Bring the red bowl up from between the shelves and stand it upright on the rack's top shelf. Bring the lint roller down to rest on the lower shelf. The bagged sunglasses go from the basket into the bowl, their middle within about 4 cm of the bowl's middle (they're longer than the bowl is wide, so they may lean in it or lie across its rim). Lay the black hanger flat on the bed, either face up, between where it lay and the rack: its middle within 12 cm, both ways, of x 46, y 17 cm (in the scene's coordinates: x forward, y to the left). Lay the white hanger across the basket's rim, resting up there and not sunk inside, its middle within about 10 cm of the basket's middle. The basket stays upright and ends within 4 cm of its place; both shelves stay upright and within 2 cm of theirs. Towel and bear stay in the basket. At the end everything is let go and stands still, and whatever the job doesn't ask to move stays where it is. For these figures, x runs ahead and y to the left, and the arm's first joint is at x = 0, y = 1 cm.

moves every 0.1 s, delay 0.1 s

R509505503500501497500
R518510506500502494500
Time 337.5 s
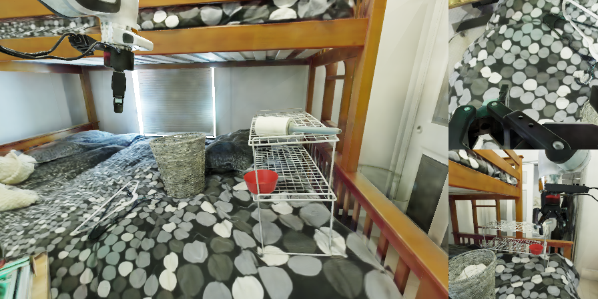C518 R423523406485599493460500592088e369450310

R536519513500504488494
R550527518500505483494
R559532521500506480492
R563535523499507479500
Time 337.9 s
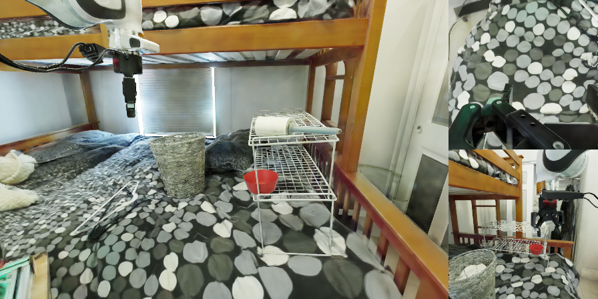C518 R433528409497600494463504593081e372450312

R564535524500507479493
R564534525500507479500
R564534525500507479493
R564533525501507479500
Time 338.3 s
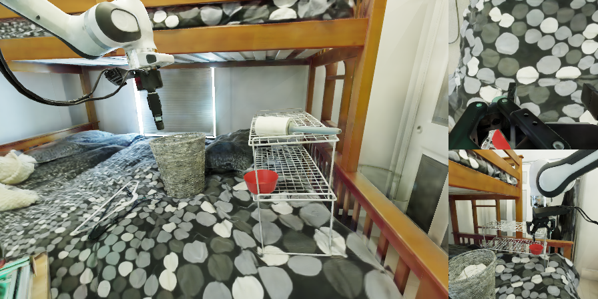C518 R452539416518598493470513595074e378450320

R564533526501507479493
R565532527501507479500
R565532529502507479493
R566532532502507479500
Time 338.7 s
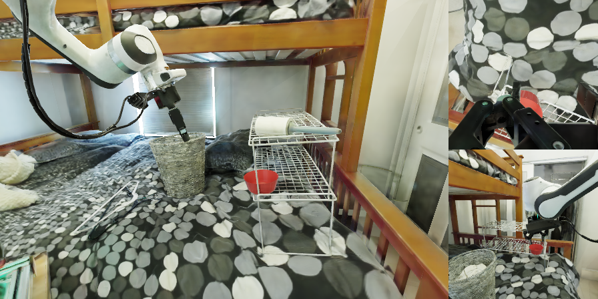C518 R471549420540591490480520596066e389451328

R566532533503507480492
R567532534503506480500
R568532535503506480493
R570533534503506480500
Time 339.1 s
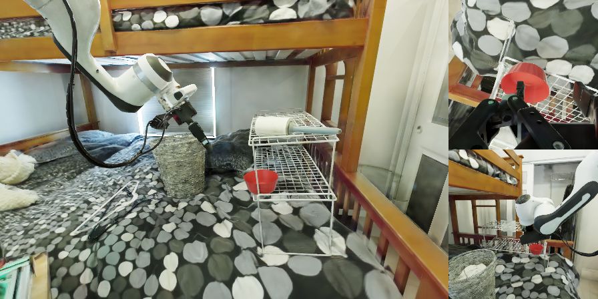C518 R490559427559580487491523597058e403457338

R567532532502507480493
R564530530501507480500
R552522526500507483500
R541515522500506487500
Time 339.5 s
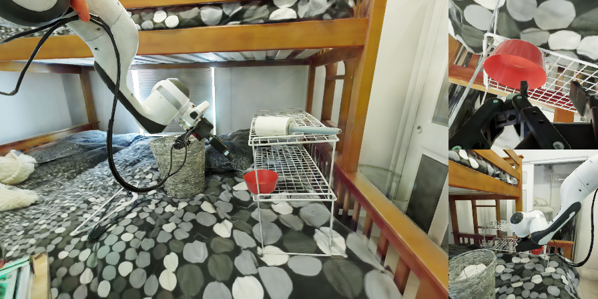C518 R510570434573566485501522598051e417467349

R527506516500504491500
R517498511500502494500
R511494507500502496500
R507492504500502496500
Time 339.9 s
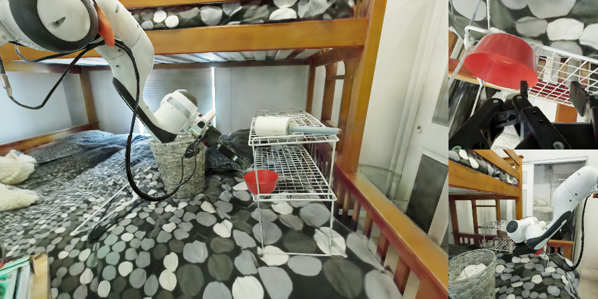C518 R515574437576562483504521598051e421473355

R506492502500501497500
R504494502500501497500
R504496501
R502498501
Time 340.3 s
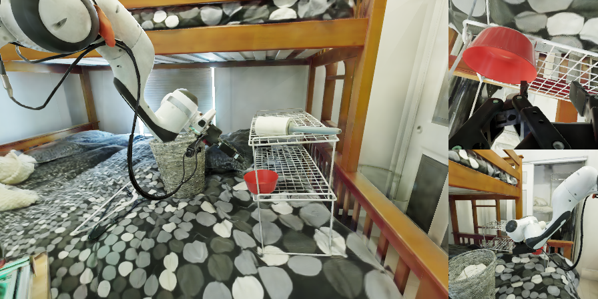C518 R516572438577561483505521598051e421474355

hold
hold
hold
hold
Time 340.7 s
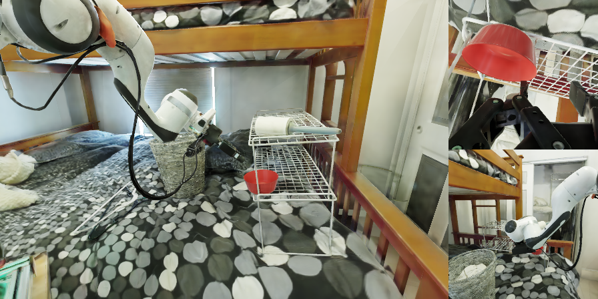C518 R516572438578560482506521598051e421474356

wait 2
R509506496
R518511492
R526518489
R529522489
R526521493
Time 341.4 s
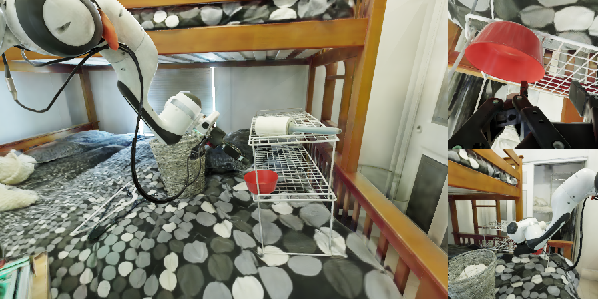C518 R522575435579558480508523597051e423476356

R523519497502498502500
R519516500502498502500
R515514502502498502500
R513512503502498502500
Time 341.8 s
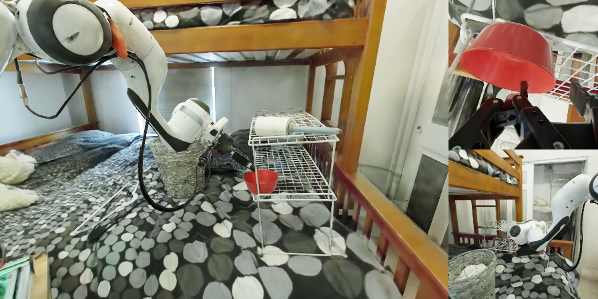C518 R528579432579558479508523597051e426479357

R509509504503498502500
R508508503503498502500
R508508503503498502500
R509508502502498502500
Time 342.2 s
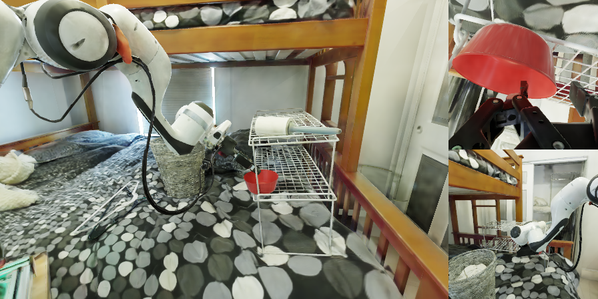C518 R530581432579558479508523597051e428481357

R509509502502497502500
R509509502502497502500
R507508503502497503500
R504506503503498503500
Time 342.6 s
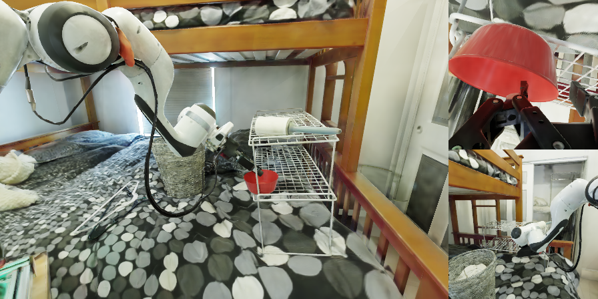C518 R532582431579558479508523597051e429482358

R503504504502498503460
R501503504502498502460
R501503503502498502460
R500503503502498502463
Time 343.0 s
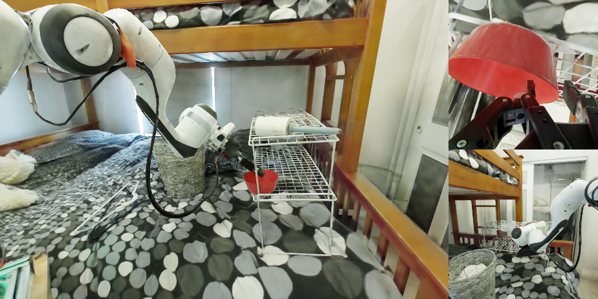C518 R533583432579558480508523597032e429483358

R501503502502498502473
R501502501501499502484
R500502500500499501492
R499502500500499501493
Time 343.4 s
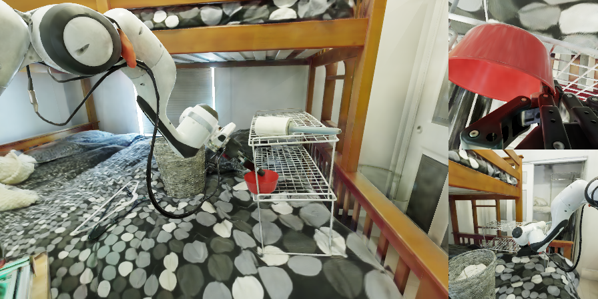C518 R533583432578559482507521598007e430483357

R498502500500499501493
R498502500
R498502499
R498501499
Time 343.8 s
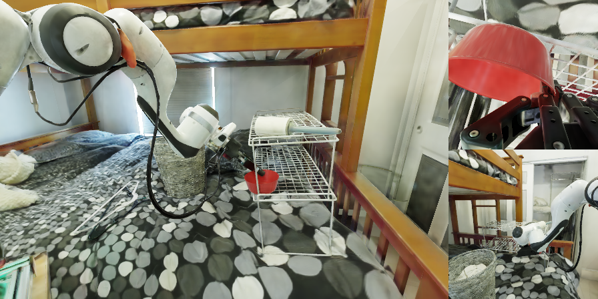C518 R534583433578560482506521598007e430483357

R498501499
R498501499
R498501499
R498501499
R498501499
R498501499
R498501499
R498501499
R498501499
R494494502
R489488505
R473482511
R459476515
R444470516
R434466515498502499493
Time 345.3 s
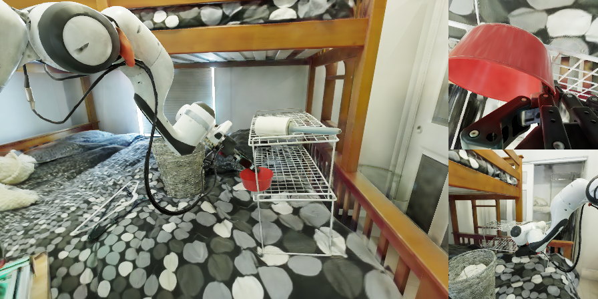C518 R528582438577562486503519598007e428481357

R437456517497501498493
R444448519497499498493
R465439522497496497493
R483433523497493498493
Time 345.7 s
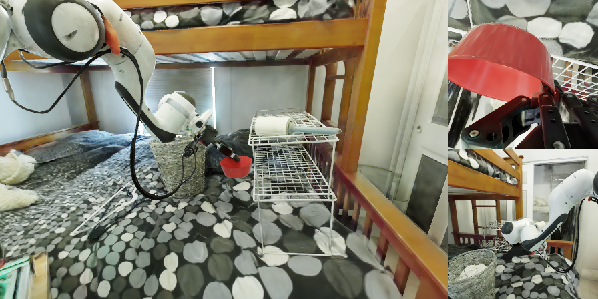C518 R511572449578562489499518598007e421476358

R497430524497492498493
R504430528497491498493
R505431533498489499493
R505434537499488500493
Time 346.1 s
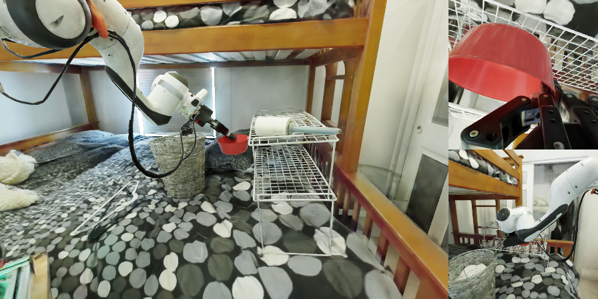C518 R509553458580560497489520597007e417471356

R509437539499488501493
R515439539499489501493
R532452535499491501493
R548467532499494501493
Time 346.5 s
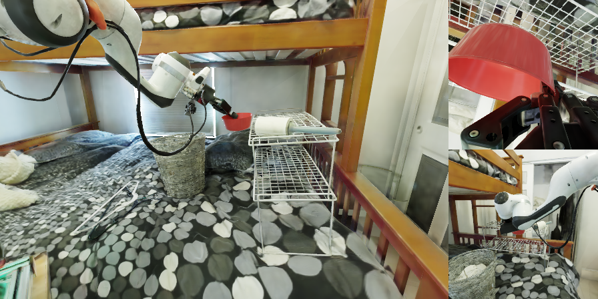C518 R513532470580559508475521595007e418473356

R563486527500497501493
R572499525
R570510523
R564515522
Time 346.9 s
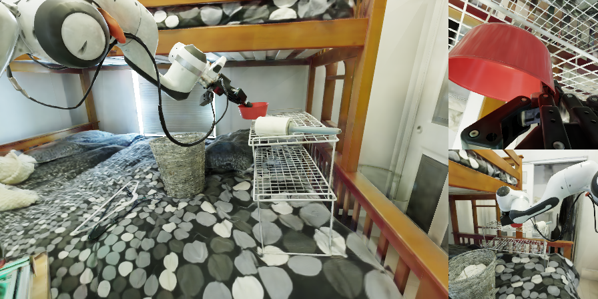C518 R529528473580560510472522594007e424480360

R545519519
R529520516
R513512514
R503504511
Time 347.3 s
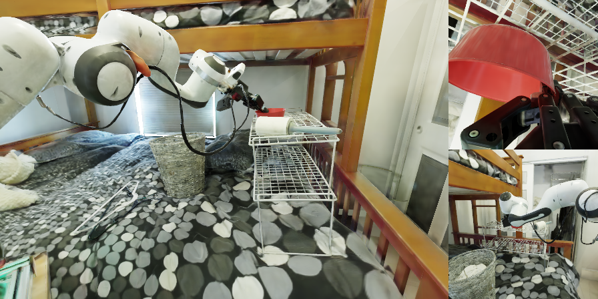C518 R543534476579560510472521594008e431495366

R499506509
R497506508
R496506507499501501534
R495506506499501501534
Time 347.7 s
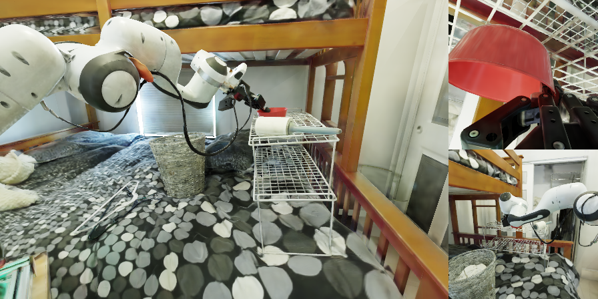C518 R545533477580560511472520594008e432498367

R495506505499501501533
R497500502499501500523
R499495499499501500513
R500493496
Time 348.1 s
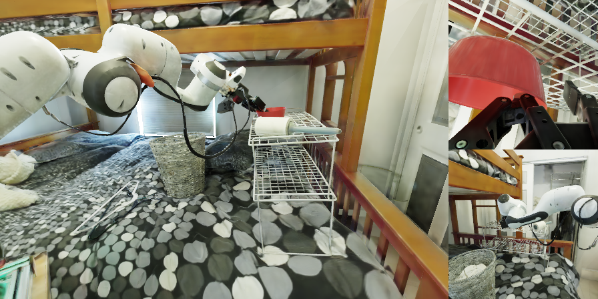C518 R543537480579560511471520594040e431500369

R501494496
R500497496
R499499498
R499501498
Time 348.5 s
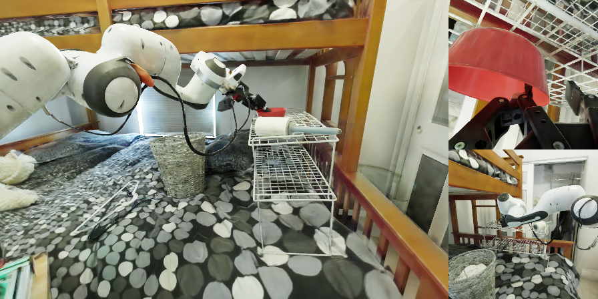C518 R544535479579560510472521594042e431500370

hold
hold
hold
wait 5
R499498499
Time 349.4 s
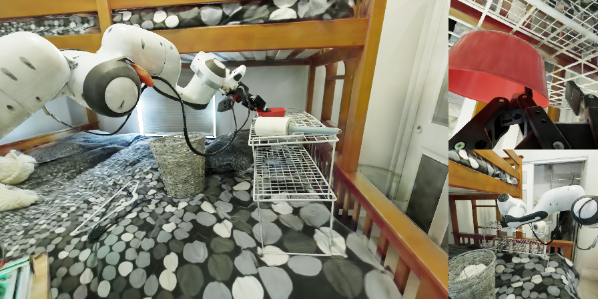C518 R544535479579561510472521594042e431500370

R500498499
hold
hold
hold
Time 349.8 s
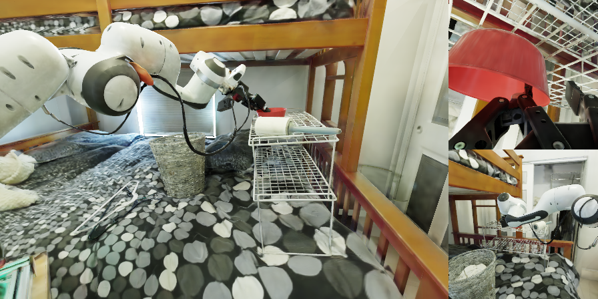C518 R543535478579560510472521594042e431500369

hold
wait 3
R492494500
R484488499
R472479497
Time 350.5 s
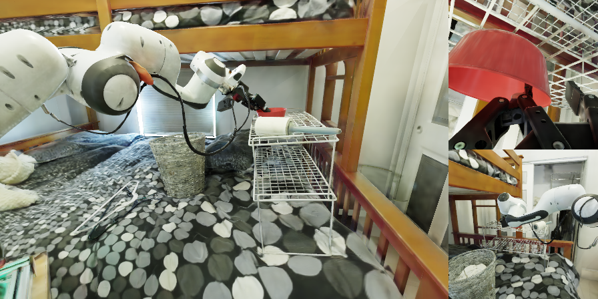C518 R543535478579561510472521594042e430498369

R463472496
R457469492
R454469487500502500500
R458476470499509500510
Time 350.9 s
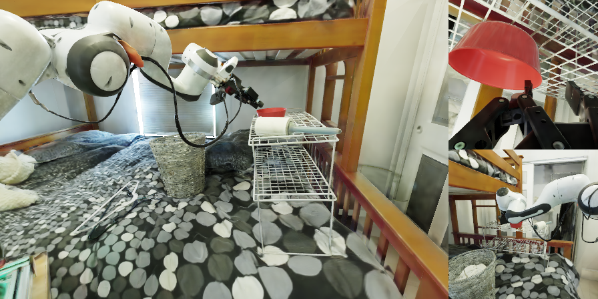C518 R533525478579560511471520594042e426487365

R463483456499514500510
R475495442499519500514
R485503434499523499506
R493508430500525499511
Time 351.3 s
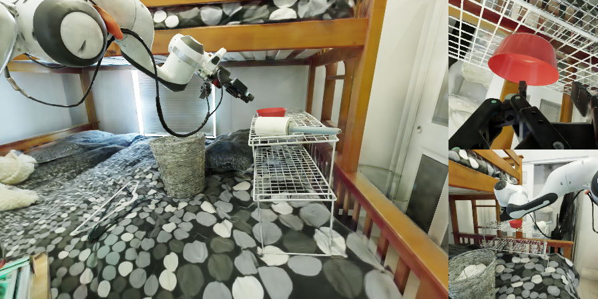C518 R525521467580560500484521596056e420477360

R497510430500525499507
R497509432501525499512
R497508434501525498507
R496506439501523498510
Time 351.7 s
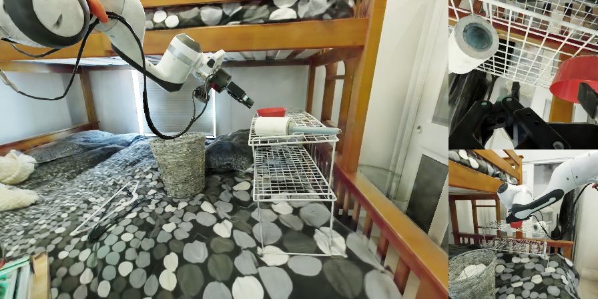C518 R525525445577560478510522597070e417471355

R496505443501522498506
R496503457501517499506
R496502469502513499500
R497500485502508499500
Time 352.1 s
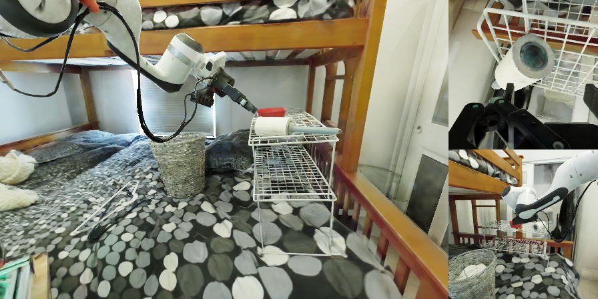C518 R525527428571559461531523592079e415468352

R497499495502504499500
R498499501
R498499503
R499499504
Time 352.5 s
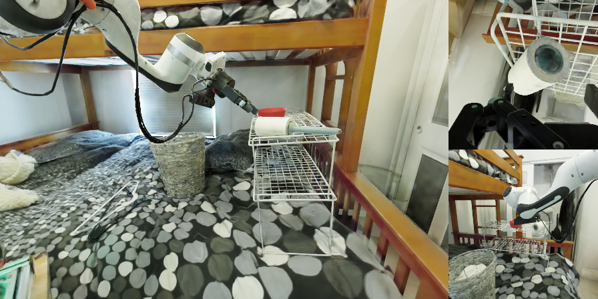C518 R524527424569559458536522591079e415468352

R499498504
R500498505
R500498505
R500499504
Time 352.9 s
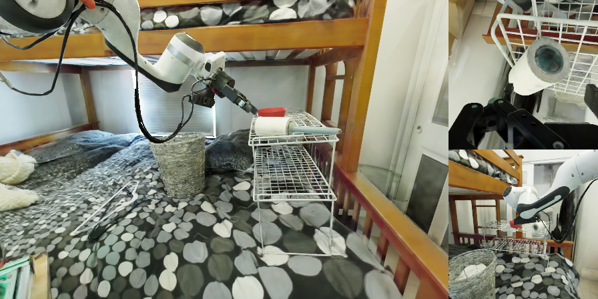C518 R524527424569559458536521591079e415467352

R501499504
R501499503
R502500502
R502500501
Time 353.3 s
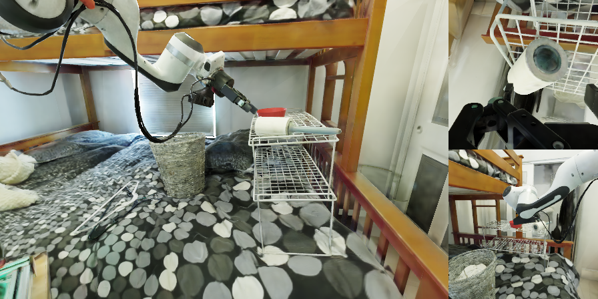C518 R524526425570559459536521591079e414467352

R502501501
R502501501
R501502502
R501502502
R501502502
R501502501
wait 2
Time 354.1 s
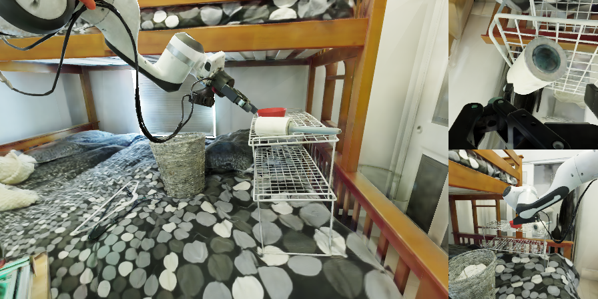C518 R524527425569559459536521591079e415468352

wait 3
R502501498499502500500
R505503497499505500500
R510507493499511500500
R514511491500516500500
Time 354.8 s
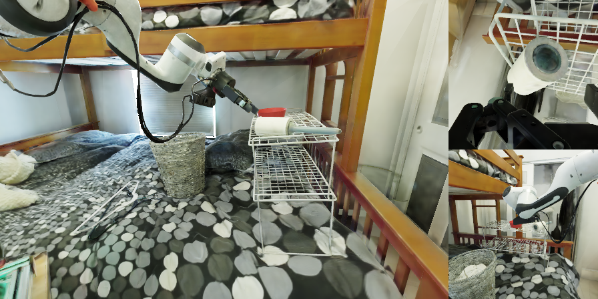C518 R525527424568559457538521590079e416469353

R519516489500518500500
R521518490501518500500
R518515493501514499500
R515513494501510499500
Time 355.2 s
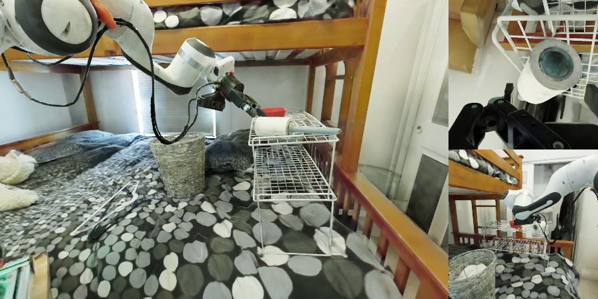C518 R529531420561559446551522583079e420476358

R512510494501507499500
R509507494501505499500
R507505493501505499500
R504503494501504499500
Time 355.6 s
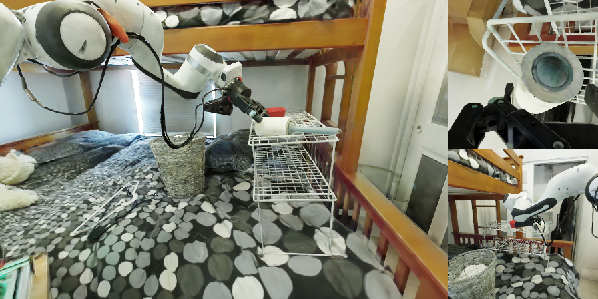C518 R534535418558559443556522580079e424481361

R503503494501503499500
R504504494
R505505492
R506506491
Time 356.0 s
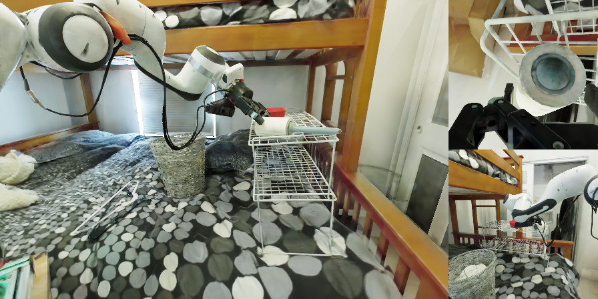C518 R535536417557558442557522579079e424482362

R505506493
R504504495
R502503497
R502502498502501500460
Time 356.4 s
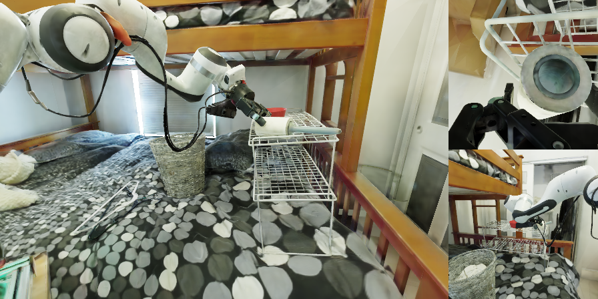C518 R536536416557558441558523578079e425482362

R502502498502501500460
R502502498502501500460
R502501498502500499460
R501501499501500500460
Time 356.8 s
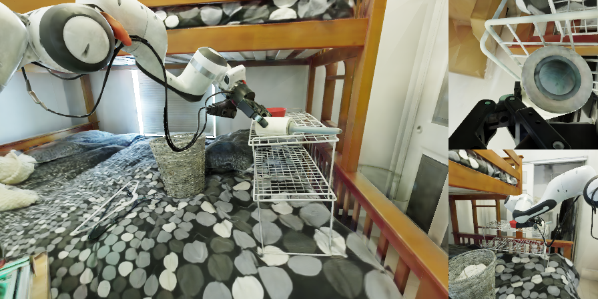C518 R536537416556558441559522578062e425482361

R501502499501500500460
R501502499501500500460
R501502499
R501502499
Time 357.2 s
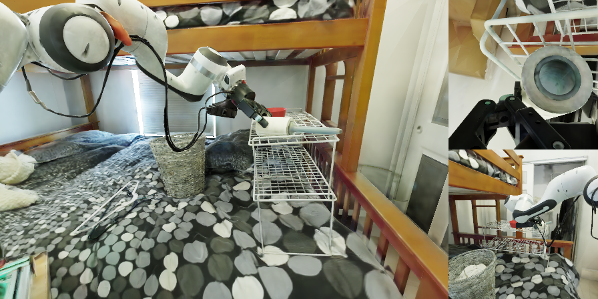C518 R536537416556558441559521578062e425482361

hold
R500502499
R499502500
R499502500
R499502500
R499502500
R499502500
R499502500
R499502500
R499502500
R497493502
R494484504
R478478507500495500490
R463472511499491500490
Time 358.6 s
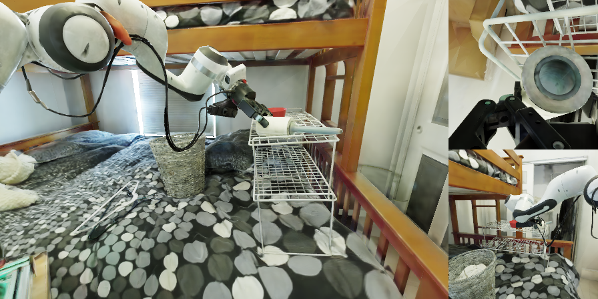C518 R536536416556559442559521578062e424481361

R442475512499486500490
R427480510498482500490
R418486506498480499490
R414490500497479498490
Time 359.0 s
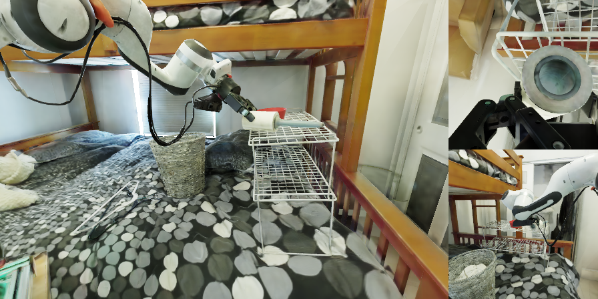C518 R523533423562561451548520586062e417472356

R415492496497479497490
R417492494497479497490
R420492495498479496490
R422491496498478496490
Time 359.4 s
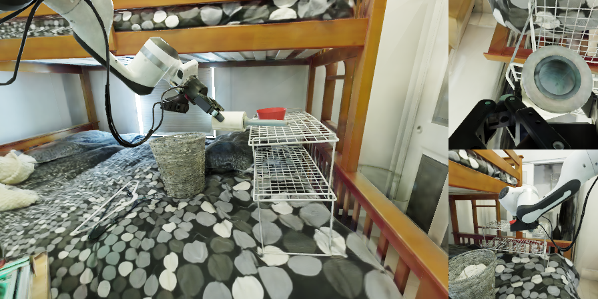C518 R498534427570562465529521593062e404460345

R425494497498478495490
R427498498499479495490
R437513498499481495490
R446528499499483495490
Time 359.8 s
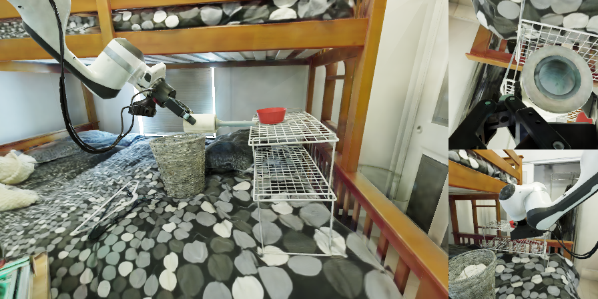C518 R475536429576562480509520597062e392453335

R466544498499488496490
R482556499499492496490
R498561500499496496490
R506565504499497497490
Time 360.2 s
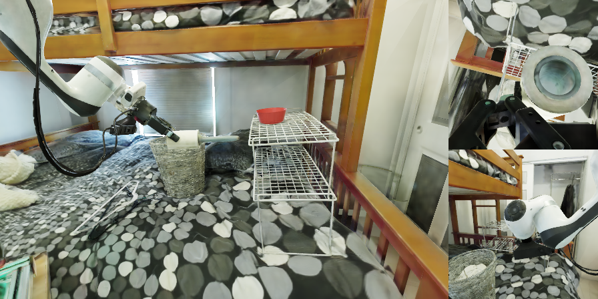C518 R462551427578561488499521598062e388452333

R522562508499498497490
R537558509500498498490
R558541509
R573525510
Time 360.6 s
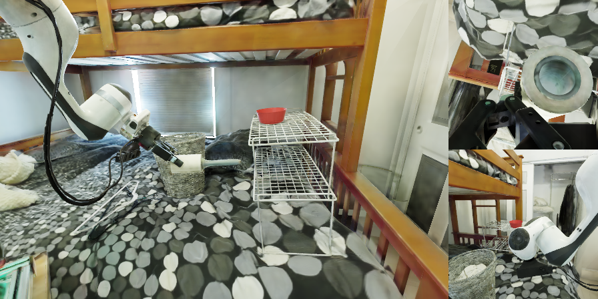C518 R466572425579561489498521598062e396456342

R583509512500499497490
R585499513500499497490
R585496513499498497490
R584495513498497497490
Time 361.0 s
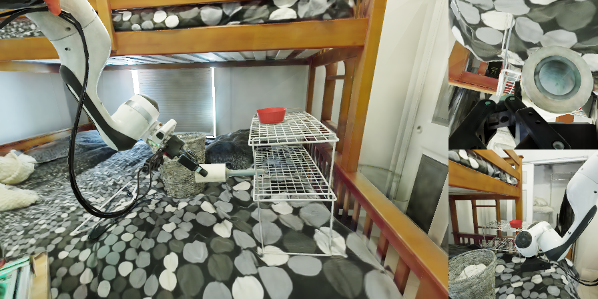C518 R487578424578561488500519598062e406461346

R585496513498496497490
R585497512498496497490
R586497512497496497490
R587498512497496496490
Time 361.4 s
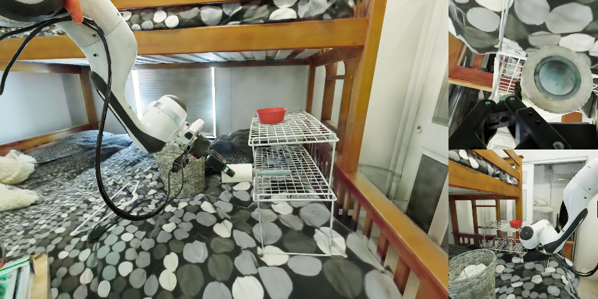C518 R509578423578562489500518598062e415466348

R583501513497496496490
R579506514497496496490
R561512515496496496490
R545516515496496496490
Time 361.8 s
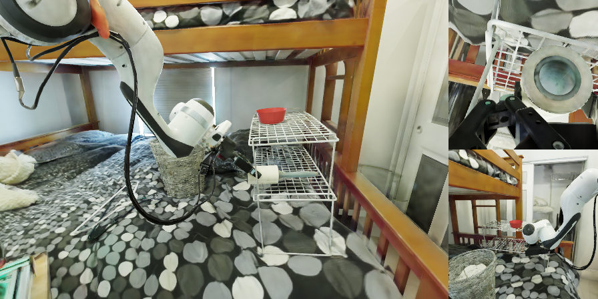C518 R530580422578562489500518598062e425473350

R528511516496496496490
R519503515496496496490
R514498513497496497490
R512498511496496497490
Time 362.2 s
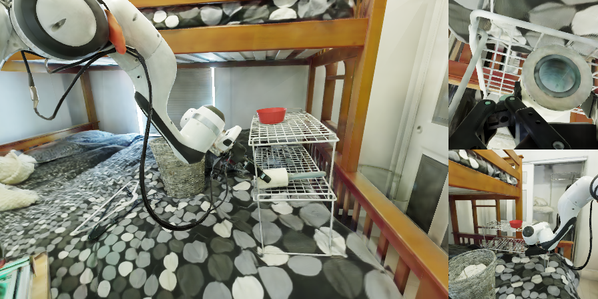C518 R537584423578561489500518598062e429478352

R511498510496496497522
R510498510496497497522
R509498508497497497522
R508497507497498497515
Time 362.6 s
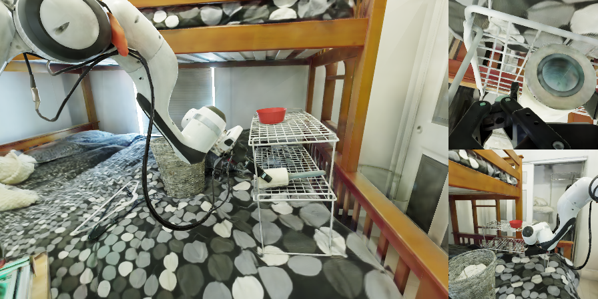C518 R538584425579561489498519598079e430479353

R506496505498498497505
R503496503
R501496501
R500497499
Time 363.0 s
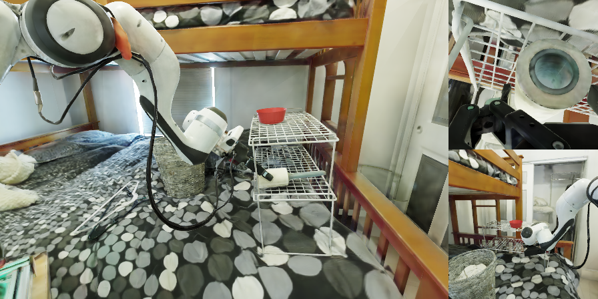C518 R540584426580559490497521598084e430480354

R500498498
R499499497
R499499498
R499499498
R498499498
R498499498
R498499498
R498499498
R498499498
R498499498
R498499498
R498499498
R499499498
R499499499
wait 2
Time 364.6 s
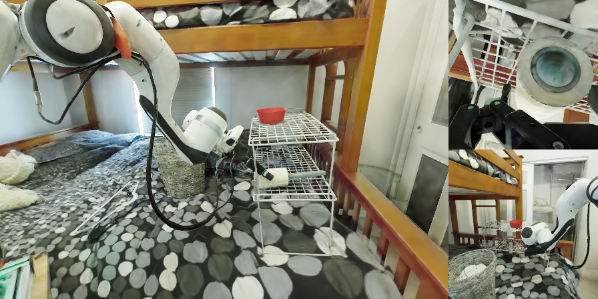C518 R540583426580559490497521598084e429479354

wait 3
R496495501
R492489501
R476479503
R461471505
R446464506
R437460506500502502500
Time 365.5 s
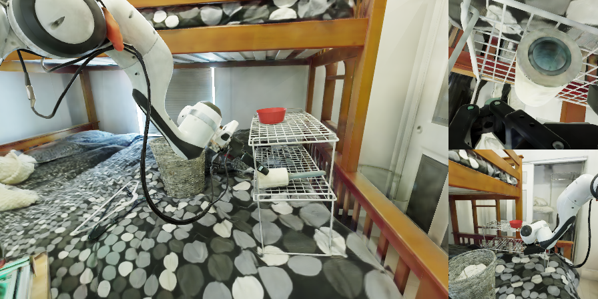C518 R534578428581558490497521598084e426476353

R433460510502504504500
R432462513504506506500
R435468522507510509500
R439474529509512512500
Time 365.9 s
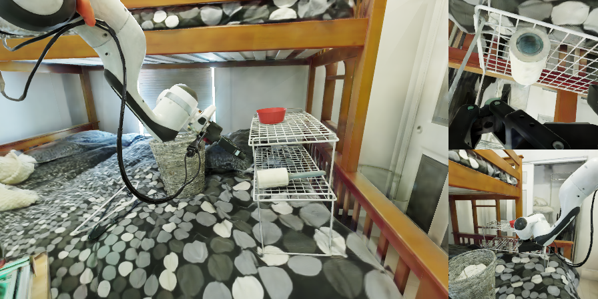C518 R515566433579560489501517599084e416467350

R442479537511514514495
R446482543513515515495
R449482548514516515492
R451483551515517515500
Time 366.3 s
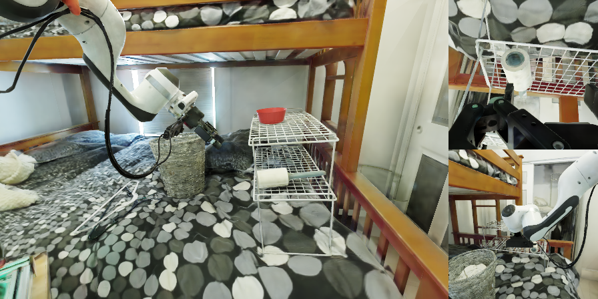C518 R495558442569571486513506599079e409464350

R451484553515518515493
R451486556516518516500
R451489558516518517494
R452490559516518517500
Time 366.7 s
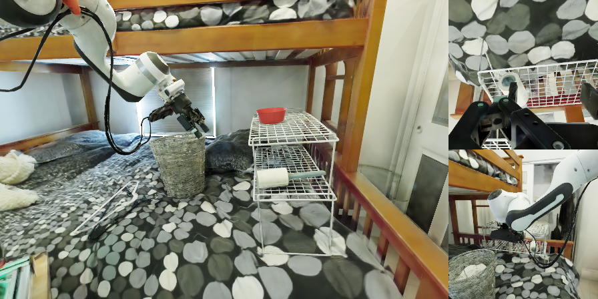C518 R478551455557581487530494595072e406465353

R455494558516518518492
R457497557516517518500
R461503555516517519493
R464507553517516520500
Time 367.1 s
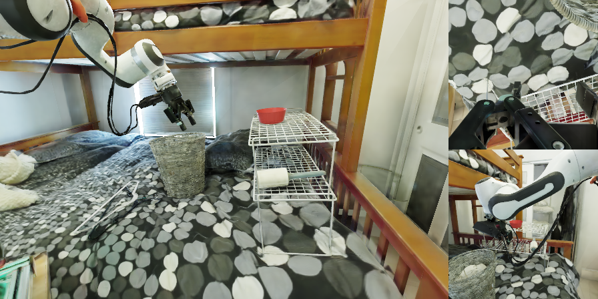C518 R462547468543590492547485587064e406468358

R467512551517515521493
R469514550517515521500
R471516551519514521483
R473518552520513521486
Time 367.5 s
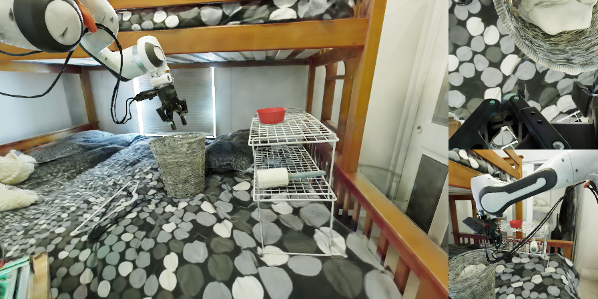C518 R450549479526597500562483577055e408472362

R475520551520513521489
R476520549520513521500
R476524548518514522500
R474527546517514523500
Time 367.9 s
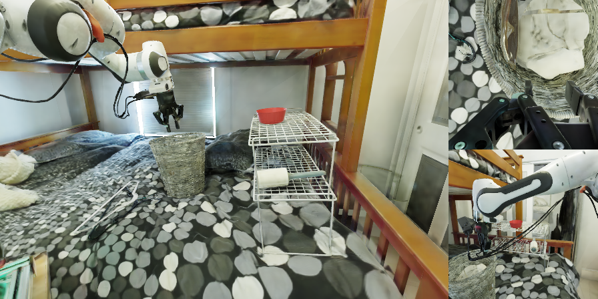C518 R441555490509599514573484566042e410475364

R474535543511514524500
R475541541507513524500
R479545538501511523500
R483547537498509522500
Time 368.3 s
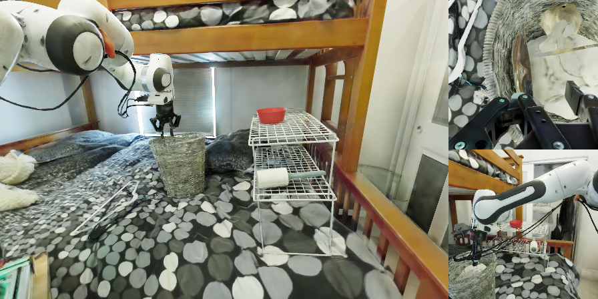C518 R430567499489597521583498555042e414483370

R486547535494507521500
R486547533492506521500
R490539531494506518500
R494532529496506515500
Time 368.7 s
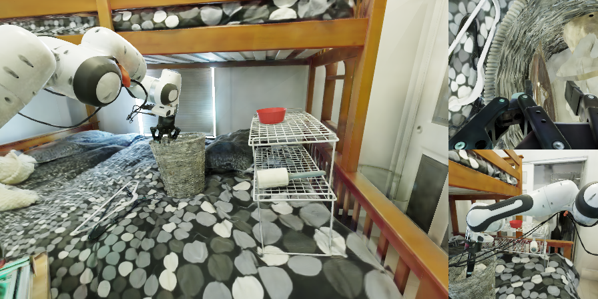C518 R424579503474596512584516552042e415496378

R500521524499505510500
R504510519501504507500
R506503515502504504500
R507499512502504503500
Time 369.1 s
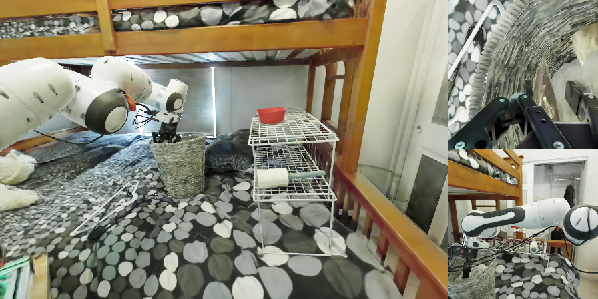C518 R422585506467594509583525549042e414511385

R506499510502503503500
R506500509502503503500
R507501509503503502500
R508498508503503500500
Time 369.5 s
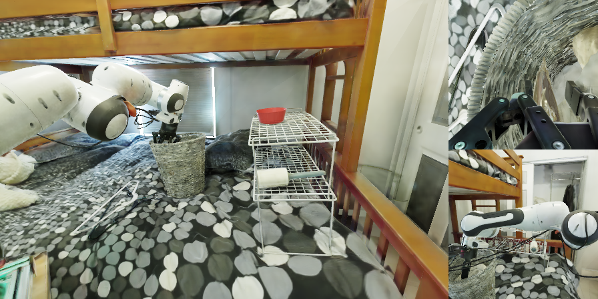C518 R421586507465593509583527548042e413515386

R509494507503502499500
R507491506503501499500e499501500
R504492505
R502497503
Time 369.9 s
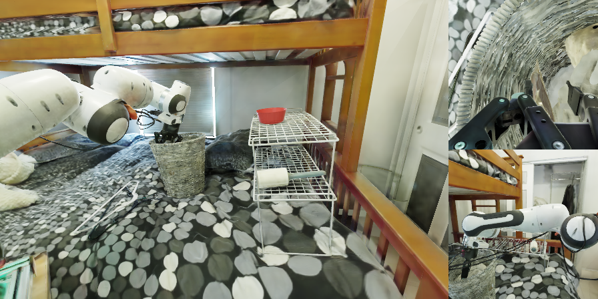C518 R423586509464593511584527547042e413517386

hold
hold
hold
hold
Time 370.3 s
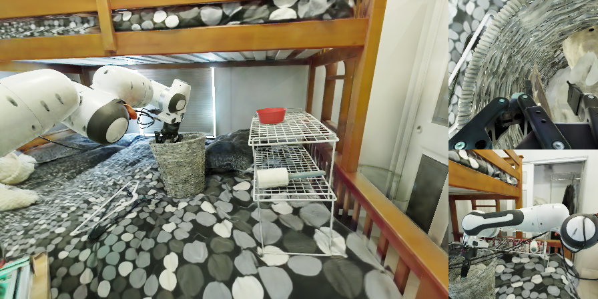C518 R423585509465593512584526547042e412518386

hold
hold
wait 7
R498505496499500501500
R496511493498501503500
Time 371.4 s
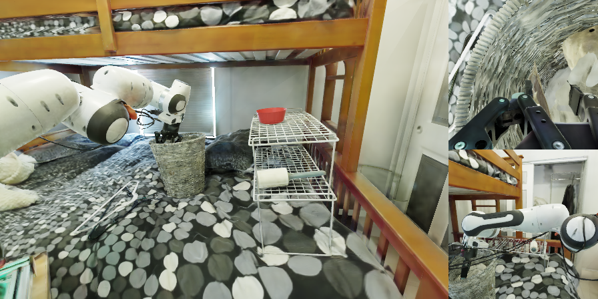C518 R423586509465593512584526548042e413518386

R493517491497501504500
R492519490497501505500
R493513492498501504500
R494511495499501503500
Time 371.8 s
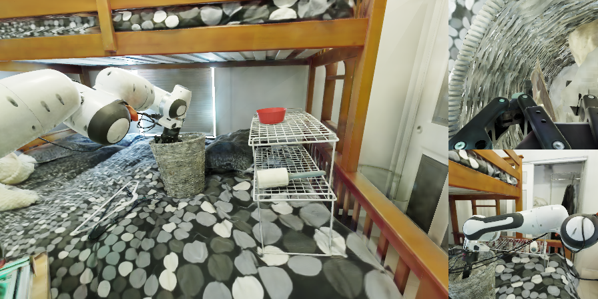C518 R422591507462592510584529546042e414518386

R495509497
R495505498
R495504498
R495504499
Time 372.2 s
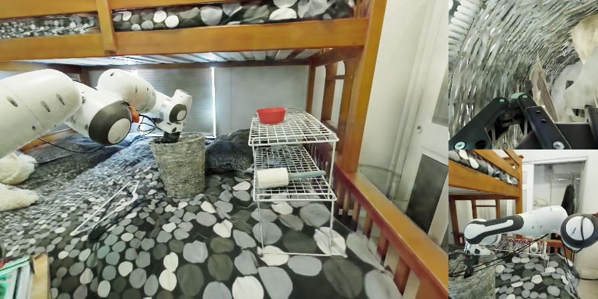C518 R422595506462592509584530546042e415518385

R496503499e500503500
R496505499e500505501
R496507499e500506501
R496509499
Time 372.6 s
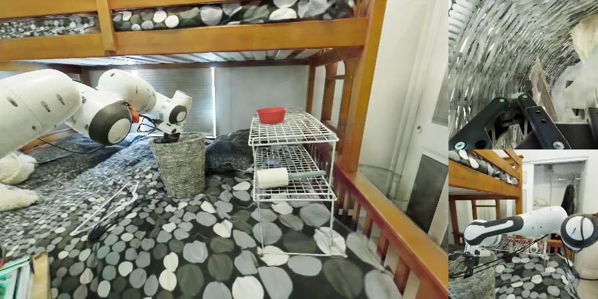C518 R422596507462592510584530545042e415518385

R497509498
R497508498
R497508498499499502494e500507501
R497508498499499502494e500507501
R497508498499499502495
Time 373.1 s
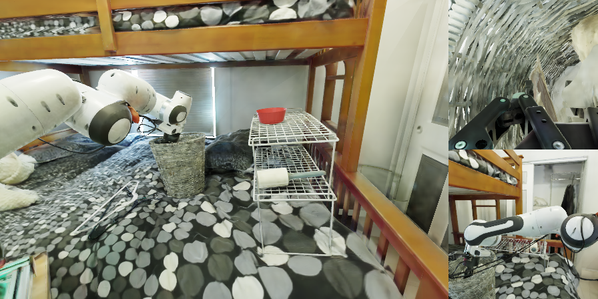C518 R422596507462592510584530546038e415518385

R497508498
R498507498
R498507498
R498507498
R498507498
R498507498
R498507498
R498507498499500502494
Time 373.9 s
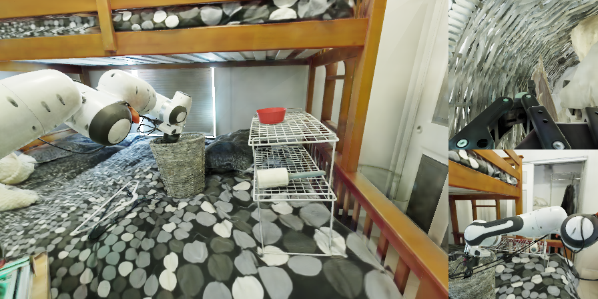C518 R421597507461592510583530546036e415518385

R498507498499500502494
R498507498
R499507498
R499507498
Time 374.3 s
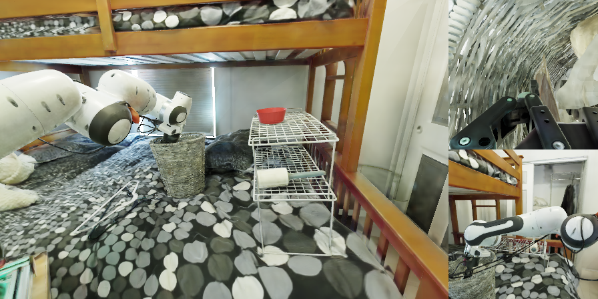C518 R421597507461591510583531546030e415518385

R499507498
R499507498
R500507498
R500507498
R500507498
R500507498499500501486
R500507498499500501486
R499507498499500501488
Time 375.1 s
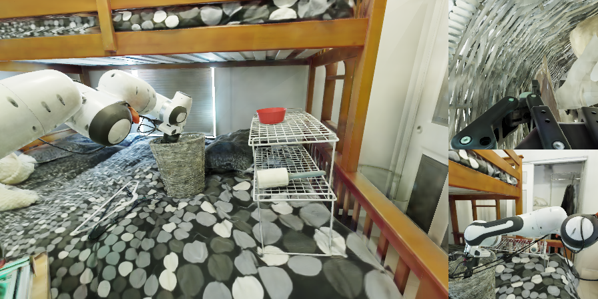C518 R421597507460591510583531546022e415518385

R500506498
R500502499
hold
hold
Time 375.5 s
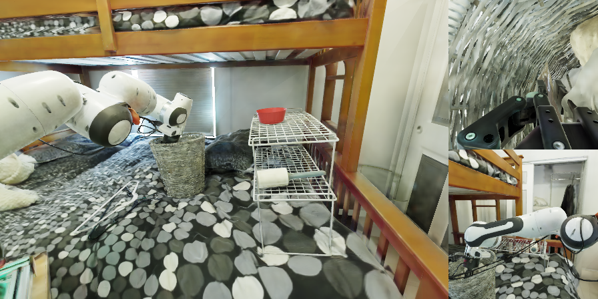C518 R421598506460591510583532546016e415519386

hold
hold
hold
hold
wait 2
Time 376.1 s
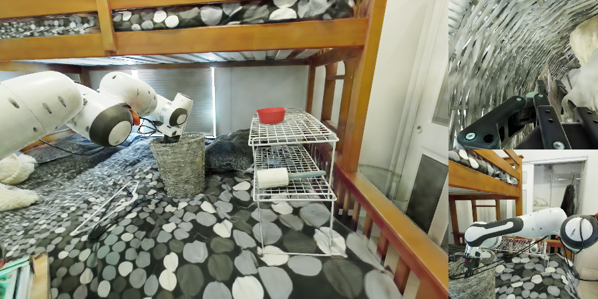C518 R421598507459591510583532545016e415519385

hold
hold
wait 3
R501493498500499499507
R501486498500499498507
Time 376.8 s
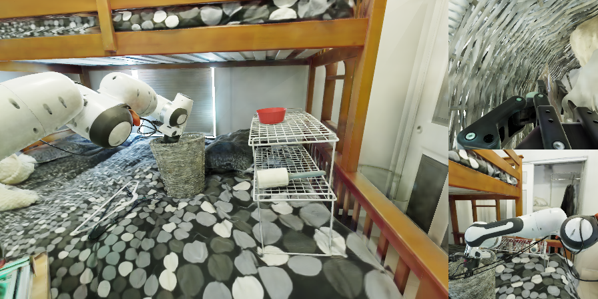C518 R421598507459591510583532546016e415519386

R502477497500500497513
R504470498501500496508
R507462497502500496517
R509458496502501496511
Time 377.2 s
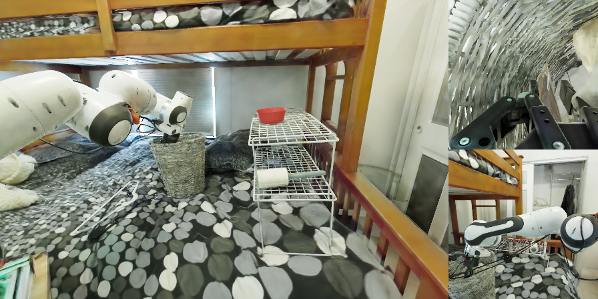C518 R421596506461592510583531547032e415518385

R510459495502501496509
R511463495502501496500
R507473494501501497500
R502481495
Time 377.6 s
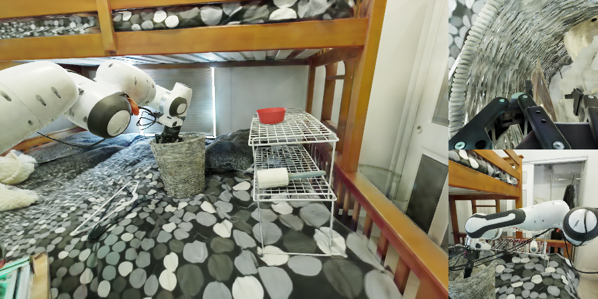C518 R424587506464592511584527548042e416512384

R499487495
R498489496
R498489497
R499487498
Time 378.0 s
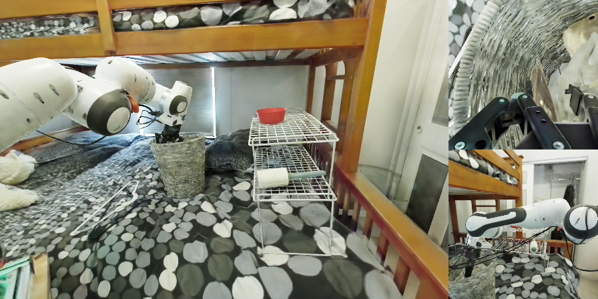C518 R425586506464593511584527548042e416511383

R499488498
R498492498
R497498499
R497503501
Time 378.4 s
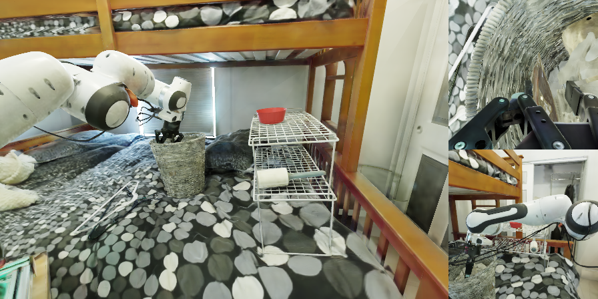C518 R425582505466593511584525548042e416507382

R498505502
R499504503
R500502503
R501500503
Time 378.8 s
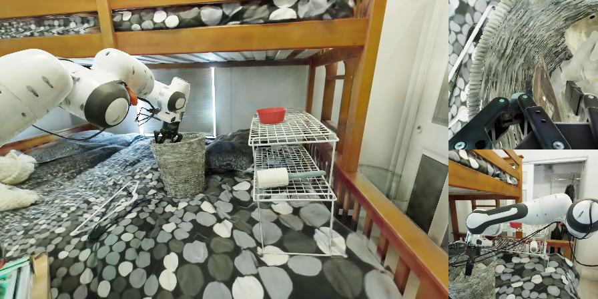C518 R424583504465593511584526547042e417506382

R501500503
R501501502
R501501502
R501501502
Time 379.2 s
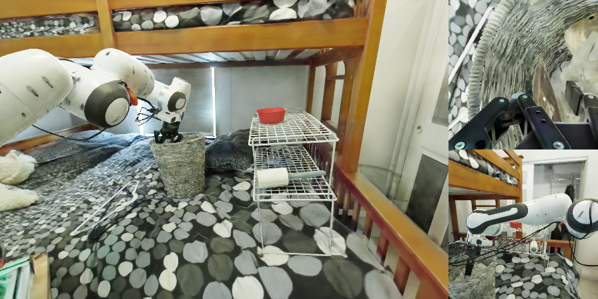C518 R424583505465593512585526547042e417506382

R500501502
R500500502
R500500502
R500500502
R500501502
R499501502
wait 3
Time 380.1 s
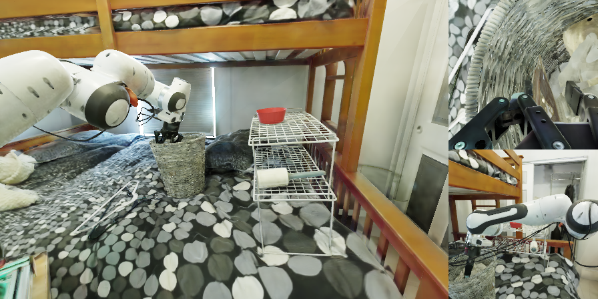C518 R424583505465593512585526547042e417507382

hold
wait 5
R502499494
R504499490
R506498488
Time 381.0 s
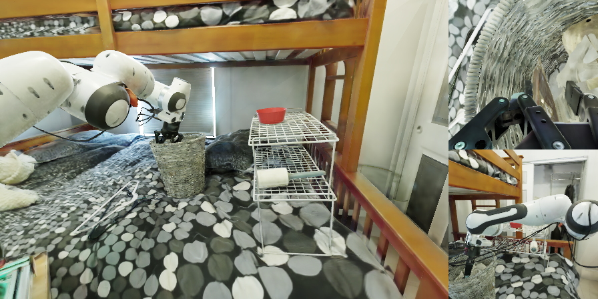C518 R425584505465593512585525547042e417507382

R506498486
R505496485
R503495485
R502494485
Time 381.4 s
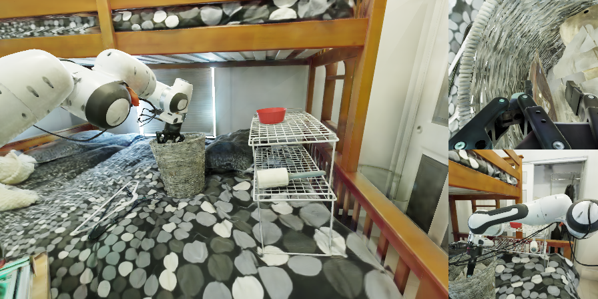C518 R427584503465593512584526547042e418506381

R501494486
R500495488
R499496490
R497496492
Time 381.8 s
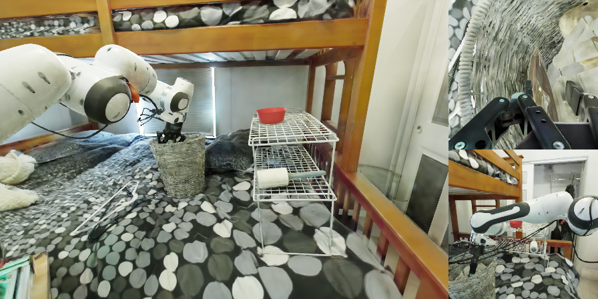C518 R428583502465593511584526547042e419504379

R497497493
R495498492
R493502492
R492506493
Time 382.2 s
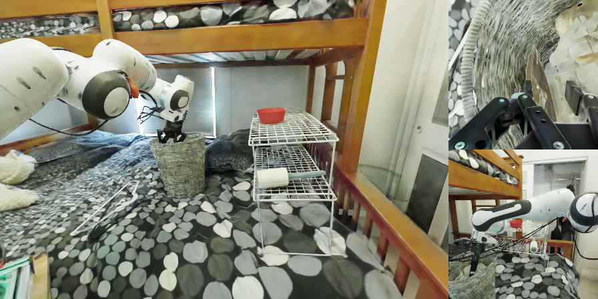C518 R429581501466593513585524547042e419501378

R493507496
R496506499
R499503501
R501500502
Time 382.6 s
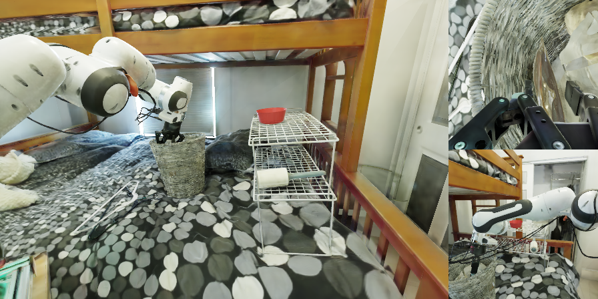C518 R427583499465593511584526547042e420499377

R502499502
R502499502
R501499502
R501500502
R500500503
R500500502
R500500502
R500501502
hold
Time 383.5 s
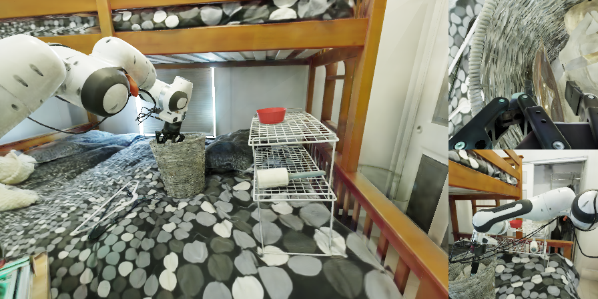C518 R427582499465593512584526547042e420499377

R500501501
R500502501
R500502501
R500502501
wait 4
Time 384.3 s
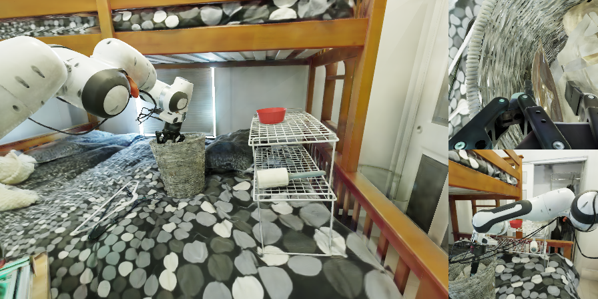C518 R427583500465593512584526547042e420500377

hold
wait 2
R494503504498500502500
R488505510497499503500
R484513515497499504500
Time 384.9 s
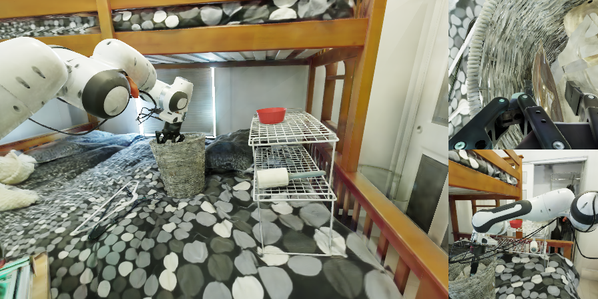C518 R427583500464593511584527547042e419502378

R483520518497499505500
R489526515498500504500
R497529511
R503529507
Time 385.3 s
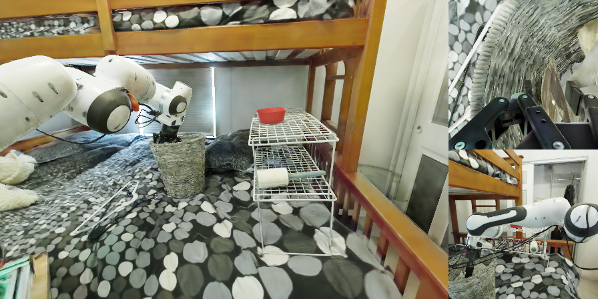C518 R421588504460591508582532548042e417511383

R505525503
R506516502
R505513502
R504512503
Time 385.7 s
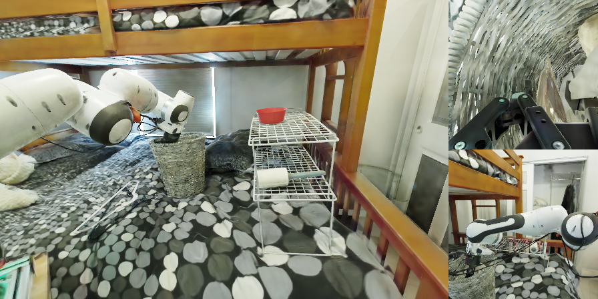C518 R421595504458590508581534547042e416517385

R504510503501500497500
R504512503501500497500
R503513503501500497500
R503513503501500497500
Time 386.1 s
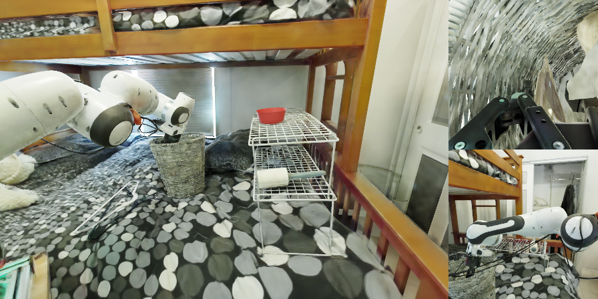C518 R421597504457590508581535547042e416518385

R503515503501499497500
R503518503501499497500
R503520503501500497500
R503519502501500497500
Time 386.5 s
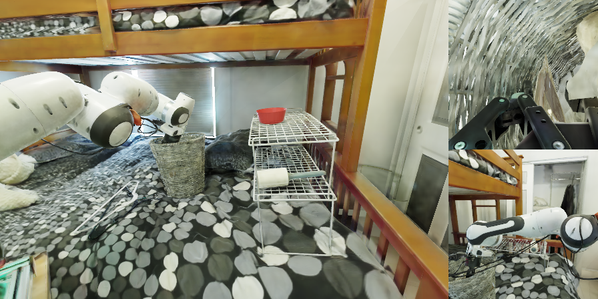C518 R421597504457590508581534547042e416519385

R503519502501500497500
R503519501501500497500
R503518501501500497500
R503518501501500497500
R503518501500500497500
R503518501500500497500
R503518501500500497500
R504521501500500497500
R504524502500500497500
R505526502500500497500
R506529502500499497500
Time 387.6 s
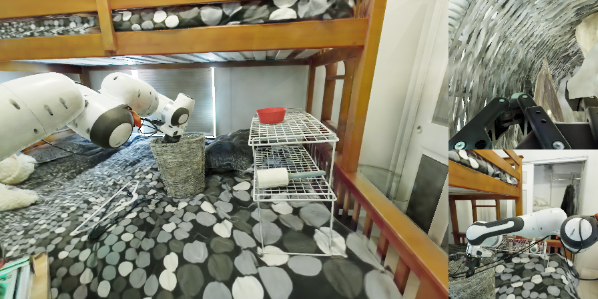C518 R421598505457590509582534547042e416520385

R506528501500499497500
R506527499500499497500e498513503
R506527498499500497500
R506527498499500497500
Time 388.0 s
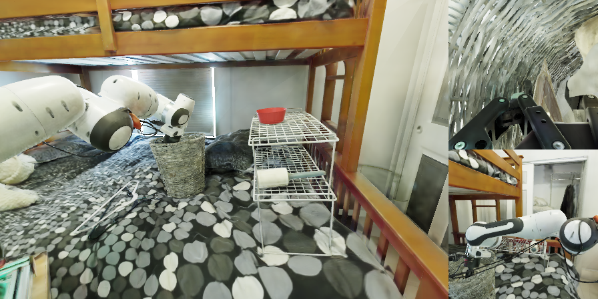C518 R421598506457590509581534547042e415521386

R506527498499500497500
R506526497499500497500
R506526497499500497500
R506526497499500497500
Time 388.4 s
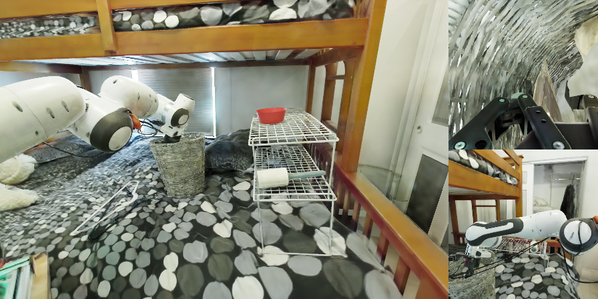C518 R421598506457590509581534547042e415522386

R506526497499500497500
R506526497499500497500
R506526497499500497500
R506526497499500497500
R506527497500499495494
R506527496501498493494
R507528496503497488495
R508526494505496484500
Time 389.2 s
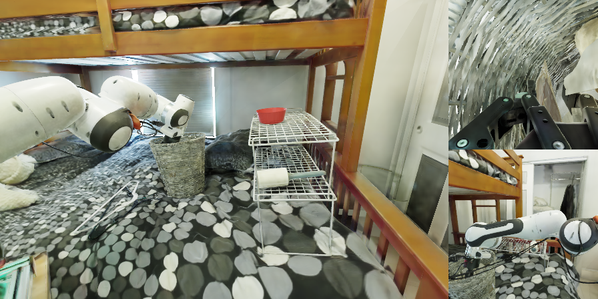C518 R420599507458590510581533548036e415521386

R509525491505496483500
R509524487505496484500
R510523485503497486500
R511523484502497488500
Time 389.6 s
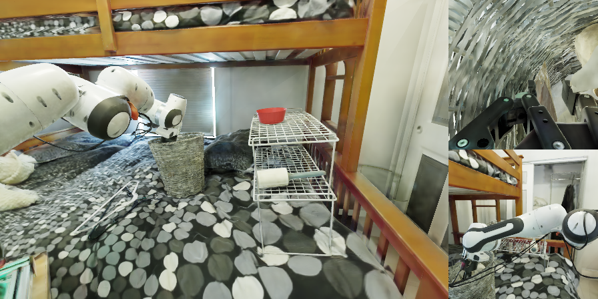C518 R420600509468594514583520552035e415513384

R510522484501498491500
R511522484500499493500
R512521485499499494500
R512521485499499495500
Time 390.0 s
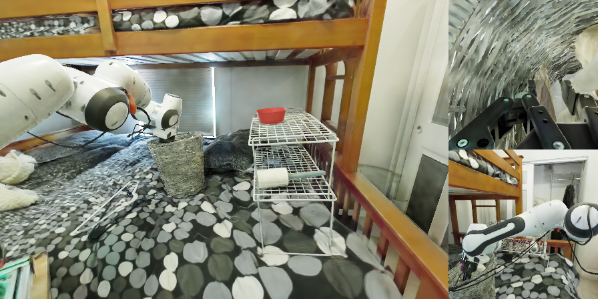C518 R420601508472595516583515553035e415509383

R512521485499499495500
R512520486499499495500
R511520486499499495500
R511520486499499495500
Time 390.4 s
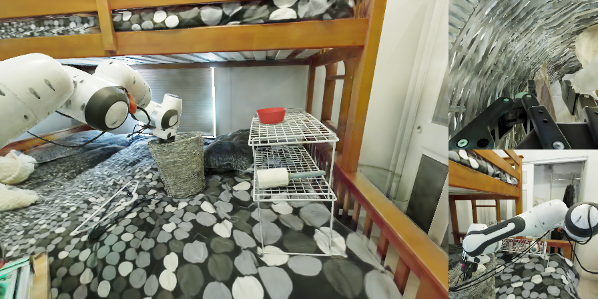C518 R420601508472595517583515553035e415509383

R511520486499499495500
R511520486498499495500
R511520486498499495500
R511520486498499495500
R511520486498499495494
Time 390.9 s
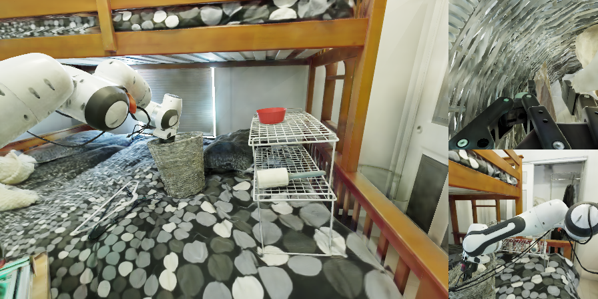C518 R420601508472595517583515553035e415508383

R511520486498499495494
R511520486498499495500
R509519487499499496500
R509518487499499496500
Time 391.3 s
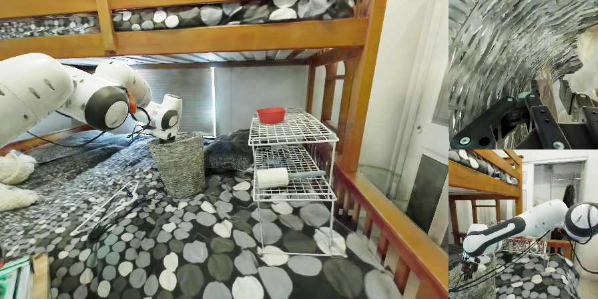C518 R420601508473595516583515553030e415508383

R509518487499499496500
R509518487499499496500
R509518487499499496500
R509518487499499496500
R509518487499499496500
R509518487499499496495
R510518487499499496495
R510518487499499496500
R510517487499499496500
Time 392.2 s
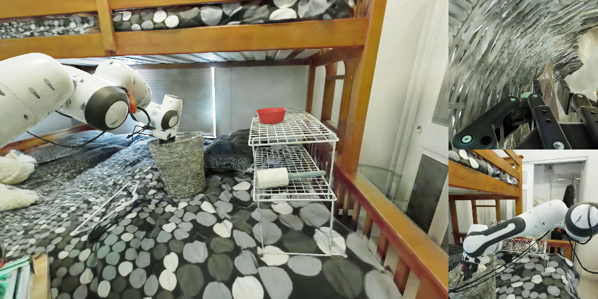C518 R420602508473595517583515553025e415508383

R510517487498499496500
R510517487498499496500
R510517487498499496500
R510517487498499496500
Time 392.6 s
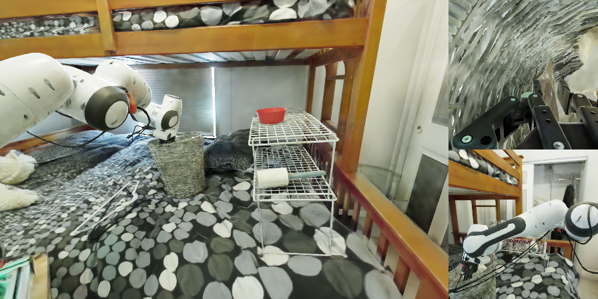C518 R420602508473595517583515553025e415508383

R510517487498499496500
R509517487498499496500
R509517487498499496487
R509516487498499496487
R509516487498499496488
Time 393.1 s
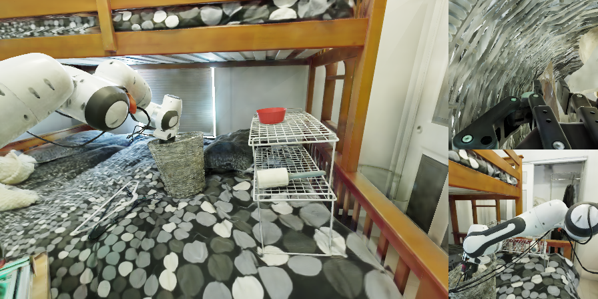C518 R420602508473595517583515553024e415509383

R509516487499499496489
R509516488499499496489
R509516488499499496490
R509516488499499496490
R509516488499499496490
R509516488499499496490
R509516488499499496490
R509516488499499496490
R509516488498499496490
R509516488499499496490
R509516488498499496490
R509516488498499496490
R509516488499499496490
R509516488499499496490
R508513489497499498490
R507510490496499501490
R506505492494499504490
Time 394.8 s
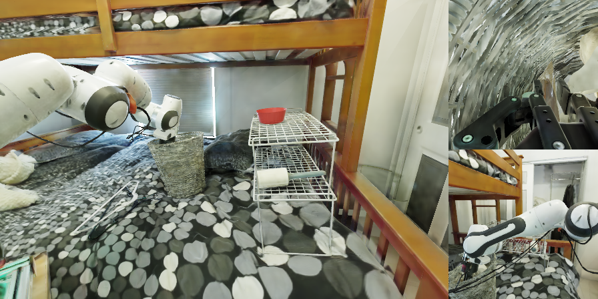C518 R420602508473595516583515553023e415509383

R504501494493499508490
R502496498493499509490
R501491501495500509491
R501486502497500507492
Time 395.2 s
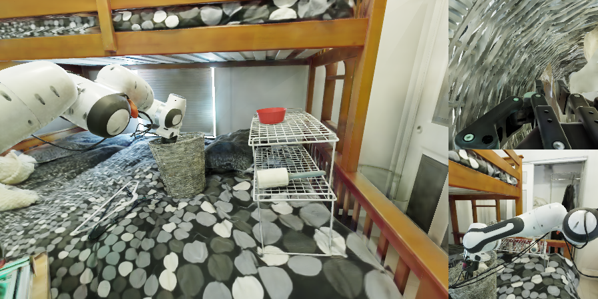C518 R421601506468594510582523553018e415513384

R501481502499500505500
R501477502500500503500
R498473502
R497473501
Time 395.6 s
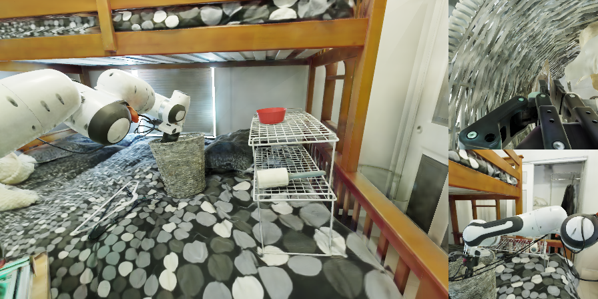C518 R422595507464593509581527552012e414517386

R496473500
R496480498
R497486498
R497491497
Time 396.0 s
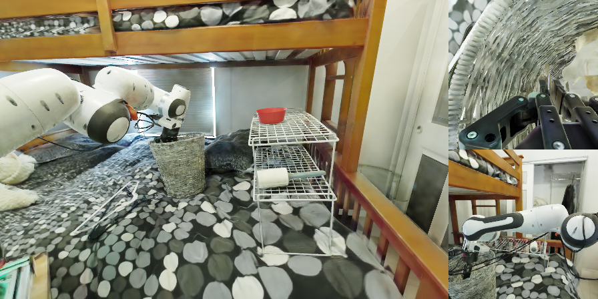C518 R422590507464593509581526552012e414517386

R497494497
R497494497
R497494497
R498495497
R499496497
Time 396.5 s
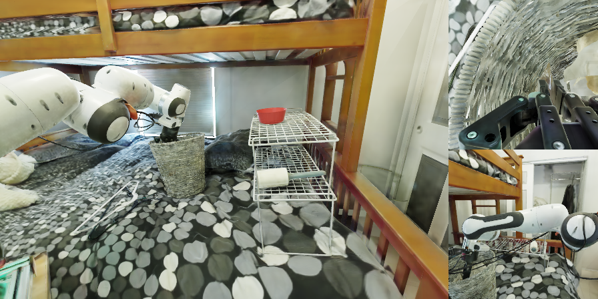C518 R421589507463592509581527552012e413517386

R499497497
R500499497
R500501497
R501502498
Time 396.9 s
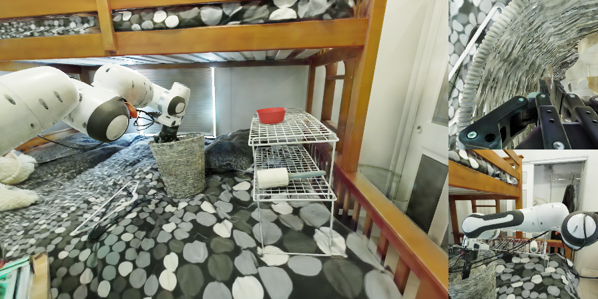C518 R421588507463592509581527552012e413516386

R501502498
R502501499
hold
hold
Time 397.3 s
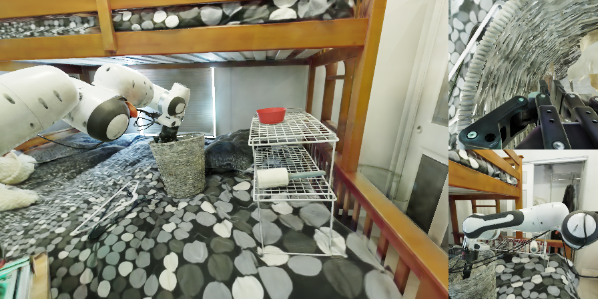C518 R421588506463592508581528552012e414515385

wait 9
R502493500501499499500
R504485499
R507475496502498498505
R510468493502497498505
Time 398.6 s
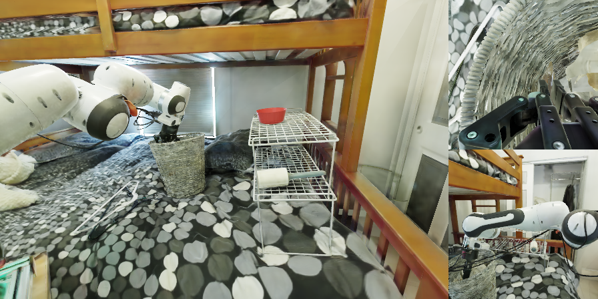C518 R421586506463593509581527552012e414514385

R516468487502495498517
R521471483502494498513
R522480480501493499530
R520488480500493500520
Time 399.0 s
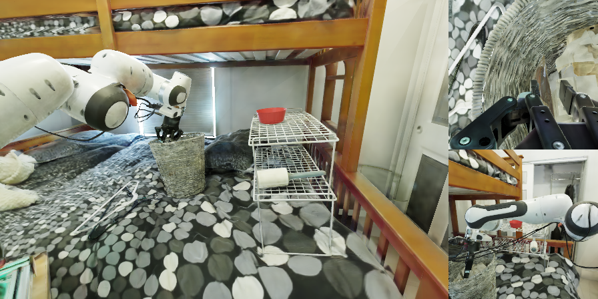C518 R427577505466593511581523554030e415508383

R515493482500493501519
R510496484500494501509
R506496487500494501500
R504496488500495501510
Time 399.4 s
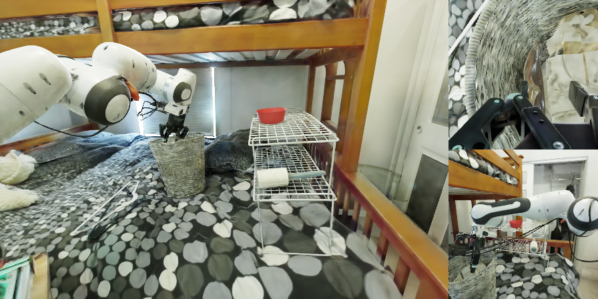C518 R433575501467594511579522557050e418504380

R503495490500495502510
R503495491500495502508
R504495491500495502500
R502495491500495502500
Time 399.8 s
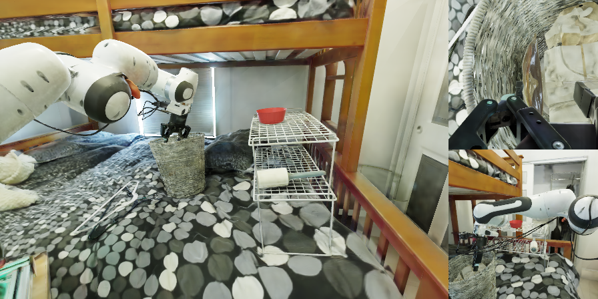C518 R435575500467594510579522558060e419503379

R500495492500496502500
R498496493500496502500
R496496494500496502500
R496496495500496502500
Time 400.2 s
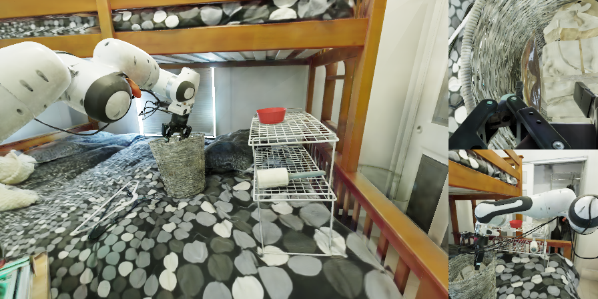C518 R437574499467594510578522559060e420503379

R496496496500496502500
R497497496500497501500
R498498497
R499499498
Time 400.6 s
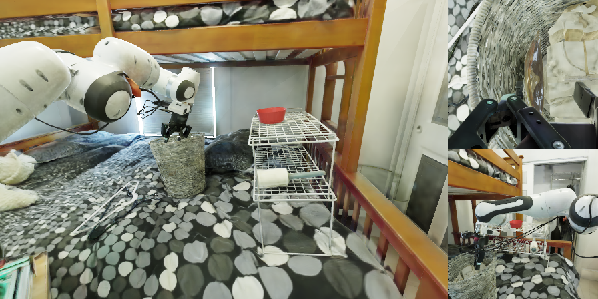C518 R436574498465593510576522561060e420502378

hold
hold
hold
hold
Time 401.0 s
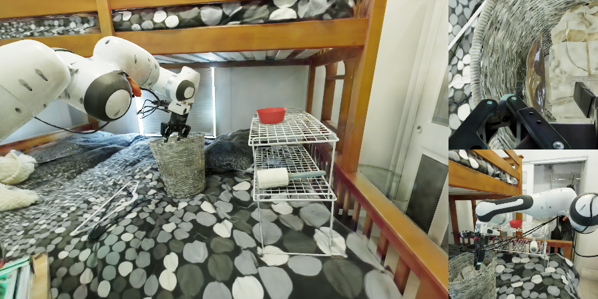C518 R435573497465593509576523561060e421502378

hold
R507499498
R513498495
R518498492
R519498491
R516498492
R512498494
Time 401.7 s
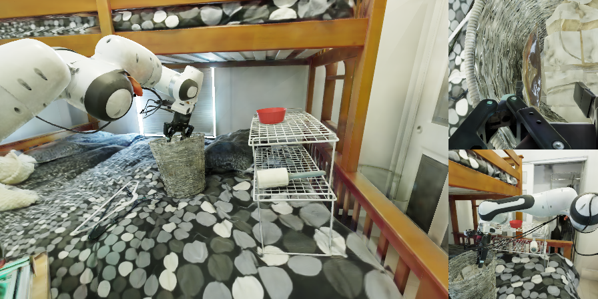C518 R440573496465593510576522561060e422501377

R508499496
R507499496
R507499496
R508499496
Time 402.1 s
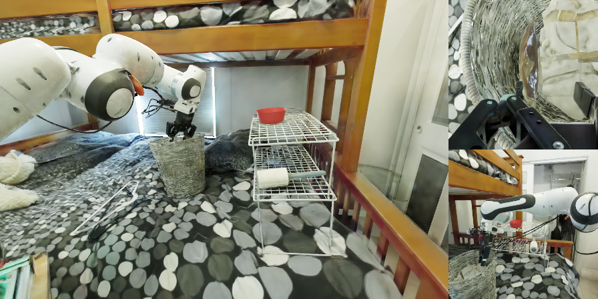C518 R443572494465593509576522561060e423501376

R507499497
R504499498
R502500499
hold
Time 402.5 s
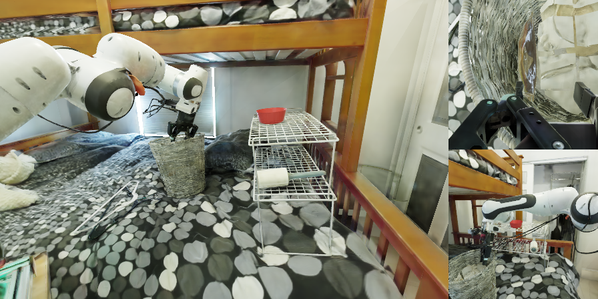C518 R444572493465593509576522561060e424501375

hold
R495503500498497499484
R490505500497495498484
R482510502495492496487
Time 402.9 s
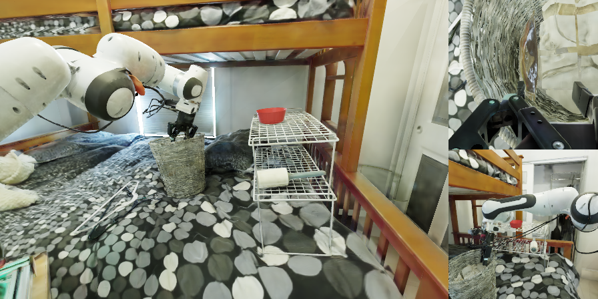C518 R444572492465593508575523562051e423501376

R476514506495489494500
R476520508495489493500
R478526509495490493500
R486532508496493494500
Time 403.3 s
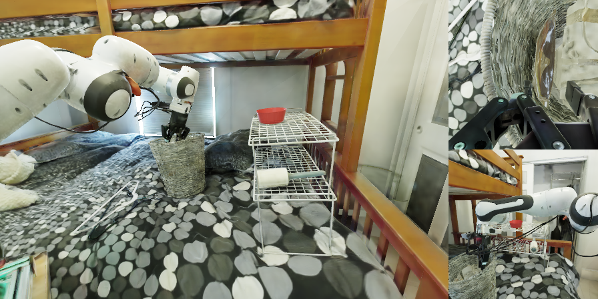C518 R436575491468595498569524568043e420502378

R493533508498496495500
R500526507499498497500
R504523507
R504527507
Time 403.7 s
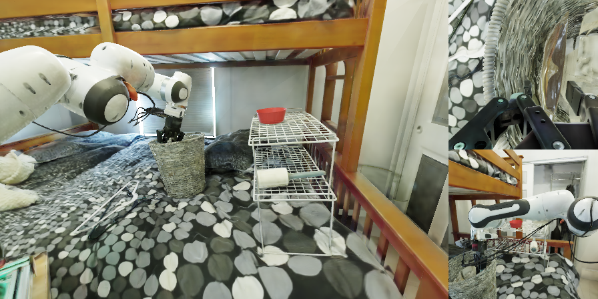C518 R431580491472596493566524571044e417505381

R503529507
R502527508501500497500
R501523508501500497500
R501520508501500497500
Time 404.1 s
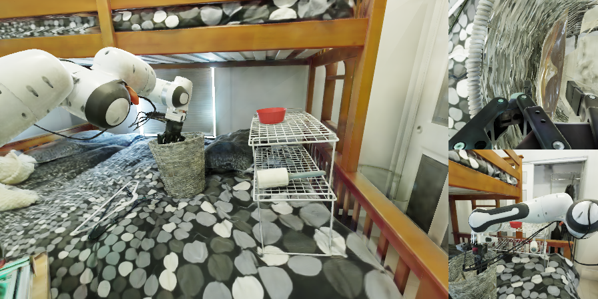C518 R431585491472596492566525571044e417507381

R500519508501500497500
R500520507501500497500
R501518507501500497500
R502516507501500497500
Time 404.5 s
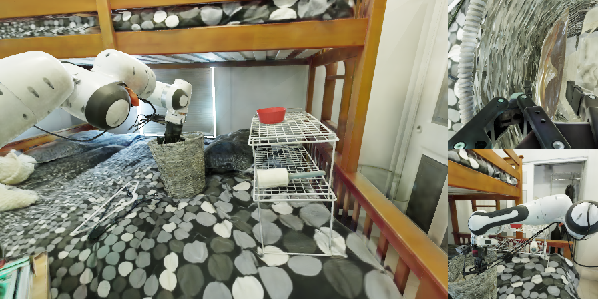C518 R431588491472596492566525571044e417508382

R502513507501500497500
R502511508502500497500
R502511508
R502511507
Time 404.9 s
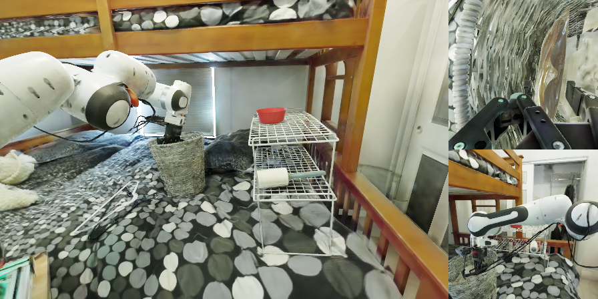C518 R431589491473596492566525571044e417508382

R502509506
R501506504
R501503503
R501501502
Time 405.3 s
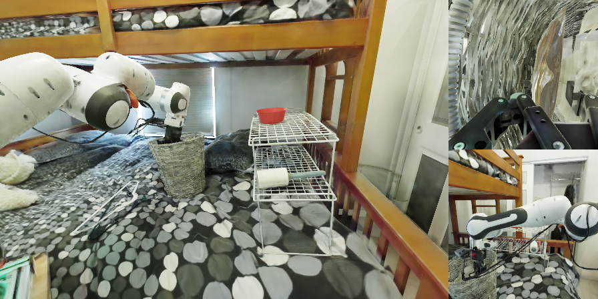C518 R431591492475597493566523571044e416508383

hold
hold
hold
hold
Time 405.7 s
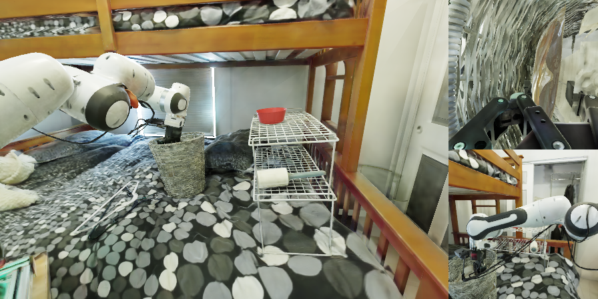C518 R431592492475597493566522571044e416509383

hold
hold
hold
hold
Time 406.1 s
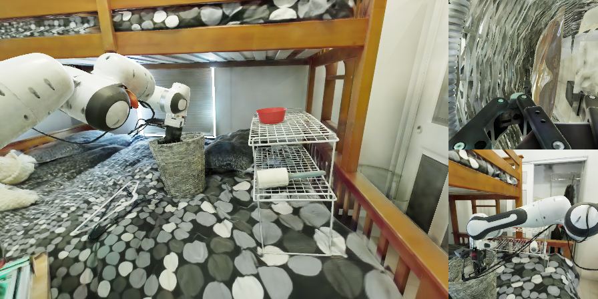C518 R431592492475597493566522571044e416509383

hold
hold
hold
hold
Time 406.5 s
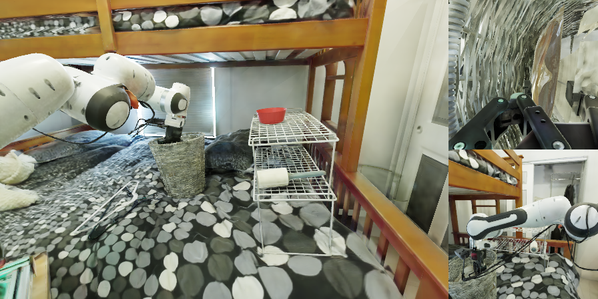C518 R432592493475597493566522571044e416509383

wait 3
R496500503500502502500
R492501506501503504500
R489502509502504505500
R487502510503505506500
R487501511503506507500
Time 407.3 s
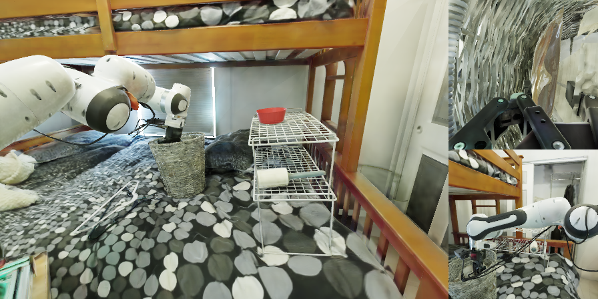C518 R431592494474596494567522571044e416510383

R486501512503506507500
R489500509502506506500
R490499510502506506500
R489499510503506506500
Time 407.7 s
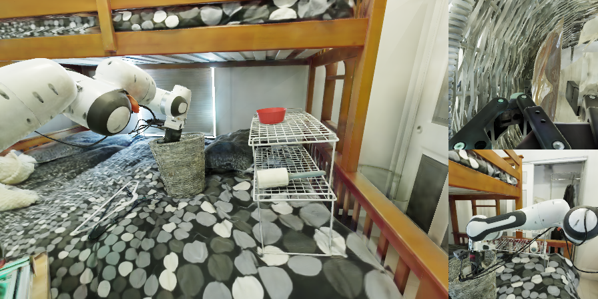C518 R429593495471595496567523570044e416512384

R490498510503506505500
R492497507502505505500
R493497505501505504500
R494496504501504504500
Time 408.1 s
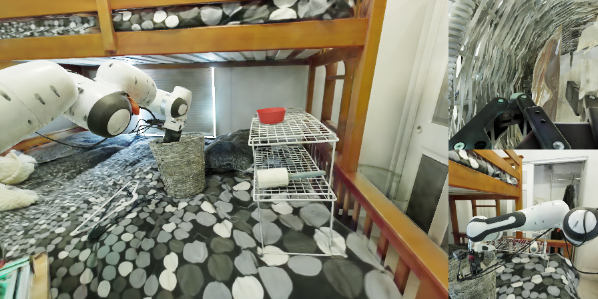C518 R427594497469595498568524569044e416513384

R495496504501504503500
R495496504501504503500
R496497503501503503500
R498498501501502502500
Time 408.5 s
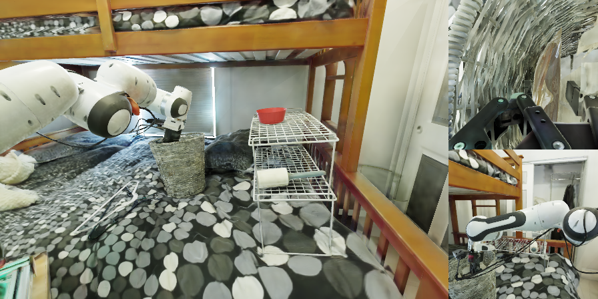C518 R426593498467594499569525568044e416513384

hold
hold
R500501498
hold
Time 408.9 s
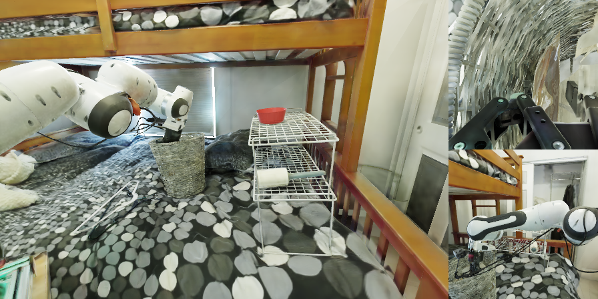C518 R426593498465594501570525567044e417513383

hold
R500499498
R500498498
R500498498
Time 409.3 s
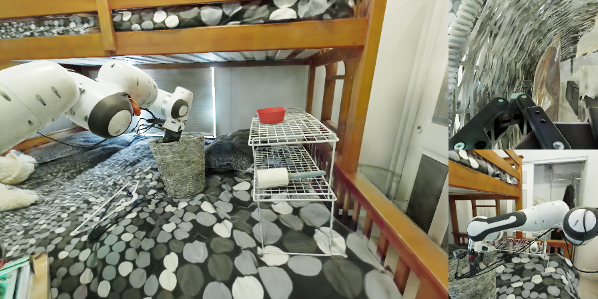C518 R426594498465594501570525567044e417513383

R500498498
R501498498
R501498499
hold
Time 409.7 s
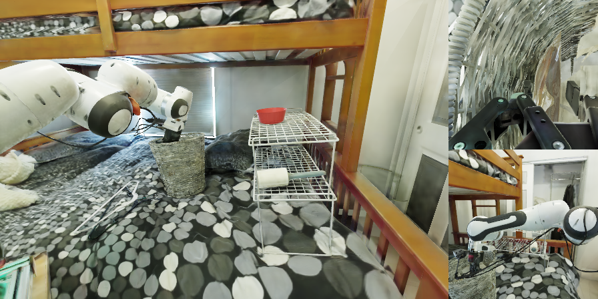C518 R426593498465594501570525567044e417512383

hold
hold
hold
hold
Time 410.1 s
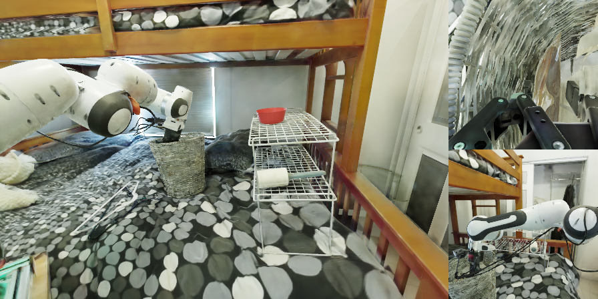C518 R426593498465594501570525567044e417512383

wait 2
R501508499499501500500
R501515499498502501500
R501520498498503501500
R501523499498503502500
R501521500499503502500
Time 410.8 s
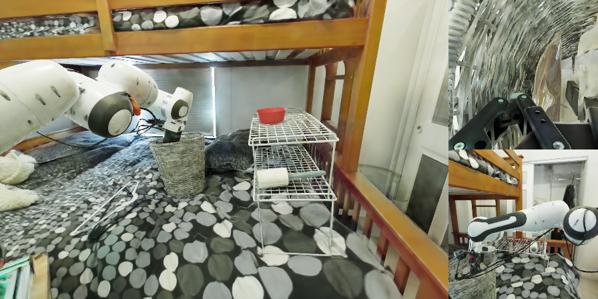C518 R426596497465594500570527566044e417513383

R500519502
R499519502
R498521502
R498524501
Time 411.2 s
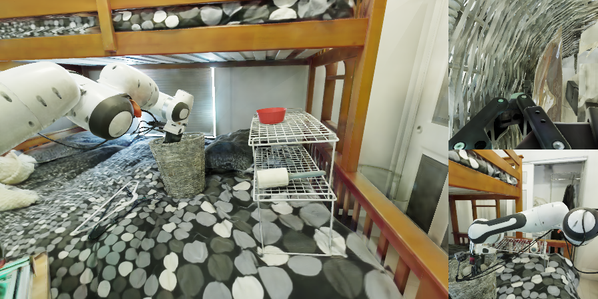C518 R426597497465594500571527565044e418513383

R498526500
R497527499
R497526498
R498526498
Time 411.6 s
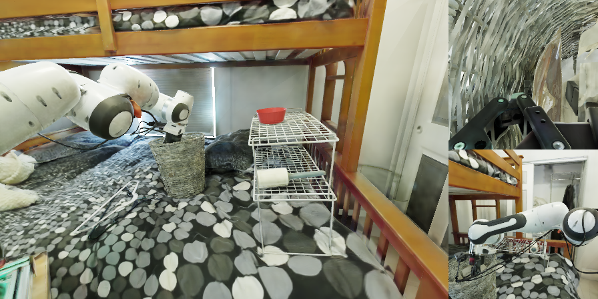C518 R426597497464593501571527565043e418513383

R498525497
R498525497
R498525497
R498525497
R498525497
R498525497
R498519498
R498512498
R499504499
R499497500499500500500
R498497498498500500490
R497497497496500501490
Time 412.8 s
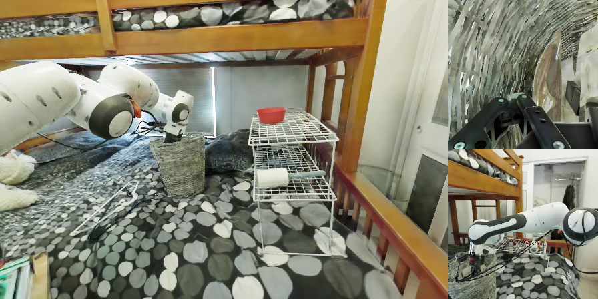C518 R426597498464593501571527565042e418513383

R497497497496500501492
R497498499497500501500
R498503501
R497506502
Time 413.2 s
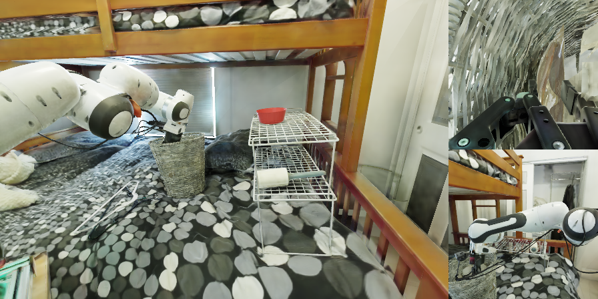C518 R426596496464593499571528564033e418513383

R498508502
R498510502
R499509502
R499509502
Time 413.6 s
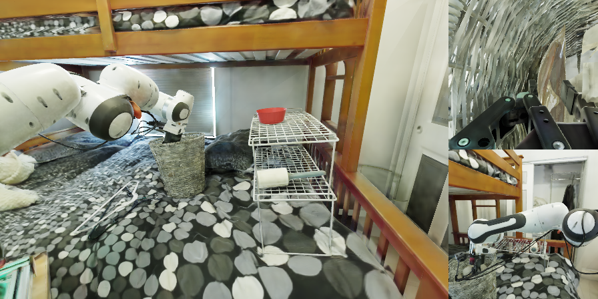C518 R426597496464593498571529564033e417514384

R498509502
R498509502
R498509502
R498508501
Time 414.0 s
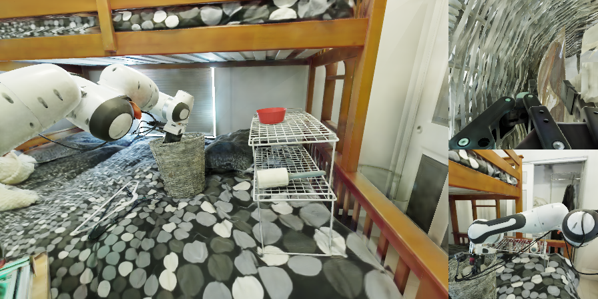C518 R426597497464593498571529564033e417515384

R498507500
R498507500
R498506499
R498506499
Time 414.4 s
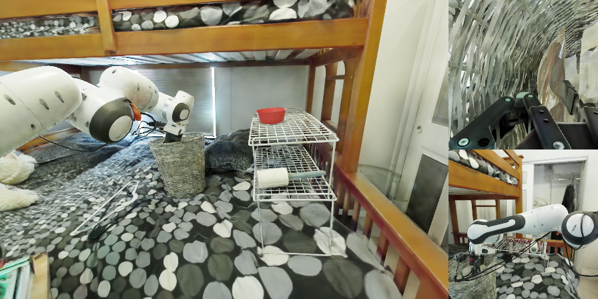C518 R426597497464593498571529564033e417516384

R498506499
R498506499
R498506499
R500505501499500500512
R501505502499500500512
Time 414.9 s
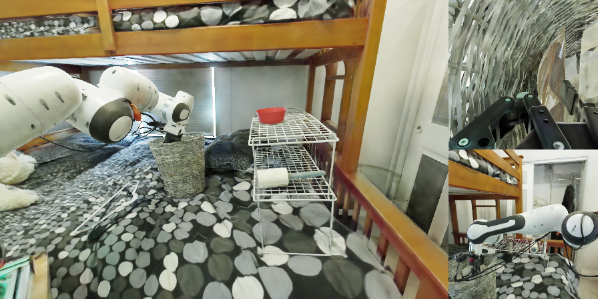C518 R426598497464593498571529564034e417516384

R502505503500500500509
R503503503
R505503502
R505502502
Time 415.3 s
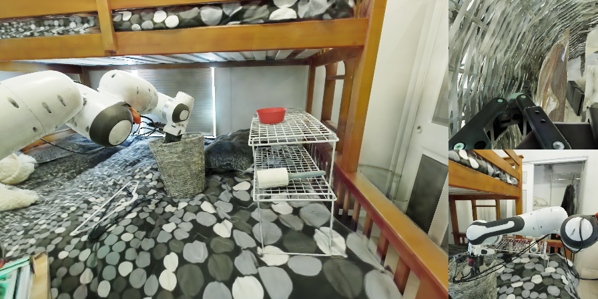C518 R425598497463593497571530564045e416519385

R505501501
R505501501
R505501501
R505501501
R505501501
R505501501
R505501501
R504501501
R504501501
R504501501
R504501501500500499507
R504502501500500499507
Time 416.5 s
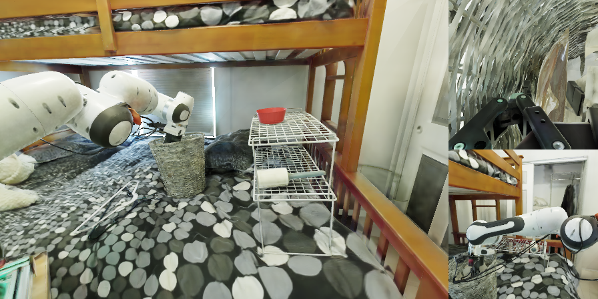C518 R425599497463593497571530564045e416519385

R504501501500500499507
R504501501501500499505
R504501501
R504501501
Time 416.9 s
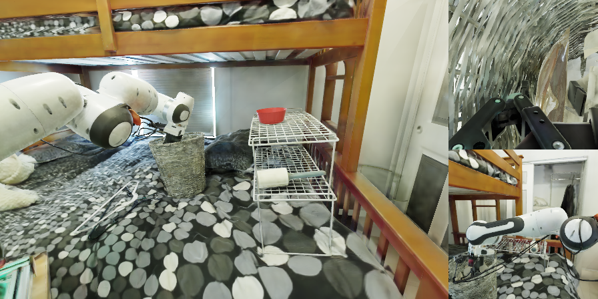C518 R425599497463593497571530564048e415520386

R504501501
R504501501
R504501501
R504501501
R504501501
R504501501
R504501501501500499491
R504501501501500499491
R504500501501500499492
hold
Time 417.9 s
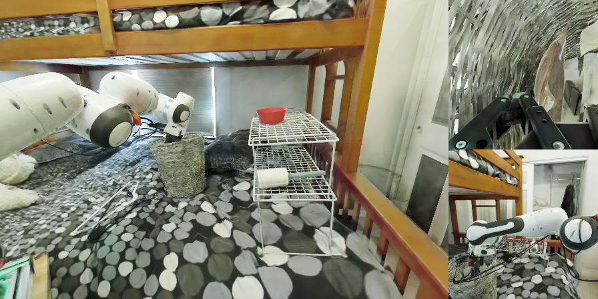C518 R426599498463593498571530564039e415520386

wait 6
R501501499
R500502498
R500503498
R499505498
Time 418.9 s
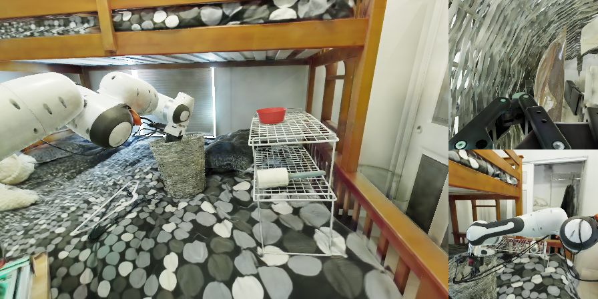C518 R426599498464593498571529564040e415520386

R499506497
R498507497
R498506497
R498506497
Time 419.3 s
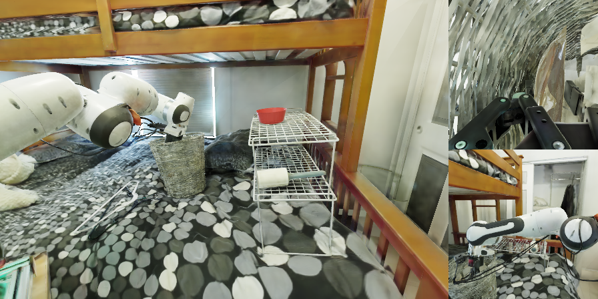C518 R426599498464593498571529564040e416520385

R498506497
R498506497
R498506497
R498506497
R498506497
R498506497
R499506495
R500506494498500499500
R502506493e502497498
R503506492
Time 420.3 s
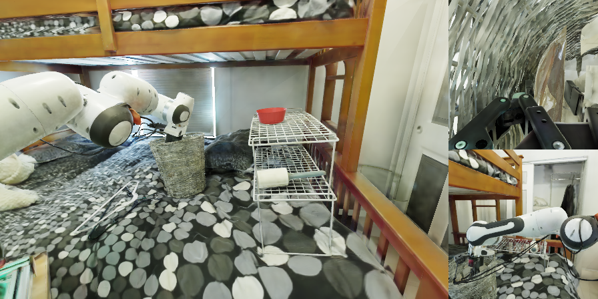C518 R426599498464593499571529564040e416519385

R504506490497500498500
R505506489497500498500
R505506489497500498500
R505506490497500499500
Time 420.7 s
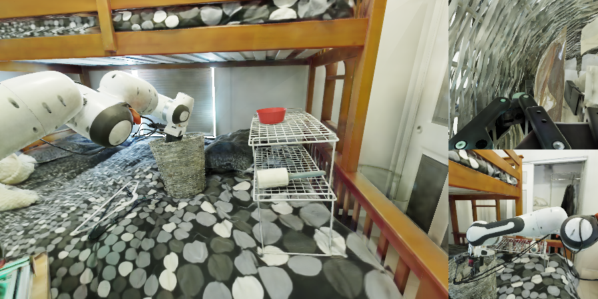C518 R426600498464593498571528564040e416519385

R505506490497500499500
R505506490497500499500
R504506490497500499500
R504506490497500499500
R504506490497500499500
R504506490497500499500
R504506490497500499500
R503506490
R501507491
R499507491499500499500
R497507491e506484494
R495508492
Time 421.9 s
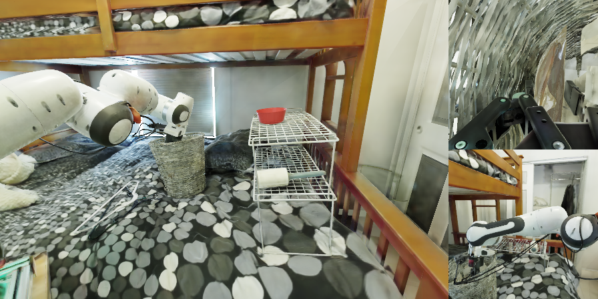C518 R426600498465594499571528564040e416518385

R494508492500500500500
R494508492
R494507492
R494507492
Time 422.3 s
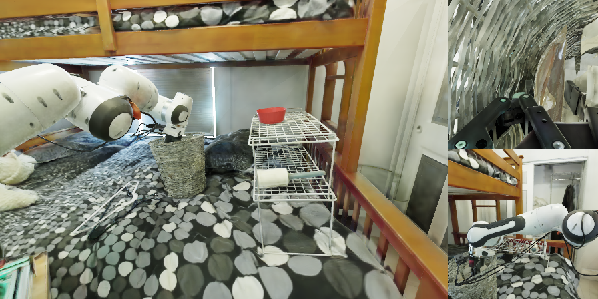C518 R426600498466594500572526565040e417515384

R494507492
R494507492
R494507492
R494507492
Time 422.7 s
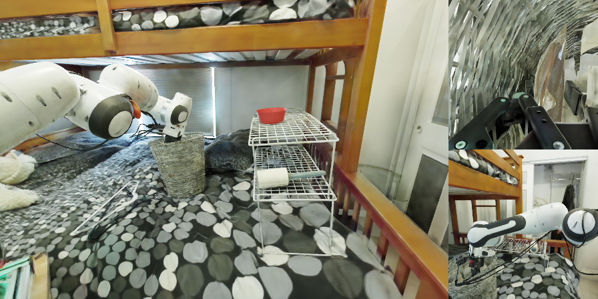C518 R426600498466594501572525565040e417513383

R494507492
R496502495
R498497497499500501500
R499493499
R499488500499498502500
R499486500498497503495
R498485501497497504495
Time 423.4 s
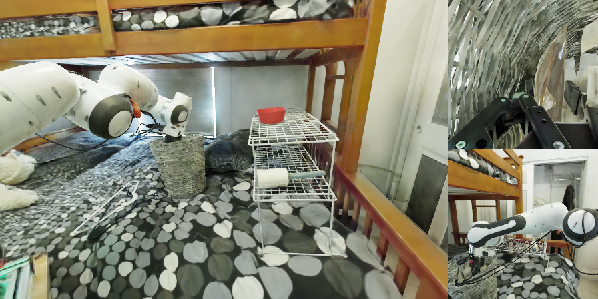C518 R426599497466594500571526565040e417514384

R497487502497498503500
R494491504498498503500
R493493504
R493493503
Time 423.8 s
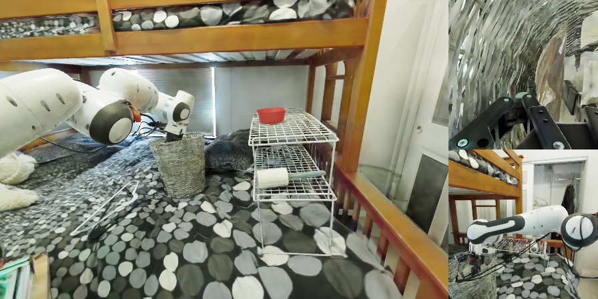C518 R427598497465594498570528566035e416518385

R494493502
R494492502
R494492502
R495492503
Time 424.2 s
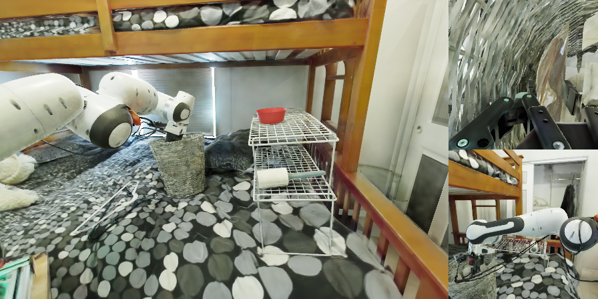C518 R426598497464593496569529566035e415520386

R497493502
R498495502
R499497501
hold
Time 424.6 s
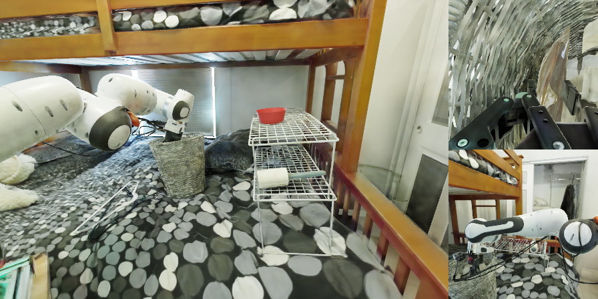C518 R426596498464593496569529567035e414522387

hold
hold
hold
hold
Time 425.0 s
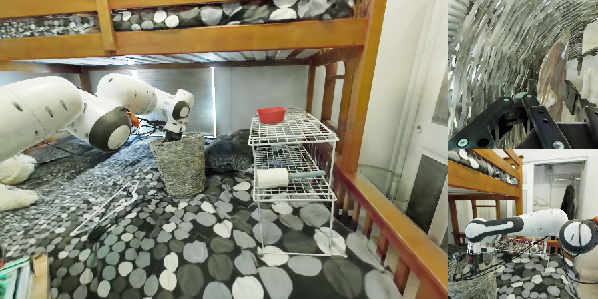C518 R426596498464593496569529567035e414522387

hold
hold
hold
hold
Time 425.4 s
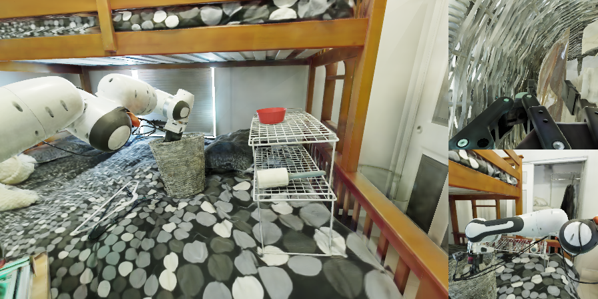C518 R426596498464593497569529567035e414522387

hold
hold
hold
hold
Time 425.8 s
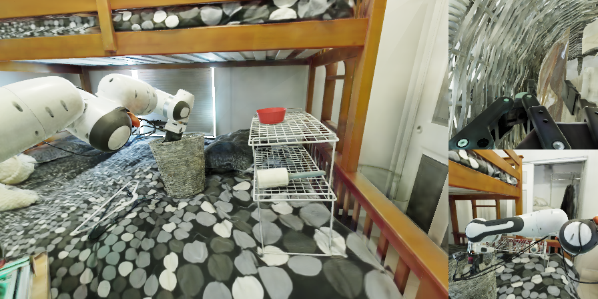C518 R426596498463593496569530566035e414522386

hold
hold
hold
hold
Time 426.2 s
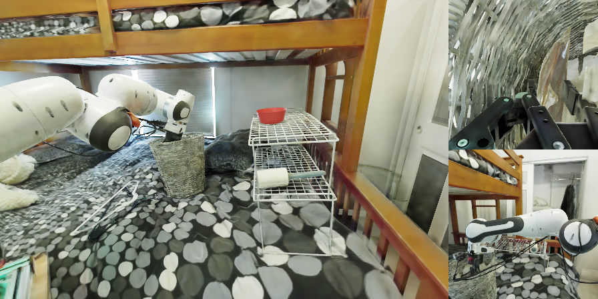C518 R426596498463593496569530566035e414522386

hold
hold
hold
hold
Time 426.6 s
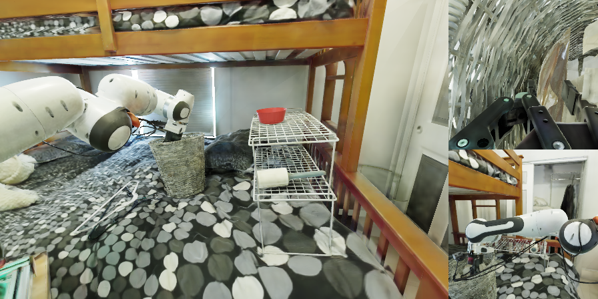C518 R425596498463593497569530566035e414522386

hold
hold
hold
hold
hold
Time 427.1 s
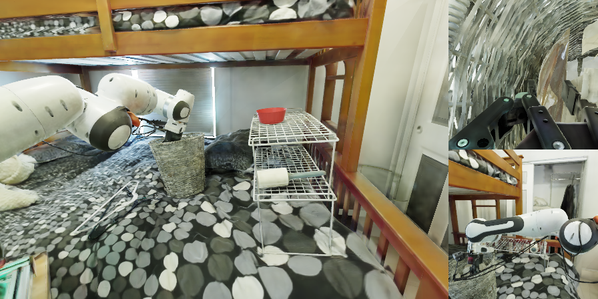C518 R425596498463593497569529567035e414521386

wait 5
R498500500501501502500
R497501500501502505500
R497502500501502505500e506499497
R498503500501501504500
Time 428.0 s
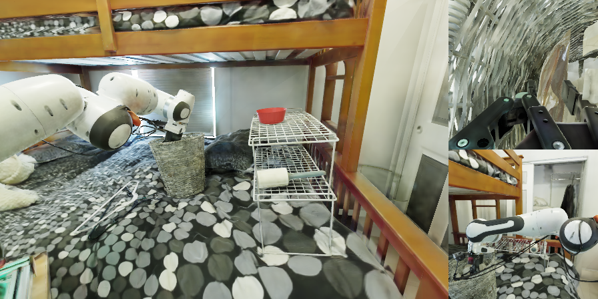C518 R425596498461592498569531566035e415521386

R497504501
R497505501
R496505502
R497505502
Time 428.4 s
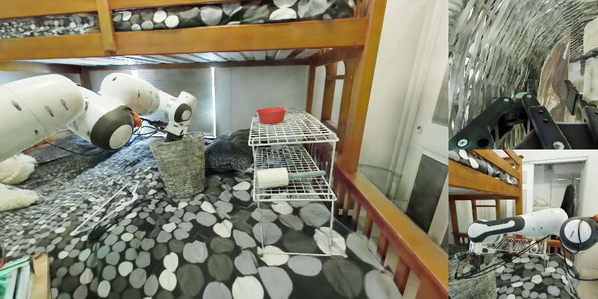C518 R425597497460591498569532565035e416521385

R497505502
R497506502
R500500500500500500500
hold
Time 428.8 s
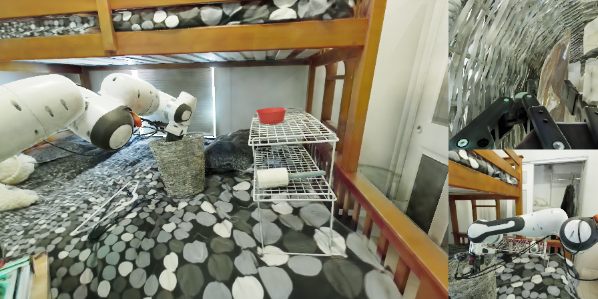C518 R425597497460591498569532565035e416521385

hold
hold
hold
hold
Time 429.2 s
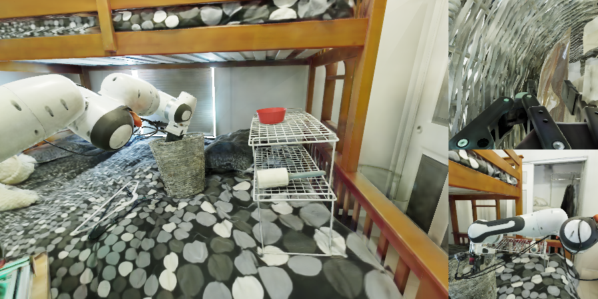C518 R425597497460591498569532565035e416521385

hold
hold
hold
hold
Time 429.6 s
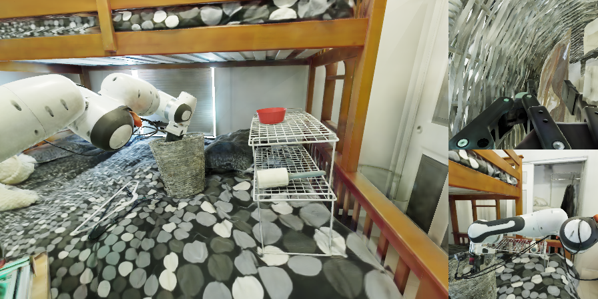C518 R425597498459591498569532565035e416521385

hold
hold
hold
hold
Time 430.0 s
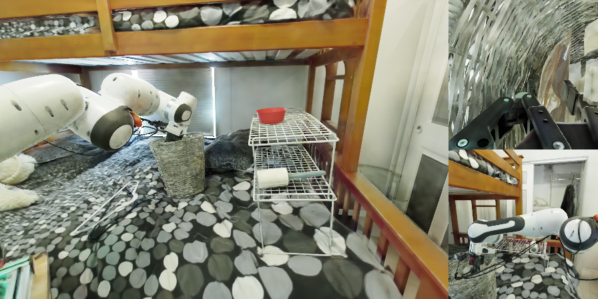C518 R425597498459591498569532565035e416521385

hold
hold
hold
hold
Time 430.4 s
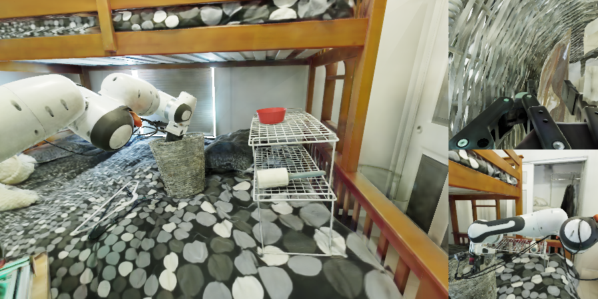C518 R425597497459591498569532565035e416521385

hold
hold
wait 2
R500497500500500500491
R500494500500500500491
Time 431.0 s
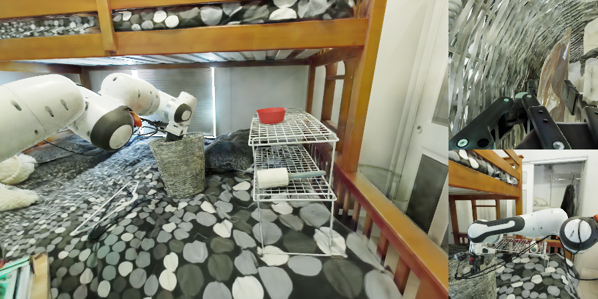C518 R425597497460591498569532565034e416521385

R500494500500500500493
R499496499
R500497499
R500498498
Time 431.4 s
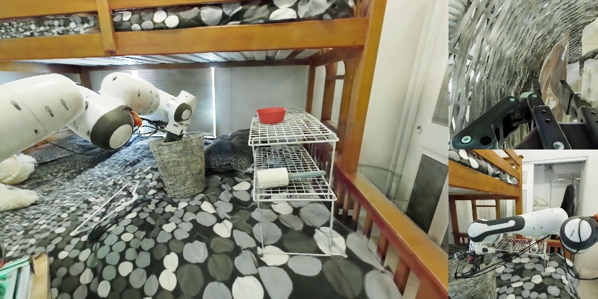C518 R425596498460591499569531566026e416520385

R500498498
R500498498
R500498498
R500498499
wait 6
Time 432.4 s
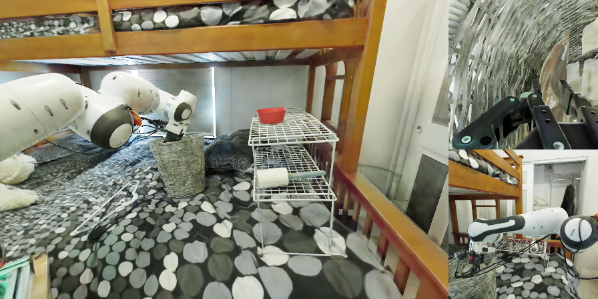C518 R425596498460591498569531565026e416520385

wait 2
R500501501
R500502501
R500503501
R500504501
R500505501
R500506501
R500507501
R500508501
R500509501
R500511501
R500511501
R500512501
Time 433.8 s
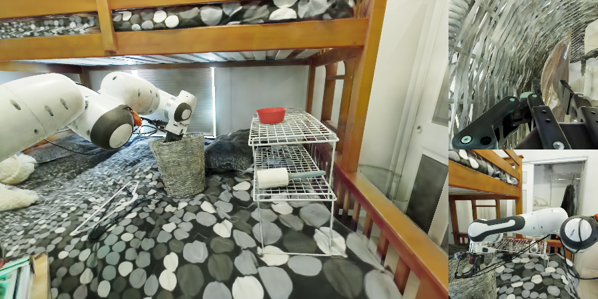C518 R425596497459591498569532565026e416520385

R501512502
R501512502
R501512502
R501512502
R501512502
R501512502
R500500500
R500500500
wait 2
R501501501500500499510e499500500
R502501502501499498510e499500500
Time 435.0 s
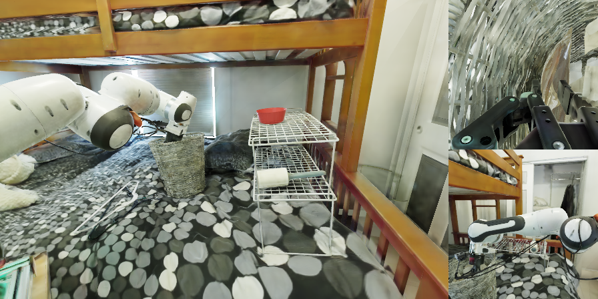C518 R425597497459591498569532565027e416520385

R502503502501499498507
R502504502
R501506503
R501507503502500498500
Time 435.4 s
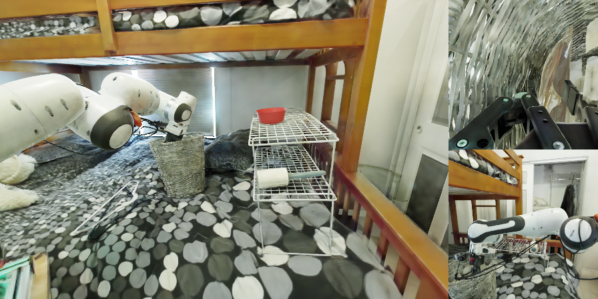C518 R425597497460592497569532565036e416520385

R501507502e503492497
R501506502
R500505501
R500505501
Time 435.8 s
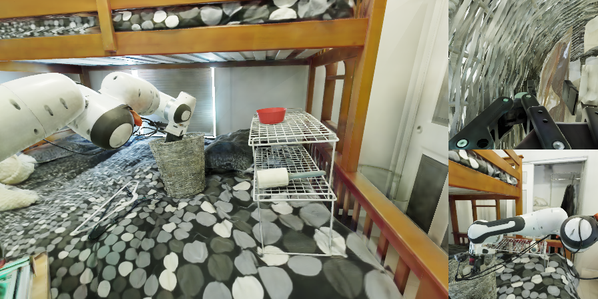C518 R425598497461592498569531566036e416520385

R500505501
R500505501
R500505501
R500505501
R502505502501500499514
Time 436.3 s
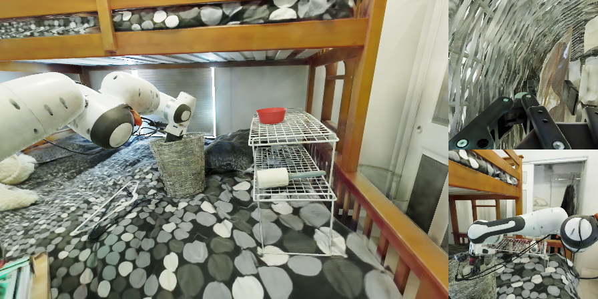C518 R425598497461592498569531566036e416519385

R503505503501500499514
R504506504501500499511
R507505506
R507504505
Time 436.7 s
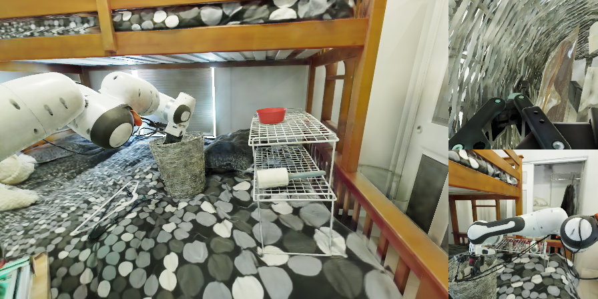C518 R425599497461592498569531566048e416520385

R507504505
R507504505
R507504505
R507503504
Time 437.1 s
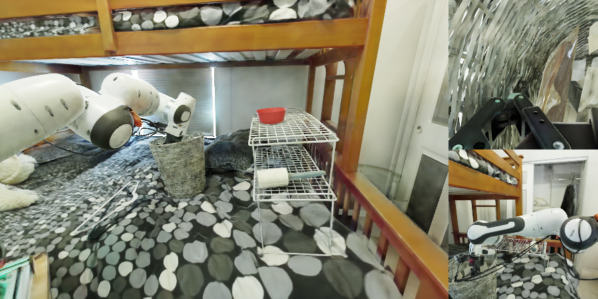C518 R425599497461592498569531566048e416521385

R507503504
R507503504
R507503503
R507503503
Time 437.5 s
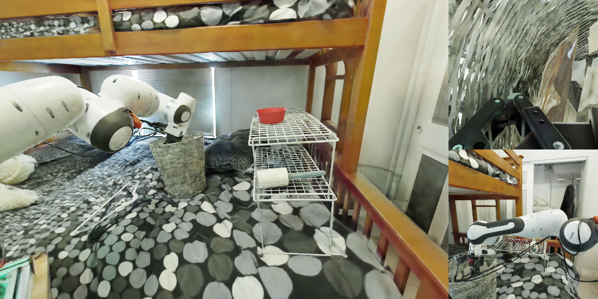C518 R425599498460592498569531566049e415522386

R507503503
R507503503
R504504502503498498509
R502506501504496497509
R501506501504496497509
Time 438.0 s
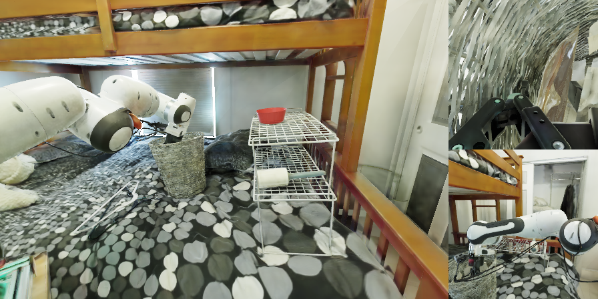C518 R425599498461592498569531566049e415522386

R502506500503496497509
R503506500503497497509
R503506500503497497509
R503506500502497497509
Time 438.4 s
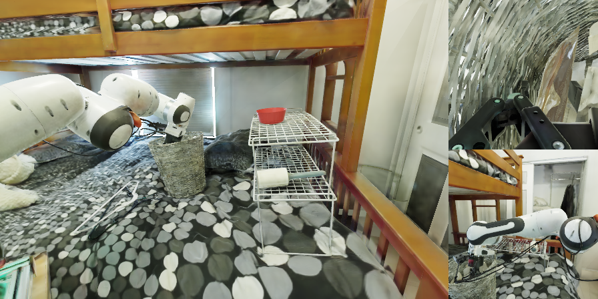C518 R424599498461592498568530567049e416520385

R503506500502497497509
R503506500502498497509
R503506500502498497509
R503506500502498497509
R503505500502498497509
R503505500502498497509
R502502500500499500487
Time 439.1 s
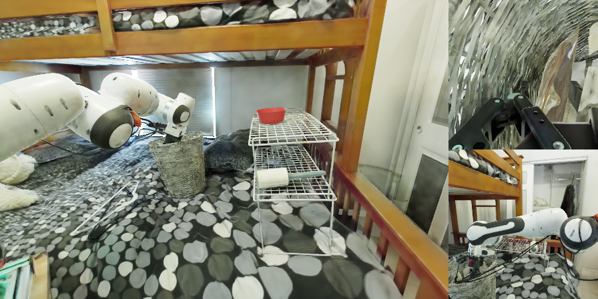C518 R424599498461592498568530567049e416520386

R500499500497500503487
R500497500497500503487
R499496502498500503492
R495494504500503501500
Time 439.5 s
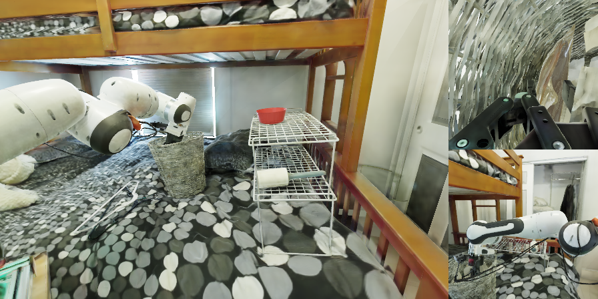C518 R425599498461592497568531566036e414525387

R493491506501506500500
R492491508502509499500
R491491508503511498500e519441484
R493492506504509498500e520440483
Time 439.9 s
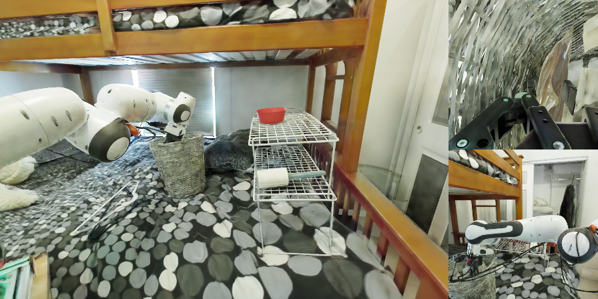C518 R425598500461592499571531563036e412528388

R493491502503507499500e520442484
R493492495501504500500
R495492492
R496492492
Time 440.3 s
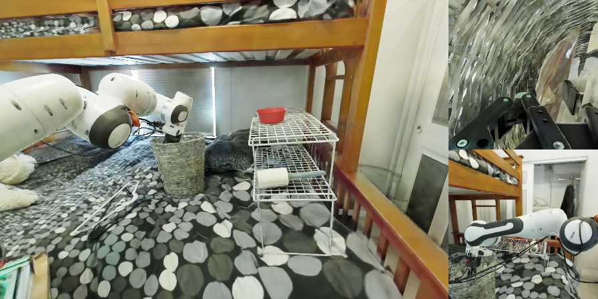C518 R424598503464593503575527560036e415520386

R495491494
R495491494
R495492494
R494497494
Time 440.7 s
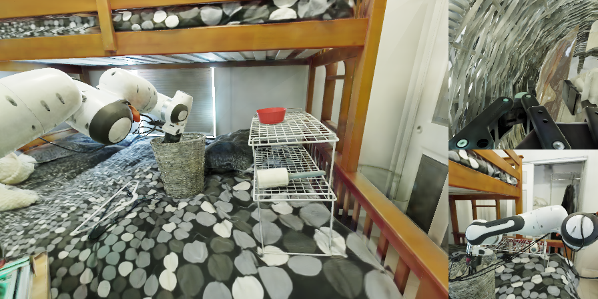C518 R424596502463593505576527559036e416517385

R494503494
R494508495
R494509497
R494506499
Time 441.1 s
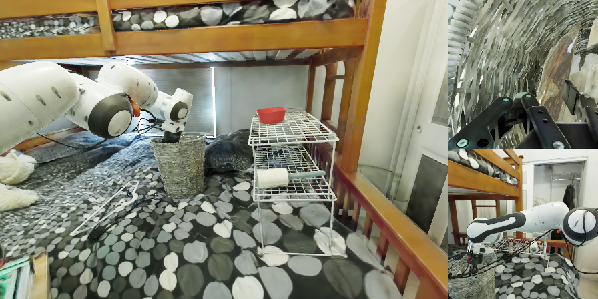C518 R424595501463593504576527559036e417513384

R496502501
R497500502
R498500502
R498499502
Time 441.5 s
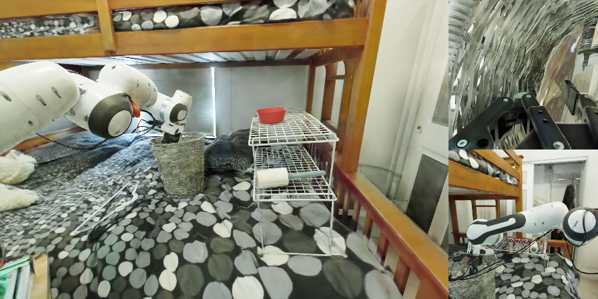C518 R423596500463593504576528559036e417513383

R498499502
R498499502
R498499502
R499499502
R499499502
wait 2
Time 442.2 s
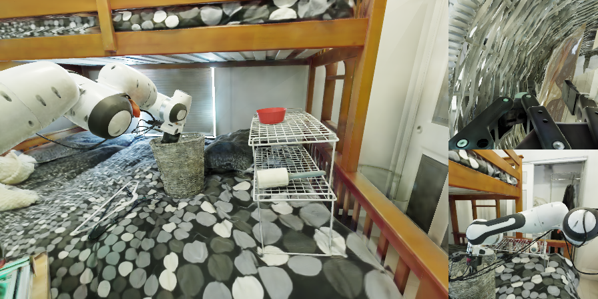C518 R423596501463593504576528559036e417513384

hold
hold
hold
hold
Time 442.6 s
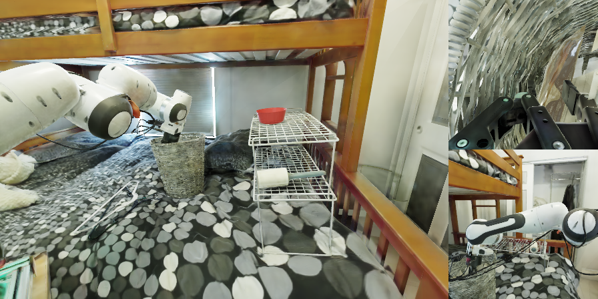C518 R423596501463593504576527559036e416514384

hold
hold
hold
R501500502499502501500
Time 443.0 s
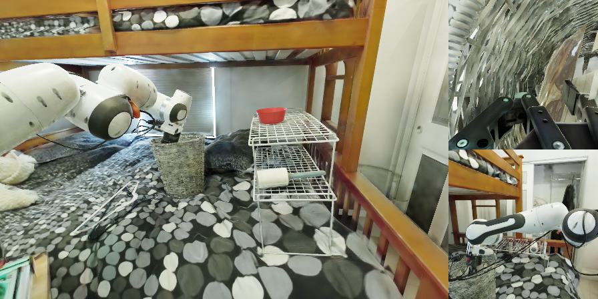C518 R423596501463593504576528559036e416514384

R503499505497504501500
R502500508498508501500
R501501512498511500500e493513505
R502503511499510499500
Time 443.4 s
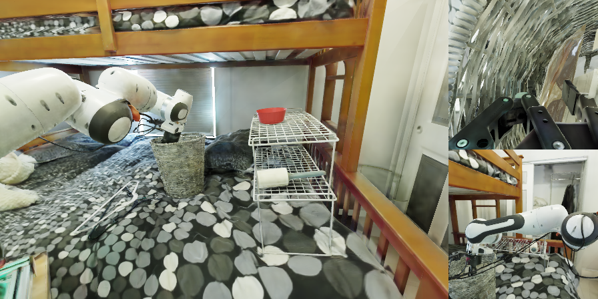C518 R423595502462592503577530556036e415517385

R503505510500510498500e497500501
R503506509500511497500
R504505509501511497500
R505505509501510496500
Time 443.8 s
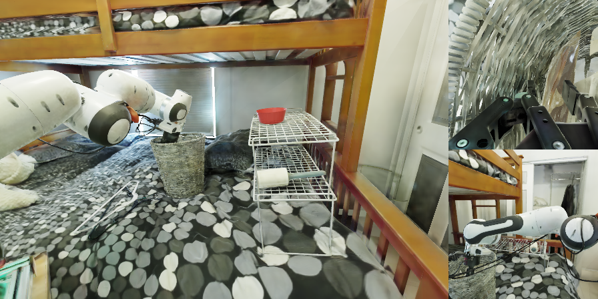C518 R421596504462592505582531549036e414518386

R505505506501507496500
R506503503501505497500
R506503502501503497500
R506502501501503497500
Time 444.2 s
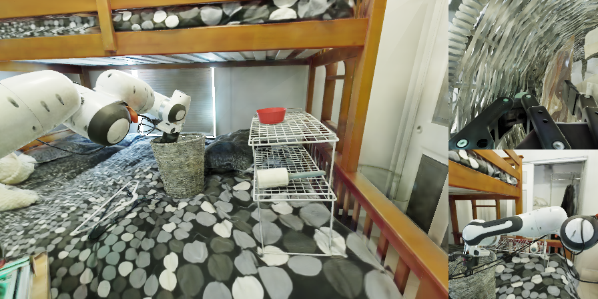C518 R421596505463593506584531544036e414518386

R506502502501502497500
R504502500
R501503498
R500504497
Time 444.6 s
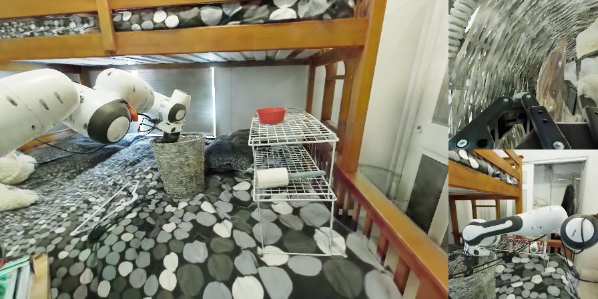C518 R423596506465593508586528543036e414517386

R500503497
R500502498
hold
hold
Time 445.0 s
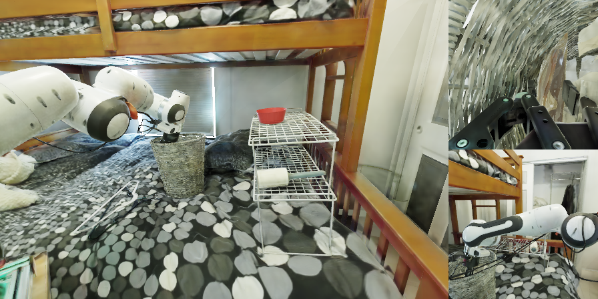C518 R423597505466594508586528543036e414516386

hold
hold
R500501501
R500503501501501499500
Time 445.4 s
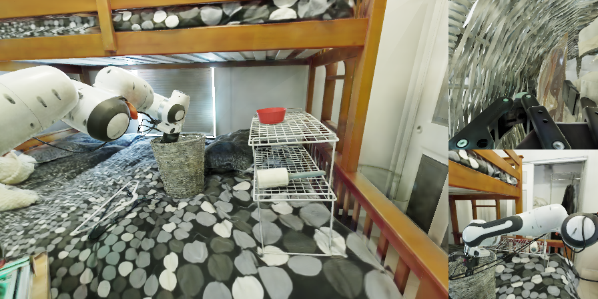C518 R423597505466594508586528543036e414516386

R500505501e502493498
R499507500501501498500
R500507499
R500506500501501497500
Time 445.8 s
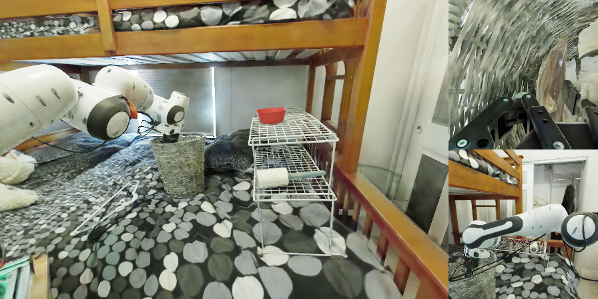C518 R422598506467594509587526543036e414515385

R500504499
R500504499
R500503499
R500503499
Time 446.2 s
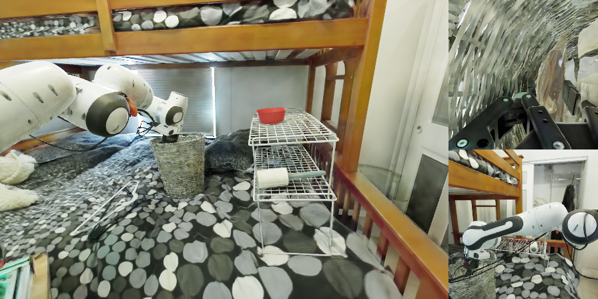C518 R422599506468594510587525542036e414513385

R500503499
R500503499
R500503499
R500503499
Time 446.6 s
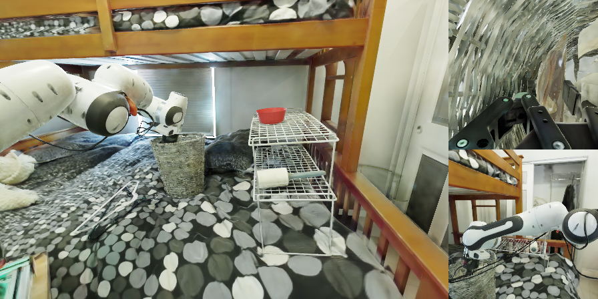C518 R422599506469594510587524542036e414513385

R500503499
R500503499
R500502499
R500502499
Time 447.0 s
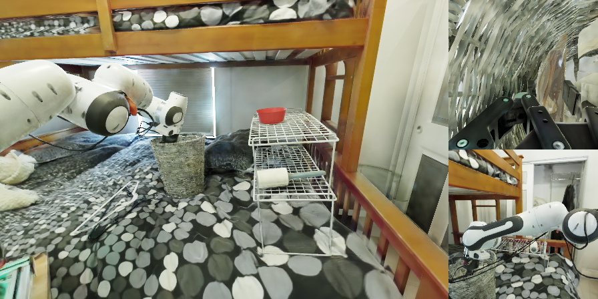C518 R422599506469594510587524542036e414513385

R500502499
R500502499
hold
hold
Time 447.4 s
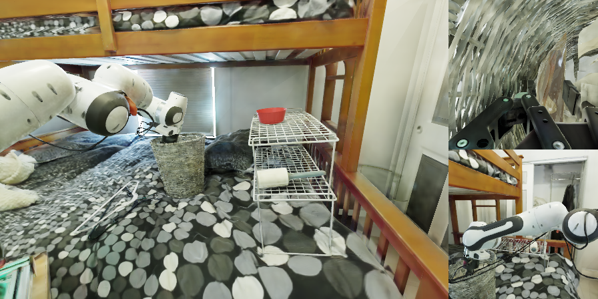C518 R422599506469595510587524542036e414513385

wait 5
R500502500500500501518
R501503500500500501518
R501503500500500501515
R502503501500500501510
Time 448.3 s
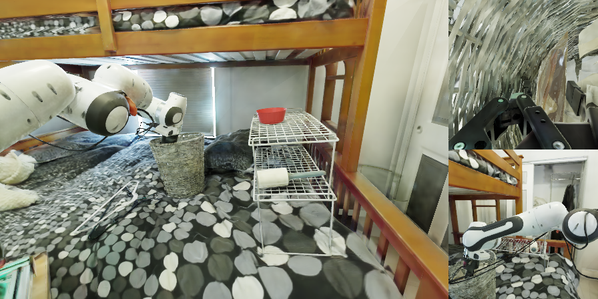C518 R422600506469595510588524542044e414513385

R502503502500500501509
R502503502500500501509
R502503502501499501509
R503503502501499501509
R503503502501499501509
R502502502501499501509
R502502502501499501509
R502502502501499501509
R502502502501499501509
R502502502501499501509
R502502502501499501509
R502502502501499501509
R502502502501499500509
R502502502501499500509
R502502502501499500509
R502502502501499500509
R502502502501499500509
R502502502501499500509
R502505502501499500509
R502508502501499500509
R502511502501499500509
R502514502501499500509
R502516502501499500509
R502519502501499500508
R502519502501499500508
R502518502501499500508
R502518502501499500508
R502518502501499500508
R502518502501499500508
R502518502501499500508
R502518502501499500508
R502518502501499500508
R502518502501499500508
R502517502501499500507
R502517502501499500507
R502517502501499500507
R502517502501499500507
R502517502501499500507
R502517502501499500507
R502517502501499500507
R502517502501499500507
R502517502501499500507
R502516502501499500507
R502516502501499500507
R502516502501499500507
R502516502501499500506
R502516502501499500506
R502516502501499500506
R502516502501499500506
R502516502501499500506
R502516502501499500506
R502516502501499500506
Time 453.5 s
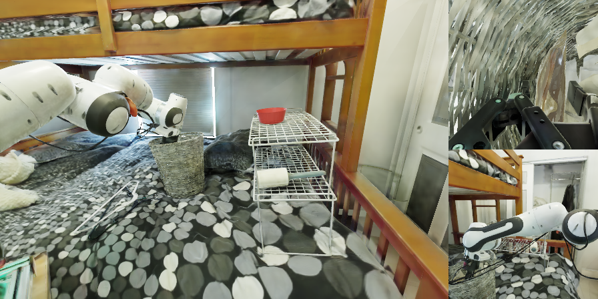C518 R422601505469595510588524541048e414513385

R502516502501499500506
R502516502501499500506
R502516502501499500506
R502516502501499500506
R502516502501499500506
R502516502501499500506
R502516502501499500506
R501518503501499500506
R500521503501499500506
R500522503501499500506
R499524503501499500506
R499523503501499500493
R500523503501499500493
R500523503501499500493
R498522503
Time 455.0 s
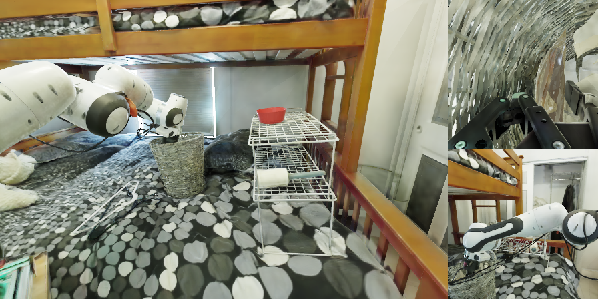C518 R423601506470595510588524542041e414513385

R496521503
R496521503
R496521503
R496521502
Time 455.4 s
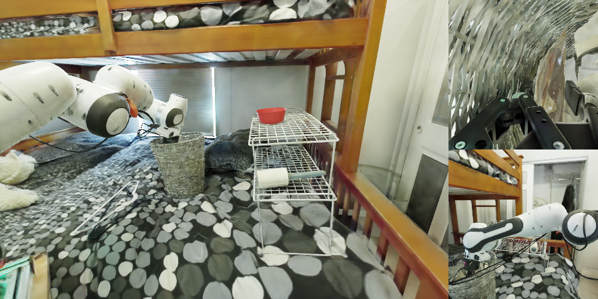C518 R423602506470595510588524542041e414514385

R496521502
R496521502
R496521502
R496521502
R496521502
R496521502
R496521502
R496521502
R496521502
R496521503
R496521502
R496521502
R496521502
R496521503
R495524503
R494526503
R493529503
R492532504
R491534504
R490536504
R490536504
R490536504
R490536504
R490536504
R490536504
R490536504
R490536504
R490536504
R490536504
R490536504501500499500
R490537504502500498500
R490537504
R490536504
R490536504
R490536503
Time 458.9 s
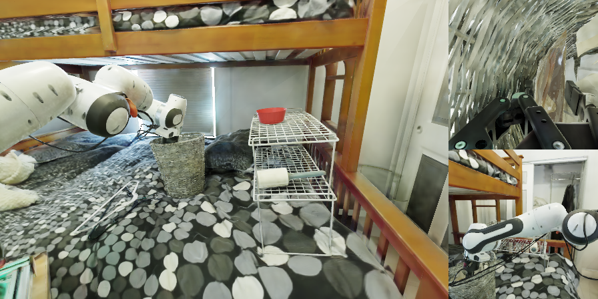C518 R423602506471595510588522542041e414513385

R490536503501501499495
R490536503501501499495
R490536503501501499495
R488535502e497512504
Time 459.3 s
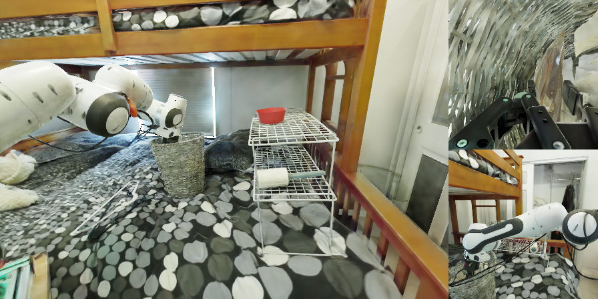C518 R424602506472595511588521542036e414513385

R488535502
R488535502
R488535502
R488534502
R488534502
R488534502
R488534502
R488534502
R488534502
R488534502
R488534502
R488534502
R488534502
R488534502
R488534502501501501493
R488534502501501501493
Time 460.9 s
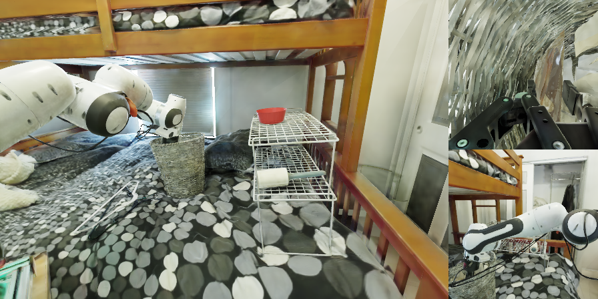C518 R424602506472595511588521543034e414513385

R487534502500501501495
R486533501e498512504
R486533501
R486533501
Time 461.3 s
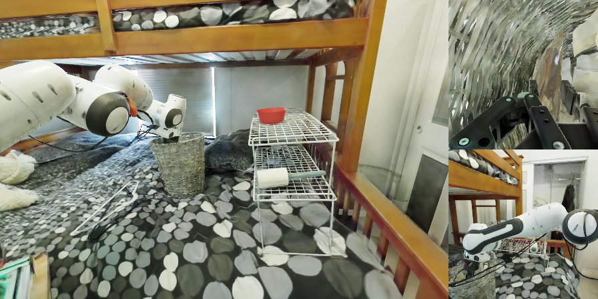C518 R424602506473596511588520543032e414513385

R486533501
R486533501
R486533501
R486533501
R486533501
R486533501
R486533501
R486533501
R486533501
R486533501
R486533501
R486533501
R489527501500501501485
R491521500500501501485
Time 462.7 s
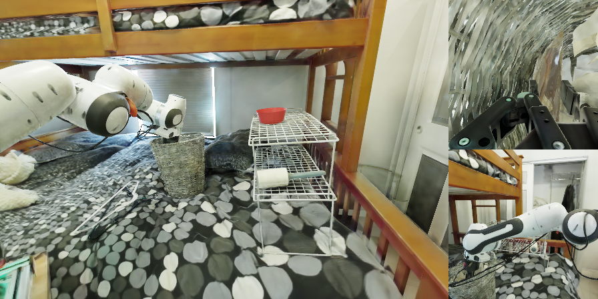C518 R424602506473596511588520543032e414513385

R493516500500501501485
R495511500
R497507500500500500490
R498504500
R499501500
R500499499
R500497499
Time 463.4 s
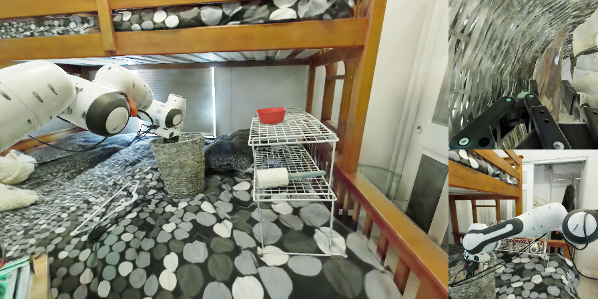C518 R424602506473596511588520543031e414513385

R500496500
R500495500499500501490
R500493500
R500491500499499502490
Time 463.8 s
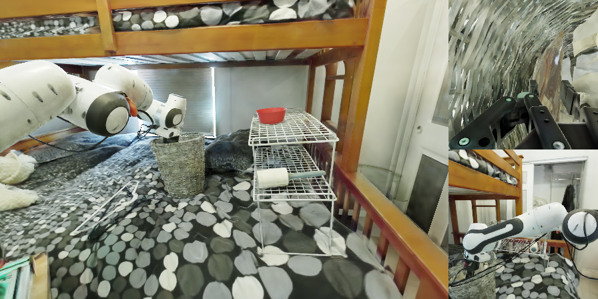C518 R425602506473596511588520543031e414513385

R500490500499499503490
R500488501
R499487501
R499486502
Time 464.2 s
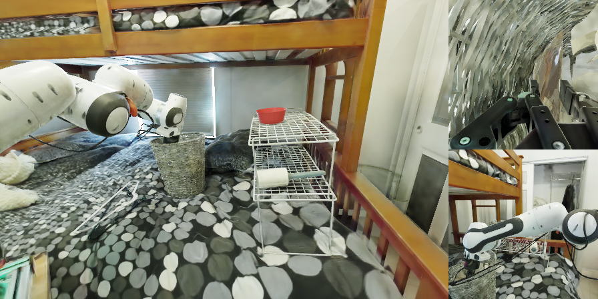C518 R425601506473596510588521543029e414513385

R499484503
R499482503
R499480503
R499479504
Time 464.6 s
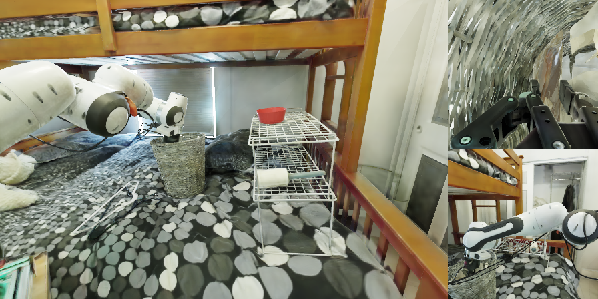C518 R425600505472596509588521543028e414513385

R499478505
R499479505
R499481505
R499483505
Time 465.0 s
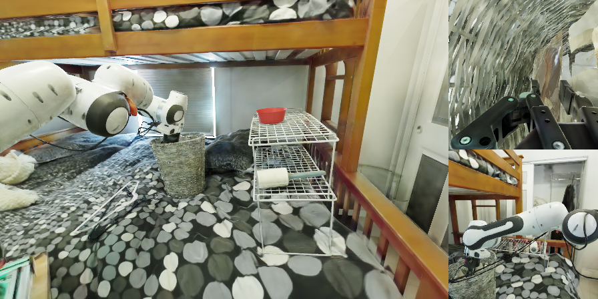C518 R425599505472596509588522543028e414513385

R499484505
R499484505
R499484505
R499487504
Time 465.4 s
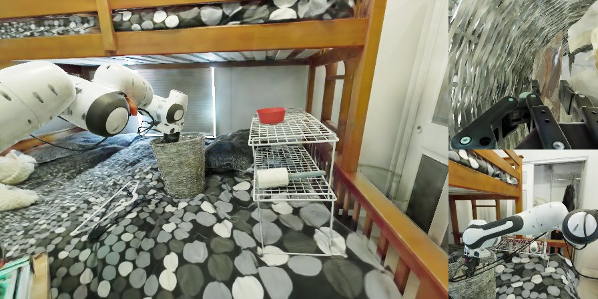C518 R425597506472595509588522543028e414513385

R498491503
R497497500
R495500499
R496502499
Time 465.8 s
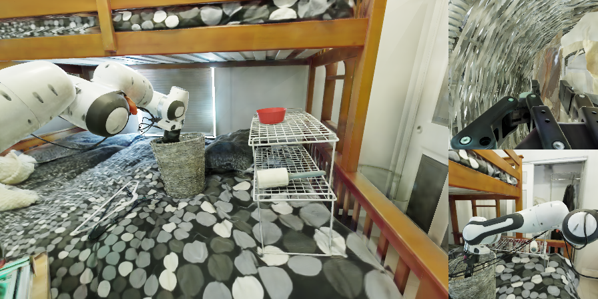C518 R426594507471595510588522543028e414513385

R496502499
R497502500
R498502500
R498502500
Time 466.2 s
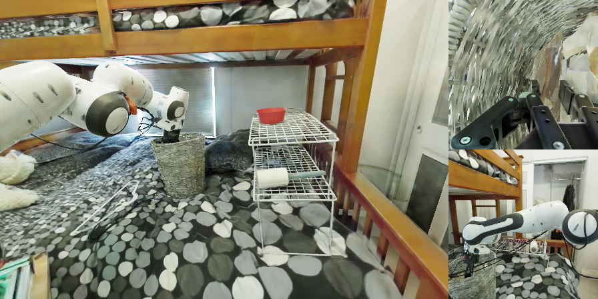C518 R425594507470595510587523543028e414513385

hold
hold
hold
hold
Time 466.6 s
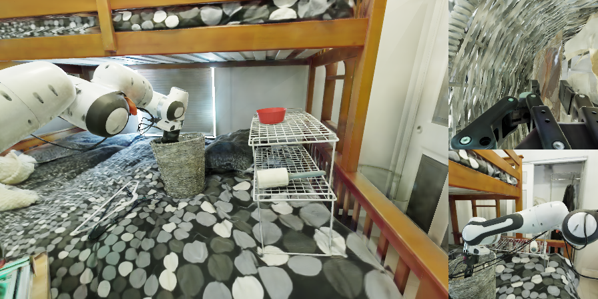C518 R425594507470595510587523543028e414513385

hold
R502491500500501500514
R504481501
R507469502502501498500
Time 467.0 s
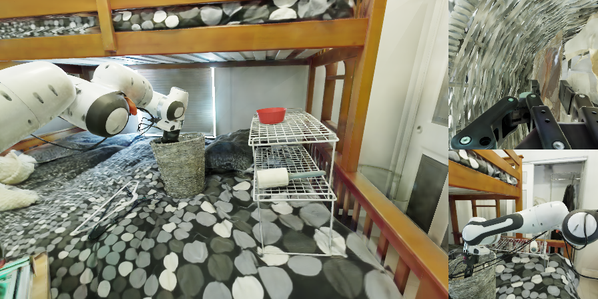C518 R425594507470595510587523543032e414513385

R510459503503502497491
R516452503508504491486
R520449502512506487489
R524449499515509482500
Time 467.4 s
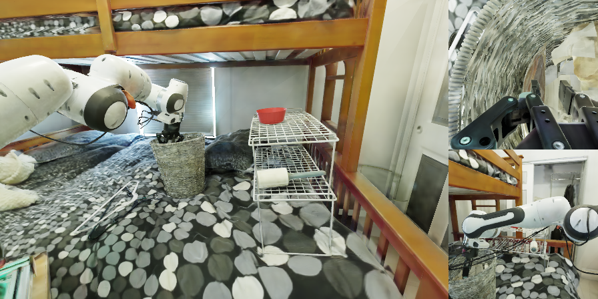C518 R428582511475595519589515543028e414506382

R526450492516510479500
R527447486517511478500
R527443482518511477500
R528438478518511478500
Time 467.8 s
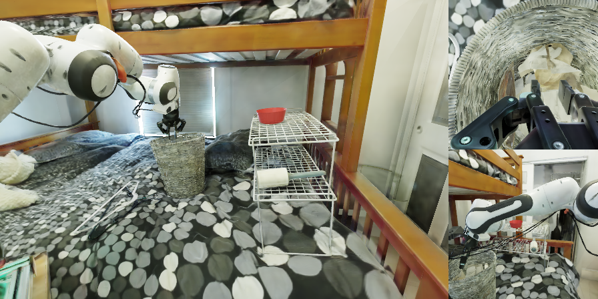C518 R434568515492592537593493537028e413491376

R528433476518510479500
R535435470517510481500
R542439467516509483500e473451460
R552453461514508486500e479460464
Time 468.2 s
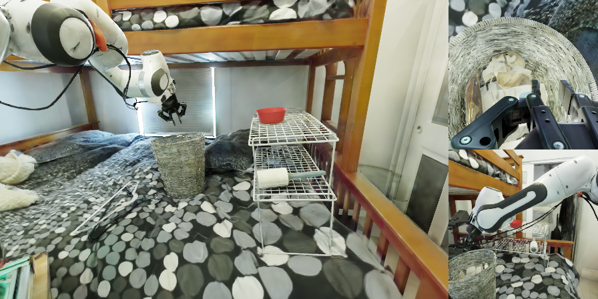C518 R443549513513583554592469525028e408476366

R557465458512507488500
R560474456510505490500
R562479456509504491500
R562478458507501491500
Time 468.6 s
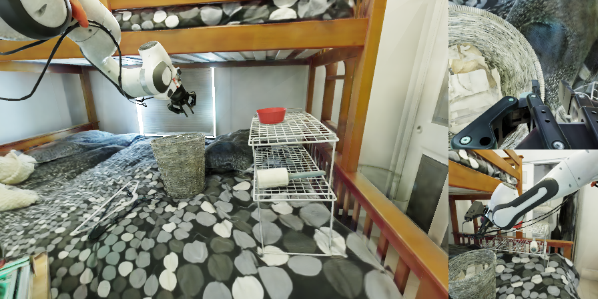C518 R461538504526574562589456514028e406468358

R561476460506499490500
R559470463503495487500
R555467466501492486500
R553463469499489484500
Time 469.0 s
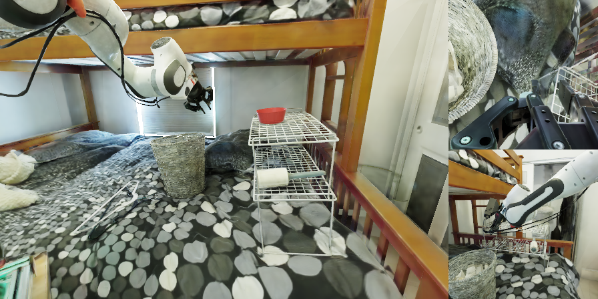C518 R485531492534568565583445514028e410465351

R552460472497487482500
R554458474496486481500
R555457476496485481500
R557461477495486482500
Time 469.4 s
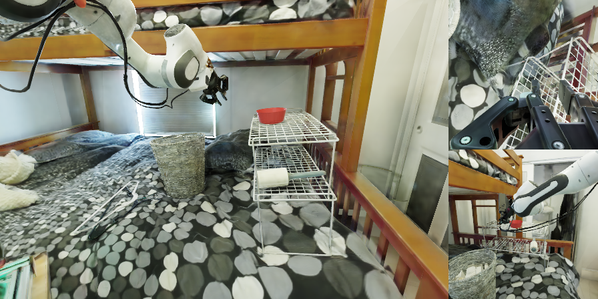C518 R500522484537564567571434524028e415464346

R560465477495486483500e521507490
R564478479496489486500
R566490481497490489500
R565503485498493494500
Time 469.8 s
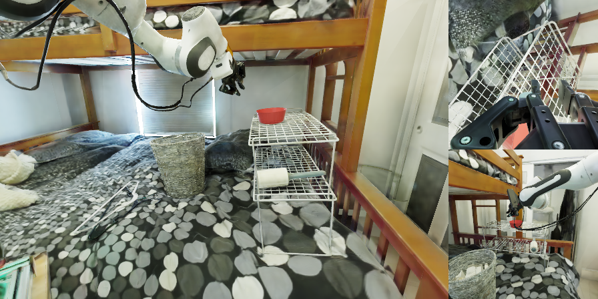C518 R520512473540561568554424536028e421466342

R564512487499495497500
R553512492501497499500
R541509497
R524503502
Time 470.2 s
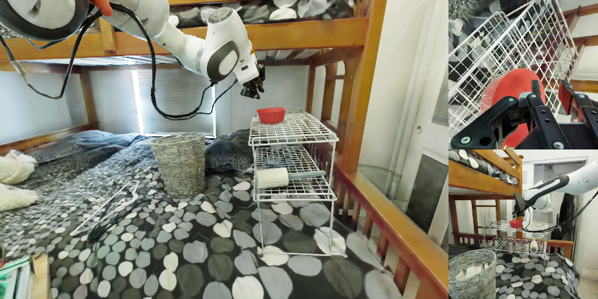C518 R535516467540561568552423538028e429471341

R512497505
R504494506
R501494505
R501495503
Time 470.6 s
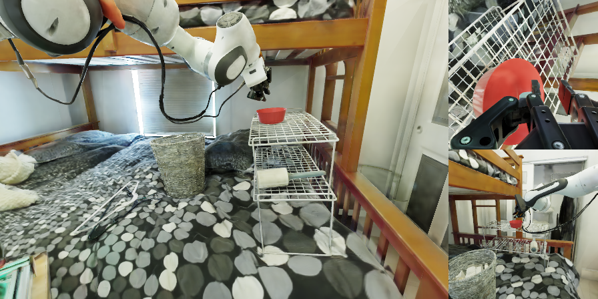C518 R539517468540560569551423538028e432474342

R502496502
R503497501
R503499501
R502500500
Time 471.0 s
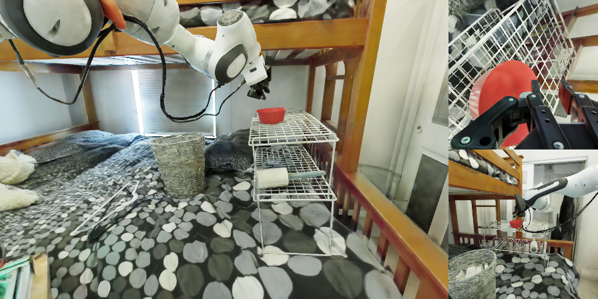C518 R539516468539560570551423538028e433474342

hold
hold
hold
hold
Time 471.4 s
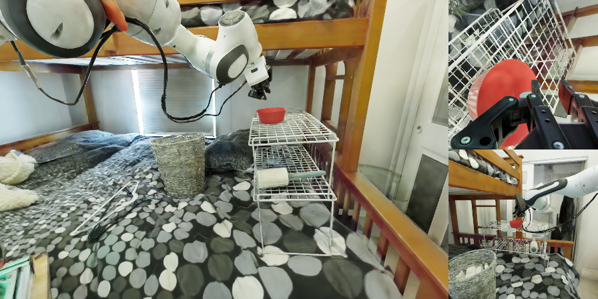C518 R540516468539560570551423538028e433475342

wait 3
R490495499499500500514
R481491498499500500514
R462484498499501500511
R445480495498502502500
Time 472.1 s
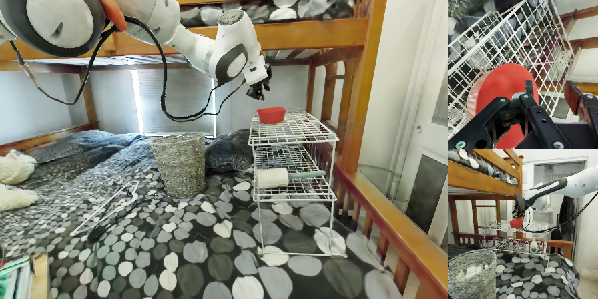C518 R538515470538560570550423538041e432474342

R431489497497505506500
R424500498496508511500
R423516500494510515500
R428528500492512518500
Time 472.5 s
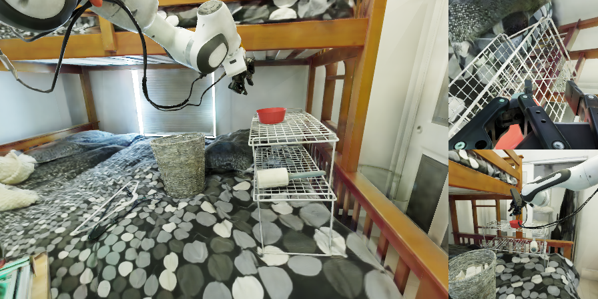C518 R520511474534563570556427538042e423467341

R434533500491514519500
R438534500491515519500
R440533502492515519500
R441532503492515519500
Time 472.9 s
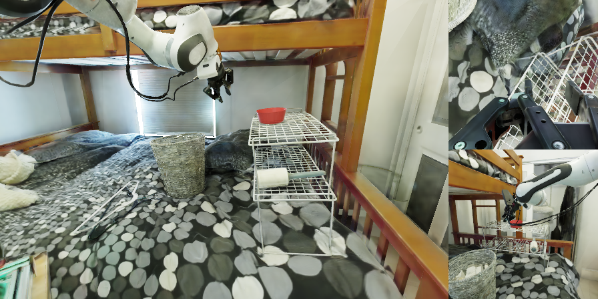C518 R495521480524575561575446537042e415463343

R441531504492514518500
R442531505492514518500
R444532505491512517500
R445535506490511517500
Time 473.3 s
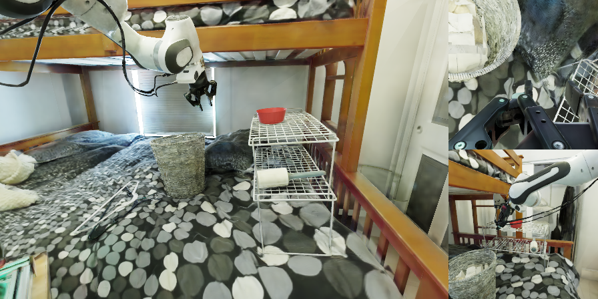C518 R477530484514583554587463533042e412463346

R449539508489508516500
R451544512488505516500
R454547515487501516500
R455549519487499516500
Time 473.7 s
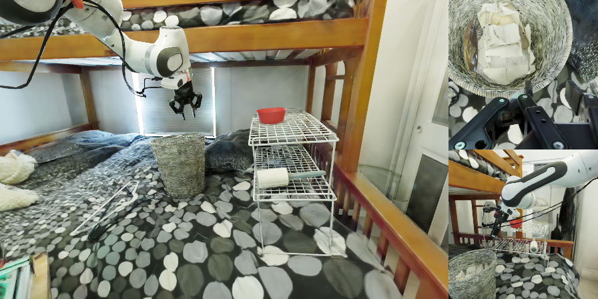C518 R456543486499591542593485534042e411466351

R460552520487497516500
R465555521487497516500
R475556520488497516500
R483557520490497516500
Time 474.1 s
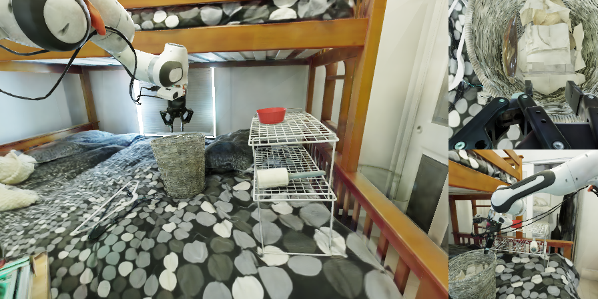C518 R444557489484594529591503540042e415473358

R491547518492498513500
R496538515495498510500e511542530
R500522513497499506500e505528520
R502509509
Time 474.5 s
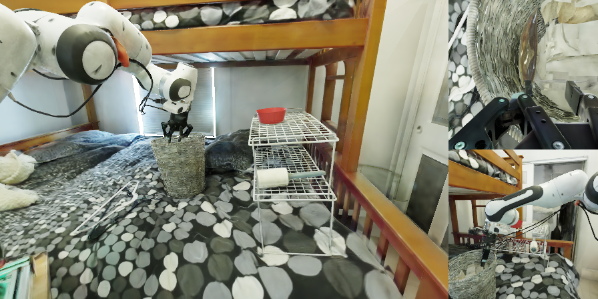C518 R440572492469593520588520543042e421485367

R503502506
R503499504
R503500502
R504502501
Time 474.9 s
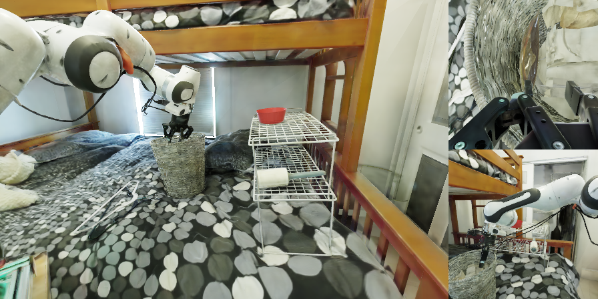C518 R440572493468593520588521544042e421488369

R503503501
R502503501
R501502501
hold
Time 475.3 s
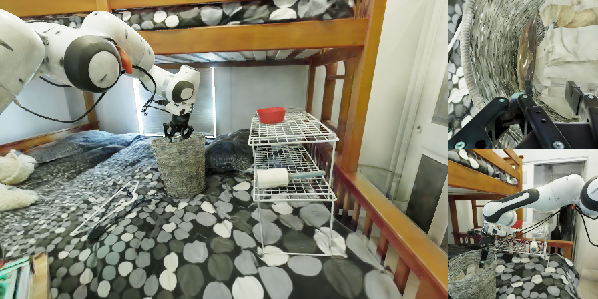C518 R440573494469593519588520543042e420488370

hold
hold
hold
hold
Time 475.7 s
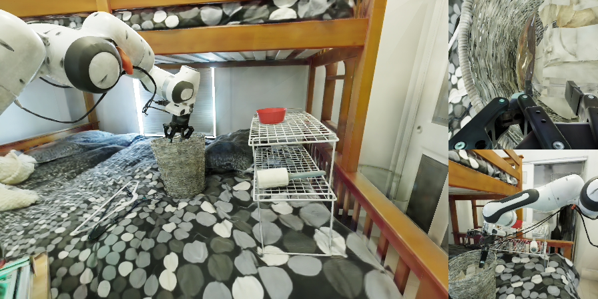C518 R440573494469593519588520543042e420488370

hold
R494502502
R488504505
R483505507
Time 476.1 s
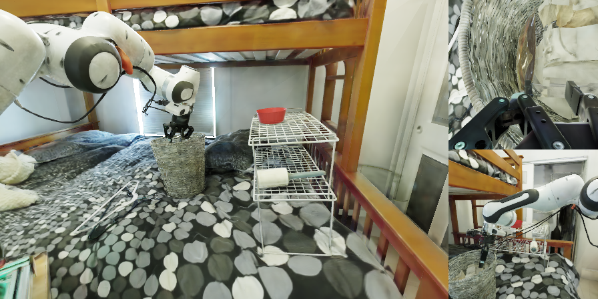C518 R440573494469593519588520542042e420488370

R481506509
R484506509
R488505508
R493504507
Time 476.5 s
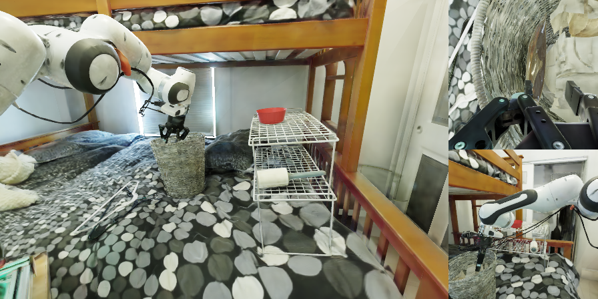C518 R434574496468593518588522543042e419489372

R495504508
R495504508502501498500
R495504509502501498500
R496504509503501498500
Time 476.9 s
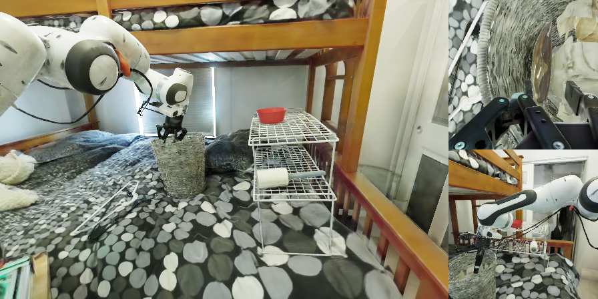C518 R431575496468593517588523542042e418489372

R499503508503501498500
R501503506503501498500
R502502505502501498500
R502502504502501498500
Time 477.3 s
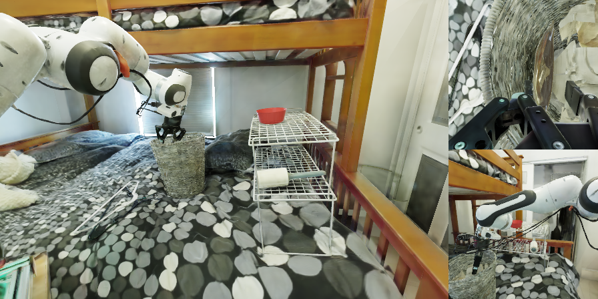C518 R430575497468593518588522542042e417489373

R502502504502501498500
R502502503
R501503501
R500502499
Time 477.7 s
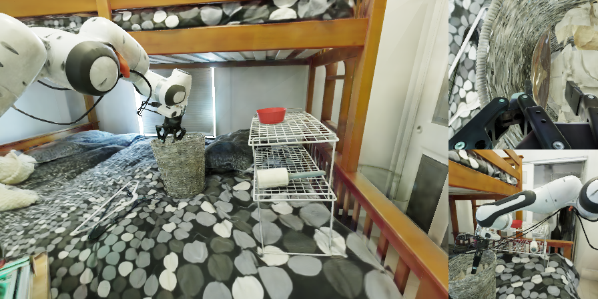C518 R431575499469593520588521542042e417489373

hold
hold
hold
R500498499
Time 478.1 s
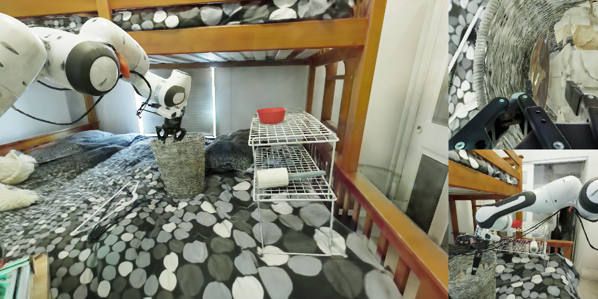C518 R431576499470593520589520542042e417489373

R500498499
R500498499
R499498499
R499498499
R500498499
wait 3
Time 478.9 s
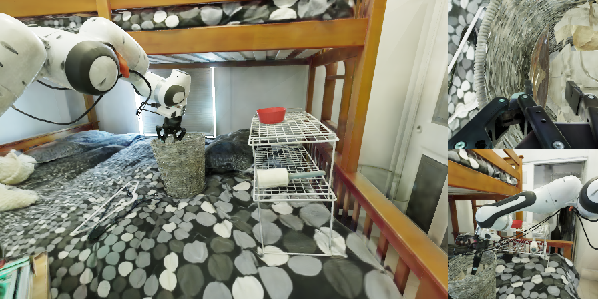C518 R431576499470593520589520542042e417490373

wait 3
R498510502497500502500
R496521506493500504500
R493532511490500506500
R493539518490501506500
R495537521492501505500
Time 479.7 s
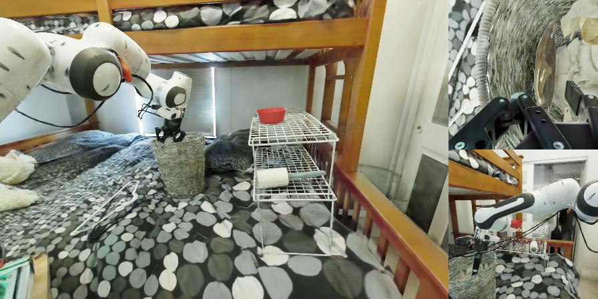C518 R429579497467593514588525540042e418494375

R497535520494501504500
R498530517496500503500
R498524514497500502500
R498520512
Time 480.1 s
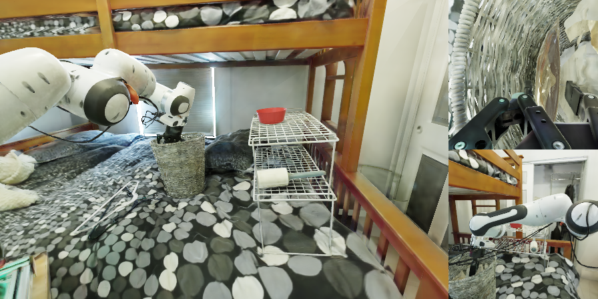C518 R427589501462592508587532537042e417508382

R499514510
R499512508
R498512506
R498513505
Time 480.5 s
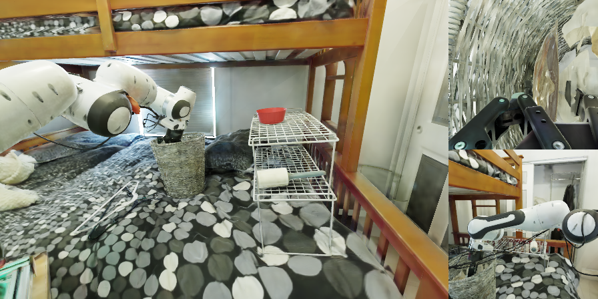C518 R427592503461592508587533537042e416513384

R497515504
R497515504
R498513505
R500510505
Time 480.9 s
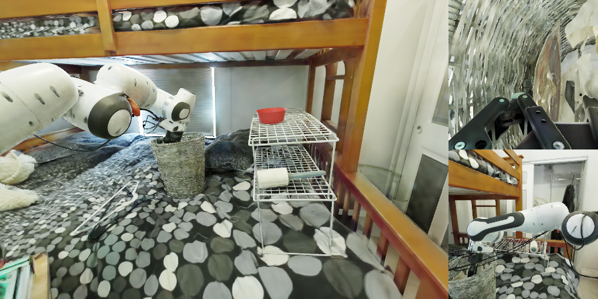C518 R425594502461592507586534537042e416515384

R501508506
R501507506
R501507506
R501507505
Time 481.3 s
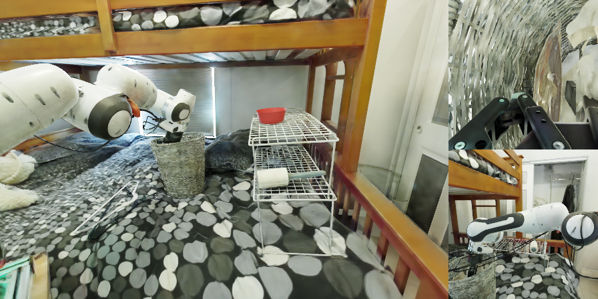C518 R425595502461592507586534537042e416515385

R501506505
R501502505
R502499503
R503497501
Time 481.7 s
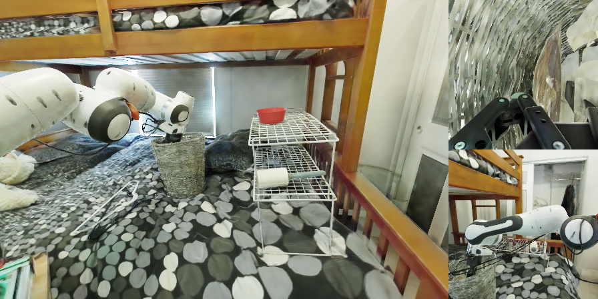C518 R425597504462592507587533537042e414518386

R503497500
R503497500
R502498499
hold
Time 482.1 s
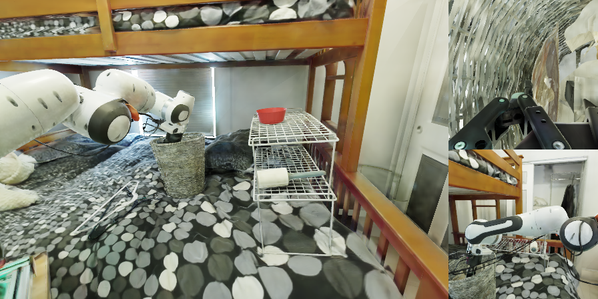C518 R425597504463592507587532537042e414519386

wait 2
R498501499
R497504499
R497504499
R496506499
R495508500
R494510500
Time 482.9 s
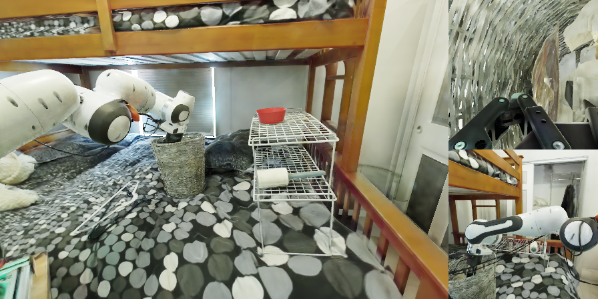C518 R426597504463592507587532537042e414519386

R494511500
R493512500
R493513501
R493514501
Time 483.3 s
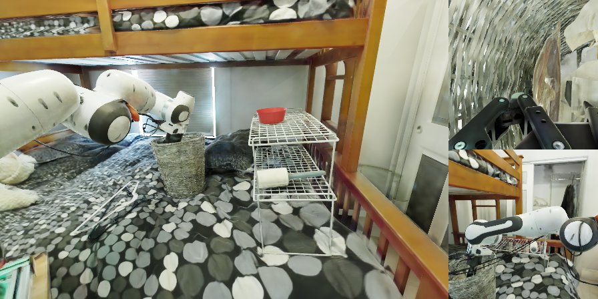C518 R425597504462592507587533537042e414519386

R500500500
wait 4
R499500499
R498499499
R497501499
R497502499
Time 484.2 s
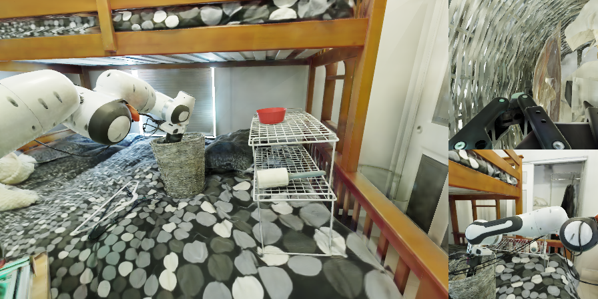C518 R425597504462592507587533537042e414519386

R496503499
R496504499
R496505499
R495506499
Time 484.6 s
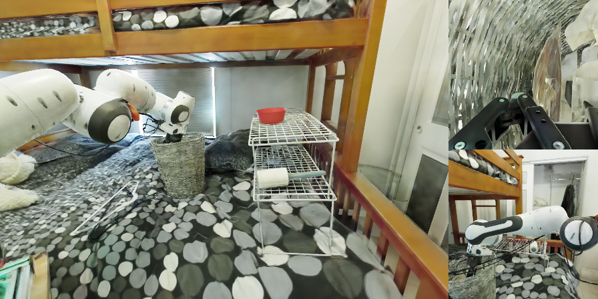C518 R425597504462592507587533537042e414518386

R495507499
R494508499
R494509499
R494509500e499501501
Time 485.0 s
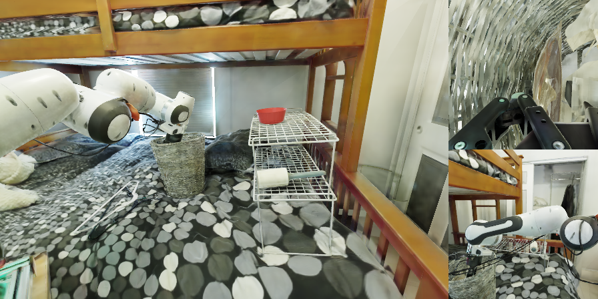C518 R425598504462592507587533537042e414518386

R494509500e499502501
R495509500
R495509500
R495509500
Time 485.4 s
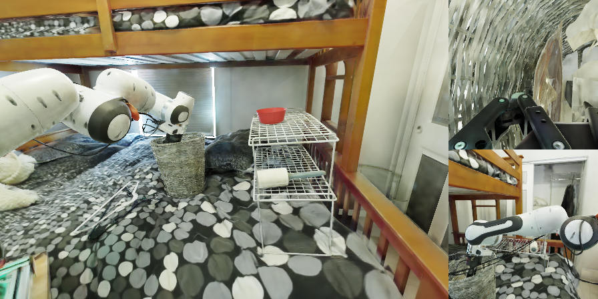C518 R425598504462592507587533537042e414518386

R495509500
R495509500
R495509500
R495509500
R495509500
R495509500
R495509500500500500494
R495509500500500500494
R495509500
R496506500
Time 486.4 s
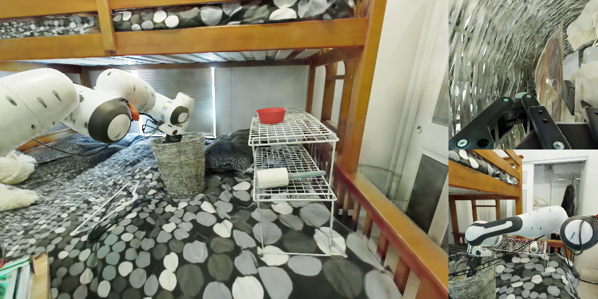C518 R424599504462592507587533537036e414518386

R497502500
R496502500
R496502500
R496502500
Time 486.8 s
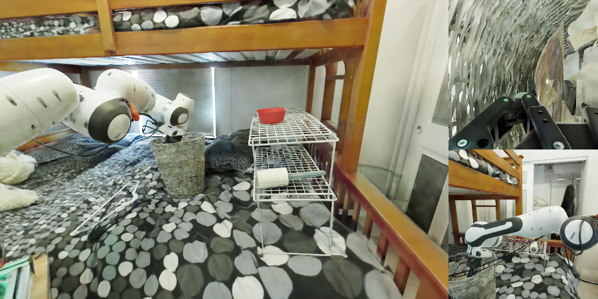C518 R425600504462592507587533537036e414518386

R496502500
R496502500
R496502500
R496502500
R496502500
R496502500
R496502500
R496502500
R496502500
R496502500
R496501500
R496501500
R496502500499499500519
R496503500499499500519
R496503500499499500516
R500503500500500500506
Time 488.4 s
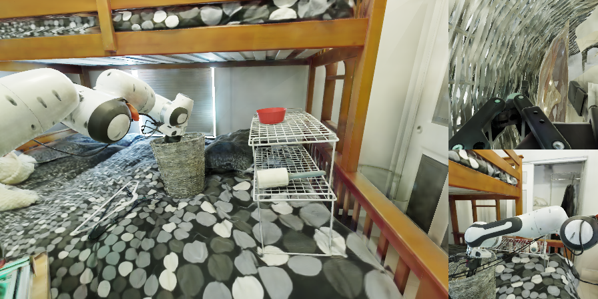C518 R424599504462592507587533537051e414518386

R499503499
R499503499
R499503499
R499503499
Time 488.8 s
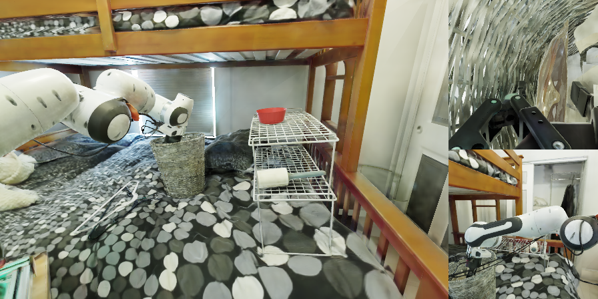C518 R424599504462592507587533537054e414518386

R499503499
R499503499
R499503499
R495512500
R495513500
R494514500
R494514500
R494515500
R494515500
R494515500
R494515500
R494515500
R494515500
R494515500
R494515500
R500500500
hold
R500499500
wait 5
R500499500500500500508
R500500500500500500508
R499500500500500500507
R499500500500500500507
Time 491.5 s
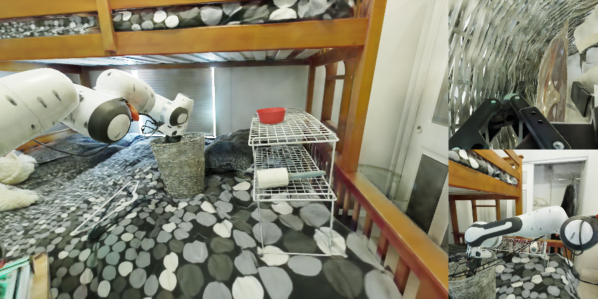C518 R424599504462592507587533537055e414518386

R499500500500500500507
R499500500500500500507
R499500500500500500507
R499500500500500500507
R499500500500500500507
R497507500500500500507
R496507500500500500507
R496508500500500500507
R496508500500500500507
R496509500500500500507
R496509500500500500507
R496509500500500500507
R495509500500500500507
R495510500500500500507
R495510500500500500507
R500500500500500500507
R500500500500500500507
R500500500500500500507
R500500500500500500507
R500500500500500500507
R500500500500500500507
R500500500500500500507
R500500500500500500507
R500500500500500500507
R500502500500500500507
R500502500500500500507
R500502500500500500507
R500502500500500500507
R500502500500500500507
R500502500500500500507
R500502500500500500507
R500502500500500500507
R497520501500500500507
R497522501500500500507
R497524502500500500507
R497525502500500500507
R497525502500500500507
R497526502500500500507
R497526502500500500493
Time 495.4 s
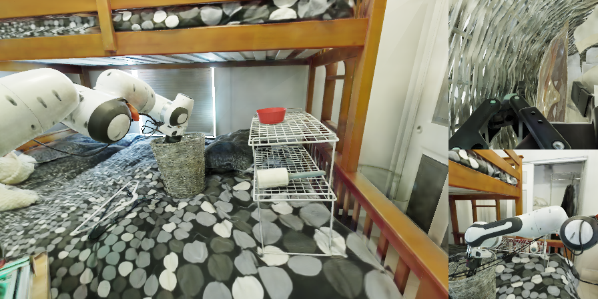C518 R424599504462592507587533537055e414518386

R497527502500500500493
R496527502500500500493
R497526502
R498521502e498514503
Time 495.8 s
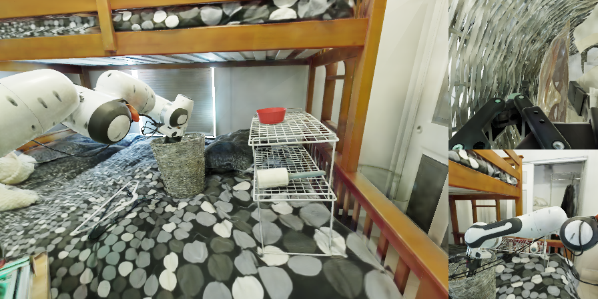C518 R424600504462592507587533537048e414518386

R498521502
R498521502
R498521502
R498521502
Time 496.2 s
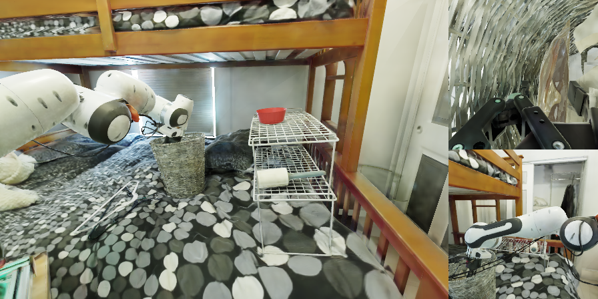C518 R424601504462592507587533537048e414518386

R498521502
R498521502
R498526502
R497527502
R497527502
R497527502
R497527502
R497527502
R497527502
R497527502
R497527502
R497527502
R497527502
R497528502
R500500500
hold
R500500499
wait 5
R501500500500500500493
R502504501500500500493
R501507501500500499494
R498507500500500497500
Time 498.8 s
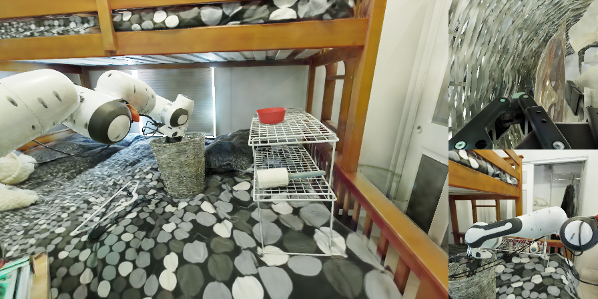C518 R424601504462592508587532537041e414518386

R498508500501500496500
R498510500501501494500
R497513500502501493500
R497515500502501493500
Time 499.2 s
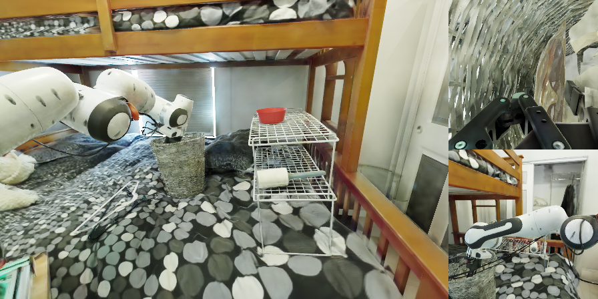C518 R424601504464593509588531537041e414517385

R497516499502501493500
R496517499502502493500
R496518499501502494500
R496519499500501495500
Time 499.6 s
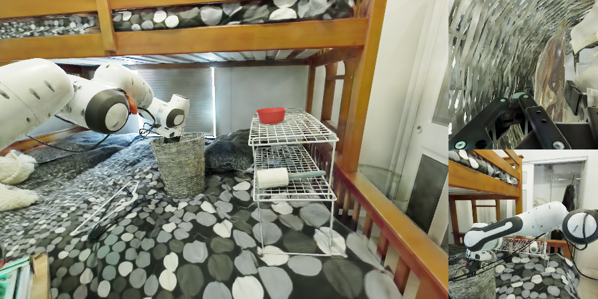C518 R424601505469594511590526537041e414512385

R496520499500501497500
R496521499
R496521499
R496522499
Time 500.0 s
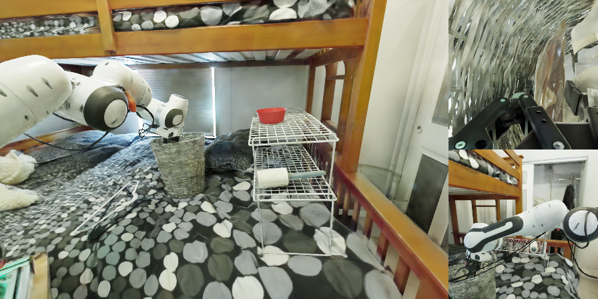C518 R424602505470595511590524536041e414510384

R495523499
R495523499
R495524499
R495524499
R495525499
R495525499
R495526499
R495526499
R495526499
R495526499
R495526499
R495526499
R500500500500500500500
hold
R500500499
R500499499
R499498498
R499497498
R499497498
R499498498
R499498498
R499498498
R499498498
R499498498
R499498498
R499498498
R499498498
R498498497
R496498497499500501500
R495498496
R493498496499499502500
R492498495499499503500
R490498495499499503500
R489498494499499504500
R487497494498499505500
R487498494498499504500
R488498494498499504500
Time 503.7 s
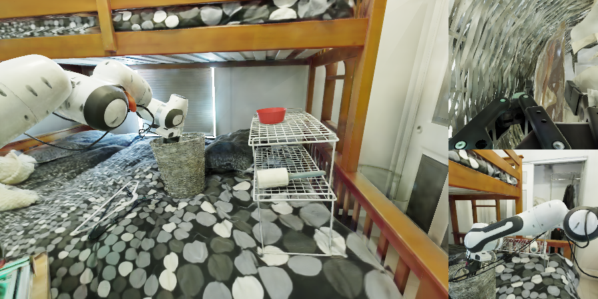C518 R424601505470595512590524536041e414510384

R488498494498498504500
R488498494498498504500
R488498494498499504500
R488498494498499504500
R488498494498498504500
R488498494498498504500
R488498494498498504500
R488498494498498504500
R488498494498498504500
R488498494498498504500
R488498494498498504500
R487498494498498504500
R487498494498498504500
R487498494498498504500
R487498494498498504500
R487498494498498504500
R487498494498498504500
R487498494498498504500
R487498494498498504500
R481498492498498504500
R480499492498498504500
R480499492498498504500
R480499492498499504500
R480499492498499504500
R480499492498499504500
R481499492498499504500
R481499492498499504500
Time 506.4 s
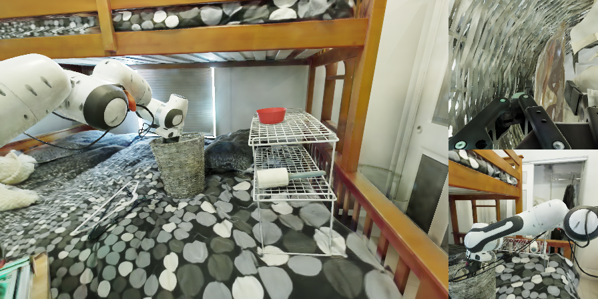C518 R424601505470595512590524536041e414510384

R481499492498499504500
R481499492498499504500
R481499492498499504500
R481499492498499504500
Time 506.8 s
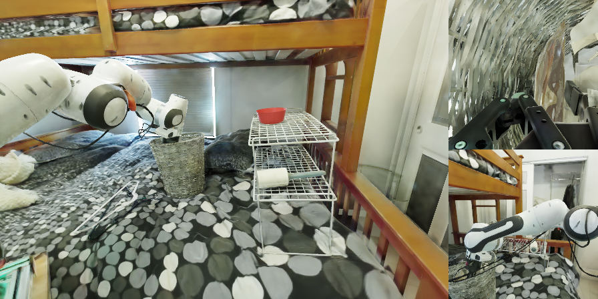C518 R424601505470595512590524536041e414509384

R480499492498499504500
R480499492498499504500
R480499492498499504500
R481499492498499504500
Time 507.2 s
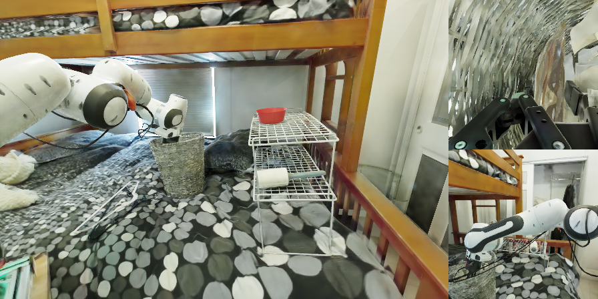C518 R424601504470595512590524536041e414509384

R481499492498499504500
R481499492498499504500
R481499492498499504500
R481499492498499504500
R481499492498499504500
R480499492498499504500
R480499492498499504500
R480499492498499504500
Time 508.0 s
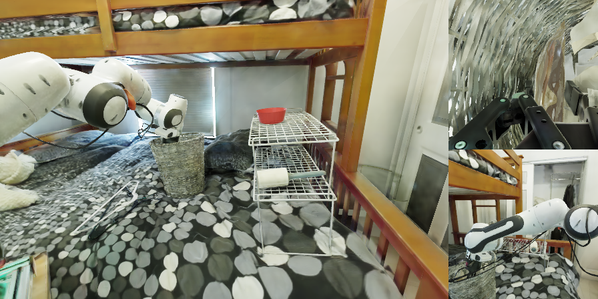C518 R424601504470595512590524536041e414509384

R480499492497499505500
R481499492497499505500
R481499492497499505500
R481499492497498505500
R480499492497498505500
R480499492497498505500
R480499492497498505500
R500500500500500500500
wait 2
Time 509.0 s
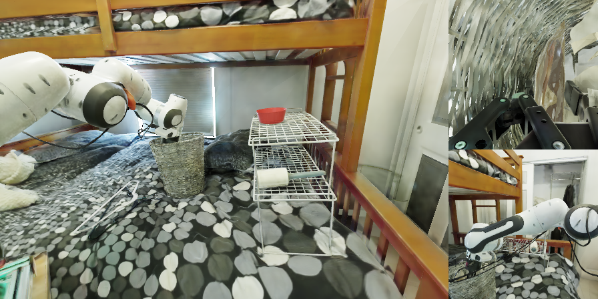C518 R424601504470595513590524536041e414508384

hold
R498500500
R498500500
R498500500
R498500500
R498500500
R498500500
R498500500
R498500500
R498500500
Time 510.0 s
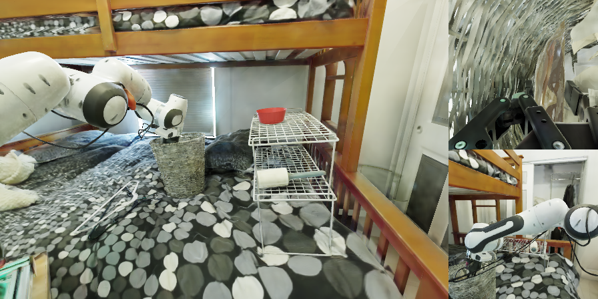C518 R424601504470595513590523536041e414508383

R498500500
R498500500
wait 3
R498503500
R498503500
R498503500
R498503500
R498503500
R498503500
R498503500
R498503500
R498527500
R498530500
R498532500
R498534500
R498536500
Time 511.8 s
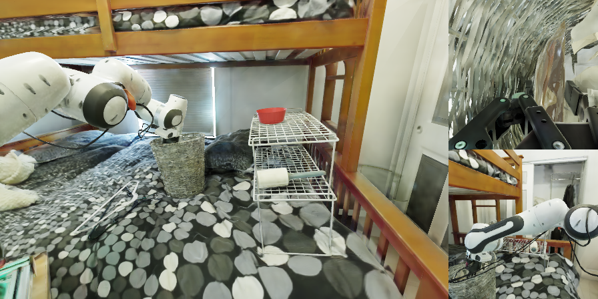C518 R424602505471595513590523536041e414509384

R498537500
R498538500
R498540500
R498541500
R498541499
R498542499
R498543499
R498543499
R498544499
R498545499
R498545499
R498545499
R498546499
R498546499
R498546499
R498547499
R498547499
R498547499
R498547499
R498547499500500500495
R498548499500500500495
R498547499e500526507
R496547498
R496547498e500526507
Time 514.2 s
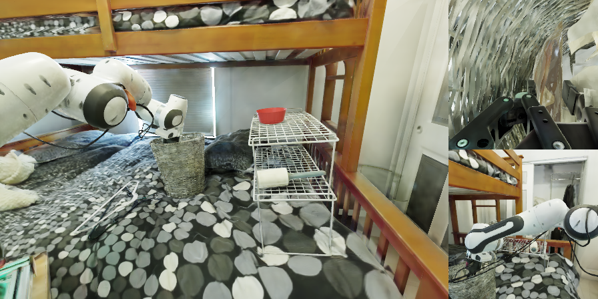C518 R425602505471595513590523536035e414509383

R496546498
R496546498
R496545498
R496545498
R496545498
R496551498
R496551498
R496551498
R496551498
R496551498
R496551498
R496551498
R496551498
R500500500
hold
R500500499
R500500499
R501499499
R501498498
R501497498
R501497498
R501497498
R501497498
R501497498
R501497498
R501497498
R501497498
R501497498
R501497498
R501498498500500498500
R501499498501501497500
R501500498501501496500
R501502498502502495500
R501503498502502494500
R501504498502502494500
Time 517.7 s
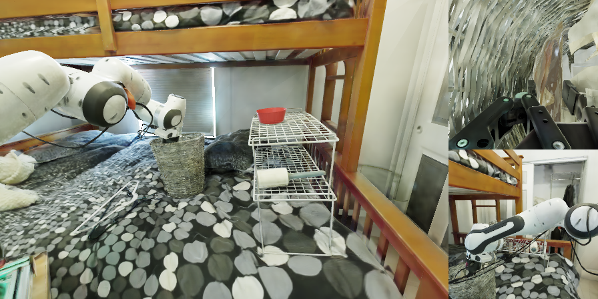C518 R425602505473595514591520536035e414508383

R502504498501502495500
R503504498501501495500
R504505498501501496500
R504505498501501496500
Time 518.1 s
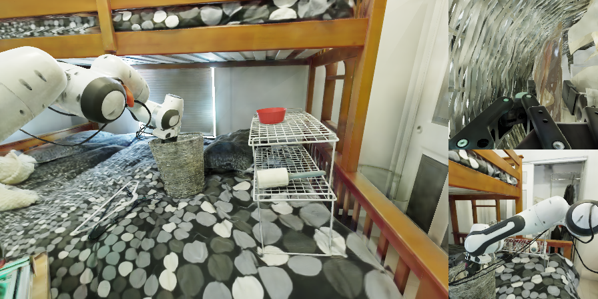C518 R424602505475596516592518536035e414505383

R505505498500501497500
R505506498500501497500
R505506498500501497500
R505507498500501497500
R500500500500500500500
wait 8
R500503500
R500503500
R500503500
R500503500
R500503500
R500503500
R500503500
R500503500
R500524500
R500527500
R500529500
R500529500
R500530500
R500530500
R500531500
R500531500
R500531500
R500531500
R500532500
R500532500
R500532500500500500480
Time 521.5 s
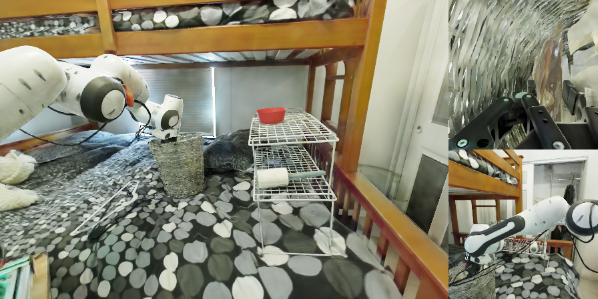C518 R424602505475596516592518536035e414505383

R500532500500500500480
R499532499500500500483
R498532499499500500484
R498532499499500500484
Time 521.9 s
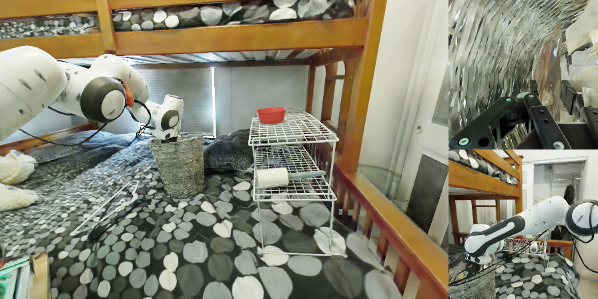C518 R424602506476596516592517535032e414505383

R498532499
R498532499
R498532499
R498532499
R498532499
R498532499
R498532499
R498533499
R500500500500500500490
hold
R500500499
R501499499
R501498499
R501499499
R501499499
R501499499
R501499499
R501499499
R501499499
R501499499
R501499499
R501499499
R502490499499497502490
R503481499497494503490
R504470499496491504490
R506460502496490505490
R508451506499493503486
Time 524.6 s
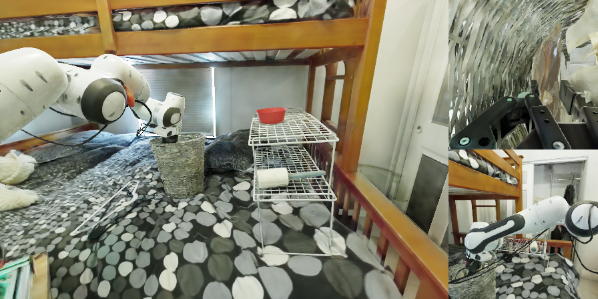C518 R425599504474596512590520539030e414506383

R512446510502496501487
R520444512509501494487
R526443511514504488488
R529442508518506482490
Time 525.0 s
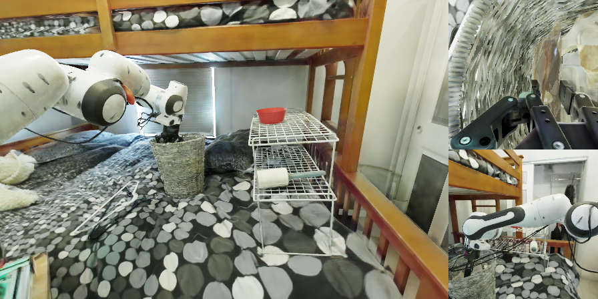C518 R427585509474595517589517542028e413503382

R532441500519508479490
R534436491519509477490
R535433485519510477490
R536426480519511478490
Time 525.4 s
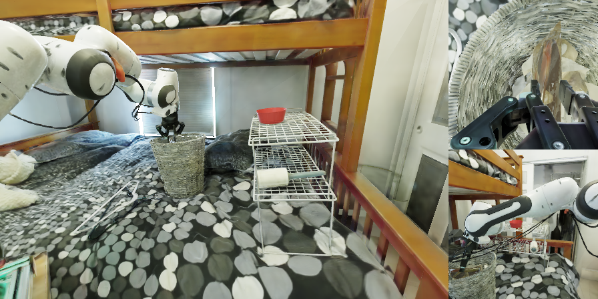C518 R433571514491593536592494538028e412490376

R537421478519511479490
R544423472519511481490
R550427468518510482490
R561441461515509485490e481460462
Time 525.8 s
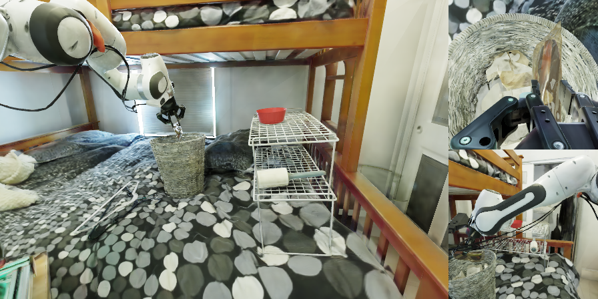C518 R441552513512584554592470526028e407476367

R569454457512508488490e487468466
R572463455511507490490
R573467456510505490490
R573466457508502489490
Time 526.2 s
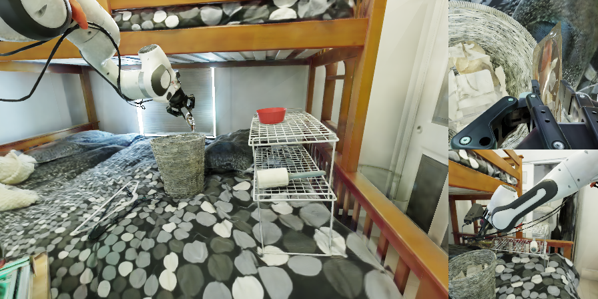C518 R459541504525575562589457516028e405468359

R573464458506500488490
R571458460504496487490
R568454462502493485490
R566450464500490483490
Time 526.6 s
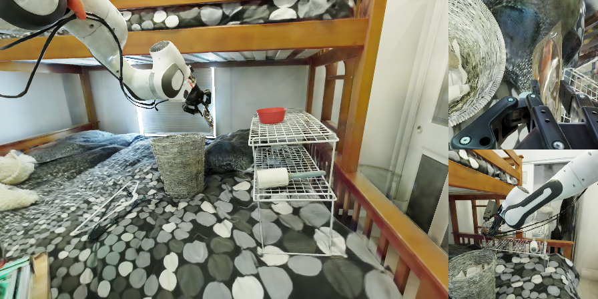C518 R480535494532569565584447515028e409466353

R565449466498489482490
R565448468497488481490
R566447470496487481490
R567451471496487482490
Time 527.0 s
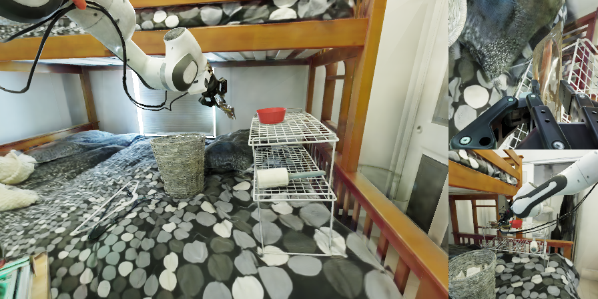C518 R498524484536565567571434525028e414464347

R569454471495487482490
R573467472496490486490
R577479474497492489490
R576494478499494493490
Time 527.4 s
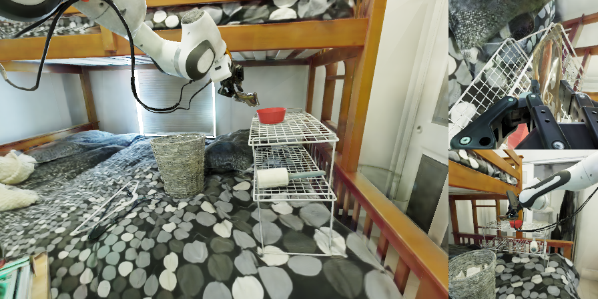C518 R516515474539562568556425536028e420465342

R574503480501496496490
R561504486502498498490
R549501490
R532494496
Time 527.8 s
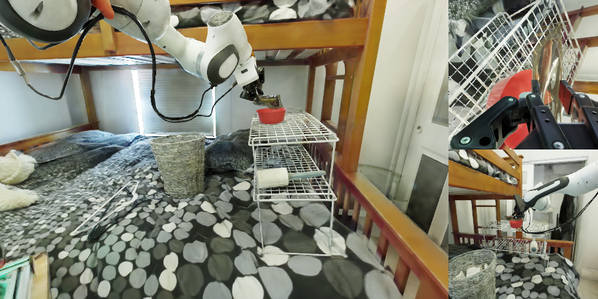C518 R536519467540562568552424539028e430472341

R519488500
R512485500
R509484499
R509485497
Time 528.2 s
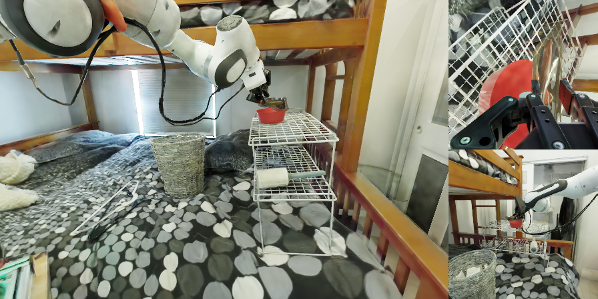C518 R539520468539561569552424538028e433474341

R510487496
R509490496
R507494496
R504498498
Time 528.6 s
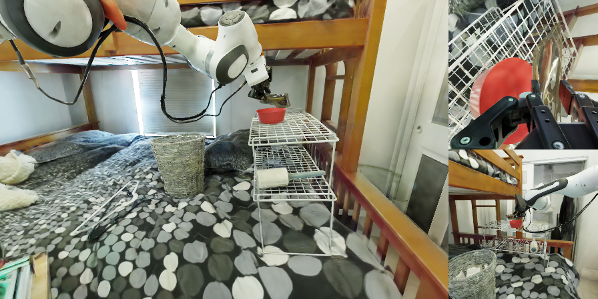C518 R540516468539560570551423538028e433475341

R502501499
hold
hold
hold
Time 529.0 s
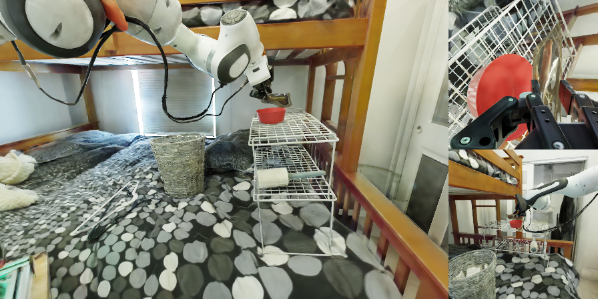C518 R541516467539560570551423538028e433475341

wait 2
R498502498
R497504497
R497505496
R495508495
R495509494
R495508493
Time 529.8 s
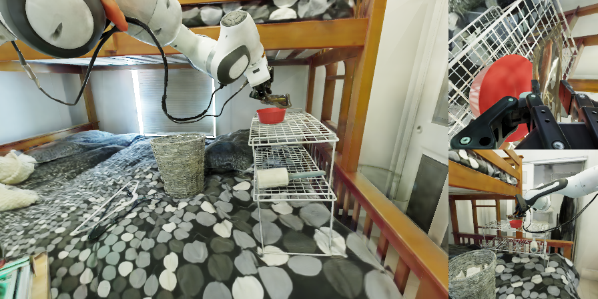C518 R541518467538561570551423539028e434475341

R496505493
R497502494
R497500495500501498528
R497499495501500498528
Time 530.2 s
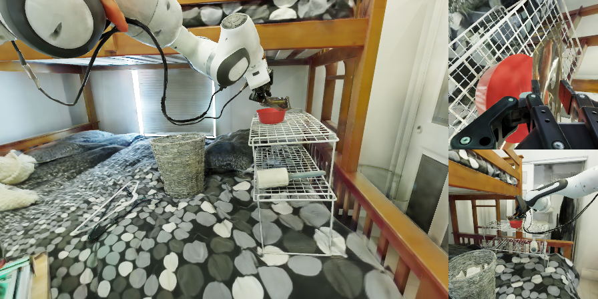C518 R540519467538561569552424539028e434475341

R497499495501501498527
R496499495500500499518
R496499496500500500508
R496498498
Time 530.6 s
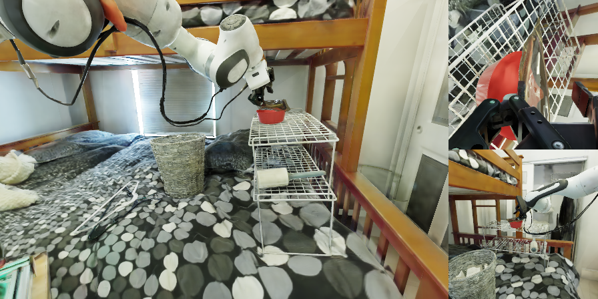C518 R540519466539560569551423539056e433474341

R498498499
hold
hold
hold
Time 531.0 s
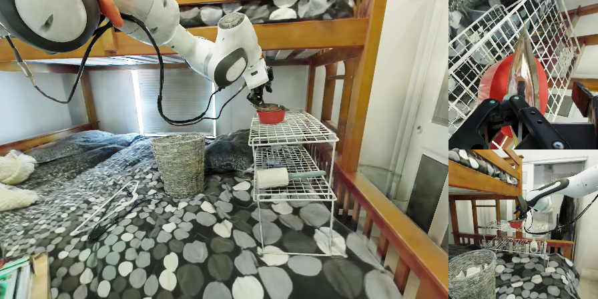C518 R539519465539561569551423539056e433473340

hold
hold
hold
hold
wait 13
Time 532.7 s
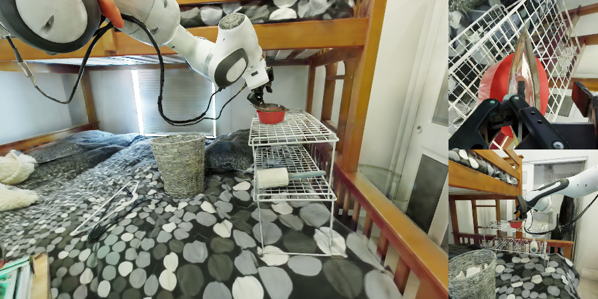C518 R540519465539560569551423538056e433473340

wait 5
R496493494
R492485487
R485475478499499499500
R479468469497499499500
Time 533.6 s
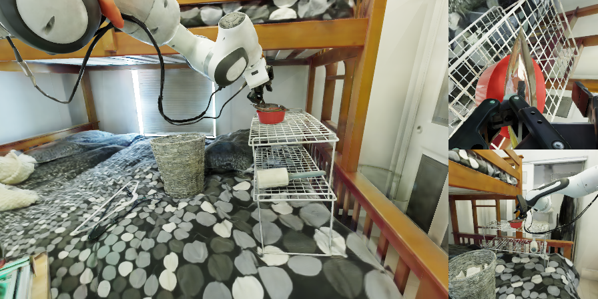C518 R540517465539559571550422538056e432473339

R464475464491495497500
R451484463484490496500
R443499468480487494495
R442509471477486493495
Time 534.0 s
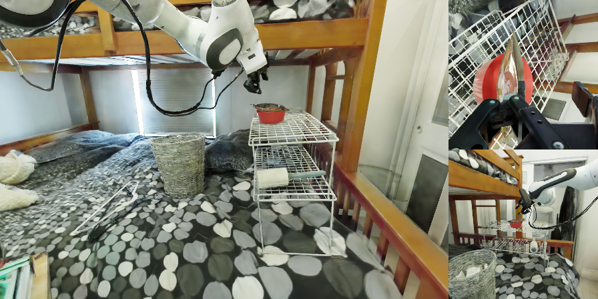C518 R533507460537561570544422545055e426466334

R443517473477485493494
R446520474476485492500
R449520473476485491500
R451519472476485490500
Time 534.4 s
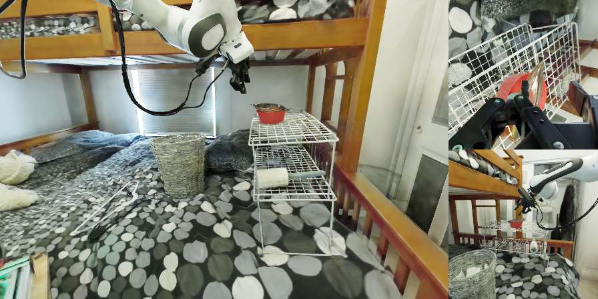C518 R517509458530571564529430565049e417460332

R452518471476485490500
R453517470475485490500
R453517470476485490493
R454517471476485489493
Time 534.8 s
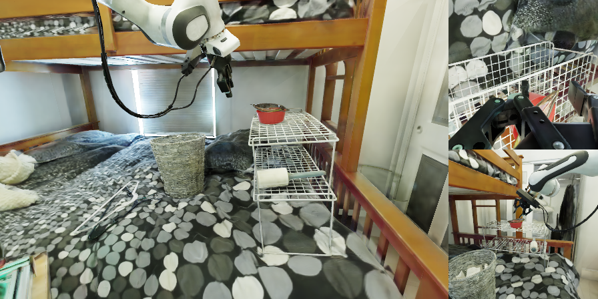C518 R502513455525581552507444583047e408456331

R453518472477485489493
R452519472477484489500
R450521472478484489500
R450522472478483489500
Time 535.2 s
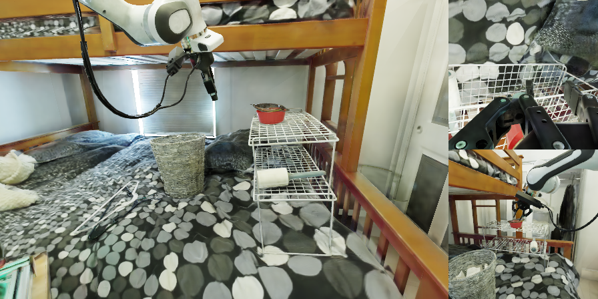C518 R489516453524587543488459590040e400453331

R449524472479483489500
R448525472480482489500
R447528472481481489495
R446530471482480489495
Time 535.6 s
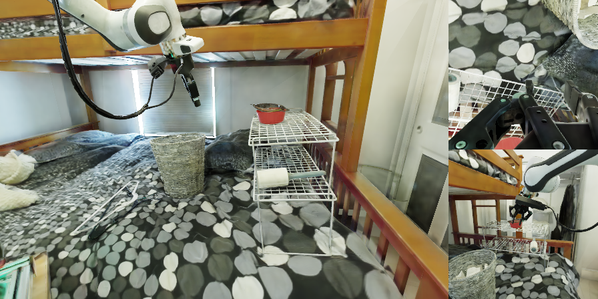C518 R472522452523591533466476591039e391452330

R444534472484479490495
R442537472486479490500
R441540474489479492500
R442541476492479493500
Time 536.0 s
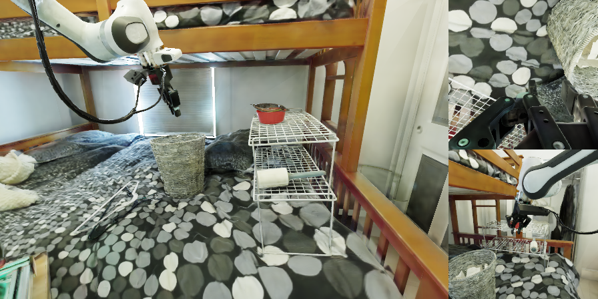C518 R453532449522594526443491582033e382451329

R444543479495479495500
R446544480496479496500
R447544481497479496500
R448544482498479497500
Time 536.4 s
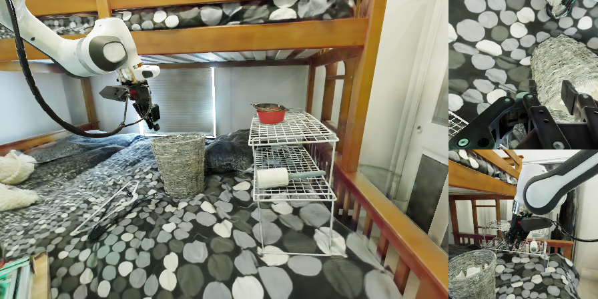C518 R430547448517595525422497563033e375451326

R449543483498479497500
R449543484498479497500
R449543485499479498500
R448545487499479498500
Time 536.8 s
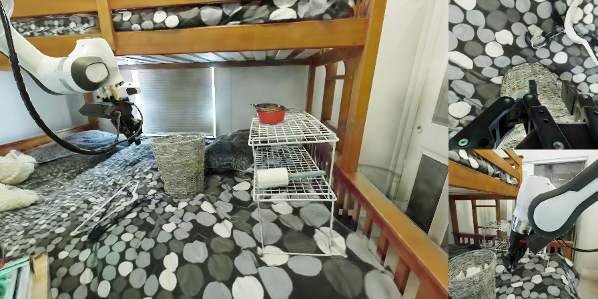C518 R413558446512596526411499545033e374451325

R448547490499480499500
R449549493499481499500
R452550496499483499500
R455552499499485499500
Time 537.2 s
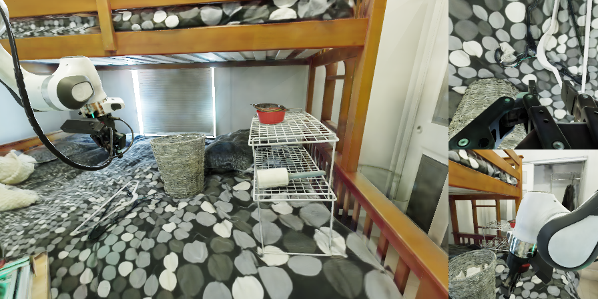C518 R392572445506596526402500522033e377451328

R457553503499489500500
R457555506499492501500
R459556510500496502500
R459556514500498504500
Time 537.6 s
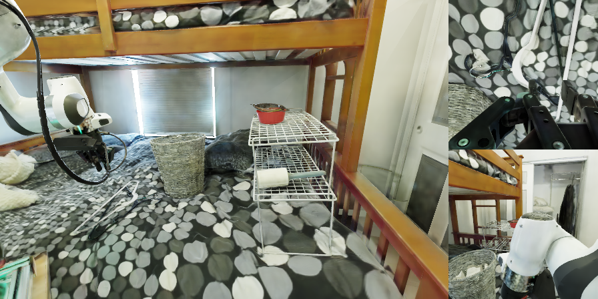C518 R379586446505596526400503509033e387454339

R461556516500500504500
R464555517499501503500
R471547515
R478538513
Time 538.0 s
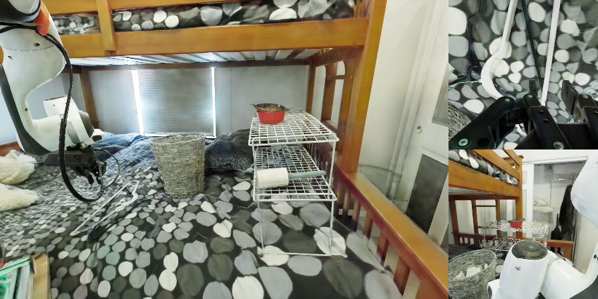C518 R367601450502597525400500507033e396462353

R490523509
R499512506
R505505503502502499500
R507501500502502498500
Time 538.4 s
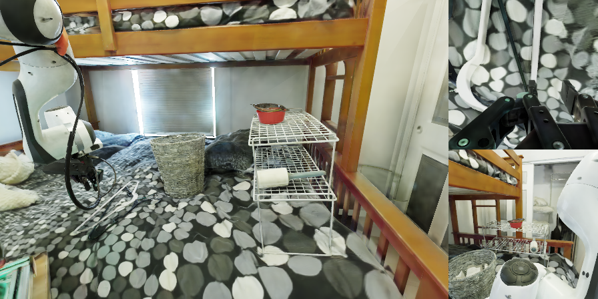C518 R362607452500597524400498507033e397467360

R506501498501502498500
R505501497
R504500497
R503499497
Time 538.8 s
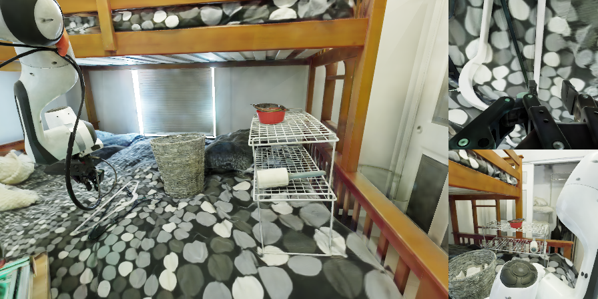C518 R363607453502597525400499508033e397467361

R502499498
R502498498
R501497498
R501497498
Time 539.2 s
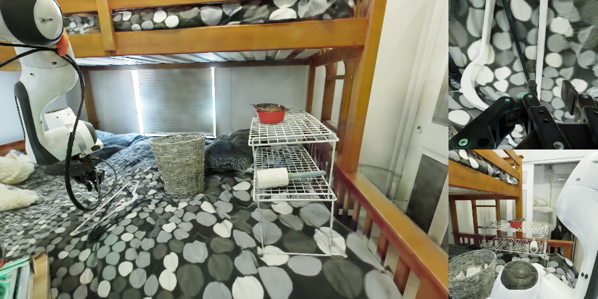C518 R364607452502597525400500509033e397467361

R500498498
R500499497
R500500497
R500501498
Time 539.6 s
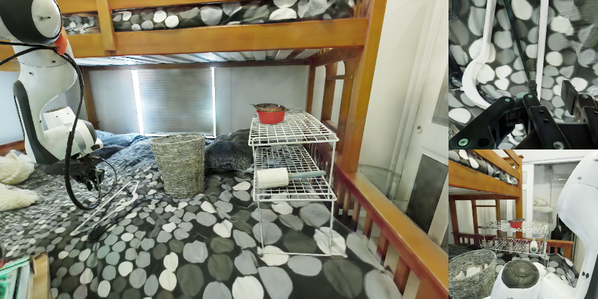C518 R364607452503597525400500509033e396467360

hold
hold
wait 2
R500511501
R499521502
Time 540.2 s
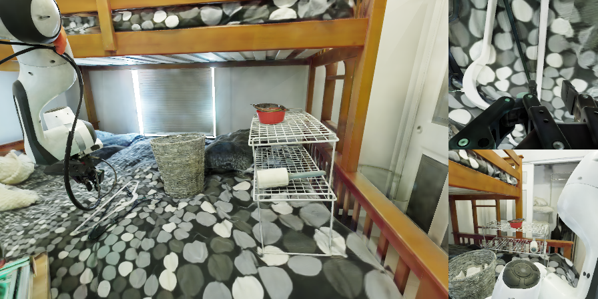C518 R364607452503597525400500509033e396467361

R498535504
R496543506
R495545509
R494536511
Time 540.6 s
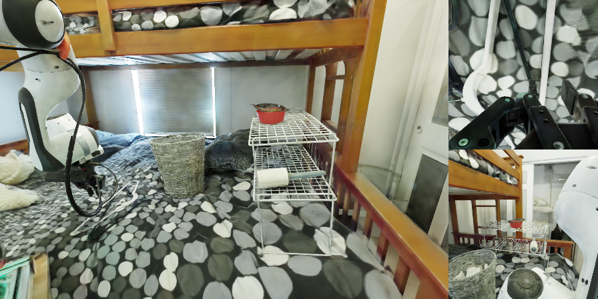C518 R365614450504597526400501509033e396469364

R495531513
R496527514
R496525514
R496523512
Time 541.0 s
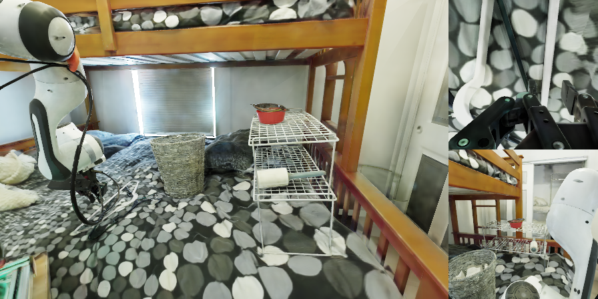C518 R365621451503597525400501509033e396474369

R496521511
R497519511
R497518511
R497518510
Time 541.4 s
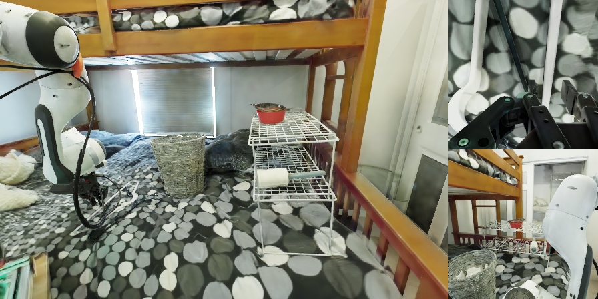C518 R365625453503597525400501509033e396477372

R497518510
R497516509
R497513508
R497510508
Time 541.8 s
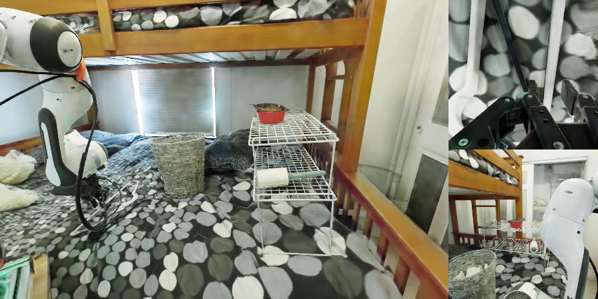C518 R365628453503597525400501510033e396479374

R497509507
R497508507
R497508506501500501467
R498508505500500501467
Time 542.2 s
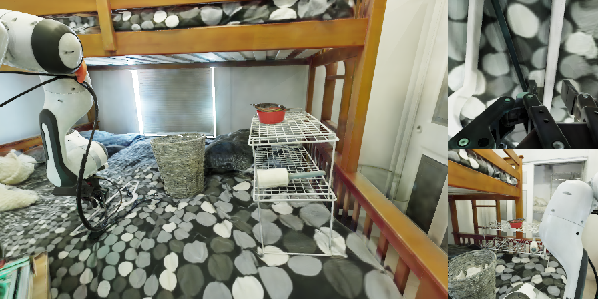C518 R364628454503597525400500509032e396480375

R498506504500500500470
R499504502500500500481
R500501501500500500488
R500501500500500500488
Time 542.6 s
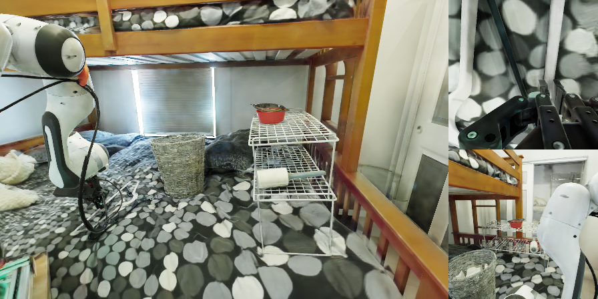C518 R364630455502597526400500509012e396482376

R500501499500500500488
hold
hold
hold
hold
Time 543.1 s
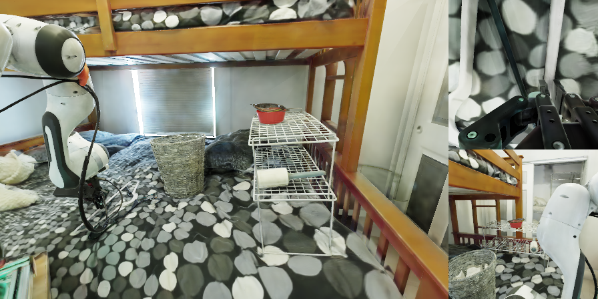C518 R364630455502597526400500509012e396482376

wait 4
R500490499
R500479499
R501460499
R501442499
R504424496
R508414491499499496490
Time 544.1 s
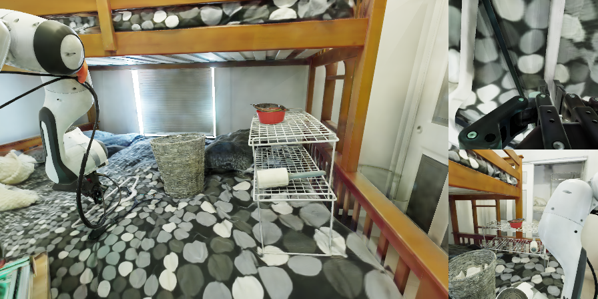C518 R362623458499596527401496511012e397479373

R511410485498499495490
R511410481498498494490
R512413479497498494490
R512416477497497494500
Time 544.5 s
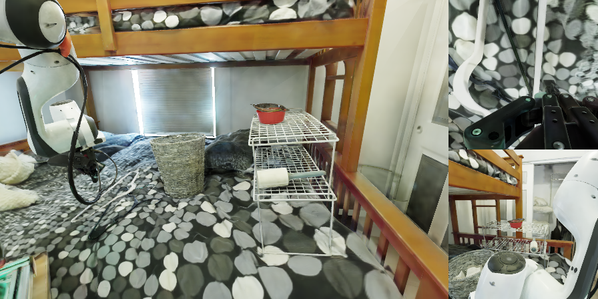C518 R361595461498596528401494512000e396465358

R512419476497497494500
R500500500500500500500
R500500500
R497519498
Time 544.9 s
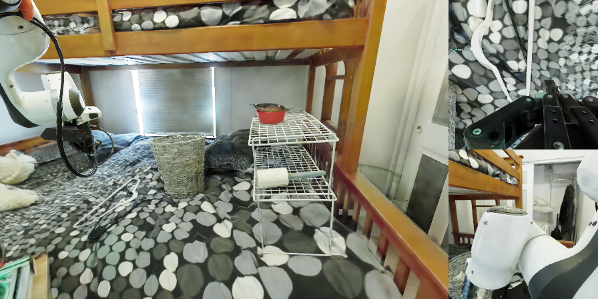C518 R362578462499595530401495512000e392458347

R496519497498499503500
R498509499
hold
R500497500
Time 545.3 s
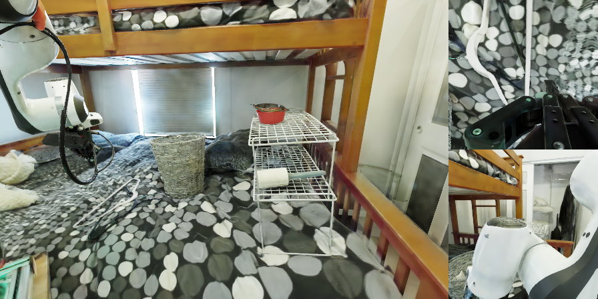C518 R361583462496596529401492513000e394460350

R501496499
R501497498
R501498497
R501498497
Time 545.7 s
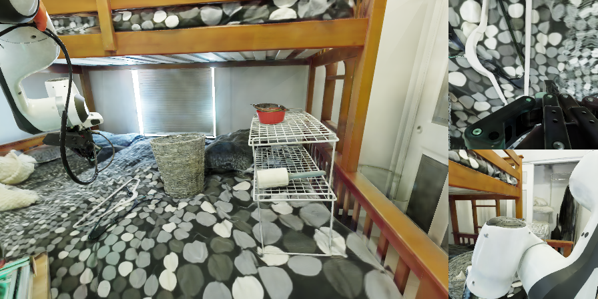C518 R361583462496596529401492512000e395460350

R500508496499499498514
R500518496498499498506
R499533494497500497513
R498546494497502498500
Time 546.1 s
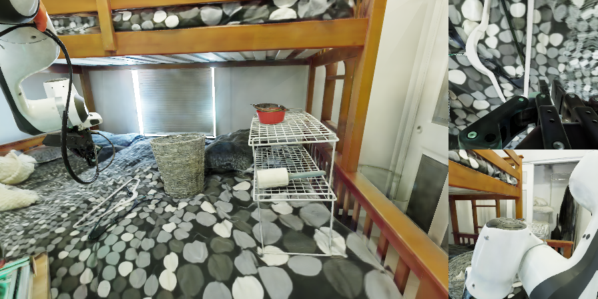C518 R361584462497596529401494510010e395460351

R497544495497502499507
R495547499497502500509
R494548502498502501509
R494542504499502501507
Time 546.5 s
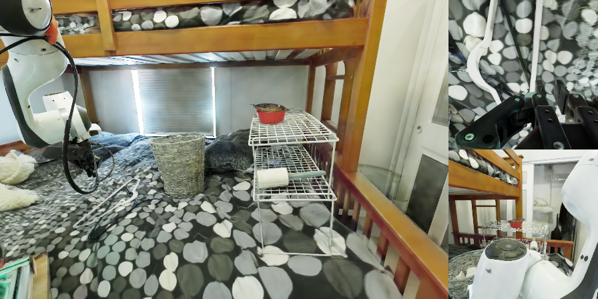C518 R361597459502597526401499510025e395465358

R494546506499502501505
R494548508499502501505
R495541508
R495544511
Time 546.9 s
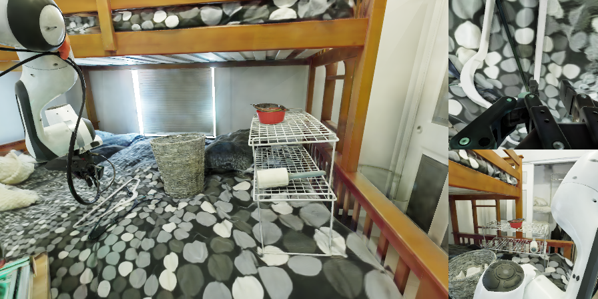C518 R360607459503597525401500510031e395470364

R497546513
R498538512
R497538512
R497536512
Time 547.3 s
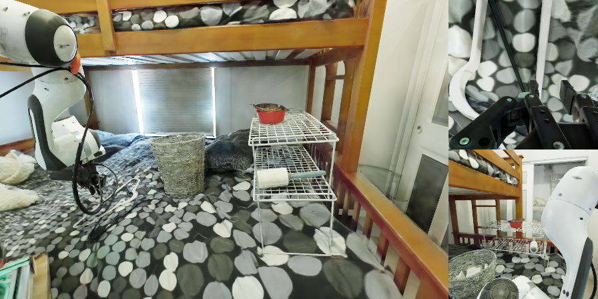C518 R360617461503597524401500510031e395476371

R497534511
R497532510
R497528509
R497524508
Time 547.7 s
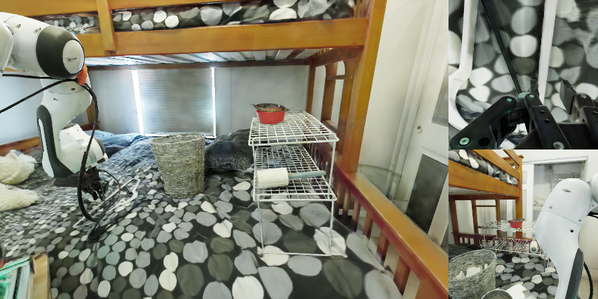C518 R360625463502597524401500511031e395482376

R497521507
R498517505
R498516504
R498516504
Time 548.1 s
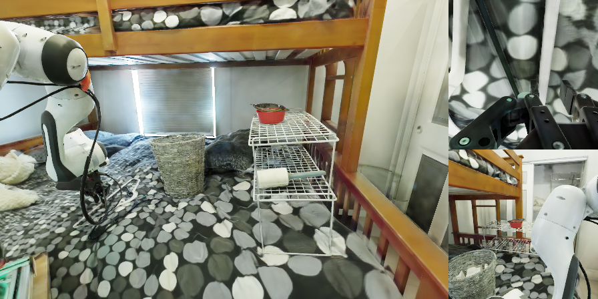C518 R360628465502597524401500511031e395485379

R498518503
R498519502
R497519500
R497518498
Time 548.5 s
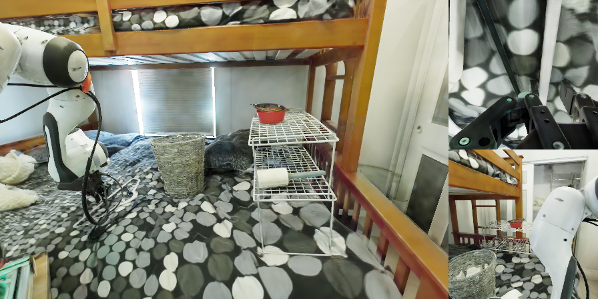C518 R360629466502597526401500511031e395486379

R497518497
R497517496
R497517496498501501469
R497517495498501501469
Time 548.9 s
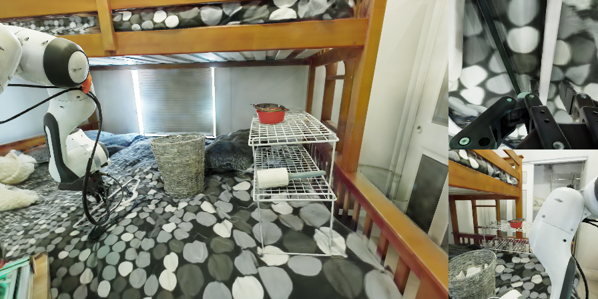C518 R360629467502597526401499511029e395487380

R497517495498501501473
R499516494498501501483
R499516493498501501488
R499516493498501501488
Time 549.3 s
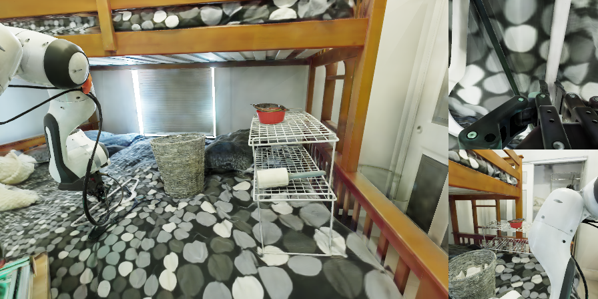C518 R360629468502596526401499511012e394487380

R499516493498501501488
R499516493
R499516493
R499516493
R499516493
R499516493
R499516493
R499516493
R499516493
R499516493
R499516493
R499516493
R499516493
R499510494
R498505494
R498500495
R497494495
R497490496
R497486496
R499486496
R502489495
R504491493
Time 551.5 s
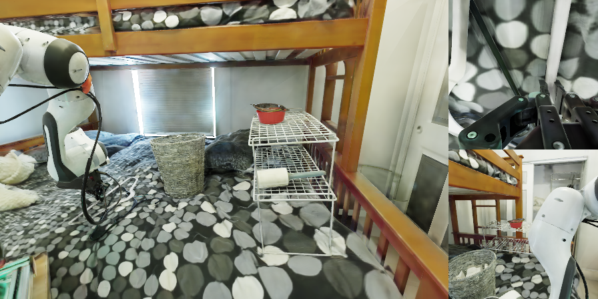C518 R358628468500596526401497511012e395487380

R505494492497500498490
R505494492497500498490
R505494492497501498490
R504494493
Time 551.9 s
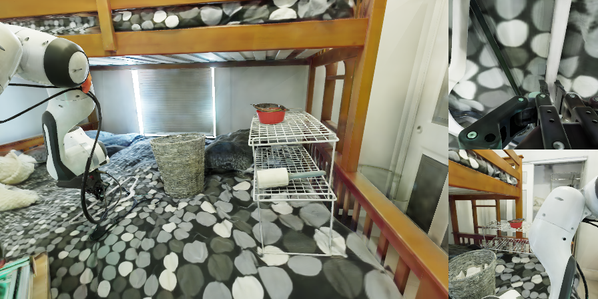C518 R358627468501597526401498511012e395486379

R503495494
R502497496
R501499498
hold
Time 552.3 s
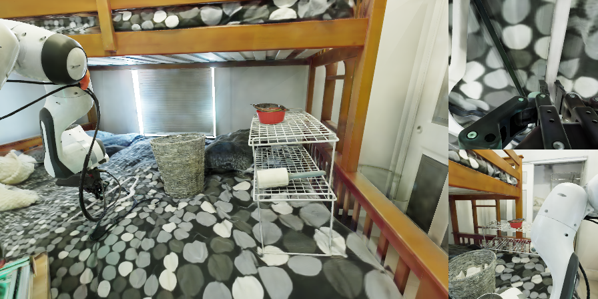C518 R359626466502597524401499512012e395484378

hold
R499501502
R499501502
R499501502
R499501502
R499501502
R499501502
R499501502
R499501502
R499501502
R499501502
R499501502
R499501502
R499502501
R499502501
R499502500
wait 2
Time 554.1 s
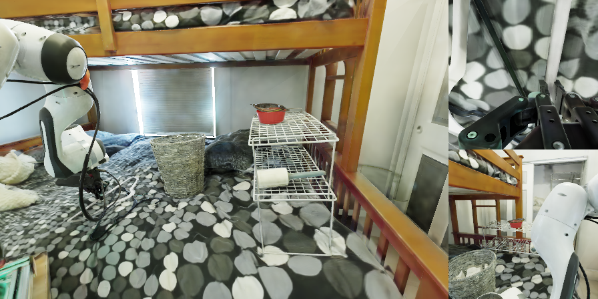C518 R359626466502597524401499512012e395484378

hold
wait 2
R500488500
R501477501
R502460500
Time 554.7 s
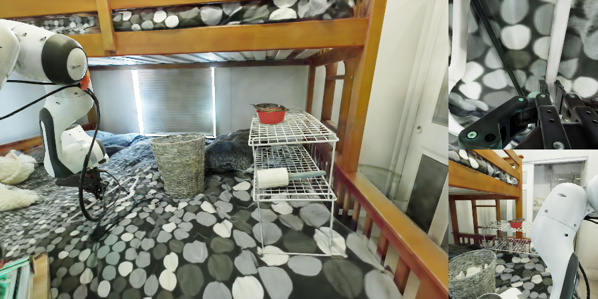C518 R358625467502597524401499512012e395484378

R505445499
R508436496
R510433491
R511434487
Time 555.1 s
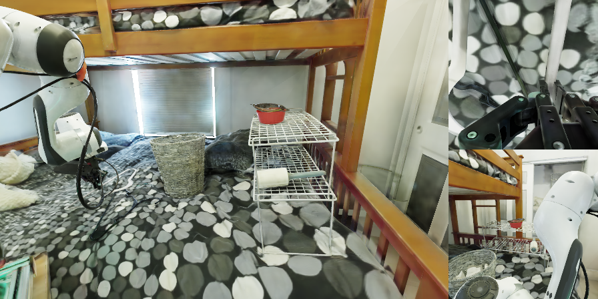C518 R357609471500597525401497513007e396477372

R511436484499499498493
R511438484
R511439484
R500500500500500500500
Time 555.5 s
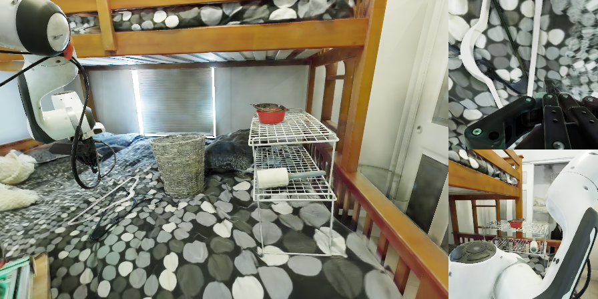C518 R357593471499597525401496512000e396470364

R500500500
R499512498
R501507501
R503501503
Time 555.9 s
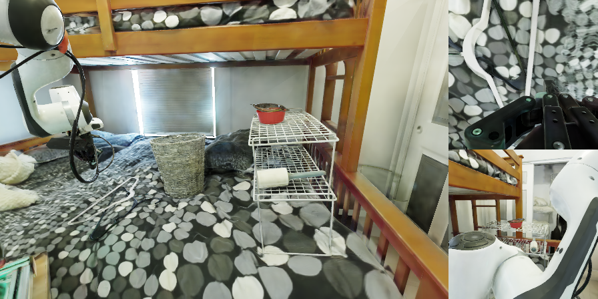C518 R356591470499597524401496512000e396468362

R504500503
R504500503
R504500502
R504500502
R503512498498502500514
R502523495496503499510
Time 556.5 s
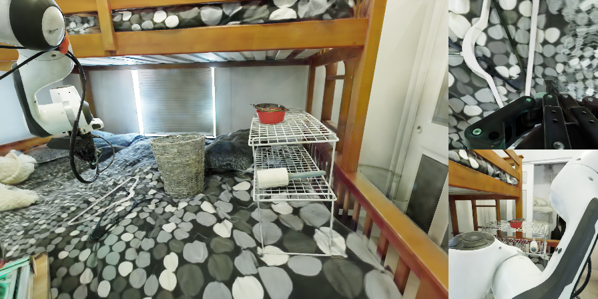C518 R356590470499597524401496512001e396468363

R500537491492504499521
R497546489490504499512
R496539492491503499510
R496540495492503499509
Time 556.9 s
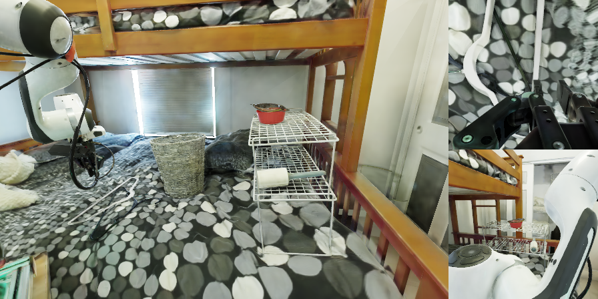C518 R357600467500598518401497515024e397472366

R498541497493503498508
R499532498494503498508
R499535500496502498500
R500537503497502498500
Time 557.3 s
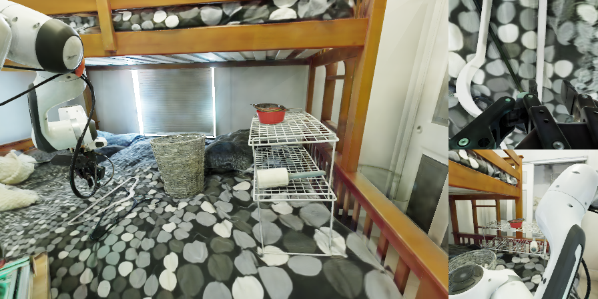C518 R356611465500599511402498518033e397478372

R501529503
R500529505
R499527506
R499524506
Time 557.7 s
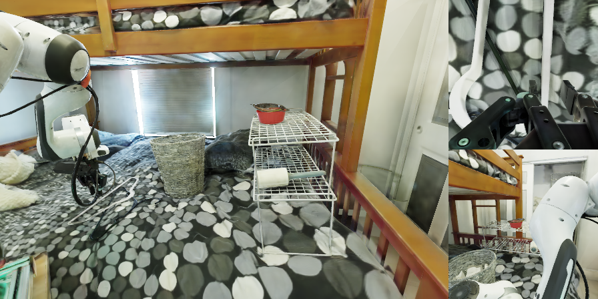C518 R357620465501600509402500519033e397484377

R497522506
R497519506
R497516506
R497514506
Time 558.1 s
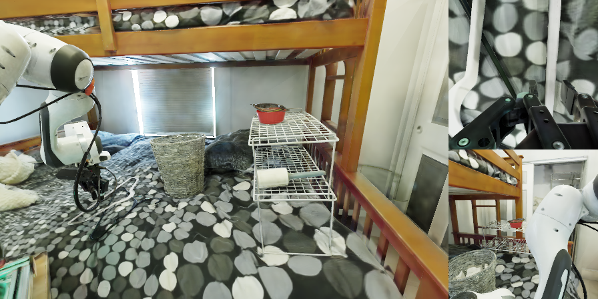C518 R357627466502600508402501519033e397488380

R497512505
R497511505
R497511504
R497512502
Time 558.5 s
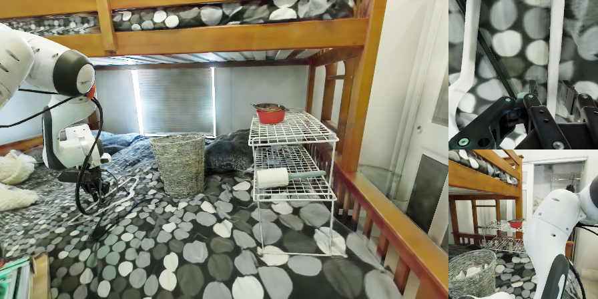C518 R357629467502600508402501519033e397490381

R496512501
R496511499
R496511499
R496511499
R496511499500500501467
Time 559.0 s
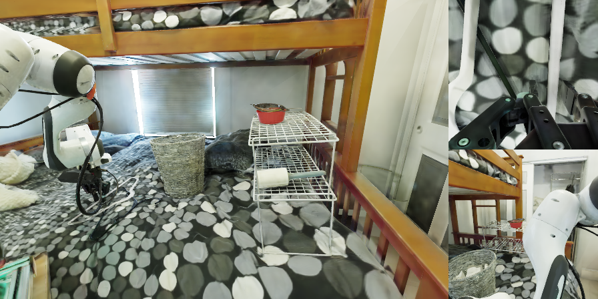C518 R357629468503600509402501519033e396490381

R496511499500500501467
R497512499500500501471
R499511498500500501481
R500511498500500500488
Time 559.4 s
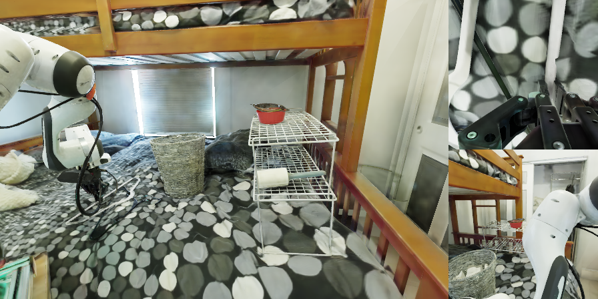C518 R356629468502600509402500519012e396490382

R501511498500500500488
R501511498500500500488
R501511498
R501511498
R501511498
R501511498
R501511498
R501511498
R501511498
R501511498
R501511498
R501511498
R501511498
R501511498
R501507499
R502503500
R502499501
R503495501
R505492502
R507488503
R512488504
R517489503
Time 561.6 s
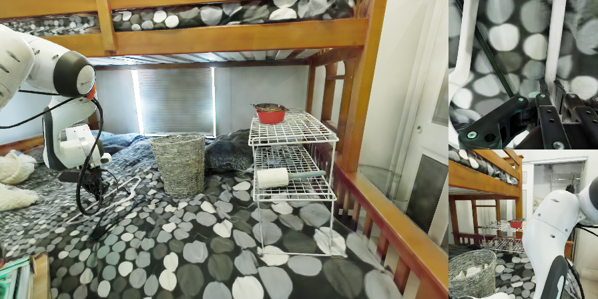C518 R357629469502599510402500519012e397490381

R520490503
R521490502
R521491502
R520491501
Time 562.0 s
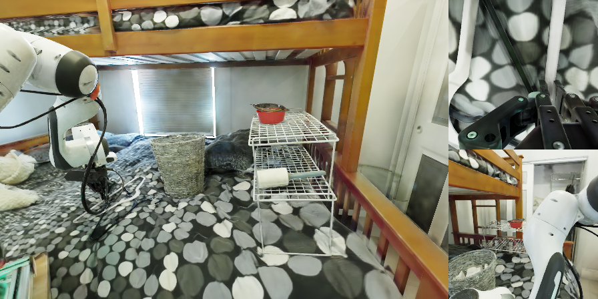C518 R363628470502599510402500520012e399490381

R520491501
R520492500
R519492501
R518492501
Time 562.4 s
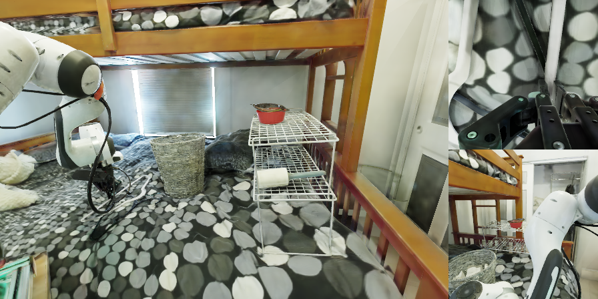C518 R369628471503599510402501520012e402490380

R512492501
R510492501
R508493500
R507493500
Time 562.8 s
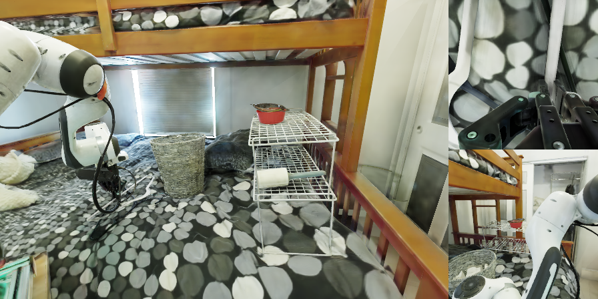C518 R374628472503599510402501520012e404490380

R507494500
R505496500
R503499501
R501501501
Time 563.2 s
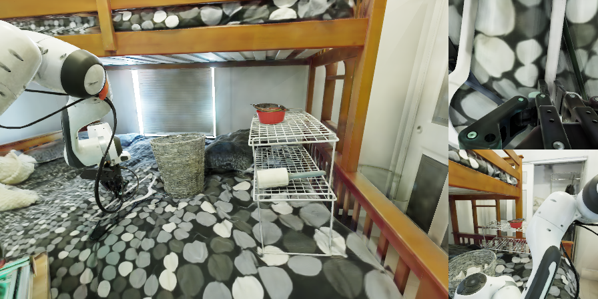C518 R377628472503599510402501520012e405491379

hold
hold
R500498500499499502515
R500498500499499501515
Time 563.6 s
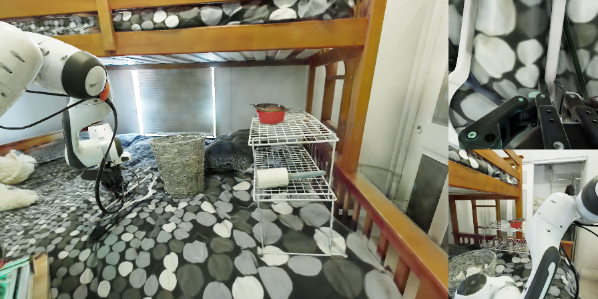C518 R377629472503599510402501519012e405491380

R500498500499499501515
R500498500499500501506
R500498499
R500498499
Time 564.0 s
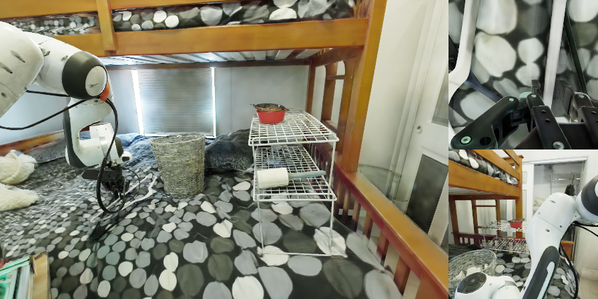C518 R377629472502600509402500519027e405491380

R499498499
R499498499
R499498499
R499499499
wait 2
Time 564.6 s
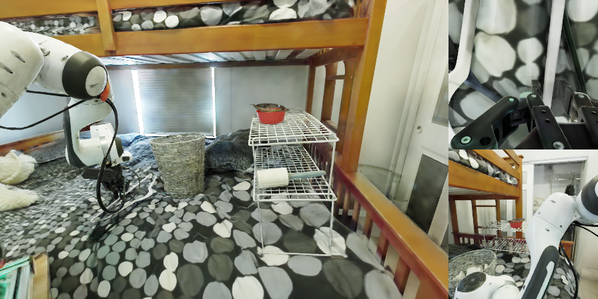C518 R377629472501600509402500519027e405491379

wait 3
R500503500
R500506500
R500509500
R500511500
R500510501
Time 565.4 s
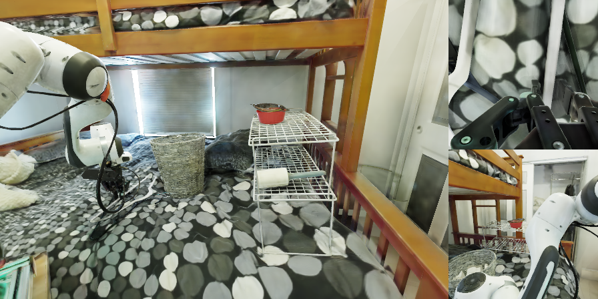C518 R377629472501600508402500519027e405492380

R501511502
R501514502
R501514502
R501514502
R501514502
R501514502
R501514502
R501514502501500499473
R501514502501500499473
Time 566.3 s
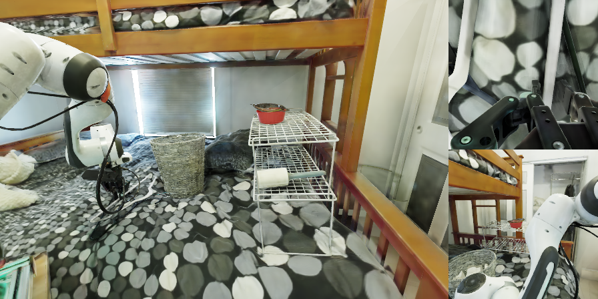C518 R377630472501600508402499519025e406492380

R501514501501500499476
R500514501501499499487
R500513501501499500488
R500513501501500500488
R500513501
R500513501
R500513501
R500513501
R500513501
R500513501
R500513501
R500513501
R500513501
R500513501
R500513501
R500513501
R500508501
R500504501
R500499501
R500494501
R500489501
R500484501
R500479500
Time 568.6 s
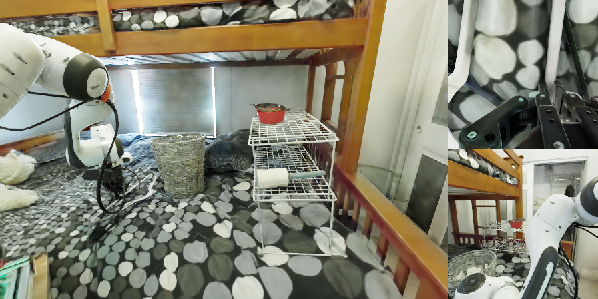C518 R377630472501600508402500519012e406492380

R500475499
R500471496
R499470493
R498470489
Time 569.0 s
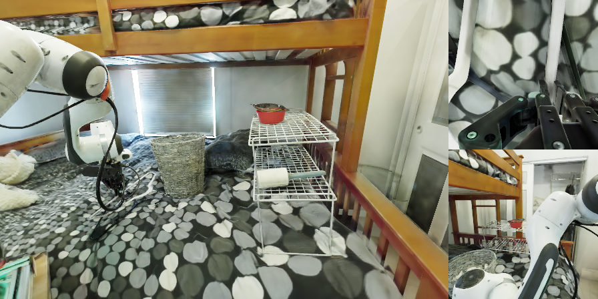C518 R376626474500600509402499520012e406490379

R498470486
R498470485
R498470484
R498470484
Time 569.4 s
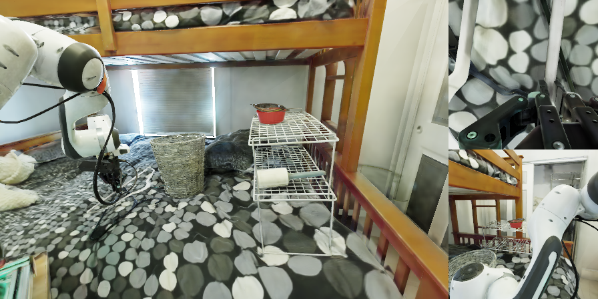C518 R374619473500600510402498520012e405486376

R498470484
R498470484
R499470484
R499470484
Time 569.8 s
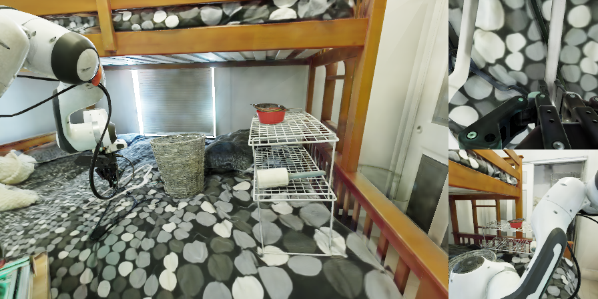C518 R373613471500600510402498520012e405482373

R499470484
R499471484
R499472485
R501479486
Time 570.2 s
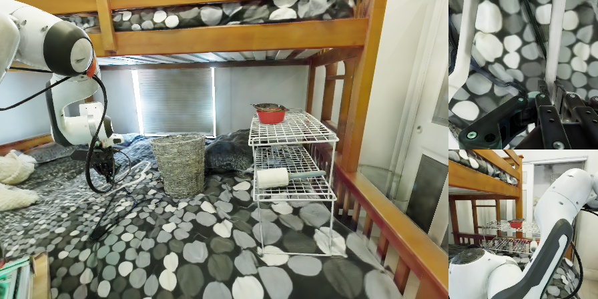C518 R371607470500600509402498520012e404478370

R503484488
R504489489
R504492490
R503493491
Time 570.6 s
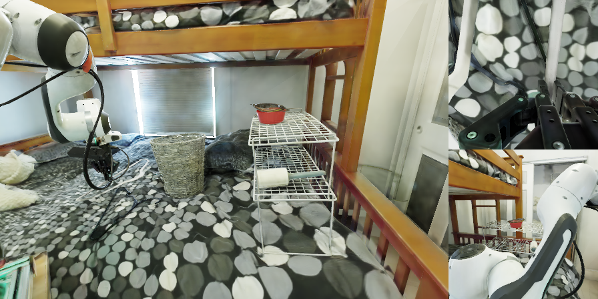C518 R371604469500600509402498520012e403476368

R503492492
R503492493
R502493495
R501496497
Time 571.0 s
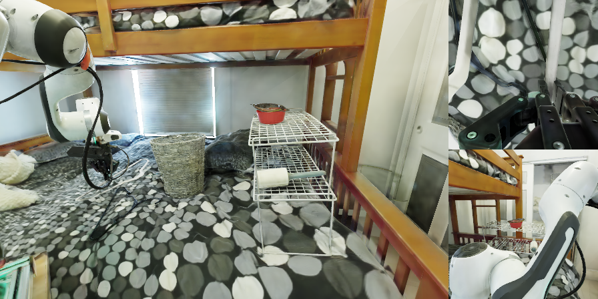C518 R371603467501600509402499519012e403475367

hold
hold
R500502501
R500502502
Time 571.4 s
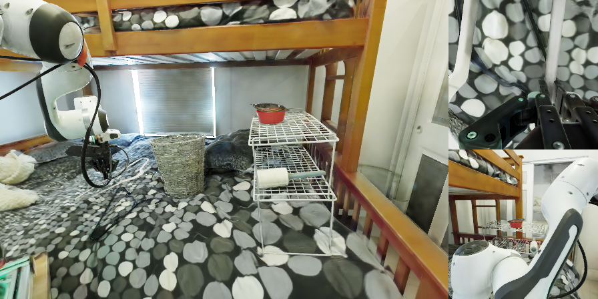C518 R372602466502600509402500519012e402473366

R500502502
R499502502
R499502502
R499502502
R499502502
R499502502
R499501502
R499501502
R499501503
R499500503
R500500503
R500500502
hold
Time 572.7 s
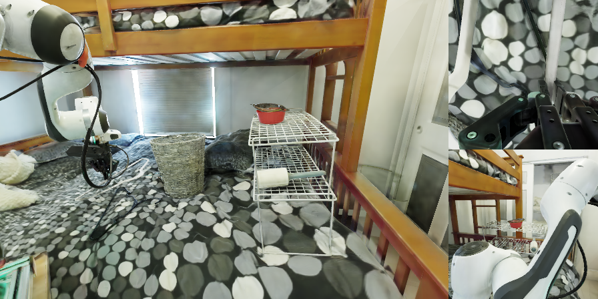C518 R372603466501600509402499519012e403474366

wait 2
R500492500
R500485499
R500478499
R502473496
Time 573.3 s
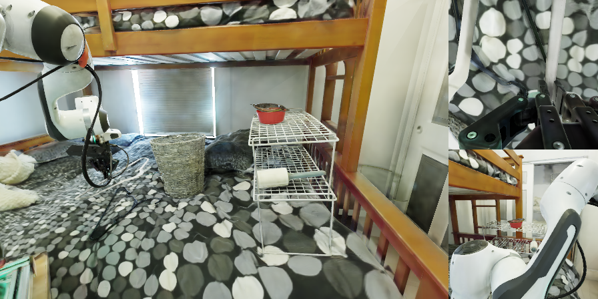C518 R371601467500600510402498519012e403473366

R504470494
R505469493
R506469492
R506470491
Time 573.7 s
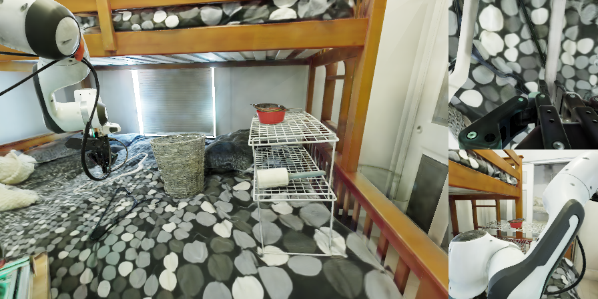C518 R370593468499599510402497519012e402470363

R506471490
R506471490
R506471490
R506471490
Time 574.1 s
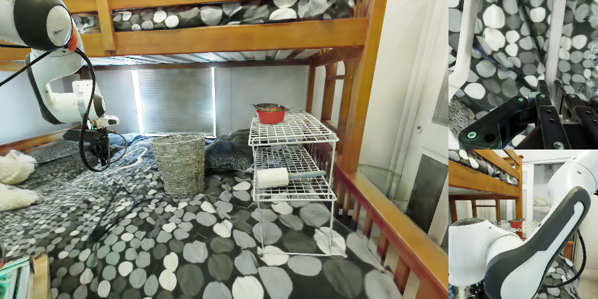C518 R371587468499599510402497519012e401468360

R506471490
R506471490
R506471490
R506471490
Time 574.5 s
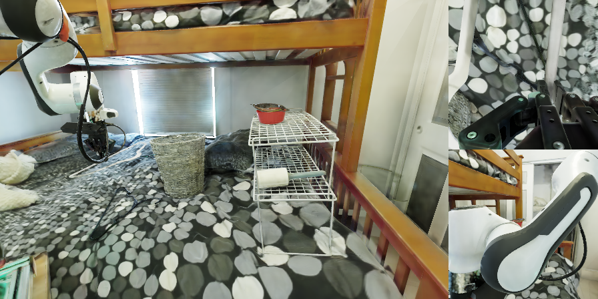C518 R371580468499600510402497519012e399465356

R506471491
R506471491
R506471492
R506471492
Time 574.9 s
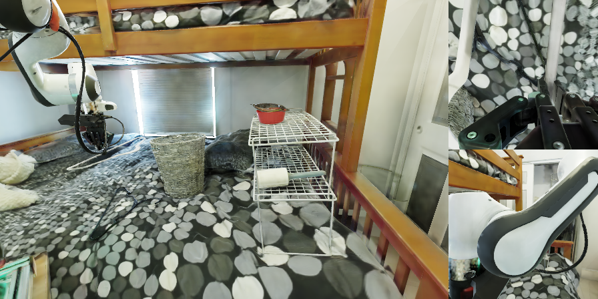C518 R371572467499600510402497519012e397462353

R507471492
R507471492
R509471492499499497490
R511471493499499497490
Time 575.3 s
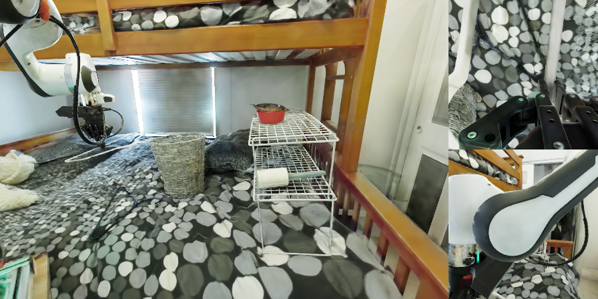C518 R371565467499600510402498519012e395460350

R514472495499498498490
R518473496499497498490
R523477498499495498490
R527480499499493498490
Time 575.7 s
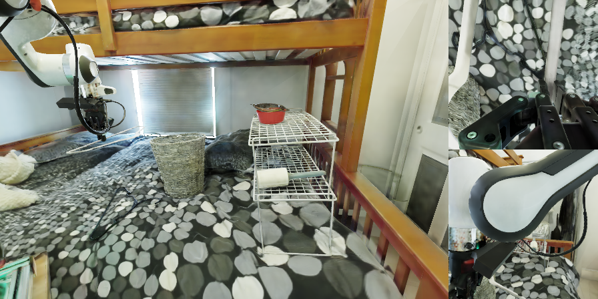C518 R374557467500600510401499515012e394458347

R530485501499492498490
R531489502499492498490
R532493504499491498490
R532496505498490499490
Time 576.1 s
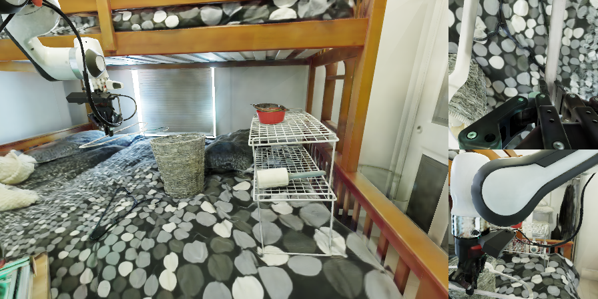C518 R382553469501600510400500507012e395458346

R533499507498490499490
R534501509498490499490
R536502510499490499490
R537502511499490498490
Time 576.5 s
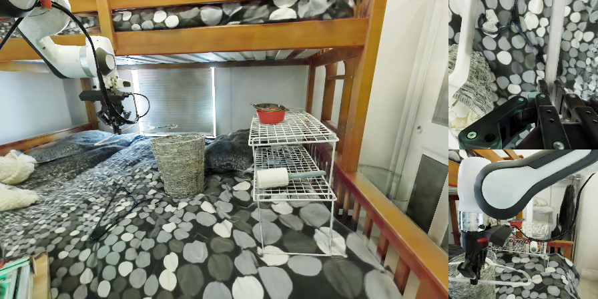C518 R390553470500600509400500497012e398459348

R537501511499490498490
R537501511499490498490
R536501511499490498490
R537501511499489497490
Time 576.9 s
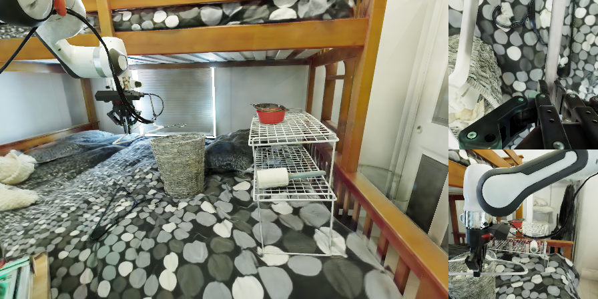C518 R399553473499600509401500486012e403462350

R537501511498489497490
R537501511498489497490
R537501511499490498490
R537501512499490498490
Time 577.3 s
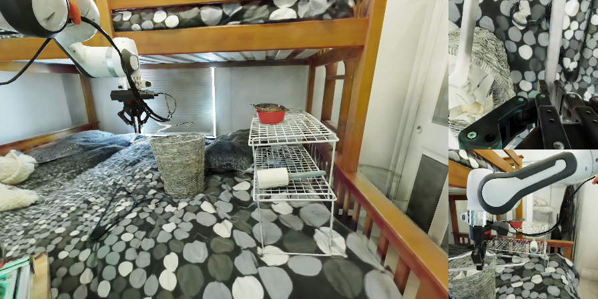C518 R409553476499600508403501475012e407465353

R537501511499490498490
R537501511499490498490
R536501512499490497490
R537500512499490497490
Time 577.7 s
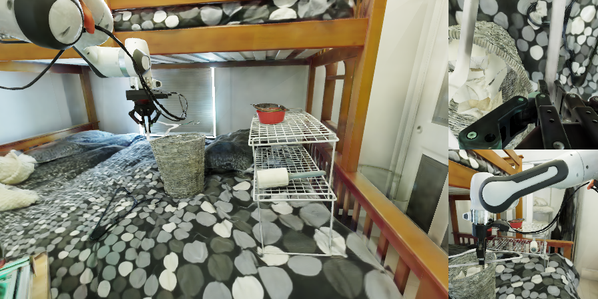C518 R418553479498600507406501465012e412468355

R536500512499489497490
R536501512499489498490
R536501513499490498490
R537501513499490498490
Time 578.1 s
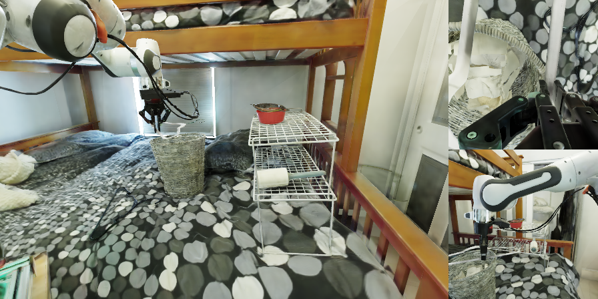C518 R429553482498600507411501454012e416473359

R535504513499491497490
R531506512499491497490
R522506510499494497490
R516509509499495497490
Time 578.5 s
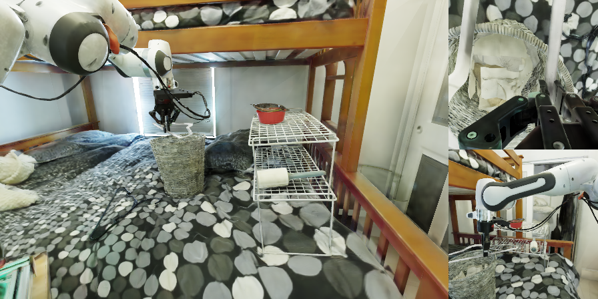C518 R436554484498600506416501447012e419477361

R512509507499497497490
R511509506499498497490
R510508504499498497490
R509507503499499497490
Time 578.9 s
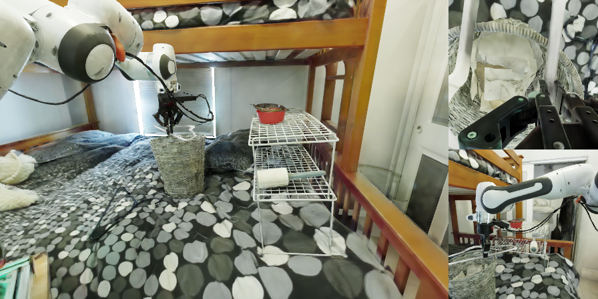C518 R439557486497600506417501444012e421480363

R508508502499499496490
R508508502499500496490
R507508503500500496490
R507505503500500496490
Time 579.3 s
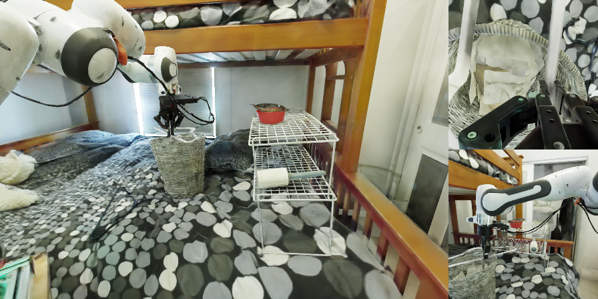C518 R439560486497600505418500443012e421482364

R507503503500500496490
R507501503501500496490
R507500504501500496490
R507500504501500496490
R507500504501500496490
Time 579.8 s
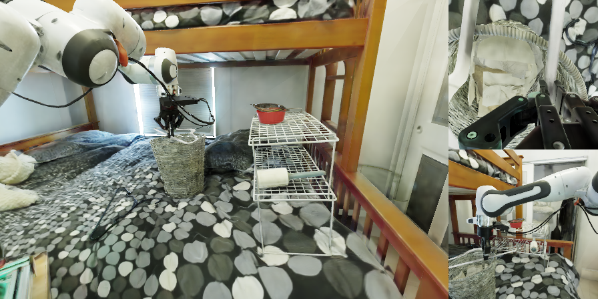C518 R439561485497600505418500443012e421482364

R505500504501500497490
R504499503
R502499502
hold
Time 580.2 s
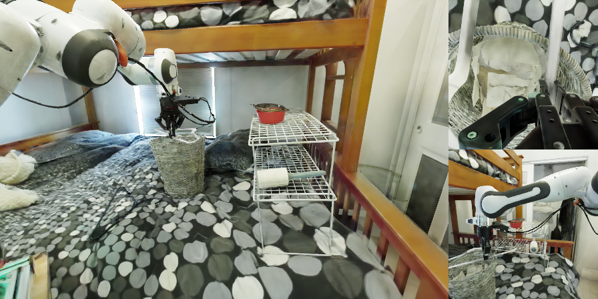C518 R441561486499600505418502442012e421482365

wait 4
R499500498
R498500497499501499490
R496500496498501499490
R495500494497501499490
R492501491496501498490
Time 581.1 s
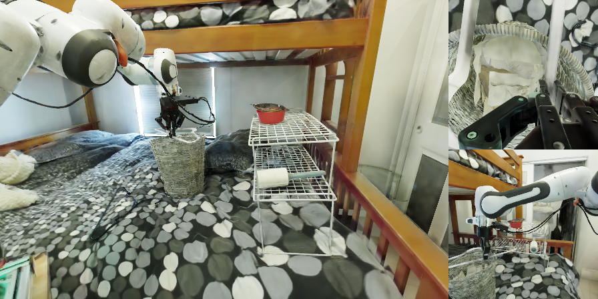C518 R440561487500600506418503442012e421482365

R491501488494501498490
R492501487494501498490
R493502486494501498490
R494502486494501498490
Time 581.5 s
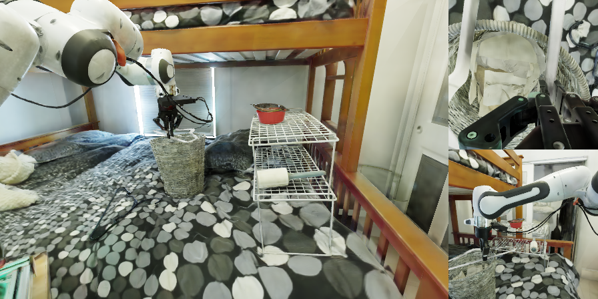C518 R438561486501600504419503442012e420482365

R495503486494501498490
R495505486495501498490
R495507487496502499490
R496506487496502499490
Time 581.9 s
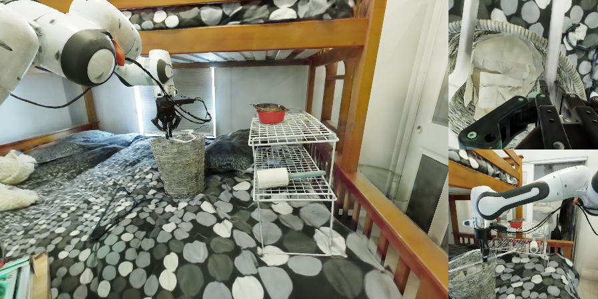C518 R437562485502600501419503441012e419482366

R498504489497502499490
R499502490497501499490
R499501491
R499501491
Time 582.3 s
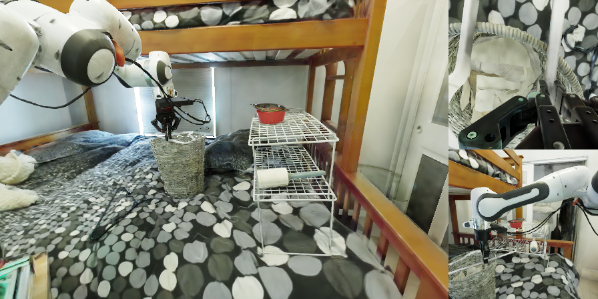C518 R437564485502600500419502442012e419482366

R498500491498501499516
R498500492498501499516
R499500493498501499516
R500500495498500500507
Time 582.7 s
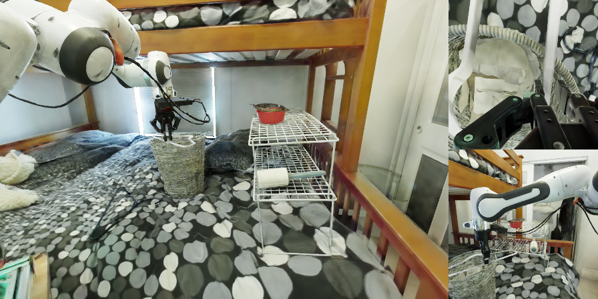C518 R436564483503600499418502442029e419481366

R501501497
hold
hold
hold
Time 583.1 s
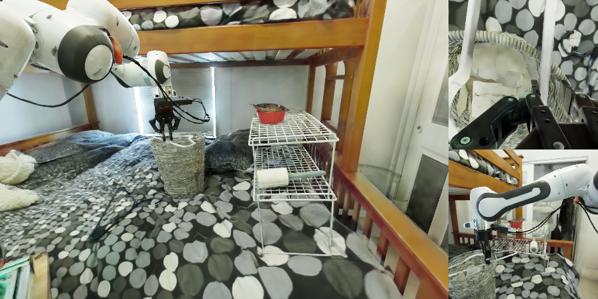C518 R436564482504600498418502443028e418481365

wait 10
R499499502
R499499502
R499499502
R498499501
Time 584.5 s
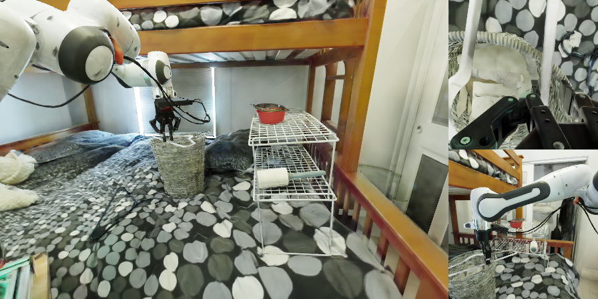C518 R437564482503600498418501442028e419481365

hold
hold
hold
hold
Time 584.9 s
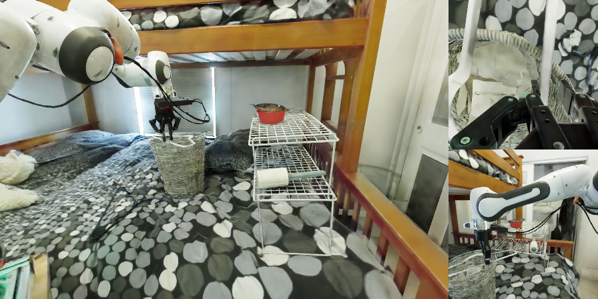C518 R436564483503600498418501442028e419481365

hold
R502491497
R504482494
R502472489501504500500
R498465483501507500500
R487471476500514500500
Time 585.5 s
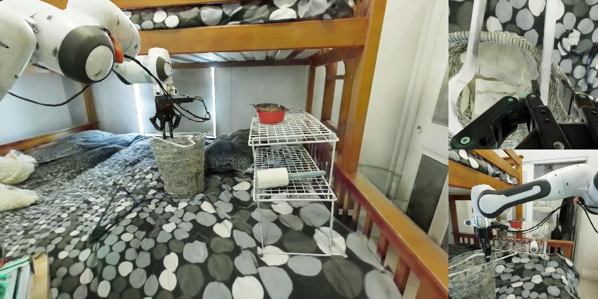C518 R437560482502600499418501443028e419480364

R477479470500520499500
R469491466499525498500
R466498464500527498500
R467502465501528497500
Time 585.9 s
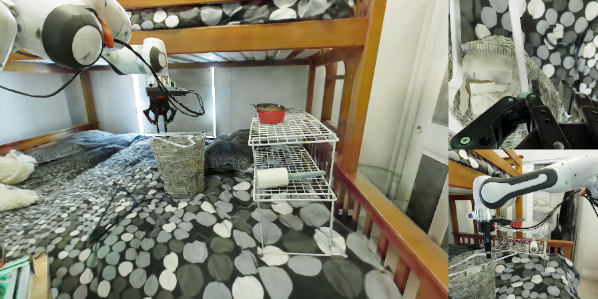C518 R431553477499600498409498458028e416474359

R469504465502529497500
R471506464502529497500
R471507463502530497500
R471513463502530497500
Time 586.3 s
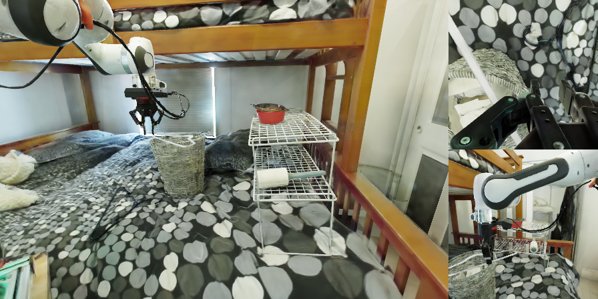C518 R418554469497600498401497486028e409466352

R471518463502530497500
R473531464502528497500
R475541465502526496500
R482552470502520496500
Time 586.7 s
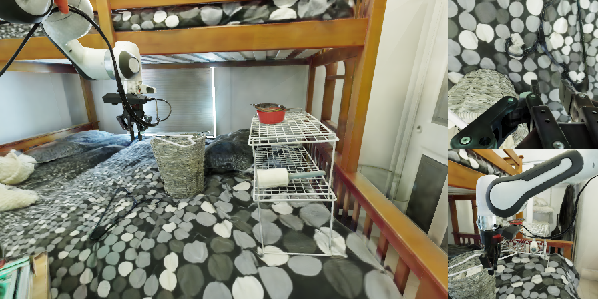C518 R409559463497600499400497509028e404461348

R488558475502515497500
R494561482502510497500
R500563487502507497500
R501565492502505497500
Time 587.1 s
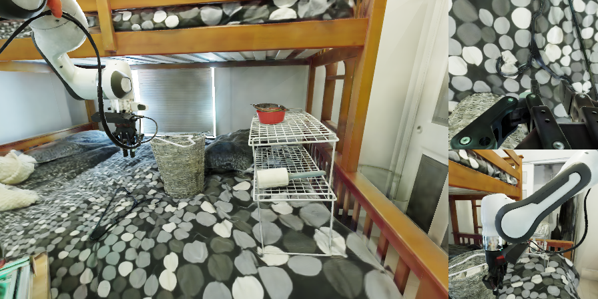C518 R403575456498600499402498521028e403461348

R500566495502503498500
R499566496502503498505
R498564497502503498505
R498553497502503499505
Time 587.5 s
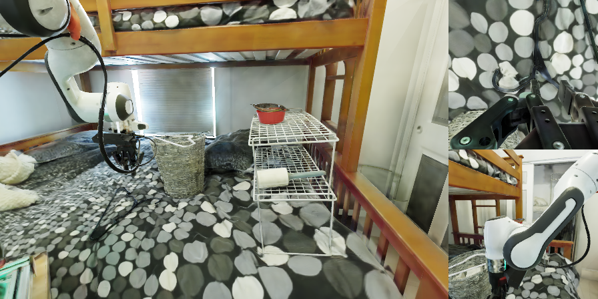C518 R402593454499600498403499522031e408465354

R499542498503502499500
R501525499503502498500
R503513499503502498500
R504505499502502497500
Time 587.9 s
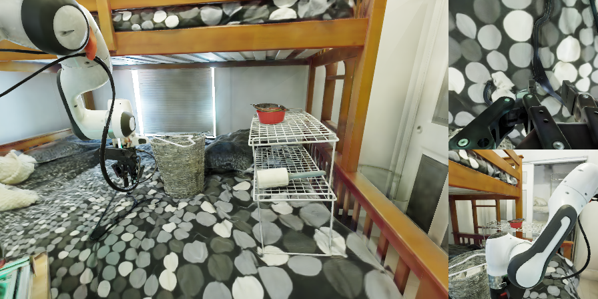C518 R400606454498600499403498523034e411471359

R504501499502502497500
R505501499502502497500
R505501499502502497500
R505500498502502498500
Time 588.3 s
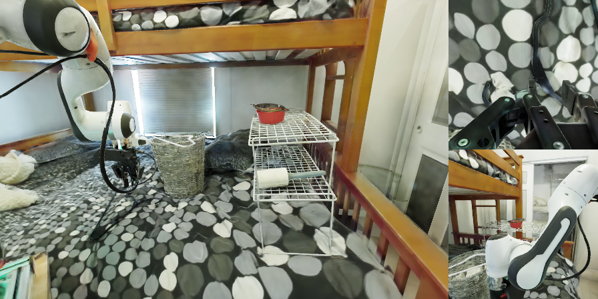C518 R401607454498600499403499523034e411471359

R503499497
R502498496
R501498496
R501498497
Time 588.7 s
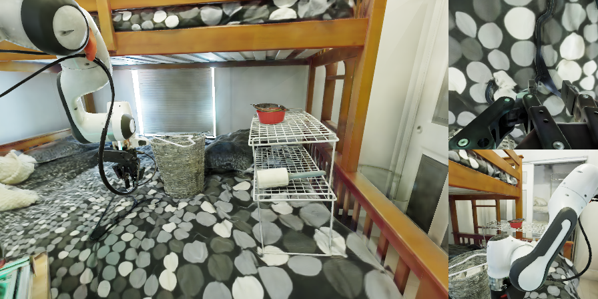C518 R401607454499600501403499525034e411471359

hold
hold
hold
hold
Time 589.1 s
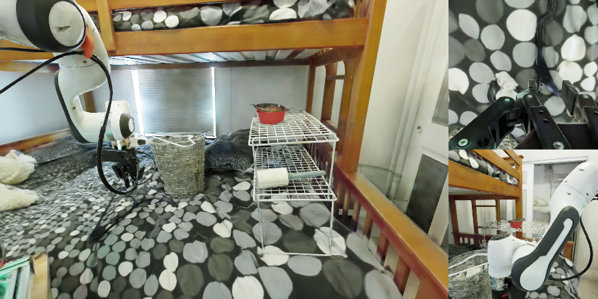C518 R402606453500600501403500525034e410470359

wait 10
R498510498
R497519495
R495533491499499500500
R494541488
R494534491
R494531493500499500500
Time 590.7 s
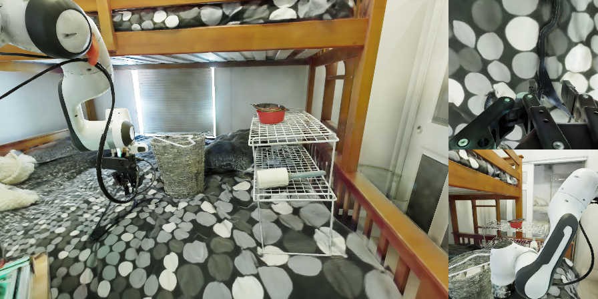C518 R401614451500600500403500524034e411473361

R496527496
R497525496
R498517497
R498515499
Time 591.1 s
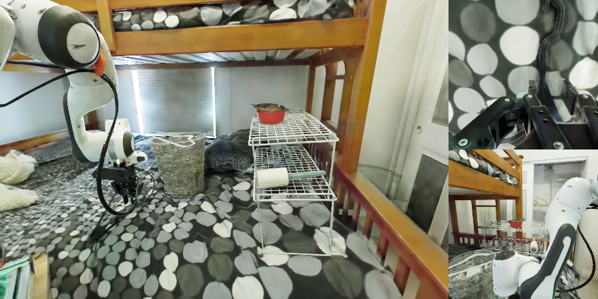C518 R399623448499600500403499523034e413477365

R499513500
R500513501
R500513501
R500510502
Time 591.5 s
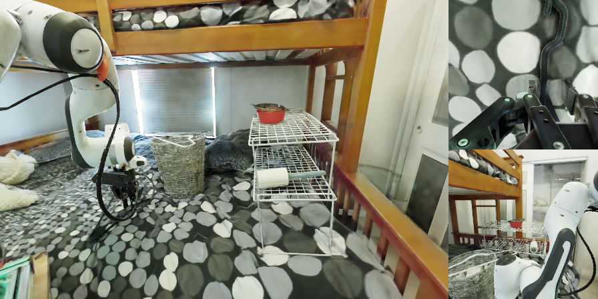C518 R399627447499600500403499523034e413479367

R500509503
R500509504
R501512504
R501513503
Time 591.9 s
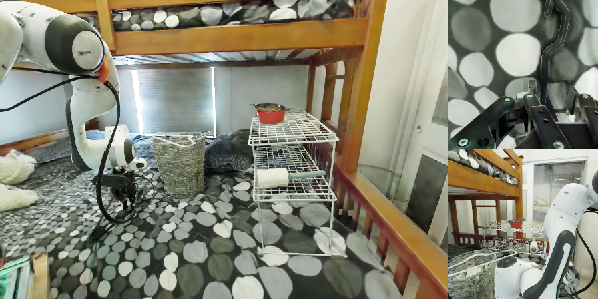C518 R399628448499600500403499523034e413480367

R501513503
R501513502
R501513502
R501513501
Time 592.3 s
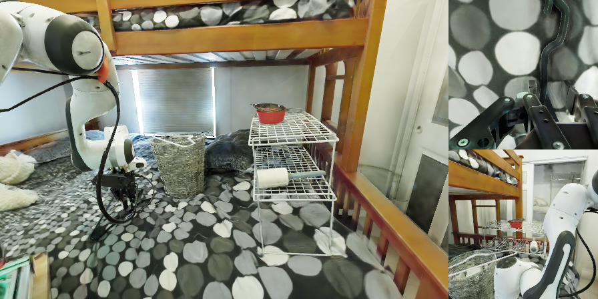C518 R399628448500600501403500523034e413480368

R501512501499500500466
R501512501499500500466
R500513501499500500470
R499512500499499500480
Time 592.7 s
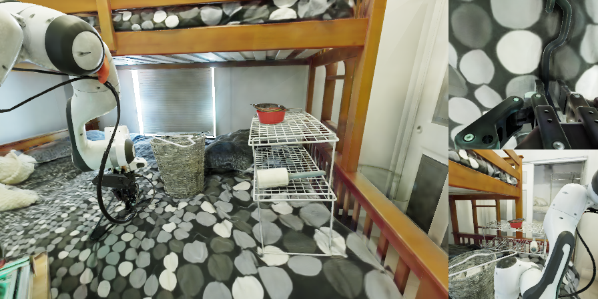C518 R399628448500600501403500523015e413480368

R499510501499499500491
R499510501499500500493
R499510501499500500493
R499510501499500500493
R499510500
R500509500
R500509500
R500509500
R500509500
R500509500
R500509500
R500509500
R500509500
R500509500
R500509500
R500509500
R499502500
R499496501
R500489501
R500482501
R504476499499498500493
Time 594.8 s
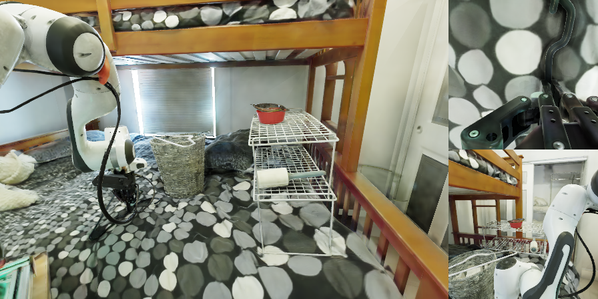C518 R399629448500600501403500522007e413480368

R510471496499496500493
R521474490498492500493
R529479483497489500493
R534484478497486500493
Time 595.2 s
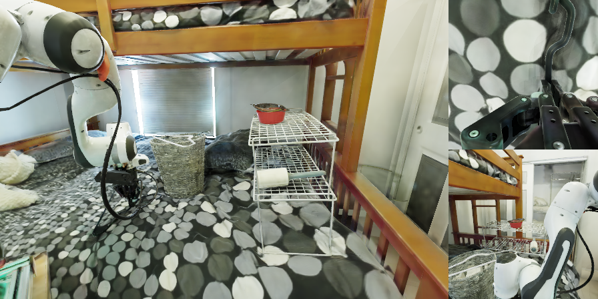C518 R402625450500600503402499518007e415479366

R535488476497485500493
R535489476497484500493
R534489477498484499493
R533489478498483499493
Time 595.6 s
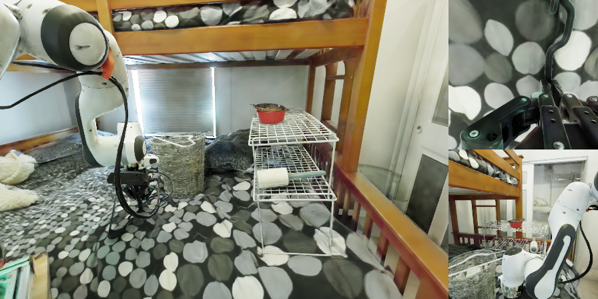C518 R414624445499600502400499505007e420478361

R533489479498483499493
R534489480498483499493
R535489480498483499493
R535489479498482498493
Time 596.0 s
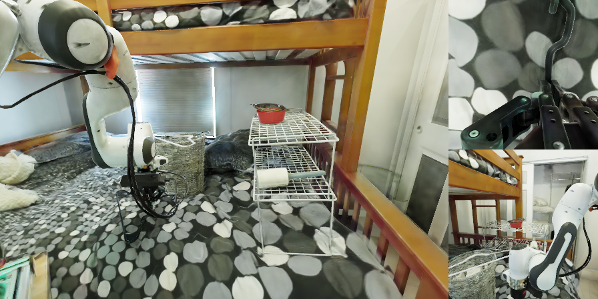C518 R424624441499600502400499490007e424477357

R534490479498482499493
R534491480498482499493
R534491480498483499493
R534492481498483499493
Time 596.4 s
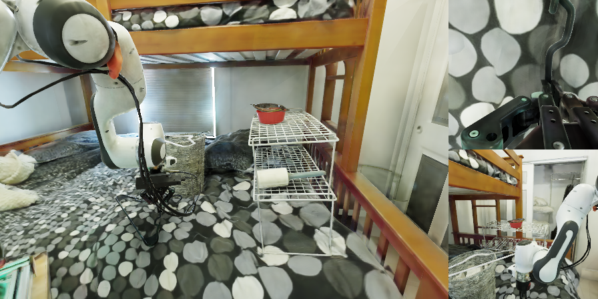C518 R435623437499600502403500475007e428477352

R533492482498483499493
R533493483498482500493
R533494484498482500493
R534494485498482500493
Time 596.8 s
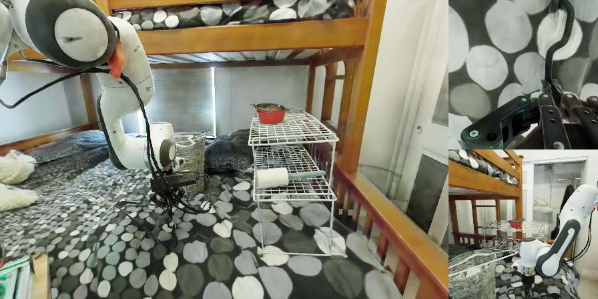C518 R446623431500600501408501460007e432477348

R534495487498483500493
R524495492498487500493
R521498494499489501493
R518500495499489501493
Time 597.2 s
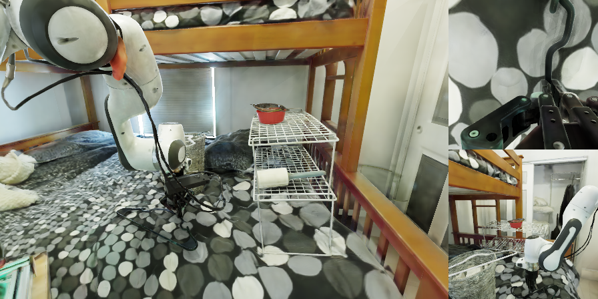C518 R455623427500600501415501448007e435478344

R516500496499491501493
R513503497498493500493
R509505498498495500493
R506506499498495500493
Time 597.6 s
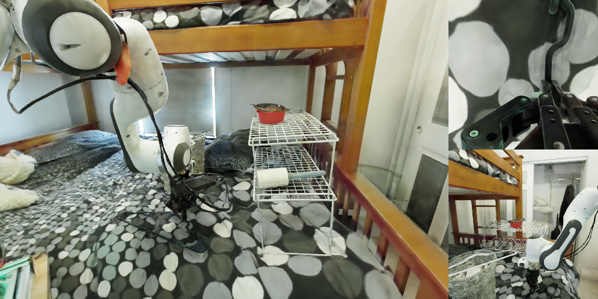C518 R459625426500600502418501442007e438480342

R506506499498496500493
R506507498498496500493
R506507497498497500493
R506508498498497500493
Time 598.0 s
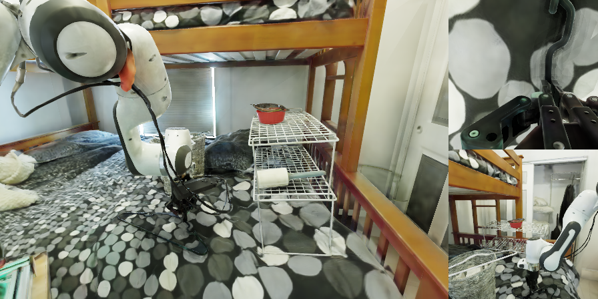C518 R459627426499600502419500441007e439482343

R506506498498497499493
R506503499498497499493e499502505
R506501499498498499493
R506501499
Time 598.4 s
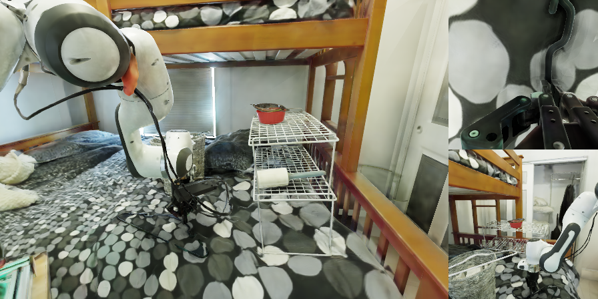C518 R459629426499600501419500441007e440483343

R505500499
R505500499499498499527
R505500498499498499527
R505500498499498499525
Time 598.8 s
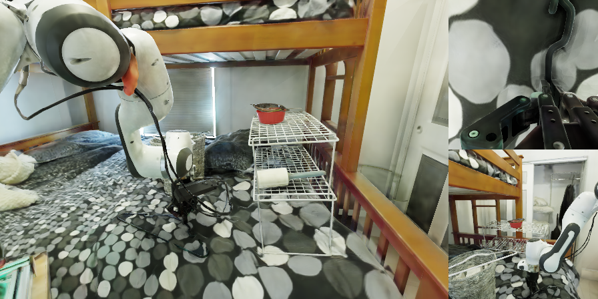C518 R460629426499600501420500441013e440483343

R503500499499498500516
R501500499499498500506
hold
hold
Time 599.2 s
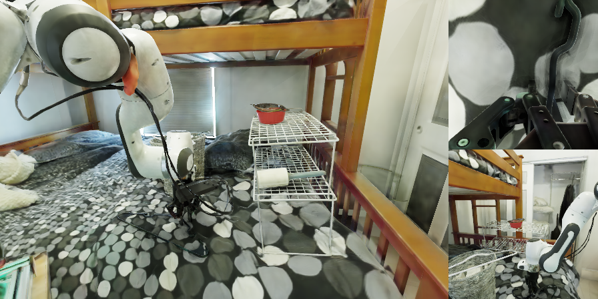C518 R461629426500600501421501439034e440483344

hold
hold
hold
hold
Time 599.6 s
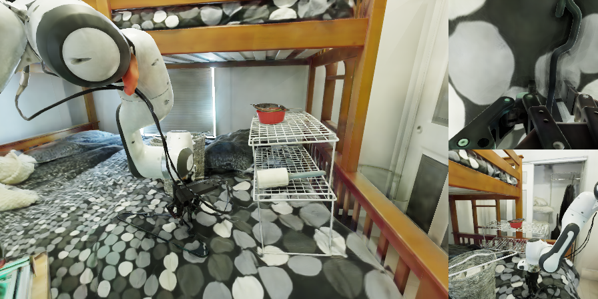C518 R461629426500600501421500439034e440483344

hold
hold
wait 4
R500490499500500500504
R500481499
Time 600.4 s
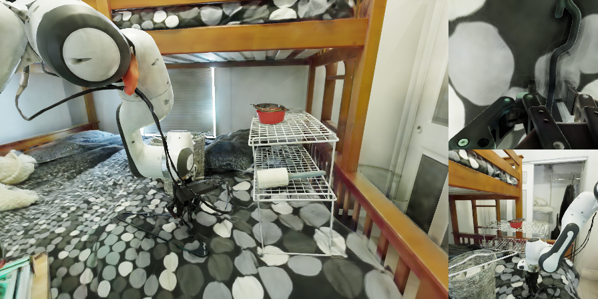C518 R461629426500600500421500439034e440483344

R500468498500500500512
R499454498501500500509
R496441492501500499519
R494433484501500499513
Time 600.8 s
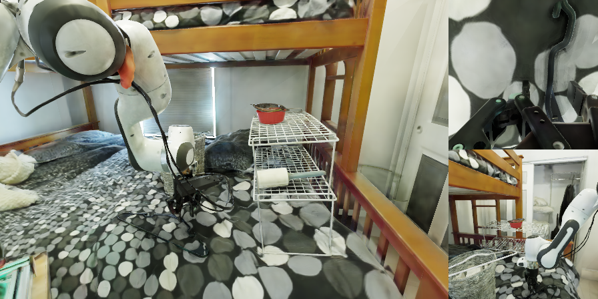C518 R461623426498600500421498439048e438480342

R492433478500500498521
R491436474500500498512
R492449476500499497515
R493461479500499497506
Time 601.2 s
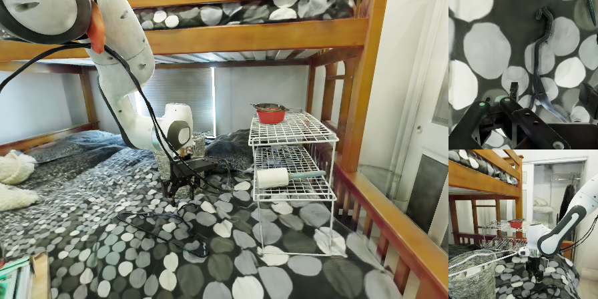C518 R460606423497600501420498440071e430469335

R495476484
R496486489
R498493493
R499495495
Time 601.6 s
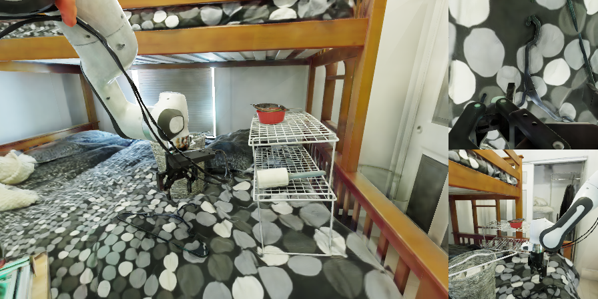C518 R458599420499600500421499439076e423463331

R500496497
R501496500
R501497501
R500498503
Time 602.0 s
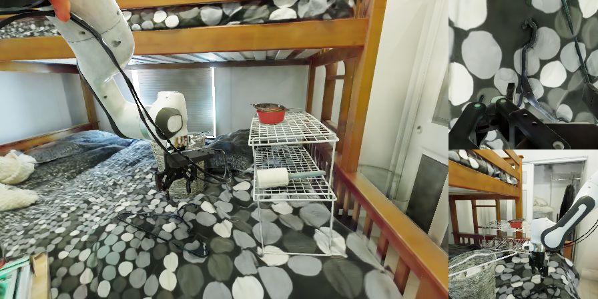C518 R458598418500600499421499439076e422462330

R500499503
R500500503
R501501502
R500501502
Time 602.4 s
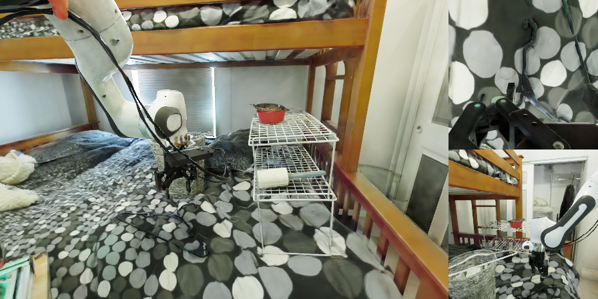C518 R458597418500600500421500439076e422462330

hold
hold
hold
hold
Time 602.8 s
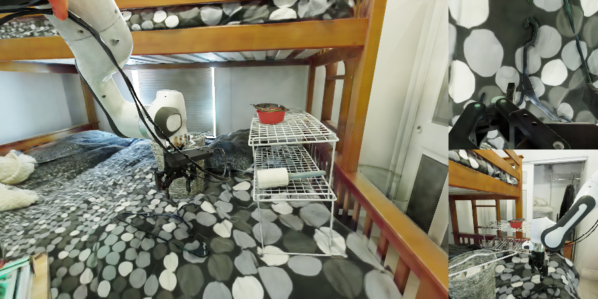C518 R458597419500600500421500439076e422462330

hold
hold
hold
hold
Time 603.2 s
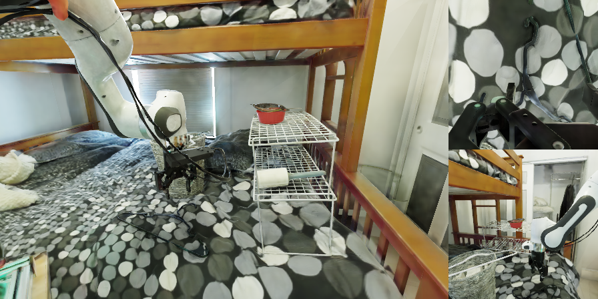C518 R458597419500600500421500439076e422462330

hold
hold
hold
hold
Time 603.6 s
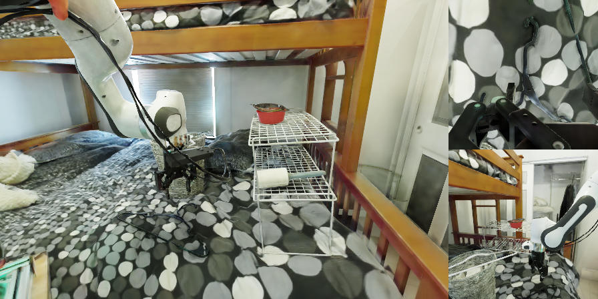C518 R458597419500600500421500439076e422462330

hold
hold
hold
hold
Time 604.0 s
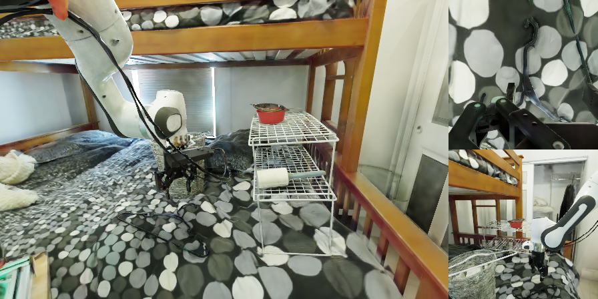C518 R458597419500600500421500439076e422462330

done
